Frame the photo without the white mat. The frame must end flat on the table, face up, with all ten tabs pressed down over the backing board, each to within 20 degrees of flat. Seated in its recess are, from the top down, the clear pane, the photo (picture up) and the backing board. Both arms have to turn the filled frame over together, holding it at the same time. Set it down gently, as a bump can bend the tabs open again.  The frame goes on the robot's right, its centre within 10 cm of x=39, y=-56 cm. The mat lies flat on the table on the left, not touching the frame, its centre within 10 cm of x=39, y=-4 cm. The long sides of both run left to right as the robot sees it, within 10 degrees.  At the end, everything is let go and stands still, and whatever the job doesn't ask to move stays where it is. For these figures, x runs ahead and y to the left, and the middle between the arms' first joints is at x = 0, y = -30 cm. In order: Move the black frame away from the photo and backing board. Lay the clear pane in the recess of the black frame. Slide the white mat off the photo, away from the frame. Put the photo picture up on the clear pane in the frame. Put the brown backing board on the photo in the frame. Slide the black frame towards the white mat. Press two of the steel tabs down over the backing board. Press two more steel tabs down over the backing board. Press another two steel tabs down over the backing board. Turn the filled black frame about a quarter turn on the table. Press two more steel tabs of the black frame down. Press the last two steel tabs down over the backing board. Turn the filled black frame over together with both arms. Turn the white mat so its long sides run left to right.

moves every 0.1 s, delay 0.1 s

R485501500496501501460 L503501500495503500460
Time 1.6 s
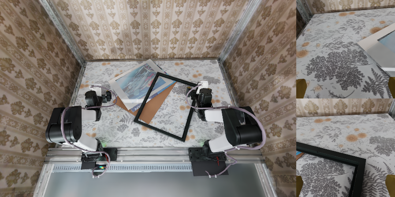C560 R576688376510538592600497491094 L416692373487541590599509510093

R470501500492503503460 L506502500490505500460
R461500501489505504470 L509501501487507500467
R461493504490508504489 L511494504488510500486
R467494502489512504494 L512494503487511500493
R470498499487513503500 L513499500485511500500
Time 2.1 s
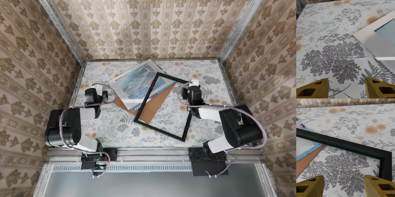C560 R561689376505548587600500494045 L417694373492552585600509504041

R471503497486513502500 L513500499484511500500
R471508496484513502500 L513500498484512500500
R472509494484512501500 L513499497484512500500
R471507494484512501500 L514500497484512500500
R470506493484512500500 L514501496483512500500
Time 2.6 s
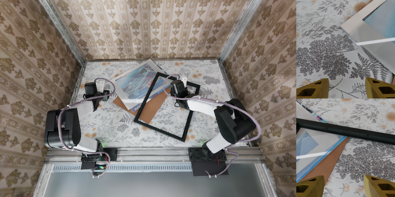C560 R543689377508562578599505487045 L421695373501567574599508491041

R470506493485512500500 L514504495482511499500
R470506492485511499500 L513508494481511499500
R471506491484511499500 L514511492479512499500
R472505492485511499500 L515510491480512499500
R471505491484510499500 L516508491480513499500
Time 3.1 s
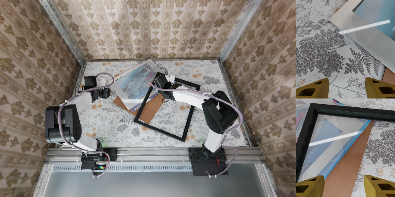C560 R525690377509575566597507479045 L423694374507579560598506480041

R470506489483509499500 L518508490480513499500
R470507488483508499500 L519508490480513498500
R469508486482508499500 L519508488479513498500
R468509484481508498500 L518508487479513498500
R472509484482507498500 L517507487480512498500
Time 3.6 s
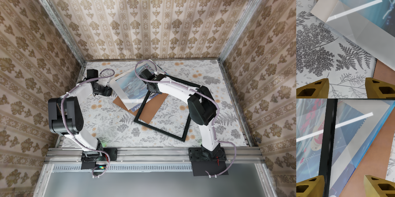C560 R508689378510584553595508470045 L426696374513590542595501469041

R476514483482507497500 L519507485478513498500
R483518481483506496500 L519506485477513498500
R490518483485505496500 L518505485479512497500
R499522483488504494500 L516505482480511497500
R506522485492503494500 L514505481481510497500
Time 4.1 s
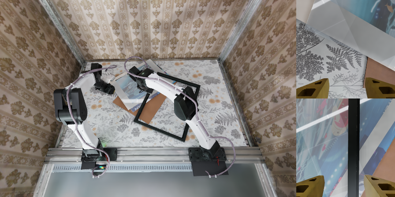C560 R494693378508591540593507465045 L430697376517596524591494459041

R507521488494502494500 L514504482482509497500
R506520490496501495500 L514504483484508497500
R505520492496501495500 L513503483486508497500
R505521492497501495500 L512502484487507498500
R503516494498501496500 L514502486484508498500
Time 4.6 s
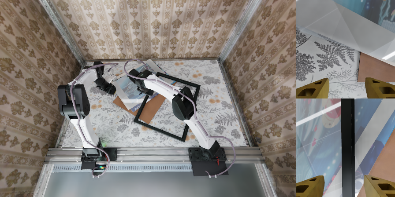C560 R495697376511593536593503463045 L432698374518598510588488454041

R503514494498501496500 L516503486481510497500
R503511495498501496500 L516504485479511497500
R503511495498501496500 L513503480482508497500
R504511495498501496500 L510501477485506498500
R504510495498501496500 L508499478488504498500
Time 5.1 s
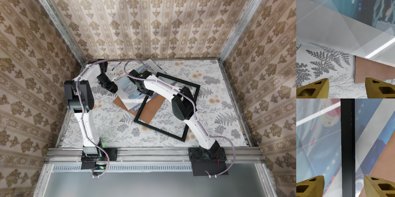C560 R495699375511593536593503463045 L435699375518598497584483449041

R504509496498500497500 L508498483491503497500
R503506497 L508499486492503497500
R504503498 L508499487492503497500
R503501499 L507500488493503498500
R503501499 L505501489494502499500
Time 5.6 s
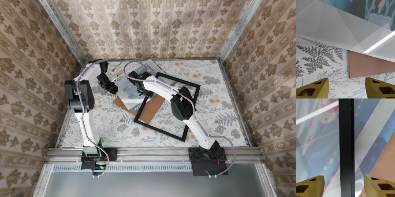C560 R495701374512593534593502462045 L436698373519598492583479448041

R502500500 L502501491496501499500
L501500495
hold
hold
hold
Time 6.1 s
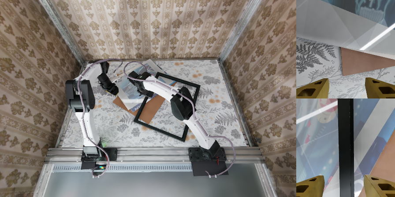C560 R495701374512593534593501462045 L437698370521597487582476447041

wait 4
R501505499
R500508499
R499510500
R496507502
R494507503
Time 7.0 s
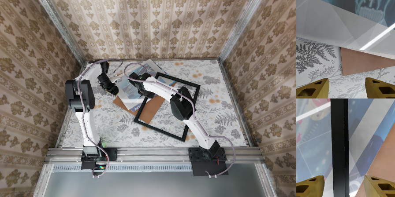C560 R496703373515593533593498462045 L437698370521597487582476447041

R494508504503500502500
R493509505503500502500
R493508505503500502500
R492503505503500503500
R493501505503500503500
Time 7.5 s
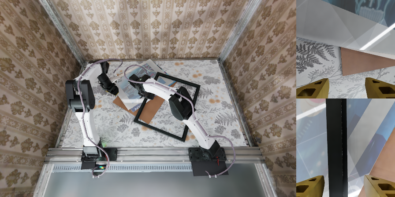C560 R497707373516593533593497463045 L437698370521597487582476447041

R493499505503500503500
R493498505503500503500
R493498505502500503500
R493498504502500503500
R494498504502500503500
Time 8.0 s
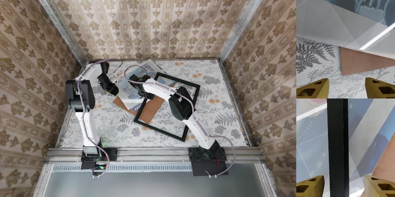C560 R496707373516593533593498462045 L437699370521597487582476447041

R495498503
R496499502
R498499500
hold
hold
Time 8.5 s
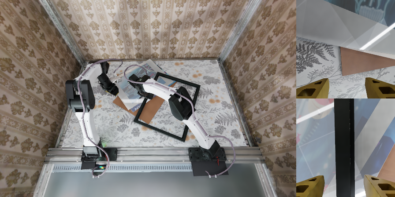C560 R495707374514593535593500463045 L437699370521597487582476447041

hold
R500499499500500500460
R500500499499500500460
R500499499500500500477
R500499499500500500486
R500500499500500500486
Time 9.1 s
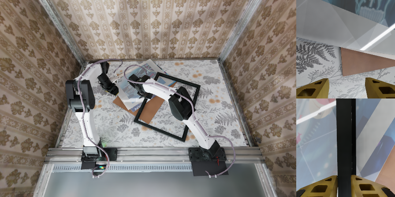C560 R495707374514593535593501463015 L437699370521597487582476447041

R501500500500500500486
R500499500
R500500499
R500499500
R501500500
R500499500
hold
R501485499
R501470499
R505459497
R509450495
R524458487500496498490
R536462481500493499490
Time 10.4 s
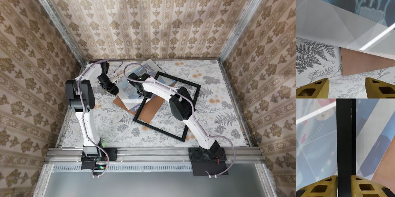C560 R495704374514593534592501462015 L437699370521597487582476447041

R539465481501492500490
R535470487504490502490 L502505499
R534477494505490503490 L504511497
R535483494505490502490 L506514496
R536482494505489502490 L508514497
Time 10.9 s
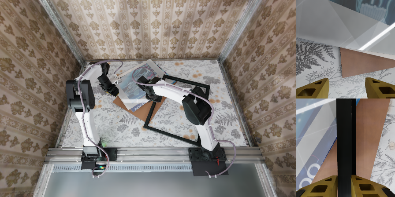C560 R510700362514594531595496469015 L437701369521597486582475448041

R534481494506489503490 L511513499
R536482490504488502490 L512512500
R539485488503489501490 L510506502
R536485491504488501490 L507501504
R534485493505488502490 L504498505
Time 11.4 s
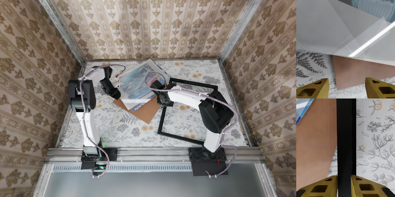C560 R526700354510594532597498477015 L439707367520597485581475447041

R534485493506488502490 L504497503
R534486492506488502490 L504497502
R534487492506488501490 L504497501
R531491494506488501490 L503497501
R527494496506489501490 L503497501
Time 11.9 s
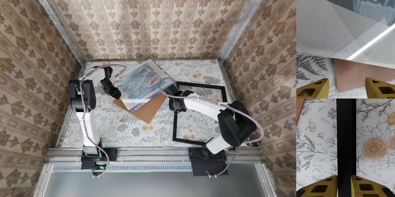C560 R542701345506595532599498487015 L440707368520597487582476447041

R519495501506490501490 L502497501
R509499506506492501490 L501497501
R501502510506494501490 L501497501
R499504512506496501490 L500497501
R498499513506497501490 L500498501
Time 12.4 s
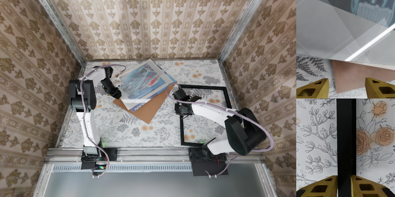C560 R549705341503595532600499493015 L440707368520597487582476448041

R499501513506497501490 L500498501
R499502513505498500490 L500498501
R499503513505498500490 L500498501
R499503513505498500490 L500498501
R501504510504499500490 L500498501
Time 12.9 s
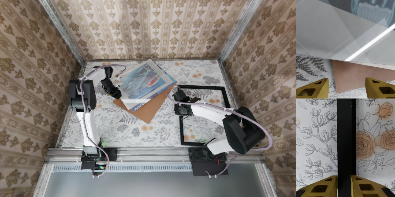C560 R548707343502594535600500495015 L440707368520597487582476448041

R501505508
R501506507
R501504506
R501502504
R501501503
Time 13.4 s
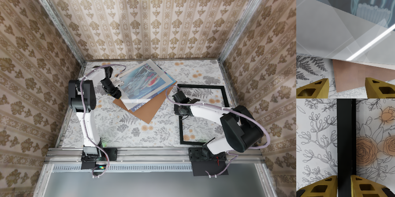C560 R548709344502593538600500495015 L440706368520597487582476447041

R501501503
R501501503
R501501503
R501500502
hold
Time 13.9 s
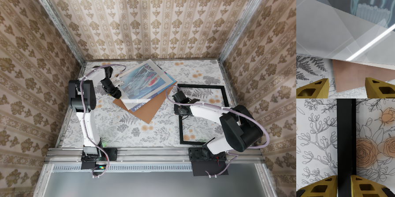C560 R548709345502593538600500495015 L440706368520597487582476448041

hold
hold
hold
hold
hold
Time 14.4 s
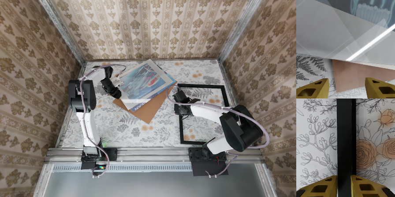C560 R549709345502593538600500495015 L440706368520597487582476448041

L501502502
L502505503
L502506504
L502509504
L502511502
L502513501
L502515500
L502517498497501500500
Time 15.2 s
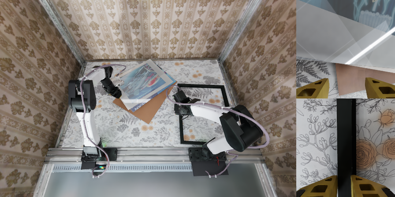C560 R549709345502593538600500495015 L440707370521597490582477447041

L502519496496501500500
L502519495495501500500
L502519494495501500500
L502519493495501501500
L502519493494500501500
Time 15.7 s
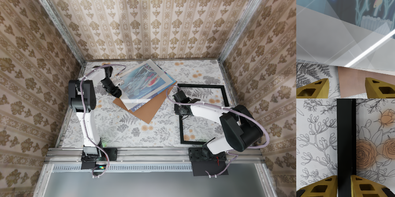C560 R549709345502593538600500496015 L440707371521597492582478446041

L502519492494500501500
L501519492494501501500
L501517492495501501500
L500511494496500500500
L500505497
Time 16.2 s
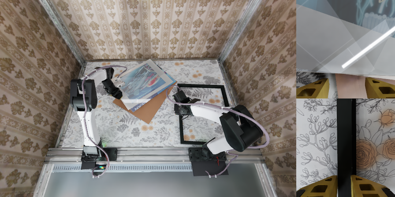C560 R549709345502593538600500496015 L441710370521597488581476447041

L500500500500500500500
hold
L500499500
L500498500
L500497500
L499496500
L499495499
L499494499
L499494499
L499493499
L498492499
L498491499
L498491499
R495502501 L501491496
R490507501 L503492493498500500500
R491508502 L504491490498498500500
R492509501499500500490 L506491487498497500500
R495508499 L507491484498495500500
R496507498499499500490 L507492483499494500500
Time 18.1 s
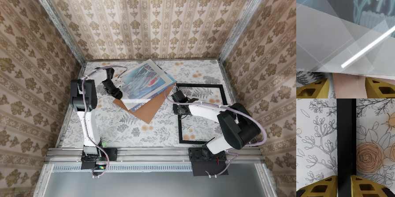C560 R547710346502592538600500496015 L442710368520597488582476448041

R496507497 L507493485499494500500
R496507497 L507493486500493500500
R495507497 L507493486499493500500
R495507496499498500490 L507492485499493499500
R495506496 L507490485499493499500
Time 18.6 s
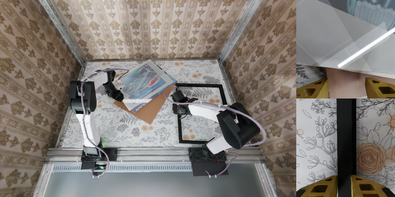C560 R546710346501593538600500497015 L444710364521597489585477453041

R495506496 L508492485499493499500
R495506496499497500490 L509494485499494499500
R495506496 L509495486500494499500
R495506496499497499490 L509494486500493499500
R495506496499497499490 L509495485499493499500
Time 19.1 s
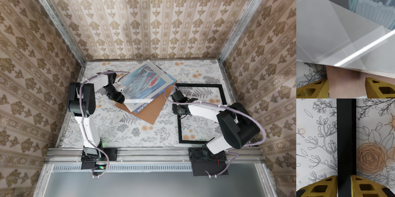C560 R546710346501592538600500497015 L446710360521597491588477458041

R495506496499496499490 L509494485499493499500
R495505496499496499490 L509494485499493499500
R496505496499496499490 L510494485499493499500
R497504496499496499490 L510493485499493498500
R498504496499497499490 L510495486499493498500
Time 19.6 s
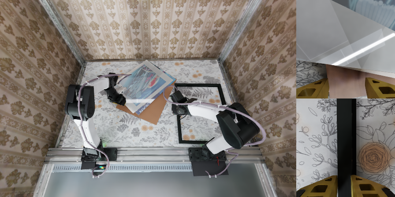C560 R545710346501592538600500499015 L448710356521597492591477464040

R498504496499497499490 L509495486499493498500
R499503496499497499490 L510496486499493498500
R499503496499497500490 L510494486499494498500
R500504497499497499490 L510493485499494498500
R500504496499496499490 L511495485499493499500
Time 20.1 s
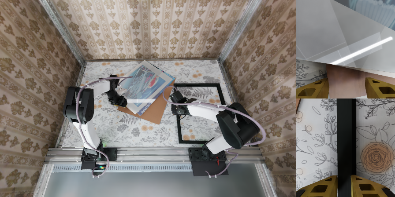C560 R544710346500592538600500500015 L451710353522597494593477470040

R500503496499496499490 L510493486499493499500
R500503495499496499490 L510494487499493499500
R500502495499495499490 L510494488499493498500
R500502495499495499490 L510494488500493498500
R500502495499495499490 L510492487500493498500
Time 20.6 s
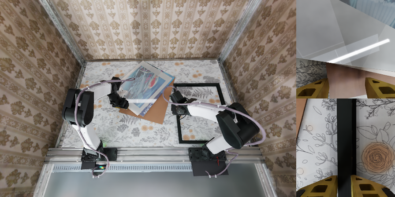C560 R544710346500592538600500501015 L454710349522597494594477476040

R501503496499495499490 L510491488500493498500
R501504496499496499490 L510492489500493498500
R502503495500496499490 L510492491501493498500
R502502495500496499490 L510492491501493498500
R502502495499496499490 L511492491502493498500
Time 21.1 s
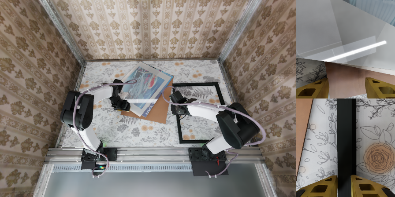C560 R543710345499593538600500504015 L457710344522597494596477482040

R503502495499496499490 L511494492502493498500
R503501494500496499490 L511492492502493498500
R503501494500496499490 L510491493502492498500
R504501494500496499490 L510491493502492498500
R504501494500496499490 L511492494502493498500
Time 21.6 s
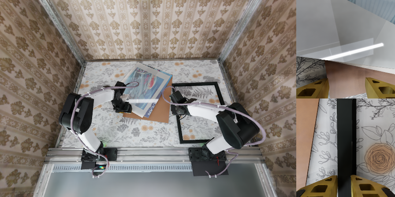C560 R543710345498593538600500505015 L460710341523597496597477488040

R504501494500496499490 L511492495502493498500
R505500494500496499490 L511492496503493498500
R505500494500496499490 L510491495503492498500
R505500494499496499490 L511493495503492498500
R504500497 L511493496503492498500
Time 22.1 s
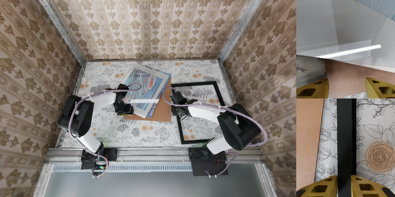C560 R543710344497592538600500509015 L463710337523597496597477495040

R504502499 L511492497503493498500
R504502499499499500490 L512494497503493498500
R505502499 L512495497503493498500
R504502499 L513497497504492498500
R504501498499498499490 L512496497503492498500
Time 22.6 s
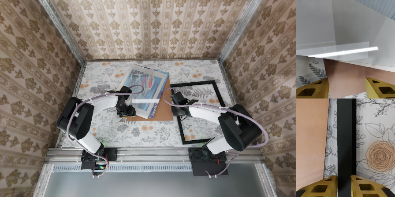C560 R543710344496592538599500512015 L466710334522597498597478501040

R504501498 L512495496503493498500
R504501498 L509495498502494498500
R505501498 L509494498502495498500
R505500498 L509494498502495498500
R505500498 L508492497502495498500
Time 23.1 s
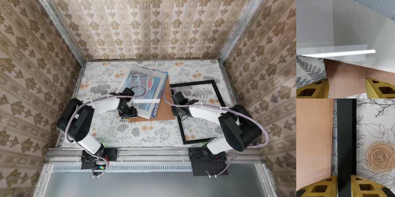C560 R544710344495592538599500513015 L469710332522598500597478507040

R504500498499499500490 L509491497503495497500
R504500498 L509491497503494497500
R503501499 L508491499503495497500
L506491502503496497500
L504491504504497497500
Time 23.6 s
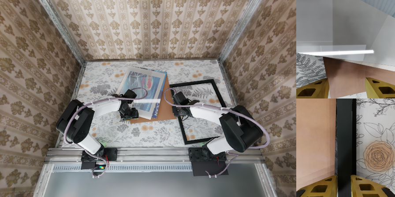C560 R544710344495592538599499516015 L472710330522598500597478511040

R501501500 L504492504504498497500
L504492504504498497500
R500500500500500500490 L500500500500500500500
hold
hold
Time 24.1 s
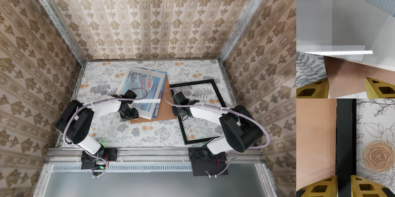C560 R544710344495593538599499516015 L472710329522597500597478512040

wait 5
R504493504500503500490 L494490501501500499500
R508486507500506500490 L488480502502499499500
R512483512500509500490 L483470503503499498500
R513480515501511500490 L480465503504499498500
R510481515502511501490 L484471502503500499500
R511483518503512501490 L490481500
R512483521504513500490 L494489499
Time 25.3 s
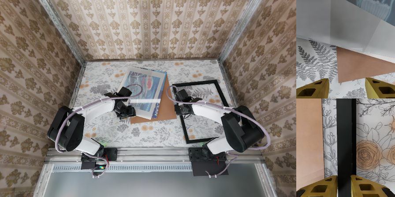C560 R548708344496594534599500512015 L468703330525597504596475513040

R512484522504513500490 L495492500
R507489520505511500490 L496491502
R503493519505509500490 L496491503
R501495518505507500490 L497492503
R501498517505507500490 L499494502
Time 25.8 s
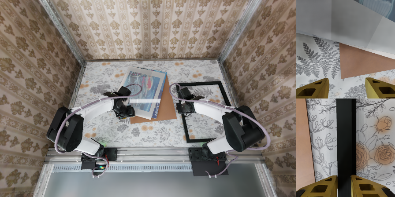C560 R551708346498594533600500506015 L467701330524597503596476513040

R501500516505507500490 L499497500
R501502515505507500490
R501504514505507500490
R501502513504507500490
R502501511504507500490
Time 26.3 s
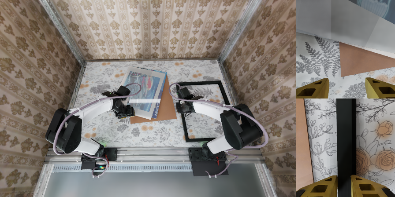C560 R551709347498594534600500506015 L466700330524597503596476512040

R502500510503506500490
R502500509503506500490
R502500509503506500490
R502500509503506500490
R502499508503506500490
R502498506502505500490
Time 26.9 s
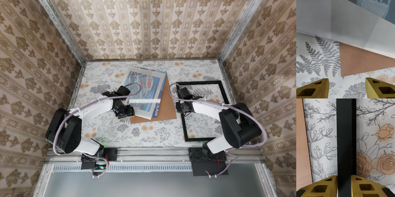C560 R551710349499593536600500504015 L466700330524597503596475512040

R502498505502505500490
R502498505502505500490
R502498505502504500490
R501498504
R500498504
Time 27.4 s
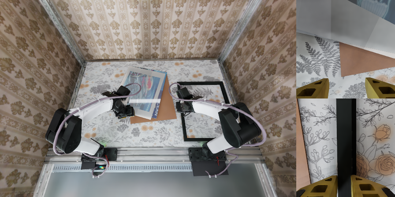C560 R552710349500593536600500501015 L466700330524597503596475512040

R499498503501500500522
R499498503501499500522
R499498502501499500518
R497497502
R496497502501497500500
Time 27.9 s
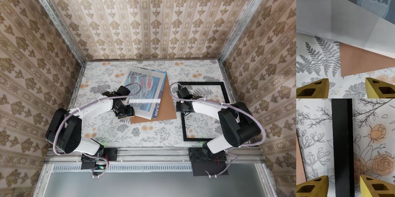C560 R552710350501593537600500497035 L466700330524597503596475512040

R497497502501497500500
R497497501501497500500
R497497501
R497498501
R497498501
R498498500
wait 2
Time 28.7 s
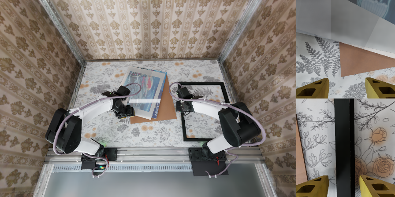C560 R552710350501593537600499499035 L466700330524597503596475512040

R499484500 L493500508500502498480
R499469500 L487499515500504497480
R500469499 L489498515500505497490
R497475495498495500505 L491497517500508495500
R496488489495490498505 L491498518498511494500
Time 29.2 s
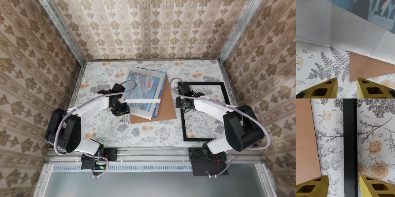C560 R550700354499591542600502499036 L461699335526596506596474513021

R492496488494483498500 L485500520497512494500
R487497491496477499500 L484500520496513493500
R482497494497473500500 L486499518496514493500
R479497496498472501500 L487499517496514492500
R477497498499471502500 L487499516496514492500
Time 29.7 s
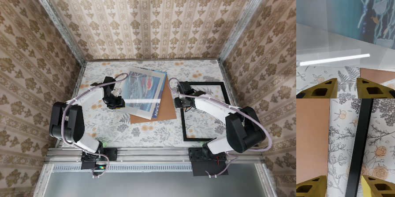C560 R547698353493591540598499520039 L453697345531595505595468505021

R476500498499471502500 L487500515495514492500
R475502499499470502500 L487500516495514491500
R474503501500470503500 L487500515495514491500
R473503502500470503500 L487500514495513491500
R473503501500470503500 L487500513495513490500
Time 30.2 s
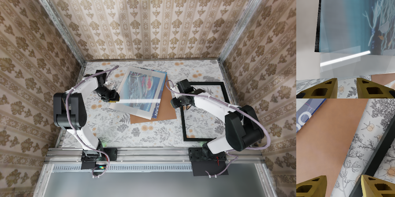C560 R541697354481591537587498549039 L445696355537593502593463496021

R473502502500470503500 L488500513494513490500
R473503501500470503500 L489501513494513490500
R474503500499469504500 L494504510494512490500
R474504498499469503500 L498507508493511489500
R475504497498469503500 L504511503493509489500
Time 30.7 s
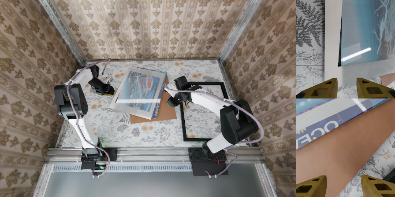C560 R532696357467590530563496578039 L435695366543590498589457485021

R476506494497470502500 L507513502493506489500
R478508491496470502500 L511515500493504490500
R480511488495470502500 L514515502493503490500
R480517488494475502500 L515517504493503490500
R481520488493481502500 L516518503493502490500
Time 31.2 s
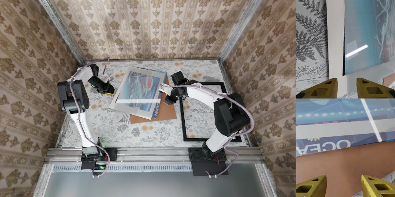C560 R524695360458588522534493594039 L435699370548587494585451482021

R484519487493487502500 L516515500494502491500
R486518486493492502500 L515513498494502492500
R488516488494495502500 L514511499496502492500
R489516490494496503500 L513511500496502493500
R489517492494497503500 L512512500496502493500
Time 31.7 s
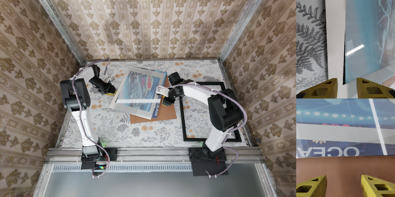C560 R521700359457589515522494597039 L437702372552585492583447483021

R489517492495498503500 L512512501496502494500
R489517492495498503500 L512512502496502494500
R490517491495498503500 L513511502497502494500
R492516490494499502500 L512510500497502494500
R494515489493499502500 L512509499497502494500
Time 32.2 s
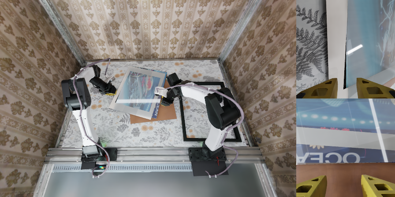C560 R518702360456588516521493598039 L437703372554584491582446484021

R495513488493499502500 L512509499497502494500
R496512489493499502500 L512509499497502495500
R496512489493499502500 L511510499497502495500
R496512489493499502500 L510508499497502496500
R497510489494499502500 L508504499499502497500
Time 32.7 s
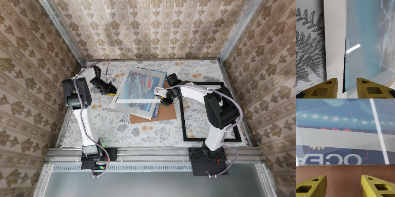C560 R518704360456589514520494598039 L439705372556582490581443485021

R497506491496500502500 L505499500
R499504493 L502498500
R501504495
R502503497
R501501499
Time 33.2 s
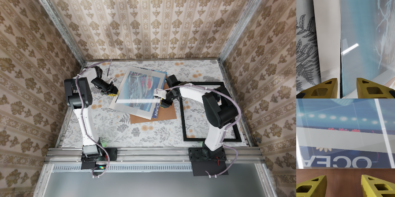C560 R517705358454588510519499598039 L440706373558581489579441483021

hold
hold
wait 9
R499504501 L502503497499500501500
R498508501501499499500 L504506496
R498509501 L505507495498501501500
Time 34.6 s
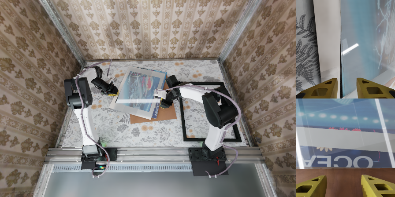C560 R517706357454588510520499598039 L440706373558581489579441483021

R499512500 L504510495
R501513499499499498500 L502512496
R501511499 L501513496
R502510499499500497500 L501515496
R502510499 L501518496
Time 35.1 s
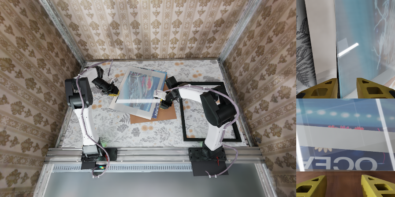C560 R517709357454588510520500598039 L442706372558581488579441482021

R502510498 L501518497
R503509499 L500516498
R502507500 L500514499
R502505501 L500513499
R502505501 L500513498
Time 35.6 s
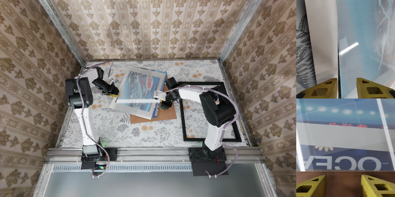C560 R517710356454588509519500598039 L442707372558581487579441483021

R502505501 L500513499
R502505500 L500511499
R501503500 L500507499
R501502500 L500505499
R501502500 L500505499
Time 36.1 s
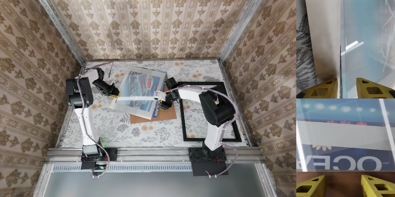C560 R517711357455589509520499598039 L442709372558581487579441483021

R501502500 L500505499
L500505499
L500505499
L500505499
L500505499
L500505499
L503505499
L507505498
L510504497
L511504497
L511503496
L510501497500500503500
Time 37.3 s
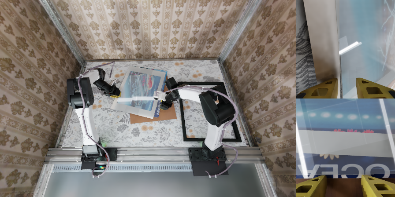C560 R517711357455589509520499598039 L444709371559580487578439484020

L511495496499501499500
L512489496498501495500
L513479495498501490500
L517470494496501485500
L520459494495501480500
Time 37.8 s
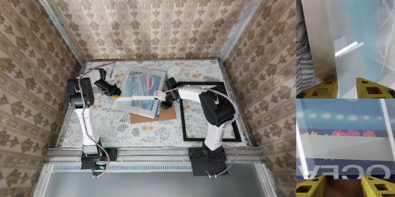C560 R517711357455589509520499598039 L446709371559580487578439484020

L523449493494500475500
L521447491493500472500
L517446491492500472500
L511457492493499477500
L508467493495499484500
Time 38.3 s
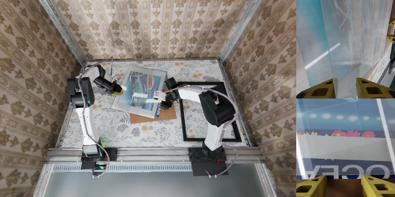C560 R517711357455589509520499598039 L451699371573567484565426485020

L505474494496499489500
L502478497498498492500
L501480498498498493500
L501481499499498494500
L500483499499498495500
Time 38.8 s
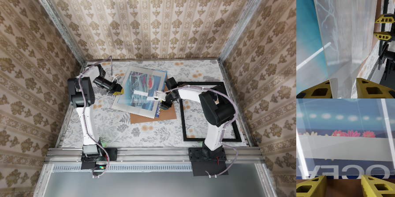C560 R517711357455589509520499598039 L453694369579558480556418488020

L499488499499499497500
L498492499
L498495499
L499498499
hold
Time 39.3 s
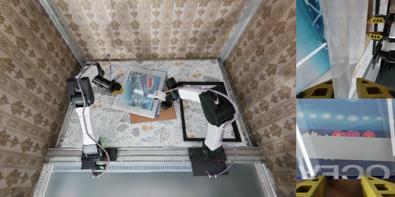C560 R517711357455589509520499598039 L453691369582554481553416489020

hold
hold
L499500500501500501480
L499500500501500501480
L499500500501500501495
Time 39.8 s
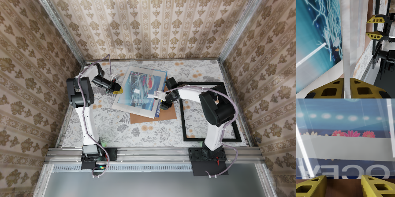C560 R517711357455589509520499598039 L453691369582554481553416489004

hold
hold
hold
hold
hold
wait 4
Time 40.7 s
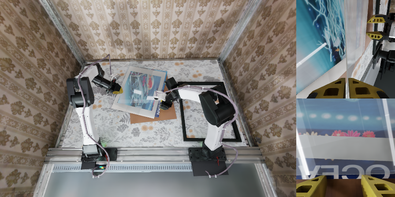C560 R517711357455589510520499598039 L453691369582554481553416489003

hold
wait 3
R506488499
R512474498
R516466497
R523455495501501501531
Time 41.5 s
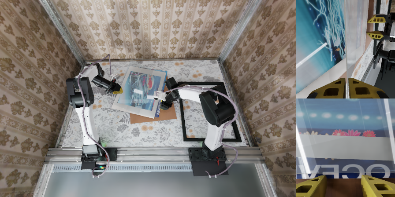C560 R518711356456590509520500598039 L453691369581555481554417489003

R529445498503503503531
R526446500505503504515
R530456494503507503500 L507488499498497497498
R535468487501510503500 L513476496496495494498
R543474481500514502500 L518465494494493491498
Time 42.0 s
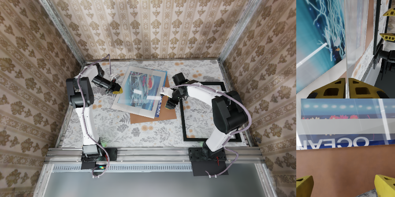C560 R528699356457589514526498597069 L453690368581555481554417489003

R533479485499511502500 L517471496495494491498
R531478487500512502500 L517472495495495491498
R533480487500514503500 L520473493495497492498
R542480484500517502500 L522470491495497492498
R533480487501514502500 L521473492496498492498
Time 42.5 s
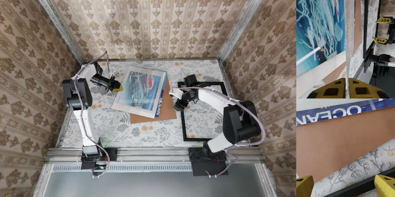C560 R540696352460590518538498593069 L455682368585551486551414494003

R531480487501514502500 L521472493496498492498
R534482485500515502500 L521473495497498491498
R542482482500517502500 L523470494497497491498
R532483485500513502500 L520474495498498492498
R530483484500513502500 L521472499501498491498
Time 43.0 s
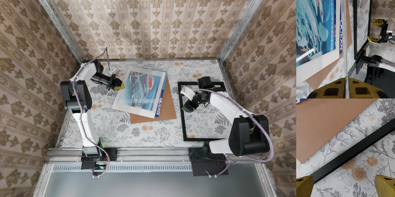C560 R557692348465590527557497582069 L460672366588547489547412496003

R532484482500514502500 L521472505504497490498
R541483480500517502500 L523470508507497489498
R530485482501512502500 L521475507507498490498
R528485482500511502500 L521475505507498490498
R529486480500511502500 L521477502506498490498
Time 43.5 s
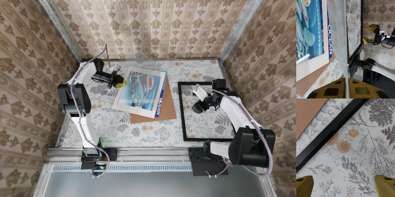C560 R570688346471590533572497570069 L464665366590544494544410495003

R537484479501514502500 L522476500506498490498
R526485482502510502500 L519478501506500491498
R523486480502509502500 L517480502506500490498
R524486478501510503500 L516483501505499490498
R530485477502513503500 L515485500504499490498
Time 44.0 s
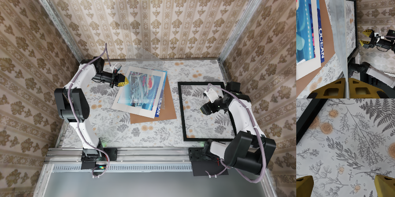C560 R585686341479591537584497554069 L468659365592540500540408494003

R529484474502515503500 L516482499505499489498
R527482473503515502500 L516480500506499488498
R521482476504513502500 L515482500506500489498
R519483474504512502500 L515483501506500490498
R518484471504511502500 L514484502507500491498
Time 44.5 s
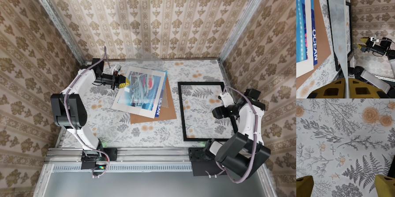C560 R601685332489592539595497532069 L470657363594535505535406497003

R519484468505512502500 L513485501506500491498
R515485465505511502500 L513484501507500491498
R510487463505510502500 L513483501507501491498
R506489461505509502500 L513483501507501491498
R498490473505504502500 L512484502508502492498
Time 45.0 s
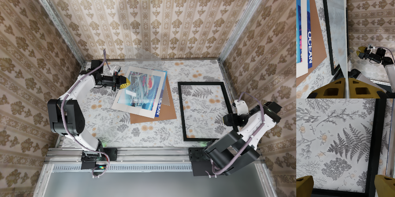C560 R614683318499592540600497509069 L472656361594531510531405499003

R493492473505504502500 L512485501508503493498
R492494469505505502500 L512484501508503493498
R494495461505509502500 L512484499508503492498
R491494472505505501500 L511485499508503493498
R490495474506504501500 L511484499508503493498
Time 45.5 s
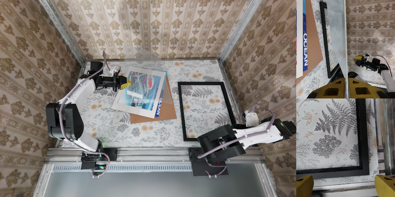C560 R619683302506592539600497492069 L473655361595528514528404500003

R491494472506505501500 L512483499508503493498
R494495467506508500500 L512484497508503493498
R492495478506504500500 L511484498509504493498
R490494494506499500500 L511483499510503493498
R489493505506497500500 L511484499510501493498
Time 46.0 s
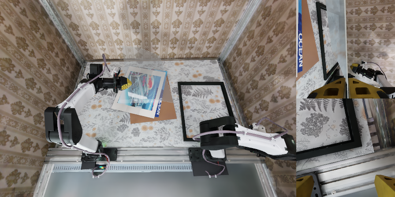C560 R621684288511592537598497479069 L474654360596524516524403501003

R489492509507497500500 L512483497510500493498
R489491509507499501500 L513480497510500493498
R489491509507499501500 L513478499511499492498
R490492509506500501500 L512479499511498492498
R492492507505500500500 L511483498509497493498
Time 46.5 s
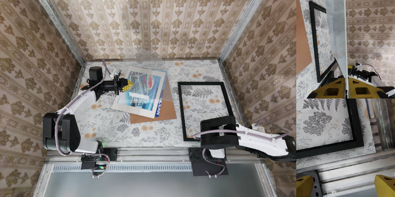C560 R620684288509592539598498482069 L476653356596517520517402502003

R495493505504500499500 L511483498508497493498
R497495503 L510487499507498495498
R499497501 L509490499506499497498
L508492500507500498498
L507494499507500499498
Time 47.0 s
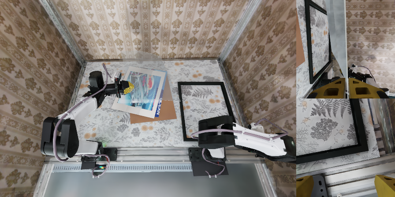C560 R618682289509590543598499482069 L478653353597513523512401507003

R502500499 L507496499507501500498
R502500499 L507497498506501500498
R502500499 L507497498506501500498
R502500499 L507497499506501500498
R502500499 L506495501507501500498
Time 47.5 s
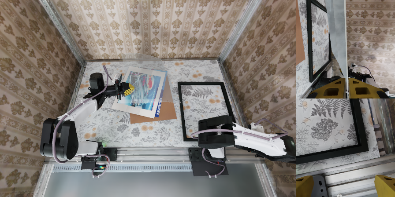C560 R618682290509590543598499482069 L478654352597514522512401509003

R502500499 L506493503507501500498
R502500499 L506493503507501500498
R502500499 L506493503507501500498
R502500499 L506493503507501500498
R502500499 L505493503507501499498
R502500499 L503493504507500499498
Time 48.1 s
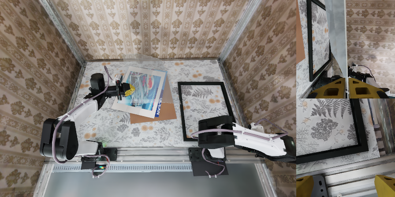C560 R618682290509590543598499482069 L479654351597514522512401509003

L501494504506500499498
L501497503504500500498
L501499502
hold
hold
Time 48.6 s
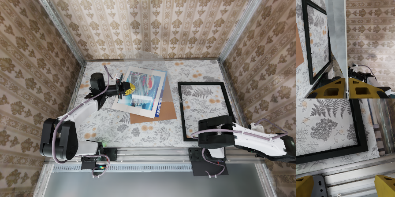C560 R618682289509590543598499482069 L480653352597512522512401503003

hold
hold
hold
hold
L514502495500501500498
L527503489500502500498
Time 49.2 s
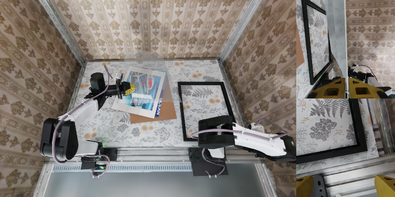C560 R618682289509590543598498482069 L480653352597512522512401502003

L533504485499503499498
L534506484497502499498
L533510486495500500498
L531512487494499500498
L532514487494499500498
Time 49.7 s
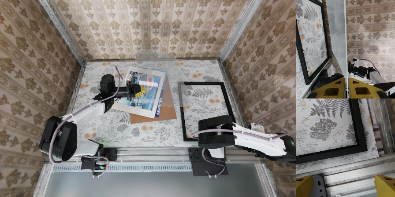C560 R618682289509590543598498482069 L495651345598511515511401496003

L532514488494498500498
L531512489495498500498
L532511488495498500498
L532509489496498500498
L531507490496498500498
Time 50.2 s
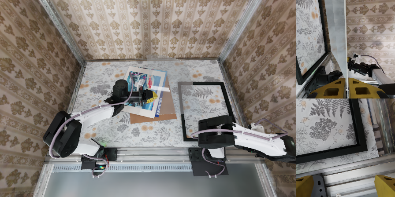C560 R618682289509590543598498482069 L510654338599512509512401498003

L532504491497498499498
L535499493499498498498
L534496495500498497498
L535498494500499497498
L535500494499499497498
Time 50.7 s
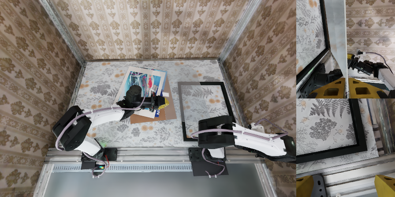C560 R618682289510590543598498482069 L525659331599514504514401500003

L528500496499498497498
L526501497498498498498
L524501498499498498498
L528502498499498498498
L529506496
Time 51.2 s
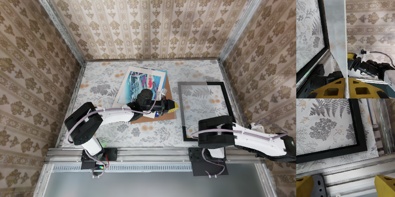C560 R618682289510590543598498482069 L537662326599515502515401499003

L529508495499499499498
L528509497
L518503501499498498498
L516502501499498498498
L516501501499498498498
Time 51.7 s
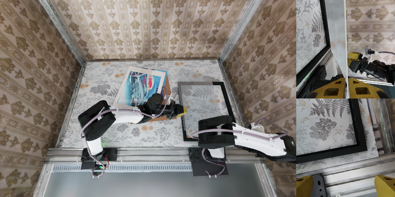C560 R618682289510590543598498482069 L548668323598518499518402499003

L518501500499498498498
L513501500
L510501501498498498498
L509500503498498498498
L510500502498498498498
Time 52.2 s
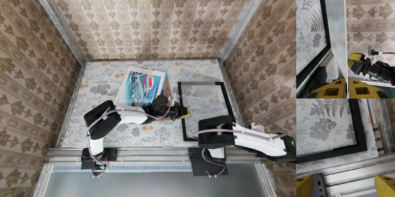C560 R618682289510590543598498482069 L553670321598518498518402498003

L510500501498499498498
L509500500498499498498
L509500501498499498498
L508500501498498498498
L506499502498498498498
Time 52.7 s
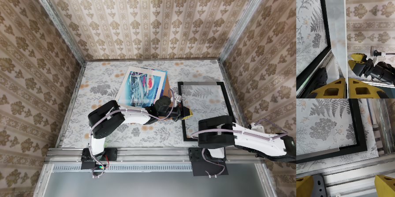C560 R618682289510590543598498482069 L556672321598519498519402498003

L504497502498498498498
L502496503498498497498
L502496504498498497498
L502496504498498498498
L502497503498498498498
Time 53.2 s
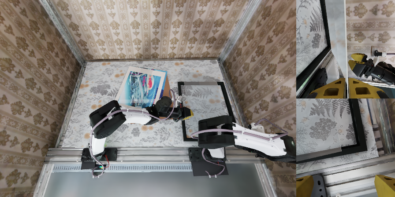C560 R618682289510590543598498482069 L557672320598518498518402498003

L501497503498498498498
L501498502
hold
hold
hold
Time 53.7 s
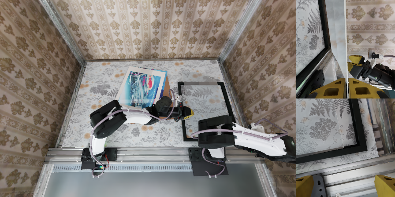C560 R618682289510590543598498482069 L558671321599516499516401500003

hold
hold
L502508502501501501498
L504516505501502502498
L505522506501503502498
L504523507501504502498
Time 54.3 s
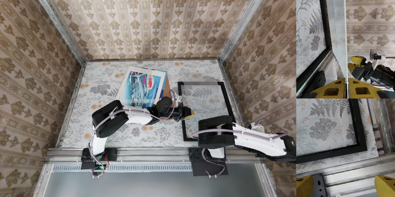C560 R618682289510590543598498482069 L559674322598518499518402501003

L500523506502503502498
L498522503503504502498
L496520503504503502498
L494520503504503502498
L493519503503502502498
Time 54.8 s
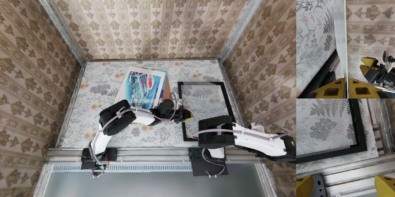C560 R618682289510590543598498482069 L560684322598522497522402501003

L493514503502502502498
L492515503502502502498
L492515503502502502498
L491518503502502503498
L491519502502502503498
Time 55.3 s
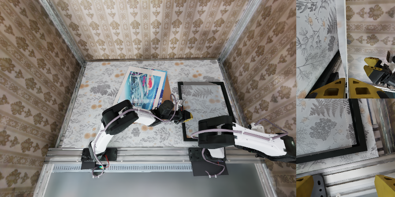C560 R618682289510590543598498482069 L561687322598522497522402500003

L490519502502502504498
L490519502502502504498
L490518502501502504498
L490516502501502503498
L490514501501502503498
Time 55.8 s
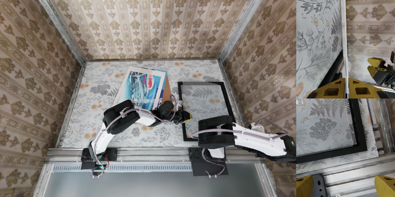C560 R618682289510590543598498482069 L561690322597523497523403500003

L490513501501502503498
L490512501501502503498
L490512501501502503498
L491511500501502503498
L494509499
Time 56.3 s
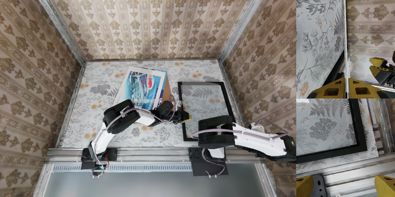C560 R618682289510590543598498482069 L559692323597524497524403499003

L498505498
L499503498
L499503498
L499503498
L499503499
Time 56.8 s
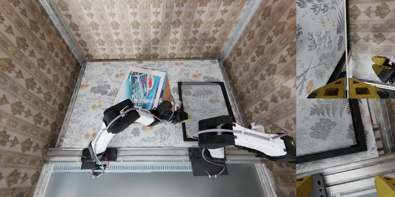C560 R618682289510590543598498482069 L558693323597525496524403497003

L500503499
L500502499
L500502500
L500502500
L500502500
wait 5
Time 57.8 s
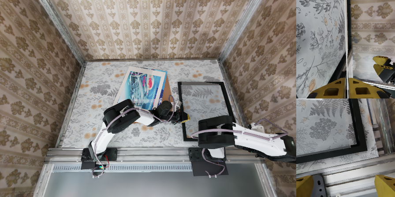C560 R618682289510590543598498482069 L558693323597525496525403498003

hold
L506500500
L511500500
L515499501
L517494503
L517491502
L517490500
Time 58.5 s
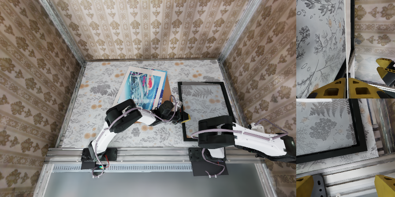C560 R618682289510590543598498482069 L560696324596527496527404499003

L514492499
L511493498
L506499499501498507524
L503504499501498515524
L500508499502498522517
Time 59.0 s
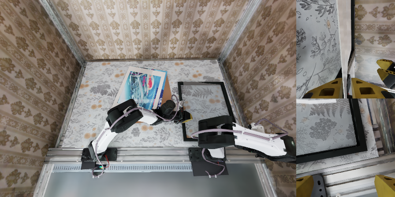C560 R618682289510590543598498482069 L562696324596528495528404499009

L498507500504498525500
L495503501505498526500
L492504500505498528500
L488507500505498530500
L485510500504498531500
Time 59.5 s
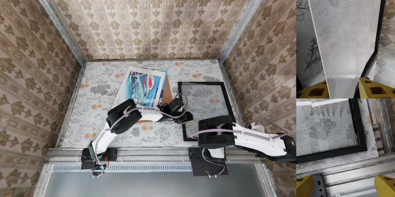C560 R618682289510590543598498482069 L563703324583556494556417498026

L479507499504498528500
L475507498503499526500
L467502497502499522500
L465490497502499517500
L464474499502499512500
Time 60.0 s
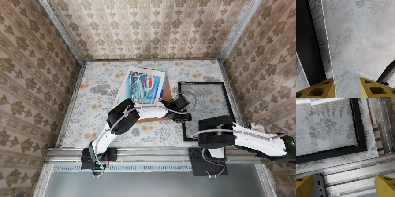C560 R618682289510590543598498482069 L557705324565576495576435496026

L461460501503498509500
L470464501503498505500
L478474503503498504500
L484487504502498504500
L486495503502498505500
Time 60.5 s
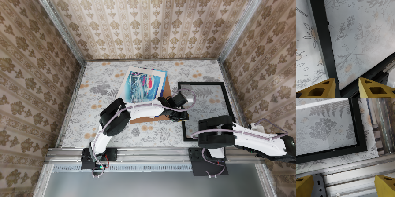C560 R618682289510590543598498482069 L551696322560580495580440495026

L488494503502498504500
L489493504502497503500
L491491504502498502500
L494491503
L497492502
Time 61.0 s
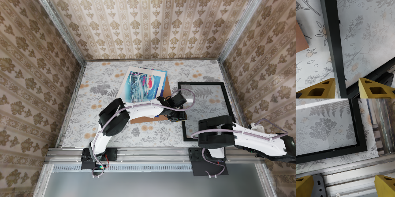C560 R618682289510590543598498482069 L548696323557582496582443495026

L499496500
hold
L500502499
hold
hold
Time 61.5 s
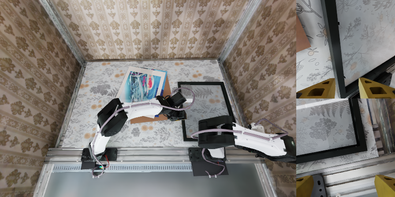C560 R618682289510590543598498482069 L547695323557582497582443495026

hold
L493501513503500503516
L486502526506501507516
L480502538509501510508
L486499534509501508500
L486503534509501509500
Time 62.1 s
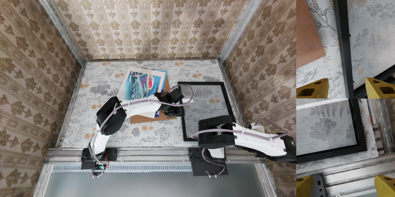C560 R618682289510590543598498482069 L542694330553585502585448492042

L483509533509502512500
L480511538510503514500
L484514533508502512500
L481518533507502513500
L480519533507502514500
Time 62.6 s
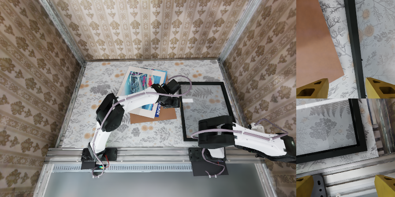C560 R618682289510590543598498482069 L536691344545588513589457485042

L479518539509502515500
L483516532507501513500
L482516533507501513500
L481516534508502514500
L479516540509502515500
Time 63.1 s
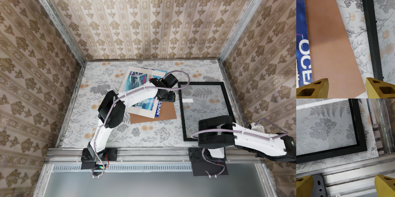C560 R618682289510590543598498482069 L529691356534592522593470480042

L482517533507501513500
L481517534507501513500
L480517535508501514500
L479516539509502515500
L482516533507501513500
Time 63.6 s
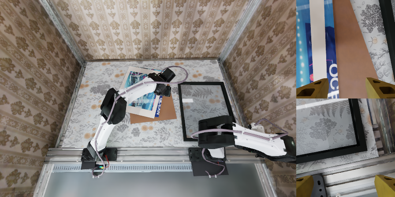C560 R618682289510590543598498482069 L522692369523592532596485476042

L484522528505501511500
L488527522504501510500
L491530519504501509500
L495526516503500506500
L499525513503500504500
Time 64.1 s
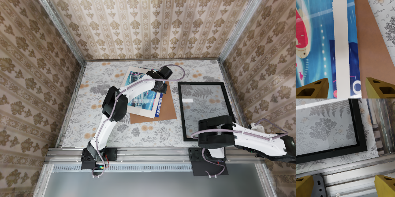C560 R618682289510590543598498482069 L515695377513592538596497474042

L502526511502499502500
L503530509
L502533507
L501534506
L501533506
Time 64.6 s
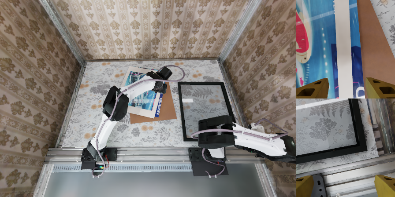C560 R618682289510590543598498482069 L515697378513591539596498473042

L501531507
L502529507
L502526507
L501524506
L500523506
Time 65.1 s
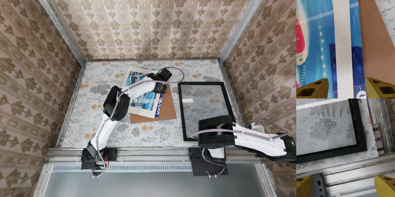C560 R618682289510590543598498482069 L515700378513591539596498473042

L500523505
L500522505
L500520504
L499512503
L500503502
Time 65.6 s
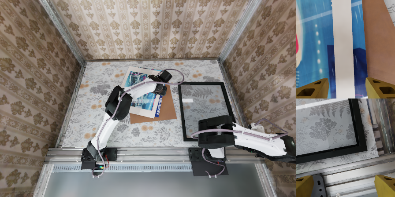C560 R618682289510590543598498482069 L515706379511591539596500474042

L501498502
L501498501
L501498500
L500498500
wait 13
L500502500
L499504500
L498506500
L498509500
L499511500
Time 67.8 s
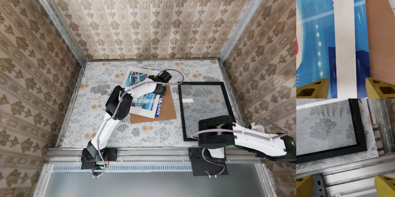C560 R618682289510590543598498482069 L515707380510591540597500474042

L500512500
L501512500
L501514500
L501515500
L501514500
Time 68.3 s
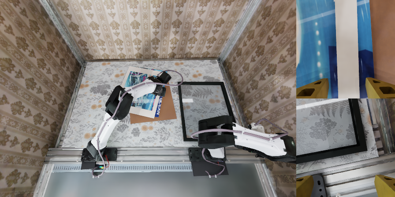C560 R618682289510590543598498482069 L514709380510591540597500475042

L501513500
L500512499
L500512499
L500512499
L500512499
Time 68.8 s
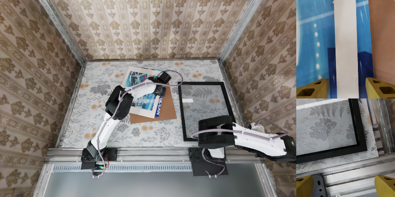C560 R618682289510590543598498482069 L515709380511591541597499475042

L499512498
L499509498
L498509497
L500500500500500500500
hold
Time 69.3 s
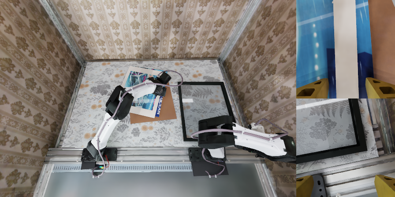C560 R618682289510590543598498482069 L516710381512590542597499475042

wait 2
L500500500500500500475
L500500500500500500475
L500500499500500500487
L500500499500500500494
L500500499499500500494
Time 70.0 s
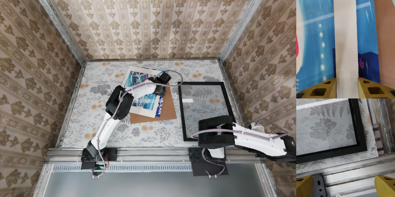C560 R618682289510590543598498482069 L515710381512590542597499475023

L500500499499500500494
L500500499499500500504
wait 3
R496499515500496500470 L500493498
R493498530500491500470 L499485497498500501500
R491497541500488500485 L499478496
R491497543500489499500 L494473497498500502500
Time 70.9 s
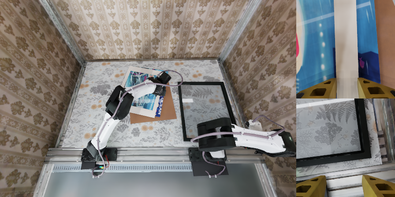C560 R616682295505590544600499491041 L515709381511590541597499475023

R494497541500492499500 L490471497
R496497541500493498500 L486469499
R501498527500498497500 L488469500
R501497528501497497500 L478469500501499499500
R499497532501495497500 L468468498502499499500
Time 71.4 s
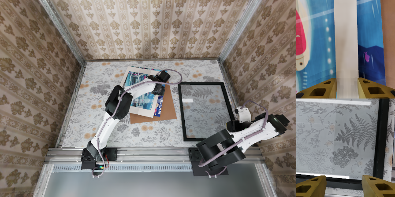C560 R610681311495590544600501509041 L512709381508592538597501476023

R494496541501491497500 L462468499502499498500
R490495542502490496500 L461467502504499497500
R488495541503491495500 L465467506506499496500
R485495540503492495500 L469467507507500495500
R483496538503490496500 L469466508507500494500
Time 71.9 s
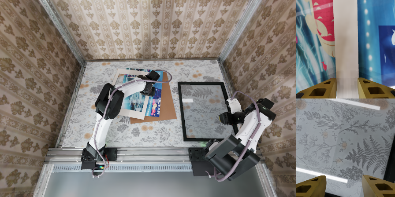C560 R602682324486590541596502527041 L494708378503594534598504481023

R483496536504489496500 L467466509508500494500
R486496531504490496500 L472465510509501494500
R482496530504489496500 L471465511509501495500
R477497531505487497500 L471465512510501495500
R477497530505488497500 L474465512510501495500
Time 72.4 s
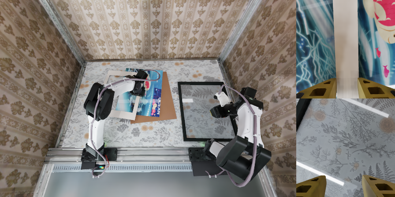C560 R591683333478590537589503545041 L477708377501595532599504485023

R474497529505488497500 L472465512510501495500
R471497529506487497500 L472465513511501495500
R470497529506487497500 L472466512511502495500
R468497529506487498500 L470467513511501496500
R467497530506487498500 L470467514511502496500
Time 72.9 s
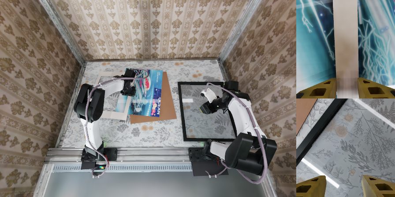C560 R577684340470590532578503563041 L462707377501595531599503489023

R466497530506487498500 L471468513511502496500
R465498530506487498500 L470472514511500497500
R464498530506487499500 L470476515511499497500
R464498530507487499500 L472478517511498497500
R462497530507487499500 L471480518511497498500
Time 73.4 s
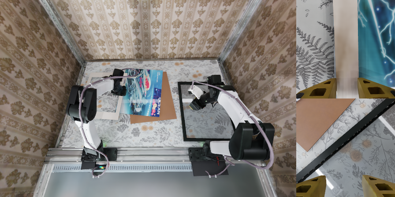C560 R562686346464590524562504578041 L446708377500595531600502494023

R460497530507486500500 L470481519511497498500
R461497529507487500500 L471483519511497498500
R460499528506486500500 L478486517510499499500
R459499527506485500500 L487488516510500499500
R460499527506485501500 L494490514509502499500
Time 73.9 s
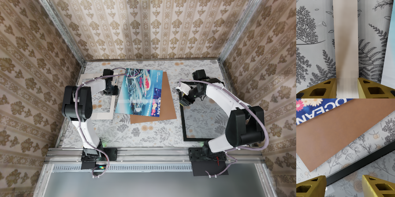C560 R546687353460590518547503588041 L433709379498594533600502502023

R470498521506489501500 L498490513508502499500
R474497518506490501500 L499491512508502499500
R476497515506490501500 L501493511507502500500
R475497515505490502500 L501494510507502500500
R477499513504490502500 L501494511506502500500
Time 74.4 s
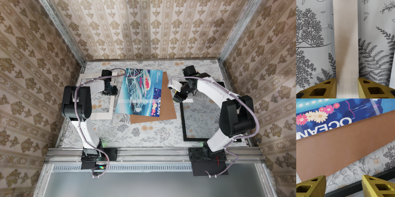C560 R537688359458590514536502593041 L432710380498594535600501502023

R480499511504491502500 L501492511506502500500
R481498509504492502500 L501491511507502500500
R481498507503493502500 L501492511507502500500
R482498507503493502500 L501492510506502500500
R482499507502493502500 L501493510506502500500
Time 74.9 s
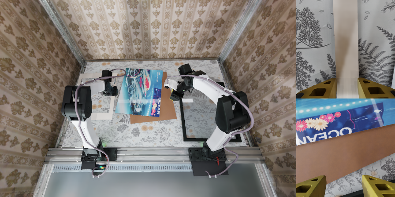C560 R532688362458590513529500596041 L432711380498593535600501502023

R484499505502493502500 L501494510506502500500
R486499503502494502500 L501494510506502500500
R489499502502495502500 L501494510506502500500
R490499502502496502500 L501494509506502500500
R490499502502496502500 L501494509506502500500
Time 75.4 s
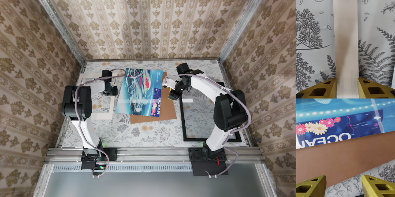C560 R530688363457589513526499596041 L432711380498593536600501502023

R490499502501496502500 L501494508505501500500
R492499501501497502500 L501494507504501500500
R495499501 L501494506504501500500
R498499501 L501494506503501500500
L501494505503501500500
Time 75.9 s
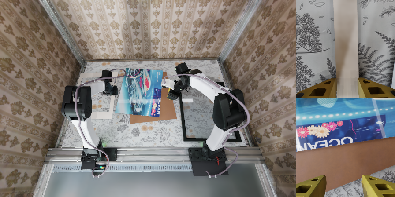C560 R528688363456589511523499597041 L432711381498592538600501501023

L500494504
L500495503
L500495502
L500496502
L500496501
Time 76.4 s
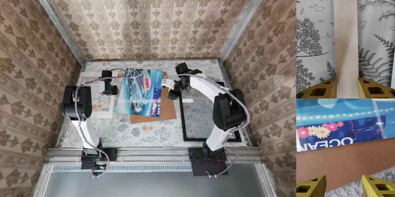C560 R528688363455589511523499597041 L432711382499592540600501500023

L500496501
L500496501
L500496501
L500496501
L500496500
L500496501
L500497500
L500497500
L500497500
L500497500
hold
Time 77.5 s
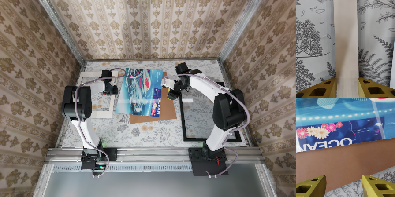C560 R528688363455589512523499597041 L432710383499592540600501500023

hold
hold
L500501499499499500516
L500501499499499500516
L500500499499499500510
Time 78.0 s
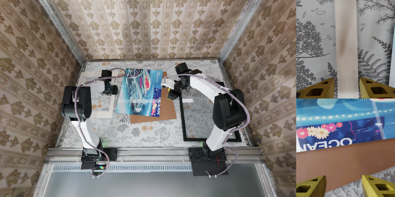C560 R528688363455589512523499597041 L432710383499591541600501500028

hold
hold
hold
hold
hold
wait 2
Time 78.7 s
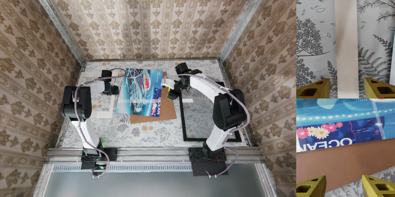C560 R528688363455589512523499597041 L432710382499592540600501500038

hold
hold
hold
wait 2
R498505501500499500500 L501488500
R496509503 L502475499
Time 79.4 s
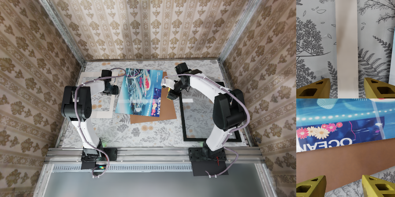C560 R528688363455589512523499597041 L432710382499592540600501501038

R493514504500497500500 L504474497497503494500
R492517505500497500500 L506478495493505489500
R492517506500496500500 L507490491488507484500
R492515507501496500500 L507500486484509482500
R492514507501495500500 L510508482481512480482
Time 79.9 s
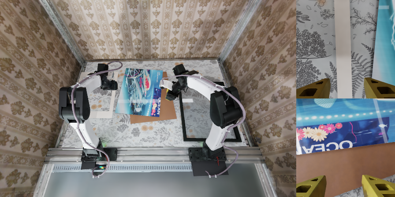C560 R525693364455589510521500598041 L432698384508592538600491500038

R491512508502495501500 L515516480478513479482
R491511509502495501500 L517521477477514478491
R490511510502495502500 L518519475477514477500
R490510510502495502500 L517516475478514477500
R489511509502495502500 L517513476478514476500
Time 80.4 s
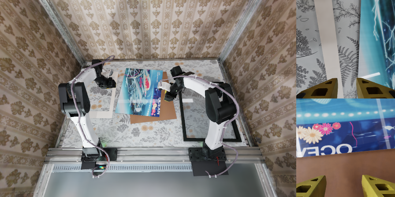C560 R523699366456589508518500598041 L434698384530593522595470494021

R489511508502495502500 L518514476479514476500
R489511508502495502500 L519515474479513477500
R491508507502495501500 L518518474483510482500
R493505507502496501500 L516519477487507487500
R494503506502497502500 L514518480491505491500
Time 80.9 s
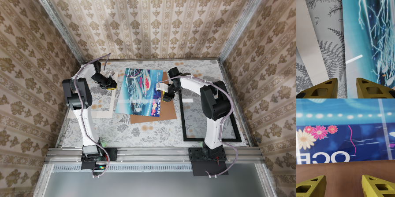C560 R521705368455589506513500599041 L438700381552585501585448490021

R495503505502497502500 L512519484493504493500
R495503504501497501500 L512523484492503494500
R495504503501497501500 L512525484493503495500
R495504503 L511526486493503495500
R496502502 L510524488494503495500
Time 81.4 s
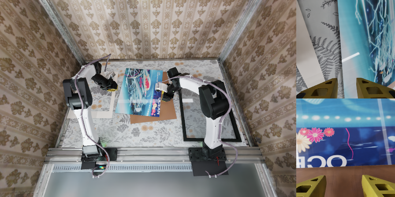C560 R519706369455589506512499599041 L439701380554584498583446490021

R497501502 L510521490495503495500
R497501502 L510521489495503495500
R497501502 L510521489494503495500
R497501501 L510520489494503495500
R498500501 L510520489494503496500
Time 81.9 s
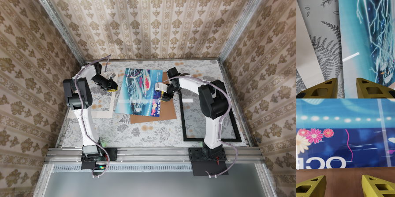C560 R519706370455589506511499599041 L440701380555584498583445490021

L508517489495503496500
L506510493497502498500
L504503498
hold
hold
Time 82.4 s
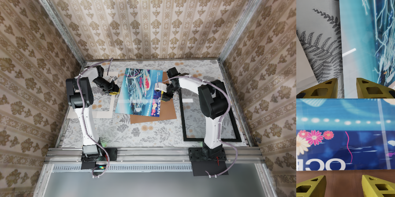C560 R518706370454588506510498599041 L442707377558581493581442492021

hold
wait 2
R499505499 L500502499
R498508498 L502504498500501500500
R497510497 L502504498
R499511495498501499500 L502505499
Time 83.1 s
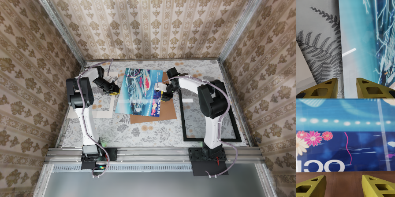C560 R518707370453588507509498600041 L442707376558581492581442492021

R502513494497501498500 L501506500
R504513493496502498500 L501505500
R505513493496502498500 L500506501
R505513492497502498500 L500507501
R505512493497501498500 L501507500
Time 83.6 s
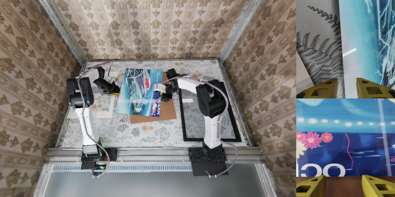C560 R517709370454588506509498600041 L443709376558581493581442491021

R505512492497501497500 L501506500
R506512491496502497500 L500505500
R505510492497502498500 L500504500
R505509492497502498500 L500503500
R506509492497502498500 L500503500
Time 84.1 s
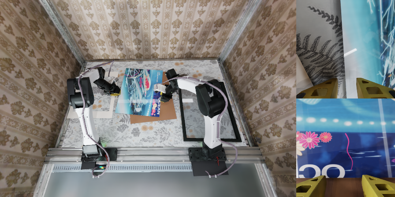C560 R517710370454588506509498600041 L443710376558581493581442490021

R505507493497502498500 L500503500
R504504496 L500503500
R504504496 L499503500
R504504496 L499502500
R504504496 L499504500
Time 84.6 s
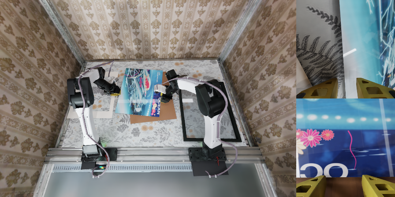C560 R517711369454589505510500600041 L443710376558581493580441491021

R504504496 L499505500
R504504496 L499505500
R504504496 L499505500
R504504496 L499505500
R504504496 L498505500
R504504496 L498505500
R504504496 L498505500
R504504496 L498505500
R504504496 L498505500
R504504496 L502505500
R504504496 L505504499
R504504496 L507504499
R504504496 L510504499
R504504496 L510502498
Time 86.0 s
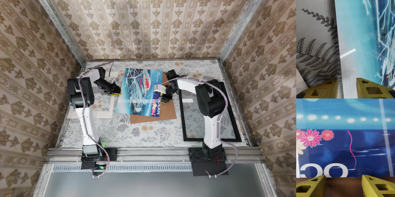C560 R517711369454589505510500600041 L444710376559580493580441490021

R504504496 L510500497
R504504496 L508497497498499501500
R504504496 L509494496498499500500
R504504496 L511488496498499495500
R504504496 L513482496498499491500
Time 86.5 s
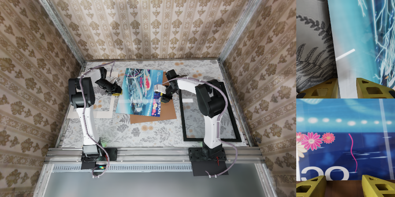C560 R517711369454589505510500600041 L446710377559580493579440490020

R504504496 L516473495497500486500
R504504496 L519465495496499481500
R504504496 L520458495495500477500
R504504496 L517456495495499476500
R504504496 L511465495496499482500
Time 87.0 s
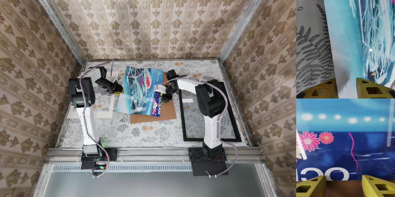C560 R517711369454588505510500600041 L451704376570571491570429490020

R504504496 L506474494496499488500
R504504496 L502480496497499493500
R504504496 L500484498498499495500
R504504496 L498485498499498496500
R504504496 L498486499499498497500
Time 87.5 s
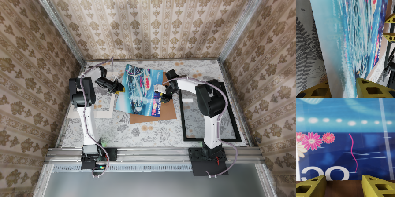C560 R517711369454588505510500600041 L454700375577562488562422491020

R504504496 L497487499
R504504496 L497489500
R504504496 L498491501
R504504496 L499492501
R504504496 L499493501
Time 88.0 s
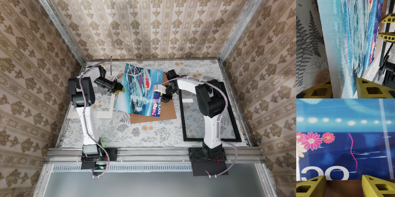C560 R517711369454588505510500600041 L453699374579560488560420494020

R504504496 L499494501
R504504496 L500494502
R504504496 L500495502
R504504496 L500495502
R504504496 L500497501
R504504496
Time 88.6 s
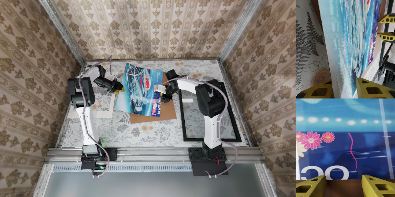C560 R517711369454588505510500600041 L453697375579560489560420493020

R504504496
R504504496
R504504496
R504504496
R504504496
R504504496
R504504496
R504504496
R504504496 L500502500500500500495
R504504496 L500502500500500500495
R504504496 L500502500500500500494
R504504496 L500502500500500500494
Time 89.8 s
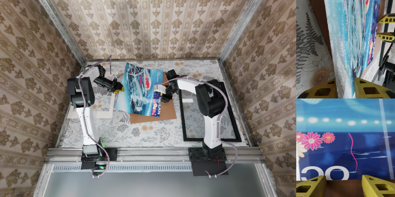C560 R517711369454588505510500600041 L453697375579560489560420493015

R504504496 L500502500500500500495
R504504496 L500501500500500500495
R504504496 L500501500500500500495
R504504496 L500501500500500500495
R504504496
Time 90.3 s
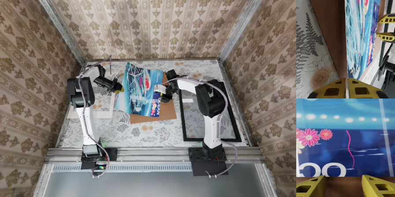C560 R517711369454588505510500600041 L453697375579560489560420493002

R504504496
R504504496
R504504496 L500501500500500500507
R504504496
R504504496
R504504496
R504504496
R504504496
R504504496
R504504496
R511491496
R517477495499500498500
R520470496
R528457494501501499530 L509481494495498496500
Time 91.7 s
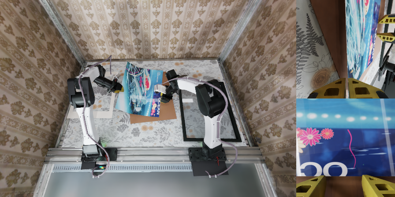C560 R518710368454589504510501599041 L453697375579560489560420493002

R535446496504502500530 L519461489490496491500
R540449491504507501515 L523451489490496490500
R544460484503511500500 L524445490492496490500
R542473480500513500500 L524448492494497492500
R541479480499515500500 L524450493495497492500
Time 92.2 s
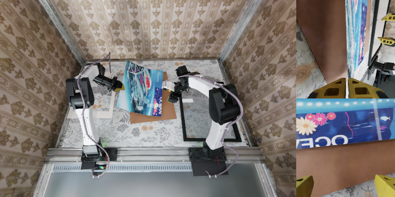C560 R531698366455589510519499598069 L457688373583554490554416498002

R542479483500517500500 L522452494495497493500
R543479484501518499500 L521453495495497493500
R543478485502518499500 L522452496496498493500
R543478485503518499500 L522452496497498492500
R543480484502518499500 L522452496498498492500
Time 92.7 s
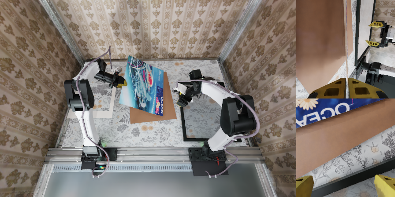C560 R547694358458589517538501592069 L463674373587549492549413500002

R544481483502518499500 L522452500500498492500
R544482482501519499500 L523451505503497492500
R543483480500518499500 L523451508505497492500
R543483479500518498500 L525453508507498492500
R543484478500518498500 L526453510510498492500
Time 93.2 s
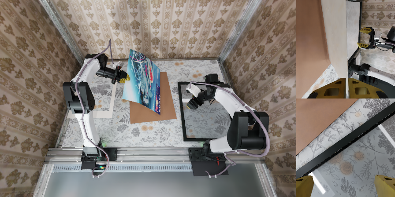C560 R564690352463589527559500581069 L470662374590543495543410500002

R542485477500517498500 L527455509511499492500
R542485476499517499500 L526460506510499492500
R541486475499517499500 L524465503508499492500
R539486475499516499500 L521472501505499492500
R537487473499516499500 L520477499503499492500
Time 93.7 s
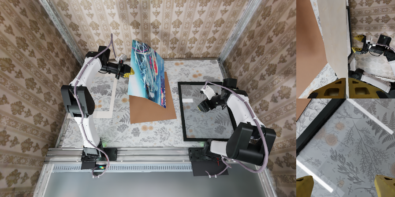C560 R581686346471589536578500563069 L477651375593538501537408493002

R536487471499515499500 L520479498503499492500
R531488472500513498500 L519479498503500493500
R529489470500514498500 L520477498505500493500
R528489468500515499500 L520476499506499493500
R523490471499513499500 L517480498505499494500
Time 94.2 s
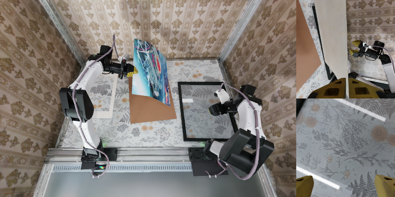C560 R596684337481589541591500542069 L483648374595533503533406495002

R521491468499511499500 L517479499505499494500
R520491465500511499500 L517479500506500494500
R523491460500512499500 L517481498505500494500
R518492457500511499500 L518480497505500494500
R512494457500510500500 L517480497505500494500
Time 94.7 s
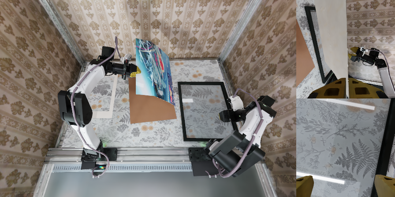C560 R609682325493590543598499519069 L487646373596529505529404496002

R508495456501510500500 L517478497506500494500
R500494469501505500500 L514480499506500495500
R497494469501504500500 L514481499506499495500
R497495467502505500500 L514482500506499495500
R500497458502509500500 L515482499506498495500
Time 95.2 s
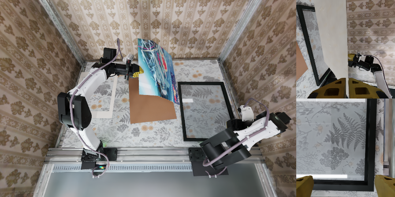C560 R616682310501591542600498502069 L491644371597524506525403497002

R496496470502505500500 L513482501507498496500
R494496472502503500500 L513481501507498496500
R495495470502504500500 L514480501508497495500
R498496462502509500500 L516481500507497495500
R495496474502504501500 L514482500507497496500
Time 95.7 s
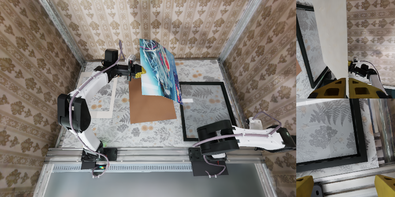C560 R620683294509591541599498483069 L494643370598521506521402497002

R492495491503498501500 L517481499506497495500
R491494502503495500500 L518482497504496495500
R491493505503496500500 L521491489500498497500
R492493505503497500500 L522499484497499499500
R492493505503497501500 L516497490521503500500
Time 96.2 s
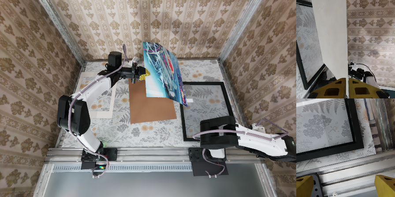C560 R621684288510591540598498480069 L500644366598518505518402502002

R492493504503498501500 L509493497546506500500
R494493504 L505487504569509500500
R497493502 L504486505580511500500
R499494501 L504486505586512501500
R502495499 L504486505588512501500
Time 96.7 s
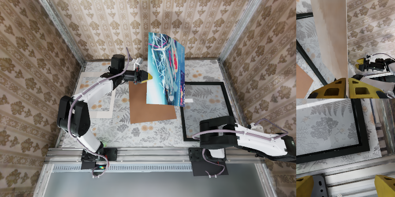C560 R618683290507590543598501482069 L502646363598519503518413454002

R503496499 L504486504589513501500
R503497499 L504486504590513501500
R502499499 L504486503590513501500
L504486503590513501500
L504486503590513501500
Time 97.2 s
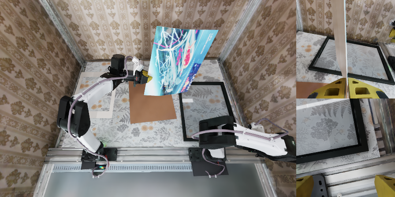C560 R618682290508590543598500482069 L502646363598520503505489401002

L504487503589513502500
L504488503589513502500
L504488502588513502500
L504489502588513502500
L504489502587513502500
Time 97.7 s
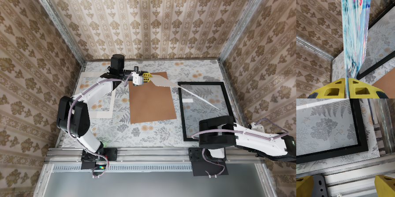C560 R618682290508590543598500482069 L502645364598520504487577437002

L519490504565510501500
L534492505542506499500
L541493507525504498500
L546495513515502497500
L547497519510499497500
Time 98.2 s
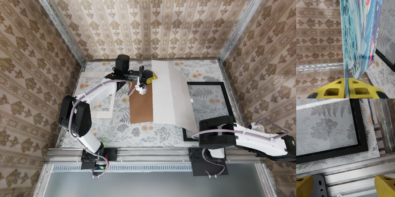C560 R618682289508590543598500482069 L510644362598519501481598493002

L544497519508498497500
L546496517506498497500
L548495517504498496500
L546495517503497496500
L547498515501498496500
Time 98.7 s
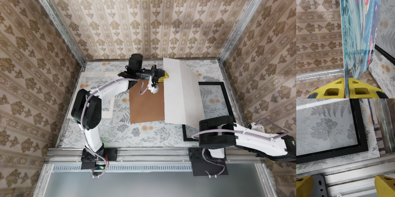C560 R618682289508590543598500482069 L524645364598518499482598500002

L548500515501498496500
L544499514501497496500
L545502511501497496500
L547505508501497497500
L537502509501497496500
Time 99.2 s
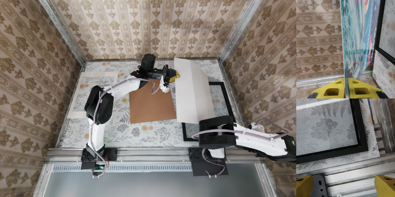C560 R618682289508590543598500482069 L541648366599516496484599501002

L535505507501497498500
L533507505501496498500
L536510504501496499500
L538516499500496500500
L536518498500496500500
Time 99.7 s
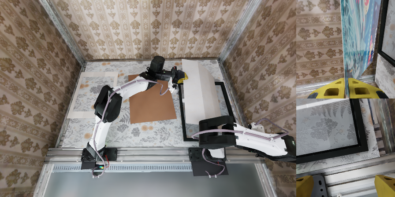C560 R618682289508590543598500482069 L552651365599516495484599502002

L531517499500495500500
L526513502500495499500
L520506505501495498500
L518503506501496497500
L518502505501496497500
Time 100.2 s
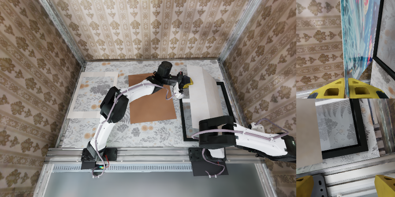C560 R618682289508590543598499482069 L560658362598520495480598501002

L519503504501496497500
L520504502501497497500
L520504502501497497500
L519503503501497497500
L518502504501496497500
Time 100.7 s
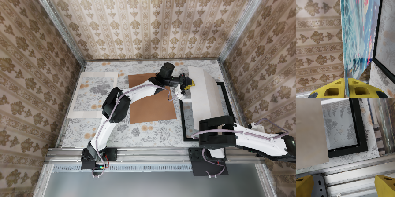C560 R618682289508590543598499482069 L562660361598521495479598500002

L516500504502496497500
L514499505501496497500
L513498505501497497500
L512498506501497496500
L512499506501497497500
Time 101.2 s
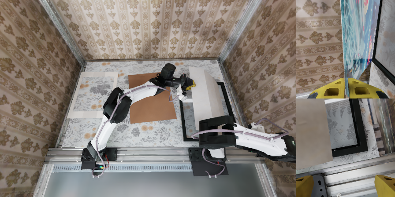C560 R618682289508590543598499482069 L564660361598521496479598501002

L512500505501497497500
L510500504501497497500
L507498502501498498500
L503495502
L501495502
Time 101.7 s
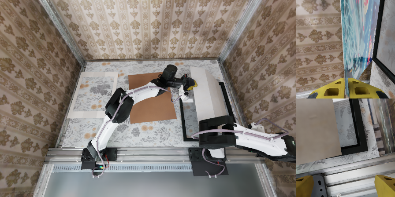C560 R618682289508590543598499482069 L566662362598520498480598501002

L500497502
hold
hold
hold
hold
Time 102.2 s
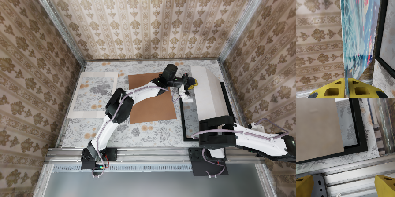C560 R618682289508590543598499482069 L567660362598518499482598502002

L499502500
L499502500
L499502500
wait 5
L499502500
hold
L500510502
L501518503499499501500
L501526504499499502500
L499531504
L495533504500499502500
L491534502501499502500
L490534502502499502500
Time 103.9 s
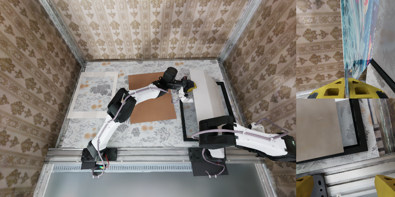C560 R618682289508590543598499482069 L567669362598521499479598499002

L488533503503499502500
L487532505503499501500
L486533506503499501500
L487531506503499501500
L488528504503500501500
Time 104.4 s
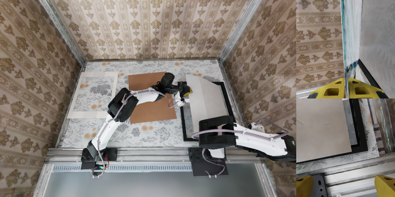C560 R618682289508590543598499482069 L563681362597525499475597498002

L490523503504500501500
L492515502504501500500
L493513502503501500500
L493513502
L492516501
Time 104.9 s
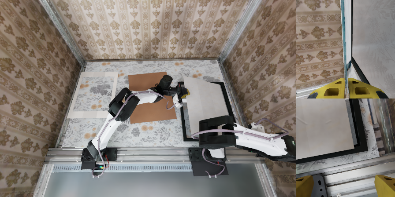C560 R618682289508590543598499482069 L562686363597526500474597499002

L491518501
L491518500
L492516500502501501500
L493513499
L494510499
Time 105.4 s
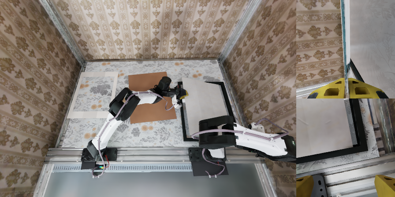C560 R618682289508590543598499482069 L560690363596527501473596500002

L494509499
L494508500
L494508500
L496506500
L498504500
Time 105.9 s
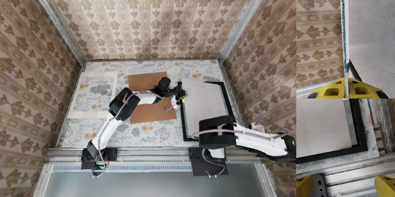C560 R618682289508590543598499482069 L559692363596527501473596501002

L499502498
hold
hold
hold
hold
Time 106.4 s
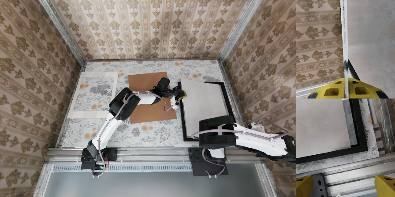C560 R618682289508590543598499482069 L558693363596527500473596501002

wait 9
L506499500499500500490
L512499500
L516499501
L517500504
L517502501
L517504499498499502499
L513504498497499502499
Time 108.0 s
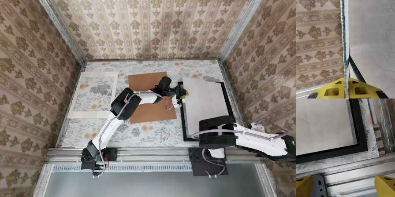C560 R618682289508590543598499482069 L562692364597525500475597504002

L510505499497498502499
L506510500495497510525
L504515501493496517525
L502519501493495523517
L500523500493494527500
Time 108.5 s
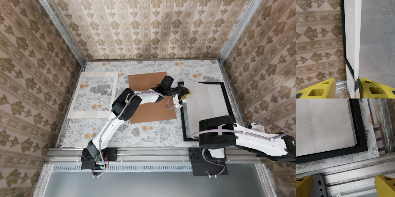C560 R618682289508590543598499482069 L563692365595531499469595500026

L496527499492494529500
L494530498492493531500
L491536497491493532500
L487541495490492533500
L483542493490492533500
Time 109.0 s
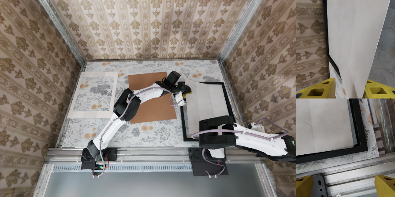C560 R618682289508590543598499482069 L564694367584554501447584492026

L480538491490492533500
L476529491492493530500
L472522490493494527500
L465511490493495522500
L463500491494495518500
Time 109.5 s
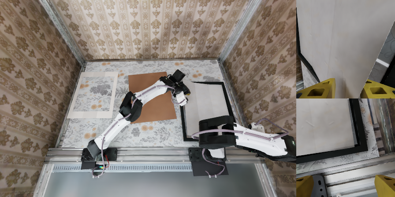C560 R618682289508590543598499482069 L561700367567574502428566481026

L461488493495495514500
L461472495496496511500
L470463499499496506500
L479463504502497503500
L485474501502498503500
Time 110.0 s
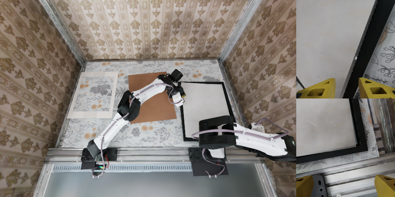C560 R618682289508590543598499482069 L552700365558581498421556474026

L488485498501499504500
L488489497500499505500
L489488497501499504500
L491487498501499503500
L494487500
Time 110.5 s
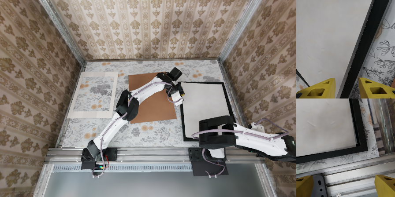C560 R618682289508590543598499482069 L550697364557582498420554473026

L497490501
L499497501
hold
hold
L501501502
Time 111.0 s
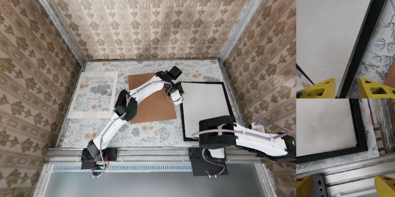C560 R618682289508590543598499482069 L548694364556583499420553473026

L501501502
hold
L501500502
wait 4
L502501500
L502502500
L501502499
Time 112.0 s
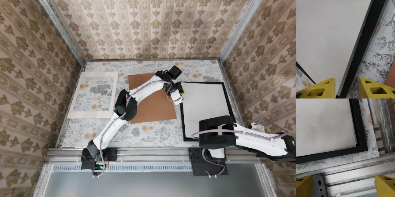C560 R618682289508590543598499482069 L548694365556583500420554473026

L501503499
L501504499
L501504499
R501508512499500500460 L501504499
R501517523499500500460 L500504499
R501525532499500500460 L500503499
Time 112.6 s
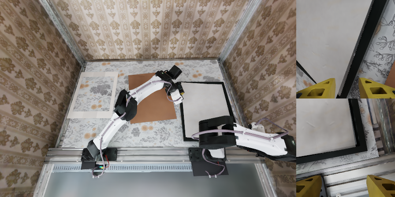C560 R619682291509590542599499483041 L548693365556583500420554474026

R501530533499503501475 L501504499
R505530533499506500484 L501503499
R508529533499507498500 L500504499
R510528531499508498500 L500504499
R511526526499508498500 L500504499
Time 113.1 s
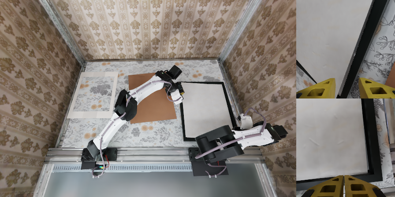C560 R616693305504591541599500488002 L549693365556583500420554474026

R511522520499508498500 L500503499
R510522514500507498500 L500502499
R508521509500505498500 L500502499
R505520506500504499500 L500502499
R503515504 L500502499
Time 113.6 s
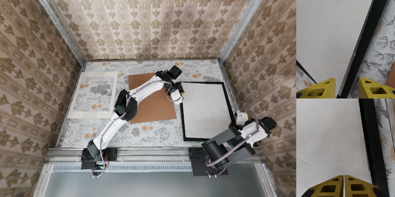C560 R618700311507592540599500483002 L549694365556583500420555474026

R502513503 L500502499
R501514502 L500502499
R500517501 L500502499
R499517501 L500502499
R499516501 L500502499
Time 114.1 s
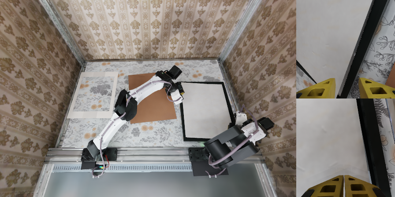C560 R619703312508591540598500481002 L549694365556583500420555474026

R499513502 L500502499
R499511501
R499509501
R498508501
R497508500
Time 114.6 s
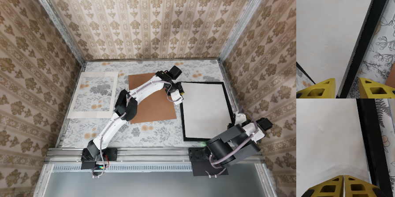C560 R620705312509591540598499481002 L549694365556583500420554474026

R497508500
R497506500
R499504500
hold
hold
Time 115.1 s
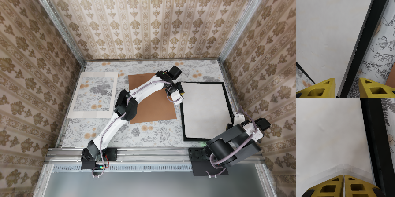C560 R619707312508591539598499481002 L549694365556583500420554474026

hold
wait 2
R499503500
R499506500
R500505500
R500504499
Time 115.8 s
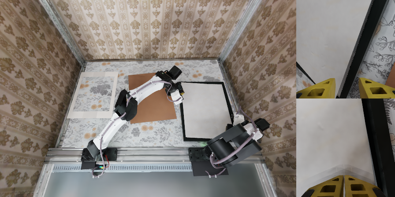C560 R619708312508592539598500481002 L549694365556583500420554474026

R500503499500500500500
R499504499
R498505498499500501500
R499503499
hold
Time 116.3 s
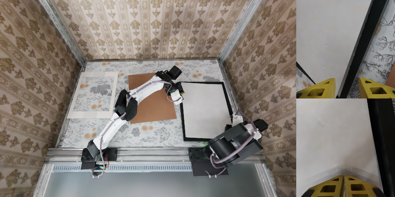C560 R618710312507592539598500481002 L549694365556583500420554474026

hold
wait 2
R500501499
R500503499
R500503499
R499502499
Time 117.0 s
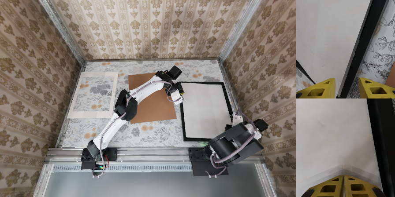C560 R618710312507592539598500481002 L548694365556583500420554474026

R499502499
R498502499
R498502499
R498502498
R498502498
R498502499
R498502499
R500502499
R501502499
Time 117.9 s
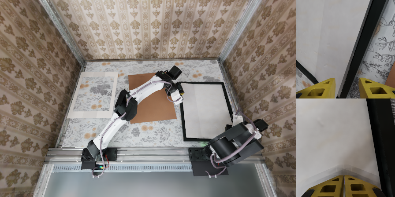C560 R619710312508592539598500481002 L548694365556583500420554473026

R503501500
R504501500
R506500501
R507499501
R506499501
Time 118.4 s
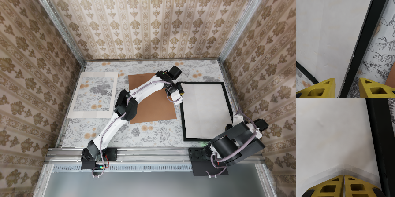C560 R619711313508592539598500481002 L548694365556583500420554473026

R505499500
R504499499
R503499499
R504499499
R503500499
R503500499
R504499499
R503484499 L500499500490485500500
R503469499 L500500500480471500500
R503469499 L499500500479470500500
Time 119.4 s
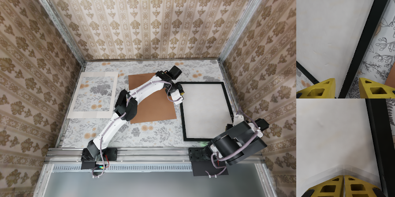C560 R620710313507592539598500481002 L548694365556583500421554472026

R501459506501495498540 L499500501474463500500
R496457512501490498540 L499500501469456500500
R490455520501483499524 L500500500464448500500
R484455526502477499500 L500499500461444500500
R479458528502474500500 L500500500459442500500
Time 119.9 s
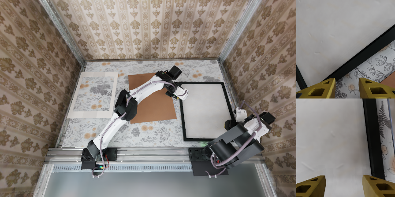C560 R619699316504592538600500490042 L548694365556583500449535421026

R476460528503473501500 L500500501459441500500
R471465529503474502500 L501500501460442500500
R466469529503474503500 L501500501460443500500
R472476522503481503500 L501501501470457500500
R471480520504481503500 L500503501469456500500
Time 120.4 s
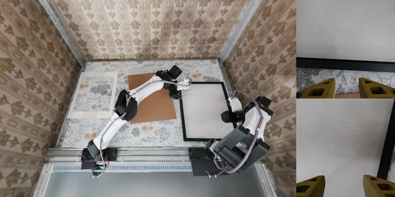C560 R609689327492592537597500523043 L548693364557582500511492401026

R469482521504479503500 L500504500466453500500
R468483522505477502500 L485505497472457502540
R471483521505478502500 L470505494479465504540
R477484517505481502500 L461501494486473505530
R477485517505481502500 L462478504496476502511
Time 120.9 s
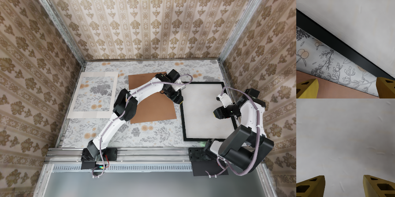C560 R598688333481592533589502546043 L542703359550586493555462425068

R475486517505480502500 L465464512503477499506
R474487517505481503500 L465465512505478499500
R473488517505481503500 L462473509504479501500
R472488517505481503500 L460481507502479502500
R472488518506481503500 L459485506502480503500
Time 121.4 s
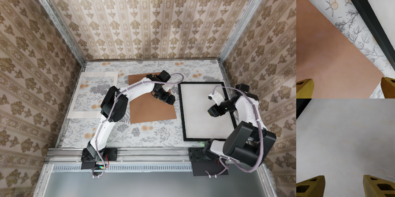C560 R589689337473592527576503565043 L526699356545589496573461443076

R471489519506481503500 L457485505502479504500
R471489521507481503500 L457484505502479504500
R471490522507481503500 L458483504502480504500
R471489524508481503500 L456484504502480504500
R470490525509481503500 L454487502501480505500
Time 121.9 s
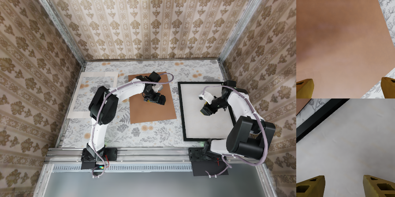C560 R579691339466592519561506579043 L511699353539592498585464461076

R470490525509482503500 L453489499500481506500
R470490525508481504500 L452490498500480507500
R469490526508481504500 L449491495499480508500
R469490525508482504500 L449492493498481508500
R467491524508481504500 L447493492497480509500
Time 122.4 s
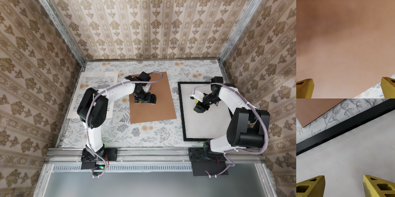C560 R568693344462592512541506591043 L496697352533594502593468480076

R466491524508480505500 L446495490496480510500
R468491524507481505500 L450496489496481510500
R464492524507479505500 L455504489497484510500
R459493525507477506500 L459511490498487510500
R467491520506482506500 L469509491500491508500
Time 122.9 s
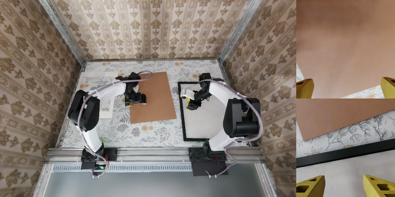C560 R556696349459591503516504599043 L479698349525597500597475503076

R468493519506481506500 L477515495502494507500
R468495518505479506500 L484520500504496506500
R473494517505483505500 L488516502505496505500
R476500512503487505500 L490510505505496504500
R482503507502492505500 L492505506505496503500
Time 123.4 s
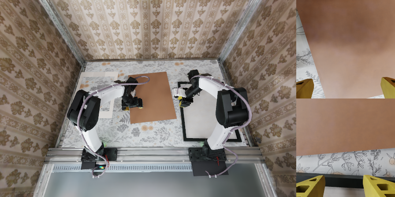C560 R546700354458591496494502600043 L474705346520598497598480508076

R483504510503494505500 L492505505504497504500
R484504510503495506500 L491505503503497504500
R487503510504496506500 L491505502503497504500
R489503508503497506500 L492504501502497503500
R490503505502498505500 L494501502502498502500
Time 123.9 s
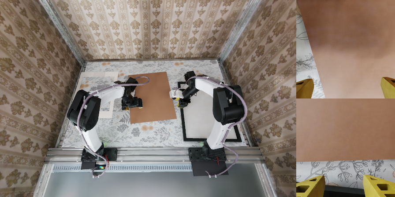C560 R543704356458591495490501599043 L473706346518598499598482508076

R491504502501498505500 L497498503
R491505500500498505500 L499497503
R491506500500498505500 L500497501
R491503500500498505500 L500497500
R491500500500498505500 L500497500
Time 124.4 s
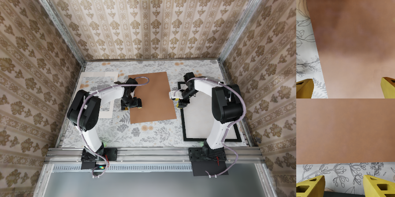C560 R543708356458591496490500599043 L471707347516599501598484510076

R491497501500498505500 L501497500
R492497500500498505500 L501497500
R493497500500498504500 L501497500
R495497501500498502500 L501498499
R497497501
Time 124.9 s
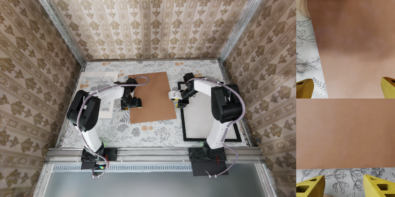C560 R541708356455589496489499599043 L471706347516599501598484510076

R499498501
R500497502
R500497503
R500497502
R501497502
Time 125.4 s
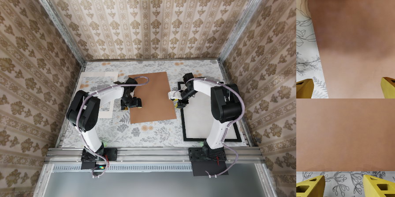C560 R540708356454589495487499599043 L471706347517599502598483510076

hold
hold
R501500498
R501501498
hold
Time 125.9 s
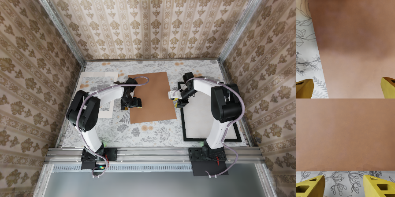C560 R540707357454589495487499599043 L471706347517599502598483510076

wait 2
R500504499 L500504500
R499508499 L501507501
R498509499 L501508501
R499511498 L502510502
R500511499500501499500 L502512502
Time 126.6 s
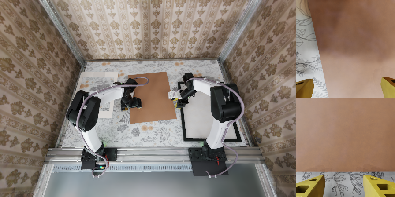C560 R540708356455589494487500599043 L471707347517599502598483510076

R501511499 L502512502
R501513498 L501511502
R502514497499501499500 L501510501
R502513497 L500510500
R502511497 L500510499
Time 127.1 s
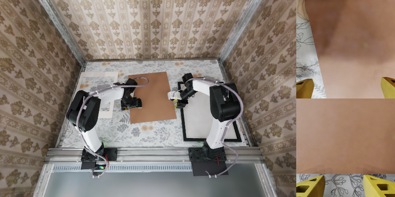C560 R540709356455589494487500599043 L472707347517598503598482510076

R502509498 L499510499
R501508498 L499509499
R502508498 L499507499
R502508498 L500504500
R501506498
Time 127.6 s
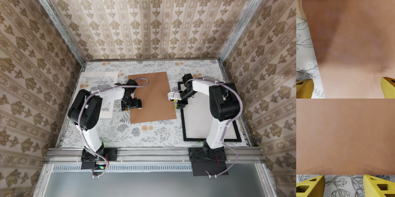C560 R540710356455589493487501599043 L471709347517599502598483510076

R501504500
R501502501
R501502501
R501502501 L504500500
R501502501 L508500501
R501502501 L510500502
R501502501 L514501502
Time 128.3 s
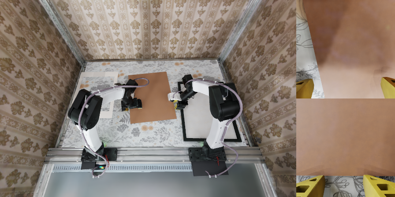C560 R540711355455589493487501599043 L472710347516599502598484511076

R501502501 L516501502
R501502501 L518500501
R501502501 L519500501
R501502501 L520500501
R501502501 L520501501
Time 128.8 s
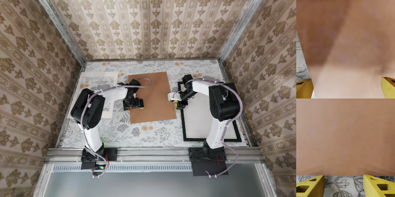C560 R540711355455589493487501599043 L474710348514599503598485512076

R501502501 L520500501500502497500
R501502501 L519500501500502497500
R501502501 L521500501500502496500
R501502501 L523500501500502496500
R501502501 L525500501500502495500
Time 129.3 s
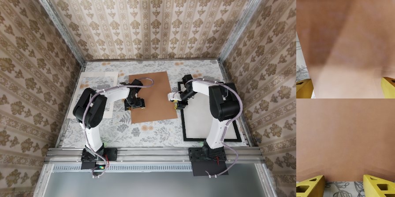C560 R540711355455589493487501599043 L476710348512599503598488512077

R501502501 L524500501500503494500
R501502501 L524499501500503493500
R501502501 L524499501500503492500
R501502501 L524499501500503492500
R501502501 L524499501500503492500
R501502501 L524499501500503492500
R501502501 L524499501500503492500
R501502501 L524499501500503492500
R501502501 L525492502501504492500
R501502501 L526486504502504492500
R501502501 L527480505503505492500
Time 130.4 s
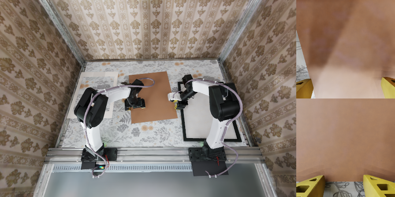C560 R540711355455589493487501599043 L476710348509600502599490513077

R501502501 L527474507504505491500
R501502501 L528468508505505491500
L528464509506505490500
L527467509506505490500
L527470509506505490500
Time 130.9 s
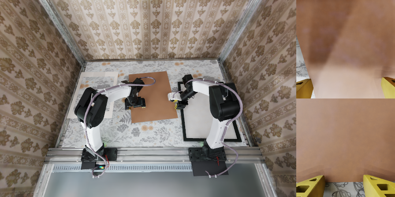C560 R540711356455589494487500599043 L476708348508600501599492513077

R500502499 L527472509507505490500
L527473509507505489500
R500502499 L527474509507505489500
R500502499 L527474509507505489500
R500502499 L526475509507505490500
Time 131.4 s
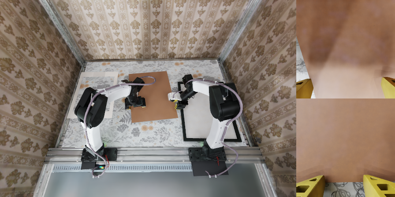C560 R540711356455589494487500599043 L477707349508600501599492512077

R499502499 L525476509507505489500
R500502499 L525476509507505489500
R500502499 L525477509507504489500
R499502498 L525477509507504489500
R499502498 L524474508507504487500
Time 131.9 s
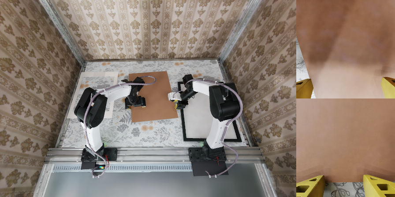C560 R540711356455589494487500599043 L477706349508600501599492512077

R499502498 L523472507506505484500
R498502498 L522469506506505481500
R498502498 L521469505505505479500
R498502497 L520471504504505478500
R497502497 L519475502502505479500
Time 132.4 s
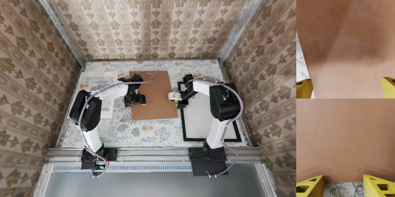C560 R541711356455589495488500599043 L478699350516599505598484511077

R497502497 L517478501502505479500
R497502497 L516479500502505479500
R497502497 L516478499502505479500
R497502497 L515478499502505480500
R496502497 L514479498502505480500
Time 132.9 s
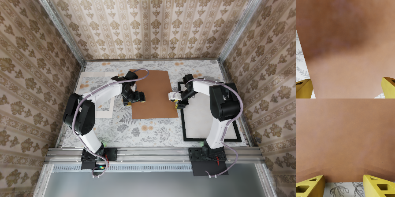C560 R541711356455589495488500599043 L478693350529596506595471511077

R496502497 L513480498502505480500
R496502497 L513481497502505481500
R497502497 L512481497502505481500
R497502497 L511481496501505481500
R496502497 L510481496501505481500
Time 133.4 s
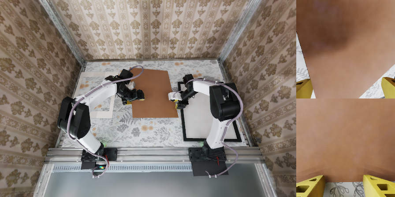C560 R541711356455589495488500599043 L479687350543590507589456510077

R496502497 L510481496501505482500
R496502497 L509482495501505483500
R496502497 L508483495501505483500
R496502497 L507483495501505483500
R496502497 L506484495501504483500
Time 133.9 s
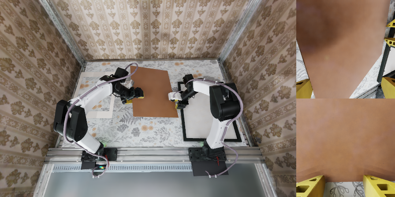C560 R541711356456589495488500599043 L480681350556583507582444509077

R496502497 L505484495501504484500
R496502497 L504485495501503485500
R496502497 L502485495501503485500
R496502497 L499497495502502483460
R496502497 L496508496502501480460
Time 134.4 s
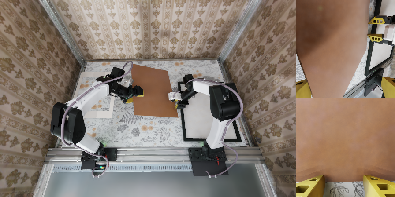C560 R541711356456589495488500599043 L482676349568573507573432507068

R497502497 L497509497502501484467
R497502497 L498507501503501484486
R498502497 L499504504505501483493
R498502497 L497507503504500484500
R498502497 L496505503503500488500
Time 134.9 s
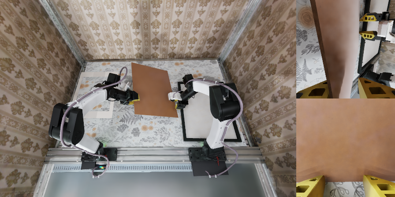C560 R541711356455589495488500599043 L482681347580560507559420506025

R498502497 L497504503502499489500
R499502497 L497506503502499490500
R499502497 L495511502500498490500
R499502497 L494512502499498490500
R499502497 L494513502499499490500
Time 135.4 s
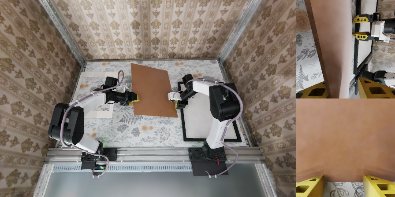C560 R540711356455589495488500599043 L481682348586551509551414503025

R499502497 L494512501498499492500
R500502497 L495509501498499495500
R500502497 L495507500498499496500
R501502497 L495507500498499498500
R501502497 L494509499497498498500
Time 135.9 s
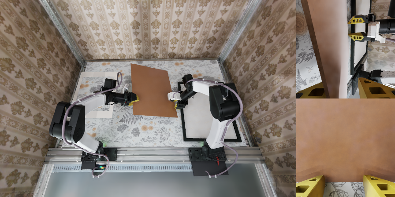C560 R540711356455589495488499599043 L481683348589544509544410502025

R501502497 L494510499497498499500
R501502497 L495509499497498499500
R501502497 L497505500
R501502497 L498502500
R502502497
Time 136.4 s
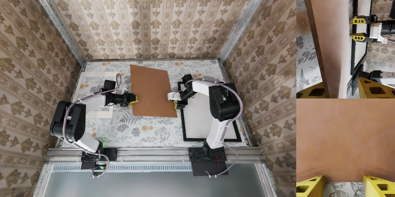C560 R540711356455589495487499599043 L480685348590543510543410504025

R502502497
R502502497
R502502498
R502502498 L500501499499500500476
R502502497 L500500499499500500476
R502502498 L500500499500500500493
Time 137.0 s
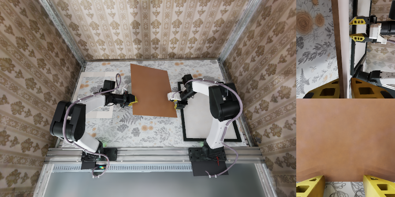C560 R540711356455589495487499599043 L480685348590542510541409504006

R502501498 L500503499
R502501498 L500503499
R502501498 L500503499
R502501498 L499503500
R502501498 L499503500
R502502498 L499503500
R502501498 L499503500
R502501498 L498503500
R502501498 L498503500
R502501498 L499503500
R502501498 L499503500
R508488499 L499503500
R515474500500501500500 L499502500
R518466501 L499502499
R524455502501501500526 L499502499
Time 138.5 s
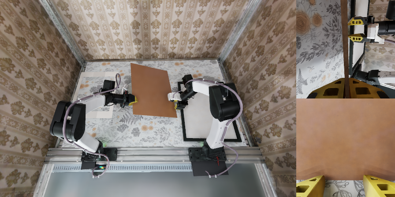C560 R540711355455589494487501599043 L480684348591541510541409504003

R528445506505502501526 L499502500
R523445510508501502514
R526450505509508501500 L499498501500499499498
R530457499507515501500 L499494501500498497498
R537462493506522500500 L499490502500498495498
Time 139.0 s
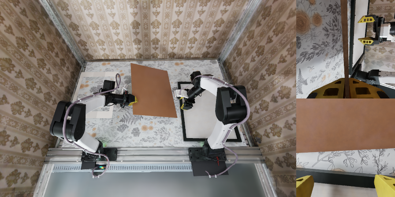C560 R550702354455589494494504600069 L480685348591540510540409504003

R542467488504526500500 L500486503501498493498
R542471487504527500500 L501481504501497491498
R541473488504527499500 L500477506502497490498
R542473488504527499500 L500473508502496489498
R542473489504528498500 L501468510503497487498
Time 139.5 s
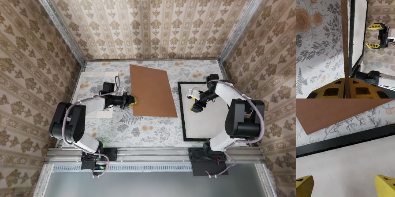C560 R565695348455589509526503597069 L480685347591539512538408506003

R543474488504528498500 L502465509504498485498
R543475486503528498500 L503462509505499484498
R542476485503527498500 L504458508506500484498
R542476483503527497500 L504454507508501483498
R539477482503527497500 L504452506509502482498
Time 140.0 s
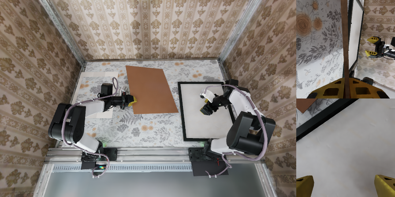C560 R581690342462589524558503581069 L479685349592534519532406513003

R538478480503527497500 L504450505511503482498
R536479479503527497500 L505447505513504482498
R534481478502527497500 L506445504516505482498
R532481478502527496500 L506447503517507484498
R530482477502527496500 L506449502519509487498
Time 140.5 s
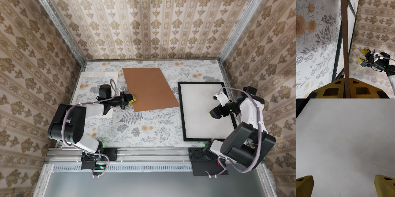C560 R595686335473590535583503556069 L478682351593526526521404520003

R530483472502525496500 L506453501519510489498
R531484467502522496500 L506456499519510490498
R531485464502520496500 L505457499518510491498
R525487460502517496500 L505458499518510491498
R519488458502515495500 L505461498518510492498
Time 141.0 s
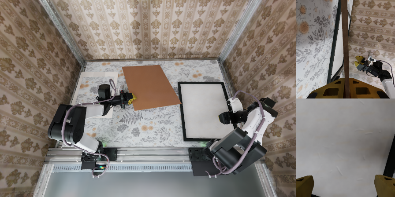C560 R608684323486590541597504524069 L479679351594522527517403519003

R515488458502513495500 L505464499517509493498
R511489459502512495500 L505469500515507494498
R509490459502511495500 L503477501512505496498
R506491462502510495500 L502487500508503498498
R503490474503505494500 L501495500504501499498
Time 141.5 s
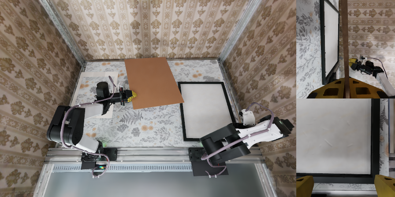C560 R616684305497591541600504498069 L480671351597513522512401505003

R501490479503503494500
R501490482503503494500 L500502502
R502490482503504494500 L499504501
R502490486502502494500 L499504501
R501490490502501494500 L499504501
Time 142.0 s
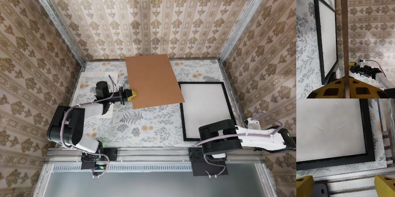C560 R617685295503591541599503487069 L480669351597511521511401501003

R501490492502501495500 L500504501
R501490492502501495500 L499504501
R502490492502501495500 L499504501
R502490493502501495500 L500504501
R502490494502501496500 L500504501
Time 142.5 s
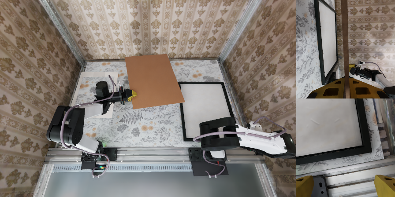C560 R618685291505591541599502483069 L480669351597511521511401501003

R501490497502500496500 L500504501
R501490499502500495500 L500504500
R501489500502499495500 L500504500
R501489501502499495500 L500503499
R501489501502499495500 L500503499
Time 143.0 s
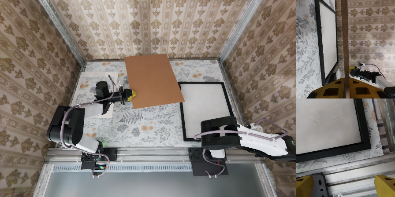C560 R618685289505591541598502482069 L480669351597511522511401501003

R501489501502500495500 L500503499
R502490501502500495500 L500503499
R502491501501500496500 L500503499
R503493500501499497500 L500503499
R504495500 L500503499
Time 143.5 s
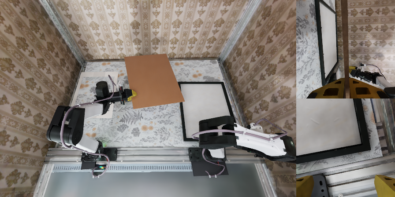C560 R618683289507590543598501482069 L480669351597511522511401501003

R504496499 L500503499
R502498500 L500503499
L500503499
L500503499
hold
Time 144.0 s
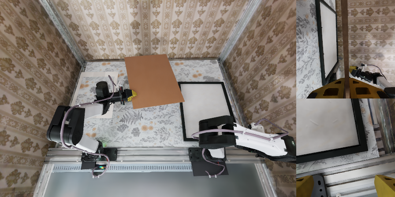C560 R618682289509590543598499483069 L480670351597512522511401502003

hold
hold
hold
L514500493500502500498
L527500486500503500498
L535499483500503500498
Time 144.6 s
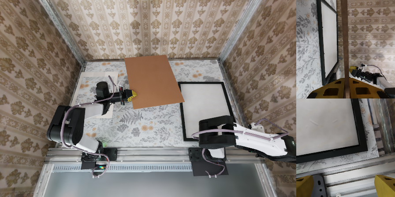C560 R619682289509590543598499483069 L480670351597512522512401503003

L541496480502505499498
L541492483504503498498
L538490487506501498498
L538490487506501498498
L539490487506501497498
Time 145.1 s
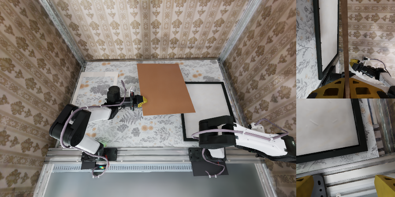C560 R619682289509590543598499483069 L497673341598515513514401507003

L538489489506500497498
L540488489506500496498
L541484490507500495498
L542481492508500494498
L544479494509500493498
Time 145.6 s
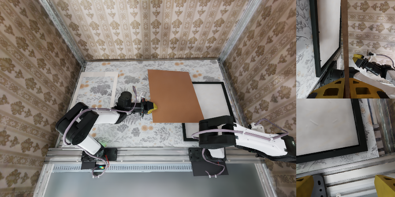C560 R619682289509590543598499483069 L511677332598518506518402509003

L546477496510500492498
L543476498510500492498
L541478498510500492498
L539479499509499492498
L540482499509499492498
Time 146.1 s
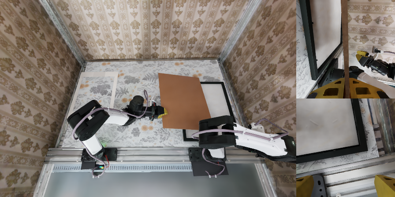C560 R619682289509590543598499483069 L525680326598520502520402508003

L540483498508499492498
L540485498508499492498
L540485498508499492498
L539484499508499491498
L536483500508499491498
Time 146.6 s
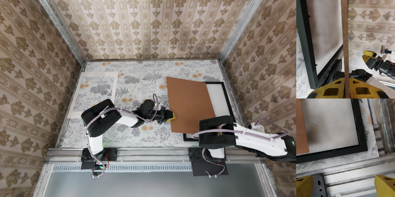C560 R619682289509590543598499483069 L537686322597524499524403507003

L532480501508499490498
L524476504508499490498
L521477503507499491498
L521477503507499491498
L522478501507499491498
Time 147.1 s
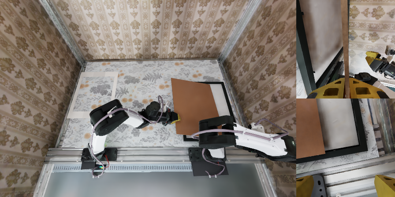C560 R619682289509590543598499483069 L544689321597524498524403506003

L522479500507500491498
L520480500506500491498
L520480501506500492498
L520481501506500492498
L518480500506499492498
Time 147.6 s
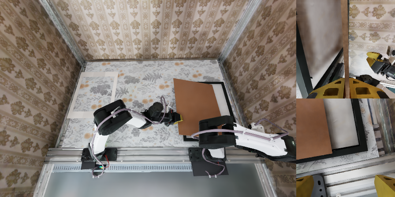C560 R619682289509590543598499483069 L547690320597523498523403505003

L515479501506499492498
L513479501505499492498
L512479502505499492498
L512479503505499492498
L512479502505499492498
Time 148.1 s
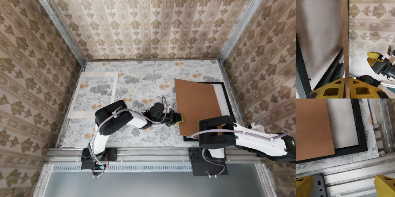C560 R619682289509590543598499483069 L549690319597523497523403504003

L511479502505500492498
L508480502505500493498
L504485503503500495498
L501491502502499497498
L500497501
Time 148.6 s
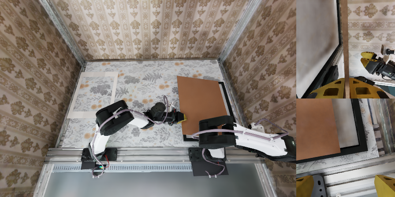C560 R619682289509590543598499483069 L551685320598517498517402500003

hold
hold
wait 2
L502506500
L505513500500500501498
L508517501499500502498
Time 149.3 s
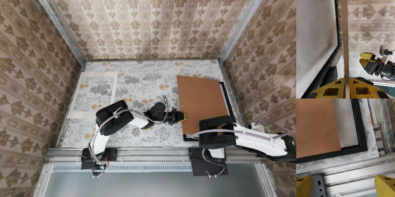C560 R619682289509590543598499483069 L552685320599516499516401500003

L510520501
L509516501
L509510501500500503498
L509507501500500504498
L510506501500500505498
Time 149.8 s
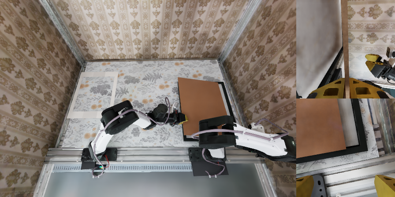C560 R619682289509590543598499483069 L555690320598518499518402500003

L509511500500500507498
L507518499499500509498
L505521499499500510498
L502521499499500509498
L499520500499500508498
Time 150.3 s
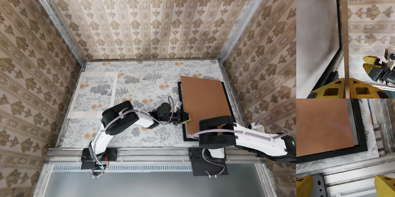C560 R619682289509590543598499483069 L559688321598519499519402500003

L498519500500500507498
L499517500500500506498
L499516500500500506498
L499514499500500505498
L499510499500501504498
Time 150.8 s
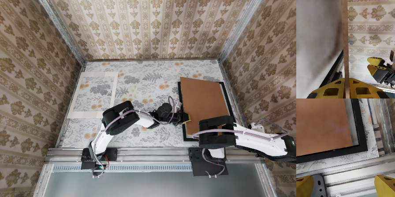C560 R619682289509590543598499483069 L559690321598522500522402500003

L500505499
hold
hold
hold
hold
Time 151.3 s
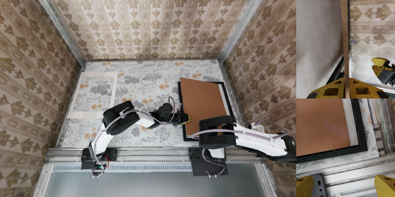C560 R619682289509590543598499483069 L559692321597525500525403500003

L504501499
L508501499
L509501498
L509501498
L508500498
L508500500
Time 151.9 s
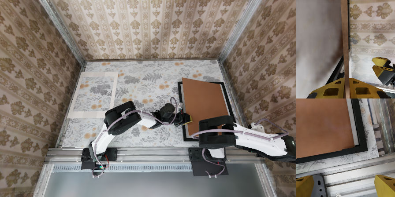C560 R619682289509590543598499483069 L562693320597525498525403499003

L508500499
L508500499
L506501499
L504500500
hold
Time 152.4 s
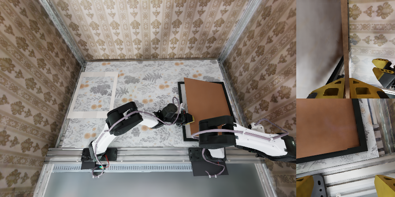C560 R619682289509590543598499483069 L565693320597525498525403499003

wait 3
L500501502
L500501503
L500501503
L500501503
L499500502
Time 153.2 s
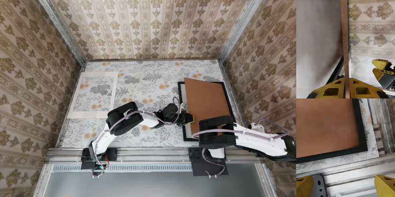C560 R619682289509590543598499483069 L565693320597525499525403499003

L499500502
L499500502
L499500502
L499500502
L499500502
L499500504
L499501505
L499501503
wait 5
L499501502
L499501504
L499501504
L499501503
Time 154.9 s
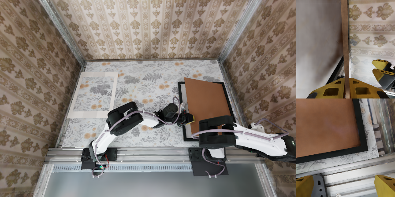C560 R619682289509590543598499483069 L565693320597525499525403499003

L498501502
L498501502
L498501502
L498501501
hold
hold
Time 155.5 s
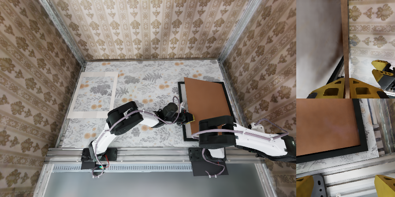C560 R619682289509590543598499483069 L565692321597525499525403499003

hold
L501501499500500503514
L502500498500500506508
L502503498500499512515
L501506498500499518508
L499509497501500523515
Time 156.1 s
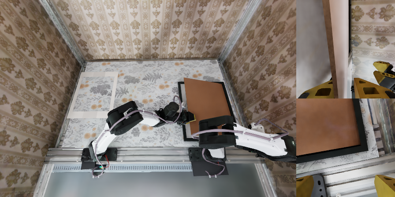C560 R619682289509590543598499483069 L566694322595530498530405501018

L498508497503500526510
L496507496503500528515
L495509494504500529510
L493513491503501531515
L491519489503501532511
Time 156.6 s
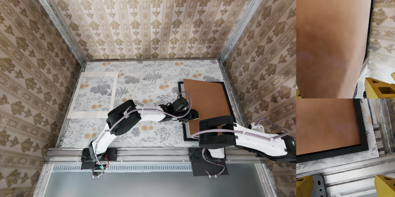C560 R619682289509590543598499483069 L569695324585553499553415501042

L487531489502501534506
L481546488501501536500
L472548487499501531500
L466540486499501524500
L465527485499502517500
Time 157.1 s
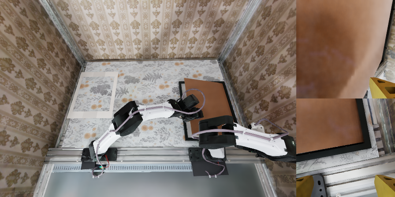C560 R619682289509590543598499483069 L570697325569572501572431500050

L467519486500502513500
L467512488500502511500
L470499491501502507500
L467489491501502507500
L464481491501502507500
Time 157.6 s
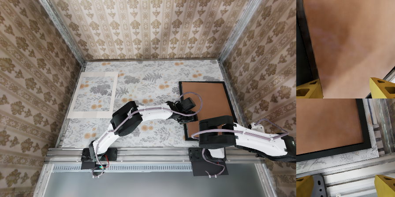C560 R619682289509590543598499483069 L563703323563578500578437501050

L460471494501502506500
L456465495501502507500
L462477493500502508500
L470492491499502509500
L475508487498503511500
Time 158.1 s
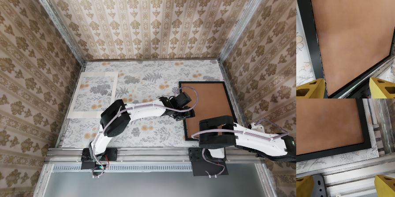C560 R619682289509590543598499483069 L556690325565576503576435499050

L476515486497503511500
L477513487497502510500
L478512487497502510500
L481508489498502509500
L487501492499502506500
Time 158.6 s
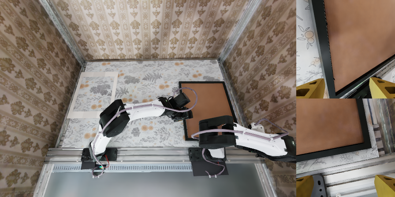C560 R619682289509590543598499483069 L552693323560580501580440499050

L492498494500501503500
L495499497
L497501499
L499503500
L500503500
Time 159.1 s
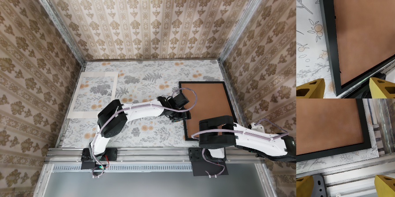C560 R619682289509590543598499483069 L550692322558582500582442499050

L501502500
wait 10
L502503502505498505486
L504505503510496510486
L505507503515495514493
L506511501516494517500
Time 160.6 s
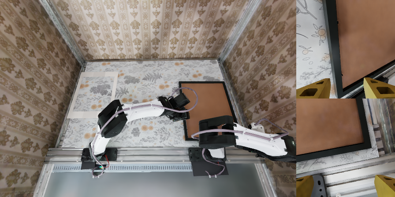C560 R619682289509590543598499483069 L549692323556583504583444498037

L501519501516493520500
L497522504516491522500
L494521506517490523500
L493519506518490523500
L492518505518490523500
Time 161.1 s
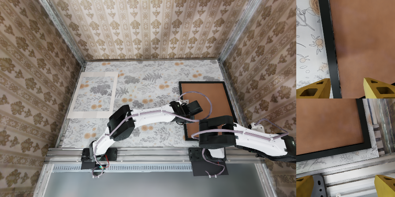C560 R619682289509590543598499483069 L555693323539588527592462492037

L490518505518490523500
L488518505519490523500
L485518505519489524500
L484519504514491519500
L483519502509493515500
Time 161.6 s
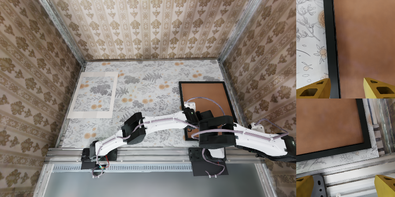C560 R619682289509590543598499483069 L558695324520586547598480493037

L480519502505495512500
L487518503504496509500
L491519502503497507500
L492521501503497507500
L492518500502497506500
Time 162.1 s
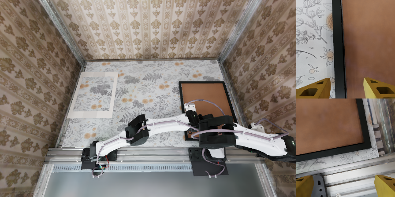C560 R619682289509590543598499483069 L556698325512584553599489496037

L493516500502498506500
L493514499502498505500
L493514499502498505500
L493514499502498505500
L493514499502498506500
L494514498501498505500
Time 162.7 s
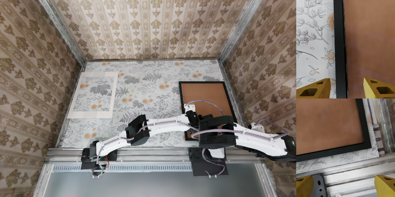C560 R619682289509590543598499483069 L556699326510583554599490497037

L495511497500499504500
L497501498
L500494500
L500495500
L500494501
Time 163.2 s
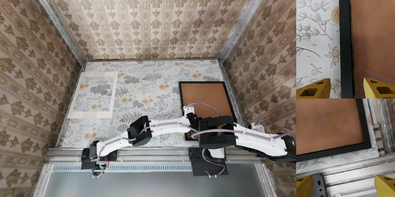C560 R619682289509590543598499483069 L554704325506583555600494498037

L501495500
L501495500
L502495500
L501495500
L501495501
L501495500
L501495500
L501495500
L501495500
L501495500
L501496500
L501496500
L501496500
L501496500
L501497500
hold
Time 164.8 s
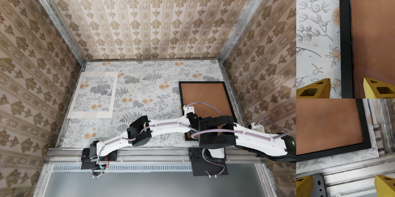C560 R619682289509590543598499483069 L554703325506583555600494498037

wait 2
L500506500
L499510501
L498512501500500501500
L498515501
L501514501
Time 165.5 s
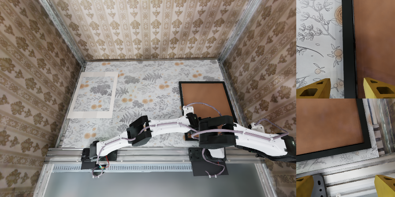C560 R619682289509590543598499483069 L553704325505584555600495498037

L501514501
L501516501
L500518501
L500517501
L501514501
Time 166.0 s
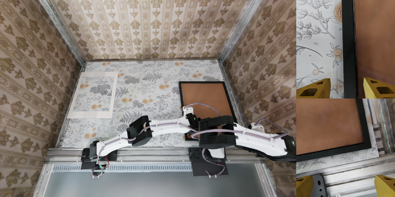C560 R619682289509590543598499483069 L553705325505584555600495498037

L502511501
L501511501
L501511501
L501511501
L500510501
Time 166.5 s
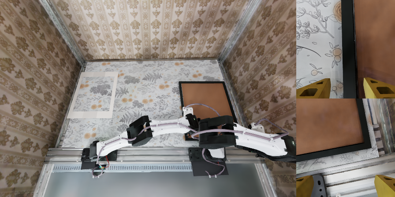C560 R619682289509590543598499483069 L553706325505584555600495498037

L499509501
L498509501
L498507501
L499506501
L499505501
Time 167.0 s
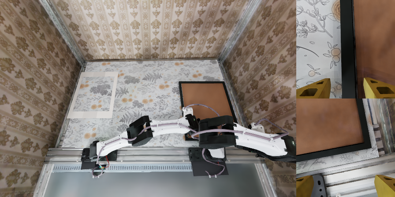C560 R619682289509590543598499483069 L554707325506583555600494498037

L498505501
L498505501
L498505501
L499505500
L499505500
L499504500
L499503501
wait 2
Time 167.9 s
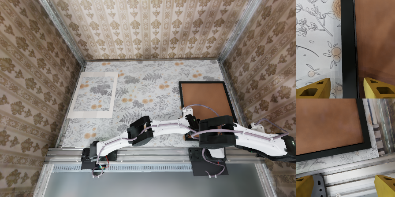C560 R619682289509590543598499483069 L553709325505583555600495498037

L500500500500500500463
L500500500501500500463
L499500500500500501486
L499500500500500500487
L499500500500500500486
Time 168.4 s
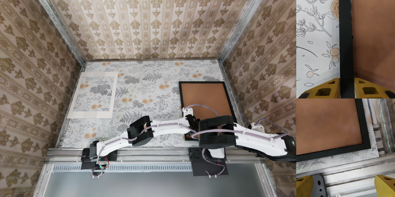C560 R619682289509590543598499483069 L554709325506583555600494498015

hold
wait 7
R498500511500492501460 L488499501
R495500522501484501460 L477497501
R494500531502478501460 L470495501
R495498533502477500475 L467494501499501501490
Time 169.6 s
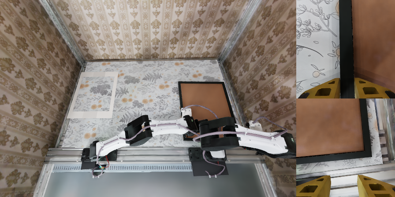C560 R617683294502590544600501493026 L551709325507582556600494497015

R498497532503479499485 L462494503
R500495530504480499500 L457494504497502500490
R501495525504485499500 L461494505497501500490
R500495526505484499500 L460494506497501500490
R499495528506483499500 L461494506497501499490
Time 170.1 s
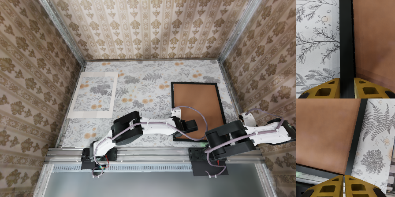C560 R614683304487590542598504521002 L535709325507582557600496495015

R499495526506483499500 L462494505497501499490
R498495526506483499500 L460494506496501499490
R496495527506482499500 L460493505496502498490
R495495525506483499500 L463493504496502498490
R493495525506482499500 L462493504496501498490
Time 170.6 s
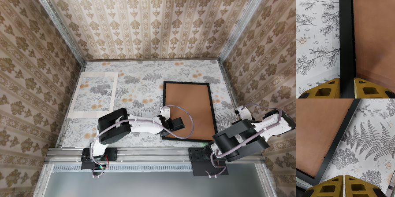C560 R612683313477588540591505542002 L519709326507582557600497493015

R491495524506481500500 L463493503497502497490
R490495522506482500500 L465493502497502497490
R487496522506482501500 L464493503497502497490
R484496522506481501500 L464493504497502496490
R484496521506482502500 L467493503497502496490
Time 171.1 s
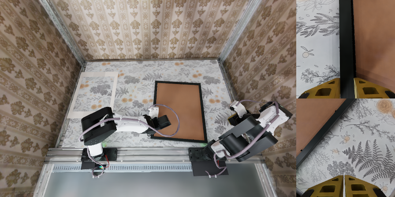C560 R608683320468587536579504562002 L502709328507582557600498491015

R481495520505482502500 L465492503497502496490
R478495519505481502500 L466492503497502496490
R478495517505483503500 L469492502497502496490
R475496515505482503500 L468492502498502496490
R473496514504482504500 L467492502498503496490
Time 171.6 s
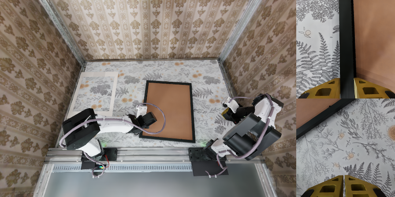C560 R601683327459586530562502579002 L485709329506583555600499490015

R473496513504483504500 L469492502498504496490
R472495513504482504500 L472493502498504495490
R473495511503483504500 L479493503499504495490
R473495511503483504500 L484494503500504495490
R480495507502489505500 L493494502500503495490
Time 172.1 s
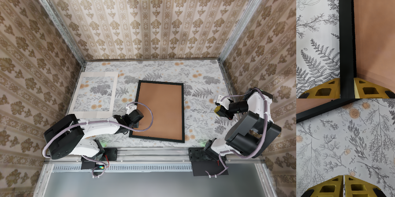C560 R591683331453585522542500591002 L470709329507584554599499489015

R483496505502490505500 L496494501500503495490
R484496505501491505500 L497495501500503496490
R482495505501491504500 L496495501499502496490
R483495504501492504500 L497495501499502495490
R484495503501493504500 L497496501499502495490
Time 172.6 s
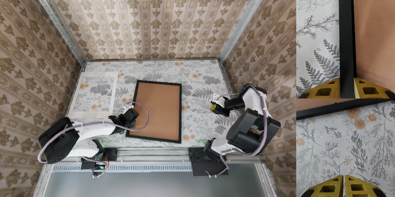C560 R586683334449585517530499595002 L467709330508584554599499487015

R486495503501493505500 L496496500499502496490
R486496503501493505500 L496496500499502496490
R487496502500494505500 L498497499499501496490
R489496501500495504500 L499497499499501496490
R491495500500497504500 L501496499499501496490
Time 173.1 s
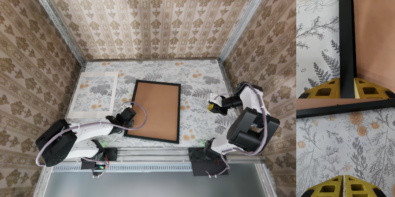C560 R583683335448584514524498597002 L464709331508584554599499486015

R492495499500498504500 L502496498499501496490
R493495499500498504500 L502496498499500496490
R493495499500498504500 L502497498499500496490
R493495499500498504500 L503496499499500496490
R493496498499499504500 L504497499499500496490
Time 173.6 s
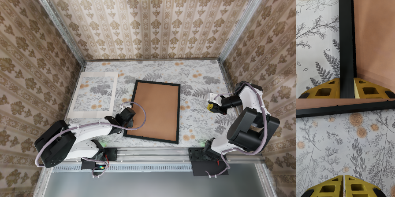C560 R583683336447584514522497597002 L463709330509584554599499486015

R495498498499499503500 L505496500500500496490
R497499498 L505496501500500496490
L505496501500500497490
L506497502500500497490
L506496502501500497490
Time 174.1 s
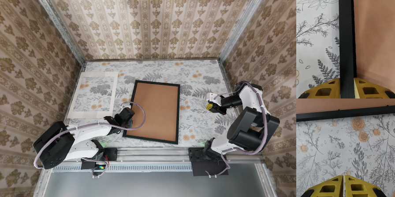C560 R581682335444582513521499598002 L463709330509584553599499486015

L506497502501500497490
L506497502501500497490
L506497502501500497490
L506497502501500497490
L505497502501500497490
L505497503
L505497503
L505497503
L505497503
L504497503
L505497503
L505497502
L505497503
L504497503501500498518
L503497503501500498518
L502497503501500499515
L494500503502501505500
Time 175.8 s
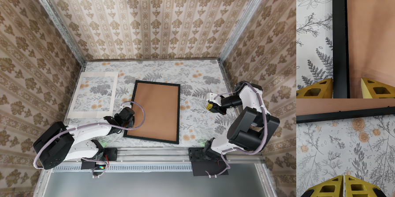C560 R581682335444582513521499598002 L466708329515584552599490487032

L492501502502501507500
L491501502502501507500
L491501502502500507500
L491502501501501507500
L491504499500501506500
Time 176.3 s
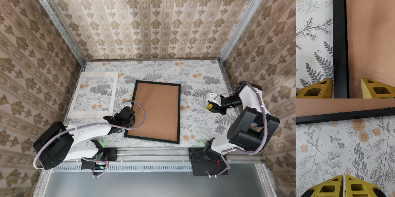C560 R581682335444582513521499598002 L466707331516583553599490486032

L492505497499500505500
L493506496499500504500
L494506495498500503500
L495506495498500503500
L495506495497500502500
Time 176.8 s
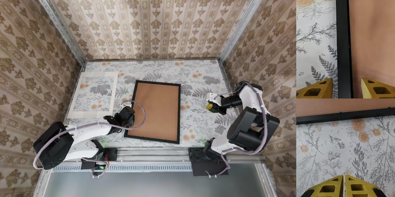C560 R581682335444582513521499598002 L466707332513582555599493486032

L495506495497500502500
L496506495497500502500
L497505495
L497505496
L498504497
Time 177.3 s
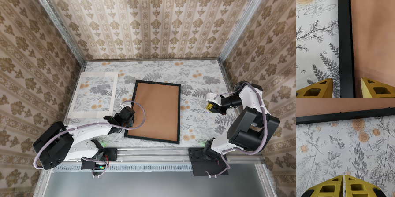C560 R581682335444582513521499598002 L465707331512583554599495486032

L499503498
L499502498
L500502498
hold
hold
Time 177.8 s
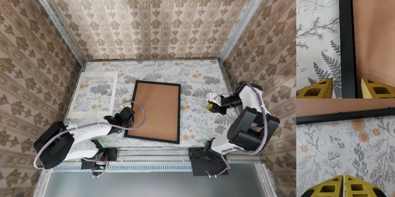C560 R581682335444582513521499598002 L464708330511584553599496486032

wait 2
L500483500
L499467500
L495461506501508499500
L494459514503515497500
L487469515502522499500
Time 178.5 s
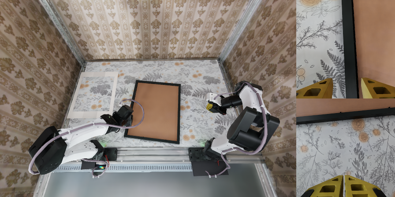C560 R581682335444582513521499598002 L462702331512584553599495484032

L488474512501528501500
L493472513502532500500
L497469514504534498500
L498470514505536497474
L498471513505536497474
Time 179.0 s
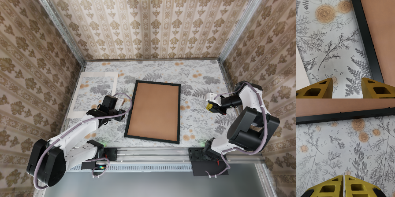C560 R581682335444582513521499598002 L453697335520586547594497465032

L499475512505537497489
L499479511504537497500
L498481510504536497500
L497481510504536497500
L496481511505536496500
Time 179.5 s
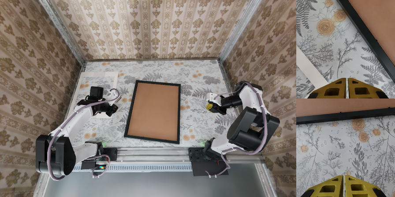C560 R581682335444582513521499598002 L446691341537586535574495433002

L494482510505535496500
L493483508504534496500
L494483506504534495500
L493483506503534495500
L493483504502533495500
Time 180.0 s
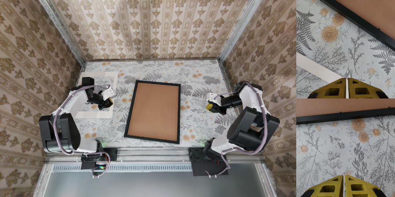C560 R581682335444582513521499598002 L439688348547586521546497411002

L493483502502531495500
L495484499501527494500
L497486496500523494500
L501488494499516494500
L502489494499513494500
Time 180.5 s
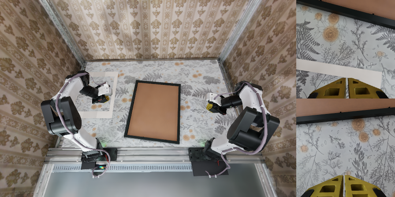C560 R581682335444582513521499598002 L434686353551586508518499402002

L501488495499512494500
L499488498499512494500
L498488499498512494500
L499489498498512495500
L501489496497509495500
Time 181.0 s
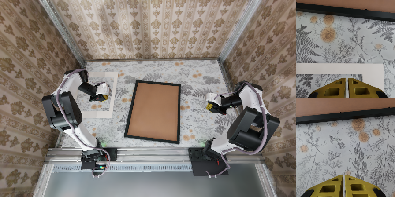C560 R581682335444582513521499598002 L432685354553585500501500400002

L502491493497505495500
L503492492497503496500
L503492493497501496500
L503492494497501496500
L503493494497500496500
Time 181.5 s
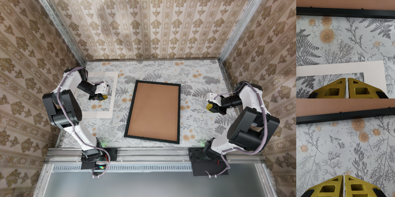C560 R581682335444582513521499598002 L431684354553585497495500400002

L503493495497500496500
L503495497498500497500
L503497499
L502499499
L502500500
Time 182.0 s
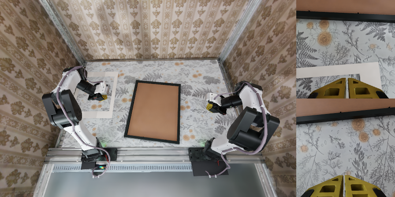C560 R581682335444582513521499598002 L432683353555583495495498400002

hold
hold
hold
R490506491 L507506488
R480511482500498500500 L514512476500501500500
R477513479 L516513474
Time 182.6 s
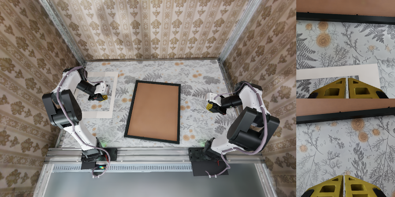C560 R580683334445582513521498598002 L433684350557582493495495400002

R473513475499498501500 L518508476505502501500
R473515476500499501500 L520507479508502501500
R475514477 L518508481507502501500
R474514477500500502500 L518510480506501501500
R473515478500500502500 L520512479506501501500
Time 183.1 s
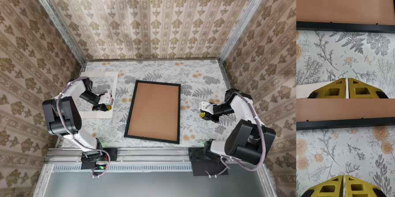C560 R571688325445583510516499599002 L439689337558581488491492401002

R475514479 L518511480506500501500
R474513479500500503500 L518510480506500501500
R475512481500501503500 L517510483507500501500
R474513480500500503500 L517511482506500501500
R481509487500501504500 L512508491506499501500
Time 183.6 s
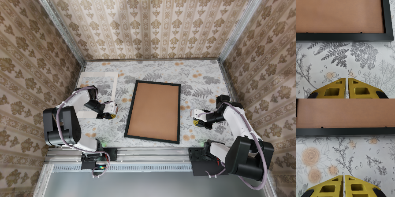C560 R562693316445583508511499599002 L446694326557581487488492401002

R484507490500502504500 L510507495506499501500
R485507491500502504500 L509506496506499501500
R484507489500501504500 L510506493505499500500
R485506490499502504500 L509505494505499500500
R487505491499502504500 L508504497505499500500
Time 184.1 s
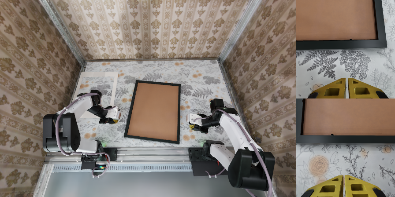C560 R557696312445583507510498599002 L450697320557581486486493401002

R488505492499502504500 L508504498505499500500
R489505492500502504500 L507504498505499500500
R489506492500501504500 L507504497505499500500
R490506492499501504500 L507504497505499500500
R492504494499501504500 L505503500505499500500
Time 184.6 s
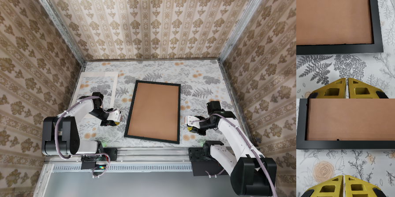C560 R554697310445583507511498599002 L452698317557581486486493401002

R493503496499501504500 L504502502505499500500
R494502497500501503500 L503501504505498501500
R494502497500500503500 L503501503505499501500
R495502496500500503500 L503501503505499500500
R496503497500500503500 L502501503505499500500
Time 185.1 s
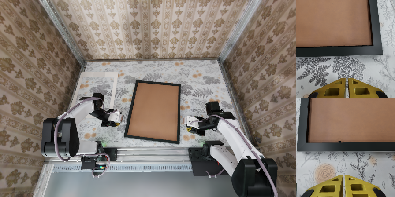C560 R553698309444583507511499599002 L452698317557581487486494401002

R496502497500500503500 L502501503504499500500
R497500499 L501500503
R498499500 L501500502
hold
hold
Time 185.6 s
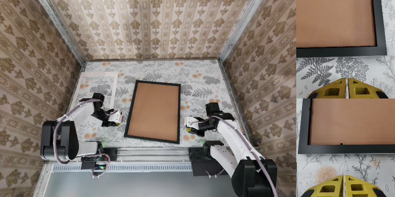C560 R552698308443582507511499599002 L453699318557581490487497401002

hold
hold
R490504500 L509503498
R482506500 L517506497
R479507502 L521508497
R483506507501504499500 L518506501
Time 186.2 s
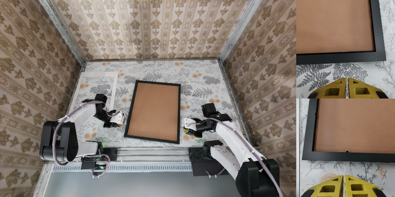C560 R548699306441581504507500600002 L456700316557582489485497401002

R488506510501506498500 L514505505502497500500
R494504511502506498500 L509503506502497500500
R498506512503506497500 L506504506502497500500
R500508511503505497500 L504506505501497500500
R500510509503503497500 L504507504
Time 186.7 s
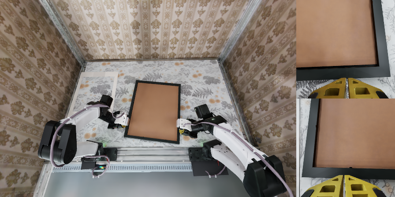C560 R542701306440580504509502600002 L461702315557582489486497401002

R500510509502503497500 L505508504
R499510509503503497500 L505509504
R500509508503502497500 L504509504
R501507508503502497500 L502507504
R502504509503502497500 L500506504
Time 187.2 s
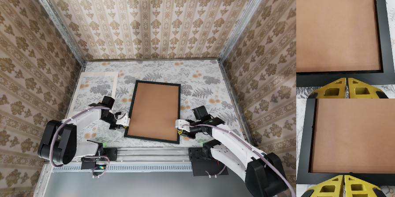C560 R541704306439579505510501600002 L463704315557581491487498401002

R503503508502502497500 L500505503
R503503507502502496500 L499505502
R504503506502502496500 L499505501
R503502506502501497500 L499505501
R502501504 L499504501
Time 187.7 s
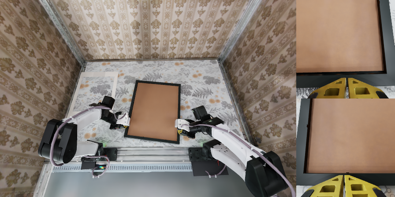C560 R541704308441580507511500599002 L463705316558581491487499401002

R501500503 L499502501
R500499502
R500499502
R500498501
R500498501
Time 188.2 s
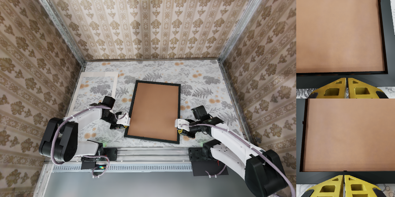C560 R542705308442581507512500599002 L463705316557581491487498401002

R499498501
hold
hold
R500498501
R499498501
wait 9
R501503499 L500502500
R501506499499500499500 L500505500
R501506498 L500505500500500501500
R501508499 L499507500
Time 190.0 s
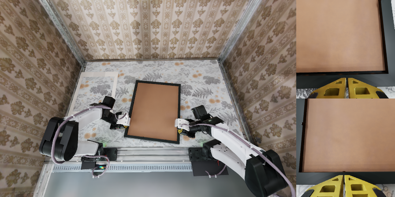C560 R542705309442581507511499599002 L463706316557582490487497401002

R502510500 L499507501
R502510499 L499506500
R502509497 L500505500
R503509496 L500505499
R503509494 L499505499500500501505
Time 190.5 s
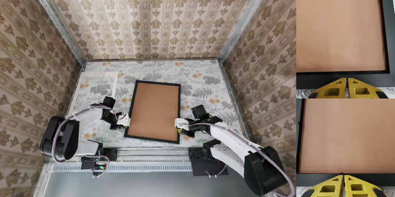C560 R541706309442581507511499599002 L463707316557582490487497401002

R503509494 L499505499500500501505
R503509494 L499505499
R503507495 L499505499
R502504498 L499505499
R501503499 L499505499
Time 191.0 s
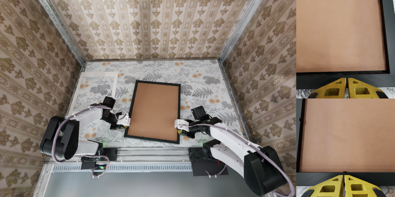C560 R542707308443582506511500599002 L463707316557582490487497401002

R502503499 L499505499
R502502498 L499505499
R502502498 L499505499
R502503498 L499505499
R499501497 L502504498
R495499497499500500500 L505503497500501500500
R493499497 L508503497
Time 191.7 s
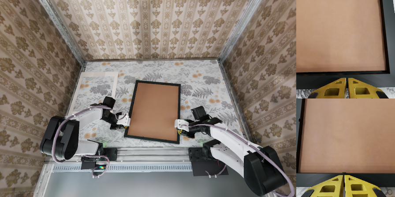C560 R542707308442581507510499599002 L463707316557582490487497401002

R491500499500501501500 L509503497500501499500
R491500500 L508503497
R492500501 L507503497
R493500501 L507504496
R493500501498502499500 L507504495
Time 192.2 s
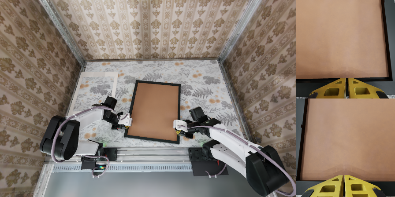C560 R539707308441581507510498600002 L465707316557581491487498401002

R495502501 L506505495499501501500
R496502501 L504506495
R497504501498501498500 L503508495499501502500
R499506500497502497500 L501510495498500503500
R500508499497502497500 L500512495498500503500
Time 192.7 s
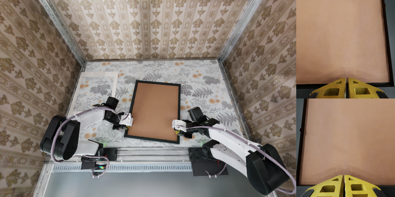C560 R538708308442581507510499599002 L466707316557581491487498401002

R502510499497502496500 L499513495498500503500
R503508498497502496500 L498512495498501504500
R504508498497502496500 L497511495499500504500
R504507497497502496500 L495510495499500505500
R505507497497502496500 L494509495499500505500
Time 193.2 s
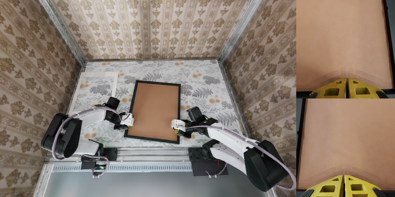C560 R537708309441580506510499600002 L468708317559580490487498401002

R505507497497502496500 L494509495499500505500
R505507496497502496500 L494509495499500505500
R505506496497502496500 L494508495498500505500
R504506496498502496500 L494508495498499505500
R504505497498501496500 L494507495498499505500
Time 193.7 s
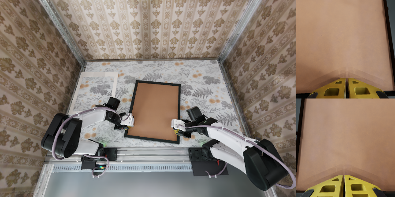C560 R537708309441580506510500599002 L468708316559580491486498401002

R505505497498501497500 L494507495498499505500
R505505496498501497500 L493507495498500505500
R505505496498501497500 L493507495498500504500
R502492499500501499500 L495496496499500503500
R500480502501501500500 L497484498501500502500
R507479500 L490482498
R511478500 L485481500
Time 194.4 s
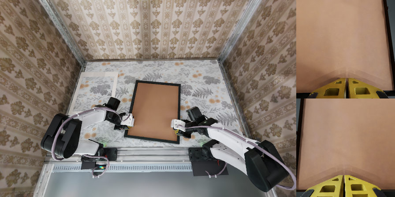C560 R537708309443582507512500599002 L468708316557581491487498401002

R512479500 L485481502
R509480501502497503500 L486482504
R504479503504495504500 L490482503502502497500
R500477504505495506500 L494481504503503496500
R498475506505495507500 L496480506504503496500
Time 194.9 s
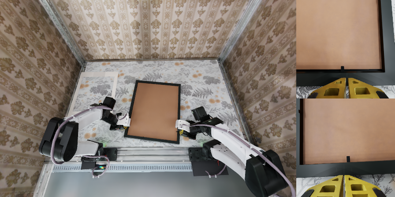C560 R544708307448585506516503599002 L462707315554584490489494401002

R497474507506495508500 L497480507504503495500
R496474507506495508500 L496480507504503495500
R493476507506495508500 L498481506504503495500
R490477507505495509500 L501483505504503495500
R489477508505495509500 L504484505504503495500
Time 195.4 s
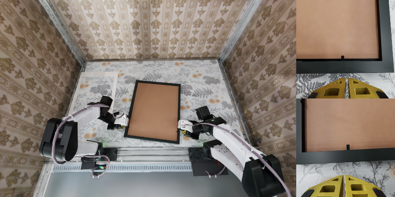C560 R548707306449586505515503599002 L458705315554584489489494401002

R488477509506496509500 L504484505504502495500
R488477509506496509500 L504484506504502495500
R488478509505496509500 L504484506504502495500
R490481508505497508500 L504486506503501495500
R492488504503498506500 L504490502502501496500
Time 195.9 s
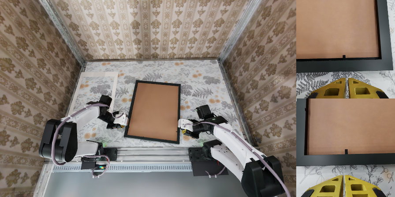C560 R547704307446584506513501599002 L458704316554584490487496401002

R495494500501499503500 L504495499
R498498500 L503497499
R499499500 L502499500
hold
hold
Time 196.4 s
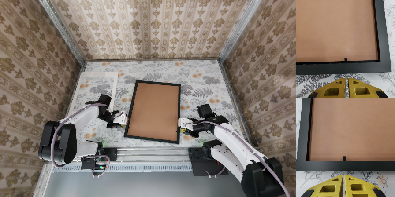C560 R545701308442581507511499599002 L459701316557582490486498401002

hold
R501500516 L503500514
R502500531500501501500 L506500527500500499500
R502501540 L508501534
R502502546503499502500 L508504536
R501500548506498502500 L509505537500499498500
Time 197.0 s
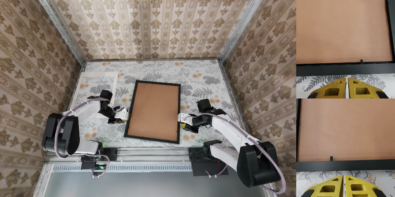C560 R546701315443582504513505599002 L461700324557581490486497401002

R500498549507497503500 L509505538
R501500545506498502500 L509506535
R501501538505498502500 L508506530
R501502530504498502500 L506507525
R501503525503499502500 L506507520
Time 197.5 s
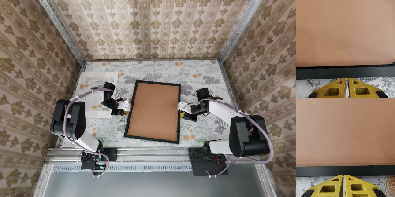C560 R546700332441580506512502599002 L463700337559580490486498401002

R501504521503499501500 L505508517500499499500
R500504516 L505508514
R500506511 L505510510
R499509508 L505512507
R499512507 L505514506
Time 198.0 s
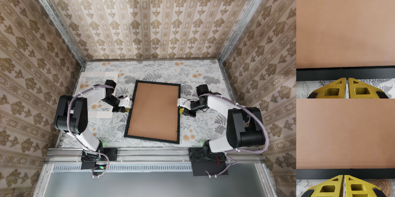C560 R546701338440580507512500599002 L464700341559580490486498401002

R498513507 L506516506
R497513506 L506517505
R498512505 L506516503
R499510503 L505513502
R499509501 L504512500
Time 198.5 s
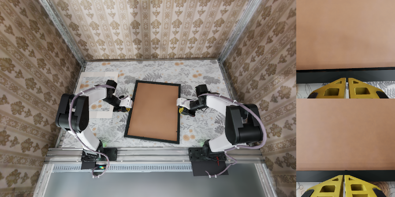C560 R546703340440580508512499599002 L465702343559580492486500401002

R499508500 L504511499
R499508499 L503511499
R499508498 L503511499
R499508498 L502510498
R499507497 L501507498
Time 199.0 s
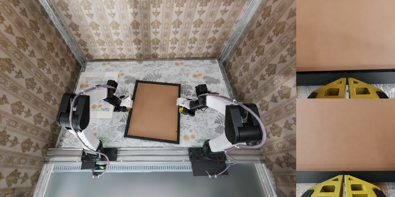C560 R546703341440580509512498599002 L466704343560580492487500401002

R500506496 L501504498
R500505495 L500502499
R500504495
R500502497
hold
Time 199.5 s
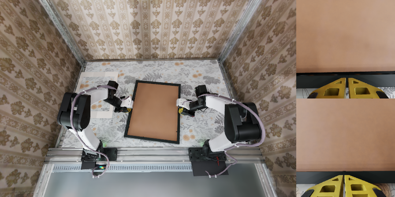C560 R546705340440580508512499599002 L466705343560580491487499401002

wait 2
R500503499 L499503499
R500506499 L499506499
R500506499 L499506499
R501506500499500500500 L499506501
R501506502 L499506502500500501500
R501505502 L499506502
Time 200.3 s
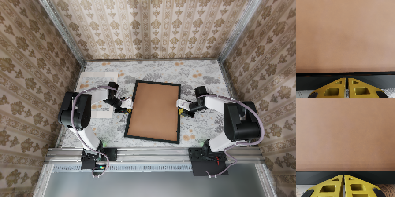C560 R546707339440580507511500599002 L466707342559580490487497401002

R501503502 L498506502
R502503501 L497506502
R503503500 L497506502
R503503500 L496506501
R503503500 L496506502
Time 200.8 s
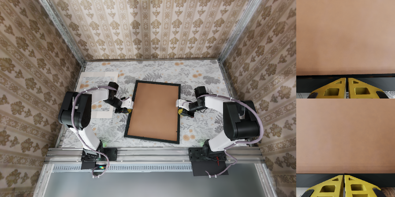C560 R545707340439579507511500599002 L467707342561579490487497401002

R503503500 L496506501
R503503500 L496506501
R503503499 L496506501
R499502499 L500505502500501502500
R495501498500499499500 L504504502
R493500499 L506504501
R491500499500499500500 L508504501500501502500
R492500500 L507504501
R492500500 L508504500
R491501500 L508505500
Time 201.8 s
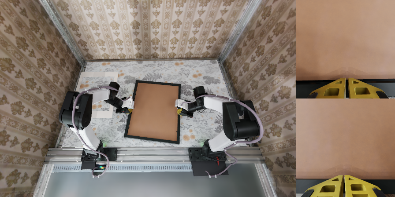C560 R544707340439579507511500599002 L468707342562578489487497401002

R490502500499500499500 L507505500501501503500
R492503499 L505507500500501503500
R494504499498500498500 L503507500500501503500
R497506499498501498500 L500509501500500504500
R499507499498501497500 L497509501500499505500
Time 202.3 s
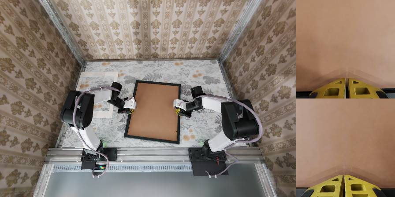C560 R541708340439579507510500599002 L471708342561578489486497401002

R501508499498501497500 L496510501500499505500
R502509498497501496500 L494512500499499505500
R504508498497502496500 L494511500499499505500
R505508498498502495500 L493511500499499506500
R506507498498502495500 L493511500499499506500
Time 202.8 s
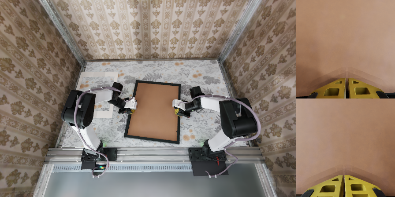C560 R540709340438578506510501599002 L472709342562578488486497401002

R506507498498502495500 L493511500499499506500
R506507498498501495500 L493510500499499506500
R505507498498501495500 L493510500499499506500
R505507497498501496500 L493510500499499506500
R505506497498501496500 L493510500499499506500
R504493499500501497500 L494497500501499504500
R504481501502501498500 L495484501503498503500
R511478500 L488482502503498503500
R516478500502501498500 L483481502502499503500
R516478502 L480481502
R515479504503500500500 L480482503502500502500
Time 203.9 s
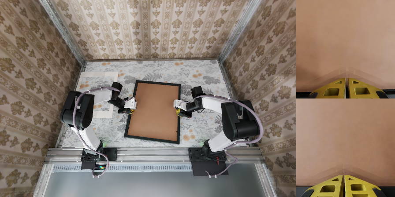C560 R542707339440579505512502599002 L471707341561579488487495401002

R513479504504499500500 L483481506504501501500
R510478505505498501500 L484482505505501502500
R509477507506498501500 L485481506505501501500
R508477508506498501500 L486480507506502501500
R508477508506498501500 L486480507506502501500
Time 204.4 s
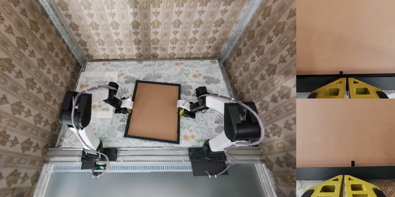C560 R547707337441580504513505599002 L466706341561579487488493401002

R505477508506498501500 L489481507505502501500
R503479508506498502500 L491482506505502501500
R501479508507498502500 L493483505505501501500
R500480509507499502500 L494484505505501501500
R500480509506499502500 L494484505505501501500
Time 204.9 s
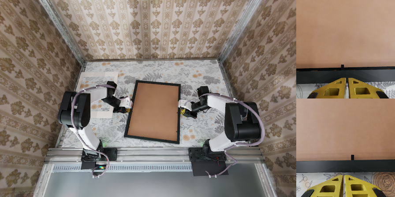C560 R549706337441580504512504599002 L464705342561579487487494401002

R500481508506499502500 L494484505505501501500
R499484508505499502500 L495486505504501501500
R499489504503499502500 L497492503
R498495501 L498498500
R498498499 L499501498
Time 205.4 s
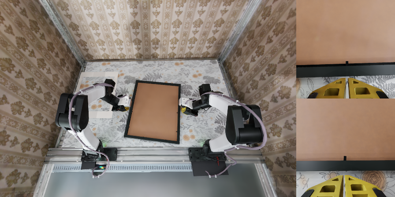C560 R549701339440580508511499599002 L463701343560579490486498401002

R498498500
R499499501
hold
hold
hold
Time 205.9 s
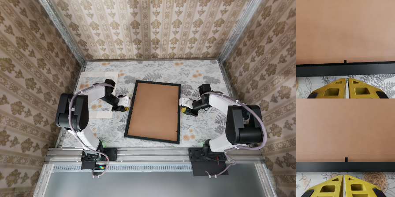C560 R549701339439579507511500599002 L463701343560580490486498401002

R501500516 L503500515
R502500531 L506500529
R502502533 L507502532
R502507532 L508508532
R502509531496500499500 L508511530495499501500
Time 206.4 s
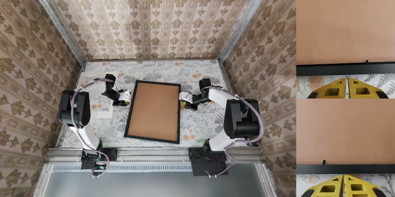C560 R549699349439579510511496599002 L464699352560580494486503401002

R502508527496500499500 L508510527495499501500
R503509530497500499500 L509510528495499501500
R504510528496500499500 L509510526494499501500
R503511527495500499500 L508512525494499501500
R503512522495500499500 L508513521493499501500
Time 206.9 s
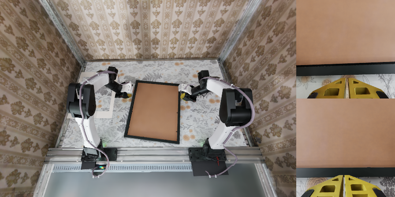C560 R550698364439579511511495599002 L466698367560580495486505401002

R502513516495500499500 L508515514493499501500
R502514513495500499500 L508515512493499501500
R502515510495500499500 L507516508493499501500
R502515508495500499500 L508516506493499501500
R501515503495500499500 L507515502493499501500
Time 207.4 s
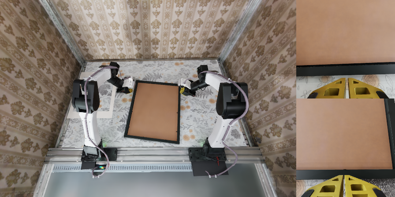C560 R550698373439579511511495599002 L467698376560580495486505401002

R500517500495501499500 L507518498493499501500
R499520498495501499500 L508520496493499501500
R499523498495501499500 L509523496493499501500
R498525499495500499500 L510525497494499501500
R497524499496500499500 L510524497494499501500
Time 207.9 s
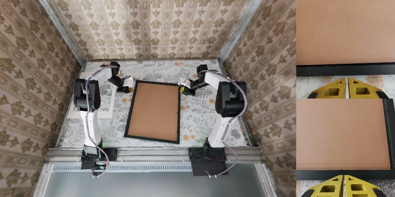C560 R550699374439579510511496599002 L468699377560580494486503401002

R498521500497500499500 L509522498495499501500
R498517501 L509520499496499501500
R498517500 L508519499497499500500
R498517500 L508518499497499500500
R498517500 L508518499497500500500
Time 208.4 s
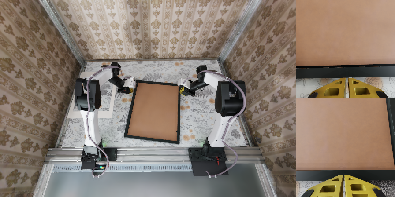C560 R550701374439579509511497599002 L468701376560580493487501401002

R499515499 L508518498497500500500
R499510498 L507517498497500500500
R499505498 L505511499
R499504497 L502505499
R499504496
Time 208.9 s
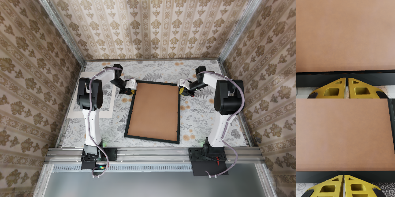C560 R550704375439579509511497599002 L470705376559580491487499401002

R500503496
R501502497
R501501499
hold
hold
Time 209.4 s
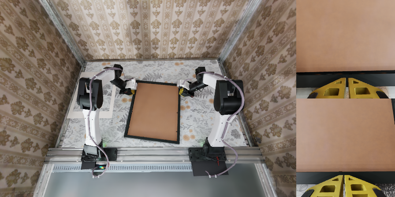C560 R550705374440579508511498599002 L470705376559580491487499401002

hold
R501503499 L500502499
R501506499 L499505499499500500500
R501507499499500500500 L499506500
R501509500 L499508501
R501508501500500499500 L499510501499500501500
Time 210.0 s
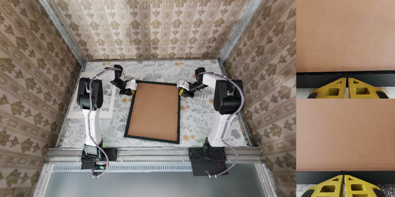C560 R550706374440580507512500599002 L470706376559580491487498401002

R501507501 L499510501
R501504501 L499507501
R501504502 L499507501
R501504501 L499507501
R501504501 L499507501
R501504501 L499507501
R501504501 L499507501
R501504501 L499507501
R501504500 L498507501
R501504500 L498507501
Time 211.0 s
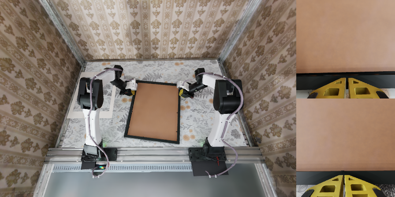C560 R550707373440580507512500599002 L470707376560580491487498401002

R501504500 L498507501
R497503500500500500500 L503506500
R492502500500499501500 L507505499499501500500
R489502500 L510505499
R488502500 L513505498
R489502499 L514506498
R490503499498499501500 L513506497498502501500
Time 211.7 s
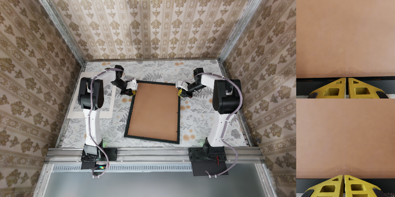C560 R548707374439579507511499599002 L472707376561579491487498401002

R489504499 L511507497
R488504499 L510508497499502502500
R488506500499499500500 L509509496499502503500
R489507499 L508510496499501503500
R491510499498499499500 L506513496499501504500
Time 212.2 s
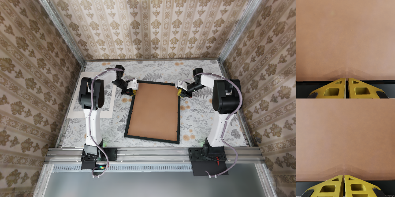C560 R547707374439579508513500599002 L473707376561579490488497401002

R493512497497499498500 L505516496498502504500
R495513496497499498500 L502516494497501504500
R496515496496499498500 L499517491495501505500
R497516494495499498500 L497519490495501506500
R499515492494499497500 L497519490495501506500
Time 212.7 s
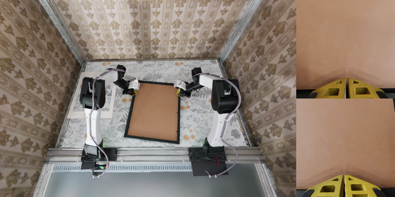C560 R545708376439579509512498599002 L475708378562578492487500401002

R500515491494499497500 L496518490494501506500
R500515490493499497500 L496518489494501507500
R500514490493499497500 L495518489494501507500
R501514490493500497500 L494518488494501507500
R501514489493500497500 L494517488495501507500
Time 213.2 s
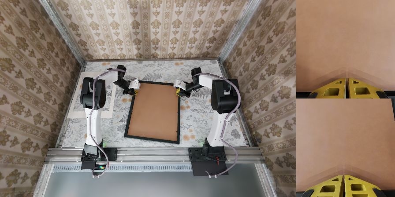C560 R545708377439579510512497599002 L476708378563578492487500401002

R501514489493499497500 L494517488495501507500
R501514489493499497500 L494518488495501507500
R500500488496499498500 L495502486497500506500
R499486487498500499500 L497487484499500504500
R508487486 L488488486499500504500
R517488485 L479489487498500505500
R517491488 L480492490498501504500
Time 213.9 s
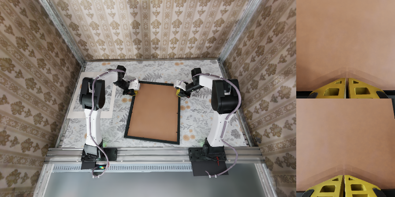C560 R545708376439579509512498599002 L476708377562578493488500401002

R515493488 L482494490498501504500
R510497489498499499500 L486498488497501504500
R507501490497499498500 L489502487496502504500
R504501491497499498500 L492501487496502504500
R501501491497499498500 L495502486495502504500
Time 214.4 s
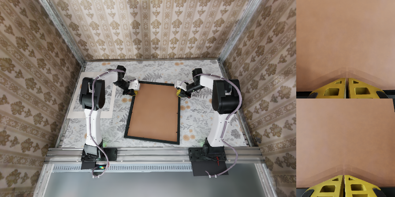C560 R546708375438578509511498599002 L476708377562578493487501401002

R499501491497499498500 L497502486495502504500
R498501492496499498500 L498502487495501504500
R497502493496499498500 L497503487495501504500
R496503493496499498500 L497504487495501504500
R496504493496500497500 L497505487495501505500
R497505493496500497500 L496506487495501505500
R498507492495500497500 L495509487495500506500
R499510491494500497500 L495512487494500506500
R500510490494500497500 L494512487494500506500
R500512490494500497500 L494515487494500507500
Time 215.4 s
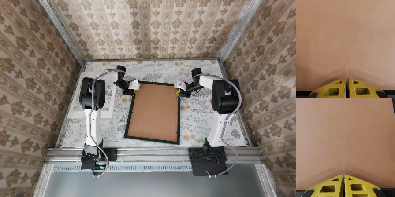C560 R545708375439578510512497599002 L476708377562578493487501401002

R500515490493499497500 L494518487494501507500
R500515489494499497500 L494518487494501507500
R500514489493499497500 L494517487494501507500
R500514489493499497500 L494517487494501507500
R500514488493499497500 L494518487494501507500
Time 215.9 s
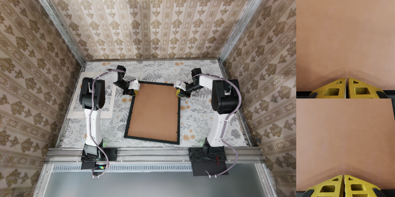C560 R545708376439578510512497599002 L476708377562578493487501401002

R500514488493499497500 L494518487494501507500
R500514488493499497500 L494518487494501507500
R500514489493499497500 L494517487494501507500
R500514488493499497500 L494517487494501507500
R500500486496499498500 L495503483496500506500
R499487483498500499500 L496488479498500504500
R507488482 L487489480498500504500
R516488483 L480489483497500504500
R516491489 L481492490498500504500
R514494490 L483495489498501504500
R510498490498499499500 L486498488497501504500
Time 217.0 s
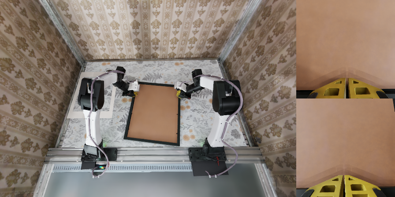C560 R545708373438578509512498599002 L475708374562578493488501401002

R506501491497499498500 L490502487496502504500
R503501491497499498500 L493502487496502504500
R501501492497499498500 L496502486496502503500
R499501492496499498500 L498502486496502503500
R498501493496499499500 L498502487495501503500
R497502493496499498500 L498503487495501504500
R496502493496499498500 L498504487495501504500
R496504493496500498500 L497505487495501505500
R496505493496500497500 L497506487495501505500
R498507492495500497500 L496509487495501506500
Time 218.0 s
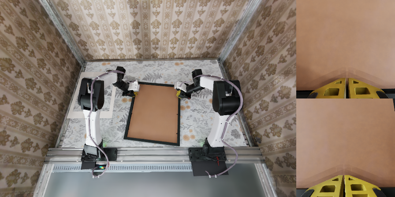C560 R545708373438578509511497599002 L475708374562578493487501401002

R499510491494500497500 L495512487495500506500
R499510490494500497500 L495512487495500506500
R499512490494500497500 L495515487494500507500
R500515490493500497500 L495518487494501507500
R500514489493499497500 L495518487494501507500
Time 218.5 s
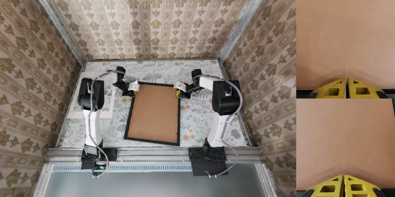C560 R545708373439579510512497599002 L475708374562578493488500401002

R500514489493499497500 L495518486494501507500
R500514488493499497500 L495518487494501507500
R501514488493499497500 L495517487494501507500
R501514488493499497500 L495517487494501507500
R500514488493499497500 L495518486494501507500
R501514488493499497500 L495517487494501507500
R501514488493499497500 L495518487494501507500
R499514486493499497500 L496518484494501507500
R498515483493499497500 L496518481494501507500
R497515481493499497500 L497519478494501507500
R498515480493499497500 L496518477494501507500
R499515479492499497500 L495518476493501508500
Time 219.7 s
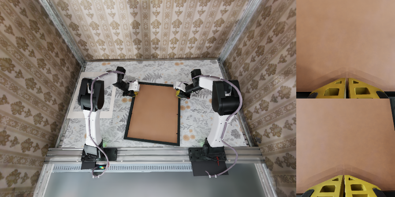C560 R544708374439578511512495599002 L476708375563577494488502401002

R499514478491499497500 L495518476492502508500
R500514478490499496500 L495518476492502508500
R500514478490499496500 L495518476492502508500
R500514478490499496500 L495518476492502509500
R500514478490499496500 L495518476491502509500
R500514478490499496500 L495518476491502509500
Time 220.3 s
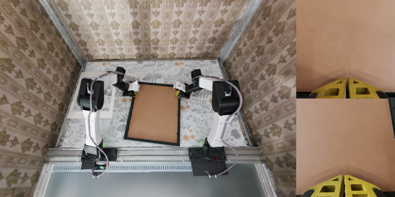C560 R544709374439578512513494599002 L476708375564577495489503401002

R500514478490499496500 L495517476491502508500
R502498484493499497500 L495501483493501507500
R504483490495499499500 L496485490496501505500
R510480488495499499500 L489483491496501506500
R515479488495499499500 L483482492496501505500
R517478491 L481480495497501504500
R518477493 L481479497
R518477496 L481480499
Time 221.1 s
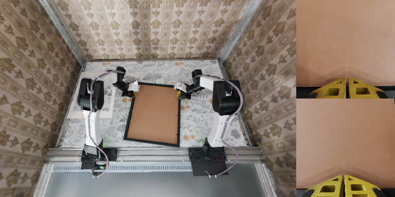C560 R546708371439579507512500599002 L474707373560579491488498401002

R518477498 L481481501
R518477500503500498500 L483480502
R517476501504499498500 L485479503503502500500
R515475502504499499500 L485479503503502500500
R511475503505499499500 L488480502503501500500
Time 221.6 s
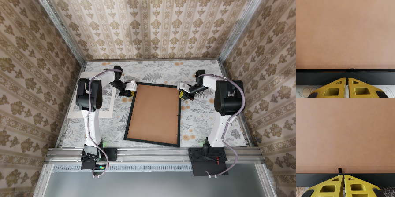C560 R550707369439579505512504599002 L470706372559580489488496401002

R508475505505499499500 L491481502503501500500
R506475506506499500500 L493482501503501500500
R505474507506499500500 L494481501503501500500
R505474507506499500500 L494482501503501500500
R505474507506499500500 L494482501503501500500
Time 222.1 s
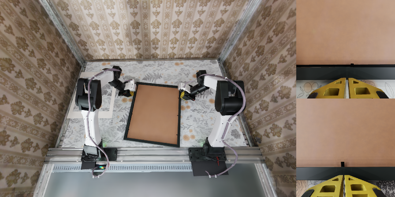C560 R552707368440580504512504599002 L468706372559580489488496401002

R504477507506499500500 L494482502503501500500
R502486504504499501500 L496483503503501500500
R500496500 L498485503503501500500
R499502498 L500490502
R499502499 L500497500
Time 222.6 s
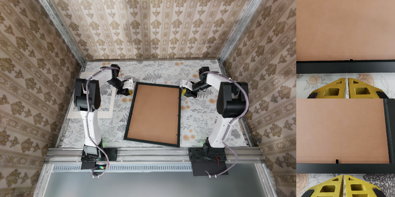C560 R553701371440580508511498599002 L467702373559580490487498401002

R499502500
R499502500 L500502500
R499502500 L500502500
R499502500 L500502500
R499502500 L500502500
R499502500
R499502500
R499502500
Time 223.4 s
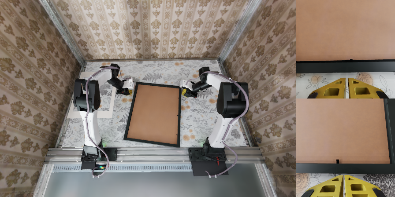C560 R553700370440579508511498599002 L467701373559580490486498401002

R499502500
R500502500
R500502500
R500502500
R500502500
R500502500
R500502500
R497505497 L504504497
R494506495499501500500 L507506495
R493507493 L509507493
R492507492 L510508493
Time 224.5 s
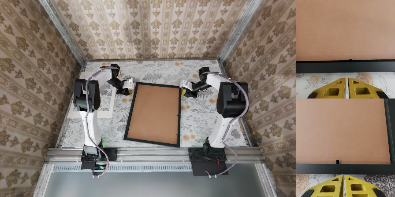C560 R553701370439579508511499599002 L467702372559580490486497401002

R493504494 L510504496
R492504496 L511504498
R492505498 L511504500
R492506498 L510506499
R493505498 L509505499
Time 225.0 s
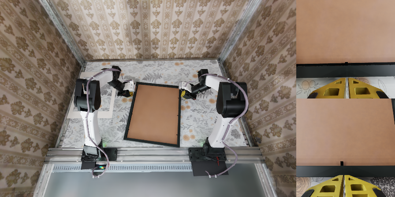C560 R552704369439579508512500599002 L468704371559580489487497401002

R494504497 L508504499
R494503497 L508502499
R495503496 L507501499
R495503496 L507501499
R496502497 L507501498
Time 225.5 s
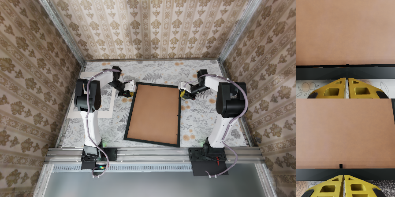C560 R551705369439579508512499599002 L468705371559580490487497401002

R498500499 L506501499
L503499500
L501498502
R501498500 L500497501
R501498500 L500497501
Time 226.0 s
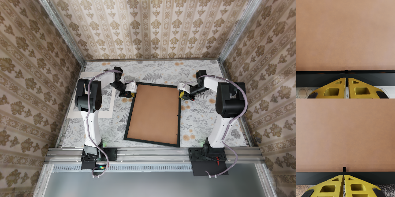C560 R550705368439579507512500599002 L470706371559580490487497401002

R501498500 L500498500
R501498500 L500498500
R501498501
R501498501
R501498501
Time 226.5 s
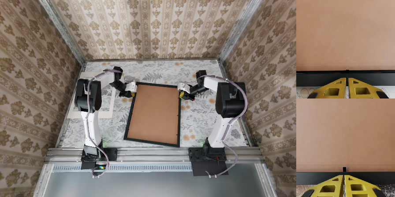C560 R550706368439579507512500599002 L470705371559580491487498401002

R501498501
R501498501
R500498501
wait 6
R500502500500501499500 L499503500
R501505500 L499506500
R501506500 L499507500
R501509499 L499509501500501501500
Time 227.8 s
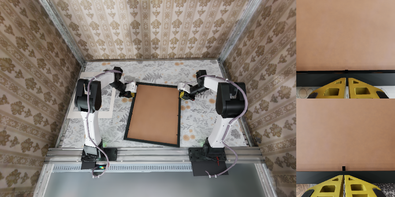C560 R550705368440579508512499599002 L470706370559580490487498401002

R501512498499501499500 L499510501
R501512498 L499511501
R500510499 L499511501
R500509499 L499510500
R500509498 L499510499
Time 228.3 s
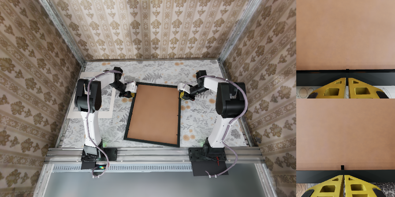C560 R551706369441580509512498599002 L470706371559581491487499401002

R500509498 L499510499
R500509498 L499510499
R500509497 L499509499
R500508497 L499509499
R499507498 L499509498
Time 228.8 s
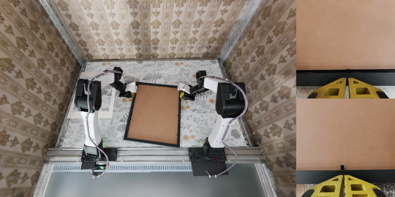C560 R551707369441580509513498599002 L470707371559581492487499401002

R499506499 L499507499
R500505499 L499507499
R500503499 L499507499
R500503499 L499507499
R496503499499499501500 L504506498498500500500
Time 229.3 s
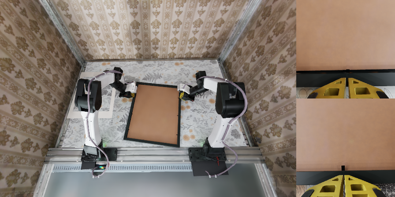C560 R551707368441580509513499599002 L470707371559580491487499401002

R492503499 L508505497497501499500
R489503499499498502500 L511505496497501499500
R487503499 L513505494497501499500
R488504498 L514506493497501500500
R490504498 L514506492497501501500
R492505497 L510507493496500501500
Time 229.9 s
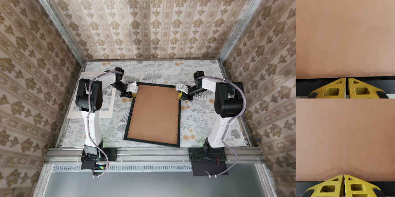C560 R547707369439579509512498599002 L473707371560579490484500401002

R494505497 L507508493496499502500
R496506497497500499500 L505509493496498503500
R497507496497500498500 L504510493496498503500
R498509495497500498500 L503513492496498504500
R500510493497500497500 L502515491496498504500
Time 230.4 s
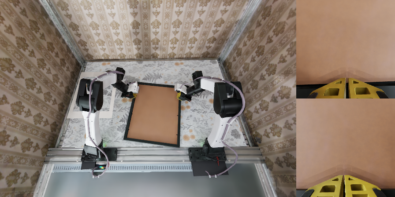C560 R545708369439579508512499599002 L474707371560579490485500401002

R502509494497501497500 L502516490496499504500
R504511493496501497500 L501518488495499505500
R505512492496501497500 L500520488495499506500
R505512492496501497500 L498519488495498506500
R505512492496501497500 L495518490494498507500
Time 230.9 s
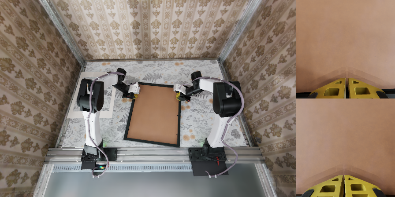C560 R544709368439579508511499599002 L476708370562578490484501401002

R505512492496501497500 L492516492494497507500
R505512492496501497500 L492516492494497507500
R505512492496501497500 L492516492494497507500
R505512492496501497500 L492516492494497507500
R505512492496501497500 L492515492494497507500
R505512492496501497500 L492516492494497507500
R505512492496501497500 L492515492494497507500
R505497497499501498500 L494500497496497505500
R504481502501501499500 L497484502499497503500
R511479501 L490481503499497503500
R516477500 L484480504498497503500
R518476500 L482479504499497502500
R520475501 L482479504
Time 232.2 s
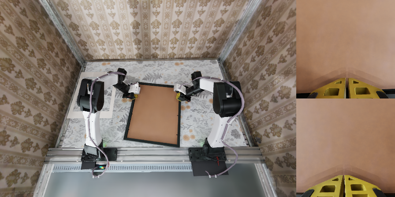C560 R545708368439579506512502599002 L475708370560579489484499401002

R520475501503500499500 L483480503
R519476501504500498500 L483480503
R518477501504500498500 L483480503
R516476502505499498500 L485479503
R515475503505499499500 L487478503
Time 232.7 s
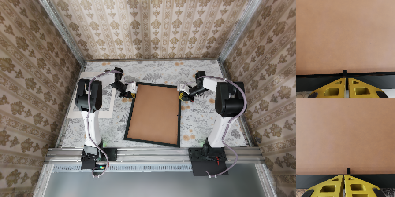C560 R550707367439579505513504599002 L471707370560579489485497401002

R512474504505499499500 L491478503
R509474505506499500500 L493479503
R506475506506498500500 L495479502
R505475506506499500500 L495480502
R505475507506499500500 L495480503
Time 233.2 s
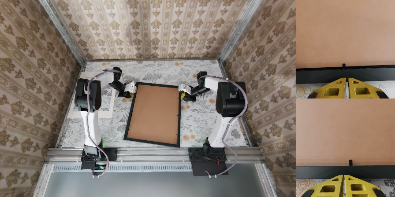C560 R552707366440580504513505599002 L469706370559580489485497401002

R505476507506499500500 L496480503
R504478506506499500500 L496481503
R502486503504499500500 L498484502
R500495499 L499487501
L501493501
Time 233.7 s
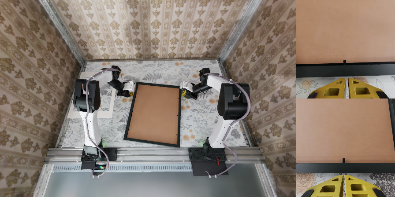C560 R553701368440579508512499599002 L468703371560580489486498401002

R500502499
hold
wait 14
R498500490 L498500488
R497500481 L497499478
R496499475 L496498472
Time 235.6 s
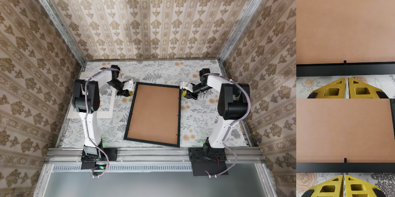C560 R553701367440579508512499599002 L468701370560580490486499401002

R496494483 L498494482
R496490489504501500500 L498494488
R495492490503501500500 L498497489
R495495487 L498499485
R495495489 L499498487
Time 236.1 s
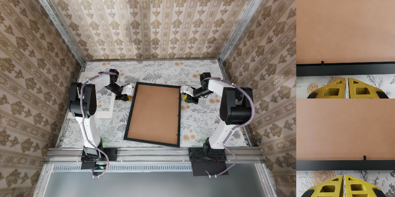C560 R553701360440579507512500599002 L466701362560580489486497401002

R496495491 L499497490
R496495491 L499497491501500500500
R495495491 L499498491
R495495490 L498498489
R495495492 L498499491
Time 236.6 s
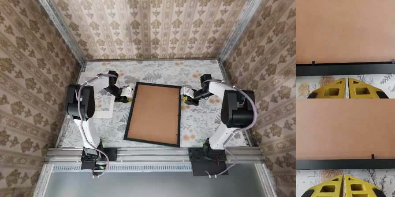C560 R553701356440579507513501599002 L466700357560580489486497401002

R495496495 L499498494
R495497497 L500499497
R495497497 L499500497
R495497497 L499500497
R495497496 L499499497
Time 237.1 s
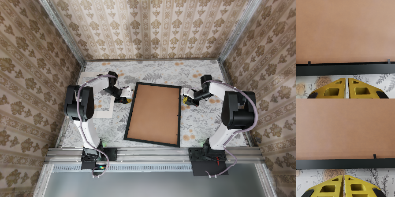C560 R553700355440579508513500599002 L465700356560580489486497401002

R496497497 L500499498
R498498499
hold
hold
hold
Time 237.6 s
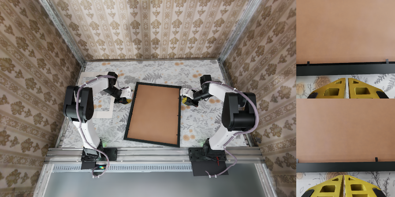C560 R552699354440579509513499599002 L465700355560580490486498401002

hold
R498500508500500498534 L499500491499492502534
R496499517500500496534 L498500483498484504534
R494498525500500495518 L497499477497476505517
R495499532500500494500 L499497482498473505500
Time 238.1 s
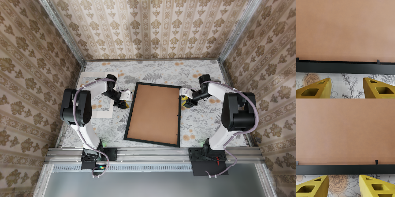C560 R550699356440580509512498599035 L464700350559581493494496400036

R497503531497501493500 L502498485499472505500
R498506527495501492500 L501500486498471505500
R498506525494502492500 L500500486497470505500
R498506524494502492500 L499500487498469505500
R498507523494502492500 L499499487498468506500
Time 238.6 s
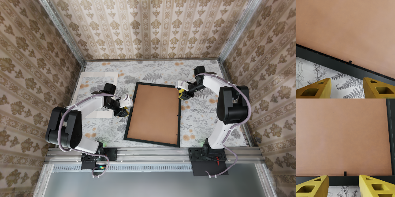C560 R547696369445583511512494599035 L464699338553584508526493404036

R498508523494502491500 L498500486498468506500
R498508522494502491500 L497499487498467506500
R499508522494501491500 L495500487497467505500
R499509522493501491500 L495500486497466505500
R500510522493502491500 L494500485497466506500
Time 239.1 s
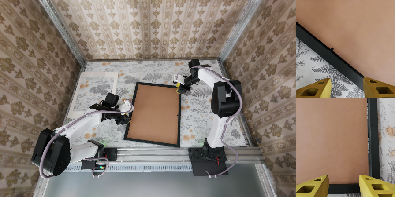C560 R543695379451586511512494599035 L464699327542588521556493418036

R500511521493502491500 L493500483497466506500
R499511520493501491500 L490501481496465507500
R500511519493501491500 L487503479495464508500
R500512518493501491500 L486504478495463508500
R502516511493502492500 L484504477496463509500
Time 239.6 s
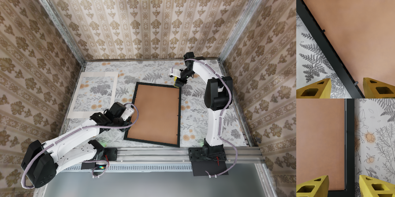C560 R540694391457590511511493599035 L465697318531590530580493440036

R504520506493502493500 L483503478497463509500
R505520500493501494500 L484502487499471507500
R506521500494501495500 L485500492500471507500
R505520500495501496500 L487498494501472507500
R504519500496501496500 L491498494501476506500
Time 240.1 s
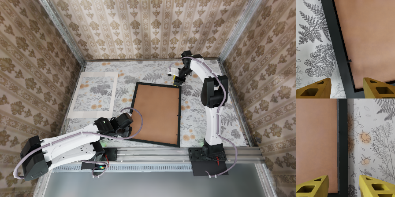C560 R540696393460591509512495599035 L463699309516594531594495466036

R504520500496500496500 L493499500502482505500
R504521500496500497500 L495501505504487503500
R504522500496500497500 L496503505504492503500
R505523500496500497500 L497505504504495504500
R504523500496500497500 L496508504503497505500
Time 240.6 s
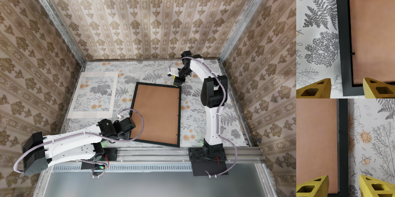C560 R540697393461592509512496599035 L462700305509595531599496484036

R504524500496500497500 L496511504503498505500
R504524500496500497500 L497508505504498503500
R505523500496500497500 L500504506504498502500
R505523500496500497500 L501501507505498502500
R505522500496500497500 L502500508505499502500
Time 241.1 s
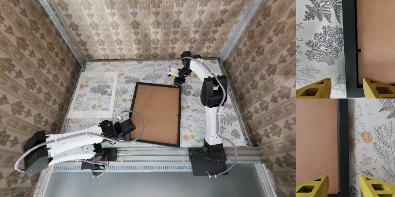C560 R540697393461592508512496599035 L460703304506595530599499485036

R504521500496500497500 L501500507505499502500
R504521500496500497500 L501500507504499502500
R504517501498500497500 L500500506504499502500
R503508502 L500500505503499501500
R502500503 L501499503
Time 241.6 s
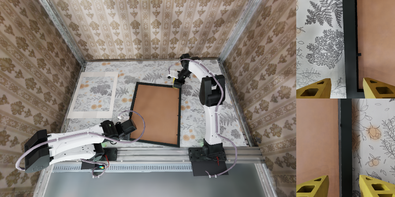C560 R541703393463593504512500599035 L461703305504594533599501486036

R501498502
R500498500
R500498500
R500498500
R500498499
R500498499
R500498499
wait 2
R500498500
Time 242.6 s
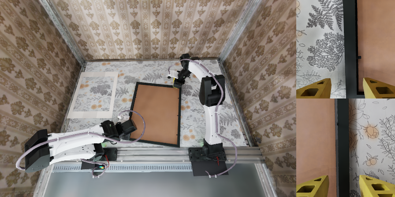C560 R541704393464593506513499599035 L461703306504594535599501486036

R500498500
R500497500
R500497500
R500497500
R500497500
R500497500
R500498500
R500503500 L501505499
R500507500 L502509499
R501510500 L503512498
R500509502 L501513499
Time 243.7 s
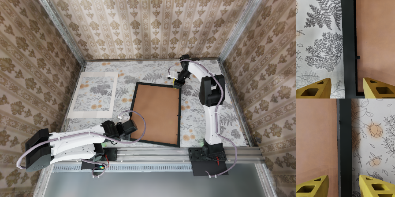C560 R541705392464593505513500599035 L461704306504594534599501486036

R500508503 L501512499
R499506504 L501509500
R500508503 L501509500
R500509503 L500509501
R500509502 L499509500
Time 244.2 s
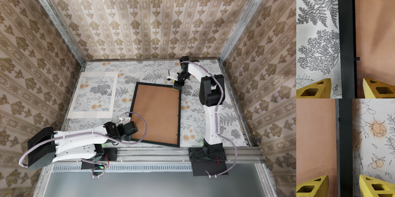C560 R541708393464593505513499599035 L462707306504594534599501486036

R500507502 L499507500
R500507501 L499504500
R500506501 L499503500
R500506501 L498503500
R500506500 L498503500
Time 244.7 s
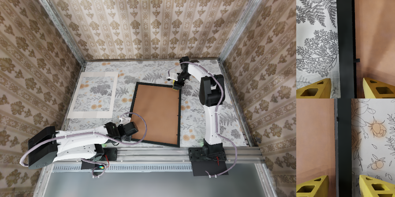C560 R541708393464593506513498599035 L462709306504594534599501486036

R500506500 L498503500
R500506500 L498503500
R500505500 L497503499
R500505499 L497502499
R500505499 L497502499
R500505499 L497502499
R500505499 L497502499
R500505499 L497502499
R500504499 L497502499
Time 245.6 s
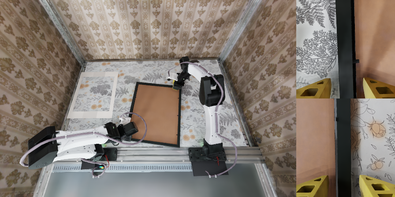C560 R541709393464593506512498599035 L462709306505594535599500486036

R500503499 L497502499
L497502499
L497502499
L497502499
L497502499
L497502499
L497502499
R500501500499500500465 L497502499499499500464
R500501500499500500465 L497502499499499500464
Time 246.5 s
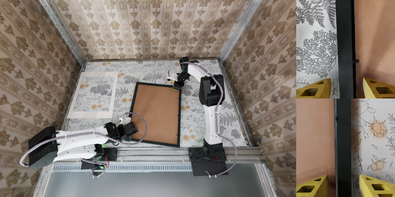C560 R541709393464593506512498599025 L462709306505594535599500486025

R500501500499500500486 L497502499499499501486
R500501500499500500486 L497502498499500501487
R500501500499500500486 L497502498499500501487
L497502498
L497502498
L497502498
L497502498
L497502498
L497502498
L497502498
L497502498
R500492500 L497493498
R500484500 L497485498
R507479496499504500490 L495480506499504500490
R514475492500508500490 L492475513499507500490
R526472485501514500490 L489474526499514501490
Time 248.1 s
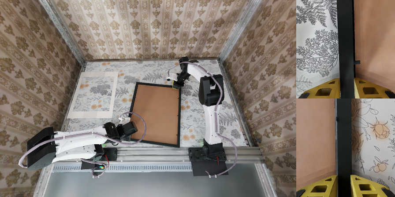C560 R540709393463593504513500599015 L461708306506594534599500485015

R538469479502519500490 L489474535500520500490
R535468482503516499490 L494477532502518500490
R533469482504517499490 L494481537504519500490
R534469482505519498490 L494484543505520500490
R531469486506517498490 L496486540505518500490
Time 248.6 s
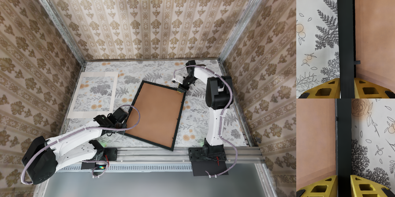C560 R550709384463593508532505595015 L456704315511595528594498467015

R532469484506518498490 L499486545505519500490
R532471482506519498490 L499486549506521500490
R527471485507517498490 L499486544506518500490
R526471483507518498490 L502486547507519499490
R526472481507520498490 L502486551507520499490
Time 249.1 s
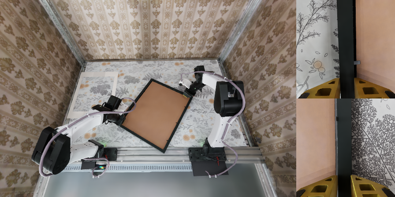C560 R560708376467593513550505587015 L453704327517596523586497449015

R523473485507518498490 L503485549507518499490
R522473484508519498490 L506485552507520498490
R521475482508520498490 L507484554508520498490
R518475485508518498490 L507484550508518498490
R517475483508518498490 L509484551508519498490
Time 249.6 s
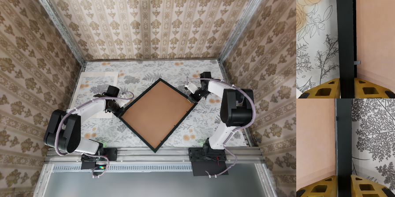C560 R568707364473594520568505573015 L453705341522596517572496430015

R514477480508520499490 L510484553507520498490
R513478482507518499490 L510485549507518498490
R511478481507518499490 L513485549506519498490
R509479480508519499490 L514484550506519498490
R507481480507517500490 L513485546506518498490
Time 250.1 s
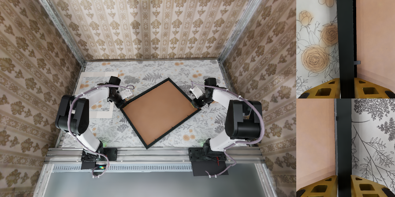C560 R573706354479594525582503557015 L456705356526596513555496417015

R506481480507518499490 L517486545505519497490
R504482478507519499490 L518485545505519497490
R503484479506517500490 L517486541504518498490
R501484478506518499490 L520486541504518497490
R499486476505519500490 L522486540503519498490
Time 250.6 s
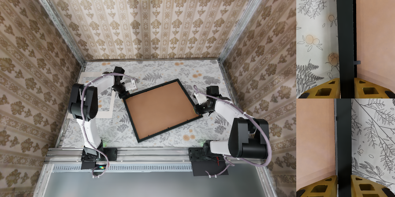C560 R575704343487594531593501537015 L461704371529595508536497407015

R499487477505517499490 L521488536503518498490
R498490476505518499490 L523492533502517498490
R496493476504517500490 L522494529501516498490
R495495476504517500490 L523495529501516498490
R498493484504512499490 L518494519500512498490
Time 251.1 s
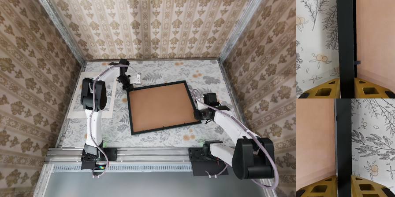C560 R574704334494594534599500516015 L469704385531595503515499401015

R498495488504510500490 L515495514501509498490
R498496490504509500490 L513494513501508498490
R498498490504509500490 L514495514502508498490
R499496493505508500490 L514494513502507498490
R500497497505505500490 L511496509502505498490
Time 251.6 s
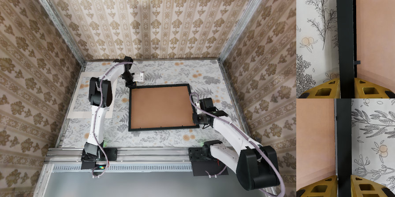C560 R572706328498594533600500506015 L473707390531595499504498400015

R502498501505504499490 L508497507502504498490
R502498502505503499490 L507497506502503497490
R502500503505503499490 L506498507503502497490
R503501505506502499490 L506498507503502497490
R503502505506502499490 L506500507503502497490
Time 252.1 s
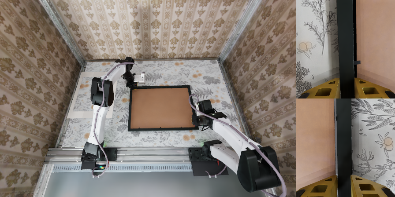C560 R572708326498594533600501503015 L474708391531595498502497400015

R503500504505502499490 L506500505502502497490
R503498503504502499490 L505500504501502497490
R503497502504502499490 L505499503501502497490
R503496501504502499490 L505499503501502497490
R503496501504502499490 L505499502501502497490
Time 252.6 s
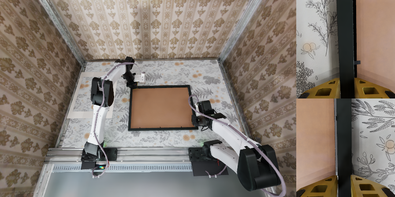C560 R572709327498594534600501503015 L474709392531595499502499400015

R503496501504502499490 L505499502501502497490
R503496501503502499490 L505499501
R503496502503501499490 L504499501
R502496503 L504499501
R501497503 L503499501
R501497503 L503498501
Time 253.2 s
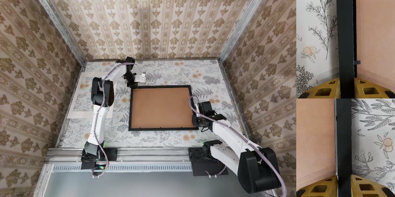C560 R572709326499593536600500502015 L475709392531595500501499400015

R501497504 L503498501
R500497504 L503497501
R500497504 L503497501
R500497504 L502497501
R500497504 L502497501
R500497504 L502497501
R500497504 L503497501
R500498504 L502498501
R500498503 L502498500
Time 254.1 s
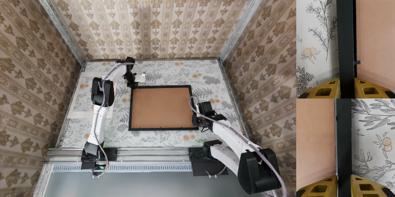C560 R572709326499593536600500502015 L475709392532595500501499400015

R500498503 L501498500
R500498503 L501498500
R500498503 L501498500
R500498503 L502498500
R500498503 L501498500
R500498503
R499498503
R499498503501500500518 L501499500500500500518
R499498503501500500518 L501499500500500500518
R499498502501500500516 L499500500500499501515
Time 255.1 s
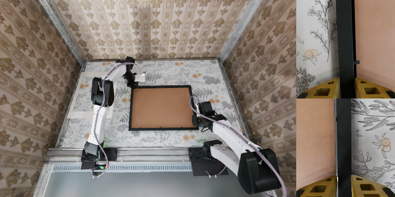C560 R573709327500593537600499502023 L476708392535594500498500400024

R499501498 L493505499499496505500
R499504494 L491506499498495506500
R499504494497500501500 L491506499498495506500
R499504494497500501500 L491506499498496506500
R499504494497500501500 L493505498498496505500
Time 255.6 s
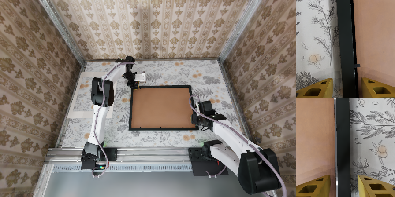C560 R573708329500592539600499501031 L477707393536593500497501400031

R499504494 L495504498498497503500
R499503494 L497504497498498502500
R499503494 L498503497
R499503495 L499503497
R499503496 L499503497
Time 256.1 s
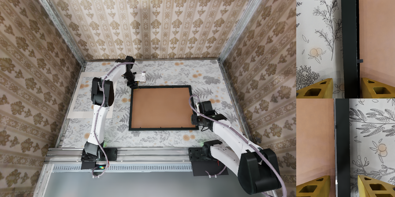C560 R573708328500592539600499501031 L475708393533594501501501400031

R499502498 L500502497
R499502498 L500502497
R500501499 L500502498
R500501499 L500502498
L500502499
L500502499
L501502499
L501502499
L501502499
L500502499
hold
L500502499
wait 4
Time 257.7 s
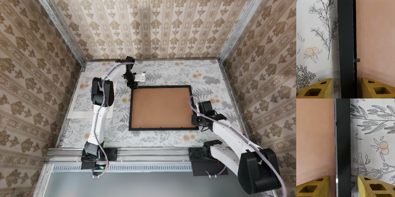C560 R573708327500593537600499502031 L475708392532595500501499400031

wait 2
R501484500 L500483501
R501467501 L499466501
R505463508502492501500 L494463494501500498500
R509467516504484503500 L489467486502500496500
R513481514502477503500 L483473476501500495500
R510486514502471503500 L481465482505499493500
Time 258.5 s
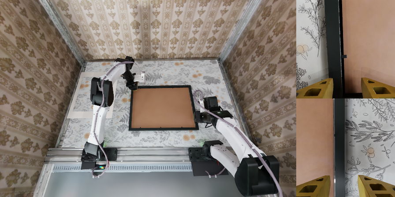C560 R576700330497592538600502504031 L473707386532594492501492400031

R506486518504467504500 L483458493512499491500
R505484522506465505500 L485459496514499490500
R505486522507465505474 L486465494513500490475
R504488521507464505474 L486470493512501490475
R504491519507465506488 L485475493512501491489
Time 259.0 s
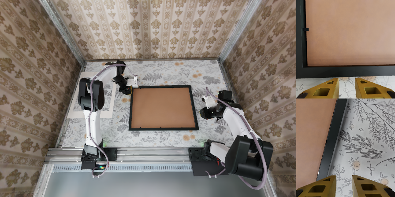C560 R582698336481592534594508533010 L465702375538592491504489401010

R504492518507465506500 L485477492512501491500
R505494518508466507500 L486478492512501491500
R505494517508467507500 L485479492513501491500
R505495516507468507500 L485480491513501491500
R505495515507468507500 L485480491512501491500
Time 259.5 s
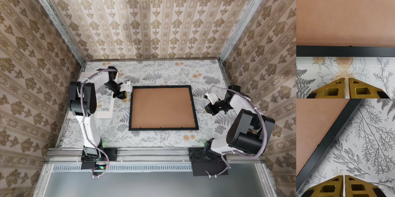C560 R586698343463589527576512564002 L457703365545589492505488401003

R505496513506468508500 L485481491512501491500
R505496511505469509500 L485482491512501491500
R500495505504477507500 L490482497512501493500
R499495502503479507500 L491482499512501494500
R498495500502481508500 L492482500512501495500
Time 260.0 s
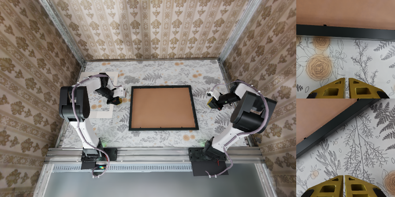C560 R591699350452586517551511585002 L450703356552585493506489401003

R501496503501482508500 L491483497511501495500
R499496500501487507500 L493483502511501496500
R497495497500488507500 L495483503511502496500
R497494497500489507500 L495484504510502497500
R499495499499490507500 L495484502510501497500
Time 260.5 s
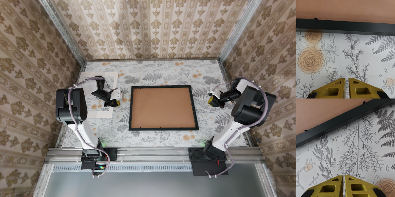C560 R593700353448585510536510593002 L447703352556583495505490401003

R498496498499491507500 L494484502510501497500
R498496497499491508500 L494484501509500497500
R498496497499491507500 L494484502509500497500
R498496497498492507500 L495484503509501497500
R496495495498495507500 L497484504509501498500
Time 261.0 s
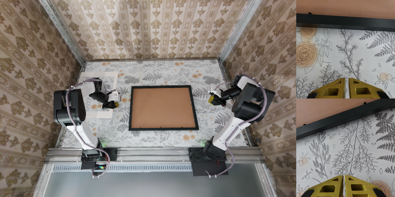C560 R594700355445583506525510596002 L445703350558581496506491401003

R495495494498497506500 L499484506509501499500
R494495493498498506500 L500484506508501499500
R495495493498499506500 L500484507508501499500
R495495494497499506500 L500485507508501499500
R496496495498499505500 L500487506507500499500
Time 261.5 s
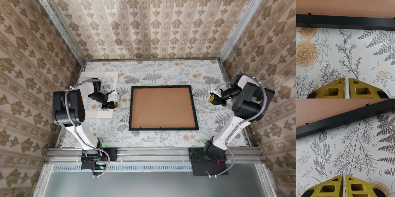C560 R594700355443582504522511597002 L445702350558581497505493400003

R496497497498499503500 L499492505505500499500
R497498497 L499497503
R499499499
hold
hold
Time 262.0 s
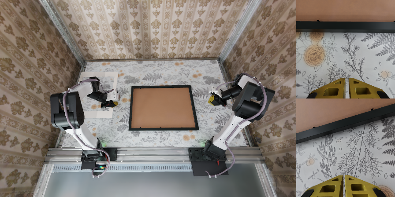C560 R593699353440580502521513597002 L445699351559580502505498400003

hold
hold
hold
R489502495502498500500 L511502489
R477503489503495500500 L521503478499501500500
R471504486504494501500 L526502474
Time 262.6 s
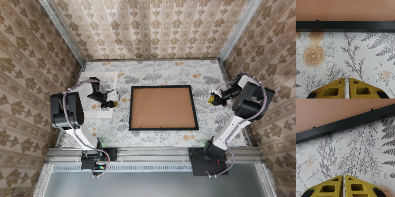C560 R592699353440580501520514597002 L445700349559580502505499400003

R467500487508492499500 L532500475500501500500
R468497491511491498500 L533500477500500499500
R471497493512492498500 L531501478
R474500495511492498500 L528501482499499499500
R478502497510494498500 L524501486
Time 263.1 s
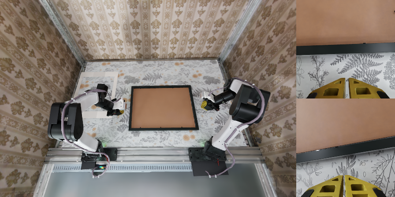C560 R580701345438578496511514598002 L457701337560580498500498400003

R482502498510494498500 L522502488
R485501499509496499500 L519501490
R488500500509497499500 L516501493
R491499501508497499500 L511500498
R493501502507498498500 L508503500
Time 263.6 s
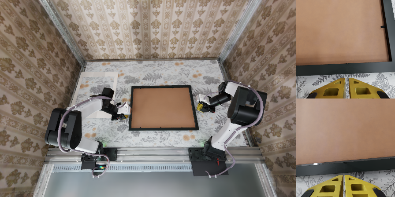C560 R574702343438578495505510599002 L464702330560580497499498400003

R494503503507498498500 L507505502
R494505501507498498500 L507507501
R494505501507498499500 L507508501500499501500
R494505502506498499500 L507510500
R494503503506498499500 L506509501
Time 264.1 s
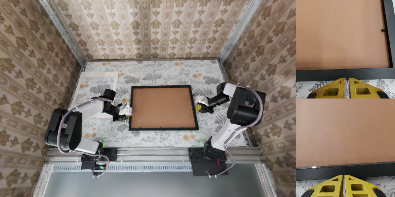C560 R573704342438578496503508600002 L465703330561579499500498400003

R495502503506499499500 L505508501
R496502501505499499500 L503507501
R497501501505499499500 L503507501
R497500501504499499500 L503507500
R497500501504499499500 L502507499
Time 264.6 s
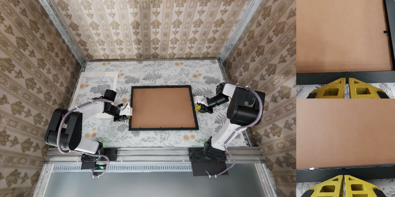C560 R572705343438579497503506600002 L466704330561579500500500400003

R497499501504499499500 L501506499
R498498502504500499500 L499504500
R499498502 L499503500
L499502500
hold
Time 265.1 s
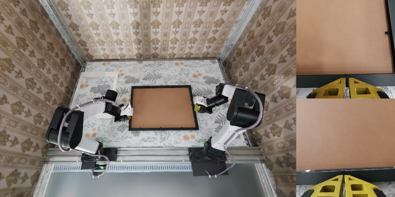C560 R571705343439579500502502600002 L467705330561580499501498400003

hold
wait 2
R500503499 L500503500
R501506499 L499506499
R501506500 L499505499
R501507500499500499500 L499506500
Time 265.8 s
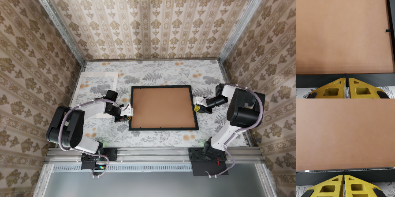C560 R571705343439579500502501600002 L467706330560580498501497400003

R501509500 L499506502501500500500
R501509499 L499506502
R501509499 L499506501
R502507499 L498506499
R501507499497500500500 L497506499
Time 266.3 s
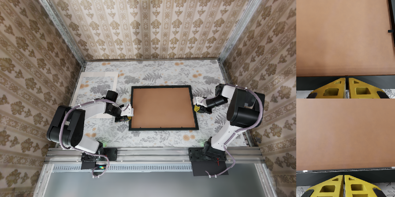C560 R571706343439580501501500600002 L467707330561579499501498400003

R501507498496500500500 L497506499
R501507498496500500500 L497506498
R501506498497500500500 L497506498
R502503499 L497506498
R502501500 L497506498
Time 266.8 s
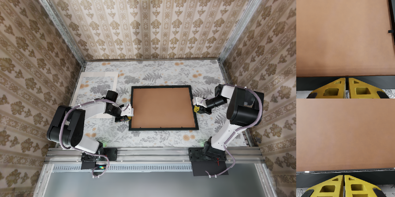C560 R571707343439579499501502600002 L467707330561579499501498400003

R502501500 L496506498
R502501500 L497506498
R502501500 L497506498
R502501500 L497506498
R502501500 L496506498
L497506498
L497506498
R497501499 L500504498
R493500498500498500500 L503503497499501501500
R491500498500498501500 L506503497
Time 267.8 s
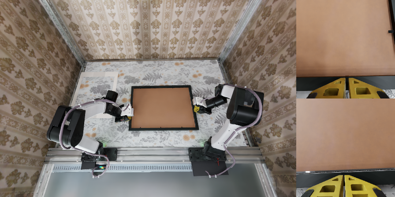C560 R571707343439579499502503600002 L468707330561579499501498400003

R489500498501497501500 L506503497
R488501498501497501500 L506503498
R489501498502497501500 L507503498
R489501498 L506503498
R488502498 L505504498
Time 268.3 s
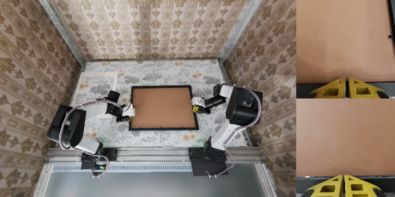C560 R569707343439579497499503600002 L470707330561579499501498400003

R488503498502498500500 L503505497
R489504498 L502506497498500502500
R491506498 L500509497497500502500
R493507497502499499500 L499511497497500503500
R494509497 L498513496497500503500
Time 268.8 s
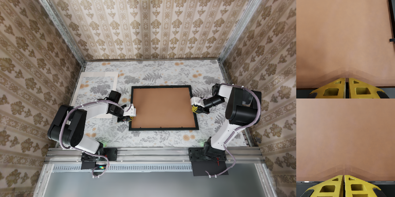C560 R568708343439579497498503600002 L471707330561579499501498400003

R495510497 L497514496497500505500
R497509497 L495513496497499505500
R498508497 L493511496497499505500
R500507497 L491510496497498506500
R500507496 L491510496497498506500
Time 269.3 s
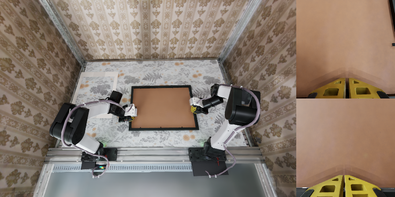C560 R566708343438579497498501600002 L473708331563578498499498400003

R500507496 L490510496497498506500
R500507496 L490510496497498506500
R500507496 L491509496497499505500
R500507496 L491509496497499505500
R499508496 L492509496497499505500
R497509497 L491509495497499505500
R497508496 L491509496497499505500
R499508496 L491509496497499505500
R500507496 L491509496497499505500
R500507496 L491509495497499505500
R500507496 L491509495497499505500
R500507496 L491509496497499505500
R500507496 L491509496497499505500
R500507496 L491509495497499505500
R502494498 L493496498499498504500
R504482499502501499500 L496484500501498502500
R510479499501503499500 L489482499
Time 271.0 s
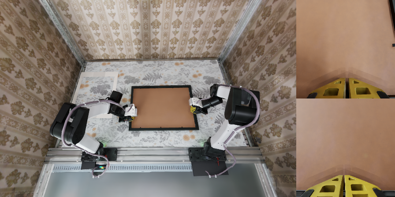C560 R566709343438578497498501600002 L473708331563578498499498400003

R515477499500504499500 L484481499
R517477501500504499500 L483481501
R515479500500504500500 L485482503
R511482498500502500500 L487482503502502499500
R508484497500502501500 L491481504504503498500
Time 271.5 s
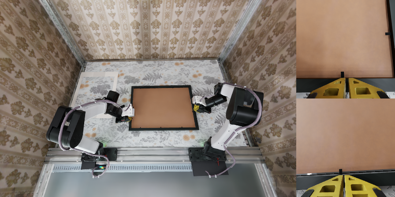C560 R571706344439579498503505600002 L468707329559581497503495400003

R508484497500501501500 L492480505504503498500
R508484498500501501500 L492480506505502497500
R509485498500501500500 L492479507505502497500
R506487498 L495480507505502497500
R502489497 L498481506505503497500
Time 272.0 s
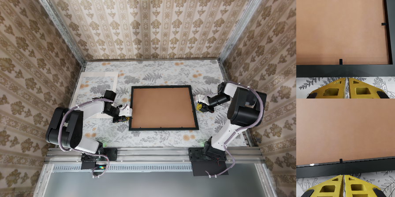C560 R574703344440580498507507600002 L464706328558581497503494400003

R500490497 L501482506505503497500
R500491498 L501483506505502497500
R500491499 L501483507505501496500
R500491499 L501483507505501496500
R500491499 L501485506504501497500
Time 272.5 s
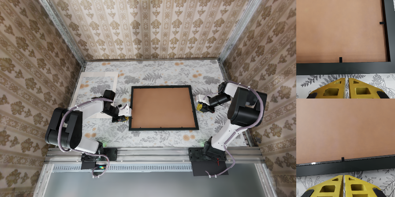C560 R575703343440580497506508599002 L463704329558581497502495400003

R500492500 L502490503502501497500
R500493501 L502496500
R500495502 L502499498
R500497502
hold
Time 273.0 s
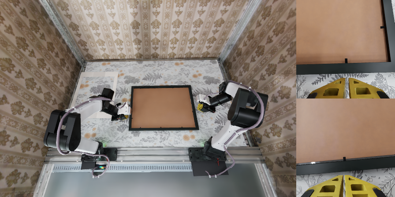C560 R575701343440580498506507600002 L463701330560580499500498400003

hold
hold
hold
R499498514502499501500 L500499515
R498497526503498501500 L501498527
R497498532503497501500 L501498535
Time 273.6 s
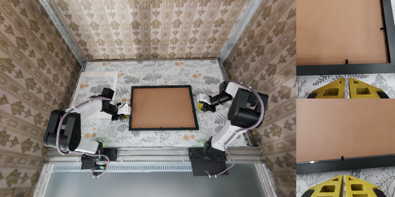C560 R576700345440580500506504600002 L464700332561579499500499400003

R495505519499497502500 L500502524
R492509511496497503500 L499505516
R492509509496498503500 L499505513497501501500
R493508513497497502500 L499505516
R493508511497497502500 L499505515
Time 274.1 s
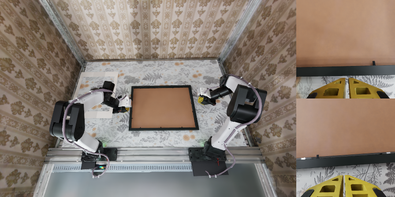C560 R577698354441580503504499600002 L464699341561579501501500400003

R493509508497498502500 L499505510
R493510506496498502500 L499506508
R492510505496498502500 L499506508
R492510507497498502500 L499506509
R492510506497498502500 L499506508
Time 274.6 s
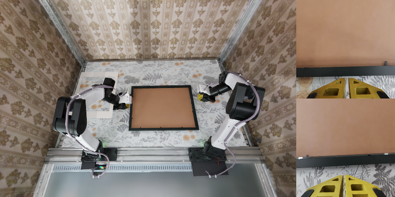C560 R576697359441580503502497600002 L464698347561579501500501400003

R493510504496498502500 L499507505
R493511502496498502500 L499507502
R493512499496499502500 L498507501497500501500
R493512498496499502500 L498507501
R493512498496499502500 L499507501
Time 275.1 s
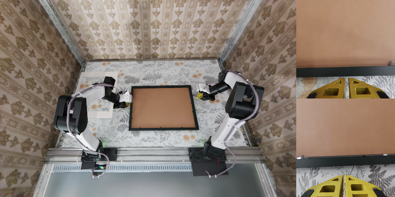C560 R576696361441580503501497600002 L465698349561579501500501400003

R493512498496499502500 L499508501
R494510498496499502500 L499506500
R497507499 L499504500
R499503499
hold
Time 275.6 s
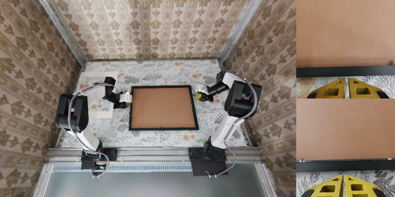C560 R575699360439579500500500600002 L464700349560580499500498400003

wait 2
R498503510 L501502514
R496505519501499500500 L503504526
R496505522 L503505528
R496504519 L503505523
R497503516 L502504517
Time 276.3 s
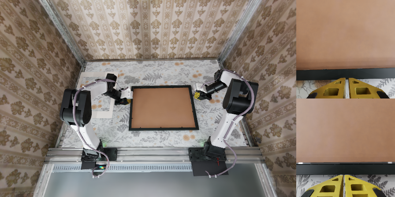C560 R573701365439579498498500600002 L465701357560580499500499400003

R498502515 L502503517
R498503514 L502504514
R498502513 L502504510
R499501510 L501503505
R499503509 L501505502
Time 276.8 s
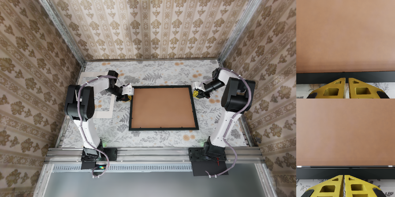C560 R572702368439579498498501600002 L466702363560580500500499400003

R499504508 L502506501
R499507508 L503509502
R499508508 L504509503
R499507508503500499500 L505507504
R500506507 L505504505
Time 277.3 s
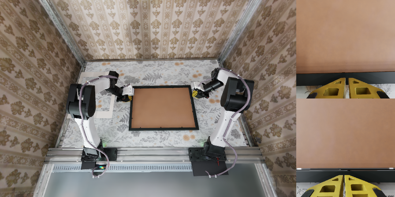C560 R571703369439579498498501600002 L466705363560580497500496400003

R500505505 L504502506
R501504505 L503501506503500499500
R501504505 L503501506503500499500
R501504505 L504501506503500499500
R500503504 L504501505
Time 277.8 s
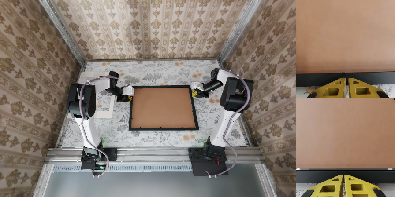C560 R571704369439579498498500600002 L466705363560580498500497400003

R500502502 L502500504
L502500502
hold
hold
hold
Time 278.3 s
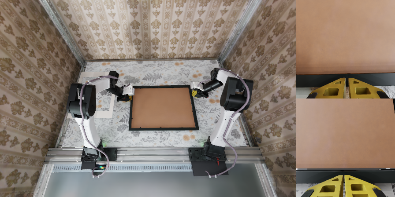C560 R571705371439579500498499600002 L467705365560580500501499400003

L501500498
L501500498
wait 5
R501503500 L500503499
R501505500 L500506499499500501500
R501506500 L500507498
R501508500 L499510498
R501510501499500499500 L498510498
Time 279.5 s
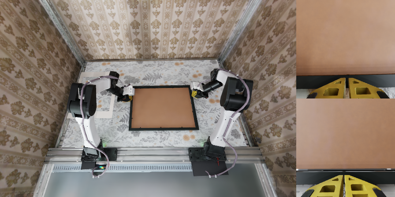C560 R571705370439579499498499600002 L467706365561580499501498400003

R502510501 L498510498
R502508501 L498508497
R502505501 L497507496
R502503501 L497507495
R501503501 L497507495
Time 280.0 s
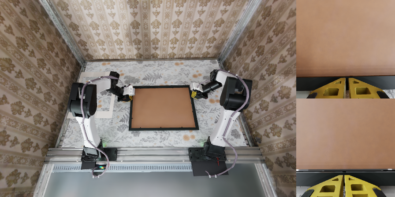C560 R571707370439579499498500600002 L467707365561579500501499400003

R501503501 L497507495498500502500
R502503500 L496507495498500503500
R501503500 L496507495498500503500
R501502500 L496507495498500503500
R501502500 L496507496498500502500
R501502500 L496507496498500502500
R501502500 L496507496498500503500
R501502500 L497507496498500503500
R501502500 L496507496498500503500
R501502500 L496507496498500502500
R501502500 L496507496498500503500
R501502500 L497507496498500503500
R501502500 L496507496498500502500
R501502500 L496507496498500503500
R501502500 L497507496498500503500
R501502500 L496507496498500503500
R501502500 L496507496498500503500
R501502500 L496507496498500503500
R496501500500499500500 L501506496498501502500
R492501500499499501500 L505505495
R489501500 L508505495498501501500
R486501499 L510505495
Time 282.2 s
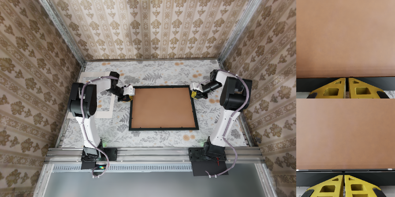C560 R571707370439579499498500600002 L468707365562579500501499400003

R485502499499498502500 L510505495
R486502498 L511506495
R488503497 L510507494498502501500
R487503497 L509507493498502502500
R487504496499499501500 L507509493497502502500
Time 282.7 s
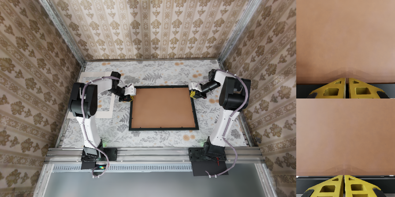C560 R569707370439579498499501600002 L469707365562579500501499400003

R488505496 L506510493497501503500
R488508495 L504512492497501503500
R489510495500498500500 L503515491496501504500
R490510494 L502515491496501504500
R490512493 L501517491496501504500
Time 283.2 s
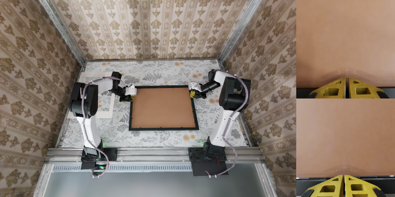C560 R569707370439579499500501600002 L471707365562579500501499400003

R489515492498497499500 L500519490495501505500
R489515493498497499500 L499518490495500505500
R490514493498497500500 L496516491496500506500
R489514492497497500500 L492514493496499506500
R489514492497497500500 L491514493496499506500
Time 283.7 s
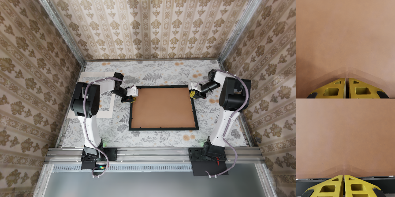C560 R569707371439580500501500600002 L473709365563578498499498400003

R490514492497497500500 L491514493496499506500
R490514492498497500500 L491514493496499506500
R490514492498496500500 L491514493496499506500
R490514492498496500500 L491514493496499506500
R490511493499497500500 L491514493496499506500
R490508495502497501500 L491514493496499506500
R491504495501497501500 L491514493496499506500
R491501496 L491514493496499506500
R491501496 L491514493496499506500
R491501496 L491514493496499506500
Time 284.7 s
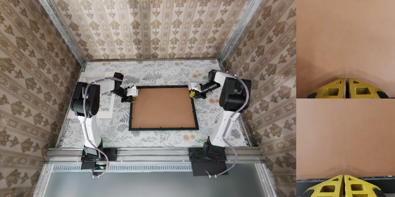C560 R568707371440580501501499600002 L473709365563578498499498400003

R491504496499497501500 L491514493496499506500
R490507495498497500500 L491514493496499506500
R490510494497496500500 L491514493496499506500
R490510494497496500500 L491514493496499506500
R490512493497497500500 L491514493496499506500
R490515493496496500500 L491514493496499506500
R490515492496496500500 L491514493496499506500
R490515493496496500500 L491514493496499506500
R490514493496496500500 L491514493496499506500
R490514493496497500500 L491514493496499506500
R490514493496497500500 L491514493496499506500
R490514493496496500500 L491514493496499506500
R490514493496496500500 L491514493496499506500
R490514493496496500500 L491514493496499506500
R490506495498497501500 L491514493496499506500
R490498498500497502500 L491514493496499506500
R488498498500497501500 L491514493496499506500
R486499497 L491514493496499506500
R486499497 L491514493496499506500
R487499497 L491514493496499506500
R488499497 L491514493496499506500
R490499497 L491514493496499506500
R491498497 L491514493496499506500
R493498497 L491514493496499506500
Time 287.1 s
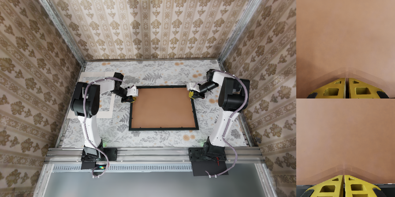C560 R566708371441581500498499600002 L473709365563578498499498400003

R496497497 L491514493496499506500
R499496498 L491514493496499506500
R500495499 L491514493496499506500
R500495500 L491514493496499506500
R499495500 L491514493496499506500
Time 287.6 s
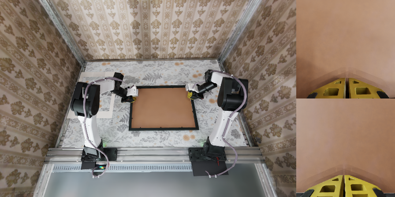C560 R565709370440580498497500600002 L473709365563578498499498400003

R499495500 L491514493496499506500
R499495500 L491514493496499506500
R499495500 L491514493496499506500
R499495501 L491514493496499506500
R499495501 L491514493496499506500
R500495500 L491514493496499506500
R500496500 L491514493496499506500
R500496500 L491514493496499506500
R501496500 L491514493496499506500
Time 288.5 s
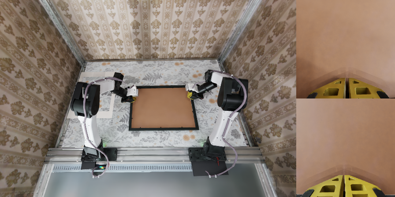C560 R564708370439580498497500600002 L473709365563578498499498400003

R501497500 L491514493496499506500
R501497500 L491514493496499506500
R501497501 L491514493496499506500
R500497501 L491514493496499506500
R500497501 L491514493496499506500
R500497501 L491514493496499506500
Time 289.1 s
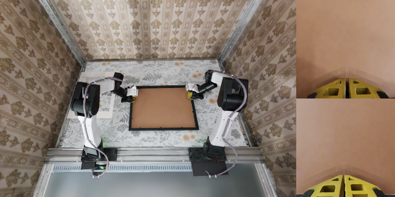C560 R564708369439579498497500600002 L473709365563578498499498400003

R500498501 L491514493496499506500
L491514493496499506500
L491514493496499506500
L491514493496499506500
R503497501 L491514493496499506500
R507494502 L491514493496499506500
R511494502 L491514493496499506500
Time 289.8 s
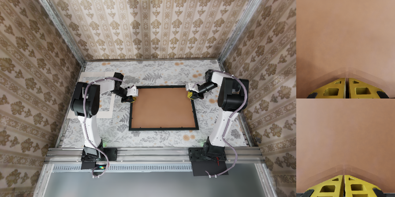C560 R564708369439579498498500600002 L473709365563578498499498400003

R514494504 L491514493496499506500
R510498504 L491514493496499506500
R505502503 L491514493496499506500
R500505503 L491514493496499506500
R498506503 L491514493496499506500
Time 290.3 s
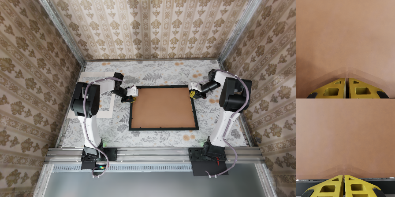C560 R568706369439579499500501600002 L473709365563578498499498400003

R496507502 L491514493496499506500
R494509501 L491514493496499506500
R493511500 L491514493496499506500
R493514500 L491514493496499506500
R493515499500498499500 L491514493496499506500
R492515501499497499500 L491514493496499506500
R494515501 L491514493496499506500
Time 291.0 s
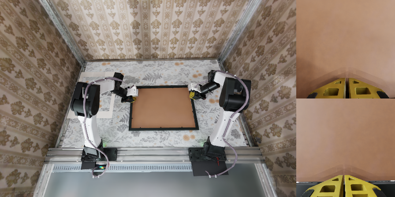C560 R567707369439579499499501600002 L473709365563578498499498400003

R495518500498498498500 L491514493496499506500
R496518500 L491514493496499506500
R497517500 L491514493496499506500
R497517500 L491514493496499506500
R498517500 L491514493496499506500
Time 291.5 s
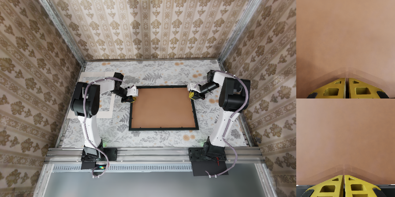C560 R566707369439579498498501600002 L473709365563578498499498400003

R498517500 L491514493496499506500
R497517500 L491514493496499506500
R498516500 L491514493496499506500
R500513499 L491514493496499506500
R502512499 L491514493496499506500
R504510499 L491514493496499506500
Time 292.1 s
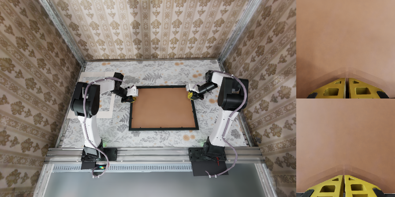C560 R565709369438579497497501600002 L473709365563578498499498400003

R504510499 L491514493496499506500
R505496502501501498500 L492499497499499505500
R506481505503501499500 L494484501501498503500
R510476509 L489479505501498503500
R514472513 L485474508501498504500
R516471520 L482472517501499503500
R518476520 L481471525502499502500
R516484516 L481475527503500501500
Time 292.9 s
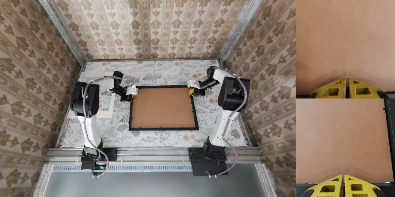C560 R567703375439580501498497600002 L472705367562579498500497400003

R513490510496499501500 L484485520
R511491506496499501500 L487492511498502502500
R509490505 L489492509
R509490503 L489489509
R509490503 L489488510
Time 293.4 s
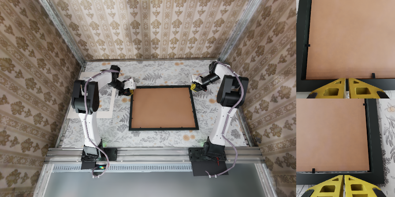C560 R570702382439579500498498600002 L468702374561579499501498400003

R509490503 L489489510
R509491504 L489490510
R509491503 L490490508
R508492500 L491491506
R507492497 L492491504
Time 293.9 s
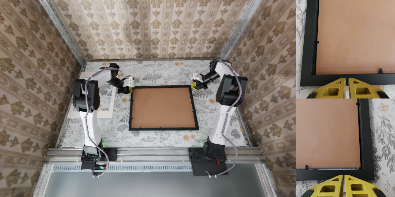C560 R571701385439579500498499600002 L467702377561579498501498400003

R506493496 L492491503
R506493497 L493491503
R506493498 L493491504
R506492498 L494493503
R505494498 L496496500
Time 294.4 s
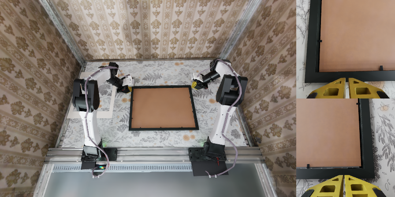C560 R571700384439579499498500600002 L466700378561579498500498400003

R503496498 L498498499
R501499498
L500498501
hold
hold
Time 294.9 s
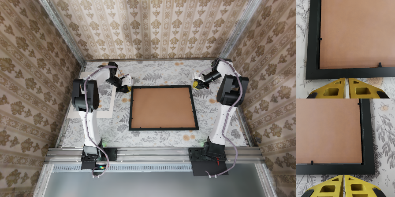C560 R573699384439579499498500600002 L465700378560580498500498400003

hold
R499500501498507497534 L501499501498492503534
R499500501495514494534 L501499502495485506534
R499500501493521491518 L502498502493479508516
R498495502493524489500 L502496503492476509500
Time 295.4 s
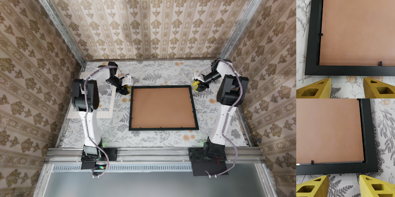C560 R574701383441580498504506600035 L464701378558582499507494400036

R497487507495525488500 L505493503493475510500
R496483510497526488500 L507489504494474510500
R497485509496527488500 L506488504495473511500
R498489506495527488500 L505488505495472511500
R499490507495528487500 L504488505495472511500
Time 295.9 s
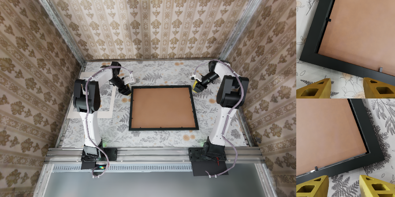C560 R573701382452588501533517593035 L464702378546589501535483408036

R498489506496528487500 L504488506495472511500
R498488506496528487500 L504485507496472511500
R499487506497528487500 L504484507495472511500
R500487506497528487500 L503487503493472511500
R500487506497528487500 L503491501492472511500
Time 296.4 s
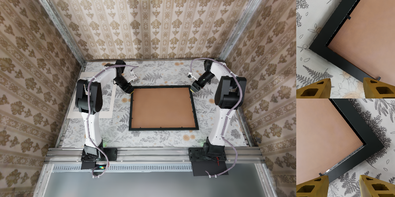C560 R573702382466594500561522576035 L464700379532595505564482425036

R499486507497528487500 L502498498490472511500
R499484507497528487500 L501504496488472512500
R500483507497528487500 L501508495487472513500
R500485505496528487500 L501507494487472513500
R501490502494528487500 L501505493488472513500
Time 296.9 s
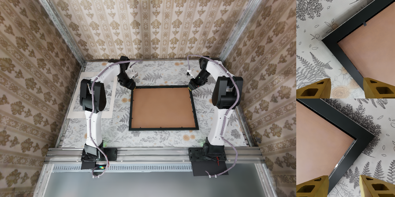C560 R572701382481598499584517552035 L465697381520598503585484450036

R500495501492528488500 L500504492488472513500
R500500499491528488500 L499505492488472514500
R500503497490528487500 L499506491488472514500
R501502495489528487500 L499506490487473514500
R500500497490527487500 L499506489487473514500
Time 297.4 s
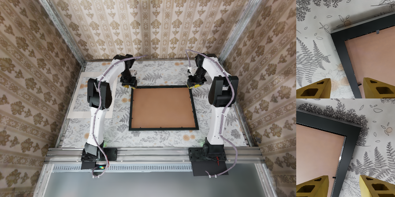C560 R572699383492599493597510523035 L466697382509599495597490480036

R501503496493520489500 L499509489490480512500
R501506495496513492500 L498512487492487509500
R500508494498508494500 L499513487494493507500
R499510497499505496500 L500514491496496506500
R499513497499503496500 L501517492497497505500
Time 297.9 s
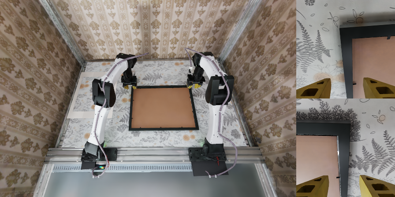C560 R572700383497599487600503504035 L466698381504599489600496499036

R498514498500502496500 L502519492497498505500
R498513499500501497500 L502518493497498505500
R498511502502501497500 L503514497499499504500
R498508504503501497500 L503512498500499504500
R498508504503501497500 L503512498500499503500
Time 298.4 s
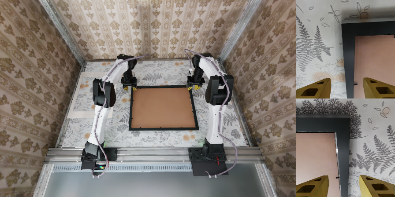C560 R572702381498599484600503503035 L466700380503599486600497500036

R498506504503501497500 L503512498500499503500
R498506504503501497500 L503511499500499503500
R499504504502501497500 L503508500
R500501504502501498500 L502506501
R501499503 L500505501
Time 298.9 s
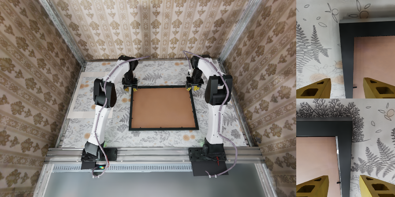C560 R572704381499599485600501502035 L466702379501599485600499500036

R501499502 L499503501
hold
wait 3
R501504500 L500505500
R501509501 L500509500
R501512501 L500512500
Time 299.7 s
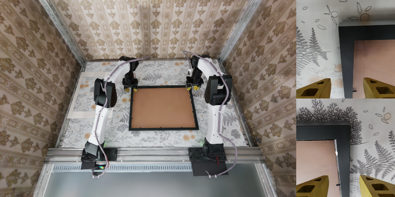C560 R572704382500599486600500502035 L466704379500599486600500501036

R501514500 L500512500
R501516499 L500510502
R501514500 L500507502
R501515500 L501507503
R501516500 L500508502
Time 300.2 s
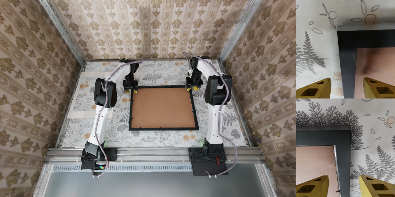C560 R572706382500599487600500502035 L466708379500599485600500501036

R501516498 L500507502
R501513498 L500505501
R501510498 L500503501
R501508499 L500503501
R501508498 L500503501
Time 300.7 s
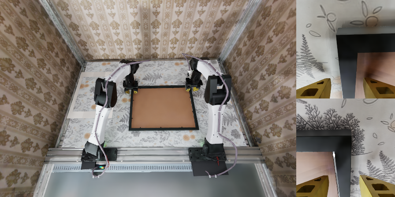C560 R572708383500599487600500502035 L466709379500599485600500501036

R501508498 L500503502
R501507498 L500503501
R501505498 L500503501
R500502499 L500503501
R500502499 L500503501
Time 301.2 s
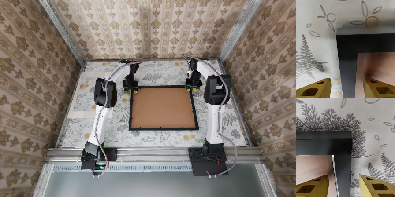C560 R572710382500599487600500502035 L466709379500599485600500501036

R500502499 L500503501
R500502499 L500503501
R500502499 L500503502
R500502499 L500503501
R500502499 L500503501
R500502499 L500503501
R500502499 L500503501
R500502499 L500503501
R500502499 L500503501
R499502499 L500503501
R500502499500499500465 L500503501501500500464
R500502499500499500465 L500503501501500500464
R501501499500499499485 L498503501500499501487
R500501499500499500486 L498503501500499500487
R501501499500500500486 L498503500500499500487
L498503500
L498503500
L498503500
L498503500
L498503500
L498503500
L498503500
L498503500
L498503500
R500489501504499500490 L498491502504499500490
R500477502508499500490 L498478503508499500490
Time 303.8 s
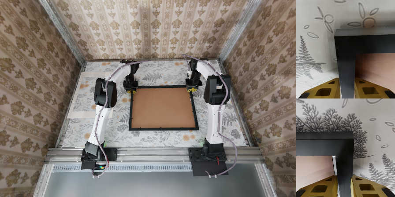C560 R572710382500599487600500502015 L467709379500599486600500501015

R500460503515500500490 L498462505515499500490
R500444506521500500490 L498446508521499501490
R500426512528500500490 L498428514528499501490
R500429517526500500490 L498432519527499501490
R500423520529500500490 L498426520530499500490
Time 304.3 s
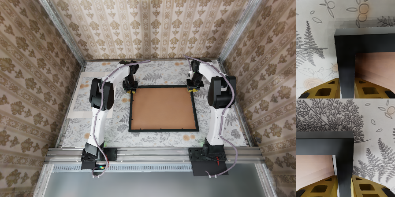C560 R572704380499600498600501502015 L467703377500600496600500500015

R501423517530500499490 L499427518530499500490
R501419514532500499490 L499423515532499500490
R501429515528500499490 L499432516528499500490
R504425517530500499490 L501429518530499500490
R506422516531500499490 L504427517531499500490
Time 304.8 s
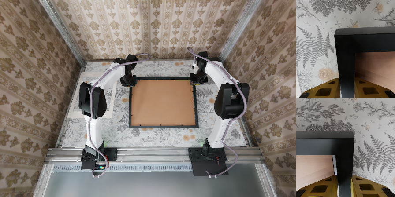C560 R572686383499598522600501502015 L467686379500598521600500500015

R511413514534500499490 L509417516534499499490
R508421516531500499490 L508425517531499499490
R510412518534499499490 L510418518533499499490
R507429514527499499490 L507436513525499499490
R512420511529499499490 L511426511527499498490
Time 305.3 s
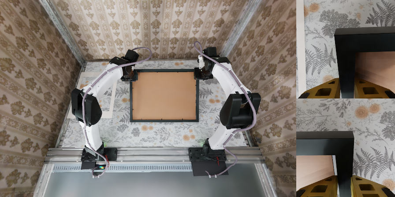C560 R574672385499591542600501501015 L469671382499591542600501500015

R508428510526499499490 L509435509523499498490
R512412510531498499490 L513418510529499498490
R507419510529498499490 L508425510526499498490
R503427509526498499490 L504432509523499498490
R508417509530498499490 L508422509527499498490
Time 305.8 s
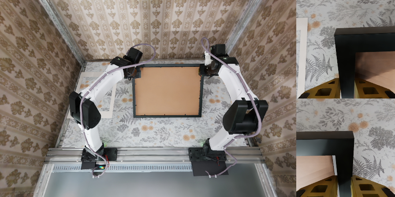C560 R579662386500584554600500501015 L474661383499583556600501500015

R507425509527499500490 L506429509524499498490
R504428508526498499490 L505432508523499498490
R508414507531498499490 L510420508528499498490
R507419506529499499490 L506425507525499498490
R503424505527498499490 L504429506524499498490
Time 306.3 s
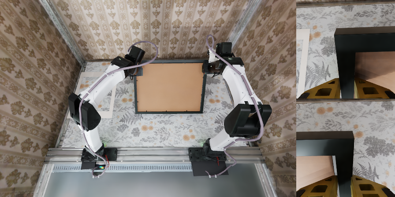C560 R583655388500578562600500500015 L478654385498577564600501501015

R508415505532498499490 L509422506528500497490
R506422506530498499490 L506427506526499498490
R503425505528498499490 L504432505524500497490
R508414505533498498490 L510422506528500497490
R507419504531499498490 L506426505526500497490
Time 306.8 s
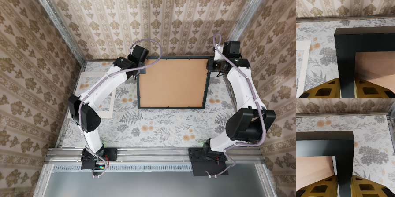C560 R587649389500572570600500500015 L481648386498569572600502501015

R504422503529498498490 L504429504524500497490
R499426502526498498490 L500434503521500497490
R507422503532498498490 L506430503527500497490
R506424502531498498490 L505431502526500497490
R503424501529498497490 L504434501524500496490
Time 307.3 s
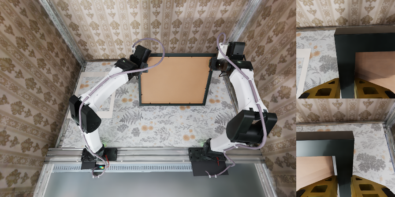C560 R590646390499565576600501500015 L485644387498562579600503501015

R499425501526498497490 L500437501520500496490
R497428501525498497490 L497440500518500496490
R506421501532498497490 L506433500525500496490
R505422501531498497490 L506434500525500496490
R503427500528498496490 L504440500522500495490
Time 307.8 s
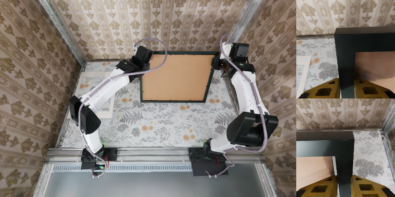C560 R592642391499558581600502500015 L487640388498554584600503501015

R508433502531498496490 L509447502525501495490
R516438503536498496490 L516450503529501496490
R522440502541498496490 L523452503534501496490
R524433503545499495490 L525448504538501495490
R513426503541498494490 L515444504532500494490
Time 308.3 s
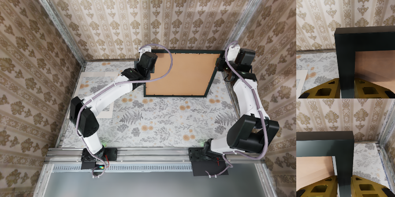C560 R598642391499543590600504500015 L493639389498537593600505500015

R505421502535498494490 L507441503525500493490
R500424499528499494490 L502444501519500494490
R507431498532500493490 L508453501523501493490
R513438498538500493490 L514461500528501493490
R516445497542500493490 L517468501532502493490
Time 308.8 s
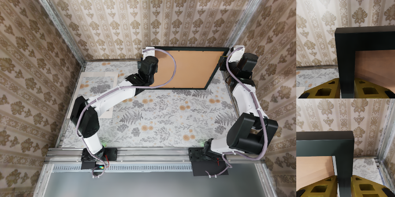C560 R602638394498526597600505501015 L496634390498518598600506501015

R517446498544500492490 L519471503534502492490
R513448500544500492490 L515474503534502492490
R509451498543500492490 L510475501534502492490
R505456495540500493490 L506477498531502493490
R503459493536500494490 L504477496528502494490
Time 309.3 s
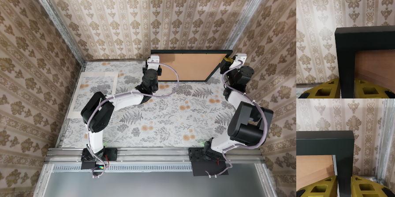C560 R607642396499496600600504501015 L502640392498491600600504502015

R501459490531500494490 L501475495524502495490
R499459489527501495490 L500474495521503495490
R499465478523501495490 L499479485517503495490
R499472469520501495490 L499486475515503495490
R499478463517501495490 L499492469512503495490
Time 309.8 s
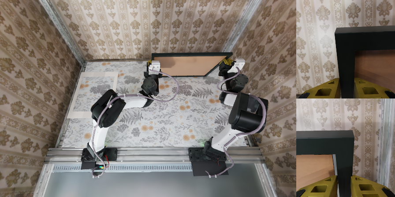C560 R608644395499479598600503502015 L503643392498476597600503503015

R500482465514501495490 L500496470509503495490
R501481473511501496490 L501493478507503496490
R501484478508501496490 L501494483505502496490
R502487481506501497490 L502494485504502497490
R502487483505501497490 L502493488504503497490
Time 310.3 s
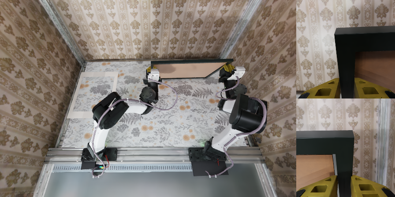C560 R608646387498472596600501502015 L502647383498473596600501503015

R502490486504501498490 L502495490503503498490
R502493488503501498490 L502495493503503498490
R502494489 L502496494503503499490
R502496491501501498490 L502498495502502499490
R503499492 L502501496501502499490
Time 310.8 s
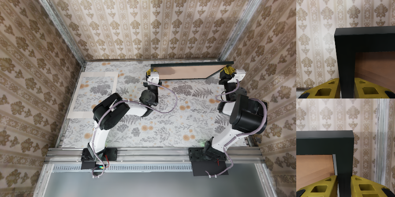C560 R608647384498471596600500502015 L502649380498473596600500502015

R503499494 L502501496
R503502495499501498490 L503503497500502499490
R503504496 L503505498
R503503496 L503505498
R503503497 L503504499
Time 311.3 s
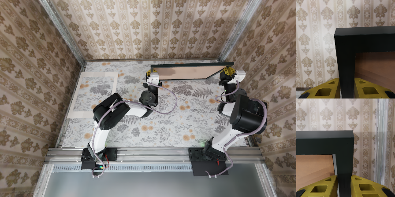C560 R608647383498470595600500502015 L502649380498473596600500502015

R503503498 L503504499
R503503498 L503504499
R503503498 L504504499
R503503498 L503504499
R503503498 L503504499
R504502498 L503504500
R503502499 L503503500
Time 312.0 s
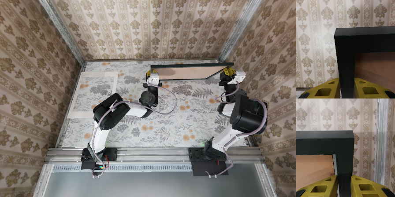C560 R608647382498470595600500502015 L502649379498472596600500502015

R502502500 L502503501
R502502500 L502503501
R502502500 L502503501
R502501500 L502503501
R502502501498501499530 L501503501
R501501501498501499530 L501502501
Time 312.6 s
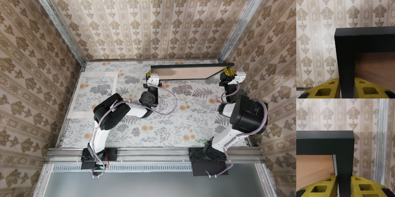C560 R608648382498471596600499502017 L503649379498472596600500502015

R500499500499500501523 L501502501
R495487500504498502500 L501502501
R494482499506498502500 L501502501
R494482499507498501500 L501502501
R496483498506498501500 L501502501
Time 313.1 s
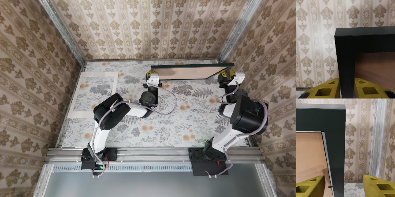C560 R610652382500477597600497499043 L503649379498472596600500502015

R497485499506498501500 L501502501
R497487499505499501500 L501502501
R497490500504499500500 L501502501
R498493500 L501502501
R500495501 L501502501
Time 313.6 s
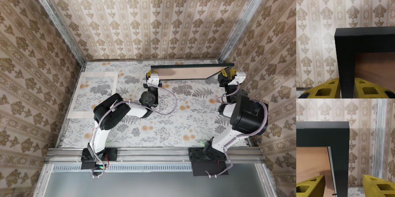C560 R609649382499473596600499501043 L503649379499472596600500501015

R501497501 L501502501
R501498501 L501502501
L501502501
L500502501
L500502501
R502503490496503506500
R502507479491505512500
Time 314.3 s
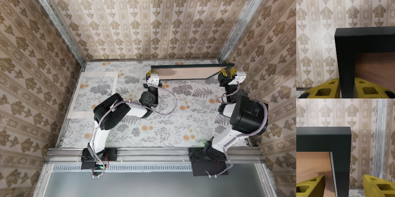C560 R609648382499472596600499501043 L503650379499472596600500501015

R500510472487507518500 L500502501
R499521471482508523500
R494530482477509527500
R490536490474509530500
R485536495472509530500
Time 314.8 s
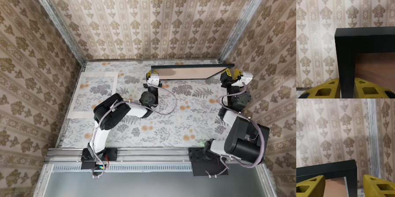C560 R606638371508473596599512495043 L503650379499472596600500501015

R485536498470510530500
R485531500470511529500
R485525499471512528500
R485526496471513527500
R485527494470513526500
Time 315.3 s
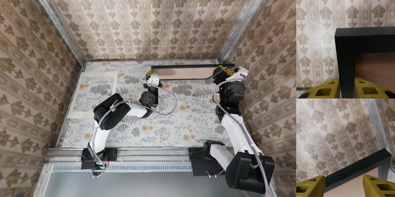C560 R593633370518498598589543485043 L503650379499472596600500500015

R484526492470513525500
R484523490471513524500
R483523490472513523500
R482527491471513522500
R480529491470513521500
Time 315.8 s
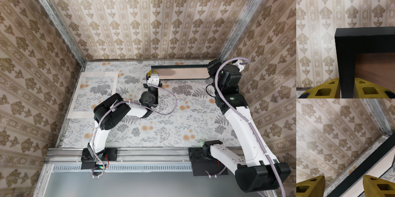C560 R582626369522525594570563467043 L503650379500472596600500500015

R480527490471513521500
R480526491472512520500
R480527491472512520500
R481529493472512519500
R481531494472511519500
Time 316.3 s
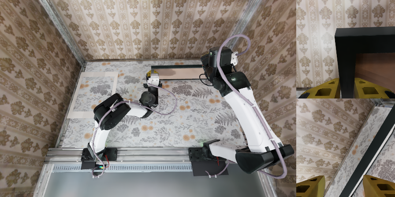C560 R570623369519550584546571447043 L503650379500472596600500500015

R480532495472510519500
R477533496472509520500
R476533496473507519500
R478534495474506517500
R481533493475504514500
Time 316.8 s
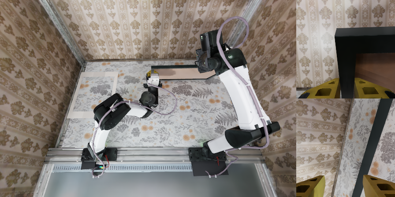C560 R562622373511569572521569431043 L503650379500472596600499500015

R487531491479503509500
R489530491481502507500
R490529492482502506500
R489526495483501506500
R489527497483501506500
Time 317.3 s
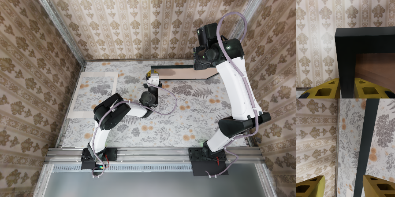C560 R558624373505576564509564423043 L503650379500472596600499500015

R489528496482501506500
R490528495482501506500
R493527494484501504500
R496528492485500501500
R499527492486500500500
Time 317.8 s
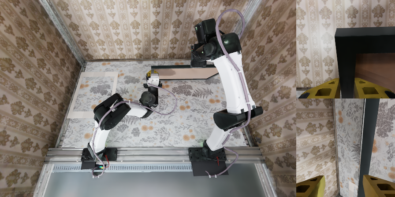C560 R553624375499580559502560420043 L503650379500472596600499500015

R499525494487499499500
R499525495488499499500
R499525496488499499500
R500523496489499499500
R500517496492500499500
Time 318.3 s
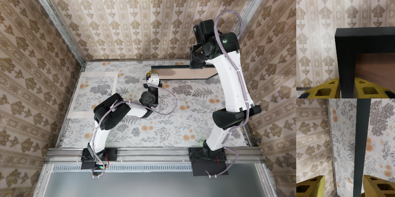C560 R553627374498584555502555416043 L503650379500472596600499500015

R501509496496500499500
R502504497
R502502498
R502499499
R501497499
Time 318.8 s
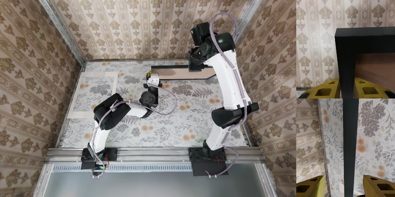C560 R552631373499587549503549413043 L503650379500472596600499500015

R501497499
R501496499
R501495499
R501495500
R501495500
R501495500
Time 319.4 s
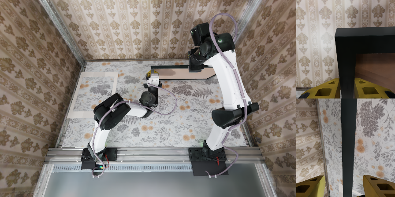C560 R553631372499587549503549413043 L503650379500472596600499500015

R501497501
R500498501
R500499502
R500499502
R500499502
R500499502
R500506505499500500500
R500513508
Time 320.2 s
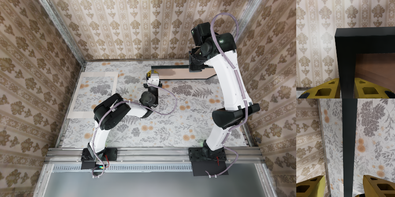C560 R553631372499587550503550413043 L503650379500472596600499500015

R500512507
R500514508497500500500
R500510509
R500513509
R499514508
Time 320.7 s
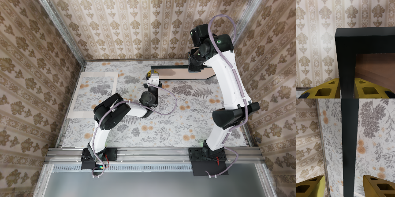C560 R553634374499587549502549413043 L503650379500472596600499500015

R498513507497499500500
R498510507
R498512507497499501500
R498515508496499501500
R498518508496499500500
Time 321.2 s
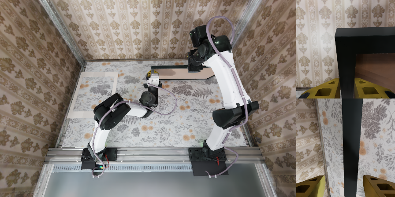C560 R553636376500587549502549413043 L503650379500472596600499500015

R497518507495498500500
R497517506495498500500
R497513505496498500500
R497513505496498500500
R497513505496498500500
R497513505496498500500
R497512505496498500500
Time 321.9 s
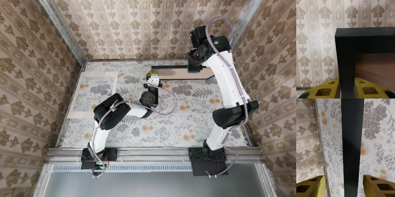C560 R553637376499588548502548412043 L503650379500472596600499500015

R498509503497498500500
R499504501
hold
hold
hold
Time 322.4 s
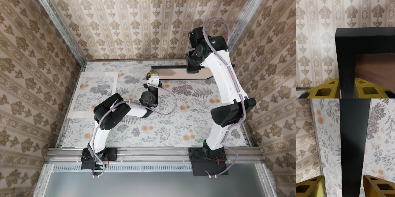C560 R552640377498589545503545411043 L503650379500472596600499500015

hold
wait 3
R501499499501501500460
R500499499501501500460
R500498500501501500478
R501496502502500499485
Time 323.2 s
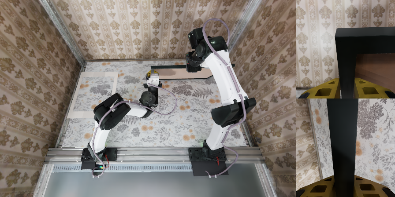C560 R552641377498590543503543410015 L503650379500473596600499500015

R501496502502500499485
R501496502502500499485
R501496502
R501496502
R501496502
R501496502
R501496502
R501497502
R501497502
R501497502
R501497502
R501497502
R501497502
R501497501
R500497501
R501497501
R501497501
R501498501
R501498501
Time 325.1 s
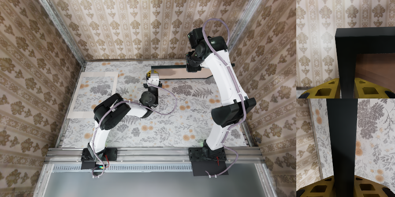C560 R552641377498590544503544410015 L503650379500473596600499500015

R501498501
R501498501
R501498501
R501498501 L500500500500499501508
R501498501
R502504493506500500490 L500505493498499501500
R503511484510501501490 L502511487496498502500
R504519475515501501490 L503518480494499502500
R504521474516502501490 L501520479493498502500
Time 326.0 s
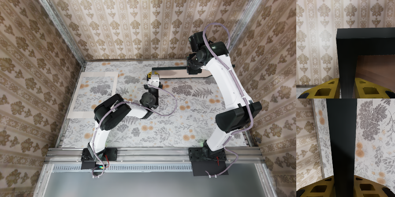C560 R553642376499588548504548412015 L504651378501474596600498499015

R501520478515501501490 L498520482493497502500
R498514486511500502490 L495513489495496502500
R497513490509500502490 L493510492495495502500
R496513492508500503490 L494509493496495503500
R496513492508500503490 L494509493496495503500
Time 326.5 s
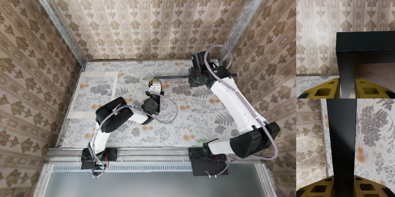C560 R556650367501577563503563423015 L507659371504480598600497496016

R496511492506500503490 L493508495496495503500
R496510493505500503490 L492506496497495503500
R496510493505499503490 L493506496497495503500
R496510493505499504490 L493506495497495503500
R496510492505499504490 L493505495498495503500
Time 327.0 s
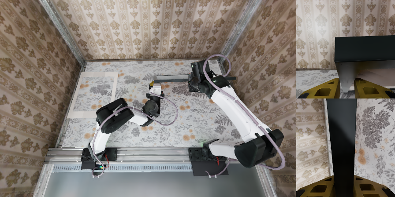C560 R557653365501573569503569427015 L507663369503484599600497496015

R496508494504499503490 L492504497498495503500
R495505496503499503490 L492501499499495503500
R495504497502499503490 L492499499499496503500
R495503498502499503490 L493499499499496503500
R495503497501499503490 L493499499500496503500
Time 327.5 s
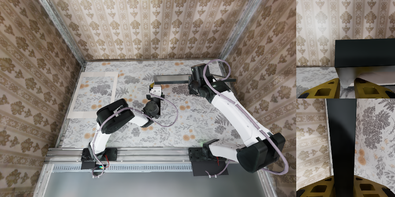C560 R557655364501571571503571429015 L508664368503486599600497496015

R495503497501499503490 L493498499500496504500
R496502498501500503490 L493497499500496503500
R496501498500500503490 L494497500500496503500
R496501499500500503490 L495496500500497503500
R497500499500500503490 L496496500500497502500
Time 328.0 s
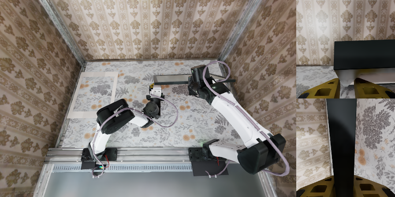C560 R557656363501570572504572430015 L507665367502486599600497497015

R497500499 L496496500500498502500
R498499500 L497496500
R498499500 L497496500
R498499500 L498496500
R498499500 L498496500501499500522
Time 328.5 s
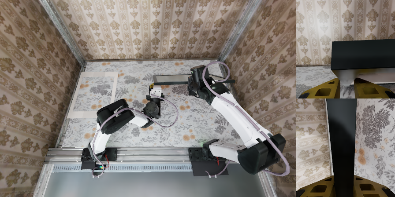C560 R556656363500570572503572430015 L507665367501487599600499499015

R498499500 L497496500501499500522
R499498500 L501494500501501499512
R499498501 L506490501503504498500
R499498501 L507490501503504498500
R499498501 L507489501503504498500
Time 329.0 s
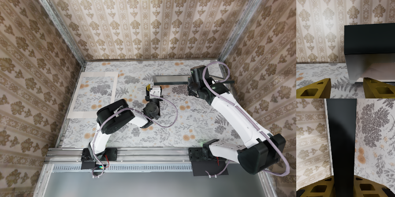C560 R556656363499570571502571430015 L504667367496489599600502504036

R499498501 L507489501503504498500
R499498501 L506490501503503497500
R499498501 L502493488502502497500
R499498501 L499496476502501497500
R499498501 L492499468500500497500
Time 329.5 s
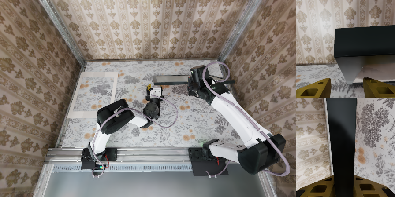C560 R556656363499570571502571430015 L505666367499488599600502501036

R499498501 L485500463498500497500
R499498501 L471497472492498496500
R499498501 L458496482486497495500
R499498501 L466498491487497495500
R499498501 L465509494484497497500
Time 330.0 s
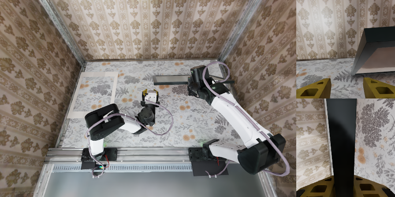C560 R556656363499570571502571430015 L499663356503494600600501497036

R499498500 L461525498479497502500
R499498501 L464530497480498505500
R500502499502500500490 L462524496480499503500
R501506496504500500490 L461527494478500503500
R501507496504500500490 L466528494480500504500
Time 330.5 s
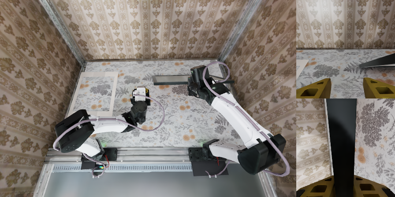C560 R556656362499570572502572430015 L486662357501511599600497499036

R501510496506500500490 L466531501479499503506
R501513497507501500490 L468539507477500504506
R501514497507501499490 L468538510477500503500
R501516497508501499490 L469531512478500501500
R501519498509502499490 L472524513479501498500
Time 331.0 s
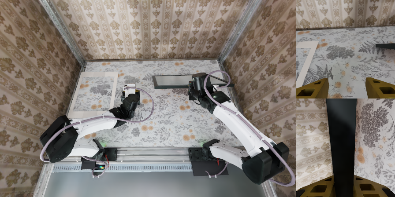C560 R557660359497565576502576435015 L471672360499535594600502500042

R502519498509502500490 L476518513482501497500
R502520498510502500490 L475519513481501497500
R503521498510502500490 L475521513480501498500
R502520499510503500490 L477520513481501499500
R503520499510503500490 L476526513479502501500
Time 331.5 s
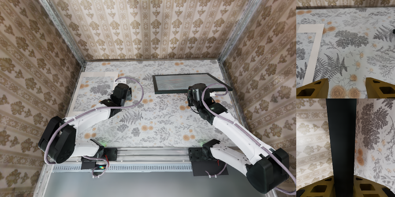C560 R557667356497556583503583444015 L458677368499555583600498502042

R503521499510503500490 L475531512477503502500
R504520499510503500490 L475529511479503502500
R504519499509503500490 L474528511478503502500
R504519499509503500490 L474528511478504502500
R504517499508503500490 L476526511479503502500
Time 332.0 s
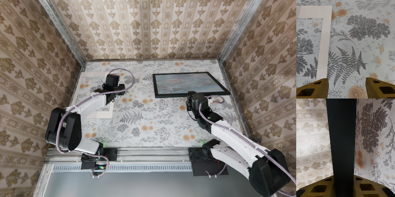C560 R557674355496546589502589454015 L447685375500573568600498503042

R504515500507503500490 L474529509478503502500
R504514500507503500490 L474531508476503501500
R504512501506503500490 L476530506478503501500
R503508502505503500490 L482532500482503501500
R503505502503503500490 L489534494485503502500
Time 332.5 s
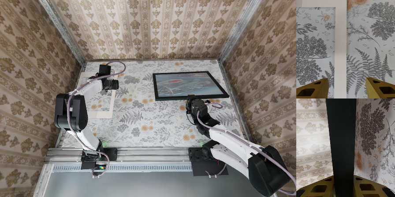C560 R558679354496540592502592460015 L435692383500586551600499503042

R503503502502503499490 L494533494488503502500
R503503502502503499490 L496524496492502502500
R503503502502503499490 L496520497495500501500
R503503502502503500490 L497517498496500501500
R503502502502503500490 L497520498497500501500
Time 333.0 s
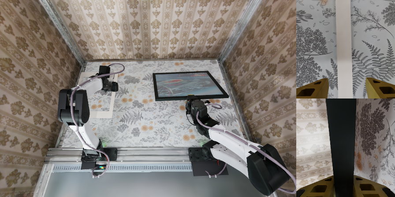C560 R558680354496539592502592461015 L433699383501590543600499500042

R503501501501503499490 L497522498497500502500
R503500501 L498522498498499502500
R504499501 L498524497497499502500
R504499501 L497525496497499502500
R503499500 L497523496497499502500
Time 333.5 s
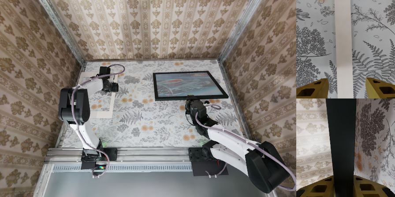C560 R558681354497538592502592462015 L433702383501591542600499500042

R502499500 L497520495497499502500
L497517496497499502500
L497516496497499502500
L497516495497499502500
L497514495497499502500
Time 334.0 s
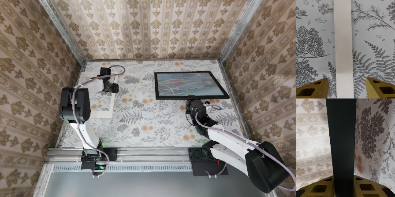C560 R559681354499538593501593462015 L433705383501591542600499500042

L498508497
L499502500
hold
hold
hold
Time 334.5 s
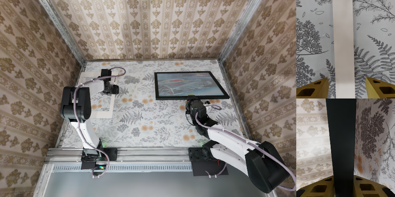C560 R559681354499538593501593462015 L433708382501592540600499500042

hold
hold
hold
hold
R499501499500499500514
R499502498500499500505
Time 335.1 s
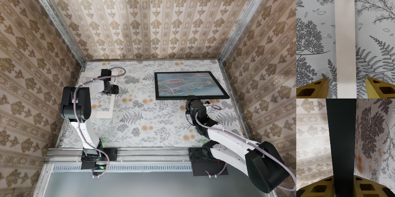C560 R559680354499538593501593462016 L432708382500592540600500500042

R499506497499499500513
R500516494495499499506
R500527491492499498517
R501535489490499498513
R502544489488499497519
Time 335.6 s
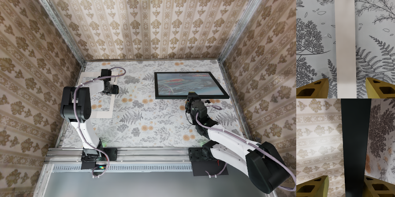C560 R558677355499532595499595468038 L432708382500592540600500500042

R502551489485499497513
R502553488484499498506
R502550488485499499500
R502550487485499499500
R502551487485498499500
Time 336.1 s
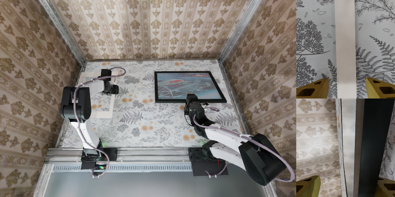C560 R558685355499538593500593462054 L432708382500592540600500500042

R502552486485498499500
R502551485485498499500
R502546485485498499500
R502540486485498499500
R502538486484498499500
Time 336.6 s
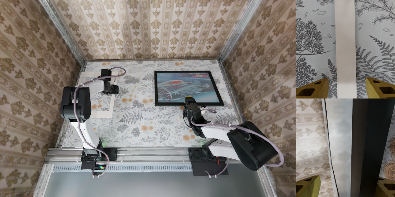C560 R558695354500544590500590456054 L432708382500592540600500500042

R503539486483498499500
R503536486484498499500
R503532487485498499500
R504530485484499499500
R504531483481499499500
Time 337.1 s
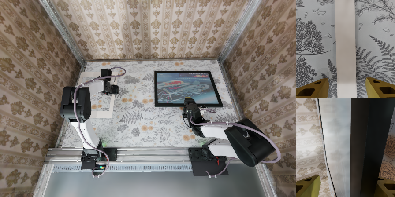C560 R557698354498548588500588452054 L432708382500592540600500500042

R504531481479499498500
R504530480478499498500
R505530478478499498500
R505531477477499498500
R506531475477499498500
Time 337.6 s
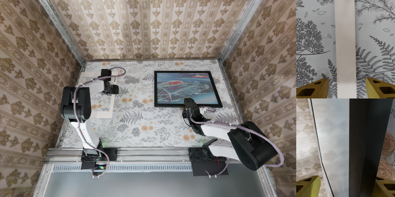C560 R557699353498554584500584446054 L432708382500592540600500500042

R507530475477499498500
R507525475478500498500
R507521474479500497500
R507512474480500497500
R507505473480500497500
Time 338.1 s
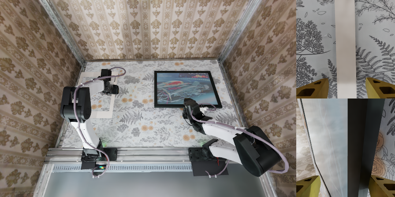C560 R557698351497562579500579438054 L432708382500592540600500500042

R507500472480500497500
R508499471479500497500
R510500467476499495500
R512502463472499493500
R512516463472499493500
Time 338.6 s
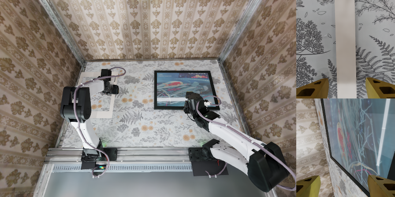C560 R555680352495559581496581441054 L432708382500592540600500500042

R512531464473499493500
R512548463472499492500
R511550465473499493500
R510545469476499494500
R509542471478499494500
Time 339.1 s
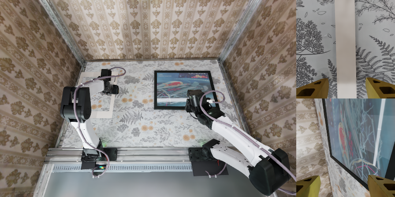C560 R556676350496563577498577437054 L432708382500592540600500500042

R509539473480499494500
R510534476482500494500
R510528478485500494500
R510523481488500495500
R510518485490501495500
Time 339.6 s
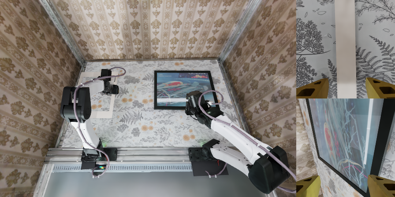C560 R556682346495571570500570428054 L432708382500592540600500500042

R508514488493501496500
R506510491495500497500
R504506495497500498500
R502502498
hold
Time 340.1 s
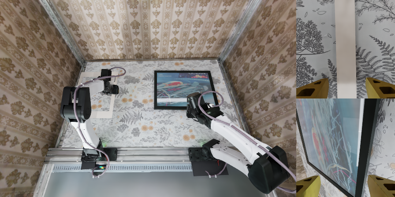C560 R558686343499577564502564423054 L432708382500592540600500500042

R500498501
R500498501
R499498502
R499498501
R499498502
R499498501
R500498501
R500498501
R499498501
R500498501 L499503500
R500498501 L499506500
R500498501 L498507500
R499498501 L499510500
R500498501 L499512500
R500498501 L500515500
R500499501 L500516501
L500516502
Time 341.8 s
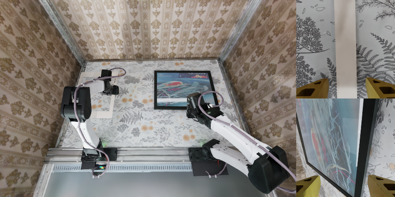C560 R558686343499577564502564423054 L432709381500592539600500500042

R499498501 L500515503
R500498501 L499512503
R500499501 L500509503
L500509501
L499509501
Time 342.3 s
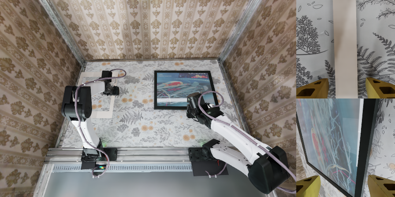C560 R558686343499577564502564423054 L432711382500592539600500500042

L499509501
L499510500
L499509499
L500500500500500500500
L500500500
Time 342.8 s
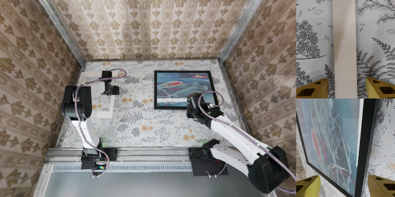C560 R558686343499577564502564423054 L432711383500591542600500500042

hold
hold
L500500500500500500475
L500500500500500500475
L500500500500500500487
L500500500500500500494
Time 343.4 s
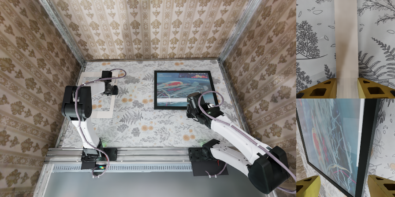C560 R558686343499577564502564423054 L433711383500591542600500500023

L500500500500500500494
L500500500500500500494
L500500500500500500504
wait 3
L500489499
L500478497499500500500
L502468494498502500500
L504460491498503500500
L512459480500511500500
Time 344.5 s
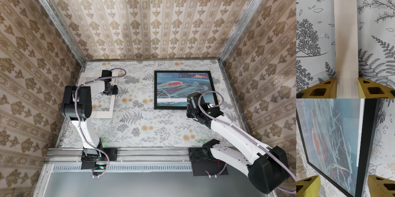C560 R558686343499577564502564423054 L432710382500592539600500500023

L520460473502518500500
L525469466503525500500
L530481460501529500500
L531489458500531500500
L529490460501532500500
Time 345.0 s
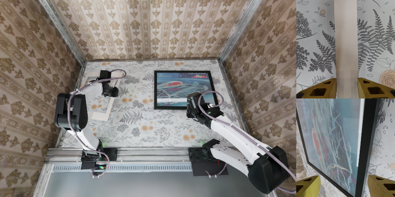C560 R558686343499577564502564423054 L437701372506592538598500482023

L526488462502532499500
L525487464503532499500
L523488465503532498500
L523489464502533498500
L521490464502533498500
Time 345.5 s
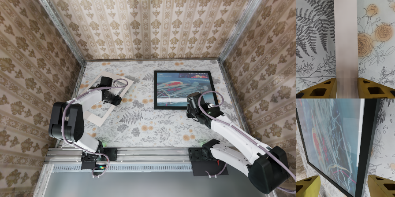C560 R558686343499577564502564423054 L444701358518593532587500451023

L520490464502533498500
L517491464502533498500
L515491465501533498500
L508492467501533498500
L502492469501534498500
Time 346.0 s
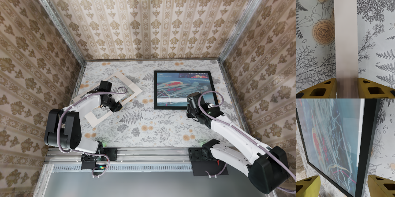C560 R558686343499577564502564423054 L448701348528593524566500424023

L493492471500533497500
L485492474500533497500
L481492477500533497500
L481492480501534496500
L483499485501534496500
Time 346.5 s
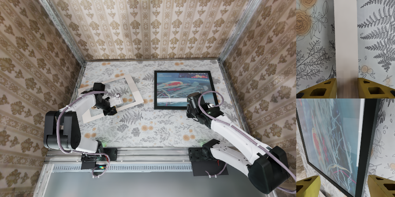C560 R558686343499577564502564423054 L443701341533593513540499408023

L486505486500531495500
L491508487499528495500
L496506490500521495500
L500503493501516495500
L502502494501511496500
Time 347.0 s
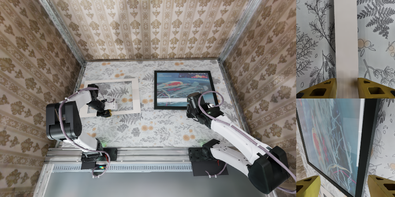C560 R558686343499577564502564423054 L434706338536593501509497400023

L502501495501508496500
L503502496501506496500
L503504496500504496500
L504506496500503496500
L504507495500503496500
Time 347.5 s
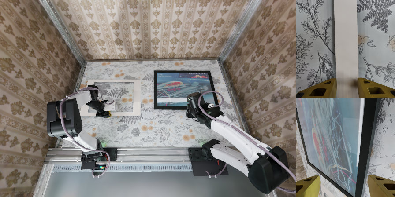C560 R558686343499577564502564423054 L434708338537593499502498400023

L503505494500502497500
L503503493499502498500
L502501492499502498500
L502500492498502498500
L502500492498502498500
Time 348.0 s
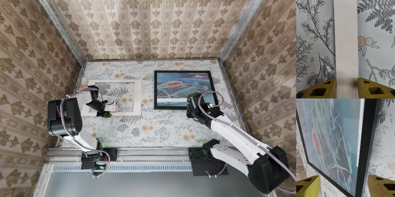C560 R558686343499577564502564423054 L434710339538593500502499400023

L502500492498502498500
L502500492498502498500
L502500493
L502499494
L502499495
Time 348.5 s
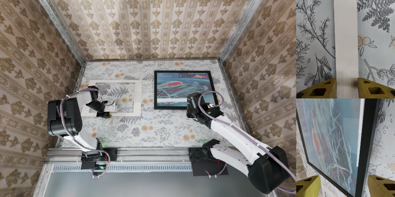C560 R558686343499577564502564423054 L434710338538592499500499400023

L502499496
L502499497
L502499498
L501499499
hold
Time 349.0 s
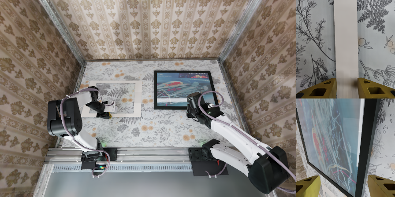C560 R558686343499577564502564423054 L435710337539592498499498400023

hold
hold
L500500501501499500516
L500499501501499500516
L500499501501499500511
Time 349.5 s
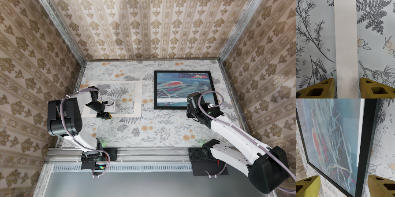C560 R558686343499577564502564423054 L435710336540592497499497400033

L500499502
L500499502
L500499502
L500499503
L500498503
L499498503
L499499503
L500498503
L500499503
L500499503
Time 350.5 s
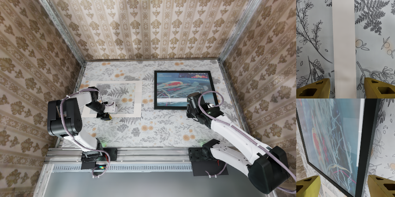C560 R558686343499577564502564423054 L435710336540592497500497400038

L500500502
hold
hold
hold
L500486501
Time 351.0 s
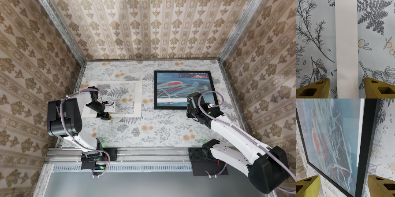C560 R558686343499577564502564423054 L435710337540592498500498400038

L500472500
L500459500
L500451499
L501452495496500500500
L501454490493500499500
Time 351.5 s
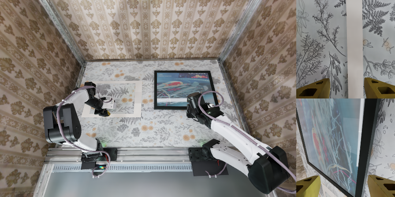C560 R558686343499577564502564423054 L434698340539592504500504400038

L502468488492500499500
L502482488493501499500
L502493488493501499500
L501495491495501500500
L501495494496501500500
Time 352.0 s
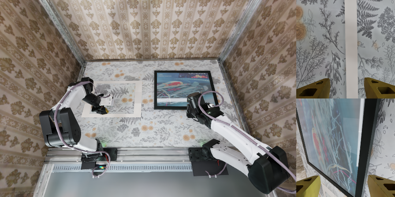C560 R558686343499577564502564423054 L435690338539592501500501400038

L501495495497501500500
L500496497
L500497499
hold
hold
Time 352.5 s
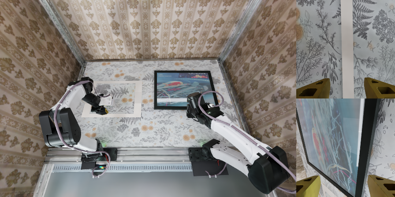C560 R558686343499577564502564423054 L435688337540592498500498400038

hold
hold
hold
hold
hold
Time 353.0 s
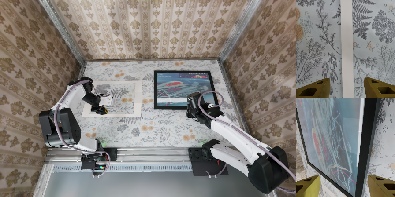C560 R558686343499577564502564423054 L435688337540592498500498400038

hold
hold
hold
hold
hold
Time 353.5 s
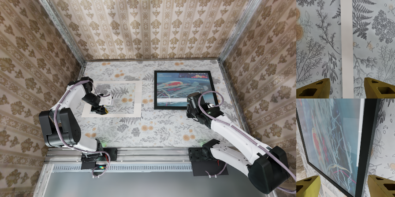C560 R558686343499577564502564423054 L435688337540592498500498400038

hold
hold
hold
hold
hold
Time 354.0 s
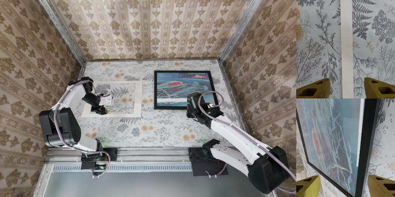C560 R558686343499577564502564423054 L435688337540592498500498400038

hold
hold
hold
hold
hold
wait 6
done
